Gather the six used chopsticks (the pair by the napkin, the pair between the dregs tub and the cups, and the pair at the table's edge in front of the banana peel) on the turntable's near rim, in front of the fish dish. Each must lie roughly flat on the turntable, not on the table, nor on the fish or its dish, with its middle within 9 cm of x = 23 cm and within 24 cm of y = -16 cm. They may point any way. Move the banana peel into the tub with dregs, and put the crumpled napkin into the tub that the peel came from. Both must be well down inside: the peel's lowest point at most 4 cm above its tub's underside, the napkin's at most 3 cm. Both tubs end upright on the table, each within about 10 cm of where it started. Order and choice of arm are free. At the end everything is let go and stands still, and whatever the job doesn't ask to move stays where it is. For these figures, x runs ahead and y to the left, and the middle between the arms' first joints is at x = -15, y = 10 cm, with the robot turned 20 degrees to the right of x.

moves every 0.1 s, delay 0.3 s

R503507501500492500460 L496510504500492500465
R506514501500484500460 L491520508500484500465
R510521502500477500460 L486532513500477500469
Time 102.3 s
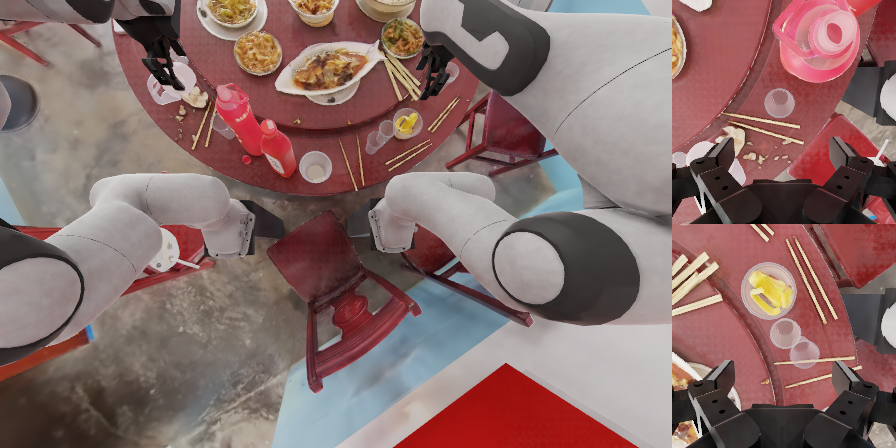C582 R574637363499600498503498400083e576549247 L417634360499600500503500400083e421549243

R511527501500474500460 L484541515500474500479
R511531501500472500464 L483546515499472500489
R510532501500472500473 L484547515499471499500
R510532501500471500482 L485546516499471499500
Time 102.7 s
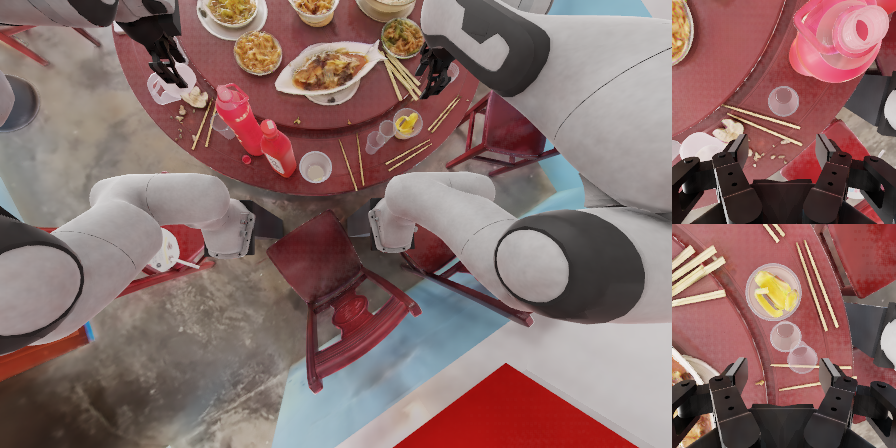C582 R576640364499600498523499403049e577548248 L413641364498600500523501403050e422547248

R511532501499471500492 L486544516500471499500
R511532502499471500500 L486542515500471499500
R511533502500471500500 L487541514500470499500
R510531502500472500500 L487540514500470499500
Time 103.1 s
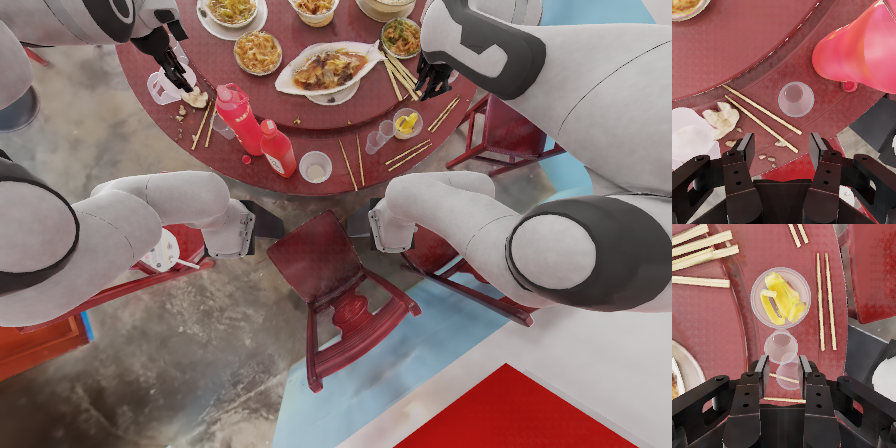C582 R579647364500600499546499411027e580547251 L409651368499600500547501412050e423544257

R509529501500472500500 L488539514500470500500
R508527501499471500500 L488540514499470499500
R507526501500471500500 L488540514499471499500
R507526501500471500500 L487540515500471499500
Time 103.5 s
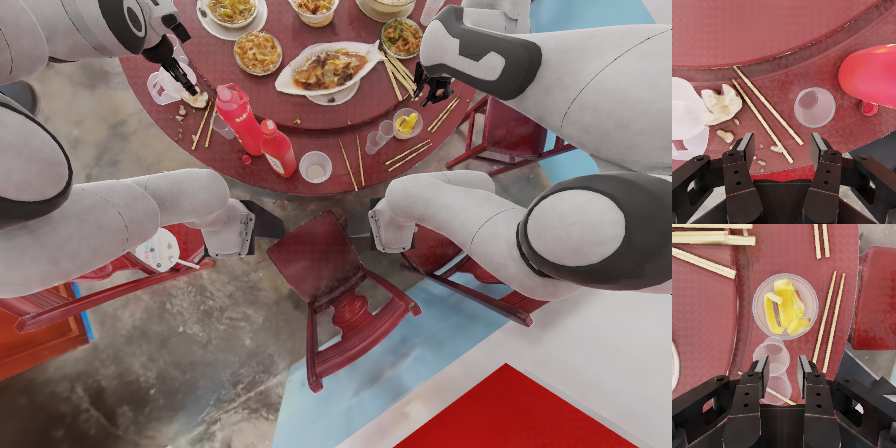C582 R583656365500600499571500429027e583546256 L404663372499600500573501432050e423542270

R507526501500471500500 L486540517500470499500
R508526501499471500500 L487543518500470499500
R508526501499471500500 L487547518499470499500
R507524501499474500500 L491551515499479499500
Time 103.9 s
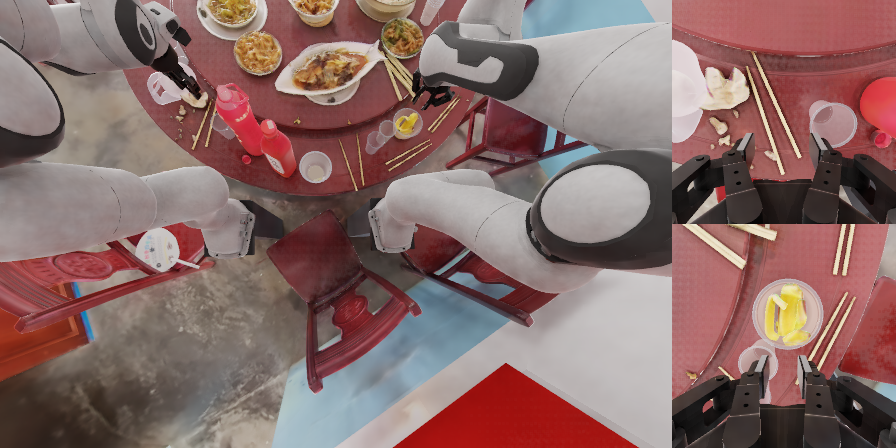C582 R586661366500600500588500452027e585545260 L399673375499600501590501456050e420542282

R506523501500477500500 L494554512499487500500
R505520501500480500500 L496553509499493500500
R504517500500485499500 L498543507499496500500
R505519500500482499500 L498528506
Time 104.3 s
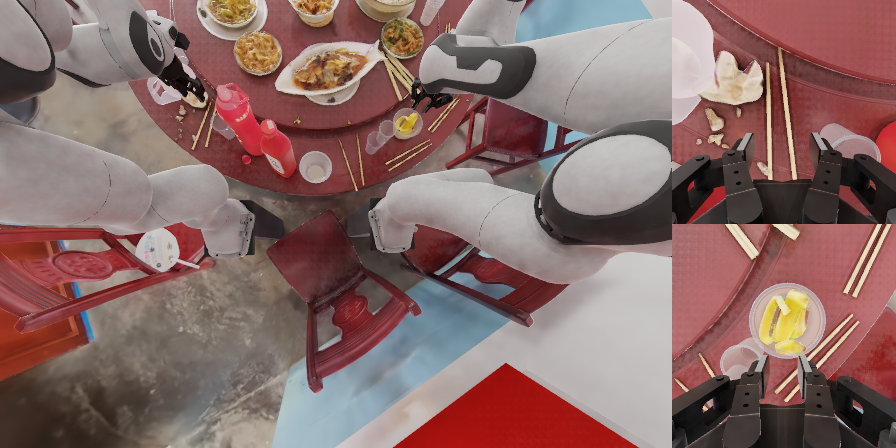C582 R588667366499600499597500474027e586544264 L397686378500600500597500475050e416543295

R506522500500478500500 L498515505
R507524500499475500500 L497506505
R507524500499477500500 L497502504
R506522500499479499500 L497502503
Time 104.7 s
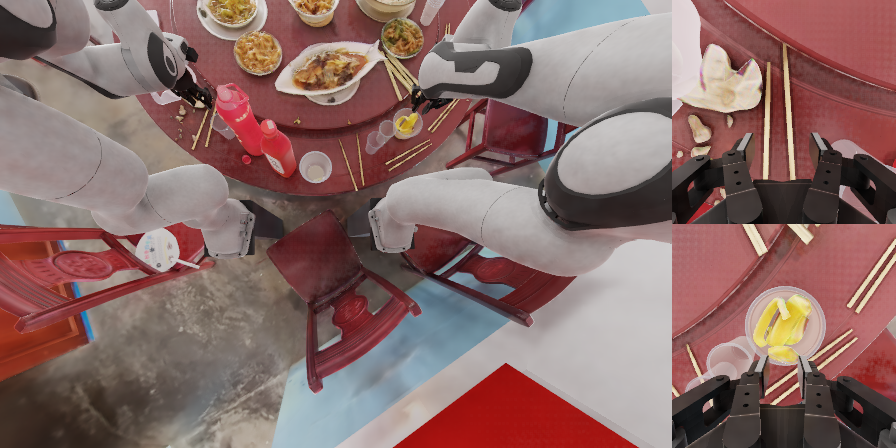C582 R590670367500600500599500489027e587543267 L397695379501600499597499477050e413546304

R504517500499485499500 L498503501
R503515499500488499500 L498503501
R502514500500488500500 L500503500
R503514499500487500500 L501503500
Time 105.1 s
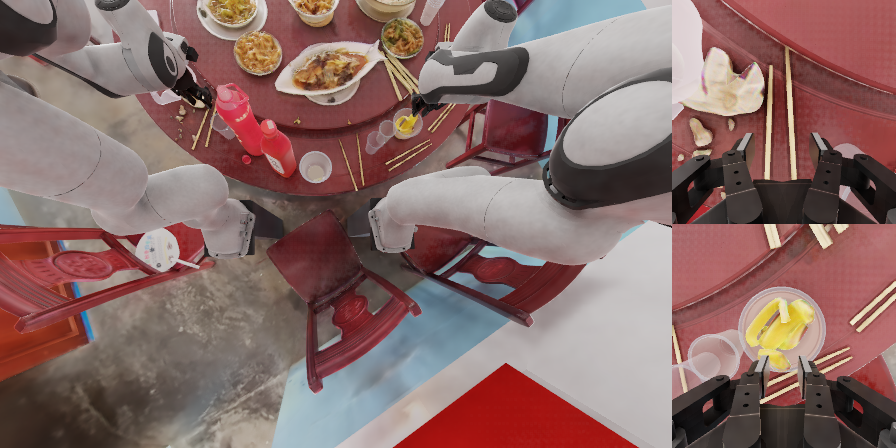C582 R592675367500600500600500508027e588543272 L396694379500600500597500477050e412546305

R503515499500487500500 L501502501
R503515499499487499500
R502512499499491499500
R501510499499494499500
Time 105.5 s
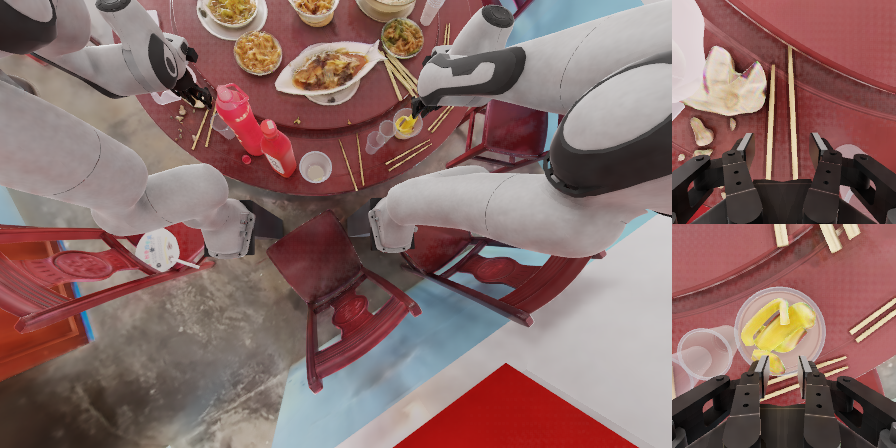C582 R593677367499600500598501520027e588542275 L396695379500600500597500478050e412546305

R501507499500496499500
R501506499500497500500
R500505499
R500505499
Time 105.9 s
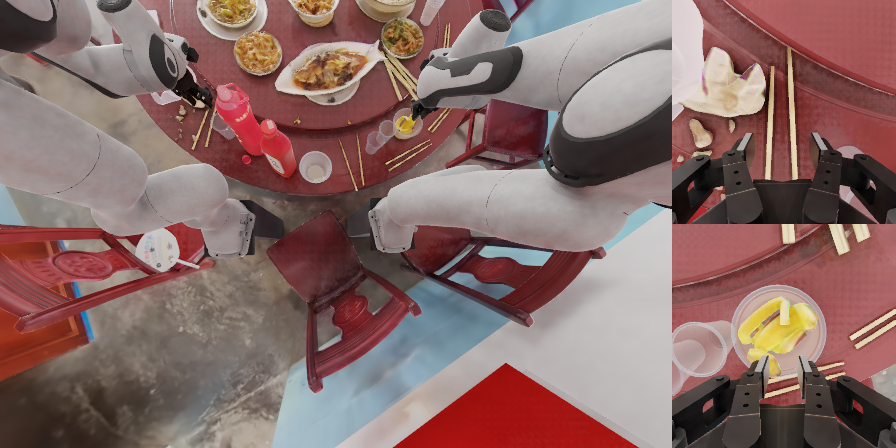C582 R593679367500600500597500524027e588542277 L396695380500600500597500478050e412547306

R499505499
R499504499
R500503499
hold
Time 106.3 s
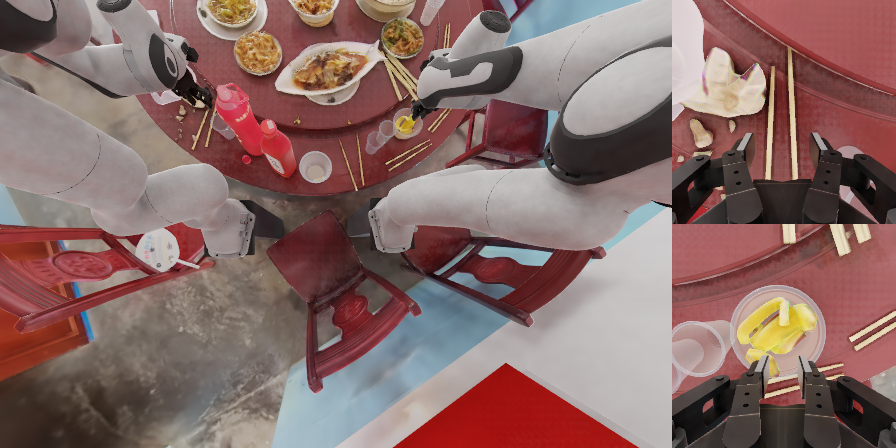C582 R594680367499600500597501526027e588542277 L396695380500600500597500478050e412547306

hold
hold
hold
R497504511 L499508497498499500500
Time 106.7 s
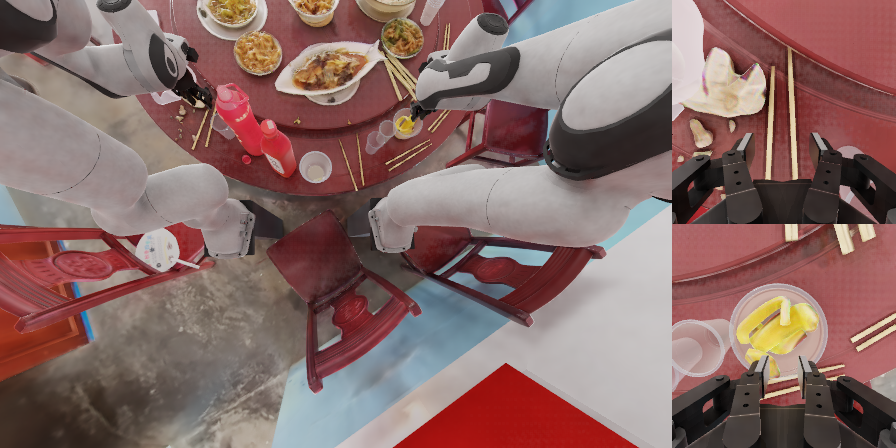C582 R594680367500600500596500527027e588542279 L396695380500600500597500478050e412547306

R494509522 L498517495496498501500
R492518530 L498526494494496501500
R494524532 L497530494494495501500
R498523526498501498500 L496526497495496501500
R502525518497501498500 L497520501497497501500
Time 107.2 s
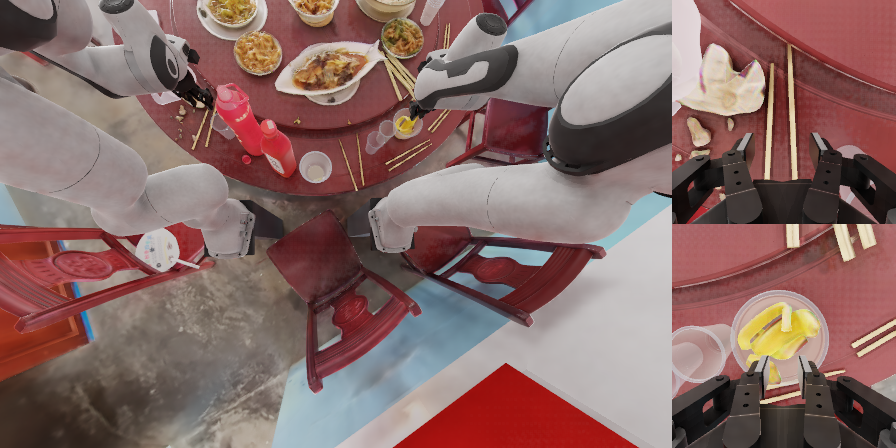C582 R591682371498600502596501527027e586542285 L396699378499600496598500479050e411548309

R503524511498501498500 L498515503
R503522507 L499510504
R503519505 L499508503
R502516505 L499507503
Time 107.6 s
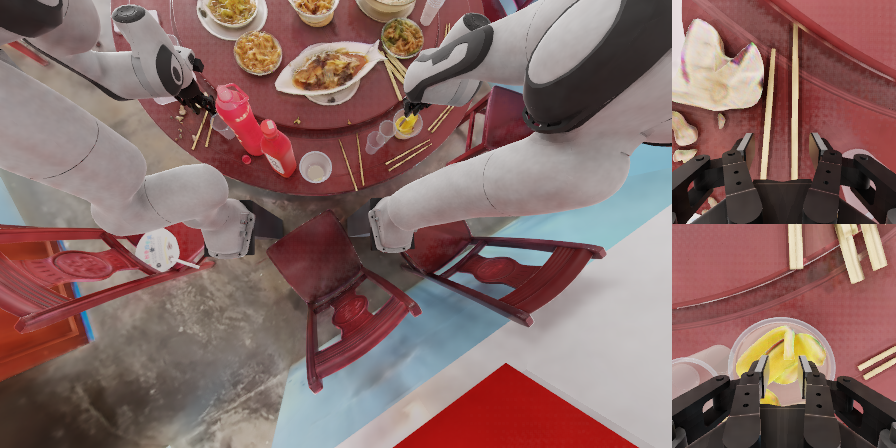C582 R590688376499600501596500527027e582543295 L395704377499600493598499482050e409550313

R501513505 L499507502
R500511505 L499507502
R499510505 L499507502
R497509505 L499507502
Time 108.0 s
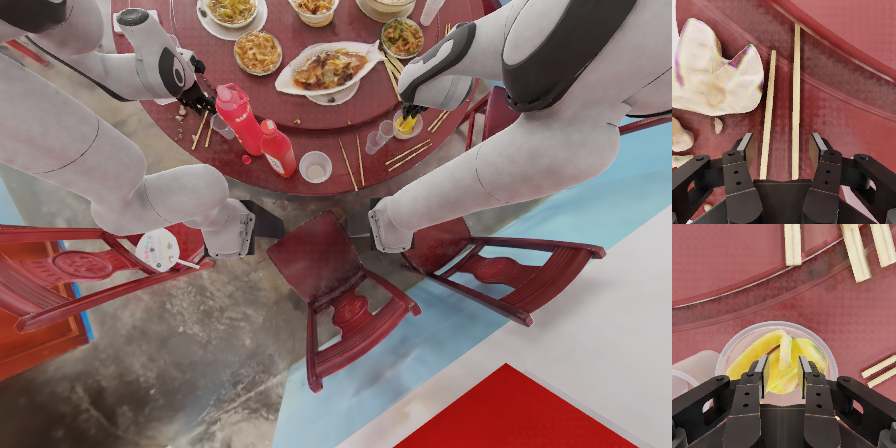C582 R591693376500600500596500527027e578544302 L396706377499600493598499482050e408551315

R497508505 L499506502
R496507505 L499505502
R496505505 L498503502
R496504505 L498502502
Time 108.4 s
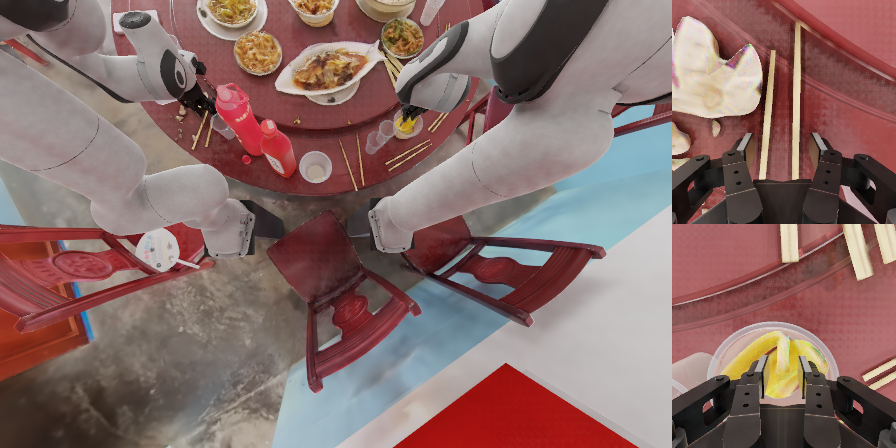C582 R592696376500600500596499527027e576545305 L396708377499600493598499482050e408552317

R496504504 L498501502
R496503504 L499501501
R496503503 L499501501
R496503503
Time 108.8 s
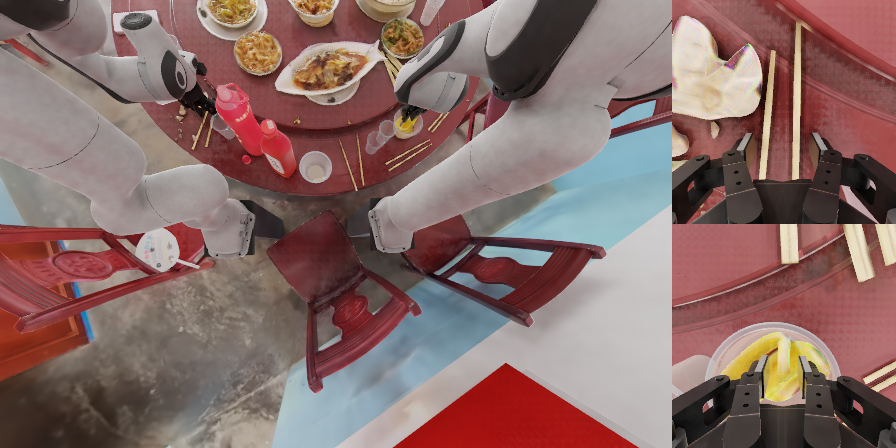C582 R592696376501600500596499527027e575545306 L395708377499600493598500482050e408552317

R497503503
R498503501
R499502500
R500502498
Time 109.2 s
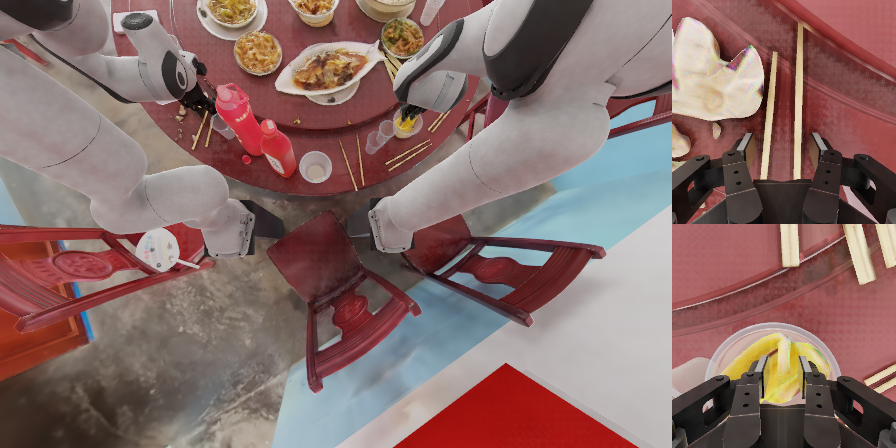C582 R591697377500600501596500526027e575545307 L395708378499600493598500483050e408553318

R501501497
R501501497
R501501497
R500501497
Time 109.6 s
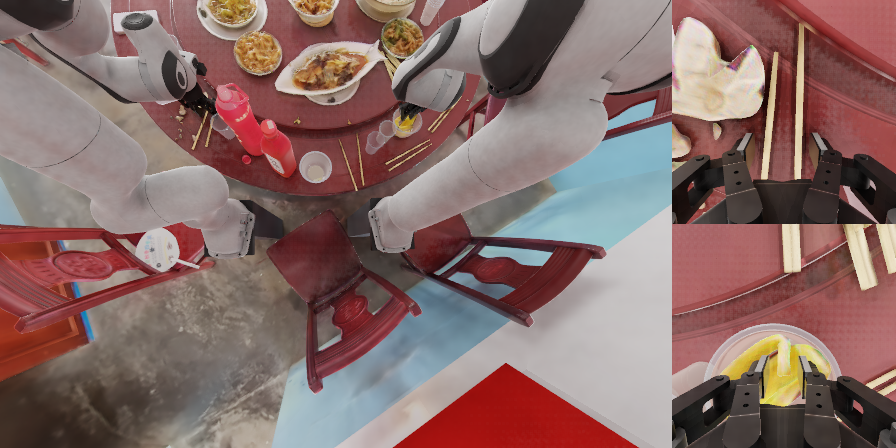C582 R591697378500600500596500526027e574546308 L395708378499600493598500483050e409553318

R500500497
R500500498
R500500498
R500500498
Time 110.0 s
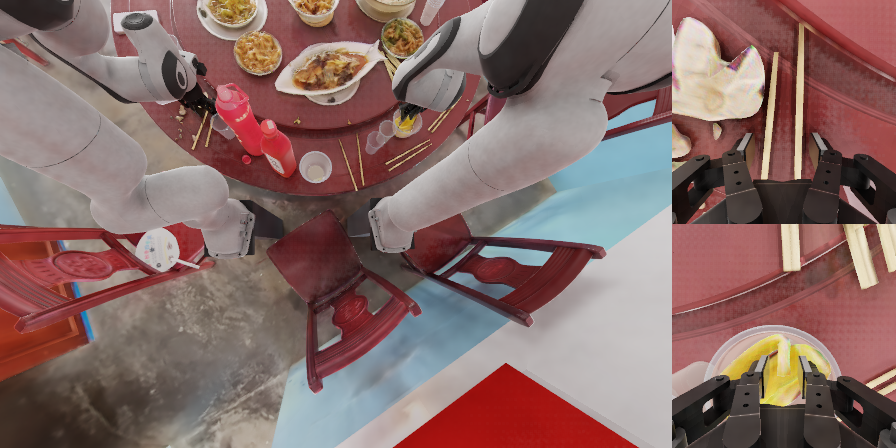C582 R591697377500600500597500526027e574546308 L395708378499600493598500483050e409553318

R500500498499500500491 L500501500500500500482
R500500498499500500491 L500501500500500500482
R500500498500500500476 L500501500500500500469
R499500499500500500482 L500501500500500500479
R499500499500500500484 L500501500500500500472
R498500499500500500485 L500501500500500500482
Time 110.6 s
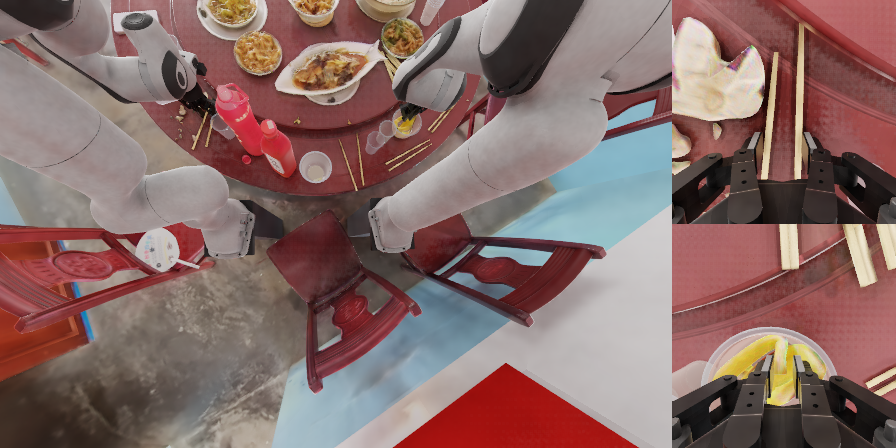C582 R591697377500600500597500526016e574546308 L395708378499600493598500483028e408553318

R498500499500500500485 L500501500500500500485
R498501499 L500501500500500500491
R498490499 L500501500500500500491
R498479499 L500501500500500500491
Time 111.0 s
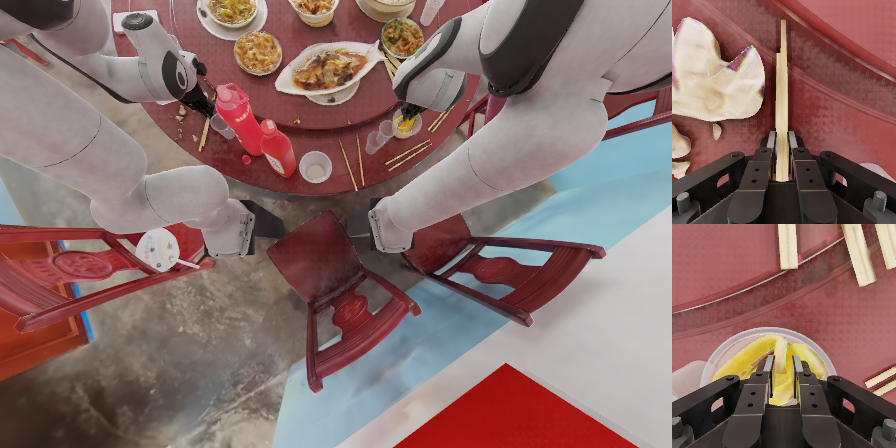C582 R591697377500600500597500526015e575546308 L395708378499600493598500482009e408553318

R498460499 L500489498
R497442500 L500478496
R498427503503503503487 L500457496
R499417506504503503488 L500438495
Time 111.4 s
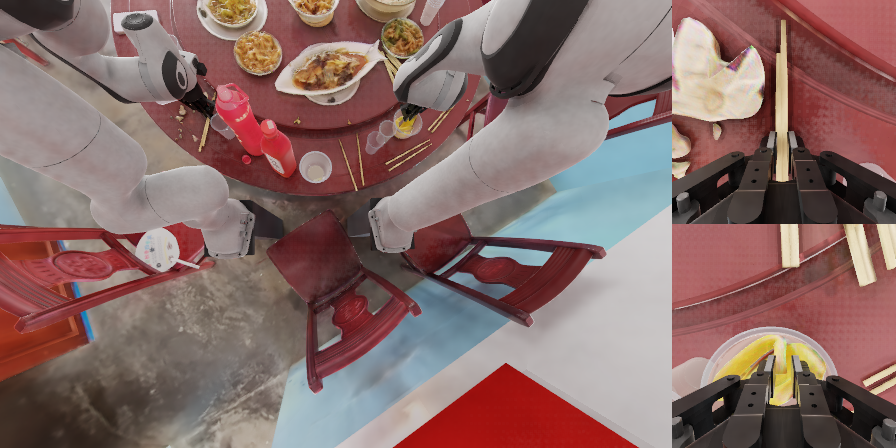C582 R591695376502600497596499528013e577545304 L395708378498600493598500482009e409552317

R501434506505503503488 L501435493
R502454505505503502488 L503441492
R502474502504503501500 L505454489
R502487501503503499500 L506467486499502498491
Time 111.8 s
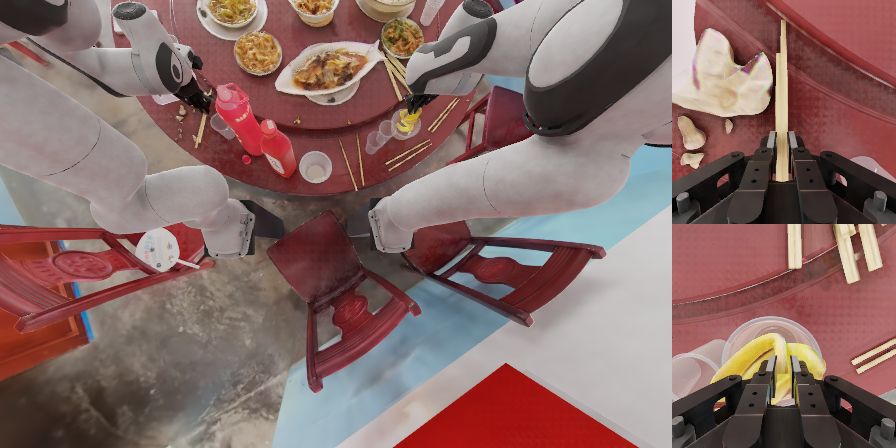C582 R590677377500600497596501528002e584542289 L394697380497600494599502484009e411548310

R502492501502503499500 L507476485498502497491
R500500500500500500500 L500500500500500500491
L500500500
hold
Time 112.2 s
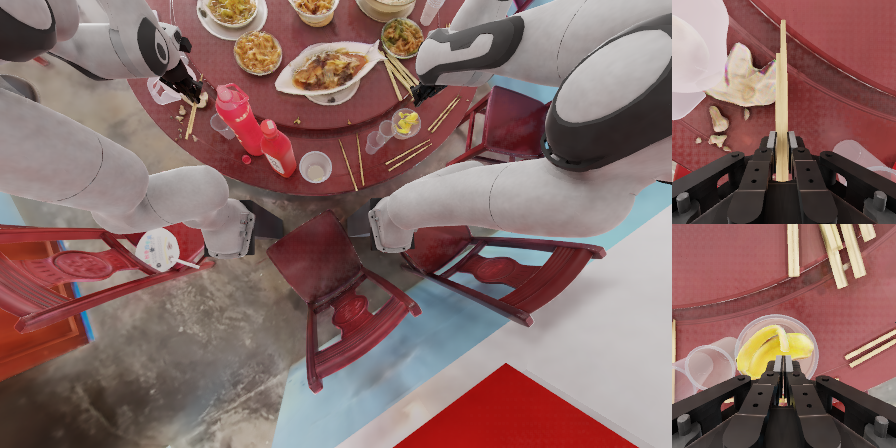C582 R590674376500600498596501527001e587542282 L393688380496600495599503484009e413545302

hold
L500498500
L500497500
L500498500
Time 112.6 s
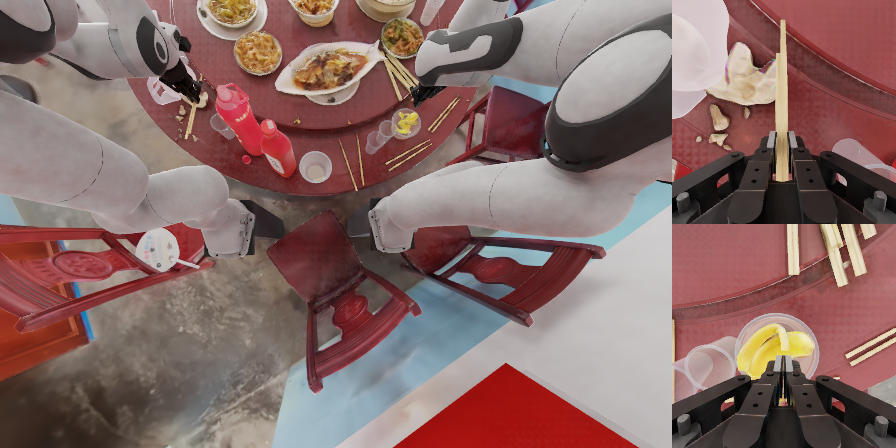C582 R590674376500600498596501527001e587542282 L393689380496600495599503484009e414545302

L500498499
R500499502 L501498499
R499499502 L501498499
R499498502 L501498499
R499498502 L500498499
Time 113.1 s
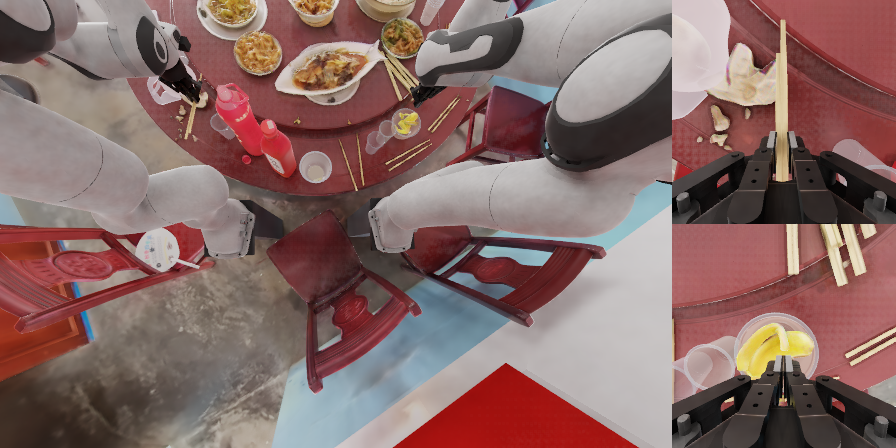C582 R591674376499600497596501528001e587542282 L393689380496600495599503484009e413545302

L500498499
L500498499
L500498498
L500498498
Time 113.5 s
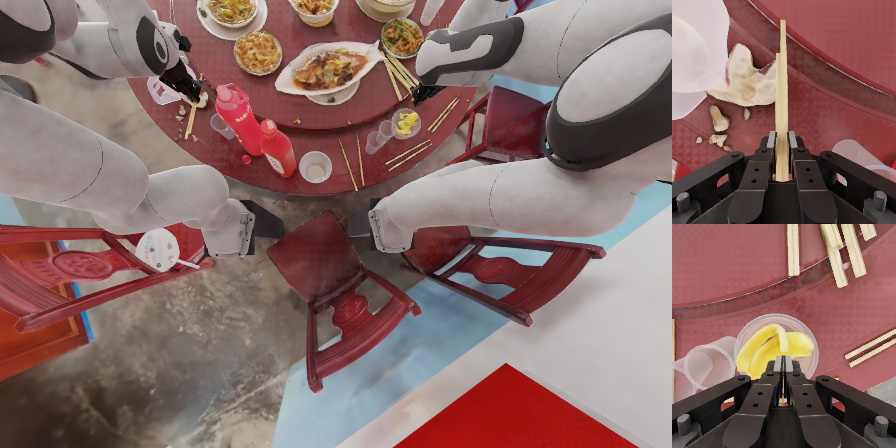C582 R590674377499600498596501528001e587542282 L393689380496600495599503484009e414545302

L500499498
L500499498
L500500498
L500500497
R502505502495502506525 L502494495499501499491
R504509505489504512525 L503487492
R508512508487504513522 L505483491499501498491
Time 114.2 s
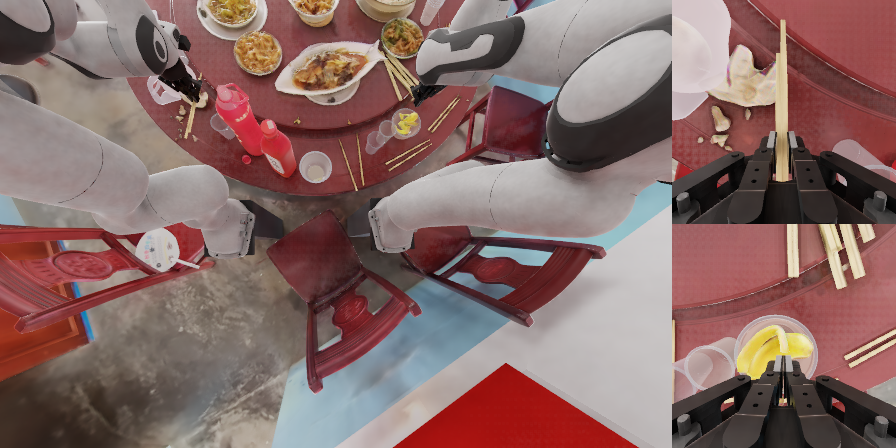C582 R590674377499600498596501528001e588542283 L393688380496600495599503484009e414545301

R513513512487503510513 L506481491499502497491
R513514513488502507500 L507483491499502497491
R511515511489501505500 L507486492500502497491
R509513509492500501500 L507492494500501497491
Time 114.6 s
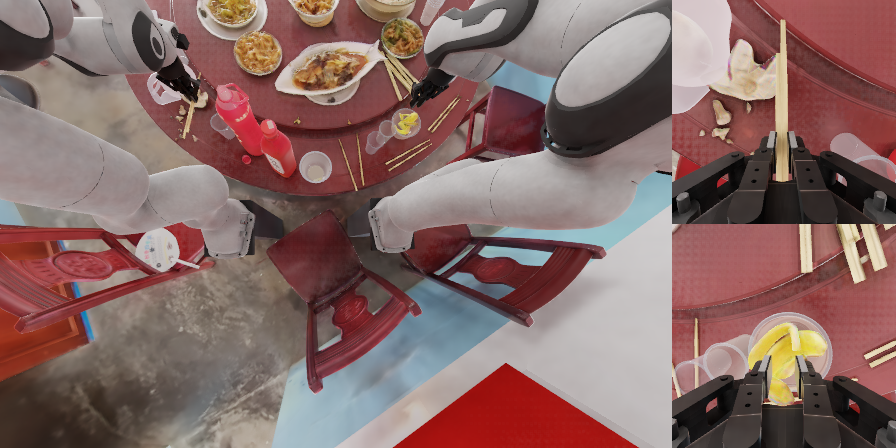C582 R590675377481597488595521522026e586542290 L393684379496600493599502484009e415544297

R510513508492501502500 L506496495
R509512507491501504500 L506500496
R510512507490502506500 L505501498
R513514507490502506500 L505501498
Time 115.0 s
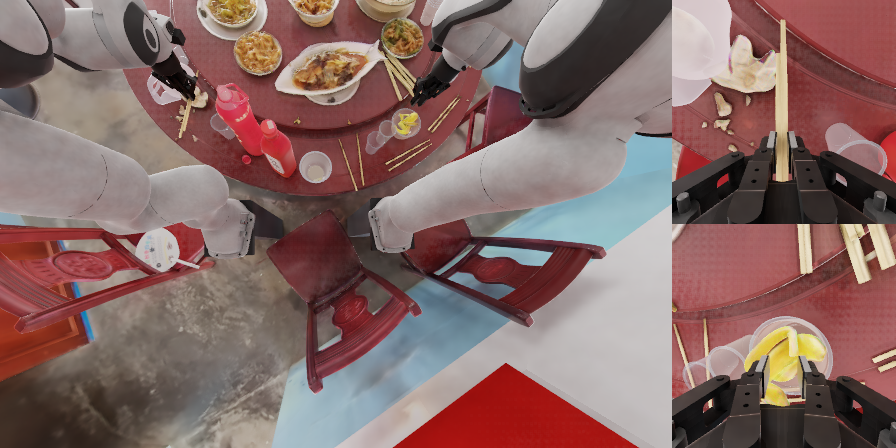C582 R591677379476595482594528520026e582543299 L394681377497600492599502484009e416543294

R514514506491501503500 L505501499
R514513504493500500500 L504501499
R512511502495500498500 L503500500
R509509501497500498500 L502500500
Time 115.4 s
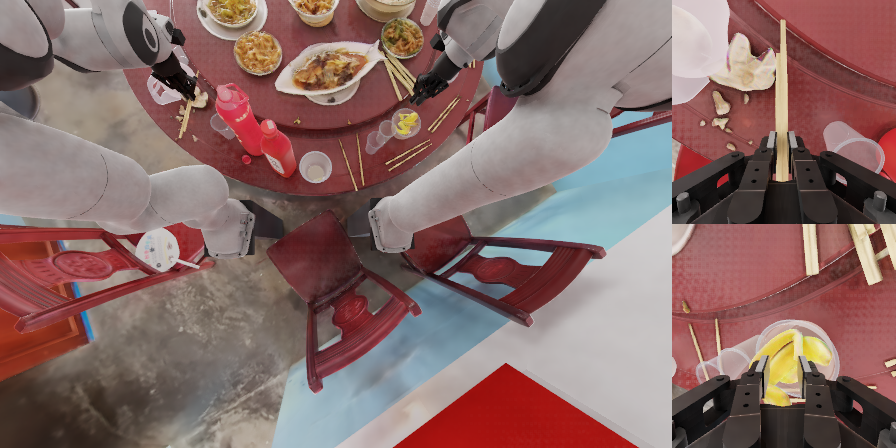C582 R591677380467591476591537516026e578545306 L394681377498600492599501483009e416543294

R507507500
R506506499
R506506499
R504505500
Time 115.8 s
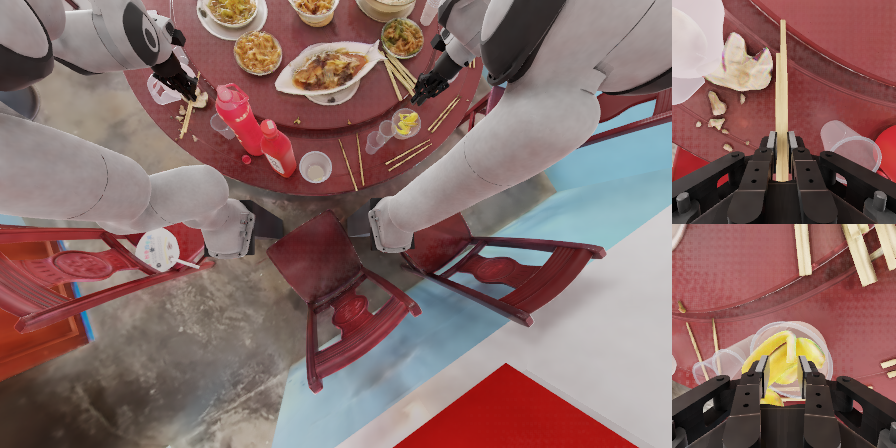C582 R592679381468591474592537515026e576547311 L395681377499600492598499483009e416543293

R502504500
hold
hold
hold
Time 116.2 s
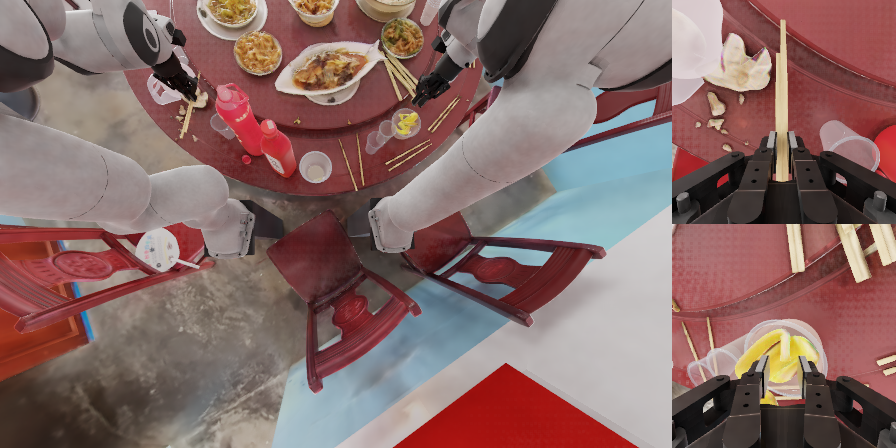C582 R594680381468591473592536514026e575547312 L395681377499600492598499482009e416543293

hold
hold
hold
hold
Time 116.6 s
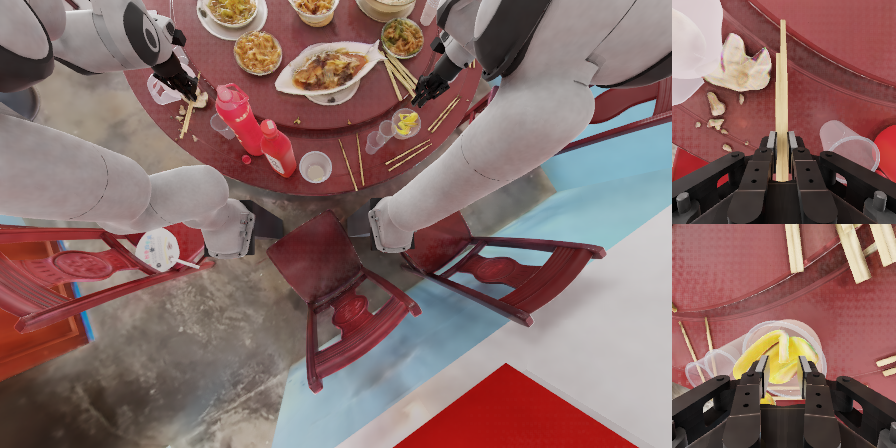C582 R594681381469591473592536514026e575548313 L395681377499600492598499482009e416543293

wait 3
R496506496
R494514493
R492520490
R493523489
R496524491
R498521493
R500518495
R500517496
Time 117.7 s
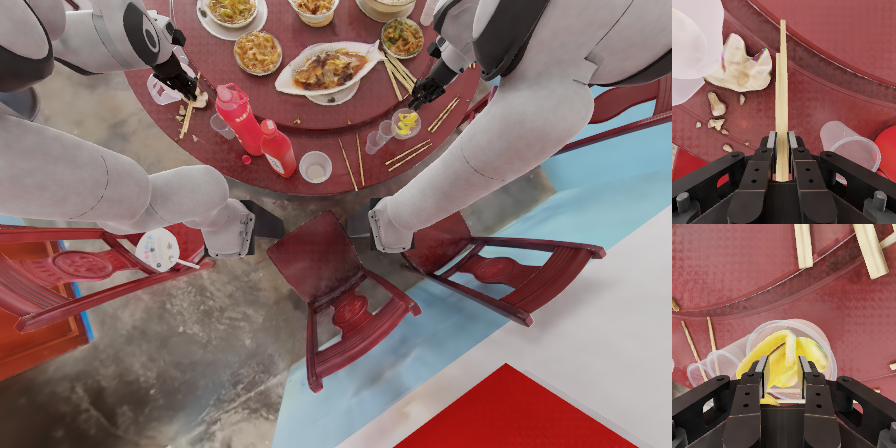C582 R590684378467590472591538514026e574548314 L395681377499600493598500483009e416543293

R501516497
R501516497
R501515497
R501514498
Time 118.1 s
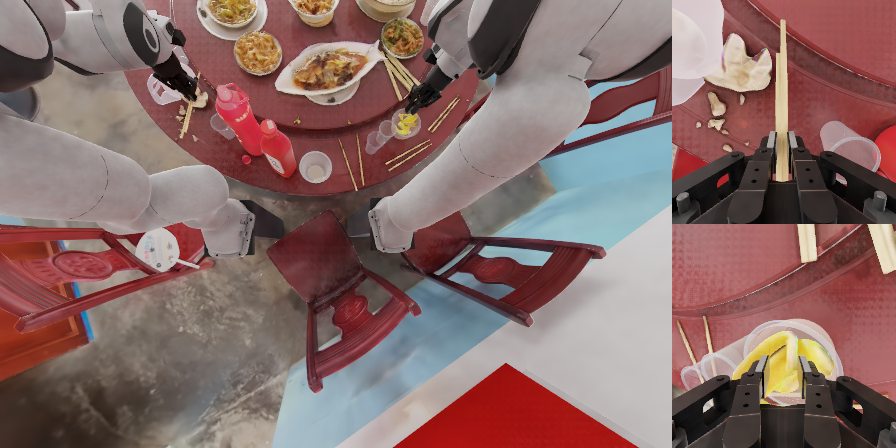C582 R589687377467590472591538514026e573548315 L395681377499600493598500483009e416543293

R501514497
R501513497
R502512496
R502512496
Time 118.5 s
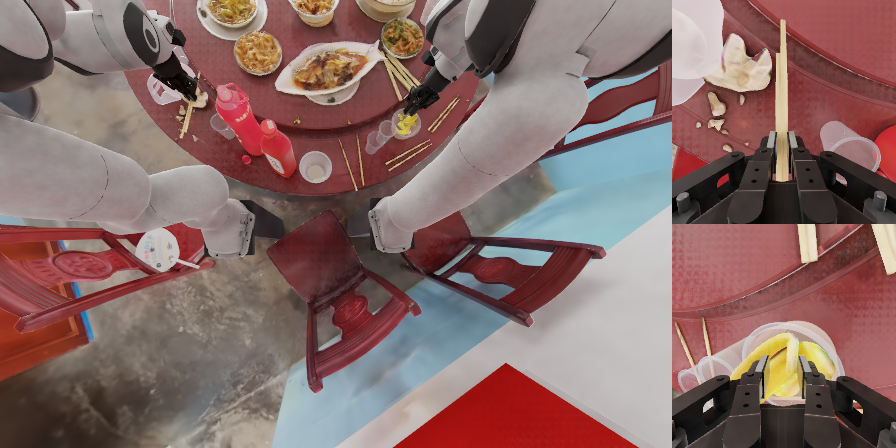C582 R589689377467590472591538514026e573549316 L395681377499600493598500483009e416543293

R502512496
R501511496
R501508496
R501503500
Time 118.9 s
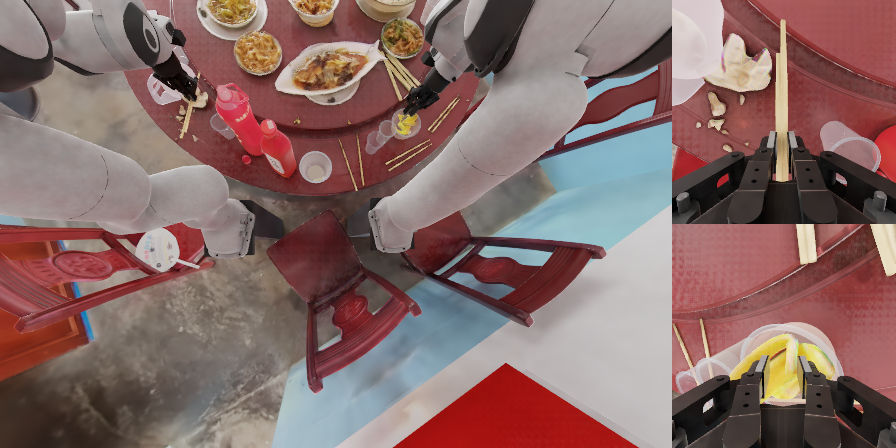C582 R589691377468591473592537514026e573549317 L395681377499600493598500483009e416543293

hold
hold
hold
hold
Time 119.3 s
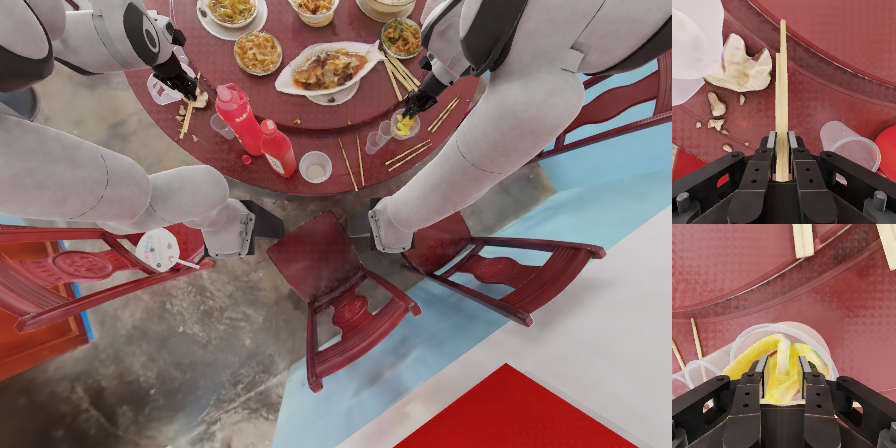C582 R589692376469591473592536515026e572550318 L395681377499600493598500483009e416543293

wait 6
R500499501500500500489
R500499501500500500489
R500499501500500500492
R499500501
R499501501
R498502501
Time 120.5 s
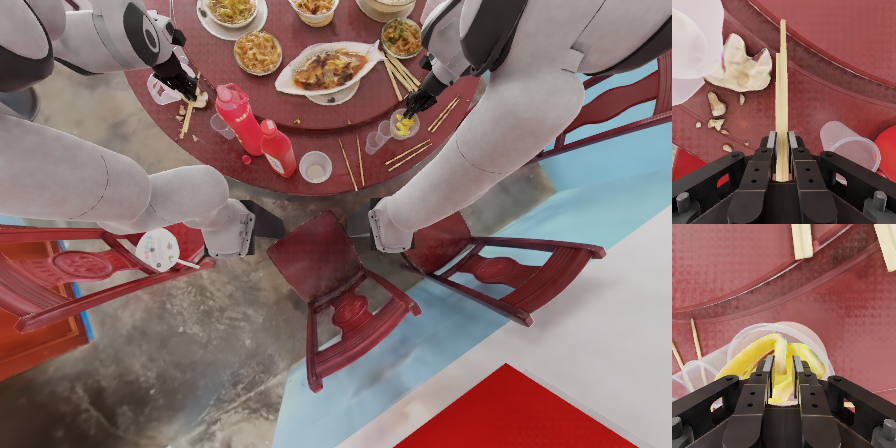C582 R589692376469591473592536515015e572550318 L395681377499600493598500483009e416543293

R498503501
R498503501
R498503501499500500485
R498503501499500500485
R498503501499500500486
R498503501499500500487
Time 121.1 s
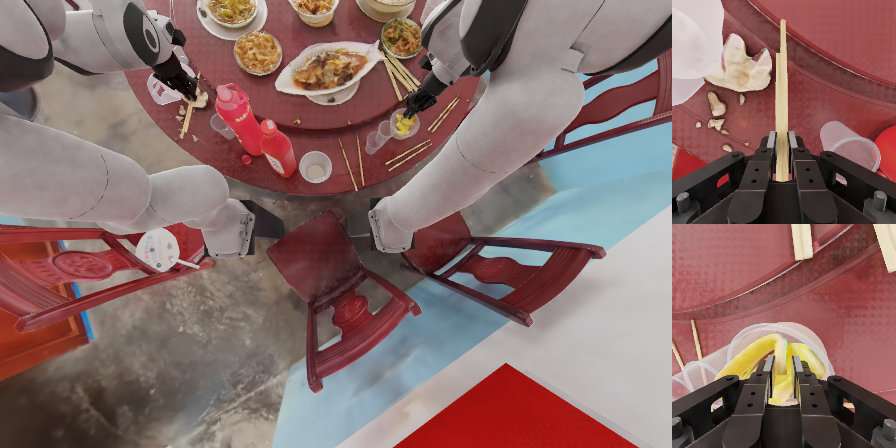C582 R589692376468591473592536514014e572550318 L395681377499600493598500483009e416543293

R499503501499500500487
R499502501
R500502501
hold
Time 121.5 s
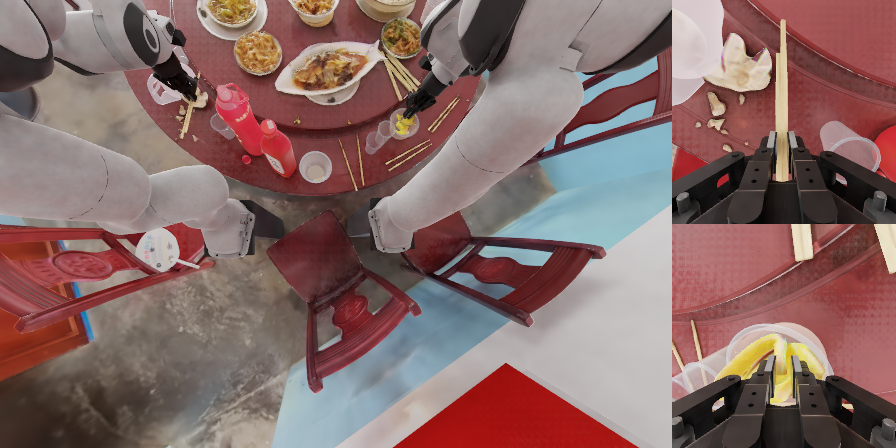C582 R589693376468591473592536514013e572550318 L395681377499600493598500483009e416543293

R500492501
R500482501
R500474500503499497490
R500465499505499494490
R499459498510499490490
R497456497514499487490
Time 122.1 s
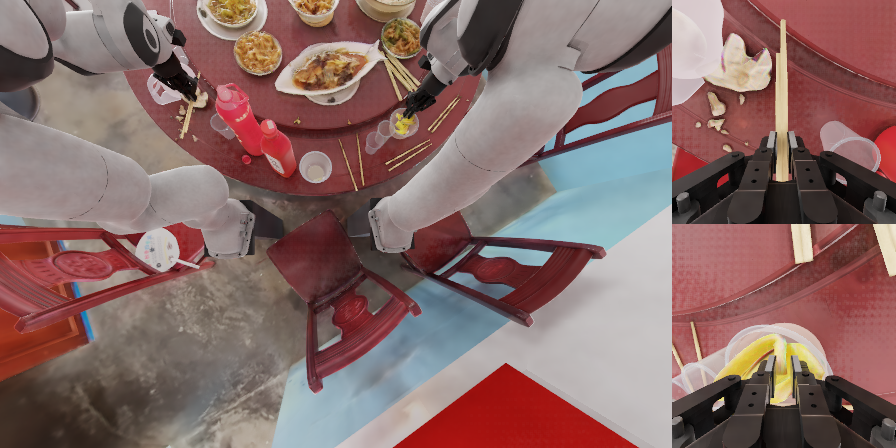C582 R590691377471592473593534516013e573549315 L395681377499600493598500483009e416543293

R494456494517499487490
R491457491518499487490
R490458491519499488490
R490459491519499487490
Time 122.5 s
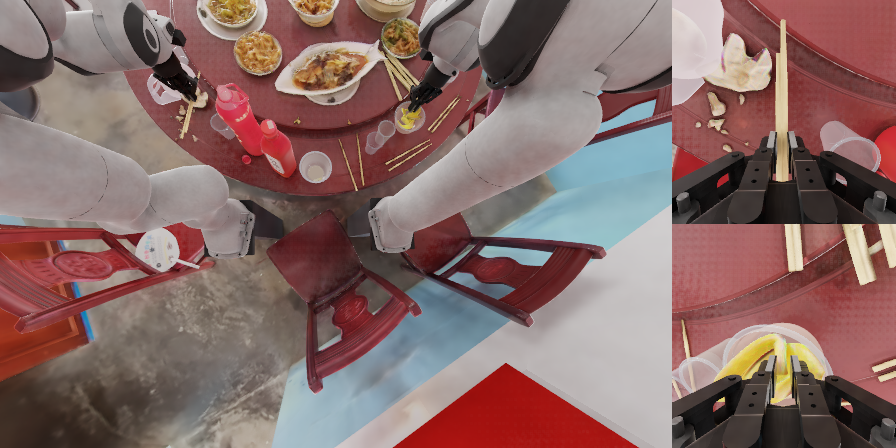C582 R592682380487597481596517523012e578545303 L395681377499600493598500483009e416543293

R491469492515501492490
R494478492511502497490
R497487493507502499490
R500492494505502500490
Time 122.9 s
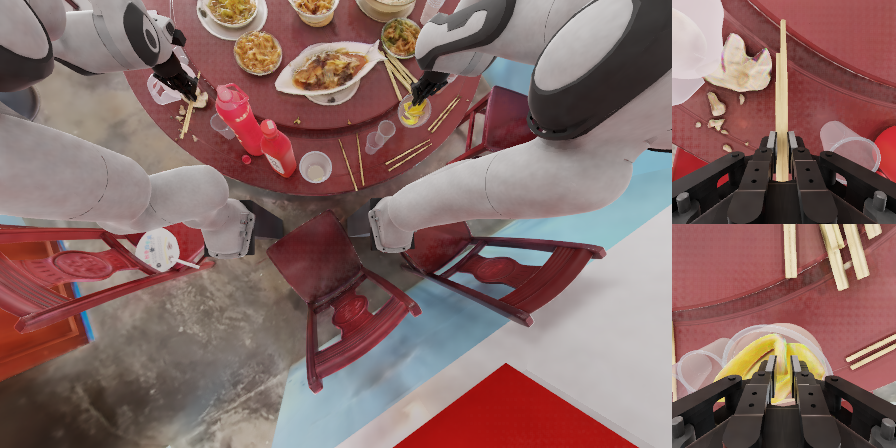C582 R590674379499600495596502528012e585542288 L395681377499600493598500483009e416543293

R500494495504502499490
R500494496503502499490
R499494496503502500490
R499494497
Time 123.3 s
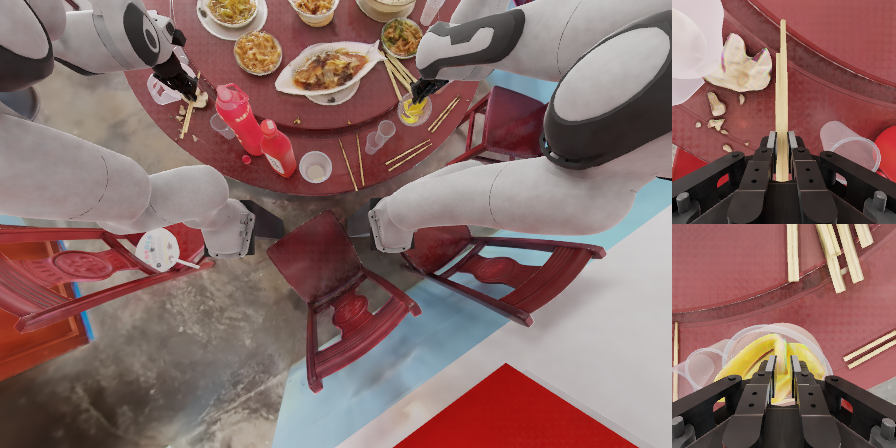C582 R590672378500600498596501528012e587542282 L395681377499600493598500483009e416543293

R499496498
R500498499
hold
hold
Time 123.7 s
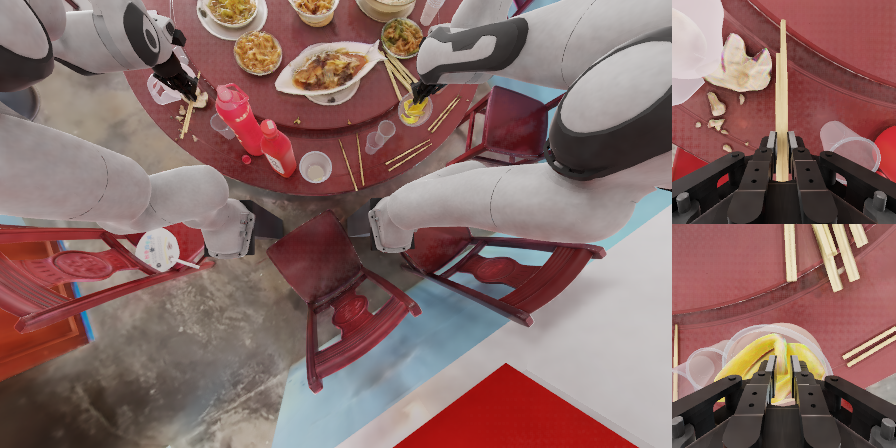C582 R590671377500600500597500526012e588542280 L395681377499600493598500483009e416543293

R501502501
R501502501
R501502501
R501502501
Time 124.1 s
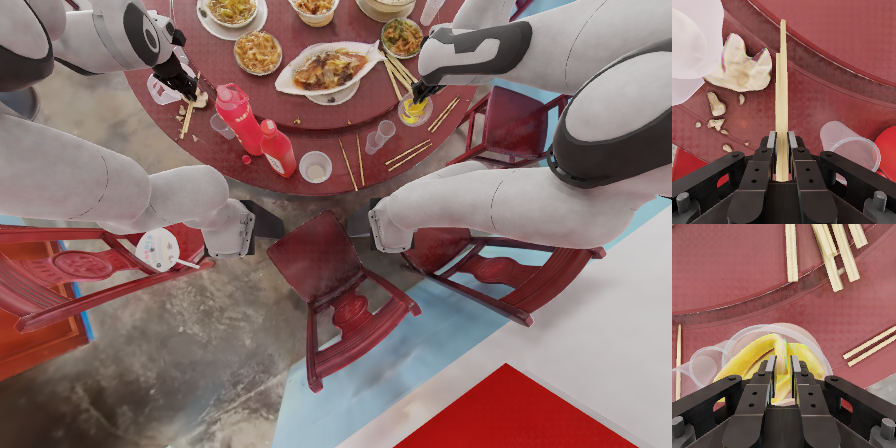C582 R590670377499600501597501526012e589542278 L395681377499600493598500483009e416543293

R501502501
R501502501
R501502501
R501501502
R501500502
R500499502
R500499502
R500498502
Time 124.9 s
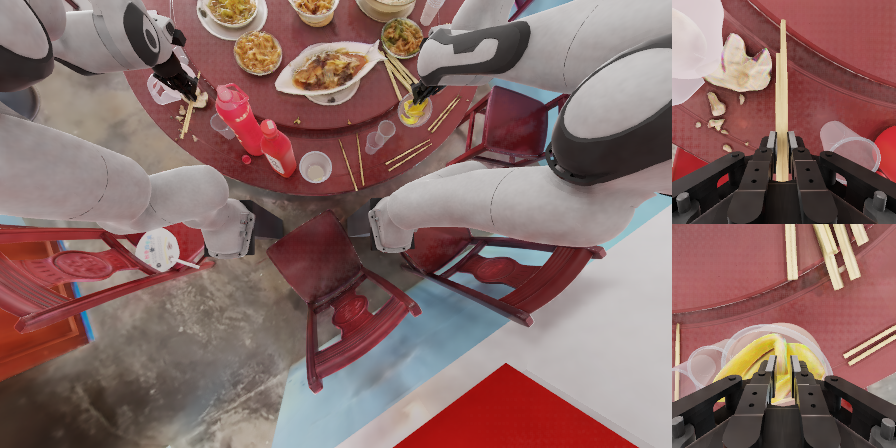C582 R590671377500600500597500526012e589542279 L395681377499600493598500483009e416543293

R500499502
hold
hold
hold
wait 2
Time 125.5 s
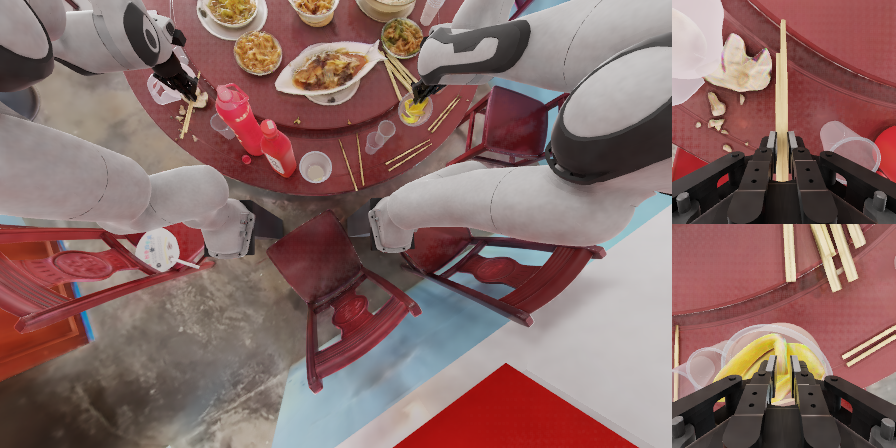C582 R590671377500600500597500526012e588542280 L395681377499600493598500483009e417543293

R500502501496503503490 L512499504500505500491
R502504502493506505490 L524497507500510500491
R504509504491510507490 L537496510500515500491
R507513506489512508490 L546495511500519500491
R508514506489511507490 L544495510500519500491
R509517506490513507490 L544496508499519500491
R508518505490514507490 L543496506499520499491
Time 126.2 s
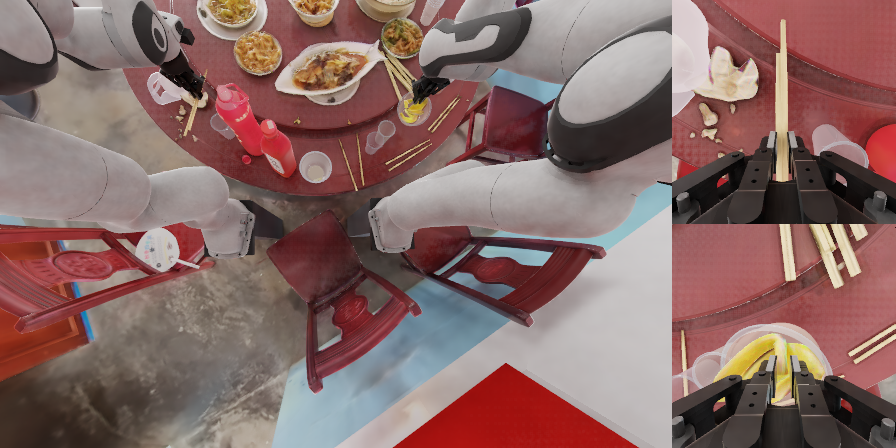C582 R590673378494600495598507516012e587542285 L404680380498600494596500473009e418543294

R507518504491514507490 L539496505498519499491
R508518502492515507490 L541497504498519499491
R507517502494516507490 L542497503498520500491
R507516500495515506490 L541497502498519500491
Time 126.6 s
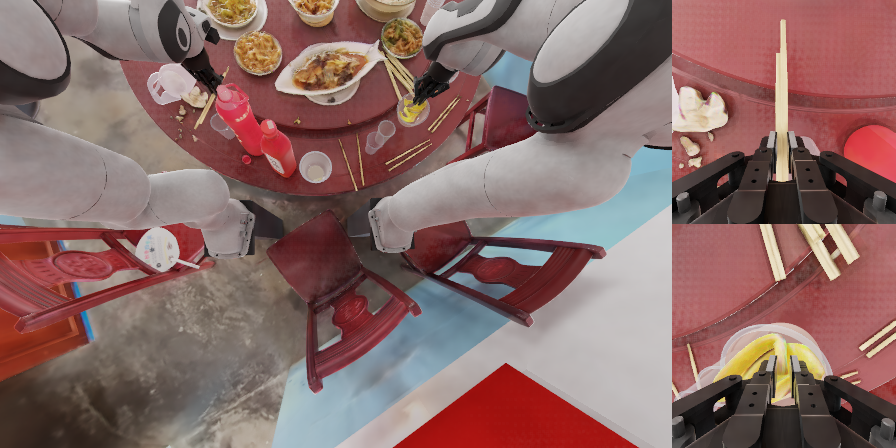C582 R593678380485598488599514497012e582543296 L419679383496600495589501454009e421543294

R506514498496516505490 L542498500497519500491
R505512497497517505490 L543498500497520500491
R505510497498517504490 L540498499497519500491
R505509497499519503490 L542498498497520500491
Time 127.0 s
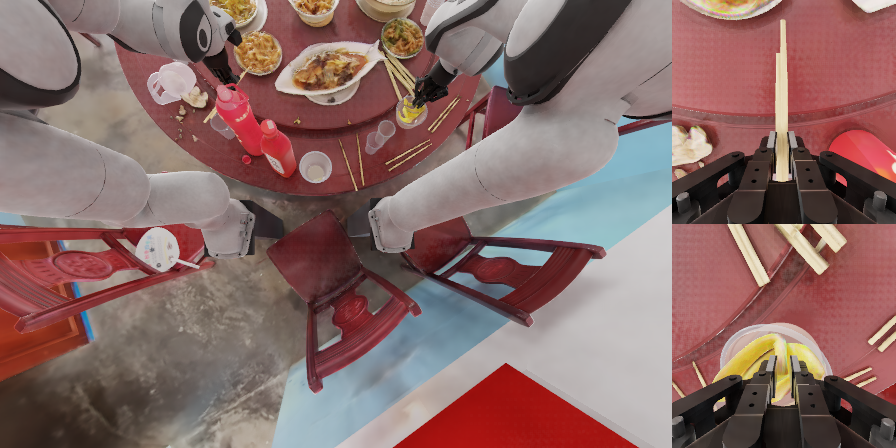C582 R594683381480597487597518482012e579544303 L431679385495600497580502441009e422543295

R505509497499522502490 L543498497497521500491
R504508496500520501490 L537499497497519500491
R504508494500520501490 L538499496497519501491
R503508492500521501490 L539500495497520501491
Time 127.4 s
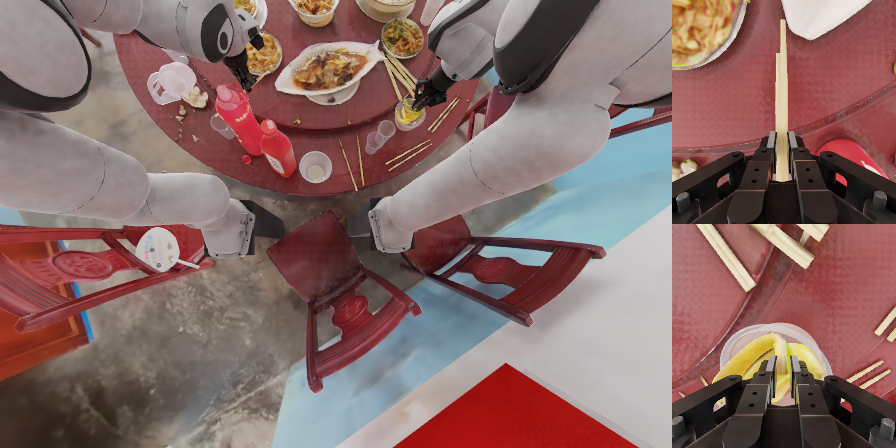C582 R595686381475596489592520466012e578545306 L444678386495600498568502427009e425544297

R502507492501520501490 L534500495497519501491
R502506492501518501490 L537500494497520501491
R501505492501517502490 L539500494496520501491
R501504492501515502490 L535500494496519501491
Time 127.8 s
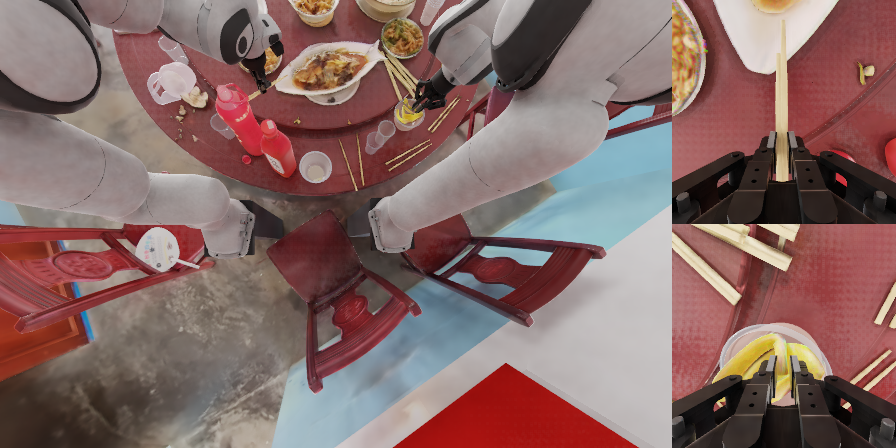C582 R596688380474596494584519449012e578545307 L457679386494600499554502416009e427544299

R501503493501511502490 L538501493497519501491
R500502494501507502490 L539502492497520501491
R500502495501505502490 L536502492497519501491
R500502496501504501490 L538502491497519501491
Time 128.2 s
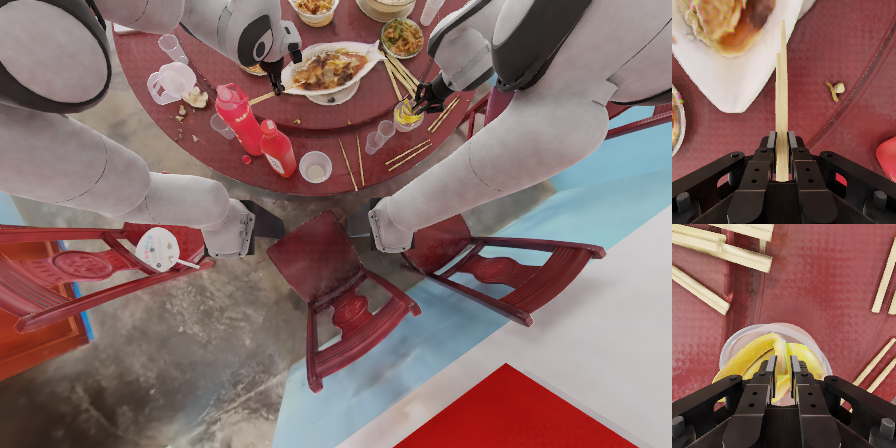C582 R596690379473596497576519438012e578545307 L471679384494600500536502407009e429545302

R500502496501503501490 L540502490497520501491
R500502495 L537502491497519502491
R500502495 L538503489497520502491
R500502495 L540505489497521502491
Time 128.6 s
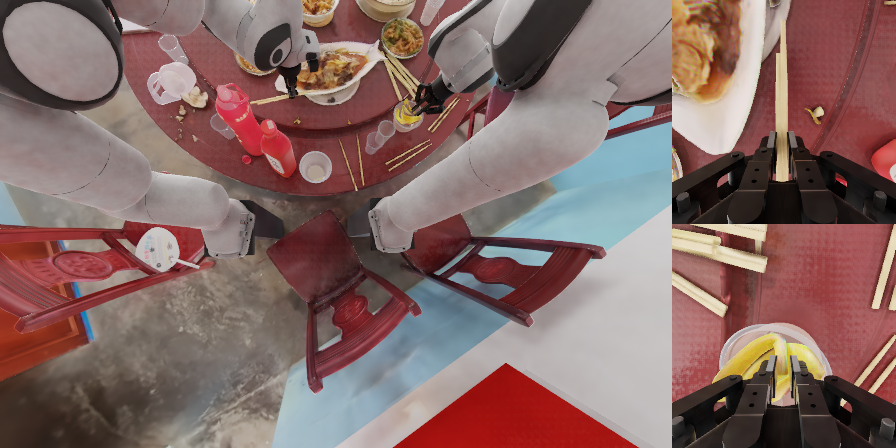C582 R596690379473596498575520437011e578545307 L482680383494600501521502402009e432547304

R500502496 L535505490497519502491
R500501496 L532514490497518502491
R500500497 L530523491497517502491
L520521494497513501491
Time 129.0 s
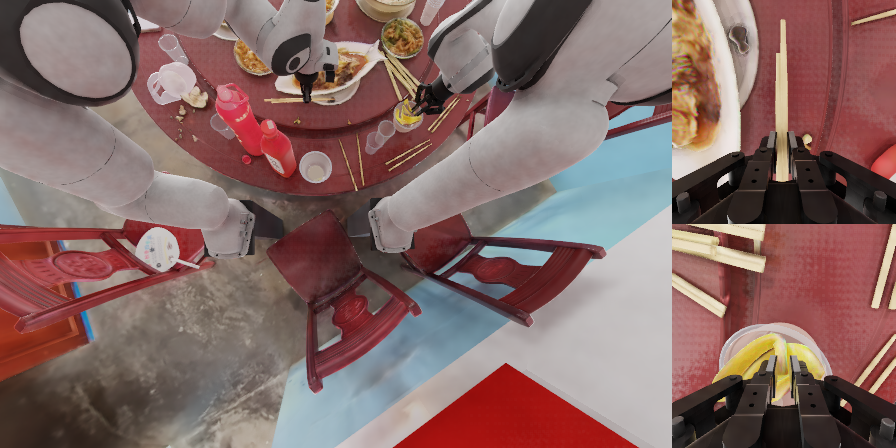C582 R596690379473596498574520436011e578545307 L496681379494600502501502400009e435549309

R498498500 L514530497497508500491
R498498501 L510537500498505500491
R498498501 L505530502
R498498501 L503526502
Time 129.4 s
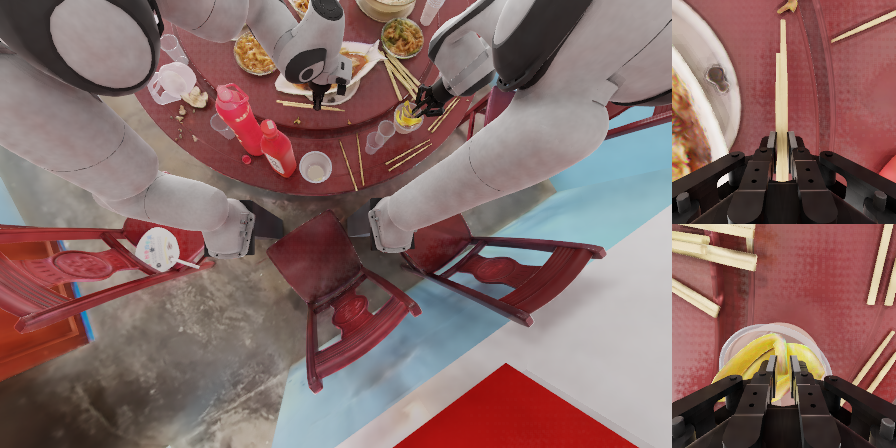C582 R597691378473596498573520435011e578545307 L502688377493600501489501401009e438553315

R499498500 L503520503
L502513504
L502509504
L501505503
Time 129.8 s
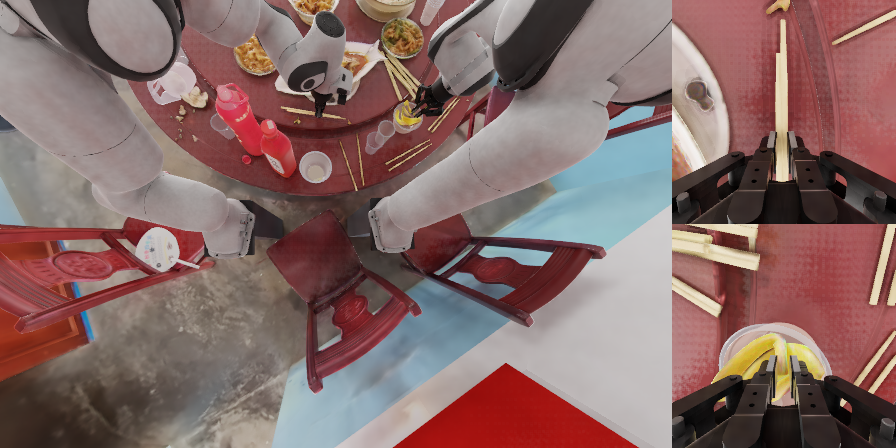C582 R596691378472596499574520435011e578545307 L503696376493600500487499401009e440556320

L501503503
L501501502
L500500502
L500500502501500500514
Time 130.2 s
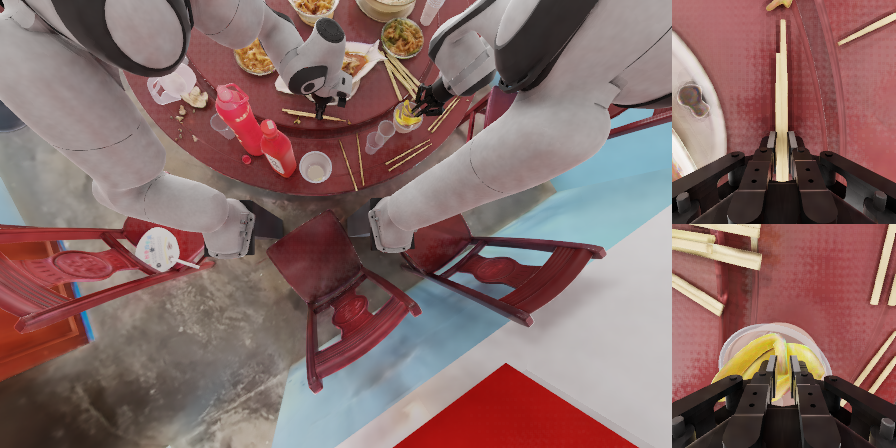C582 R596690378472596499574521436011e579545306 L503699377493600500487499401009e441558322

L500499502501500500512
L500500502501499500512
hold
L500487501
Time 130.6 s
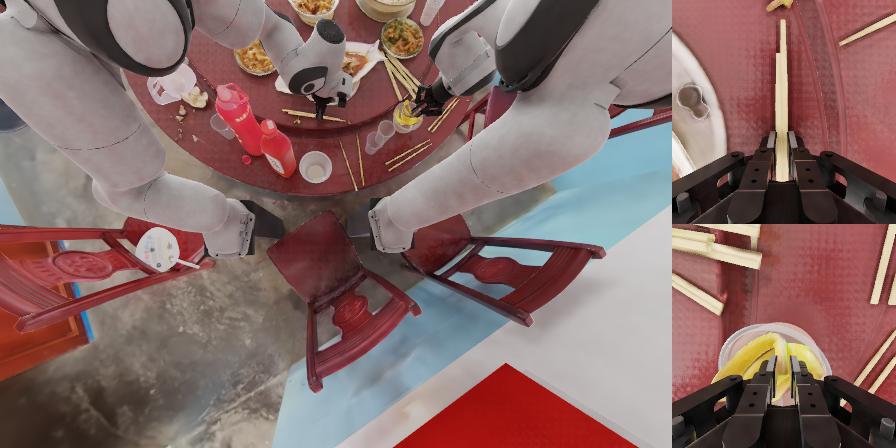C582 R596690378472596499574521436011e579545306 L503699377493600501487500401020e441558322

L500475501
L499474500
L497468497
L495467494
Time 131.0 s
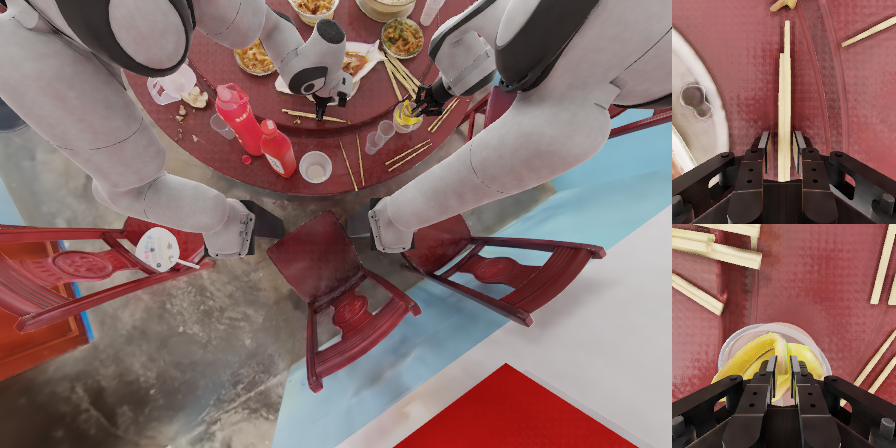C582 R596690378472596499574521436011e579545306 L504698378493600502488501401022e441557321

L494468492497502501500
L493471492497502501500
L492475492497502501500
L491480491497501501500
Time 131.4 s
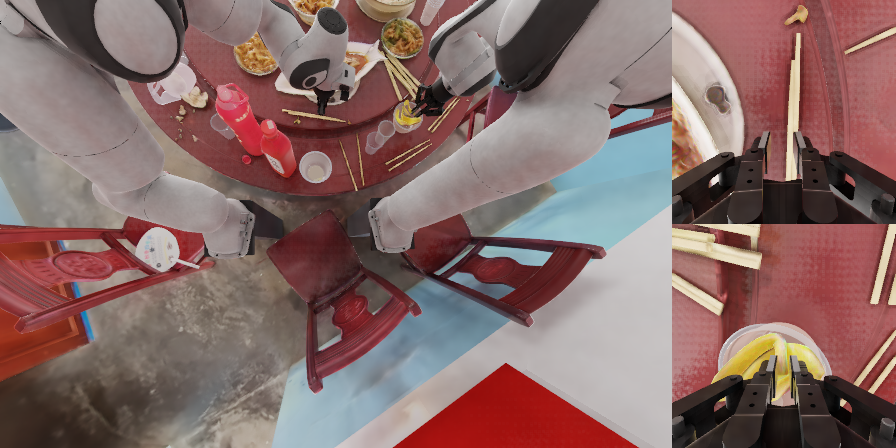C582 R596690378472596499574521436011e579545306 L505691379494600503489503401022e440555318

L491482491497501502500
L491484490497502502500
L492484490497502501500
L493484490496502501500
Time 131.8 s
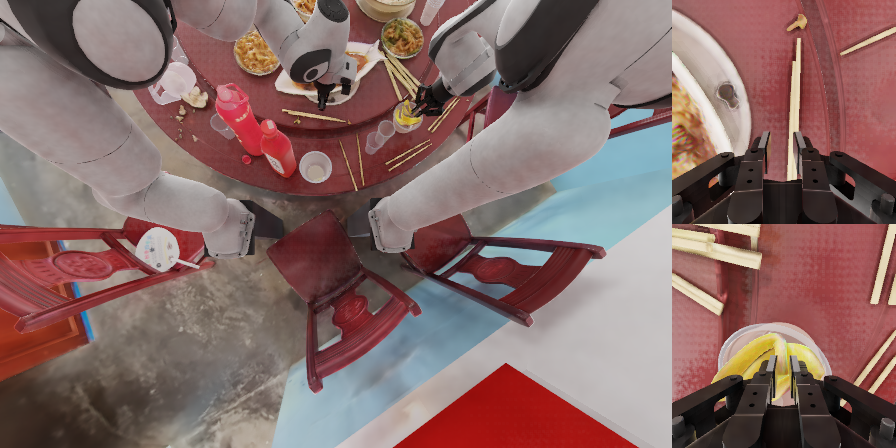C582 R596690378472596499574521436011e579545306 L505686380494600504489503401022e439553315

L492486490496501501500
L492489490497501501500
L492491491497502501500
L492493490497502501500
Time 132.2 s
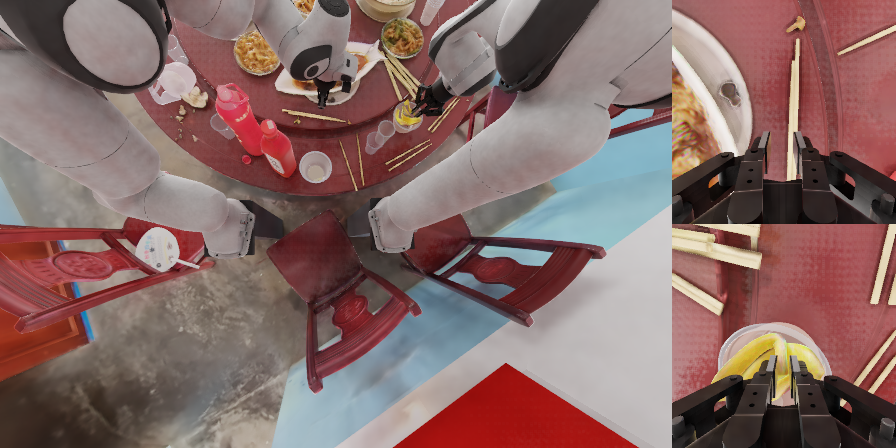C582 R596690378472596499574521436011e579545306 L505684380494600503489503401022e438552313

L492493490497502502500
L492493490497501502500
L493494492
L495495494
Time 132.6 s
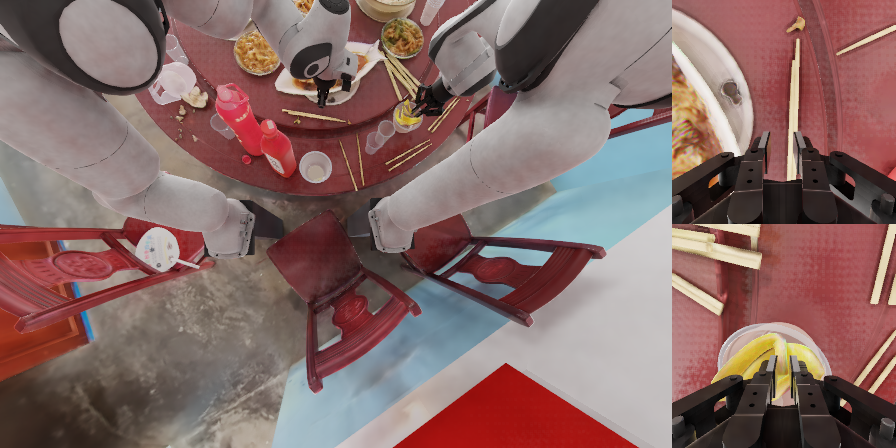C582 R596690378472596499574521436011e579545306 L505683379494600502488502401022e438551312

L496498496
L498500498
L499501499
hold
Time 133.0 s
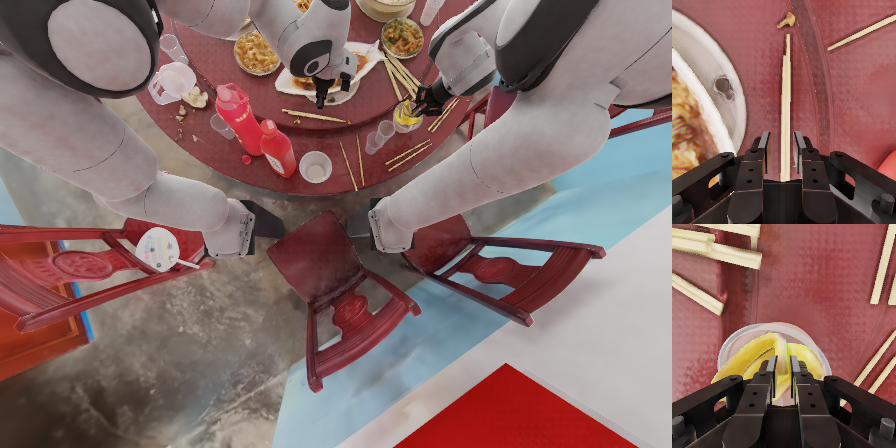C582 R596690378472596499574521436011e579545306 L504681378493600501488500401022e437551311

hold
hold
hold
hold
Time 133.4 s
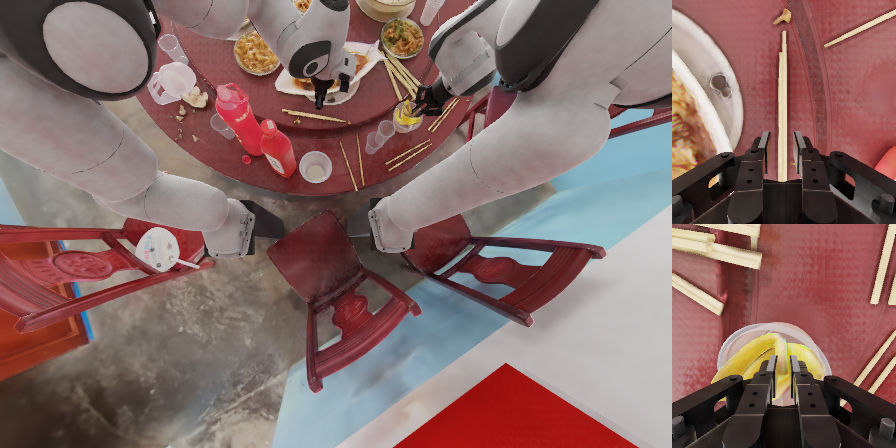C582 R596690378472596499574521436011e579545306 L503682377492600501488500401022e437550311

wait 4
L515500502499499497480
L529499504498498494480
L543499506497498491484
L553501507496498490494
L558503508495498489500
L547506508496498491500
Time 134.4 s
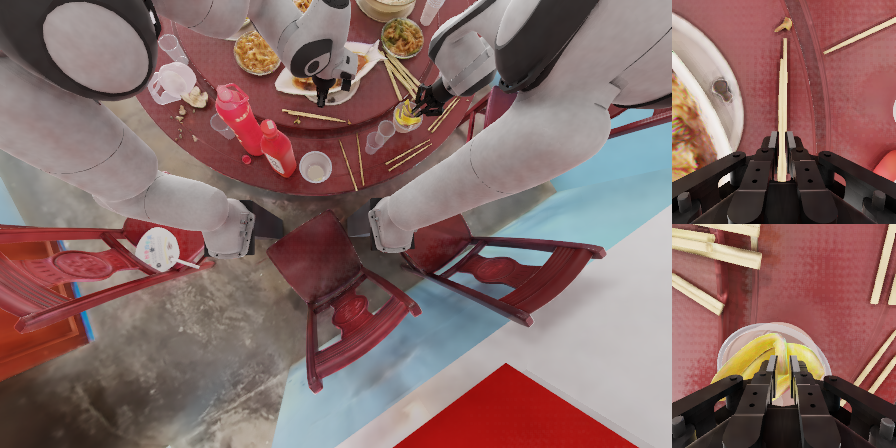C582 R596690378472596499574521436011e579545306 L509680377497600499490499400002e438551312

L548507508496498491500
L549507509496498490498
L555506509495497489498
L547506508496498491498
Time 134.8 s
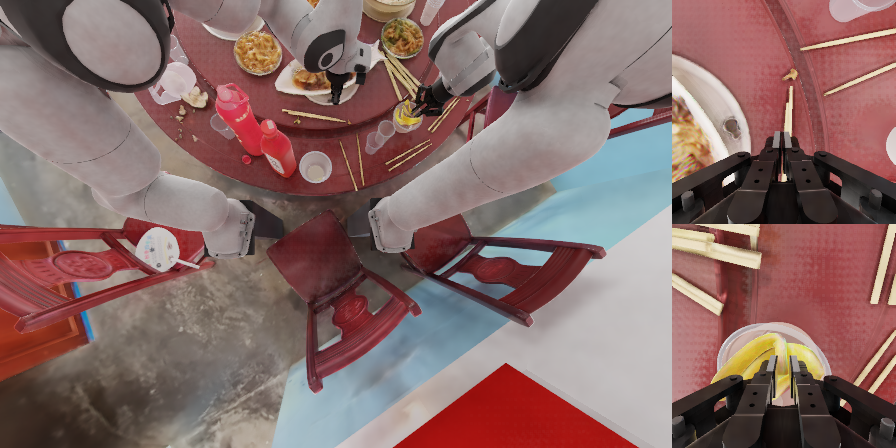C582 R596690378472596499574521436011e579545306 L520679378504600496492497400002e440554316

L549506508496498491498
L551506509496497490498
L556505509496496489498
L548505508497497491498
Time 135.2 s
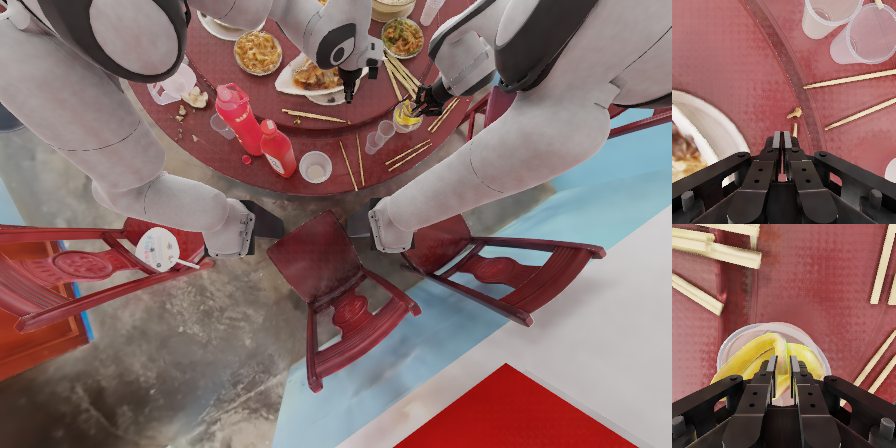C582 R596690378472596499574521436011e579545306 L533679380514599492494493400002e443559322

L549506508496497491498
L552506508496496490498
L557506509496496489498
L548507508496496491498
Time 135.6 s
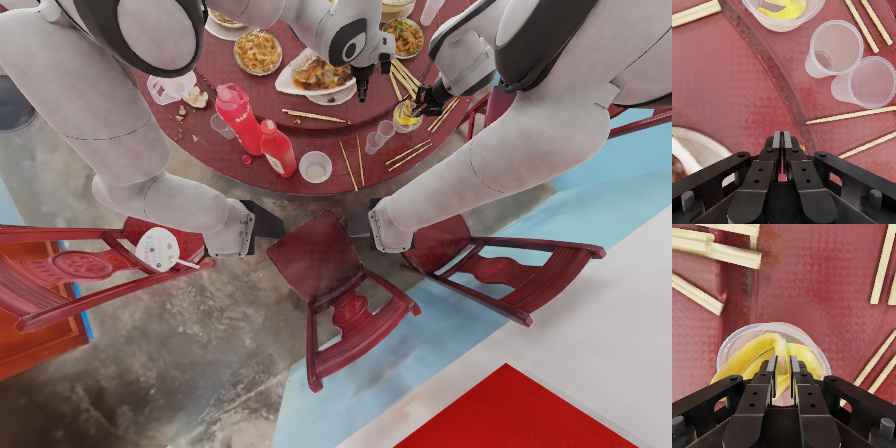C582 R596690378472596499574521436011e579545306 L544678381521597490495491401002e446563326

L550511506496496491498
L550513505496496491498
L550515504496496491498
L539514503497496494498
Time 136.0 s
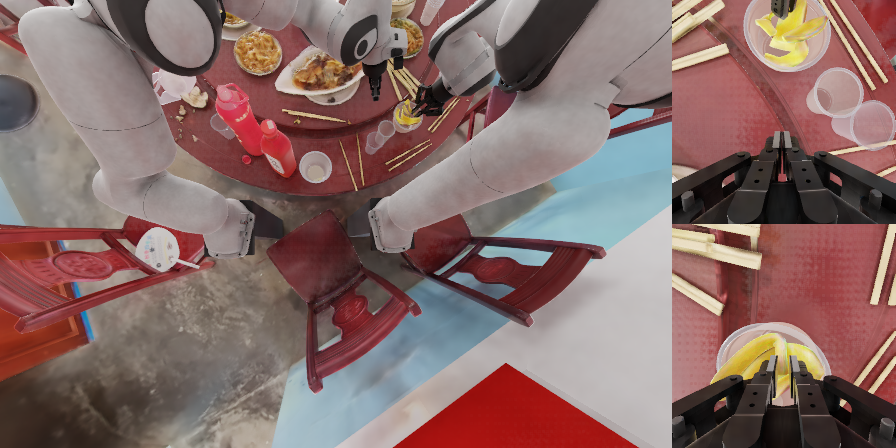C582 R596690378472596499574521436011e579545306 L556678383530595487497488401002e449568330

L533517502498497496498
L528518501499497498498
L526518501499497498498
L524518501
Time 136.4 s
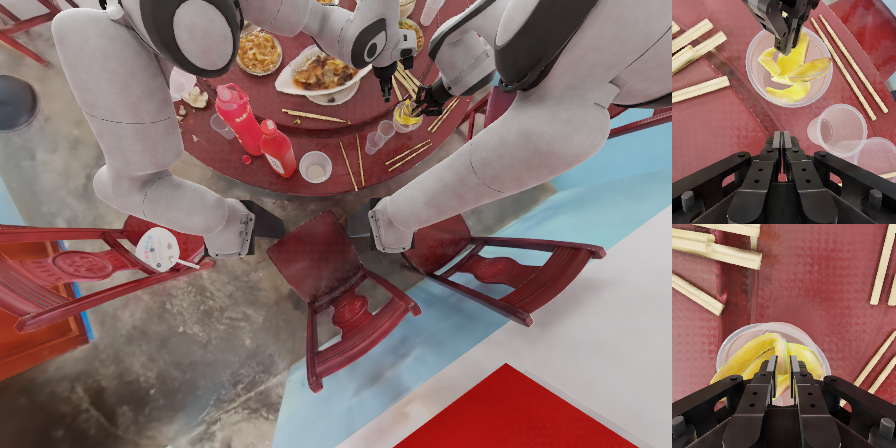C582 R596690378472596499574521436011e578545306 L567680383536592485497485401002e453574334

L521517502
L517516504
L514516504
L513516505502498501498
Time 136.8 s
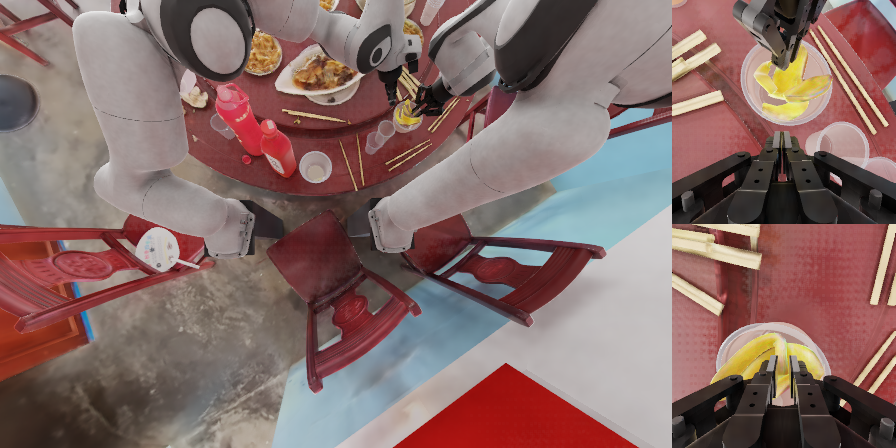C582 R596690378472596499574521436011e578545306 L572683381538591483497483401002e456578335

L511517504502498501498
L510516505502498501498
L508516505502498501498
L507514506502497501498
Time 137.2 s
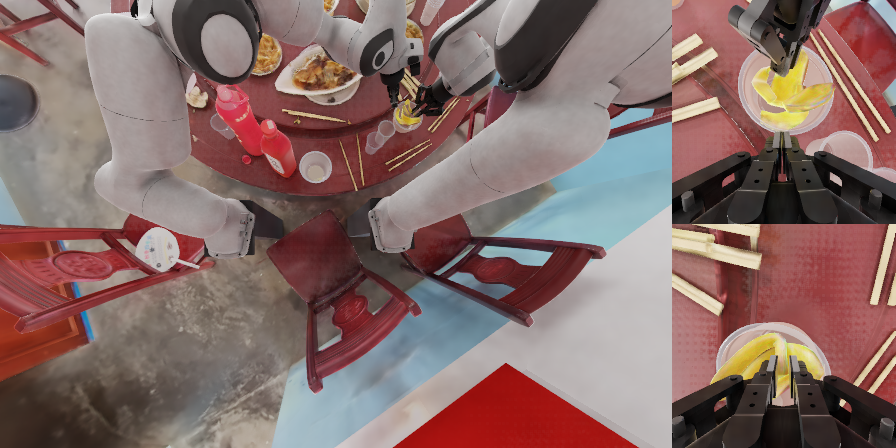C582 R596690378472596499574521436011e578545306 L573685381538591483497483402002e457580336

L506512506502497501498
L506510505502498501498
L506510505502498501498
L506510505502498501498
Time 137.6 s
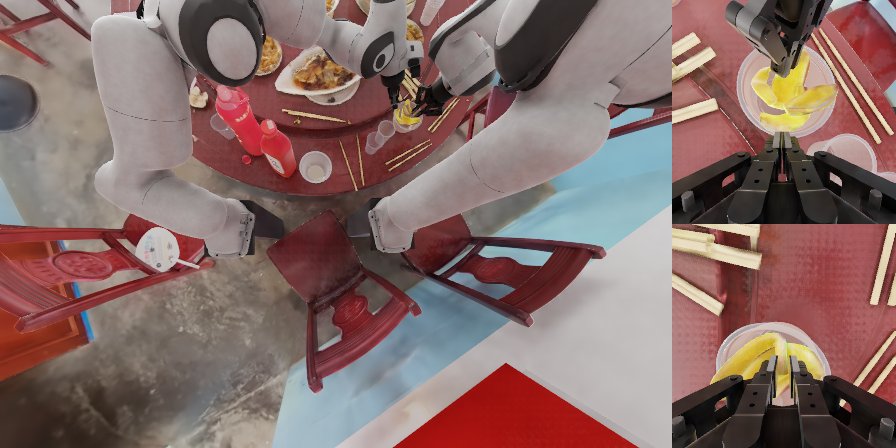C582 R596690378472596499574521436011e578545306 L574686381538591483498483402002e458581336

L506510504502498501498
L506509503
L505507502
L503503502
L500500502
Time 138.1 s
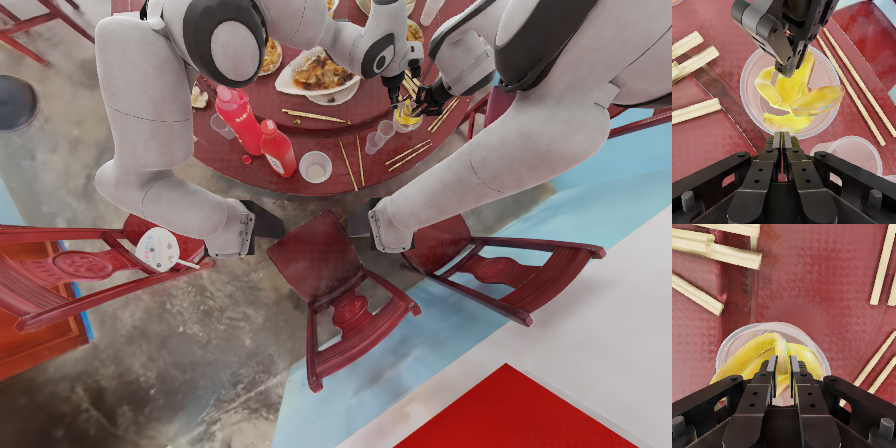C582 R596690378472596499574521436011e578545306 L575688382538591484499484401002e459582336

L499498502
L498498501
L498498500
L498499499
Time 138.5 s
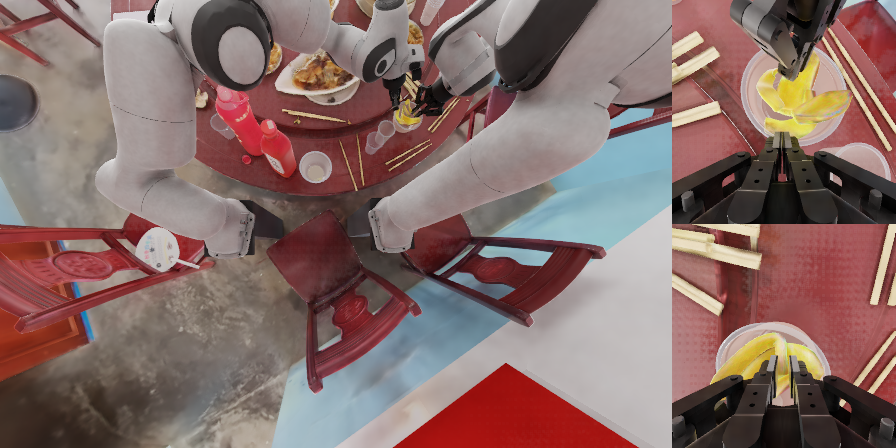C582 R596690378472596499574521436011e578545306 L576689383538591485500484401002e460583336

L498499499
L498499499
L498499499
L498499499
L498499499
L496501499
L495502500
L495504500
L495506499
L496508498
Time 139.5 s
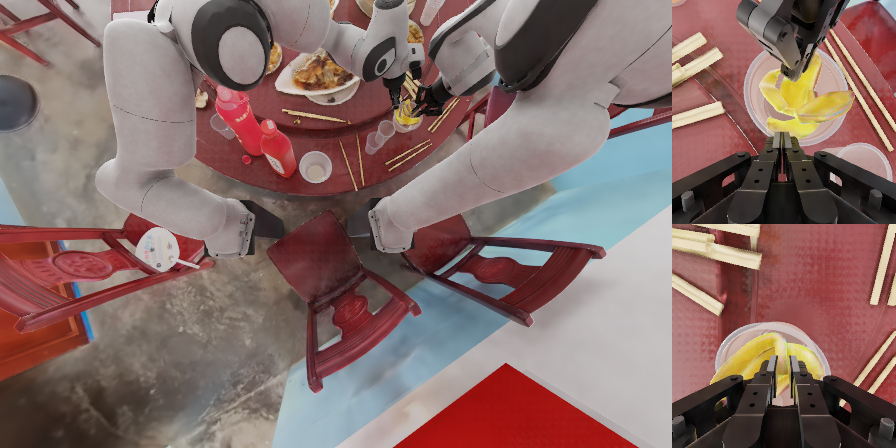C582 R596690378472596499574521436010e578545306 L576689383538591486500484401002e460583336

L497509498
L498509498
R500499500 L499509499
R500498500 L499509499
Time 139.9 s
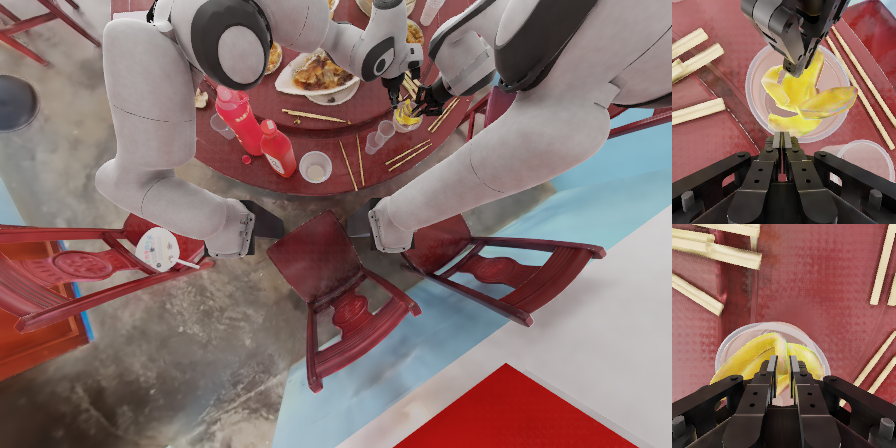C582 R596690378472596499574521436010e578545306 L575690383537592485500484401002e460583337

R500496500 L500508499
R500495500 L500507499
R499494501 L500506499
R498493501 L500506500
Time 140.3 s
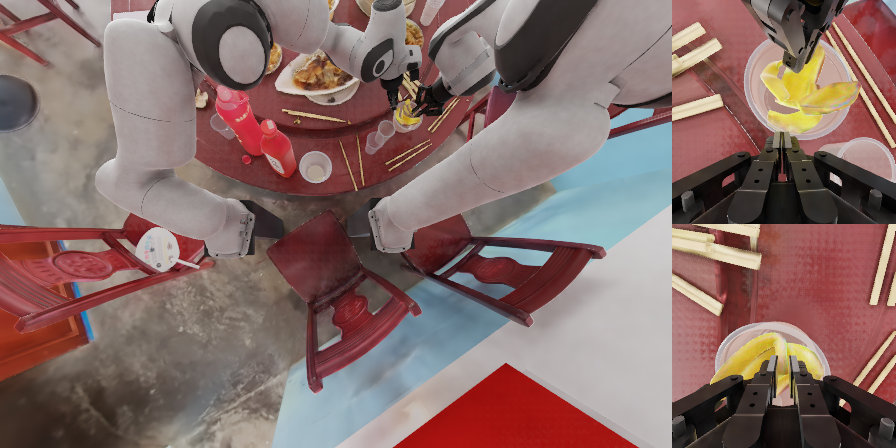C582 R597690378473596499574520436010e579545306 L574691383537592485500484401002e460584337

R497492500 L500505500
R496493500 L500505499
R495493500 L500505499
R495493500 L500504499
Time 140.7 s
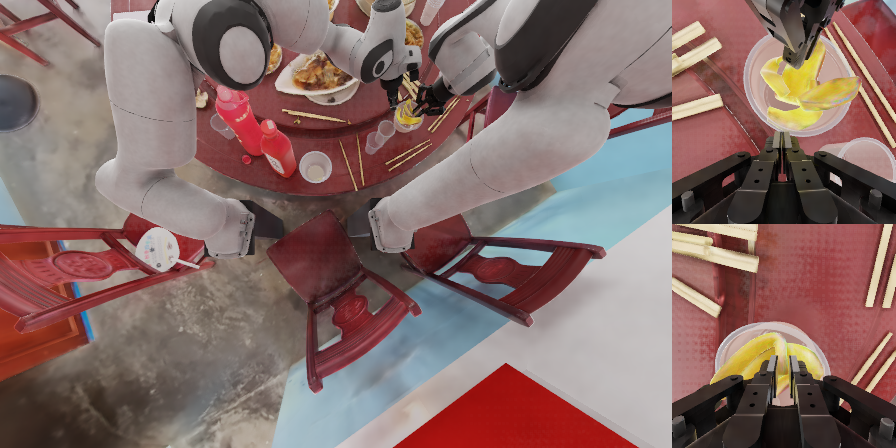C582 R598690378474597498575519436010e579545306 L574691383537592485501484401002e460584337

R495493500 L500504499
R495493500 L500503499
R495493500 L500502499
R495494500
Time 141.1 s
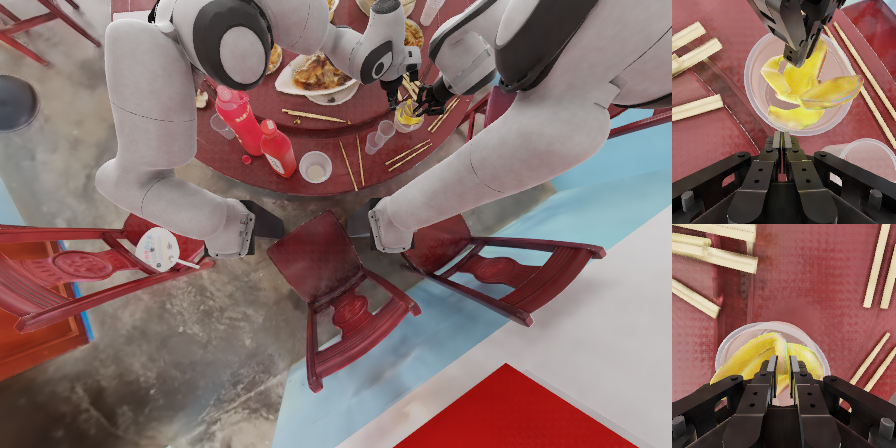C582 R598690378474597498575518436010e579545306 L575692383538592486500484401002e460584337

R495496500
R496498499 L501498499
R498501497 L502497499
R500504496 L502496500
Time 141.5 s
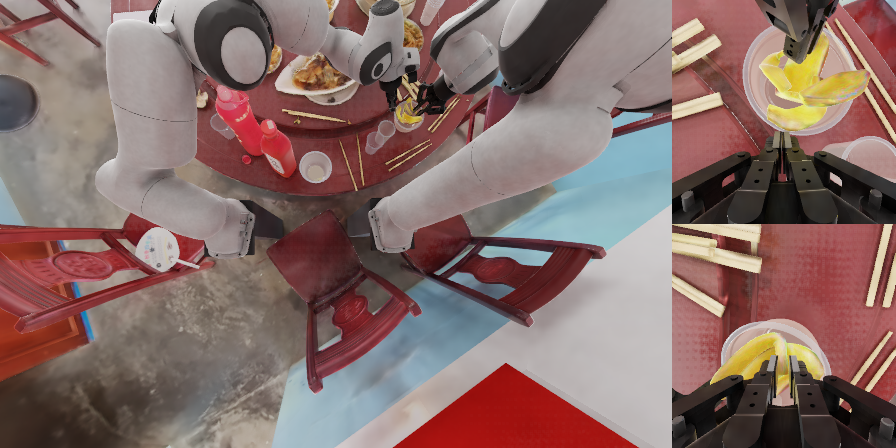C582 R597688379472596499574521436010e580544304 L574693383537592485500484401002e460585337

R501505496 L502496501
R502504498 L501496501
R502504499 L501496501
R502504499 L501496501
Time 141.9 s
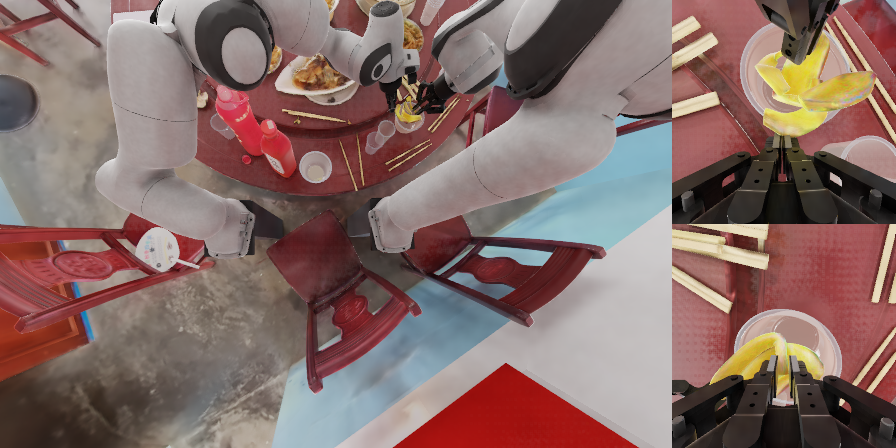C582 R596687379471596500573522436010e580544303 L574693382537592485499484401002e460585337

R502503500 L501496501
R503503500 L501496501
R503503500 L501496501
R502503500 L501496501
R502502501 L501497501
R502501502
R501499503
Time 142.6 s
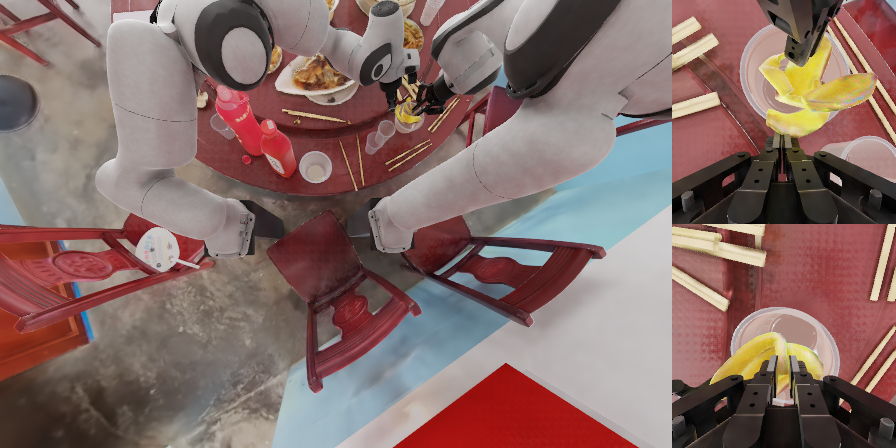C582 R596688378472596499574521436010e580544303 L574692383537592486499485401002e460584337

R501499504 L500501498
R501498504 L500502497
R500498503 L500502497
R500498503 L499502498
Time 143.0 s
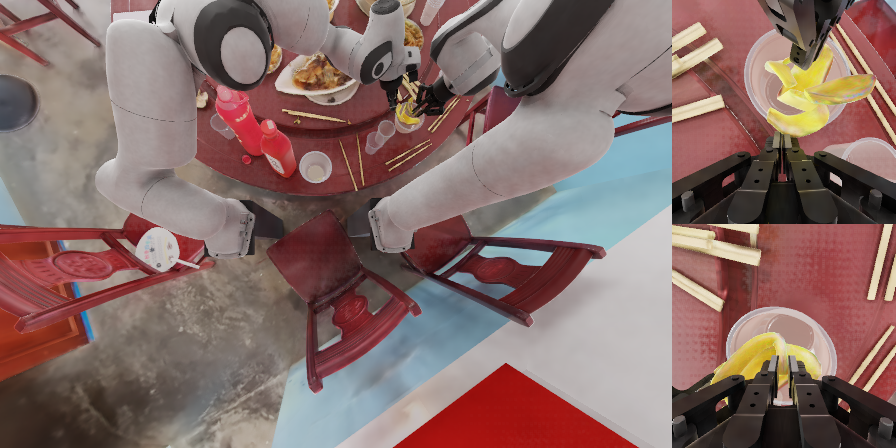C582 R596689377472596498574520435009e580544304 L575692383538592486500485401002e460584337

R499499502 L499502498
R499499502 L499502498
L499502498
L499502498
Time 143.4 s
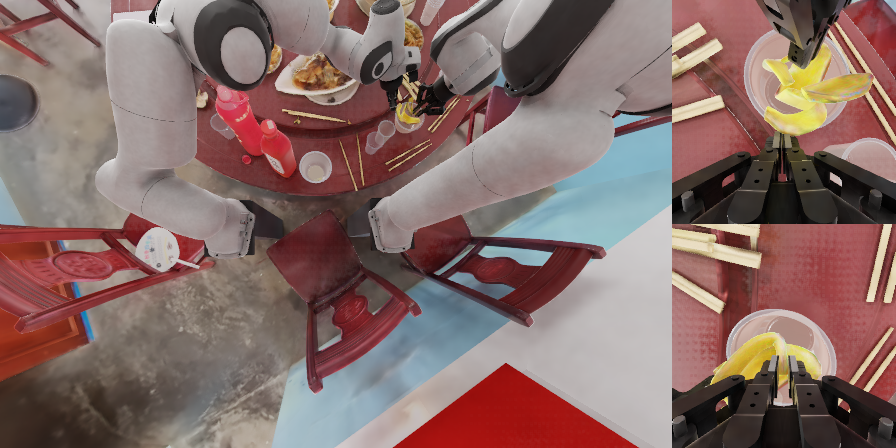C582 R597689378472596499574520436009e580544304 L575692383538592486499485401002e460584337

L499502498
L499502499
hold
hold
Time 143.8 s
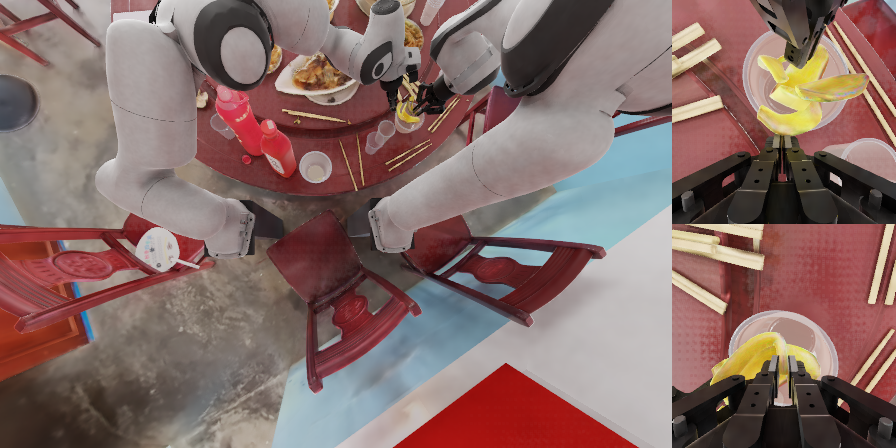C582 R596688378473596499574520436008e580544304 L575692383538592486499485401002e460584337

hold
L490492504
L481484508
L469475511
L459469512
L463473508
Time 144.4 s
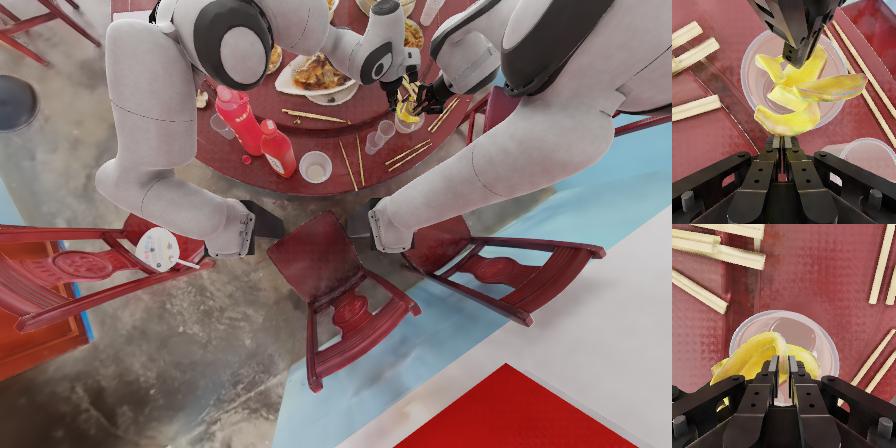C582 R596688378472596499574520436008e580544304 L574692383538591485500484401002e459583337

R500492499 L459474504501502501498
R500484499 L456476500501503501498
R500476499 L452477499501503501498
R499477499 L460482498501503501498
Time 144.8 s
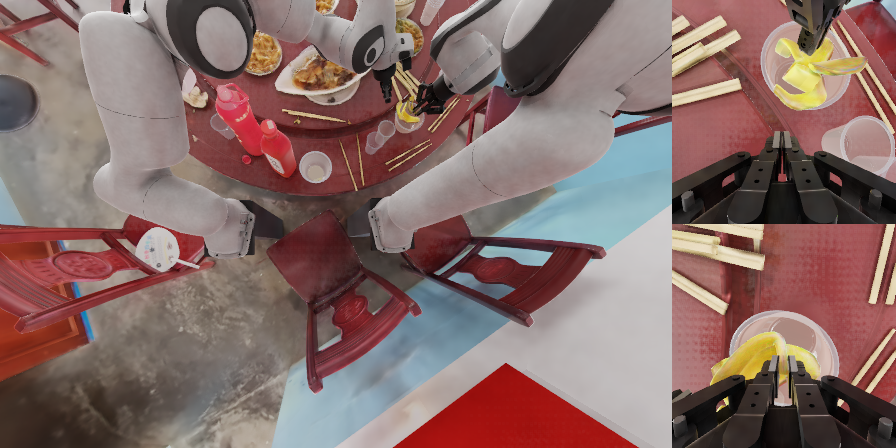C582 R597688378473596499574520436008e580544303 L564684388539591486502484401002e452577337

R497472498 L457482499501503502540
R497469497 L454483498501503502540
R497466496 L450482499501502501540
R497471497 L458485499502502501540
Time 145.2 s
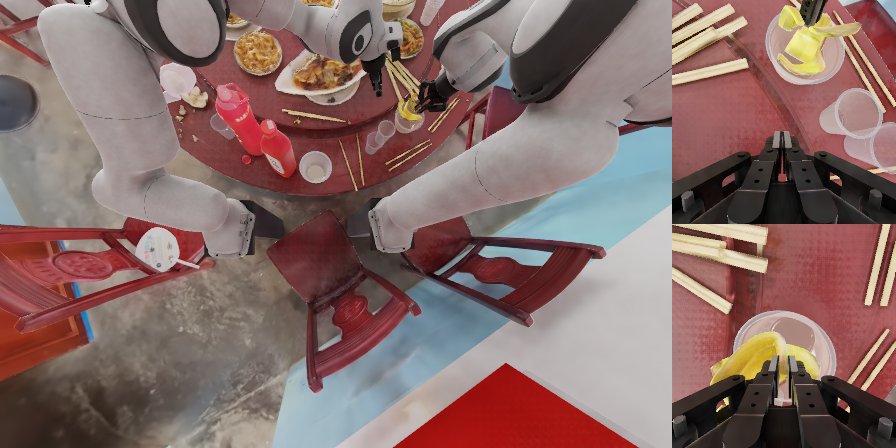C582 R597683379473596499575520437008e583543298 L554679389539591485501483401010e445570335

R492472494499502501492 L454487499503504502540
R487473491497504500492 L452488498503506503540
R484473488496505499493 L448488497503507504540
R485478488497504499493 L458490497503506504533
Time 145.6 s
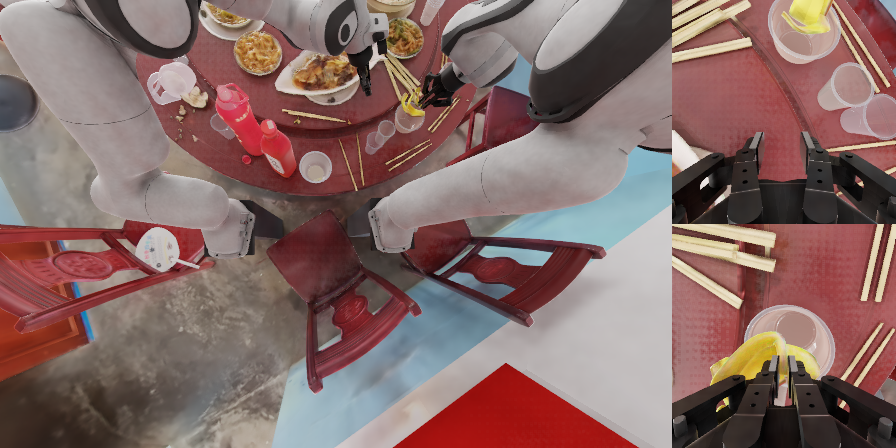C582 R597677379472596500574521436008e585542292 L544676390539591485501484401043e439565332

R479484483496506498493 L456491498503506504523
R473489477495509496493 L454492497504506503514
R467492472493511495493 L449493497504507503500
R472494476495508496493 L457494497503506503500
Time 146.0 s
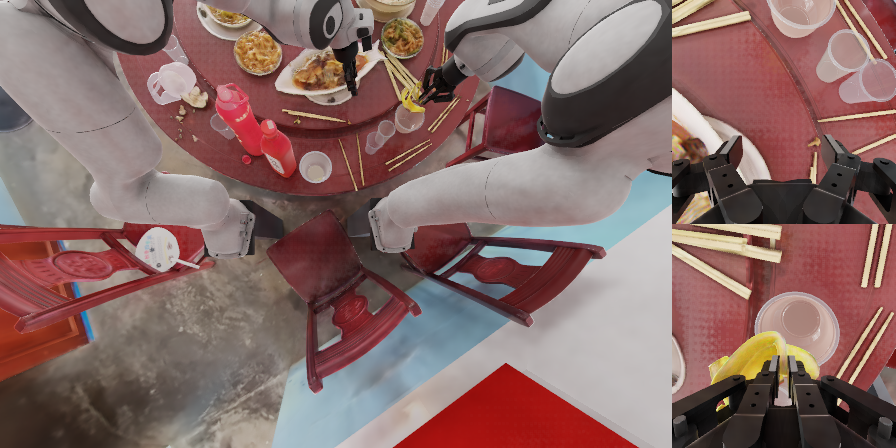C582 R593671378473596498572519433008e587542285 L532675391536592485497485401080e434561328

R472494476495509496493 L455494497503506504500
R472494475494510496493 L454494497503506504500
R469494472493511495493 L450494497504507504500
R476494477495509496493 L458493498503506503500
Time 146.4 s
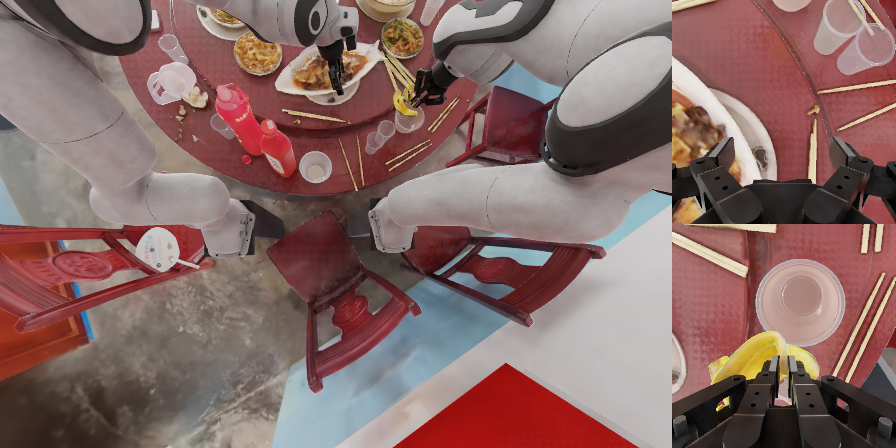C582 R584670373476597494566512426008e587542279 L520675391533593485493487401085e431557324

R475494476495509495493 L456493498503506503500
R475495475495510494493 L454493498503506503500
R471495472494512494493 L450494498504507503500
R478495477495509495493 L459494498503506503500
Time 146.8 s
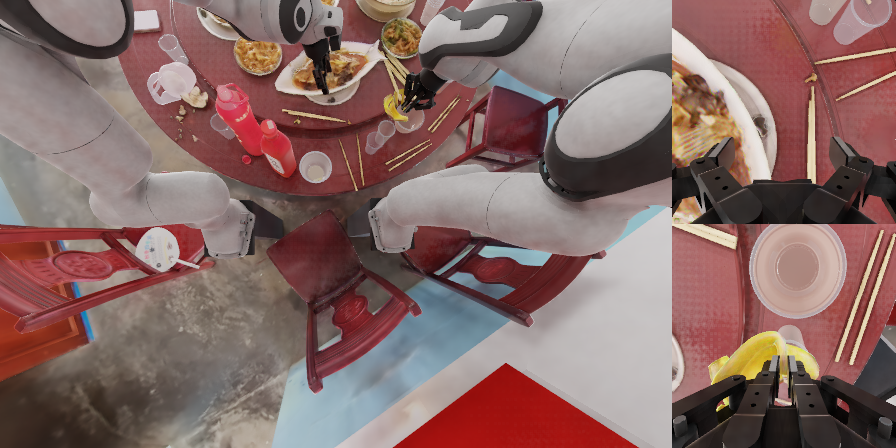C582 R576669367479597491559505420007e586542274 L508675391530594486489489401085e428554320

R477495477495510494493 L457494498504506503500
R475495476494511494493 L455494498504507504500
R470496474494512494493 L450494498504507504500
R476496478495509495493 L459494498503506504500
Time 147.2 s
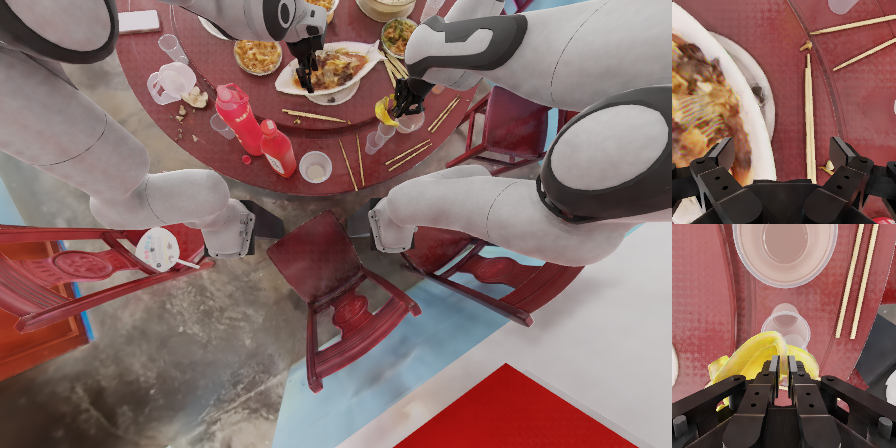C582 R568669362482597487551498414007e585543270 L496675391527595486484490402085e425551316

R473496478495510496493 L456494499503506504500
R470496477494511496493 L454494499503506504500
R465496474493513495493 L448495500504507504500
R471496478495510496493 L457494500503506503500
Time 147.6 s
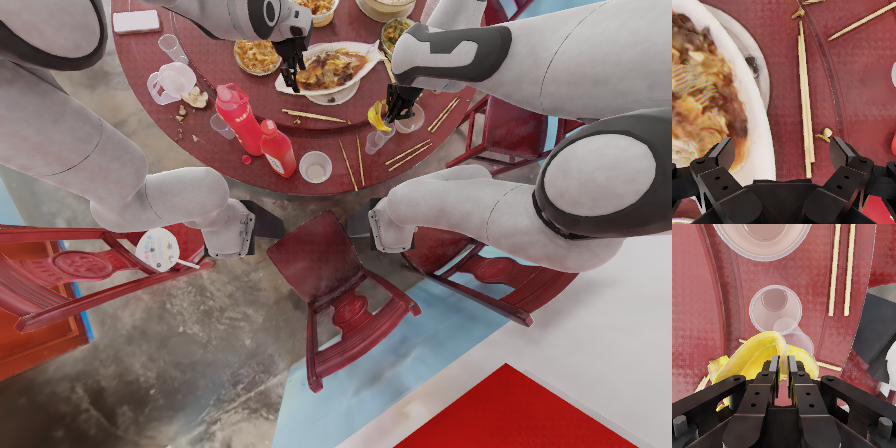C582 R561669356486597483543490410007e584543268 L485675391524596487480492402085e424549312

R470496478495510496493 L456495499503506503500
R470496477494511495493 L455495499504506504500
R466496474493513495493 L450495499504507504500
R473496479495510495493 L459495499503506504500
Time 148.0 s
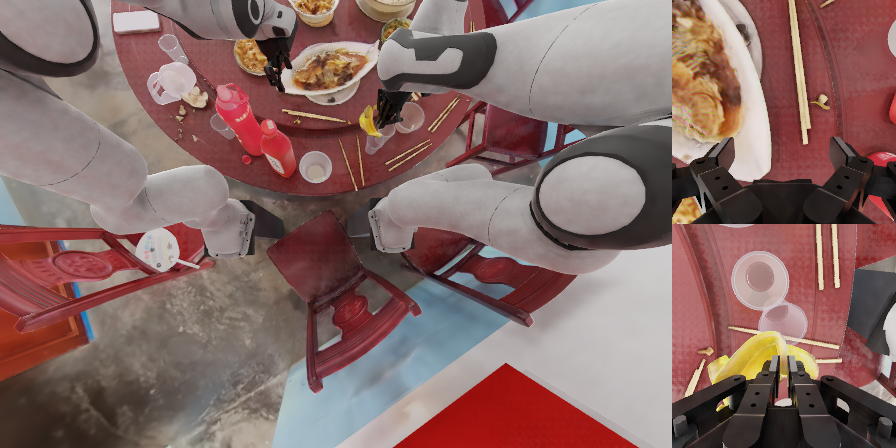C582 R551669350488597477532482407007e583543267 L471675392520597488475494403085e423547308

R472496479495509495493 L456495500503506504500
R471497478495510496493 L454495500504507504500
R467497475494511495493 L448496500504508505500
R473497480496508496493 L457496500503507504500
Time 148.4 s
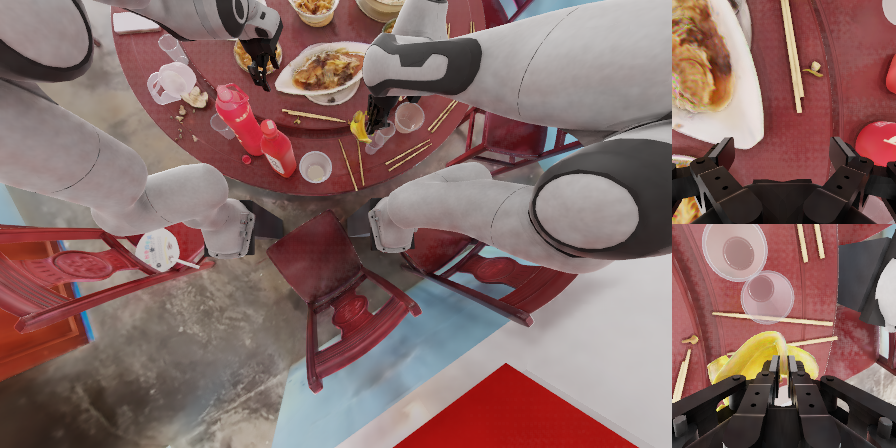C582 R544668345490596474523476406007e582543266 L461676392518598489472495404085e422546305

R473497479496508496493 L455497500503506505500
R471497479495509495493 L453497501504507505500
R467497476494511495493 L448498501504507505500
R474498481495508495493 L457497501504506504500
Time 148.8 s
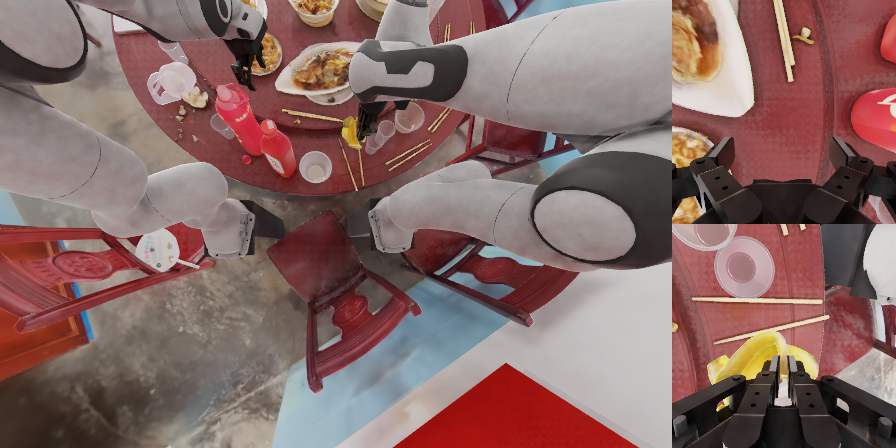C582 R535668340490595470514472405007e581543266 L450676392516598490468496406085e421545303

R472498481494508495493 L455497502504506505500
R470498481494509495493 L454498502504507505500
R465499479493511495493 L449499503505508505500
R472499484494508495493 L458499503505507504500
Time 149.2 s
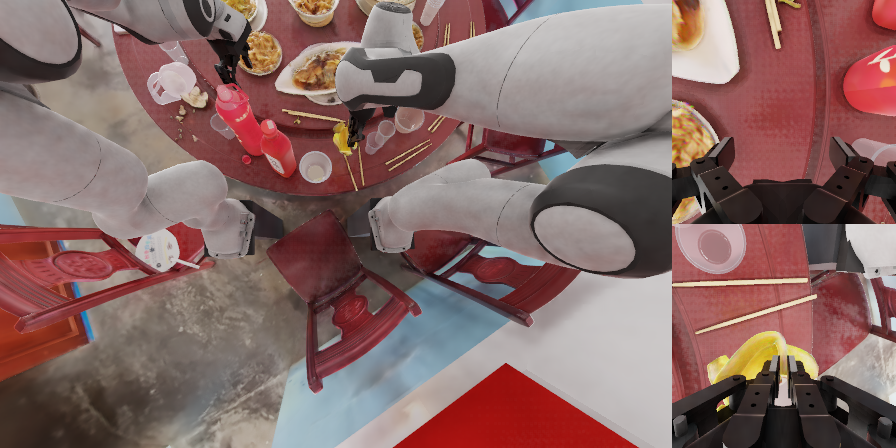C582 R526668333490594467504467406007e580543267 L436677392513599491463496407085e419545302

R471499483494508495493 L456499503505506505500
R469499482493509494493 L454500503505507505500
R465499479492511494493 L450500504505508505500
R472499483494508495493 L459500504505506505500
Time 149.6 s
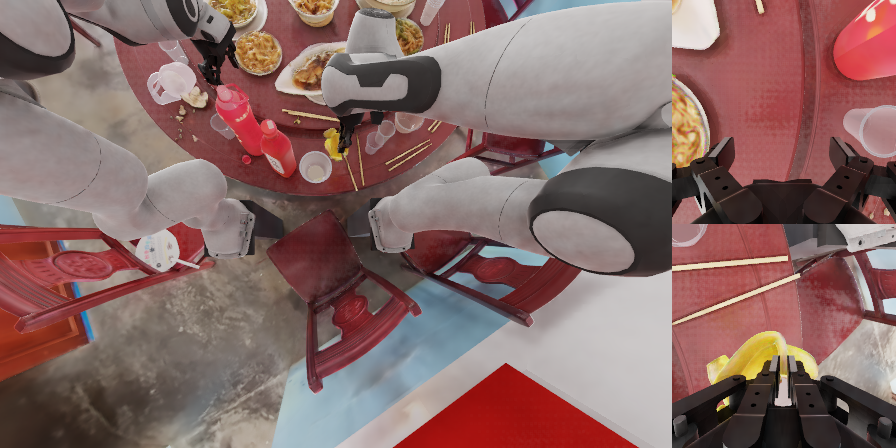C582 R519668328490593463497463407007e579542268 L426678392511599492460497408085e418545302

R471500482493509494493 L457501504505506505500
R470500481493510494493 L455502504505507505500
R465500479492511494493 L451504505505508505500
R472500483494508495493 L459503505504507504500
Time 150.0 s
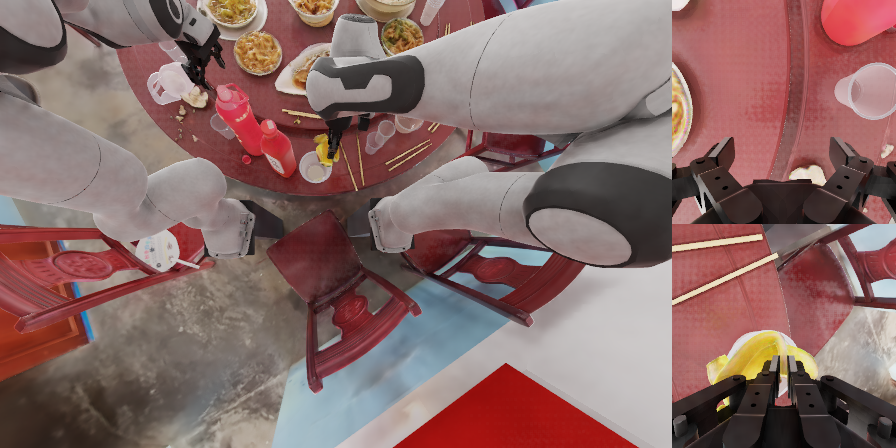C582 R511668323490591459487458410007e576542271 L414679392508600494456498410085e416545302

R482500489496505496493 L459508505504507504500
R491500494497503496493 L458512506504508504500
R495499497498502497493 L456515507504508504500
R496498498498502498493 L463514506504507503500
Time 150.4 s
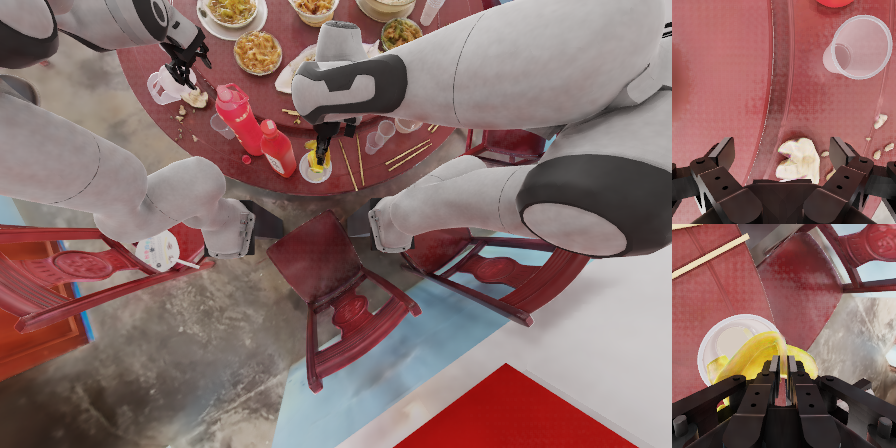C582 R503669318490589455479454414007e574541274 L402679392504600496452499412085e413545302

R497498498 L471519506503505503500
R497498498 L480521507502505502500
R498498498 L486522507502504502500
R499498498 L488520507502504502500
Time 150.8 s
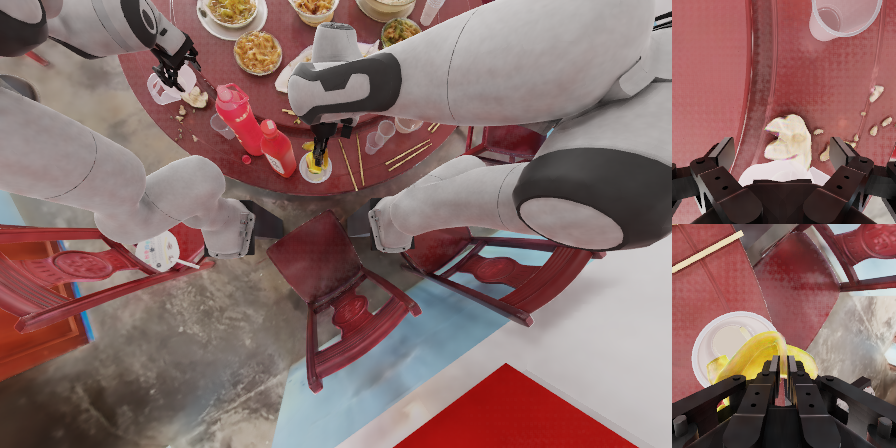C582 R502669318490588454477453414007e573541275 L392683392502600498449499414085e410546305

L488517508502503502500
L488513508502502502500
L489511509502502502500
R502500501 L489510509502502502500
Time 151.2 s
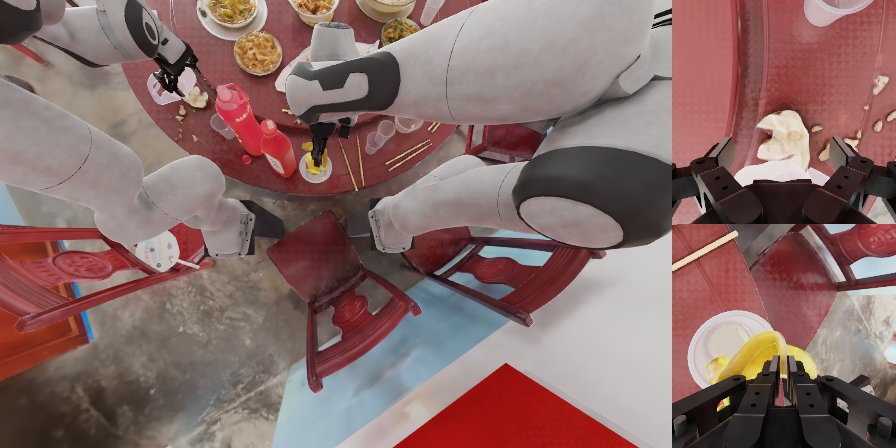C582 R502668317491588454476453415007e573541276 L390690391501600498447499415085e407548308

L489509510502502502500
L489509510502501502500
L490507510502501502500
L492505510502501501500
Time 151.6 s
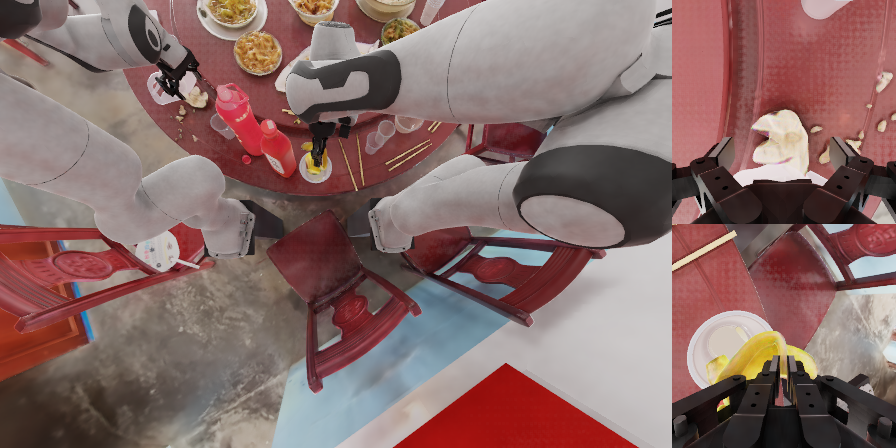C582 R502668317490588453476452416007e573541276 L389693391501600498446499416085e405550310

L493502510502501502500
L493501510503501502500
L493500509503501502500
L493500509502501502500
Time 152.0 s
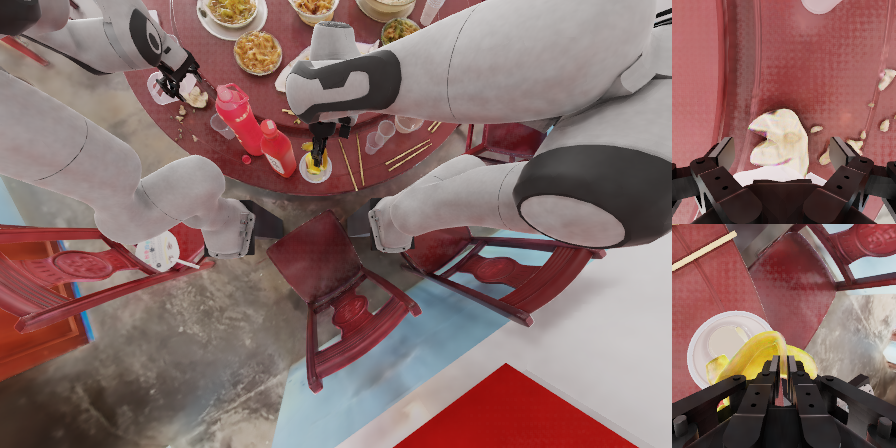C582 R502668317491588453476453415007e573541276 L388694391502600498446499416085e404550311

L494501507
L496501505
L499501503
hold
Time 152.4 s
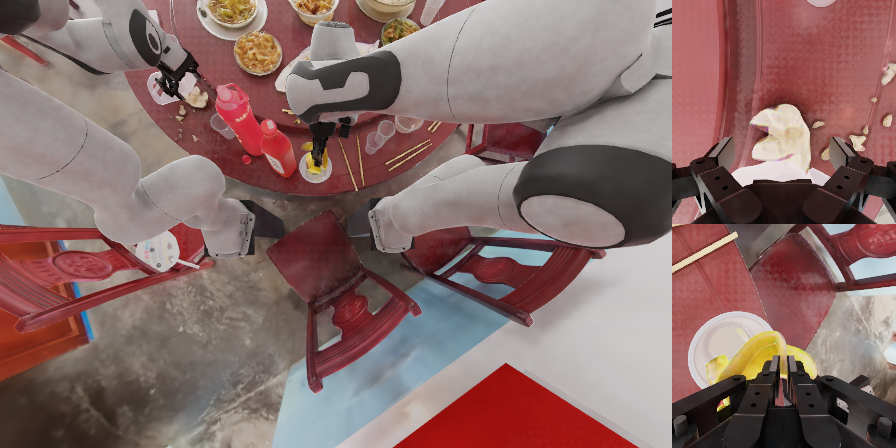C582 R502668317491588453476453415007e573541276 L386694393500600499445500416085e404551312

hold
hold
hold
hold
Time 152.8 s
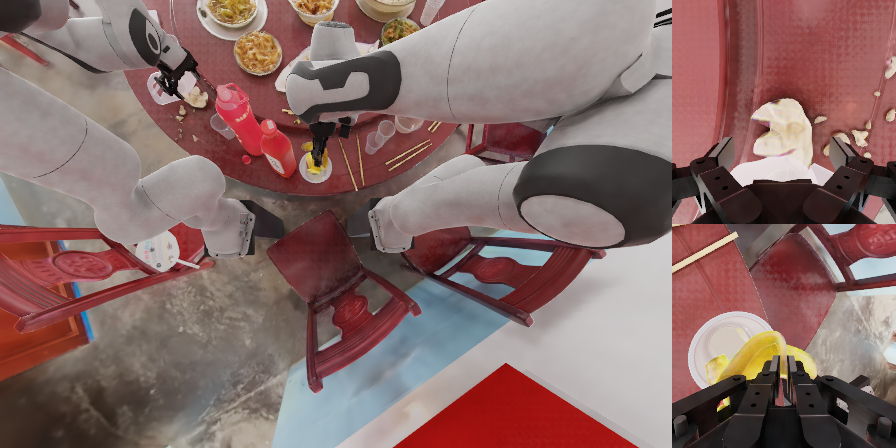C582 R502668317491588453476453415007e573541276 L386694394500600500445500416085e404551313

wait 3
R500511501495500502493
R500522502489500503493
R500533503483500505493
R497541504480500507493
R494545506484500506493
R492546506489500505494
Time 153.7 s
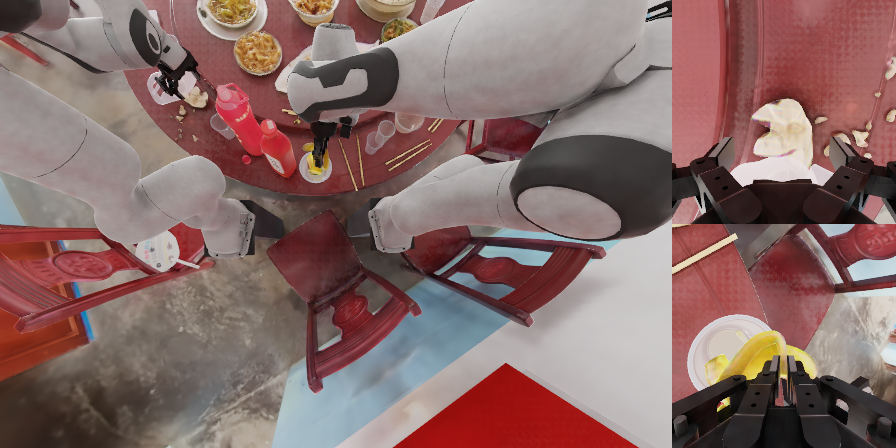C582 R504672317491585449476448418007e570542281 L386694394500600500445500416085e404551313

R490538506494501504494
R489530506498501504494
R490521506499501503494
R491515506500501503494
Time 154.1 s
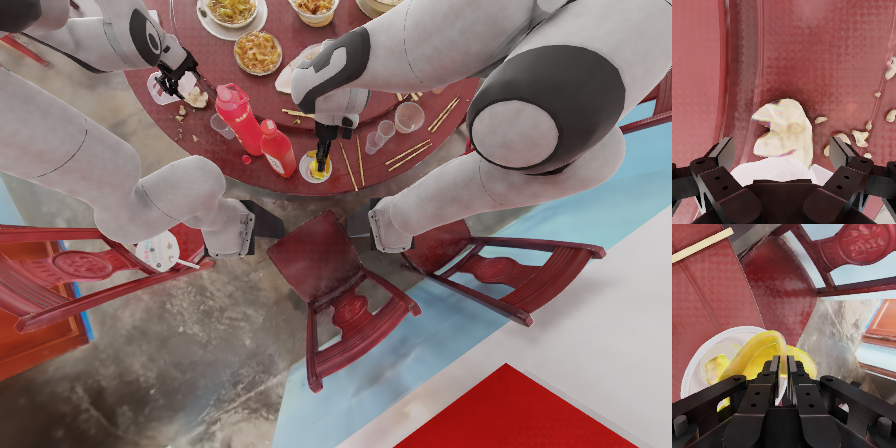C582 R505684317489577438478437426007e561543295 L386694394500600500445500416085e404551313

R491510505501501503494
R492508505501501504494
R492506504501501504539
R493505504501501504539
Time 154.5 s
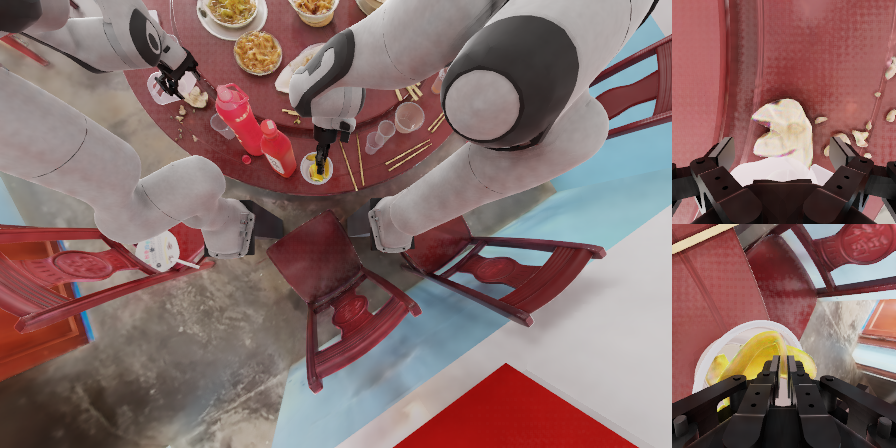C582 R504688317489576436478436427007e557545301 L386694394500600500445500416085e404551313

R493504502501501503536
R492502501501501503527
R493499497501501502519
R493495494501501502510
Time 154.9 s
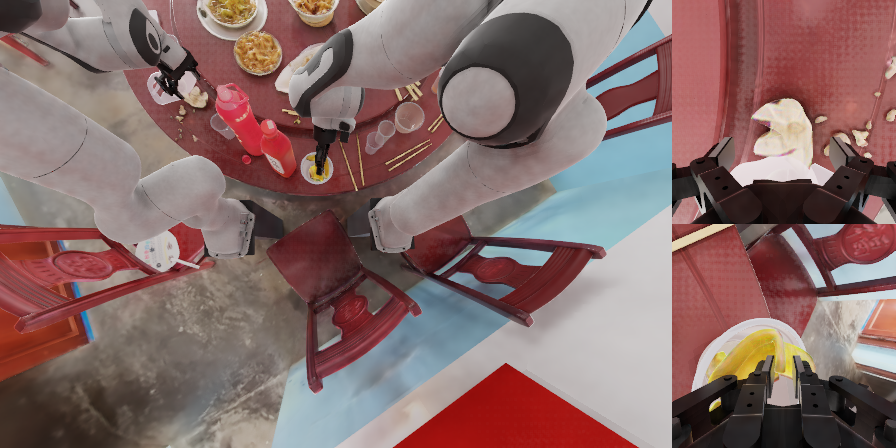C582 R503689318488576436478435427026e557546302 L386694394500600500445500416085e404551313

R493489493
R494482492
R495473493
R497465493
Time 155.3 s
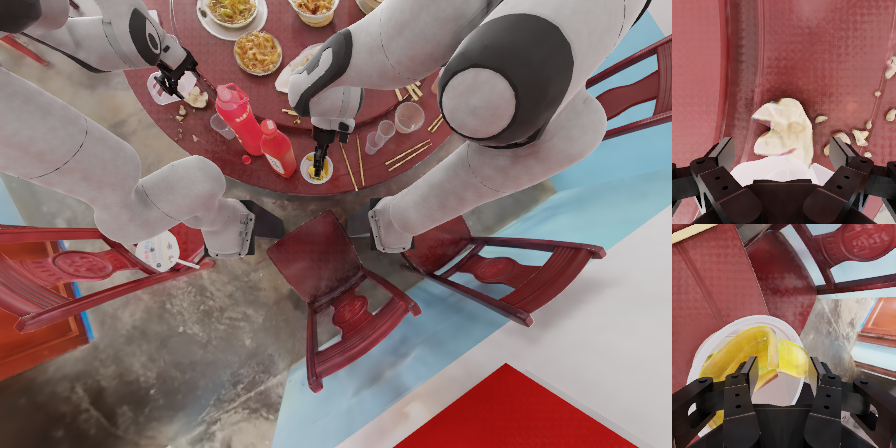C582 R502688317488576436479435427045e558545301 L386694394500600500445500416085e404551313

R499453493
R501444494
R503456495
R505470497
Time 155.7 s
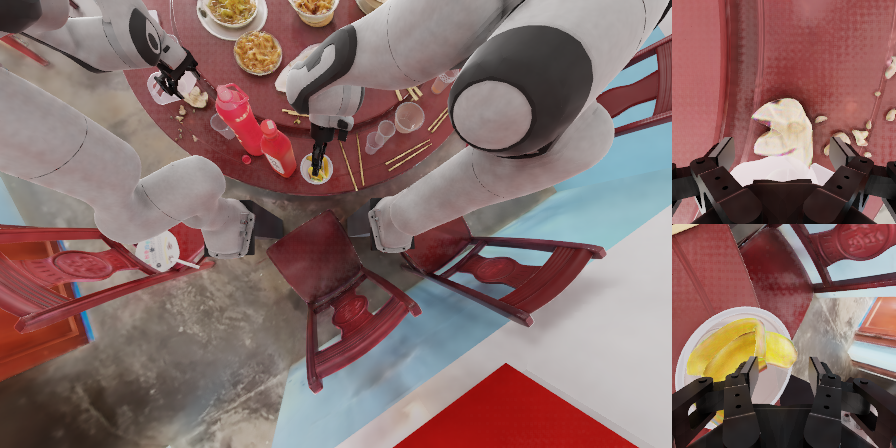C582 R500681316487576436480435427045e561544296 L386694394500600500445500416085e404551313

R507486498
R509495497
R509500496
R509500497
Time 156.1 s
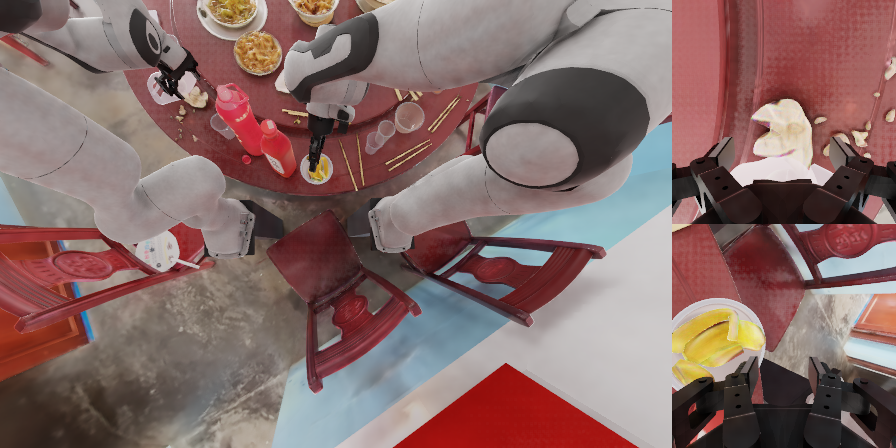C582 R499670316485576437481435426045e566542288 L386694393500600500445499416085e404551313

R507499498
R504497499
R501497499
R500497499
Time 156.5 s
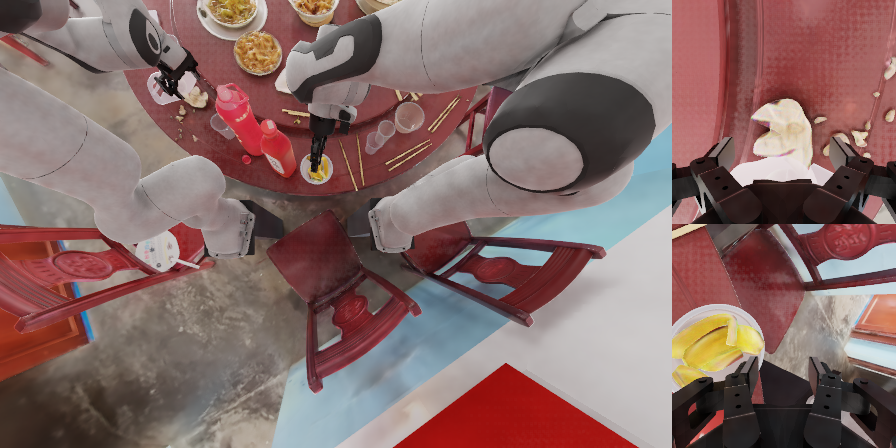C582 R501671315486576437479435427045e567542287 L386694393500600500445500416085e404551312

hold
hold
hold
hold
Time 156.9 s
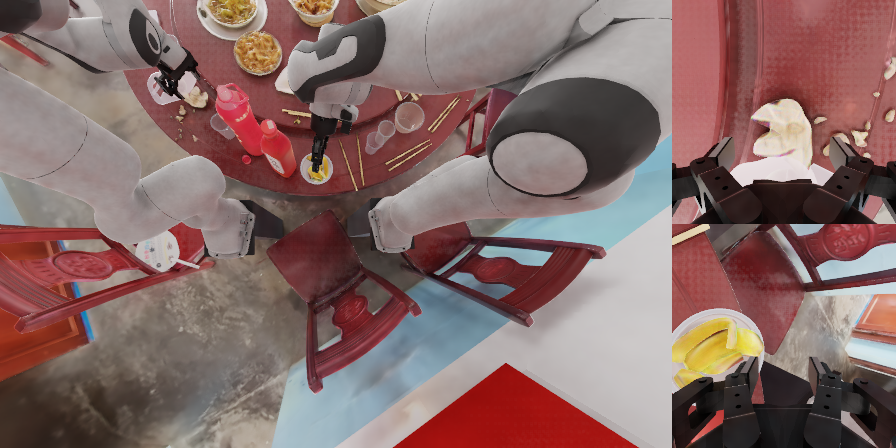C582 R501670315486576437479436426045e567542286 L386694393500600500445499416085e404551312

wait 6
R511503504503497502500
R524504507505494503500
R537505511507492505500
R544505513509490506500
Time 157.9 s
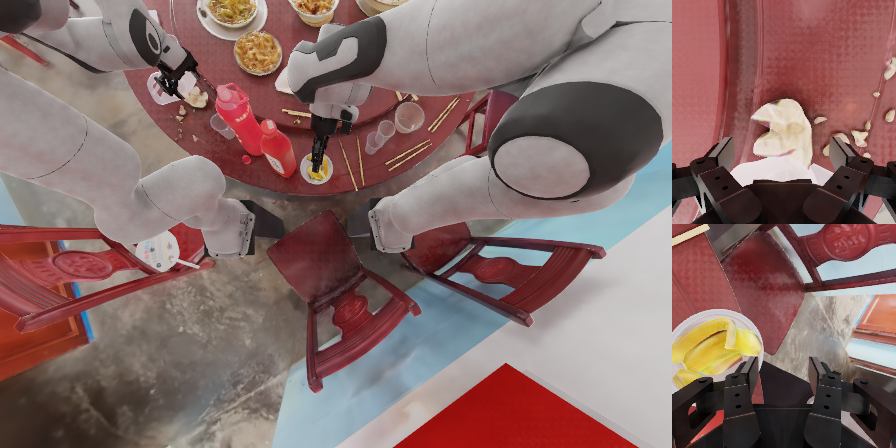C582 R502670315487577437479436426045e568541285 L386694393500600500445499416085e404551312

R547505514511490508500
R548505514511490508500
R548505514512490508500
R548505514512489508500
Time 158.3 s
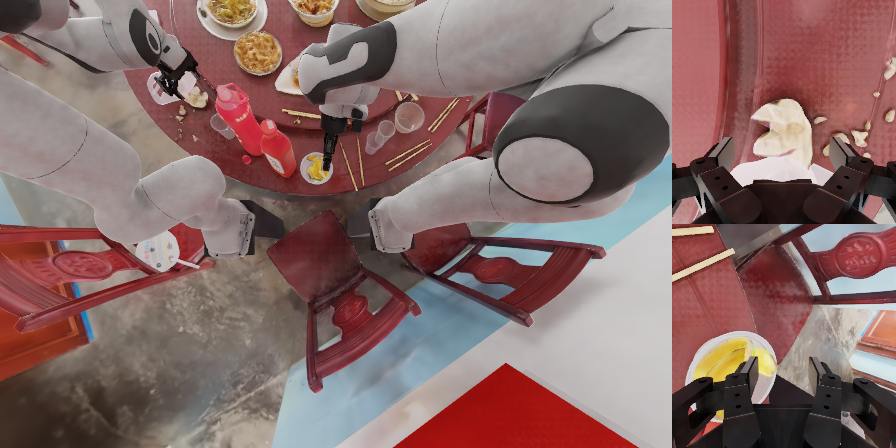C582 R515672319491580441488440421045e571541282 L386694393500600500445499416085e404551312

R533504510510492507500
R533504510509492507500
R535505511510491507500
R542506513511490508500
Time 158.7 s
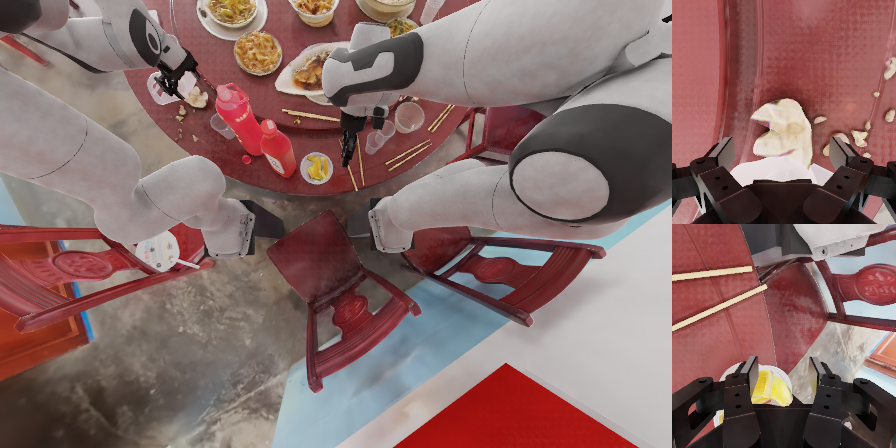C582 R527674322492584446497446416045e575541277 L386694393500600500445500416085e404551312

R531504510509492507500
R533504510509492508500
R535505512511490508500
R541506514512488508500
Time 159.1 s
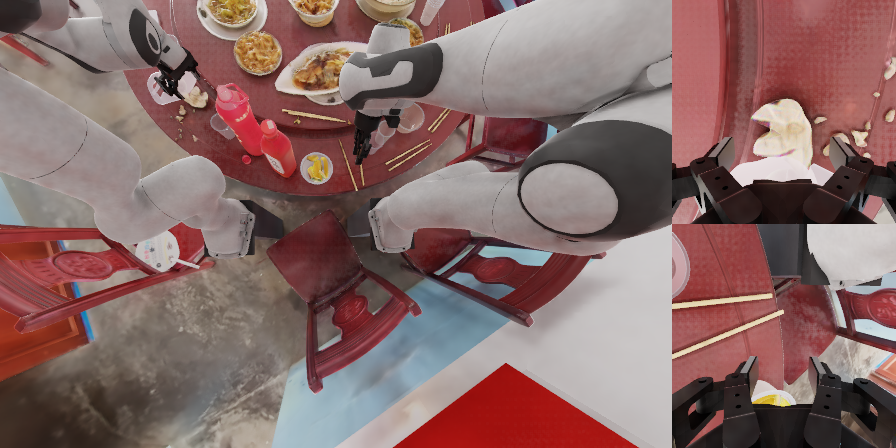C582 R538675326492587452506452413045e578542272 L386694393500600500445500416085e404551312

R531504510510491507500
R531504510509491507500
R534505511509489508500
R540506513509488508500
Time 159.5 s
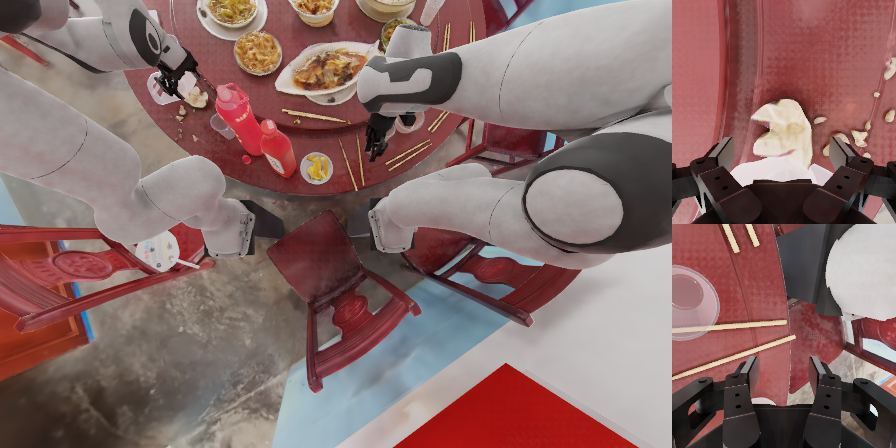C582 R550676329492590458517460410045e580543267 L386694393500600500445499416085e404551312

R530505510507491507500
R531506510507491507500
R533506512508489508500
R539507514509488509500
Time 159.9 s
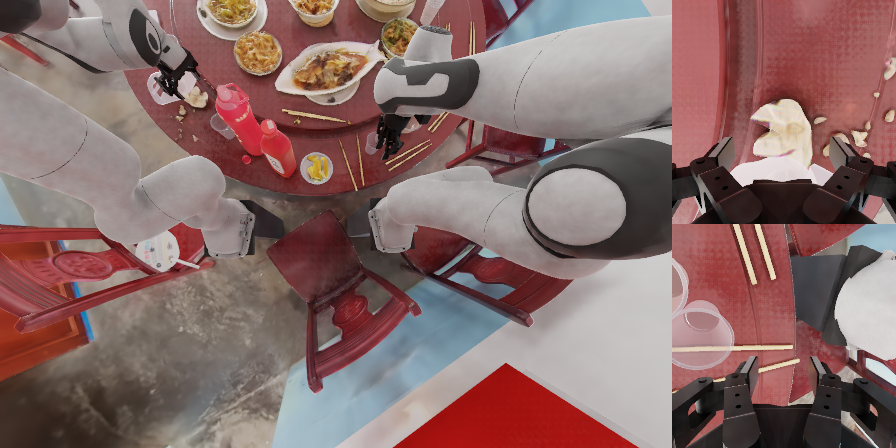C582 R561677332491592462527466410045e581543264 L386694393500600500445499416085e404551312

R530506511507491508500
R531506511509491508500
R534507512510489508500
R540508514512488508500
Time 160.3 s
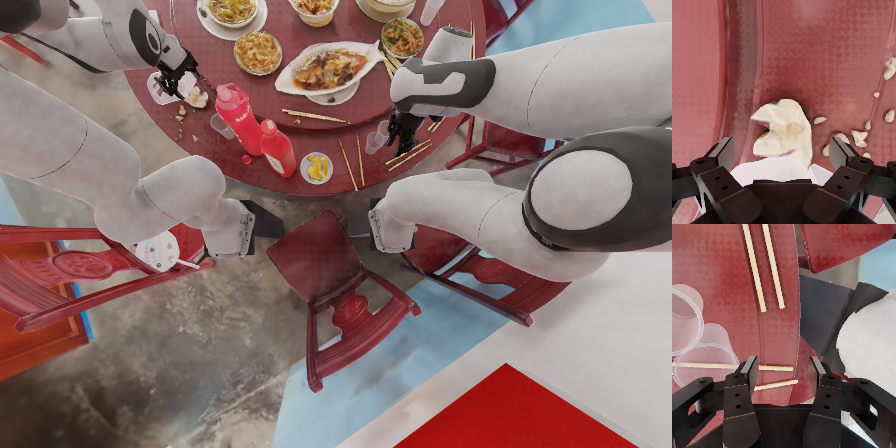C582 R572678336489594467537473411045e582543264 L386694393500600500445499416085e404551312

R529507511509491507500
R530511511511491507500
R531515512512489506500
R535517512513488506500
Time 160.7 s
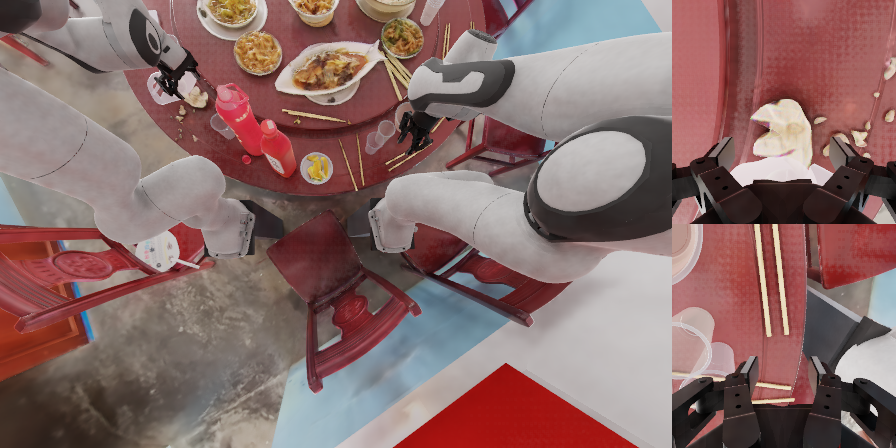C582 R582679339485595474546483413045e583544263 L386694393500600500445499416085e404551312

R526515508509491505500
R517519506506494503500
R510523505504496501500
R507525505503497501500
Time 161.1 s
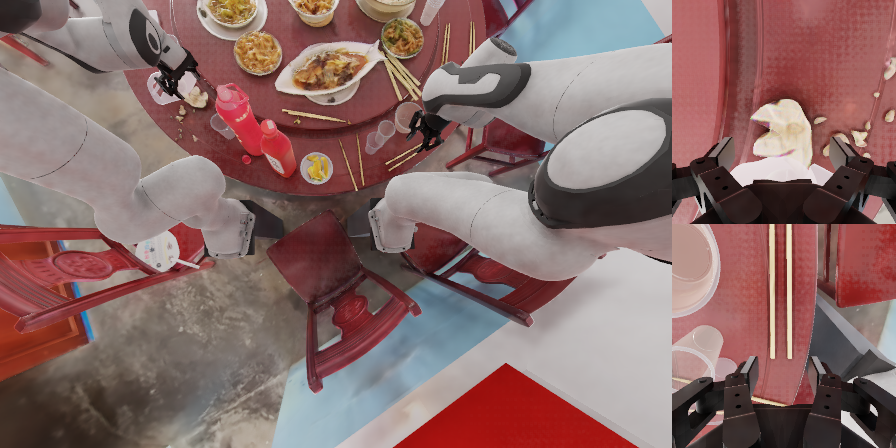C582 R591682342482597482553495415045e584543265 L386694393500600500445499416085e404551312

R505525503502497501500
R504523504501498501500
R502520505
R501517506
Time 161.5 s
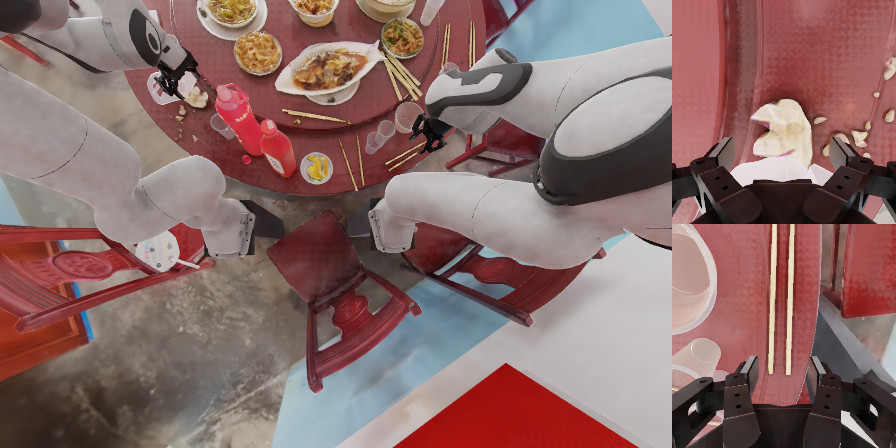C582 R594687342483597484555496416045e584542271 L386694393500600500445499416085e404551312

R501515506502498502500
R502514507502498502500
R502514507503498501500
R502511507
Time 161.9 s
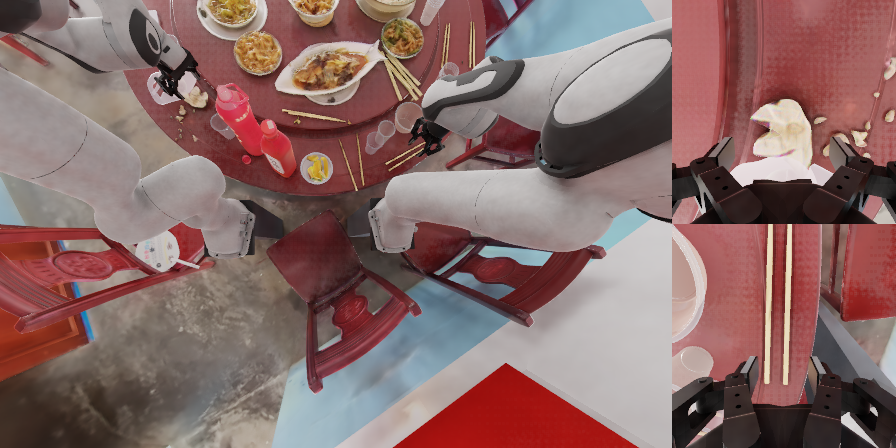C582 R594691341482597484555496417045e585542276 L386694393500600500445499416085e404551312

R501508506
R500506505
R500505506
R500504506
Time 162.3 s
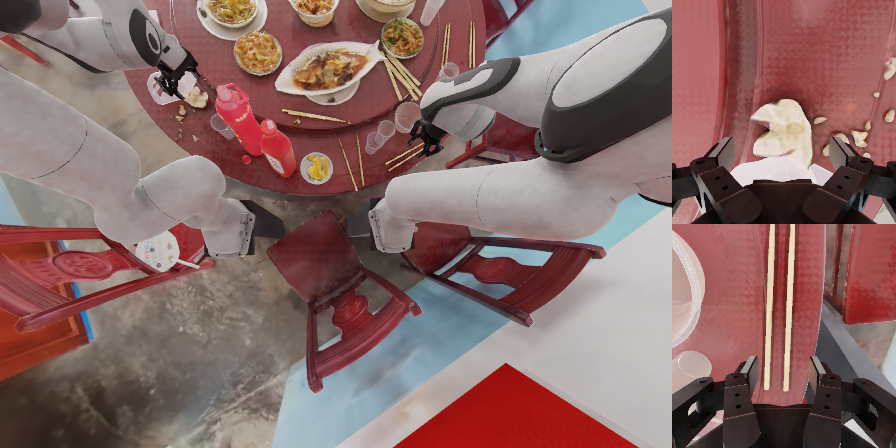C582 R595693342483597484556497417045e585542280 L386694393500600500445499416085e404551312

R500504506
R500504504
R501503503
R501501502
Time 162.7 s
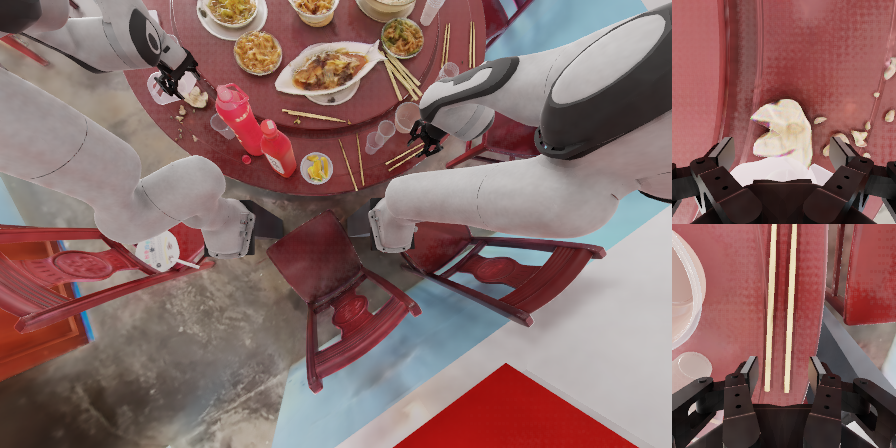C582 R594694343482597486556498417045e585542281 L386694393500600500445499416085e404551312

hold
hold
hold
hold
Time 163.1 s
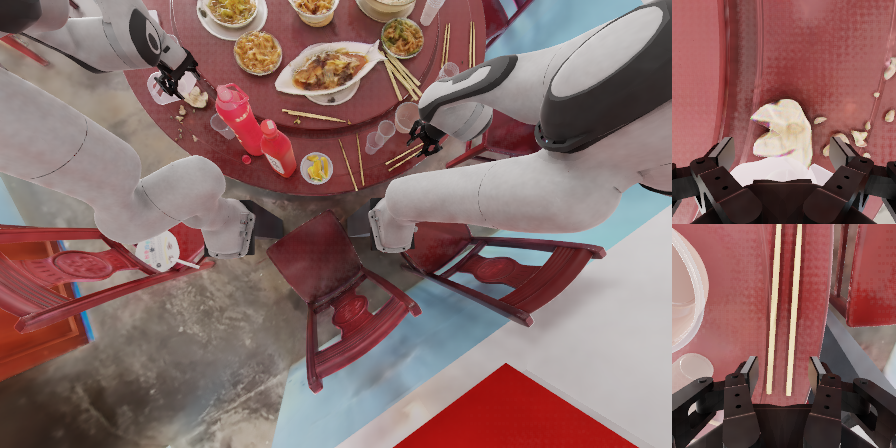C582 R594694343482597486556498417045e585542282 L386694393500600500445499416085e404551312

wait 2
R499509499 L499511501
R499517499501500500500 L498521502
R499517499 L498521502
R500521497 L497527504
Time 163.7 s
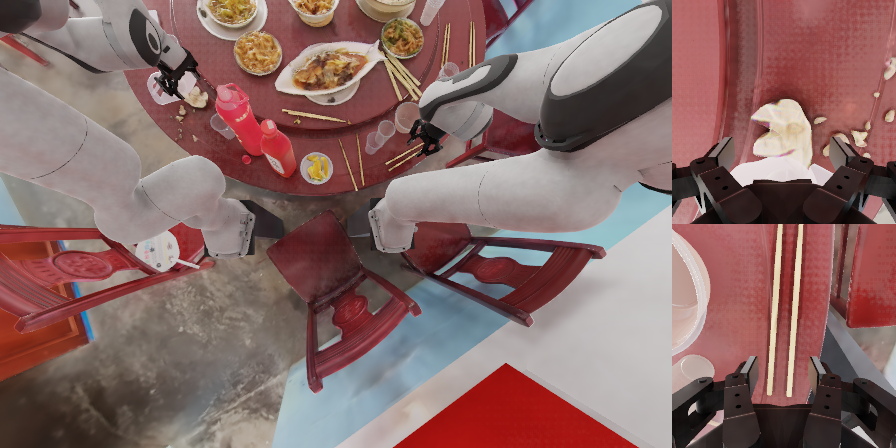C582 R594695344481597487556499417045e585542285 L387695393500600499445499416085e403551313

R500521496500500498500 L495528507
R501521496 L494528509502500501500
R501518496501499498500 L495526509
R502517496 L496523510
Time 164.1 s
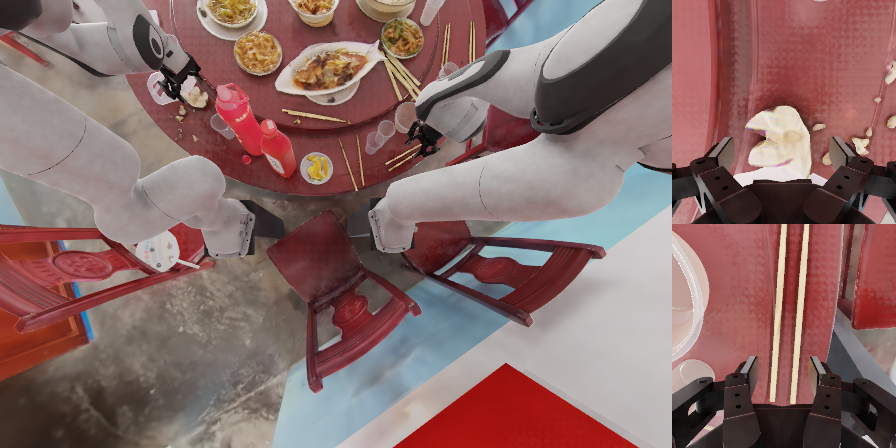C582 R594699344481597488556501417045e584542291 L387699392501600498444499417085e402553315

R502514497 L498521510
R502513497 L499518510
R502511498 L499517509503499501500
R502511500 L498516508502499501500
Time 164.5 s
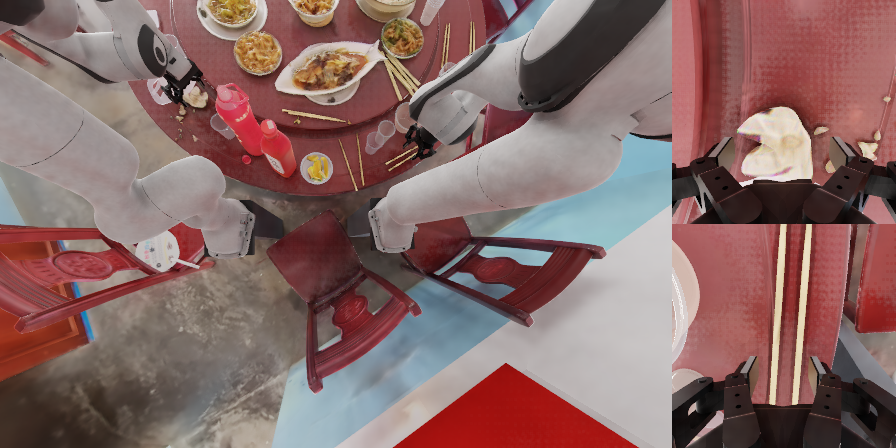C582 R594704343481598489556501417045e582543299 L386704392501600498444499417085e399555319

R501509500 L498514508502499501500
R500508501 L497513508502499502500
R500506501 L497511508502499502500
R499505501 L498510508502498502500
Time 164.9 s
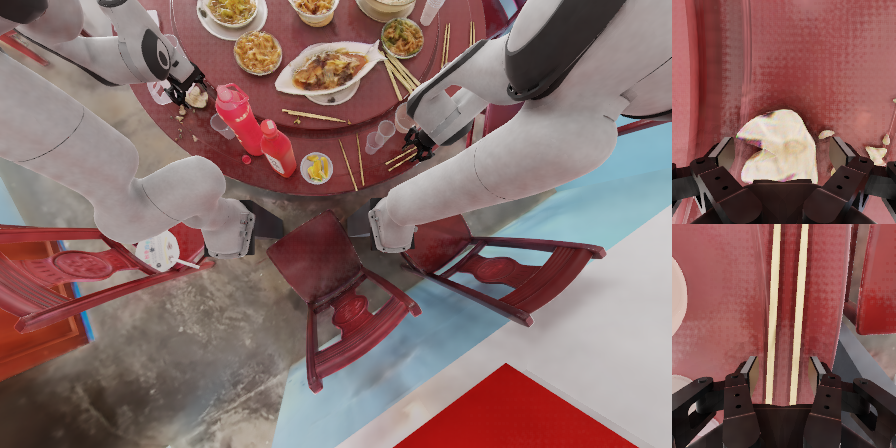C582 R594707343481598489556502417045e580544304 L386707392502600498444499417085e398557320

R499503500 L498509508502498502500
R499502500 L498508508503498502500
R499502500 L498508507503499501500
R498501500 L498508507502499501500
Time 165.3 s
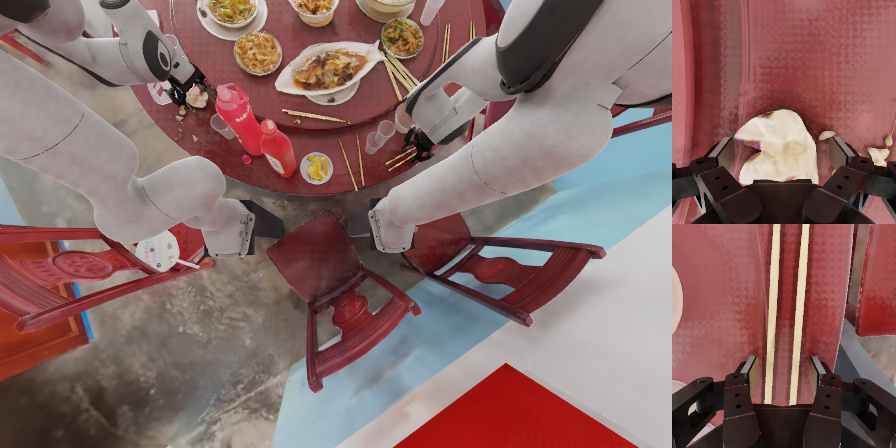C582 R595707343482598489556501417045e579545306 L386707392501600498444499417085e398557321

L499508505
L499506504
L500503503
hold
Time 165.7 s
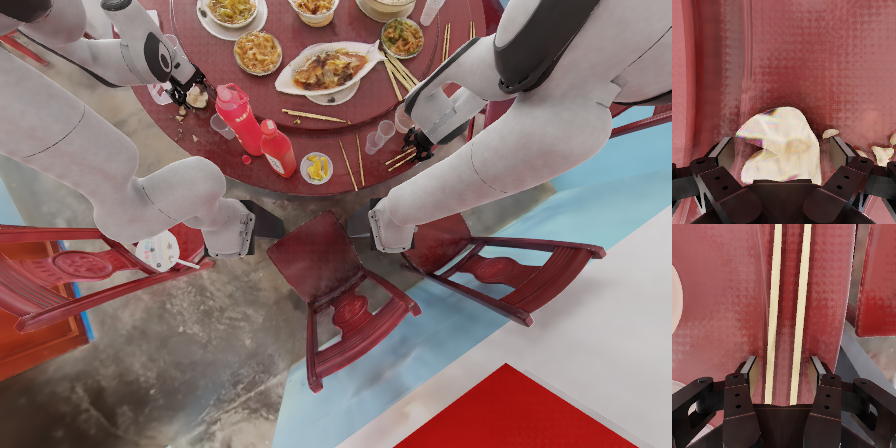C582 R594708343483598489557501418045e578545307 L385709394500600499444500417085e398558322

hold
L499498500
L500498499
L500498499
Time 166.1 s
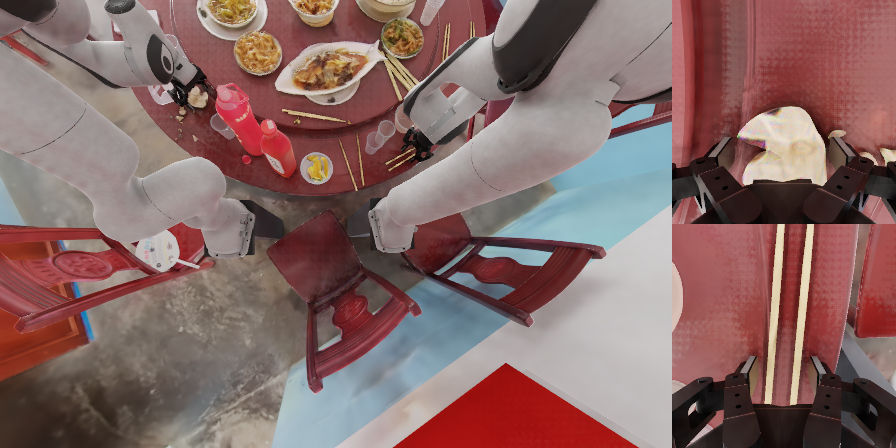C582 R594708343483598488557500418045e578545307 L385710394500600500444500417085e398559323

L500498498
L500498498
L500498498
L500498498
L500498498
R500500500500500500482 L500498498500500500485
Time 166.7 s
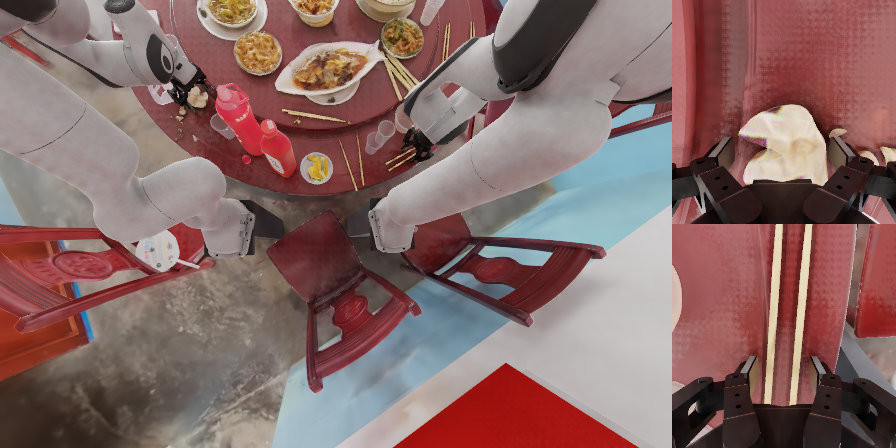C582 R594708343483598489557500418045e578545307 L385710395500600500445500417085e398559323

R500501500500500500482 L500498498500500500485
R500501500500500500475 L500499498500500500460
R500501500500500500484 L500499498500500500460
R500501500500500500476 L500499498500500500460
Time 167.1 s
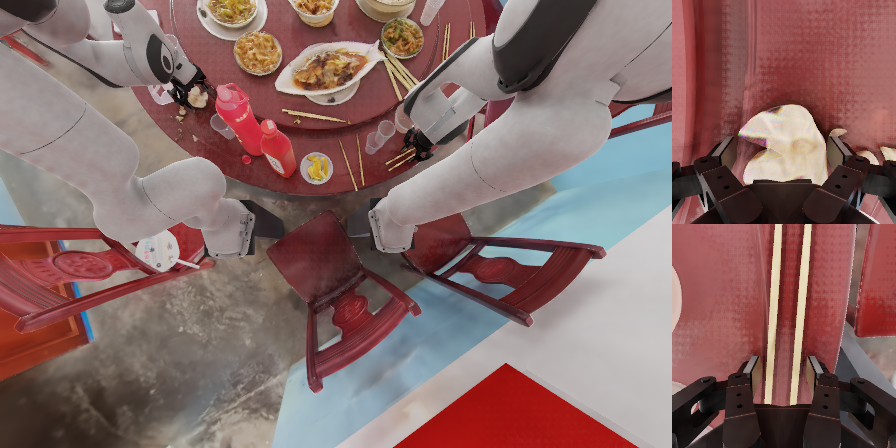C582 R594708343483598489556500417028e578545307 L385710395500600500445500417070e398559323

R501501500500500500484 L500499498500500500460
R501501500500500500486 L501500498500500500460
R501501500500499500490 L500501498500500500460
R501501500500499500490 L507490494500500500460
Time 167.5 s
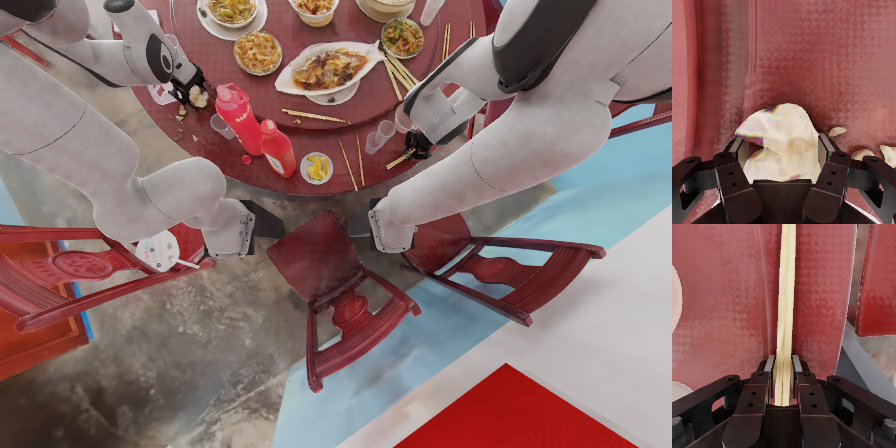C582 R594708343483598489556500417010e578545307 L385709395500600500445500417060e398559323

R501501500500499500490 L513480491
R501489500499499500490 L514460490
R501477499497499501490 L514443492
R500456499497500501490 L510426493
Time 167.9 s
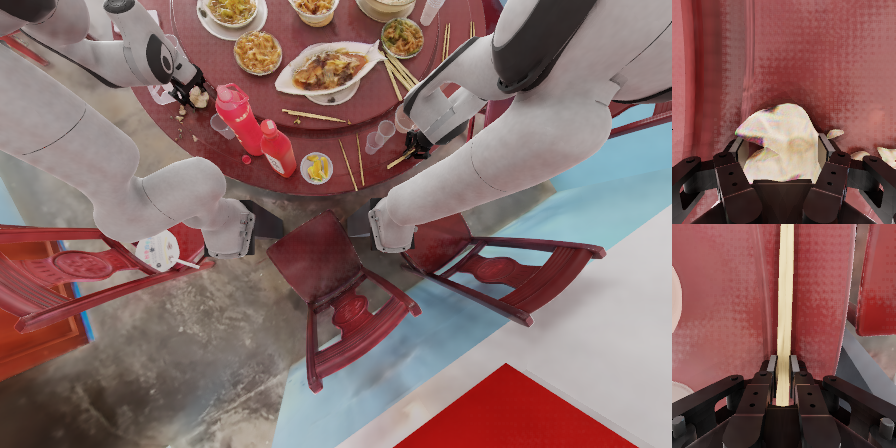C582 R594708343483598489556500417010e579545306 L387707393500600500444500417060e400556320

R495438500498502504490 L505416494
R493436501501504505490e526493383 L503437493
R493442501504504504490 L502461493
R493454500504503503490 L504486493
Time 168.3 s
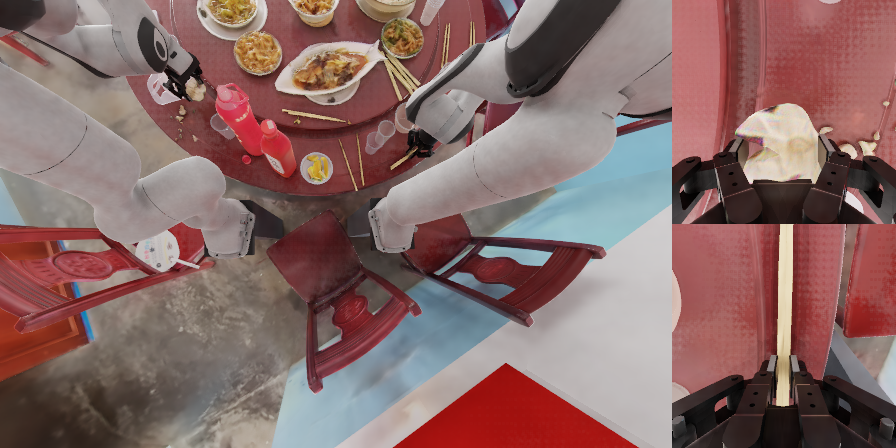C582 R596703343486597482559494420010e582544297 L389691393500600500445500416060e405550311

R492467496503502501490 L505501494498501497490
R492476493 L506505497498501497490
R493482492 L505504499499501497490
R494484492 L504502502
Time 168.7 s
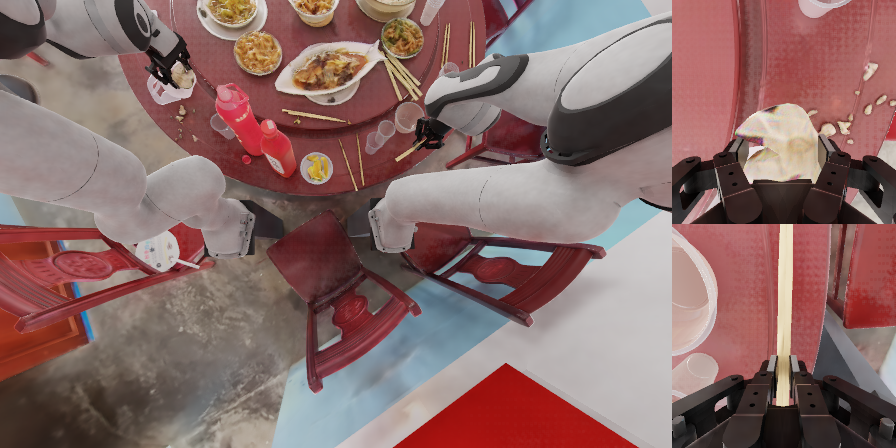C582 R596688345482597486557499418010e587542276 L388681392497600501446499416060e411545302

R495485493 L503502503
R496485493 L501501503
R497485493 L500501503
R498488493 L500500503
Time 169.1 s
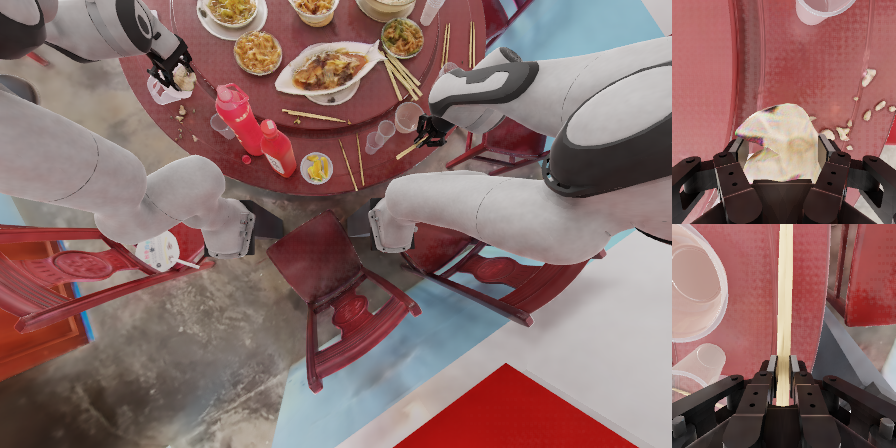C582 R595685345482597487557500418010e587543269 L389682391499600500445500417060e411545302

R498490493 L499499503
R498493493 L499499503
R498494493 L500499502
R498495493
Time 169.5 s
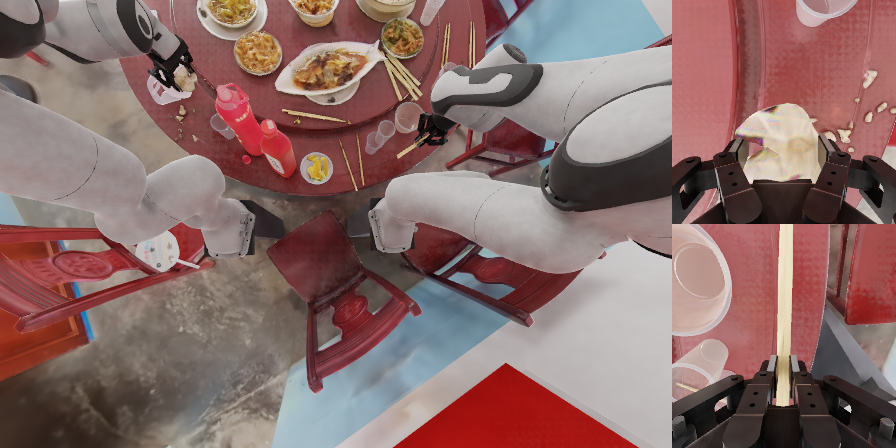C582 R595683345481597487557500418010e587544266 L390682391500600500445500417060e411546303

R498495493
R498495494
R498496496
R499498498
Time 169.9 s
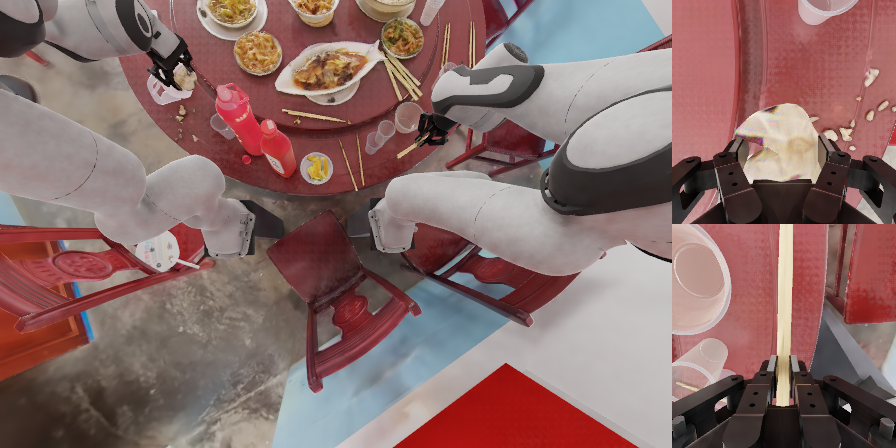C582 R595682344482597486557499418010e587544264 L390682392500600500445500417060e411546303

hold
hold
hold
R501502500
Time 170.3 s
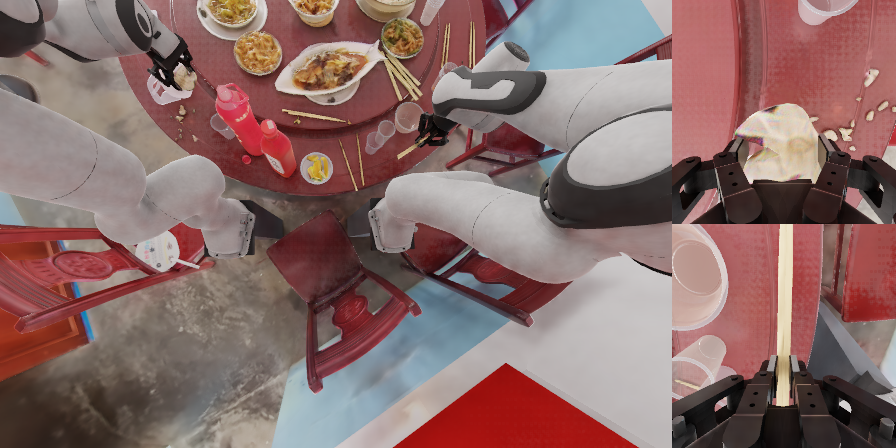C582 R594681343482598487556499417010e587545261 L390682392500600500445500417060e411546303

hold
hold
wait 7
R501500502
R501499502
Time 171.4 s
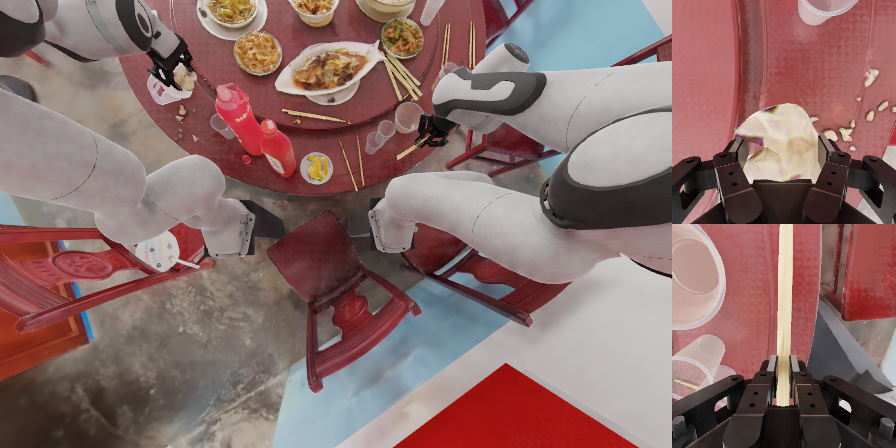C582 R594681342482597486556498417010e587545261 L390682392500600500445500417060e411546303

R501499503
R492498512501501500490
R483496522501502500490
R473495532501504500490
R467495537500505500490
R465496540499506500490
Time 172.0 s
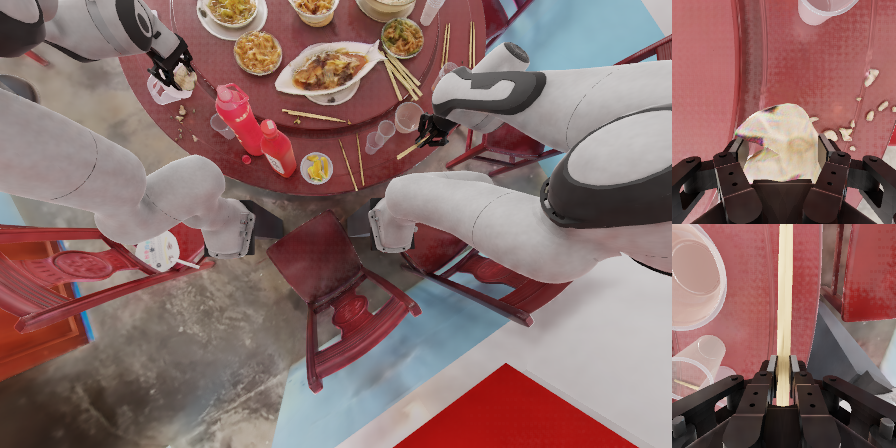C582 R593681344482598487556499417010e587544263 L390682392500600500445500417060e411546303

R474499529499505500490
R475500529499505499490
R473500531499506499490
R468499536499507500490
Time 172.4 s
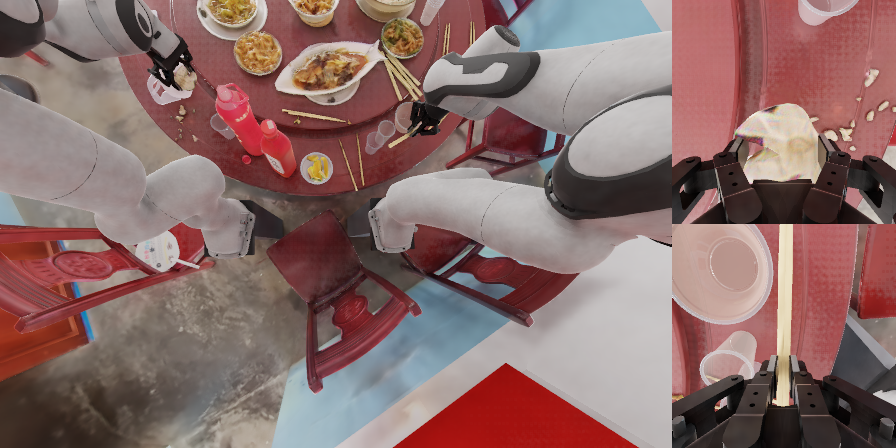C582 R584679355481598489553500415010e588543270 L390682392500600500445500417060e411546303

R473499529499505500490
R473500531499505500490
R471501532499506500490
R467501537500507500490
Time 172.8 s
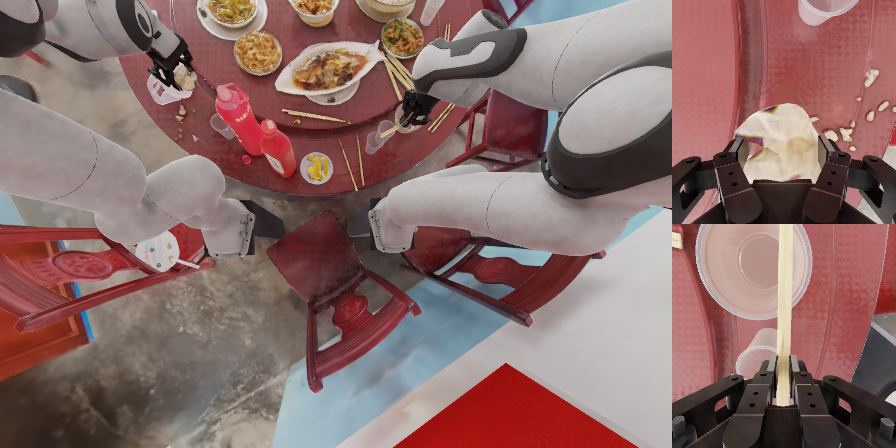C582 R577678362481598489551500414010e586542277 L390682392500600500445500417060e411546303

R473502529500506500490
R472503530499505499490
R471504532499505500490
R467504537500506500490
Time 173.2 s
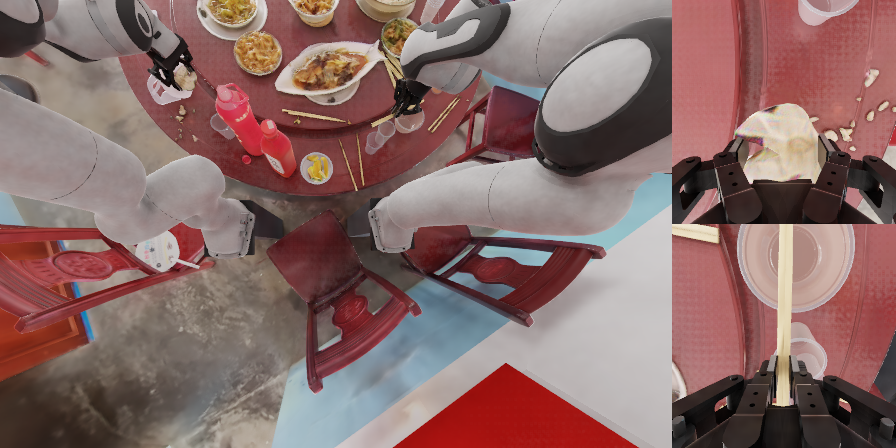C582 R569678371481598491547501412010e583542285 L390682392500600500445500417060e411546303

R473504531500505500490
R472506531499505500490
R470507533499505500490
R466508538500506500490
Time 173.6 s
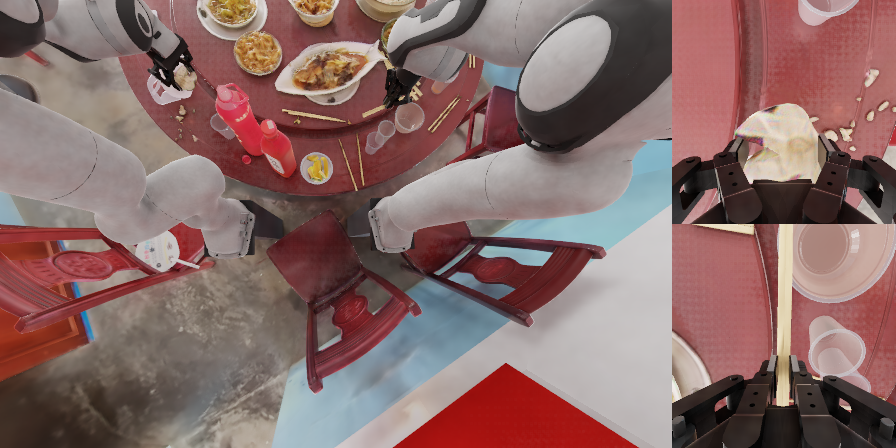C582 R562678380481598491545501411010e578542293 L390682392500600500445500417060e411546303

R472507530500505500490
R474517528499505500490
R476527526499505501490
R480527522500505501490
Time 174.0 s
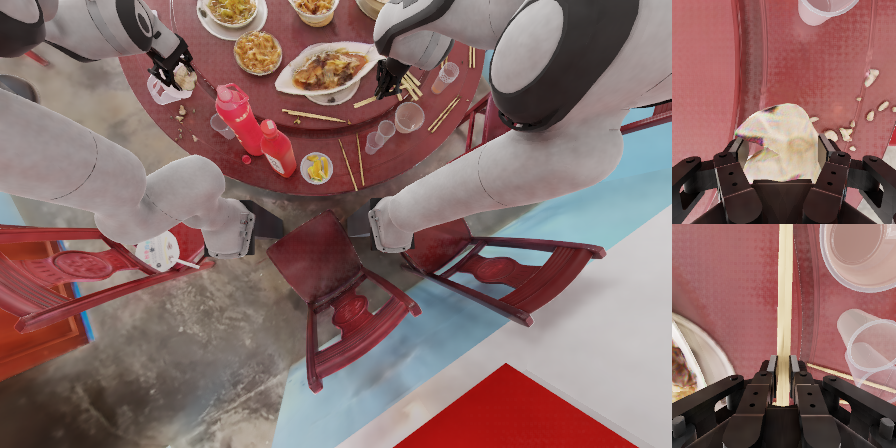C582 R554679388482598492542500409010e573544302 L390682392500600500445500417060e411546303

R484536517500504501490 L511499503501503500490
R488543512 L522497506502505500490
R492535508 L522497506502505500490
R495527506 L531495509503507501490
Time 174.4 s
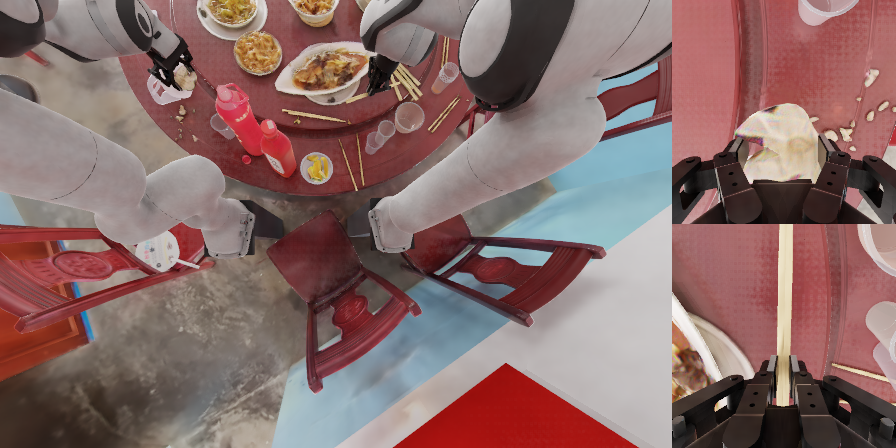C582 R549686393482598492538500408010e566547310 L390682392500600500444500417060e411546303

R495518506 L536493511504508501490
R495512506 L542492513505510501490
R495507505 L531493510505507501490
R495505504 L532493511506507501490
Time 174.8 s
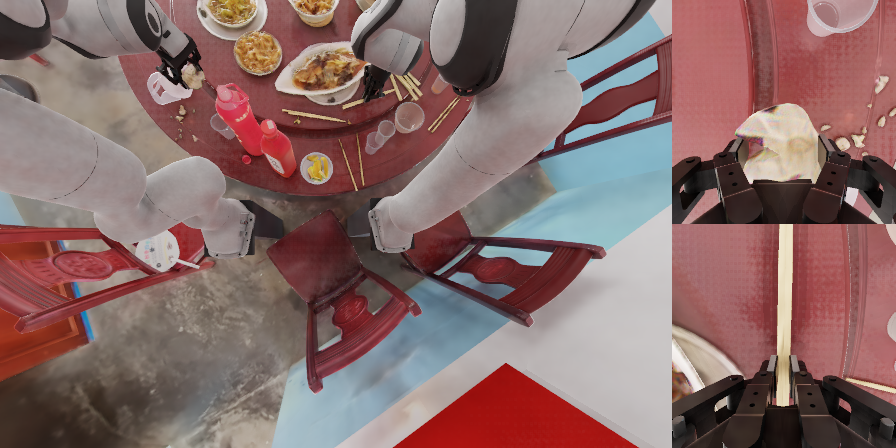C582 R549696394483598491538498407010e562551318 L398681394500600501439501421060e413546303

R496504504 L533493512506508501490
R496504504 L539493513507509501490
R496503504 L531494511506507501490
R496503504 L534493511506508501490
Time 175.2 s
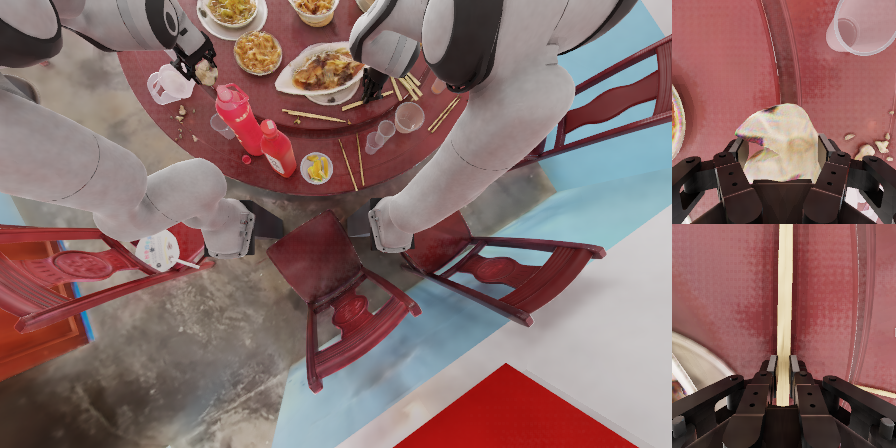C582 R548698394483598491538499407010e560552320 L411680397500600504432503427060e416545303

R496502503 L535493511506509501490
R496502503 L540492513507510501490
R496502503 L531494511506508501490
R496502503 L533494511506509502490
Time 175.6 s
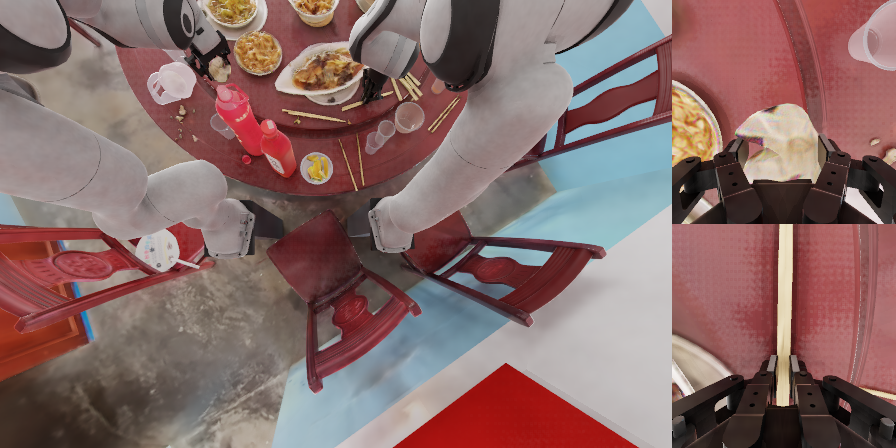C582 R548698395483598491538499407010e560552320 L421678400501600507427505432060e418545303

R496502503 L534493512506509502490
R496502503 L540493514507510502490
R497501503 L532493513506508501490
R498501502500500501514 L535494514506509501490
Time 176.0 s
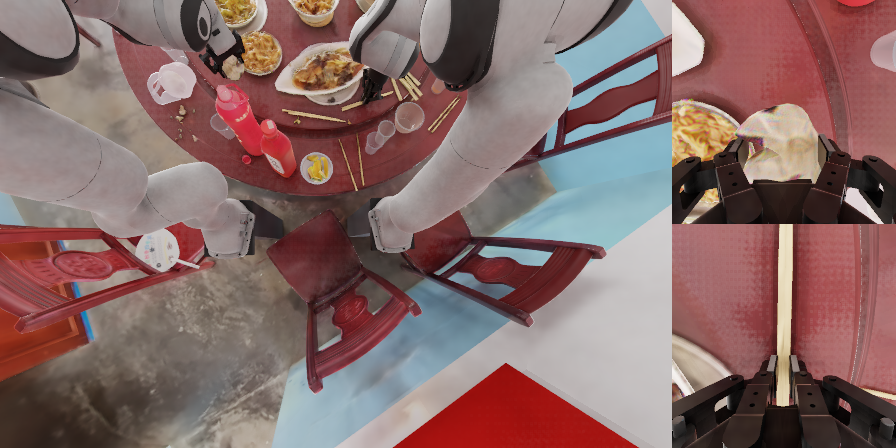C582 R548699395482598492538499407010e560552320 L432677401501599510421507439060e420545303

R499501502500500500512 L537495514506510501490
R499501501500500500512 L543495515506511500490
L536497514505509500490
L539498513505509499490
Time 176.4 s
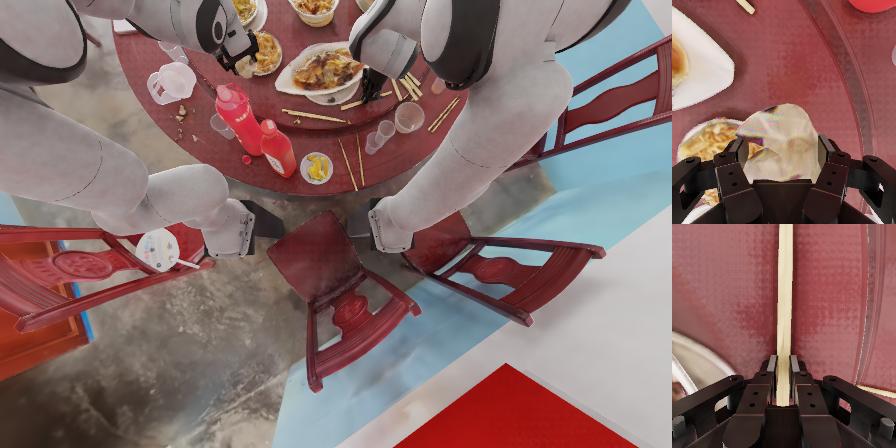C582 R548699395481598492537500407018e560553321 L443675403500599514416508447060e422545303

L541499513506510499490
L546500514506511499490
L538501513505508499490
R500490499 L540501512505509499490
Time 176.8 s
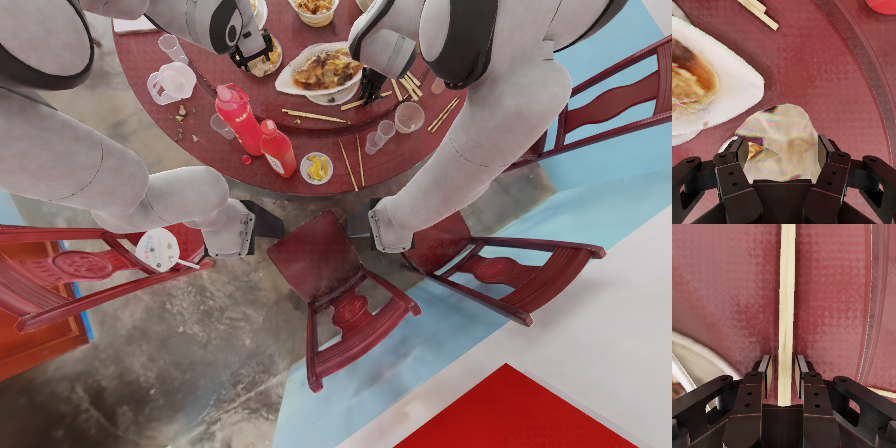C582 R547699395481598492537500407022e560553321 L454674404501598517411509455060e424545303

R500481499 L543500512505510499490
R500473499 L548500511506511499490
R501473497 L540500510505509498490
R504463497 L542501509505509498490
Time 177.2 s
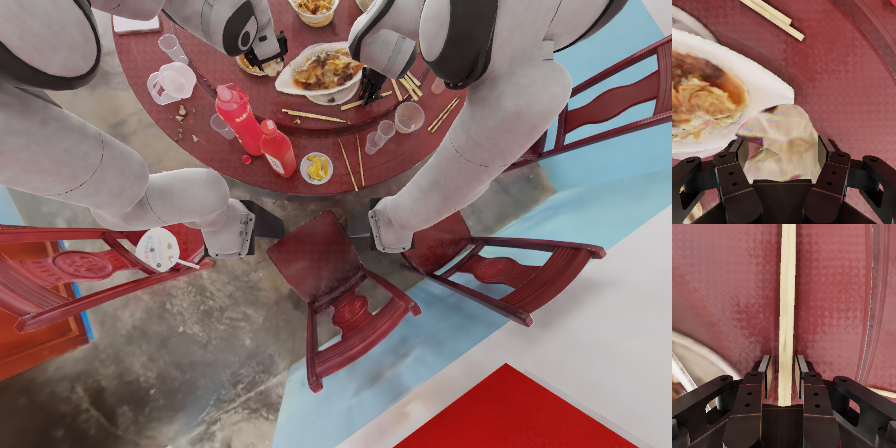C582 R547699396481598493538501407022e560552320 L465673404502598521407510464060e425546305

R508456496 L544501508505510498490
R510449497 L549501508506511499490
R508456495 L541501508504509498490
R516463500498501498500 L543501507504509498490
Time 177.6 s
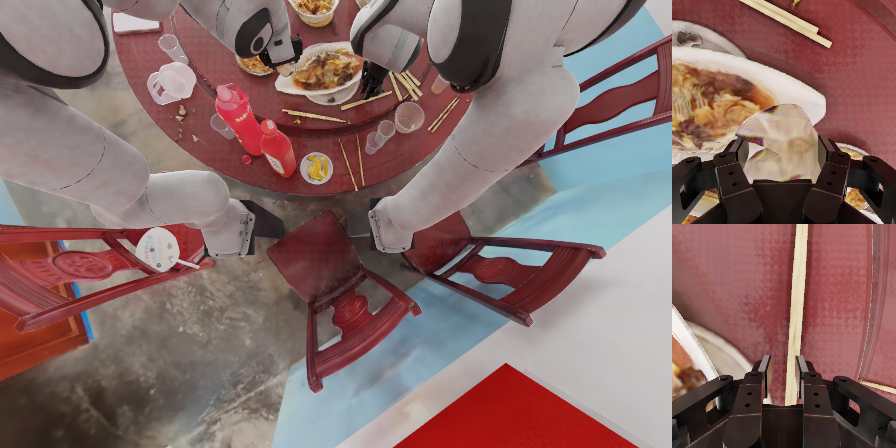C582 R548692398481598494539502408022e563550317 L477673404503597524404510473060e427547307

R525471505498501497500 L544502507505510498490
R533475511498502496500 L549502506506512499490
R528481508498502497500 L541502506504509498490
R531481510497502497500 L542503505504509498490
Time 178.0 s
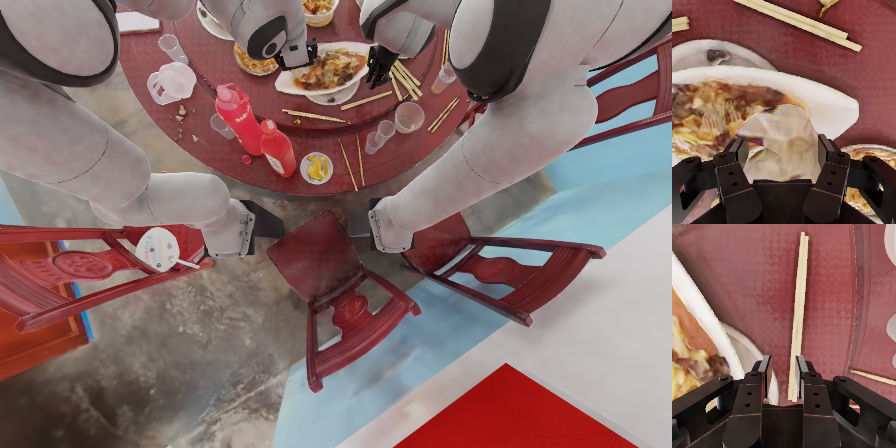C582 R553681402481598495539503408022e567547312 L490672403505596528402510484060e429548310

R532481512497501496500 L543503505505510498490
R537480516498501496500 L547503504505511498490
R530484513498500496500 L539503504504509498490
R532486514497500496500 L541503503504509498490
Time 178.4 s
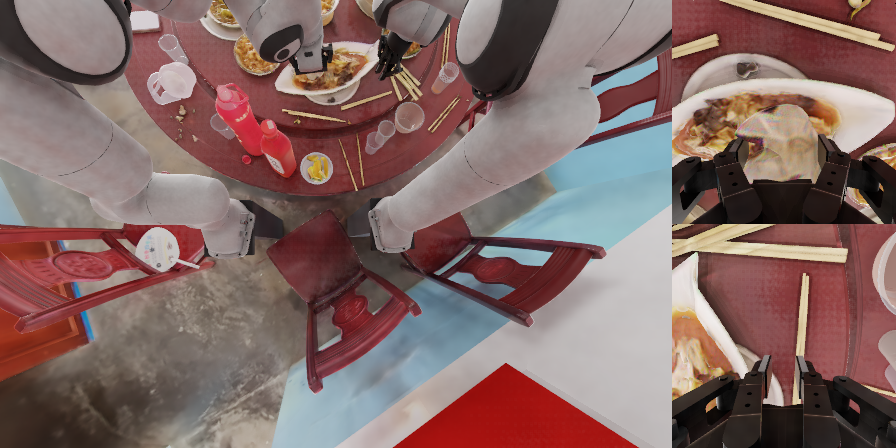C582 R561676407483599497538503408022e569547312 L502672402508595530401510493060e432550312

R534486515497499496500 L543504502505510498490
R539485518497499496500 L548504501505511499490
R533488514497499497500 L540504502504509498490
R534487515497499496500 L542505501504509498490
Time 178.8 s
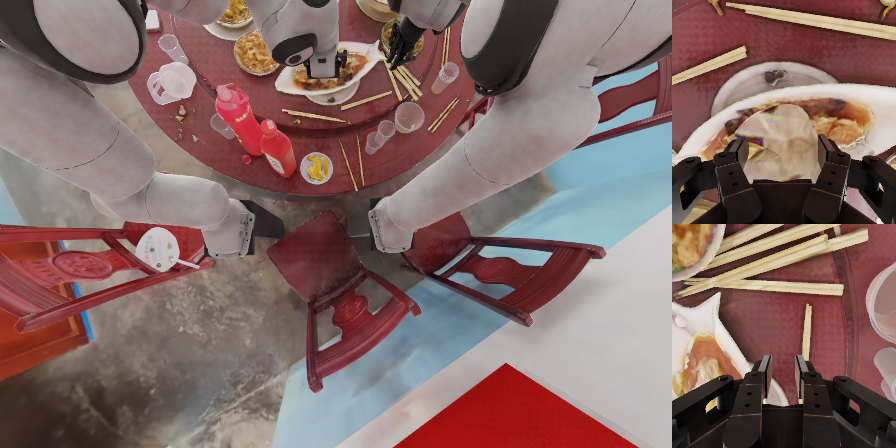C582 R569671413485599498537504407022e570547313 L511672400510594532401510502060e434551315

R535486516497499495500 L542505500505510499490
R539484519497499494500 L547505499505511499490
R532487515497499495500 L539505500504509498490
R534487516497499495500 L541505499504509498490
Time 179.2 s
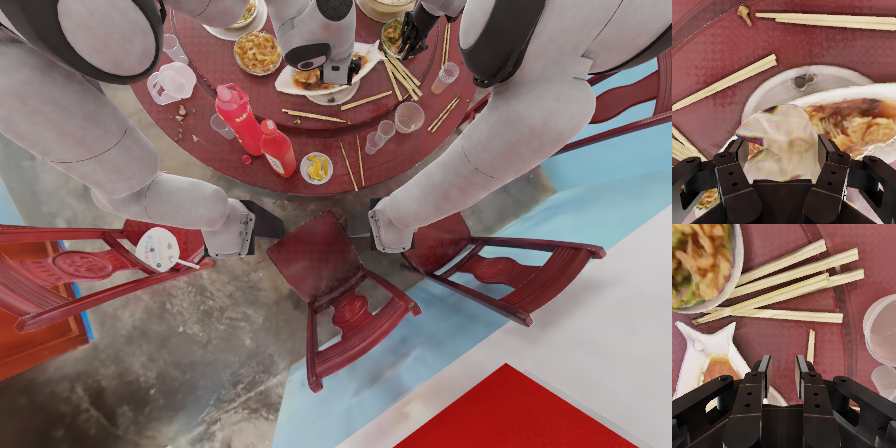C582 R578667419487599499537504407022e571549316 L523672397513593535401510511060e438553317

R536486516497499495500 L542506499504510499490
R541484519498500494500 L547506497505511499490
R534487514497500495500 L539505499504508499490
R535486515497500495500 L541506498504508499490
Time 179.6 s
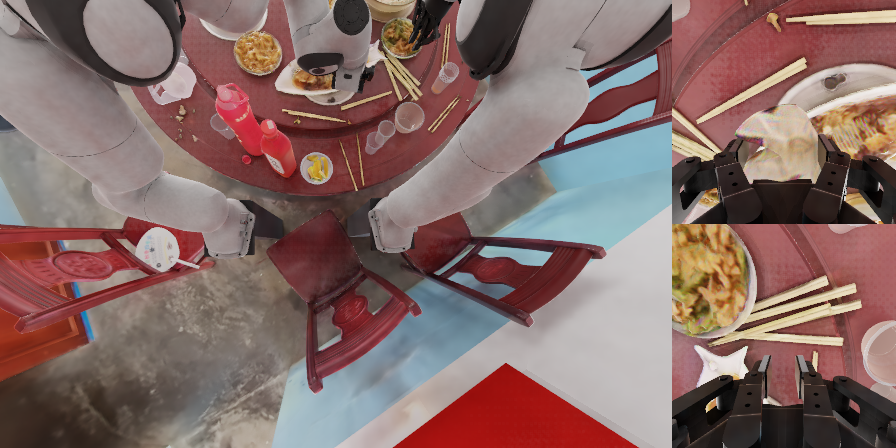C582 R587664425490599500538504407022e571550319 L534672394517592536403509521060e442556318

R536485516497499495500 L542506498504509500490
R541483520497499494500 L546506498505510500490
R534486515497500495500 L538506500504508500490
R536485516497500495500e508511516 L540506499504509500490
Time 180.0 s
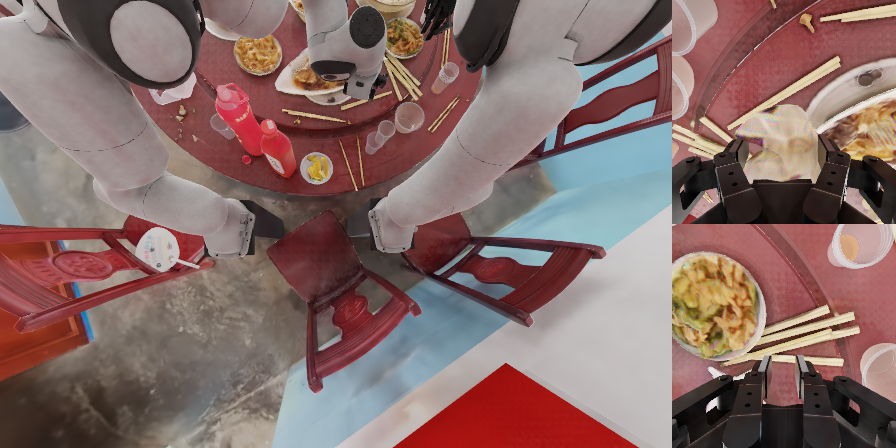C582 R597659433493600502538504407022e572553324 L547673390521590538406509532060e447559320

R537484517497500495500e509512518 L542507499504509501490
R541482520497500495500 L547507498505511501490
R533485515497500496500 L539507500505509501490
R522490509497500496500 L541507499505510501490
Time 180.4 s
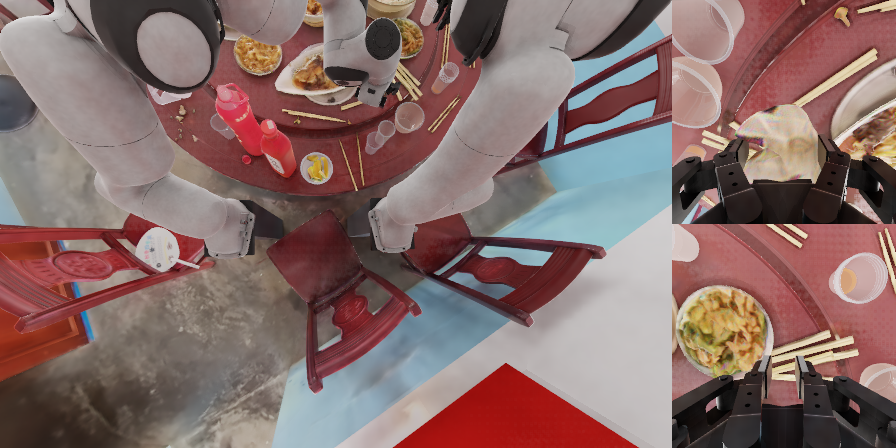C582 R605656438496600502538504407022e574556328 L556673387524589538408508538060e451562322

R511494503497500497500 L543507499505511501490
R504496499496500498500 L547507498506512501490
R502496496496500498500 L539507501505510501490
R503495495497500498500 L541508500505510501490
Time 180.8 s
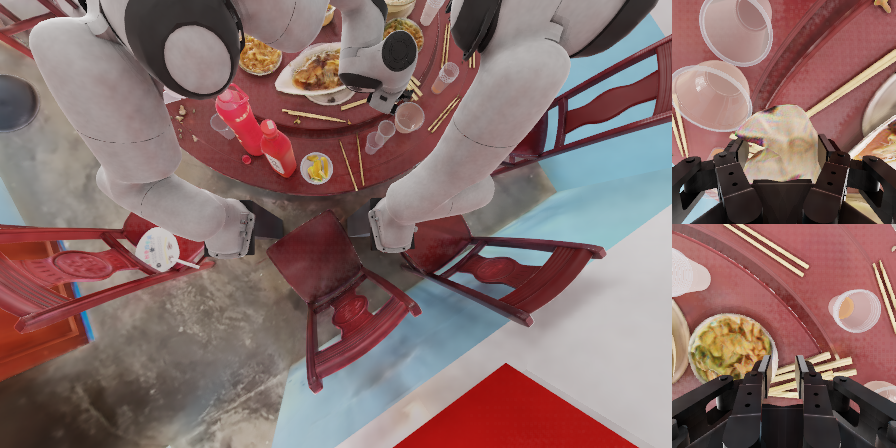C582 R612653443498600503538504407022e575558332 L569674382527588539412506547060e457566323

R504494494497500498500 L543508500505511501490
R504494495 L548509499506513501490
R503495496 L538508502505510501490
R502497497 L535518503505509501490
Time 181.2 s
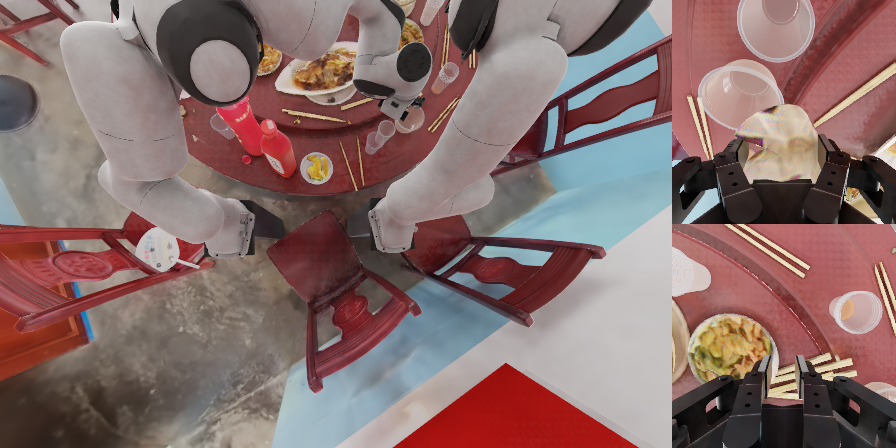C582 R612653443499600502539502408022e575559332 L579674379530587540416504554060e462570323

R501499498 L532526504504508501490
L525536506504507501490
L520543507503505500490
L514543509502504500490
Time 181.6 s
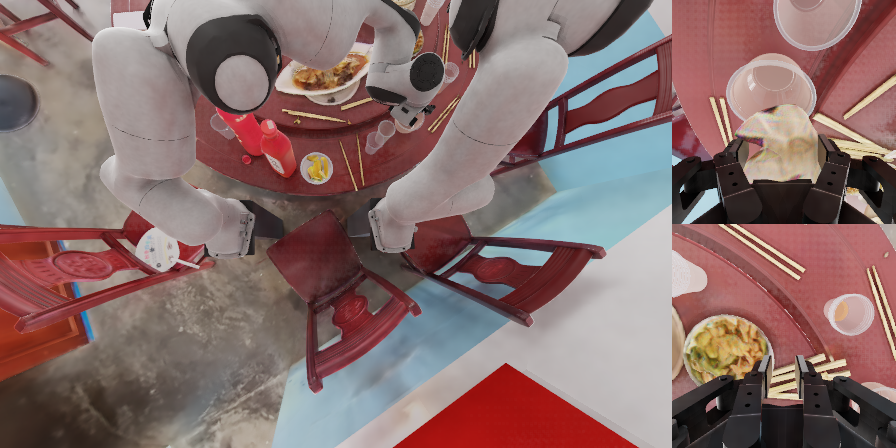C582 R613652442500600500539500408022e576559332 L588676376533586540421502561060e467576324

L512539509502502498490
L511531509501502497490
L511525509501501497490
L510518508501502497490
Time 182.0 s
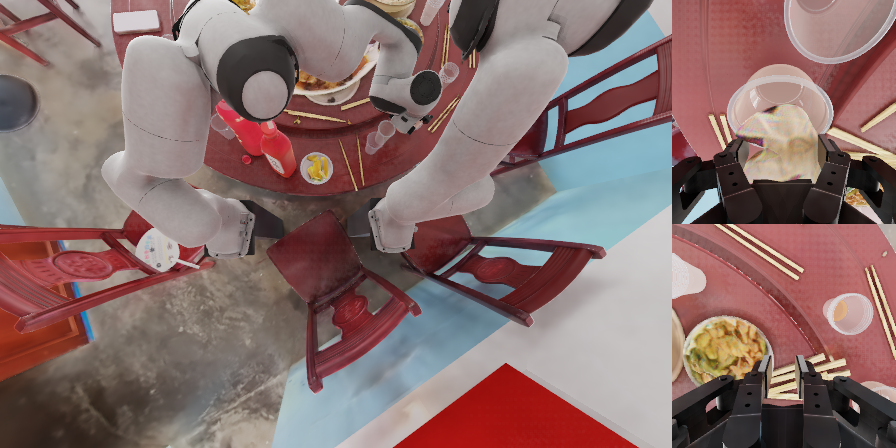C582 R613652442500600500538500407022e576559332 L590688376531586540423498563060e472582326

L510515507502502496490
L510510506502502496490
L509508506501501497490
L509506505501501497514
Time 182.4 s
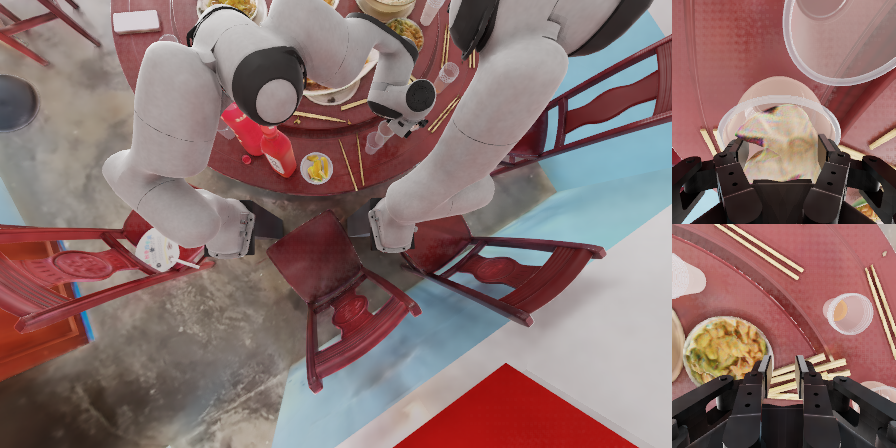C582 R613652442500600500538500407022e576559332 L591694377531586540423498563060e474586327

L508505505501501497514
L508505505501501497514
L507505505501502497507
L506504505
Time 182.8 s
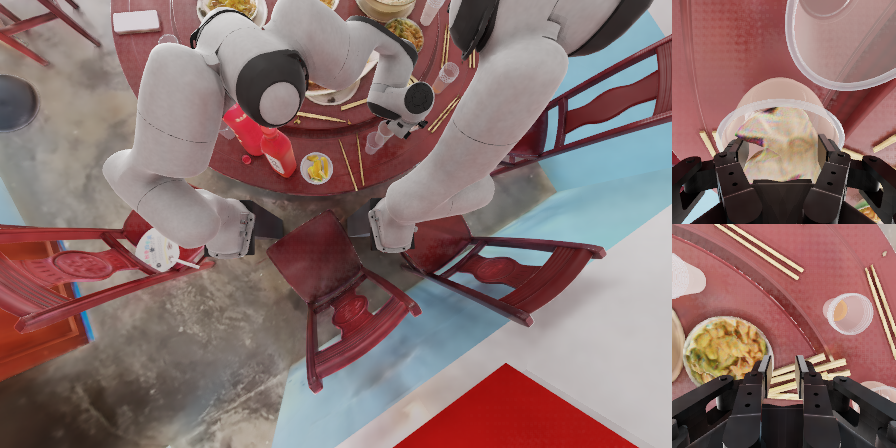C582 R613652442500600500538500407022e576559332 L591695377531586540423499563066e475588327

L505502504
L503499502
L502496501
L501482500
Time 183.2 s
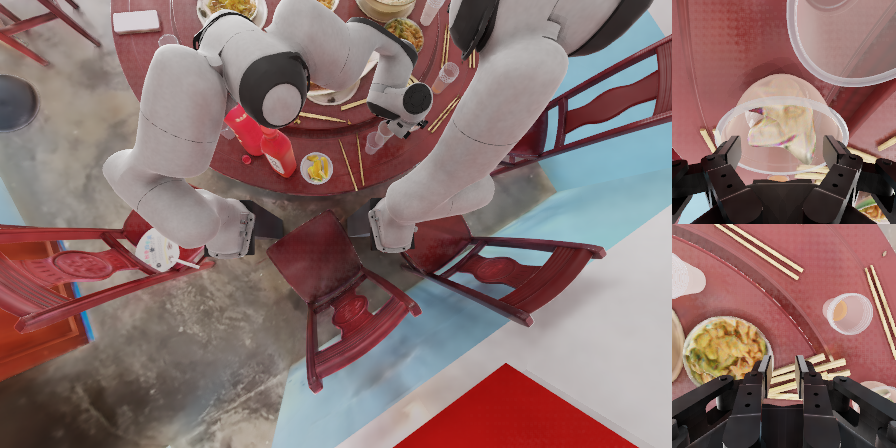C582 R613652442500600500538500407022e575559332 L593696378534585541423500564073e475589327

L500472499
L499472498
L496468496
L493469496
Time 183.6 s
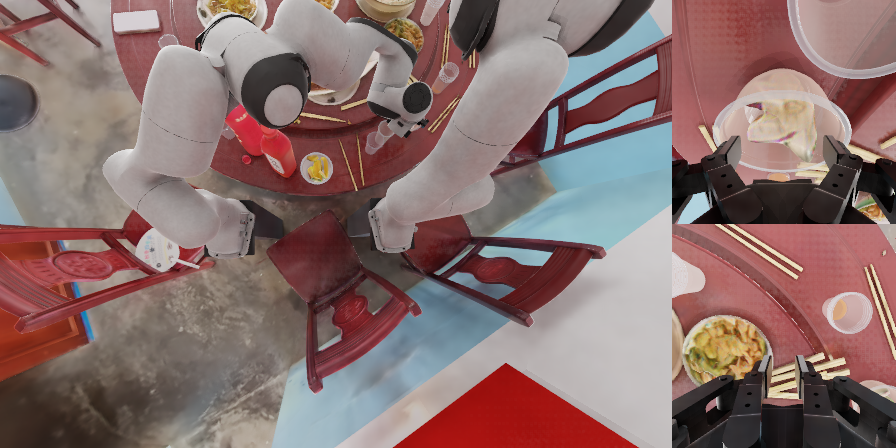C582 R613652442500600500538500407022e575559332 L594693379535584541423501564073e475589327

L490471496499500503500
L487475495499500504500
L486479494498500505500
L484483492498501506500
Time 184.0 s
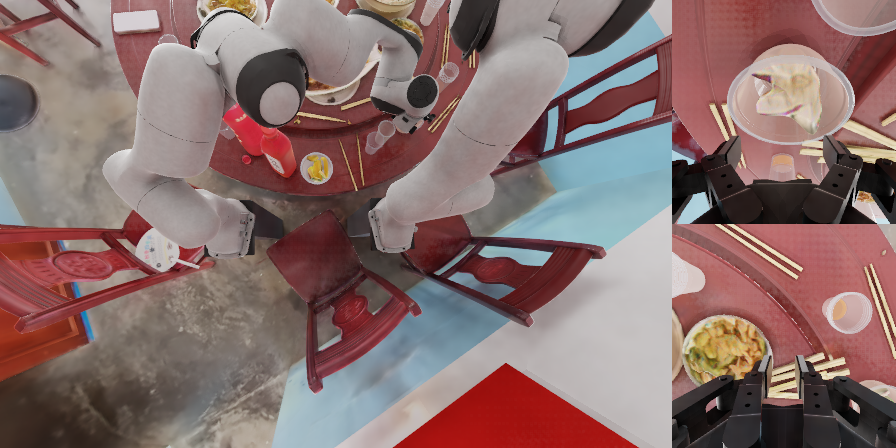C582 R613652442500600500538500407022e575559332 L597686380538583542423502564073e474587326

L484485492498501506500
L483486492498501506500
L483486492498501505500
L483486492498501505500
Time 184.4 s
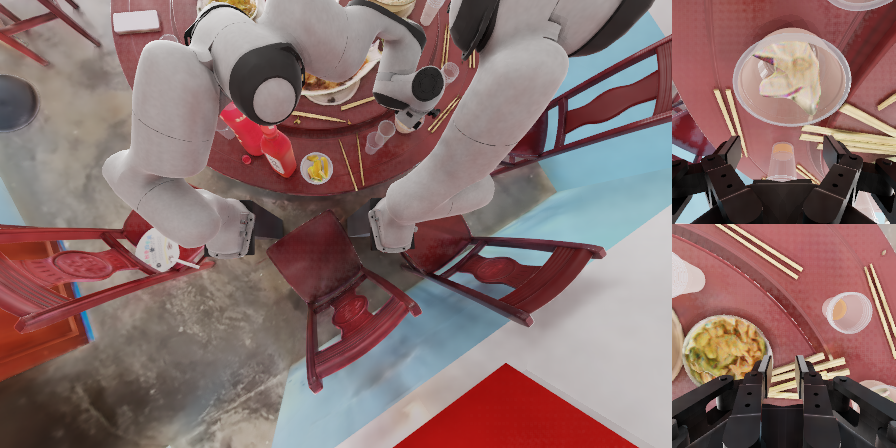C582 R613652442500600500538500407022e575559332 L597681380538583542423502564073e473584326

L483489492499501505500
L483492491499500506500
L484495491499500506500
L484496491498500506500
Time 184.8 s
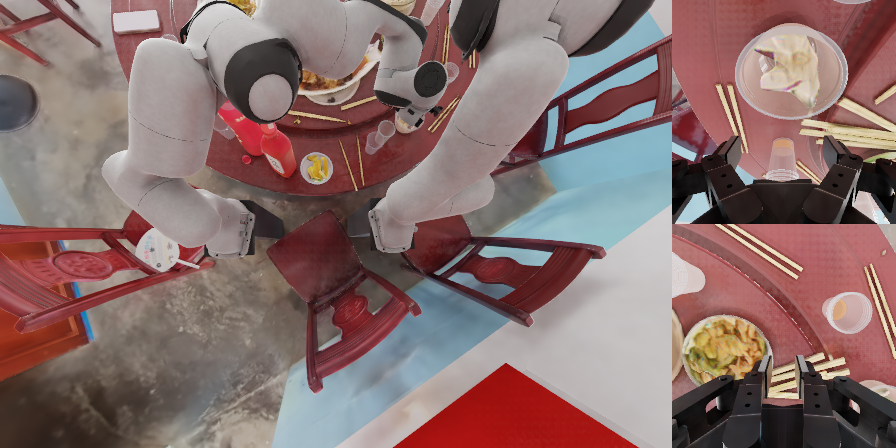C582 R613652442500600500538500407022e575559332 L597679381538582542423503564073e472583326

L485496491498501505500
L485495491498501505500
L486495492499501504500
L489497495499501503500
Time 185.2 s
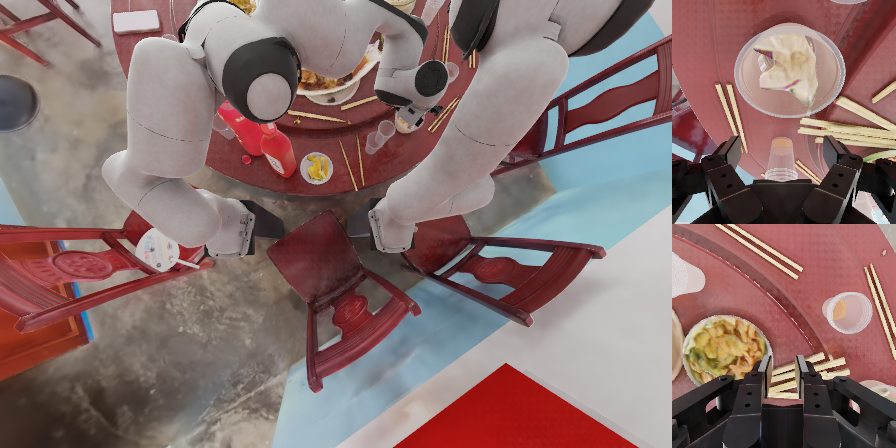C582 R613652442500600500538500407022e575559332 L596679380536583541423502564073e471582326

L492499497
L496502498
L499503500
L502503500
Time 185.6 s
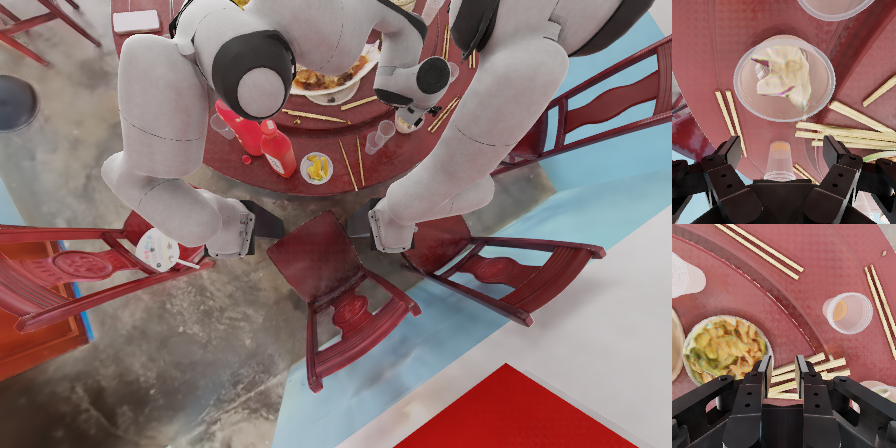C582 R613652442500600500538500407022e575559332 L593677378534585541423500564073e470580325

L503501501
L504500501
L504500501
L504500501
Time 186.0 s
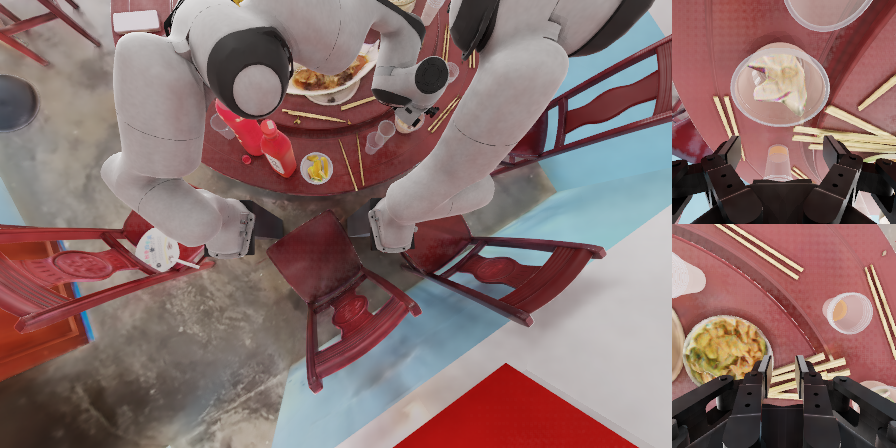C582 R613652442500600500538500407022e575559332 L592678378534585540424500565073e469579325

L504500501
L504500501
L504500502
L494501494499503501466
L483503487498506504466
L471505479497510506471
L459505473496512508480
L453502471496513509491
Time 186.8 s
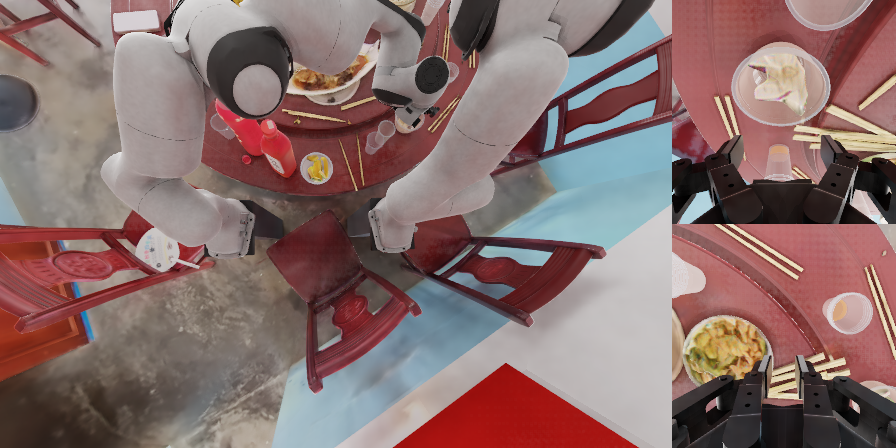C582 R613652442500600500538500407022e575559332 L592678377534586539425499566060e468578325

L449500469496514509500
L447499468496514510500
L448500468496514510500
L447501468496514510500
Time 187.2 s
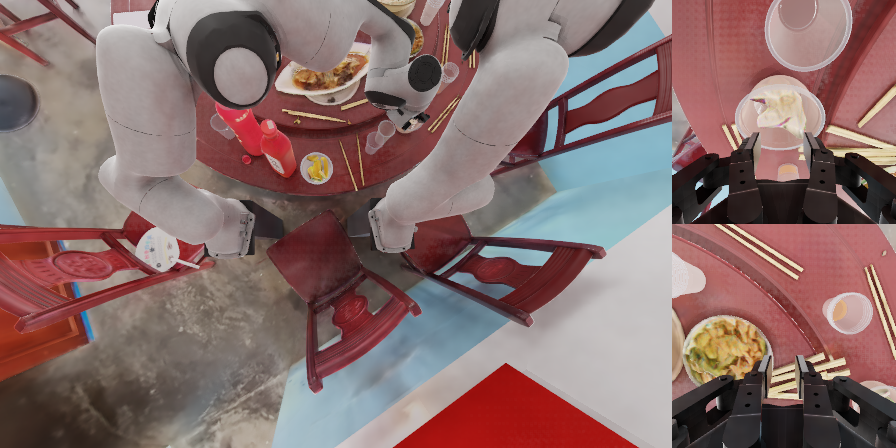C582 R613652442500600500538500407022e575559332 L582680369531591530435497576040e463573326

L446501468496515511500
L449502471497513510500
L448502472497513511500
L447502471498513512500
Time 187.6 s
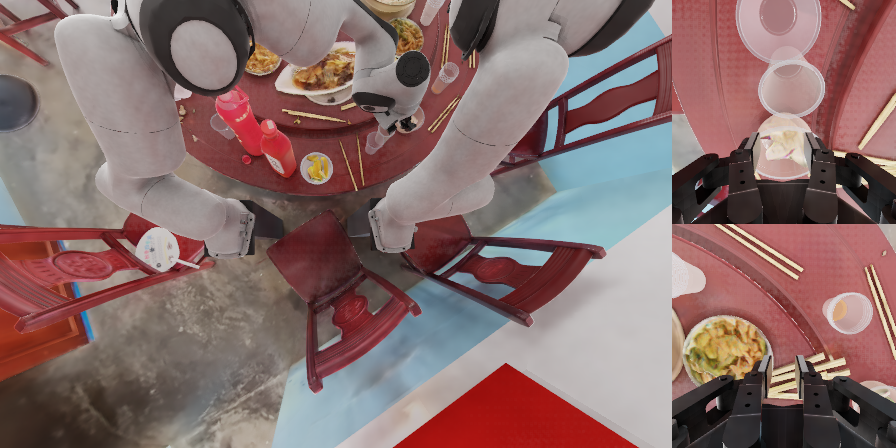C582 R613652442500600500538500407022e575559332 L571681360527594520448497585040e455568326

L451502474498512511500
L450502474499511510500
L448502473499510510500
L446502472499510510500
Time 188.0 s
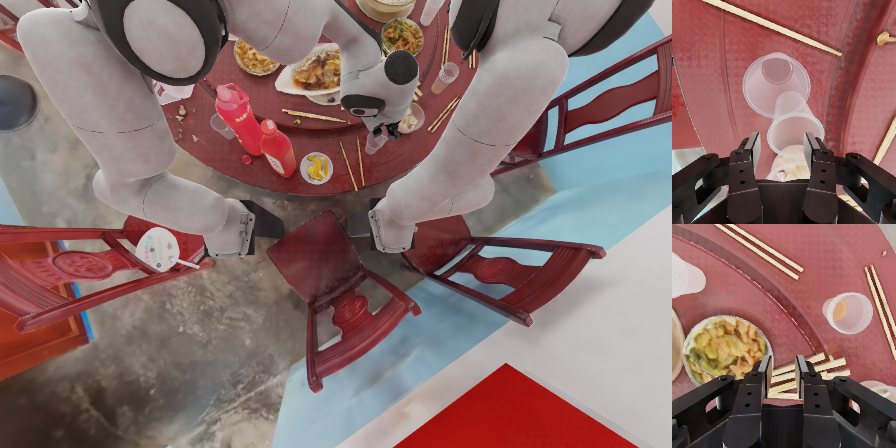C582 R613652442500600500538500407022e575559332 L560682352521597512460498591040e449563324

L444502472499510510500
L443502472499510510500
L442503473500510510500
L442504474500511511500
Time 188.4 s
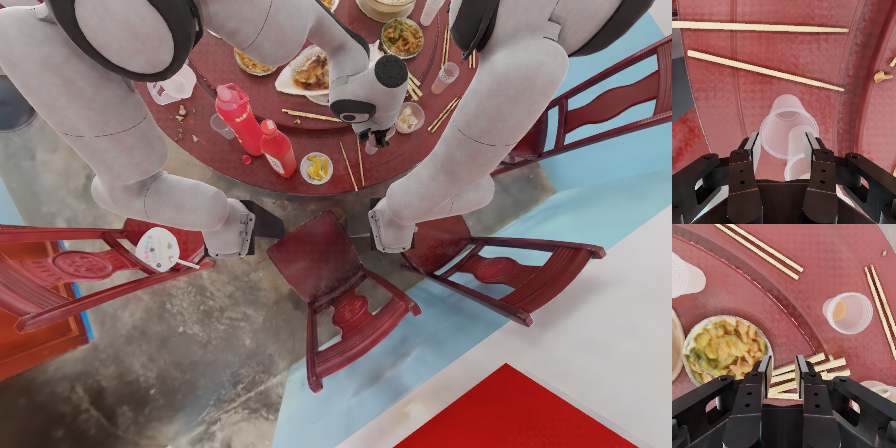C582 R613652442500600500538500407022e575559332 L551683344516599506469499595040e444559322

L443506475500512511500
L447506477500511511500
L457505484501508508500
L468511491502505506500
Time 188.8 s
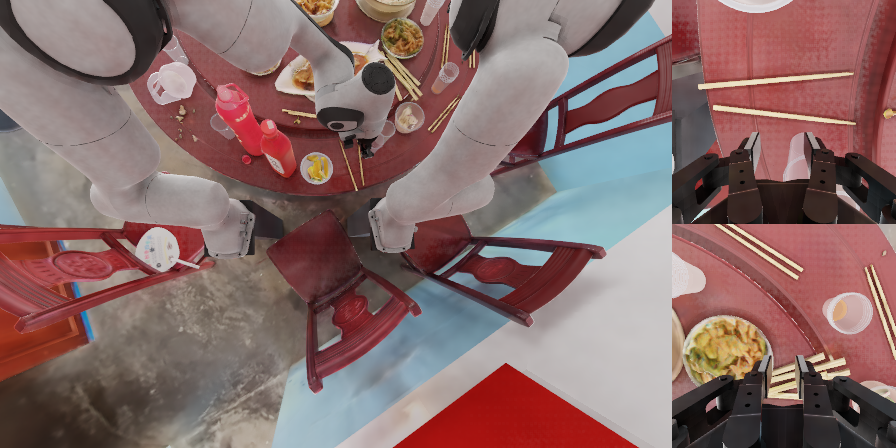C582 R613652442500600500538500407022e575559332 L538684335509600501481501598040e440554317

L476516497502503505500
L482520499502502504500
L485521501502502503500
L489520501
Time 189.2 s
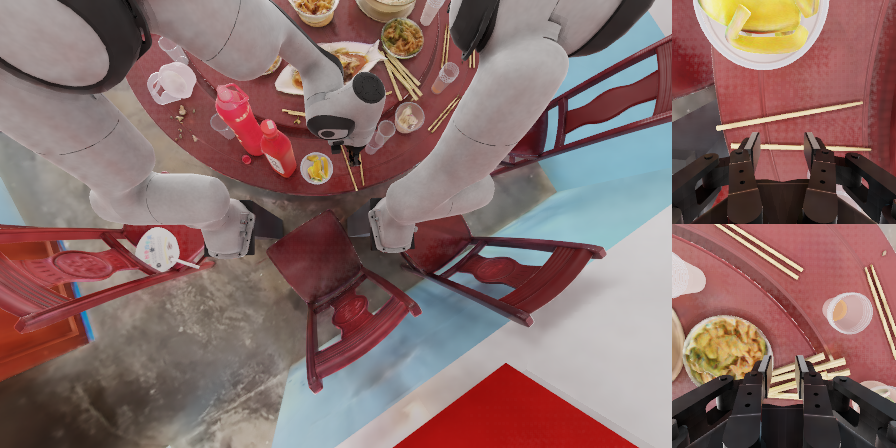C582 R613652442500600500538500407022e575559332 L530686330503600499487502599040e437552314

L493518499
L495517499
L496516499
L496516499
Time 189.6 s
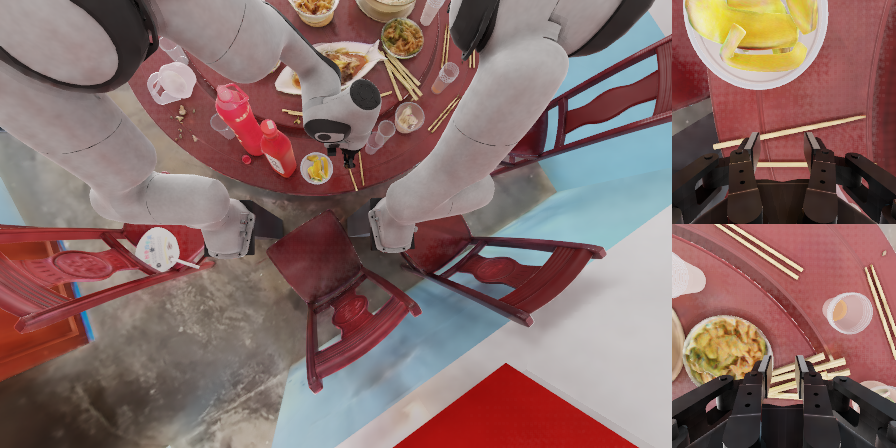C582 R613652442500600500538500407022e575559332 L527691330500600499490501600040e439553315

L496515498
L496512499
L497509499
L497507500
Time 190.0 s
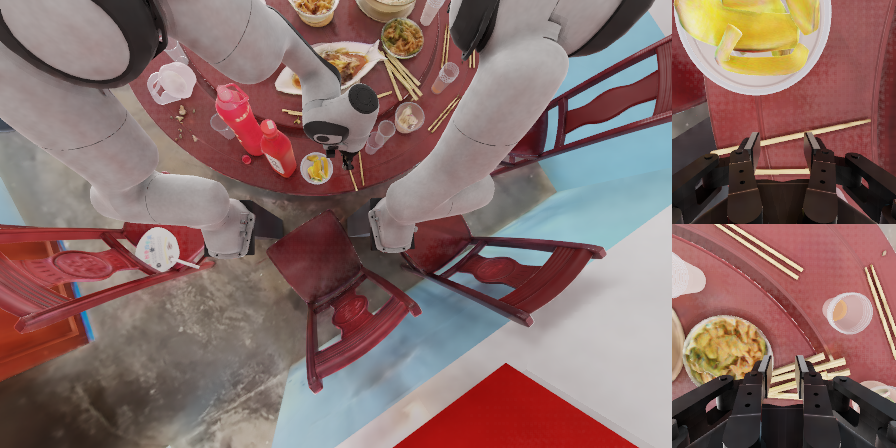C582 R613652442500600500538500407022e575559332 L526693330500600499491501600040e439554317

L497506500
L497506500
L497506500
L497505500
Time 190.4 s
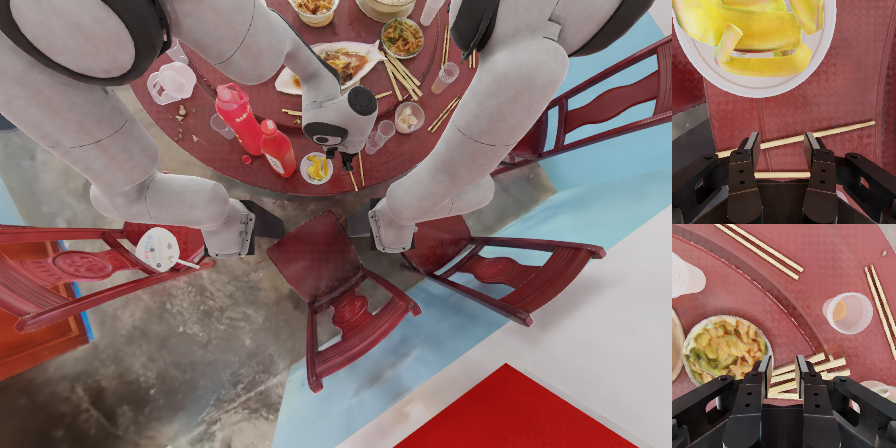C582 R613652442500600500538500407022e575559332 L526694329500600498491502600040e440555318

L498503500
hold
hold
hold
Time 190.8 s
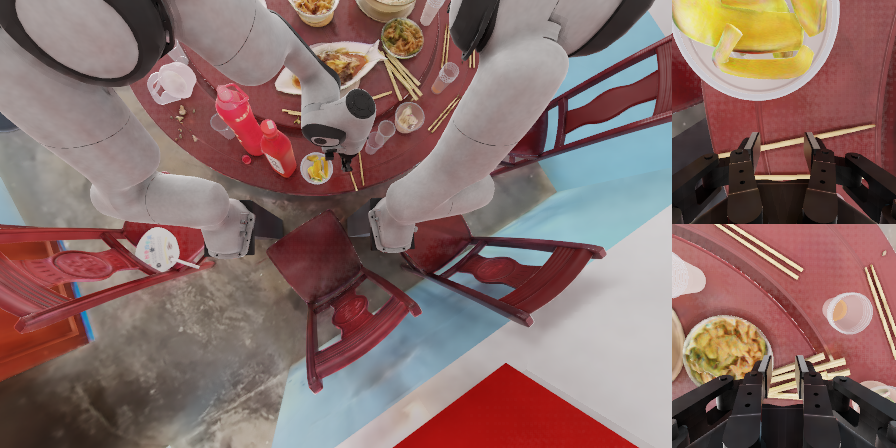C582 R613652442500600500538500407022e575559332 L526695329501600500489500599040e440555318

hold
L500509500
L500518500
L500527499
L501532498
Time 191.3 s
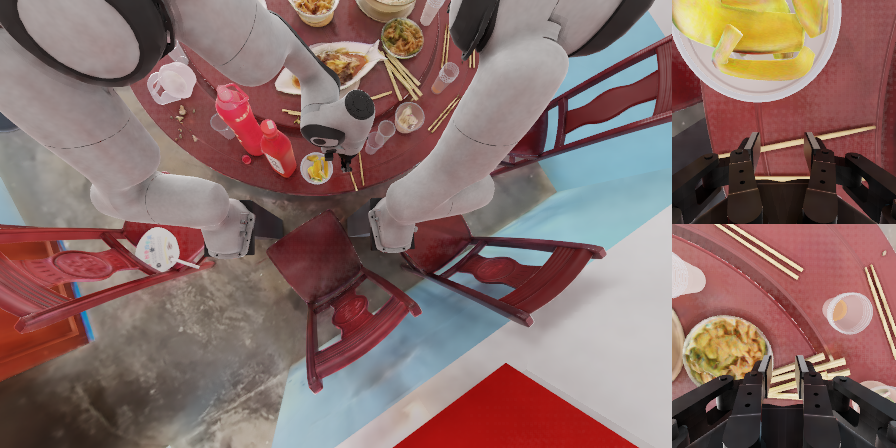C582 R613652442500600500538500407022e575559332 L525696329501600501489500599040e441555318

L503529498
L505523500
L507515502
L507510503
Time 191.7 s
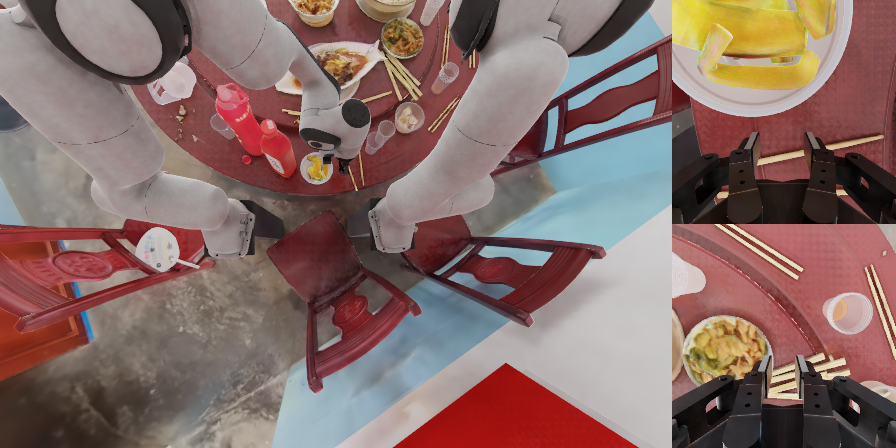C582 R613652442500600500538500407022e575559332 L524704329500600501490499599040e444558321

L507507504
L507505504
L506504504
L506503503
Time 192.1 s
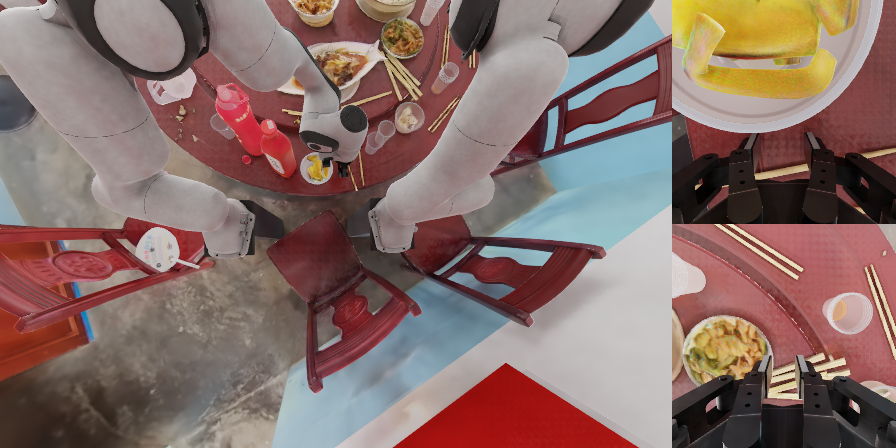C582 R613652442500600500538500407022e575559332 L524708328500600500489500599040e446561324

L513502504
L520502504
L525501505
L528502505
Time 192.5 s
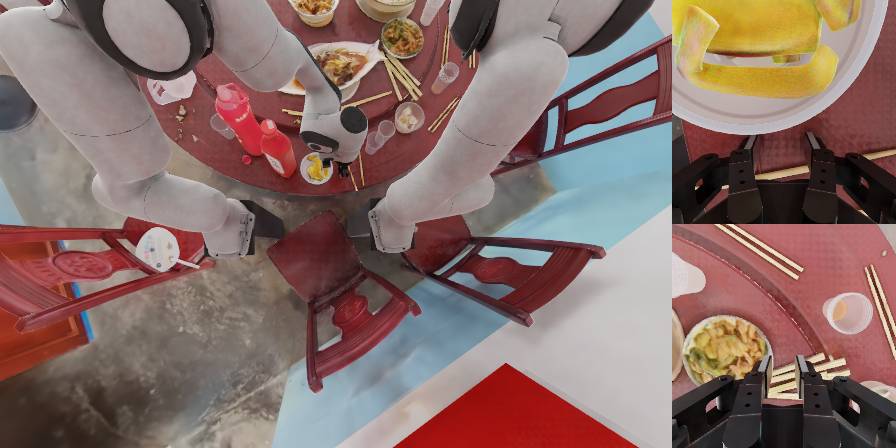C582 R613652442500600500538500407022e575559332 L524709328500600500489500599040e447562325

L527502505
L526503506
L526503506499500503500
L526503506499500503500
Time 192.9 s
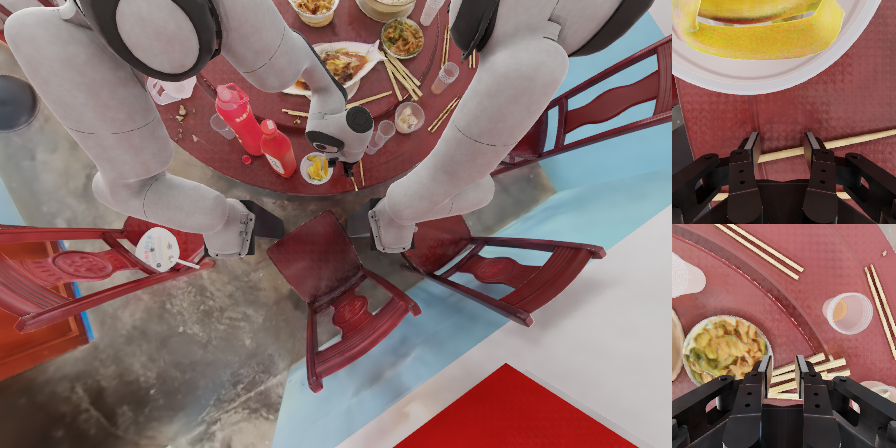C582 R613652442500600500538500407022e575559332 L532708329503600501490500599040e450564326

L518488505499499503500
L509473504499499503500
L504462503499500503500
L501454504500501503500
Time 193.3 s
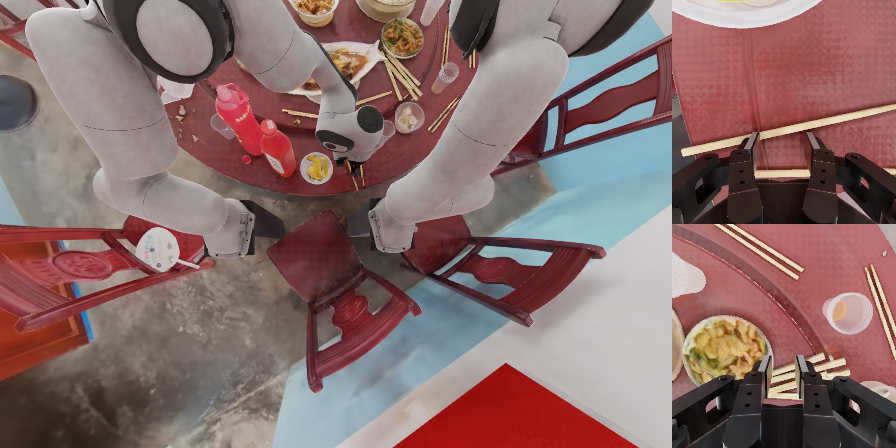C582 R613652442500600500538500407022e575559332 L538708330503600501490499599040e451566327

L498461506500495503500
L496471506500489503500
L494481504500482504500
L493488501499477504500
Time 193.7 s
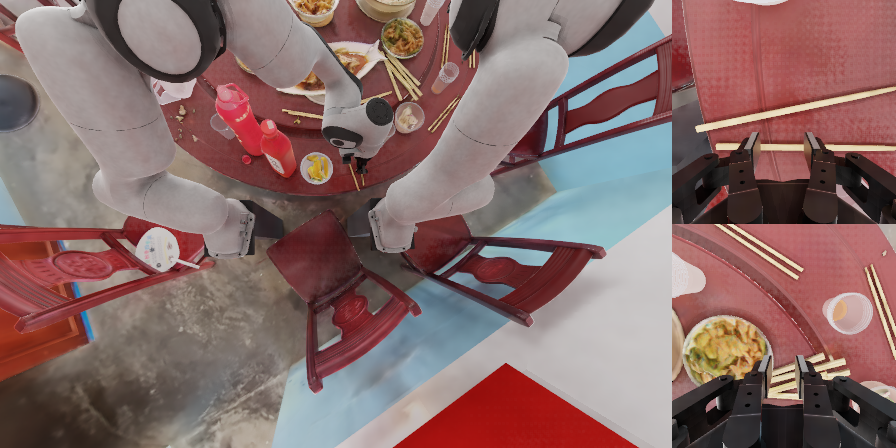C582 R613652442500600500538500407022e575559332 L541699330503600500487501599040e450564325

L494491499499474504500
L495491499499473503500
L496491500500472503500
L496490501501472503500
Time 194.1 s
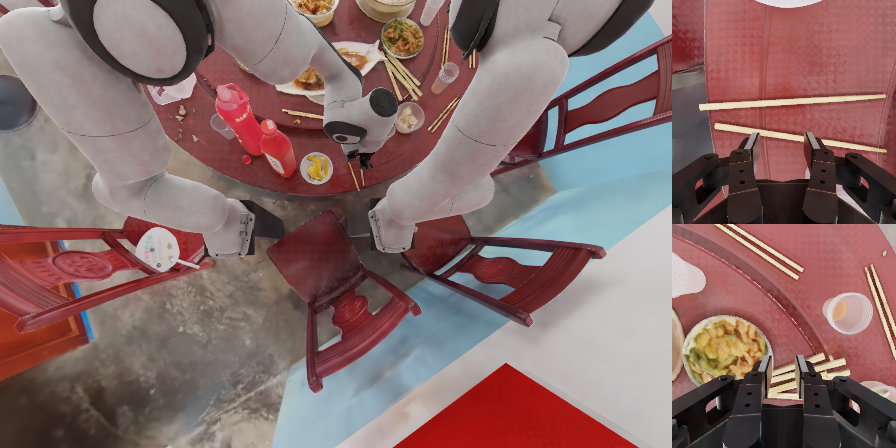C582 R613652442500600500538500407022e575559332 L541696331503600499464502593040e449561322

L497490501501471503500
L498490501501471503500
L499490501500471502500
L500490502500471502500
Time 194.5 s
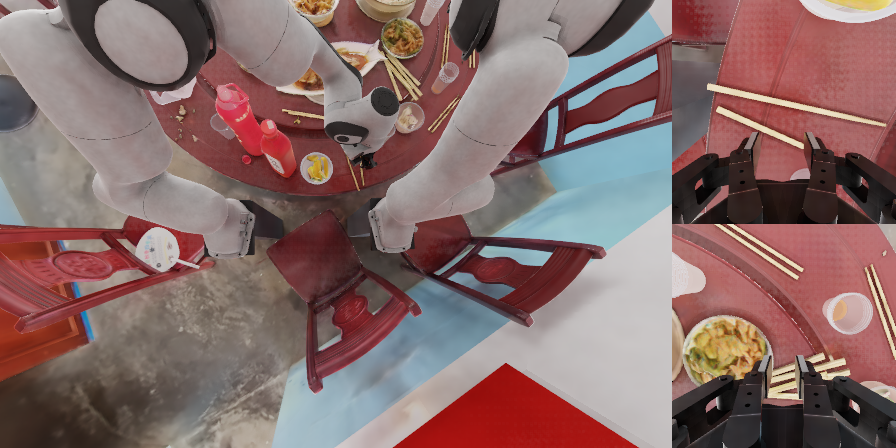C582 R613652442500600500538500407022e575559332 L541696331502600500442502581040e450560320

L501490503500471502500
L502490503500472501500
L502490502500472501500
L502490501500471501500
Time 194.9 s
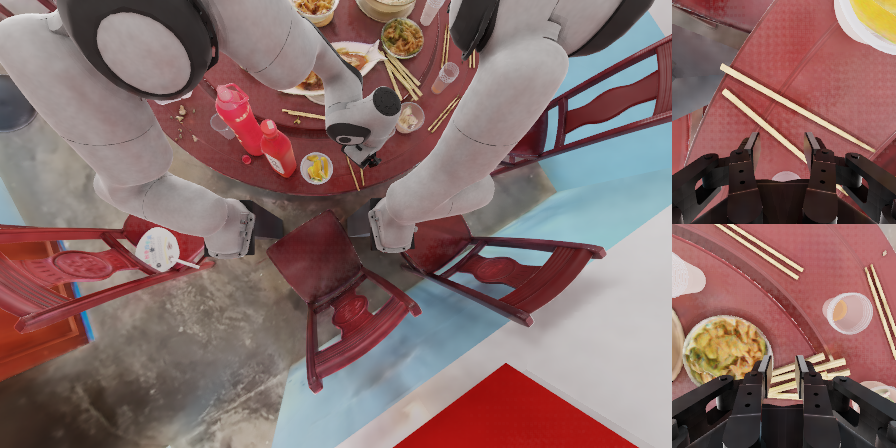C582 R613652442500600500538500407022e575559332 L541695332501600500421501561040e451559318

L503490501500471501500
L503491501500471501500
L504491501500471501500
L504491501499471501500
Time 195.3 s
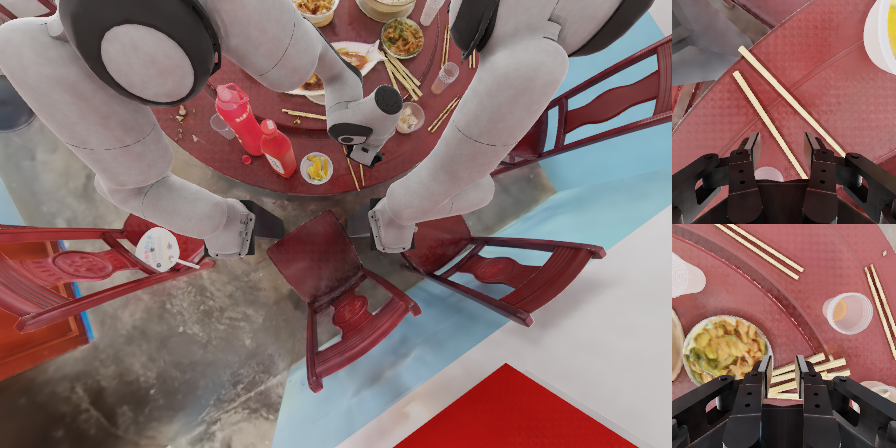C582 R613652442500600500538500407022e575559332 L542694332501600500407500536040e452558316

L504491501499472500500
L504491501499472500500
L502491501500480501500
L502492500500488501500
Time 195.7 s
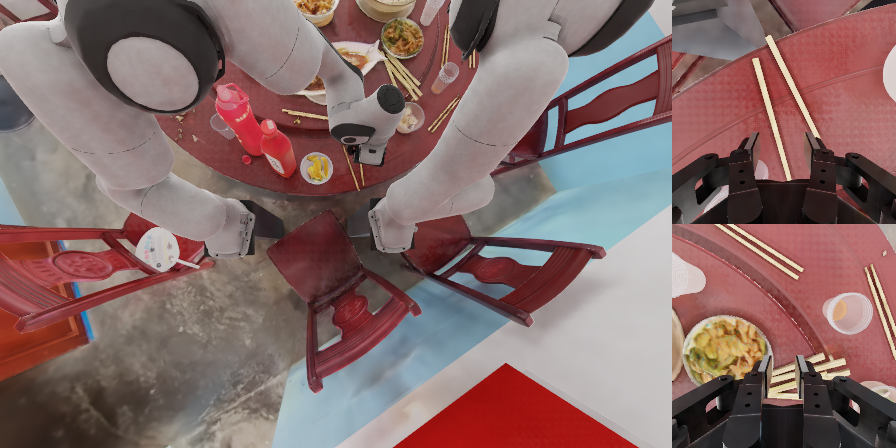C582 R613652442500600500538500407022e575559332 L543694333501600500400500507040e453558314

L501493499499494501500
L501493498499497501500
L500493499
L500493499
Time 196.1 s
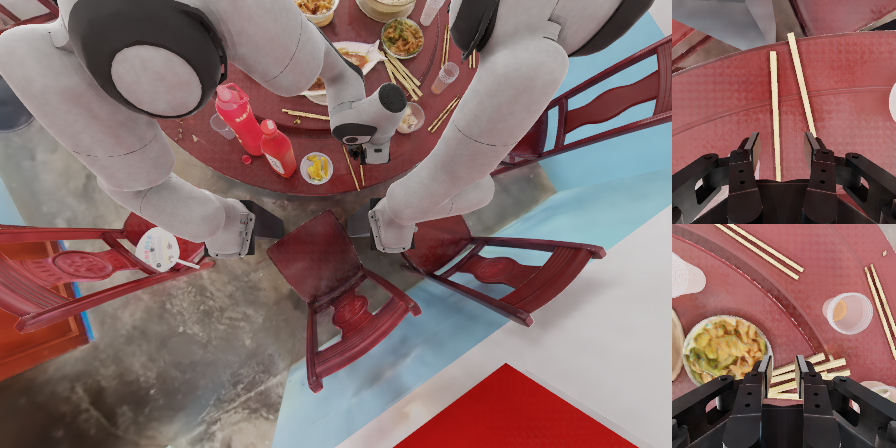C582 R613652442500600500538500407022e575559332 L544693333500600501400501491040e454557313

L499494499
L498496499
L498497499
L498499500
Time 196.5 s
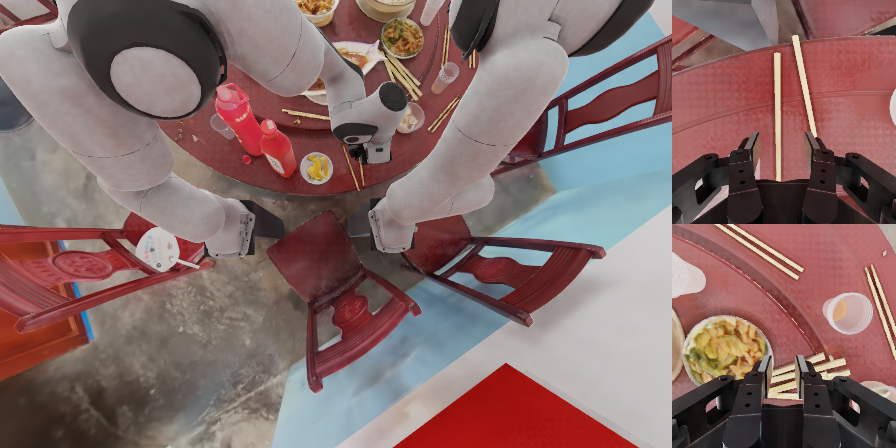C582 R613652442500600500538500407022e575559332 L544692333501600500401501489040e454557312

hold
hold
hold
hold
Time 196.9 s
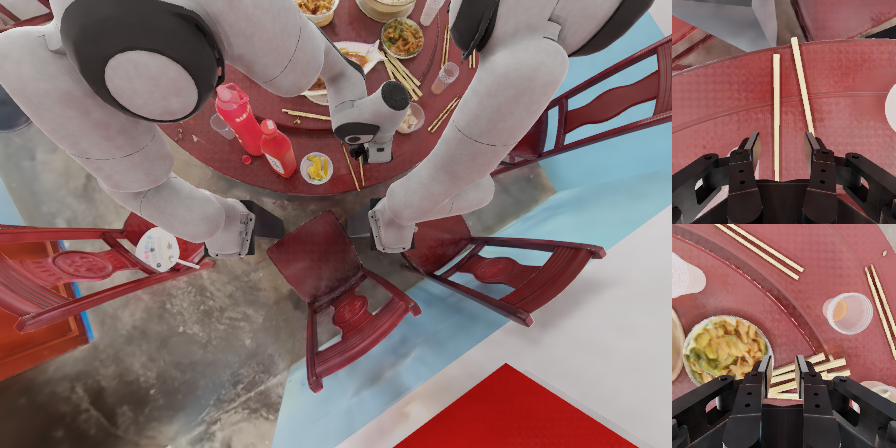C582 R613652442500600500538500407022e575559332 L544691333500600500401500489040e454557311

hold
hold
hold
L499506488500498499520
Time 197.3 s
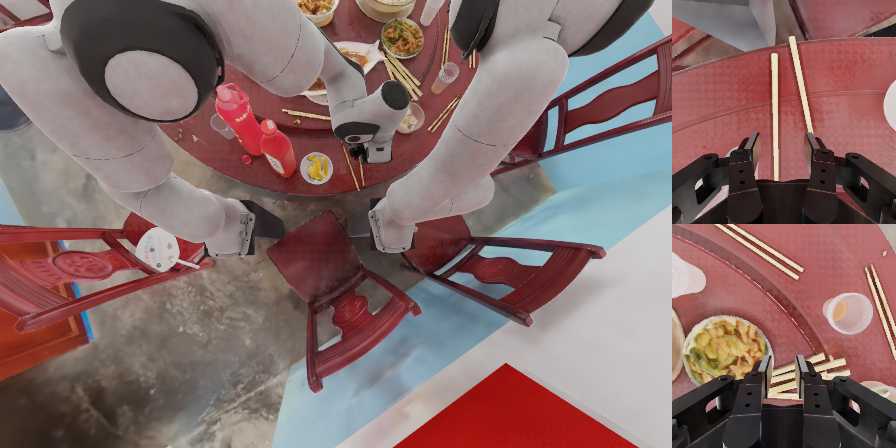C582 R613652442500600500538500407022e575559332 L544691333499600500401499490040e454557311

L498512476500496499520
L496521466500494499516
L496527462500493499506
L497524470500494498500
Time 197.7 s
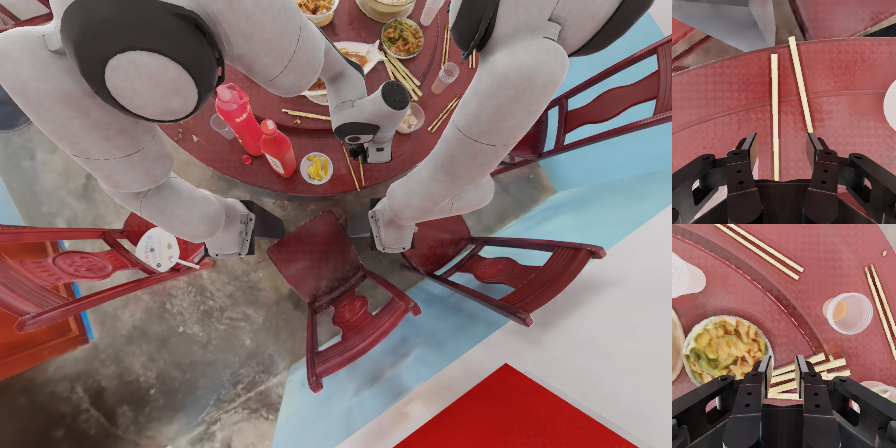C582 R613652442500600500538500407022e575559332 L543692330499600500401499489057e455557311

L499526483501496498500
L501526494501497497500
L502526500501498497500
L502525500501498497500
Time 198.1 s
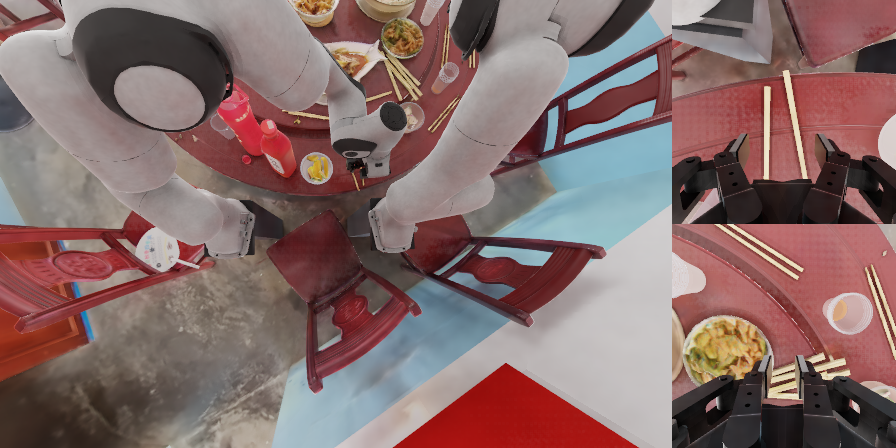C582 R613652442500600500538500407022e575559332 L542697321497600499401497485059e457558310

L503523499500498497500
L505519497500498497500
L506516497501499497500
L507515497501499497500
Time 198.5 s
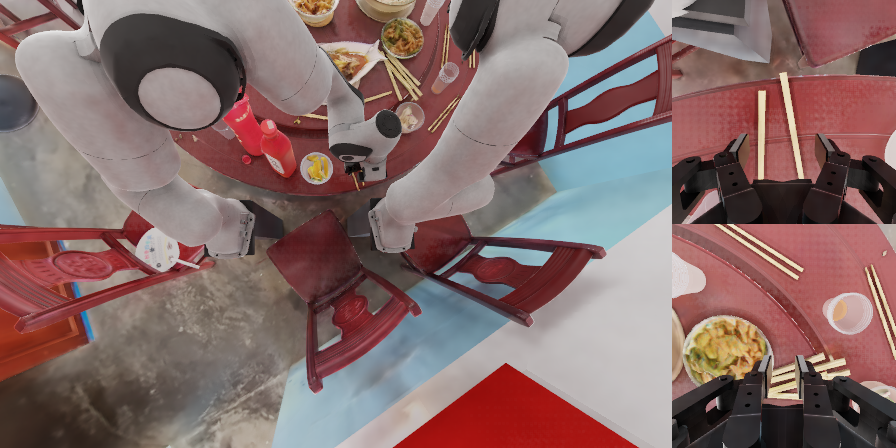C582 R613652442500600500538500407022e575559332 L541704322497600499401497485059e459560311

L508514498501499497500
L508513498500498497500
L508512498500498497500
L507510498500498497500
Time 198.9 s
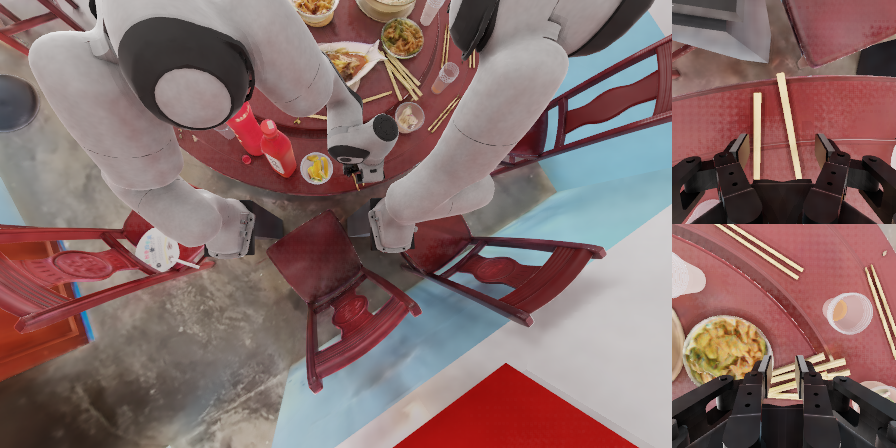C582 R613652442500600500538500407022e575559332 L541706322497600500401497485059e461561312

L507509498501499497500
L507507498501499497500
L508506498501499497500
L508506498501498497500
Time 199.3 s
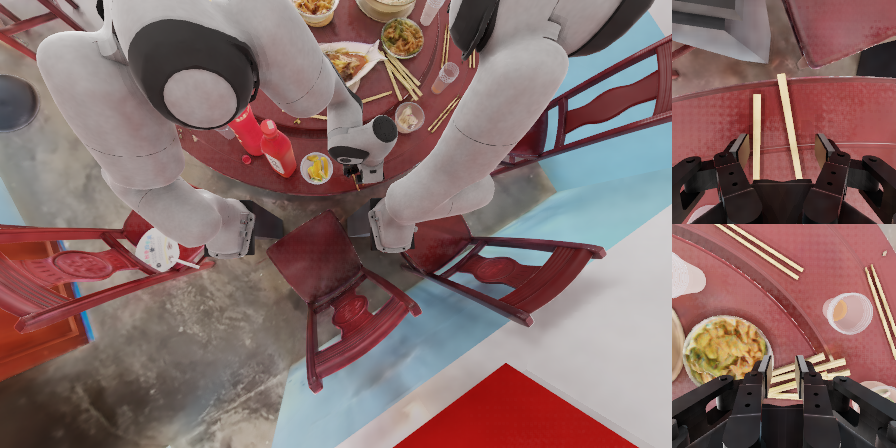C582 R613652442500600500538500407022e575559332 L541708322497600499401497485059e462562313

L507506498501498497500
L505506498500499497500
L503504498
L502502500
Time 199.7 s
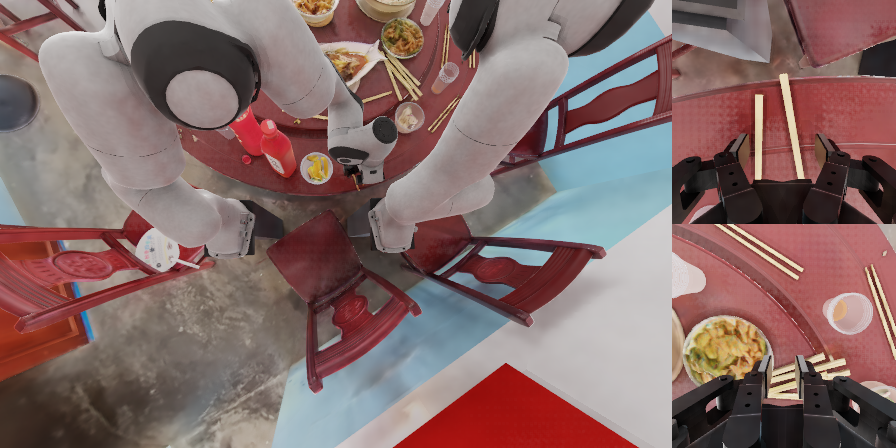C582 R613652442500600500538500407022e575559332 L542708322499600500401499484059e462563313

hold
hold
hold
hold
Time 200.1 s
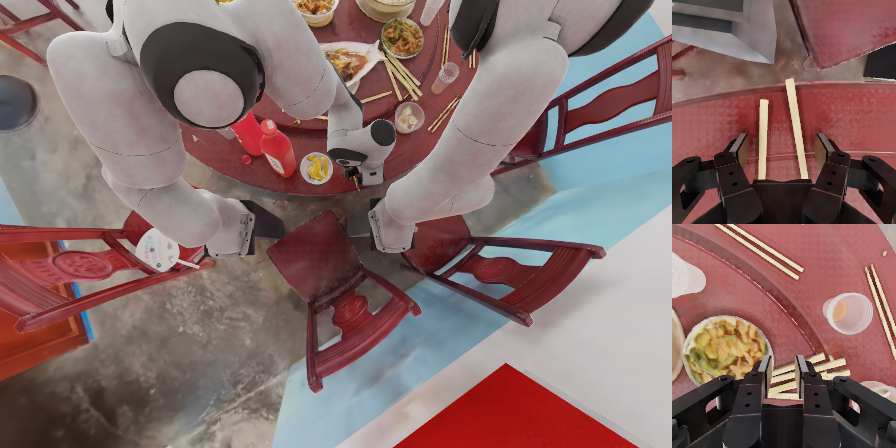C582 R613652442500600500538500407022e575559332 L543709321500600500401500484059e463564314

hold
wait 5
L499499499
L499499498
L499499498500500500480
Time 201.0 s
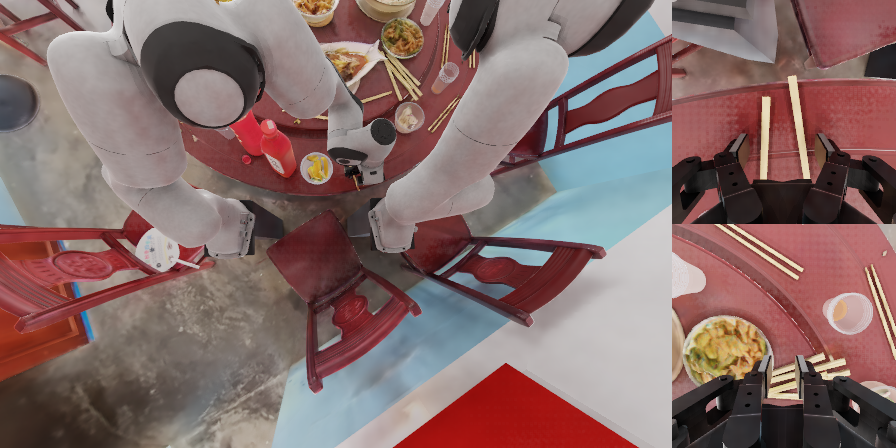C582 R613652442500600500538500407022e575559332 L543709322500600500401500483059e463564314

L499499498500500500480
L499499499500500500477
L499499499500500500486
L498499500500500500495
L498499500
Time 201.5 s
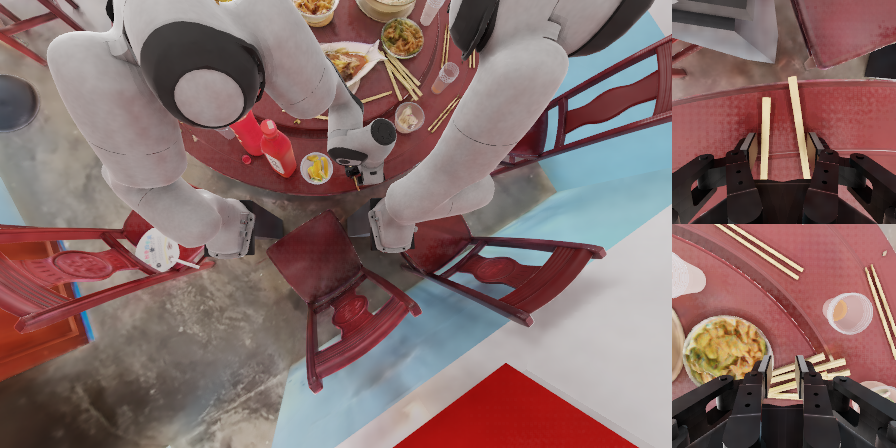C582 R613652442500600500538500407022e575559332 L543709321500600500401500484034e463564314

L498499500500500500485
L498499500500500500485
L499499500500500500472
L499499500500500500482
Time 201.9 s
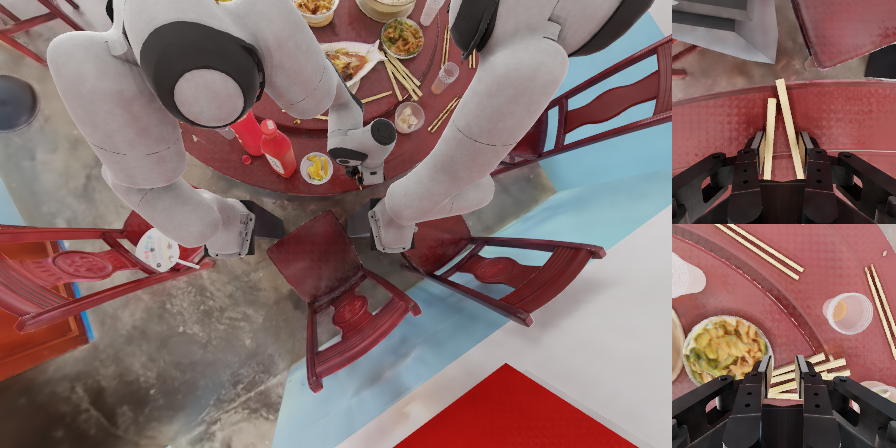C582 R613652442500600500538500407022e575559332 L543709321500600500401500484028e463564314

L500499500500500500484
L500499500500500500489
L500499500500500500489
L500499500500500500489
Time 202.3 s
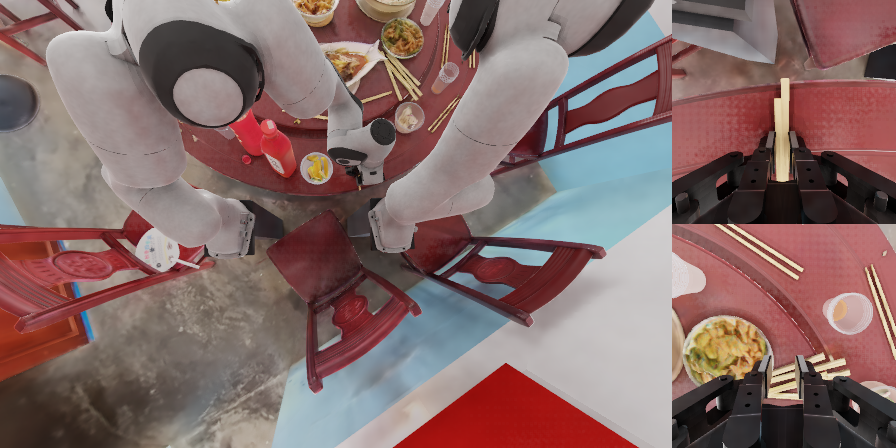C582 R613652442500600500538500407022e575559332 L543709321500600500401500484011e463564314

L500488500
L500476500
L499457500
L497442500
L495431501
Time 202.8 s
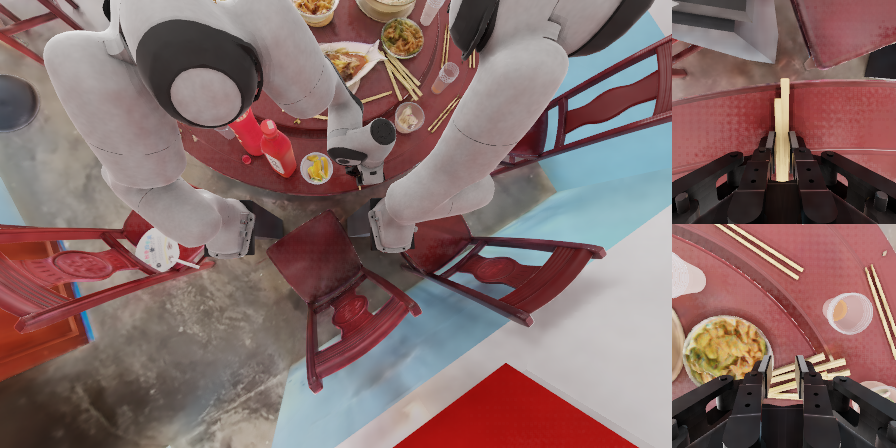C582 R613652442500600500538500407022e575559332 L544706321502600500401502483011e460561312

L493426501501501503490
L491446500501501503490
L491468499501501503490
L491488498
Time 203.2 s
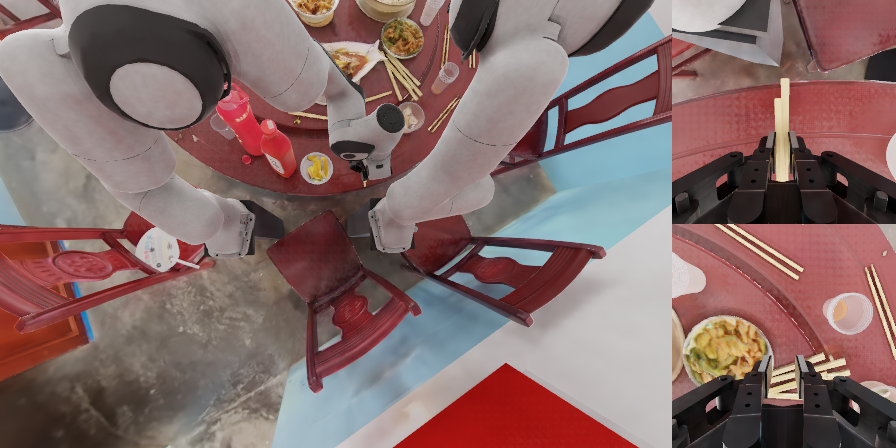C582 R613652442500600500538500407022e575559332 L545690321502600499402502483011e454555307

L493500496498501503490
L495503497497501502490
L498502497497501502490
hold
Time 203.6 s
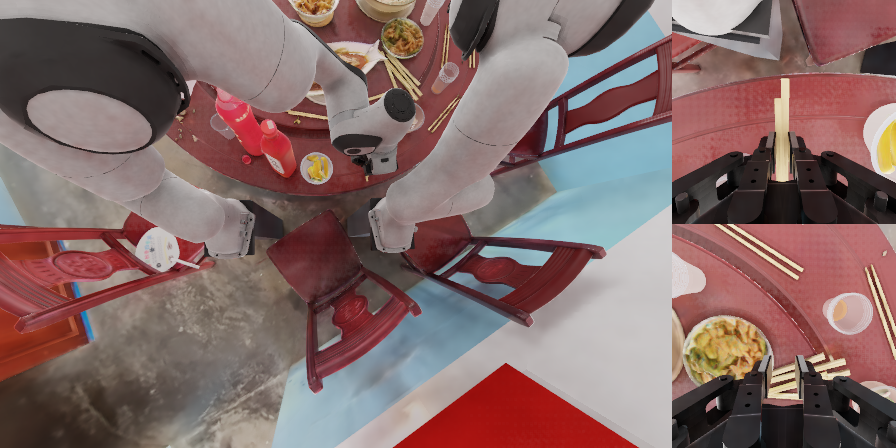C582 R613652442500600500538500407022e575559332 L543682322501600502401502483011e449550301

L502500498
L503499499
L504499500
L504499501
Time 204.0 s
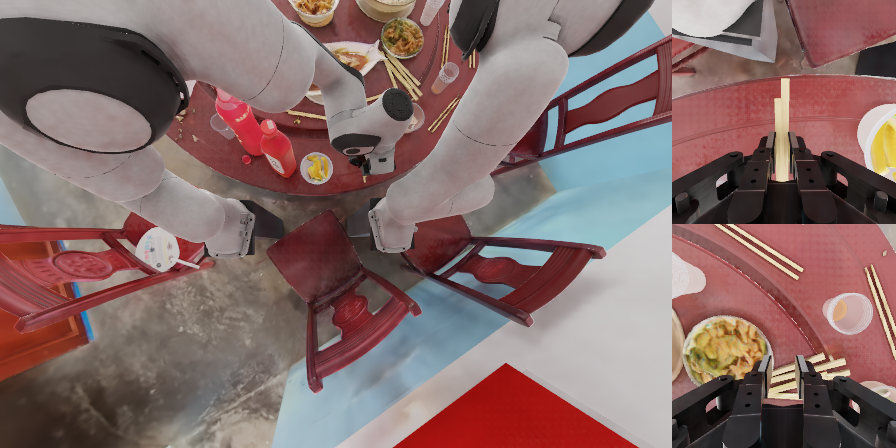C582 R613652442500600500538500407022e575559332 L542682321500600501401500484011e449550301

L504500501
L503501500
L502502500
L501502499
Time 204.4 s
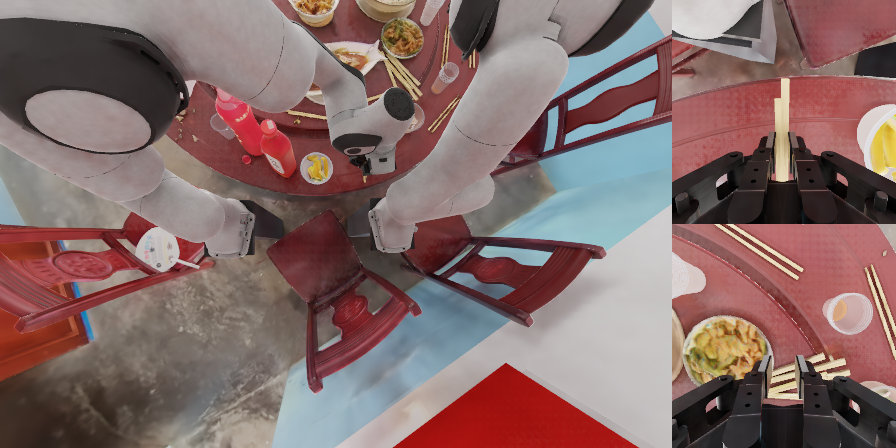C582 R613652442500600500538500407022e575559332 L542681321500600500401500484011e449550301

hold
hold
hold
hold
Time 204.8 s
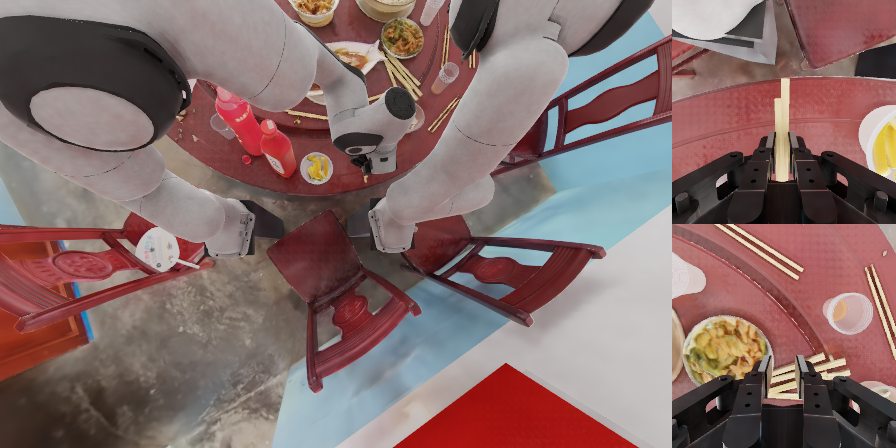C582 R613652442500600500538500407022e575559332 L543682321500600500401500484011e449550301

hold
L503497512501492500490
L506495523501485500490
L508494534501477500490
L510495541500473500490
L512497543500471500490
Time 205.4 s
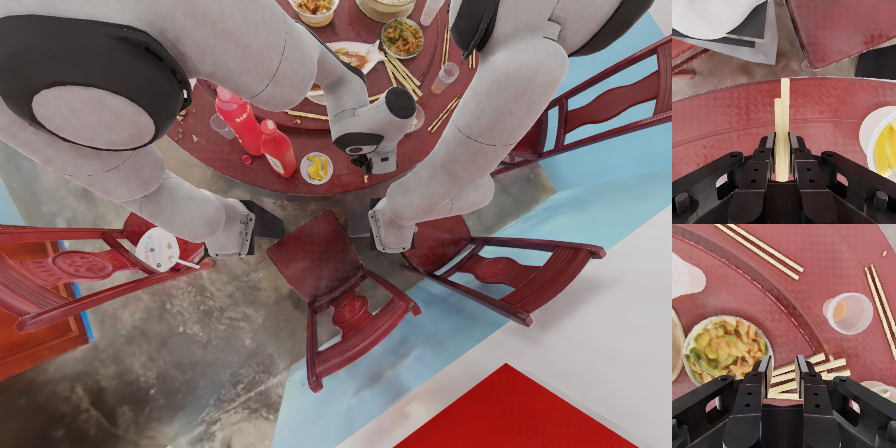C582 R613652442500600500538500407022e575559332 L543681323500600500402500480011e449551302

L513498543499470500490
L514500542499470500490
L515500541499470500490
L516501540500470501490
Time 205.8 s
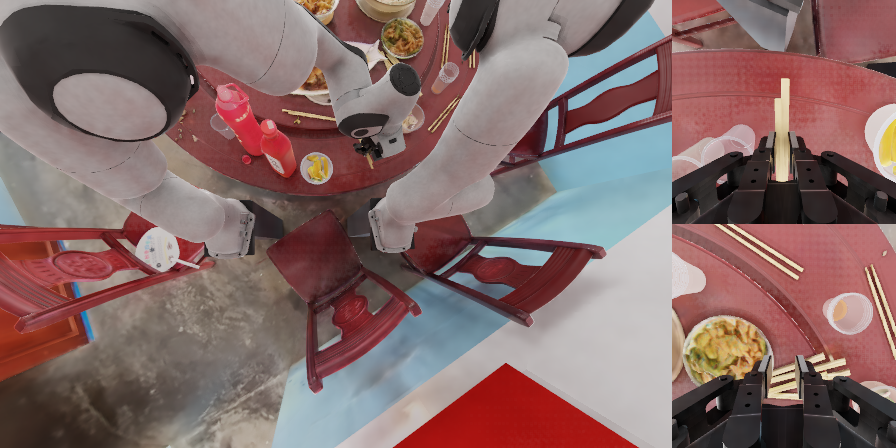C582 R613652442500600500538500407022e575559332 L545679336500600500411500455011e450552305

L517502539500470501490
L517502537500470501490
L516503536500470500490
L515504536500470500490
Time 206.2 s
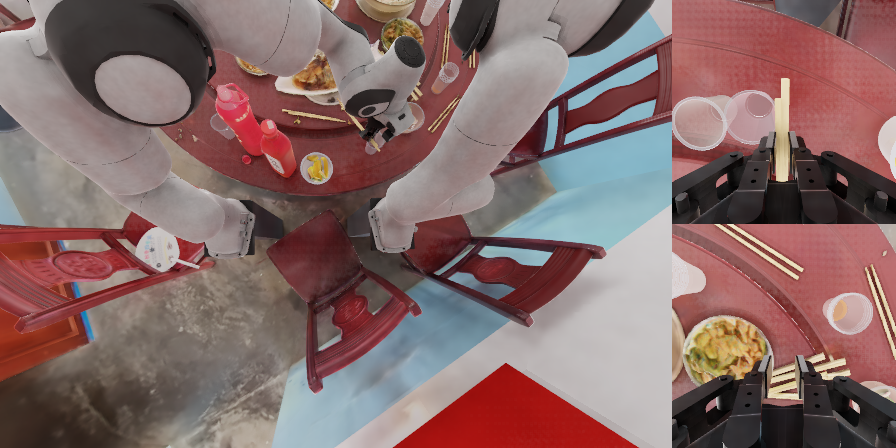C582 R613652442500600500538500407022e575559332 L548678349500600500427500431011e453556310

L515504537500470500490
L515504537500470501490
L516505537500470501490
L517505537500470500490
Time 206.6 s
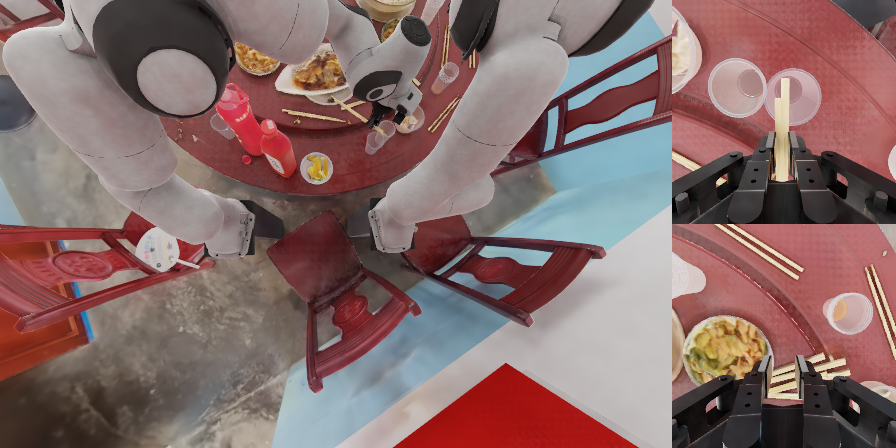C582 R613652442500600500538500407022e575559332 L551678360500600500450500414011e456560315

L517506538500470500490
L517506539500470500490
L517507540500470500490
L517508540500470500490
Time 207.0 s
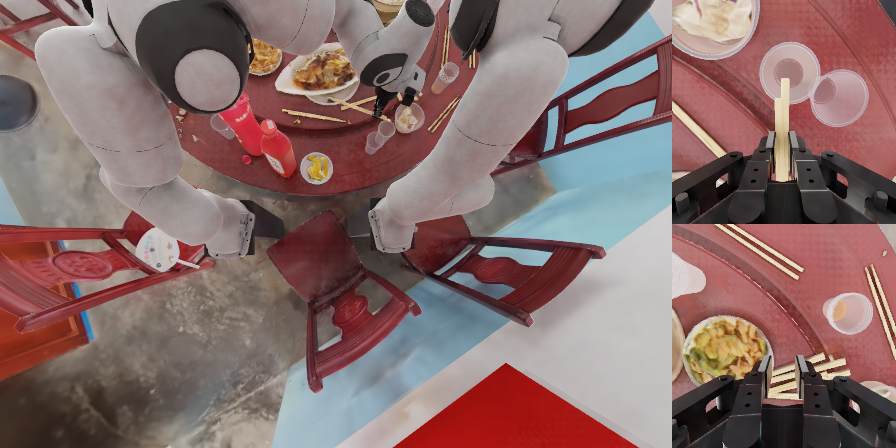C582 R613652442500600500538500407022e575559332 L554679371500600500476500403011e460565319

L518510540500470500490
L517518535500472501490
L516526531501475501490
L514537522501482501490
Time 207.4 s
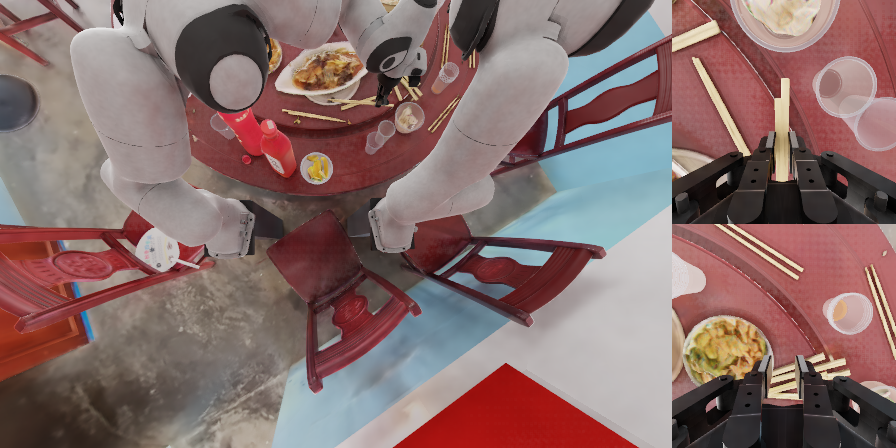C582 R613652442500600500538500407022e575559332 L557681384500600499508499400011e464573324

L512545515501489500490
L510538510501494500490
L510530508502496499490
L510521508503496498490
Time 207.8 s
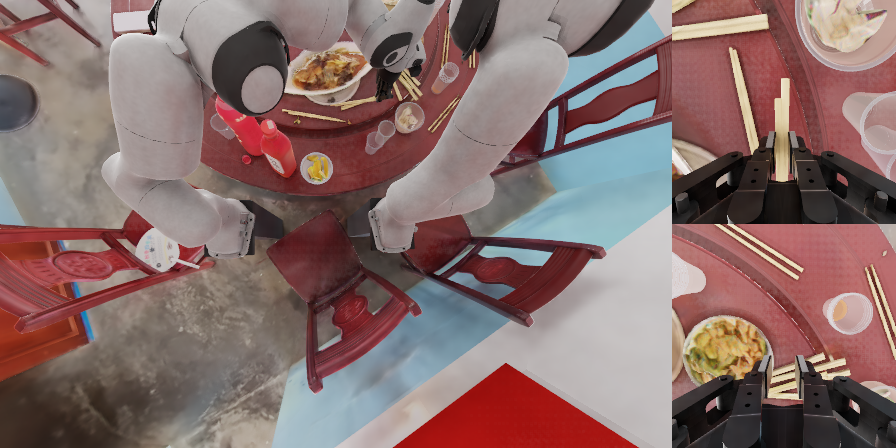C582 R613652442500600500538500407022e575559332 L558690389499600498523499403011e468579327

L509513508503497498490
L508508507503497498490
L508505507503497498490
L507503507504497498490
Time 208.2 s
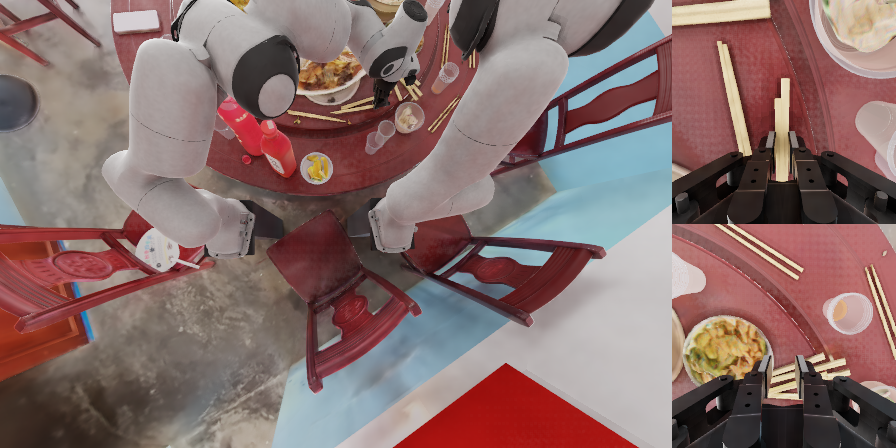C582 R613652442500600500538500407022e575559332 L559698389498600497524497403011e471585329

L507502507504497498490
L507502506504498498490
L506501506503498498514
L506501506503498499512
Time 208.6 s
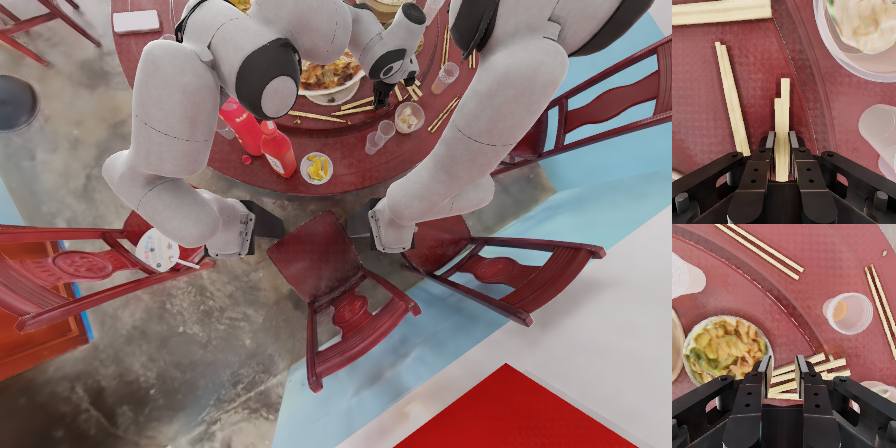C582 R613652442500600500538500407022e575559332 L559700390498600497525497403011e471586329

L506501506503498499512
L505502505503498499500
L504491502
L502479501
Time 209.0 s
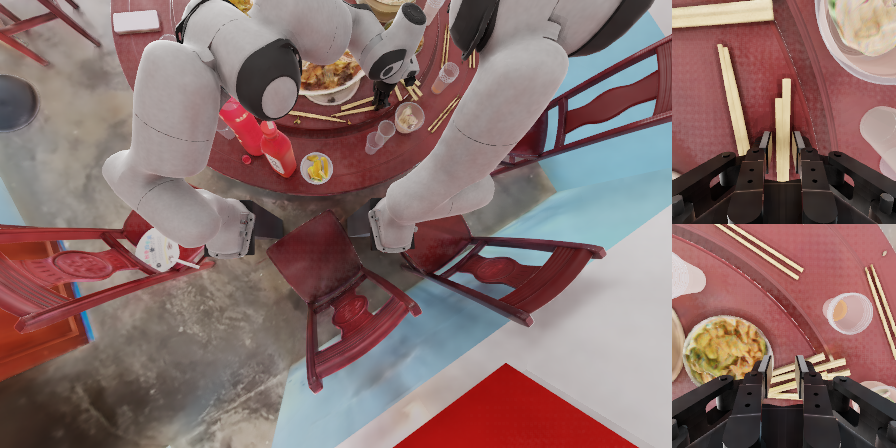C582 R613652442500600500538500407022e575559332 L560700391499600498525498403023e471586329

L496461498
L489446494
L474440482
L460439471
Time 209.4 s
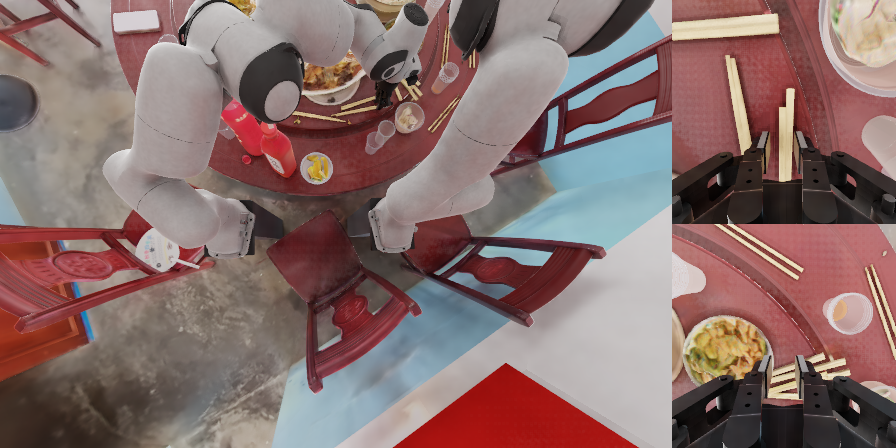C582 R613652442500600500538500407022e575559332 L562696392501600501526501404023e471584328

L459457470498500503500
L464474474497500503500
L471488480497500503500
L478497484497500503500
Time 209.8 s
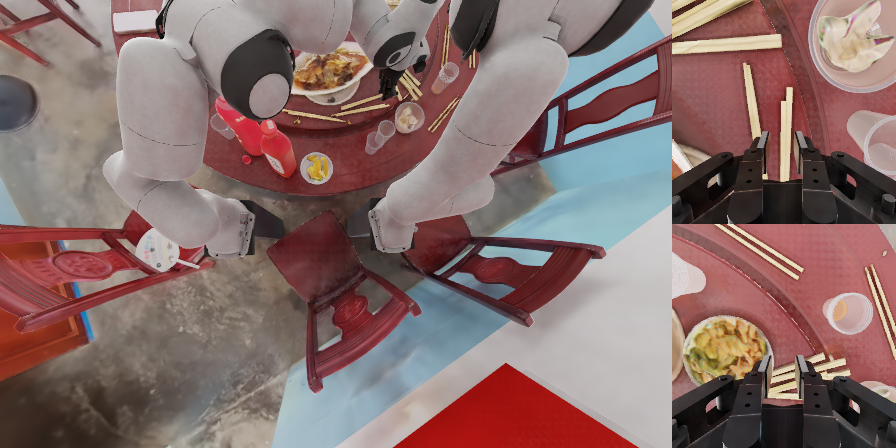C582 R613652442500600500538500407022e575559332 L560682390502600503527502404023e468577325

L483499487497501502500
L486498489497501502500
L488496491
L491495493
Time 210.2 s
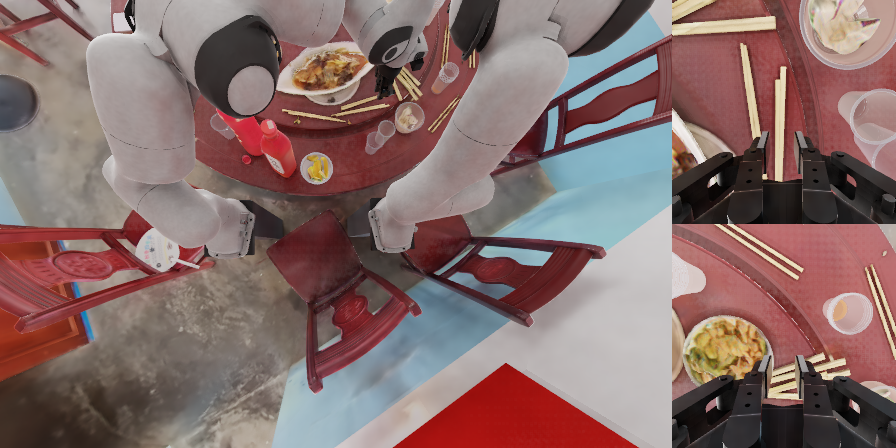C582 R613652442500600500538500407022e575559332 L556680387501600502527501404023e465571322

L494495495
L497497497
hold
L501502500
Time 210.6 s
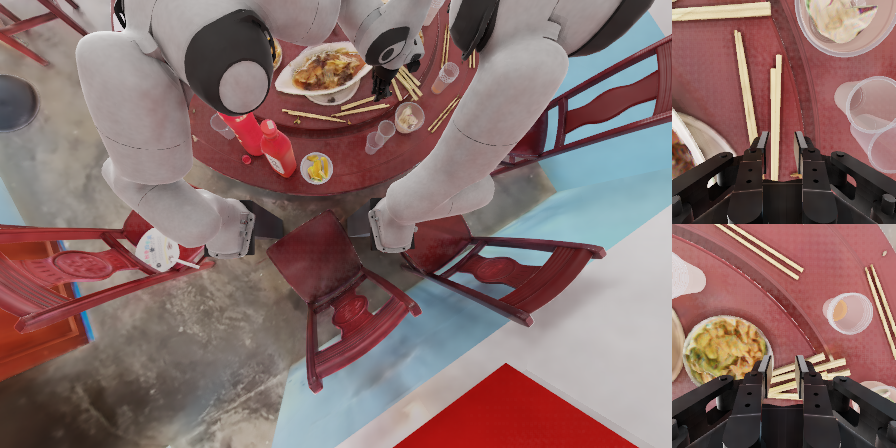C582 R613652442500600500538500407022e575559332 L553678385500600500527500404023e463569321

L502503501
L502503502
L502502502
L502502502
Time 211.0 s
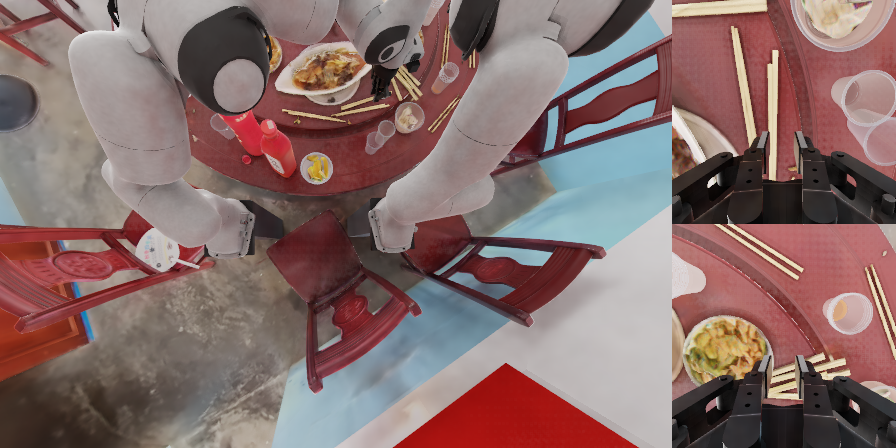C582 R613652442500600500538500407022e575559332 L552678384499600500526500404023e463569321

L502502502
L502502502
L502502502
L503502502
L503501502
L503500502
L503500502
L502500502
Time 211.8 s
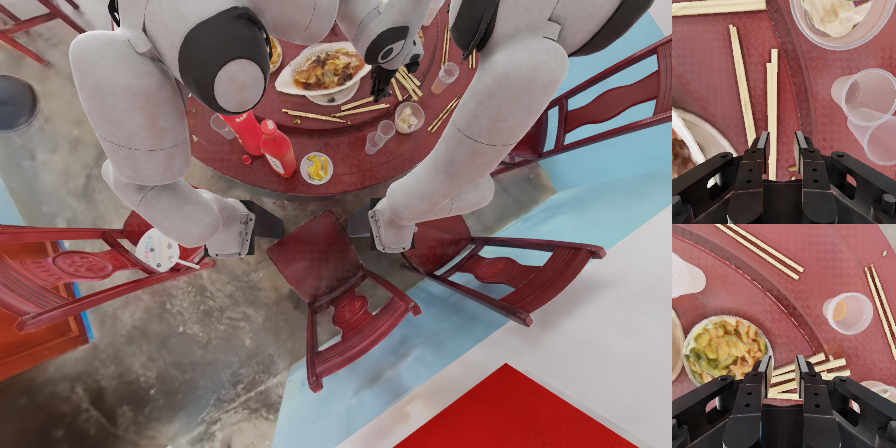C582 R613652442500600500538500407022e575559332 L552679384499600499526499403023e463569321

L502500501
hold
hold
hold
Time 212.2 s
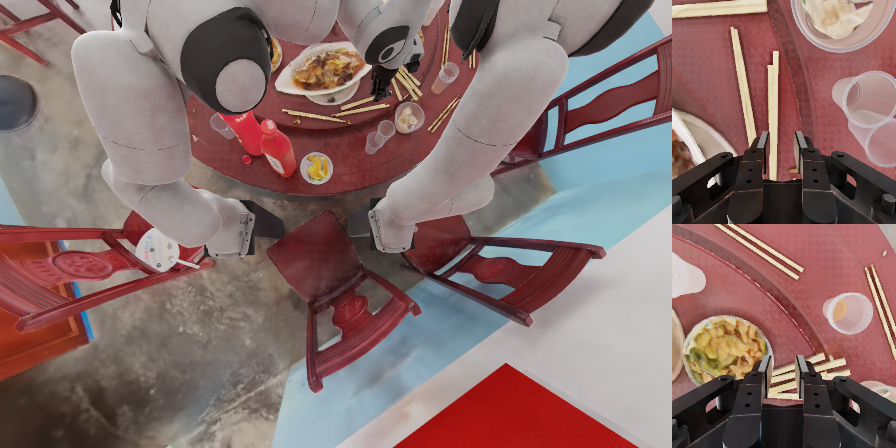C582 R613652442500600500538500407022e575559332 L553679385500600499526500403023e463569321

hold
hold
hold
hold
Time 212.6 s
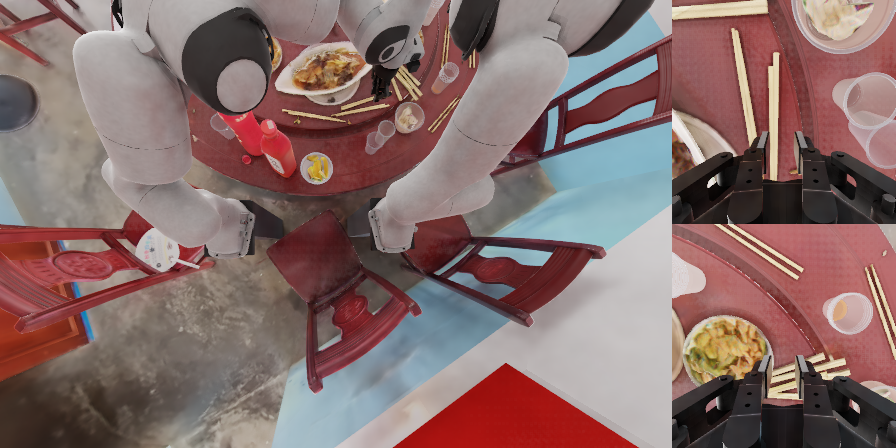C582 R613652442500600500538500407022e575559332 L553679385500600499526500404023e463569322

hold
hold
hold
hold
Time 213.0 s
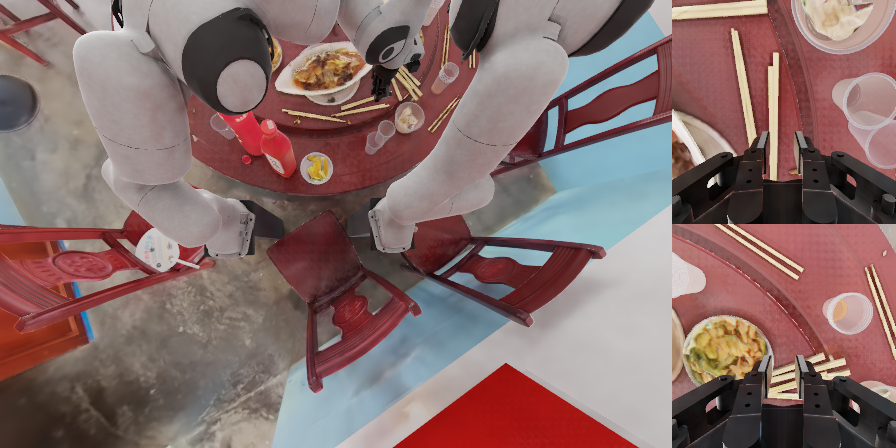C582 R613652442500600500538500407022e575559332 L553679385500600499526500403023e463569322

hold
hold
hold
hold
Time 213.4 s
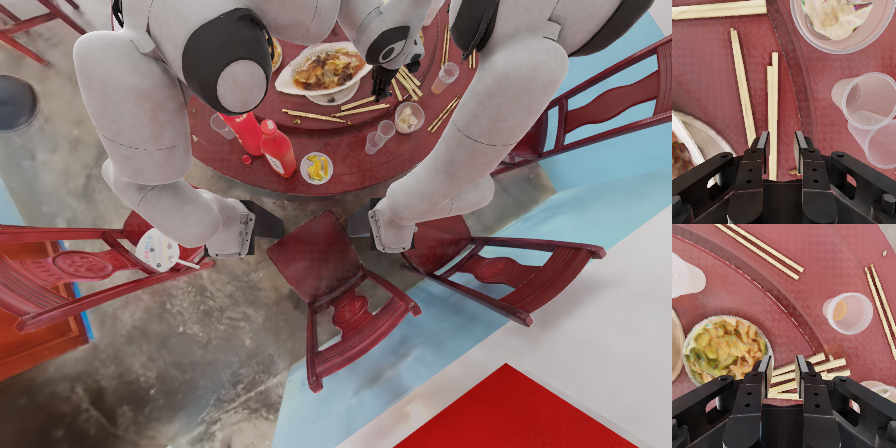C582 R613652442500600500538500407022e575559332 L553679385499600499526499403023e463569321

done
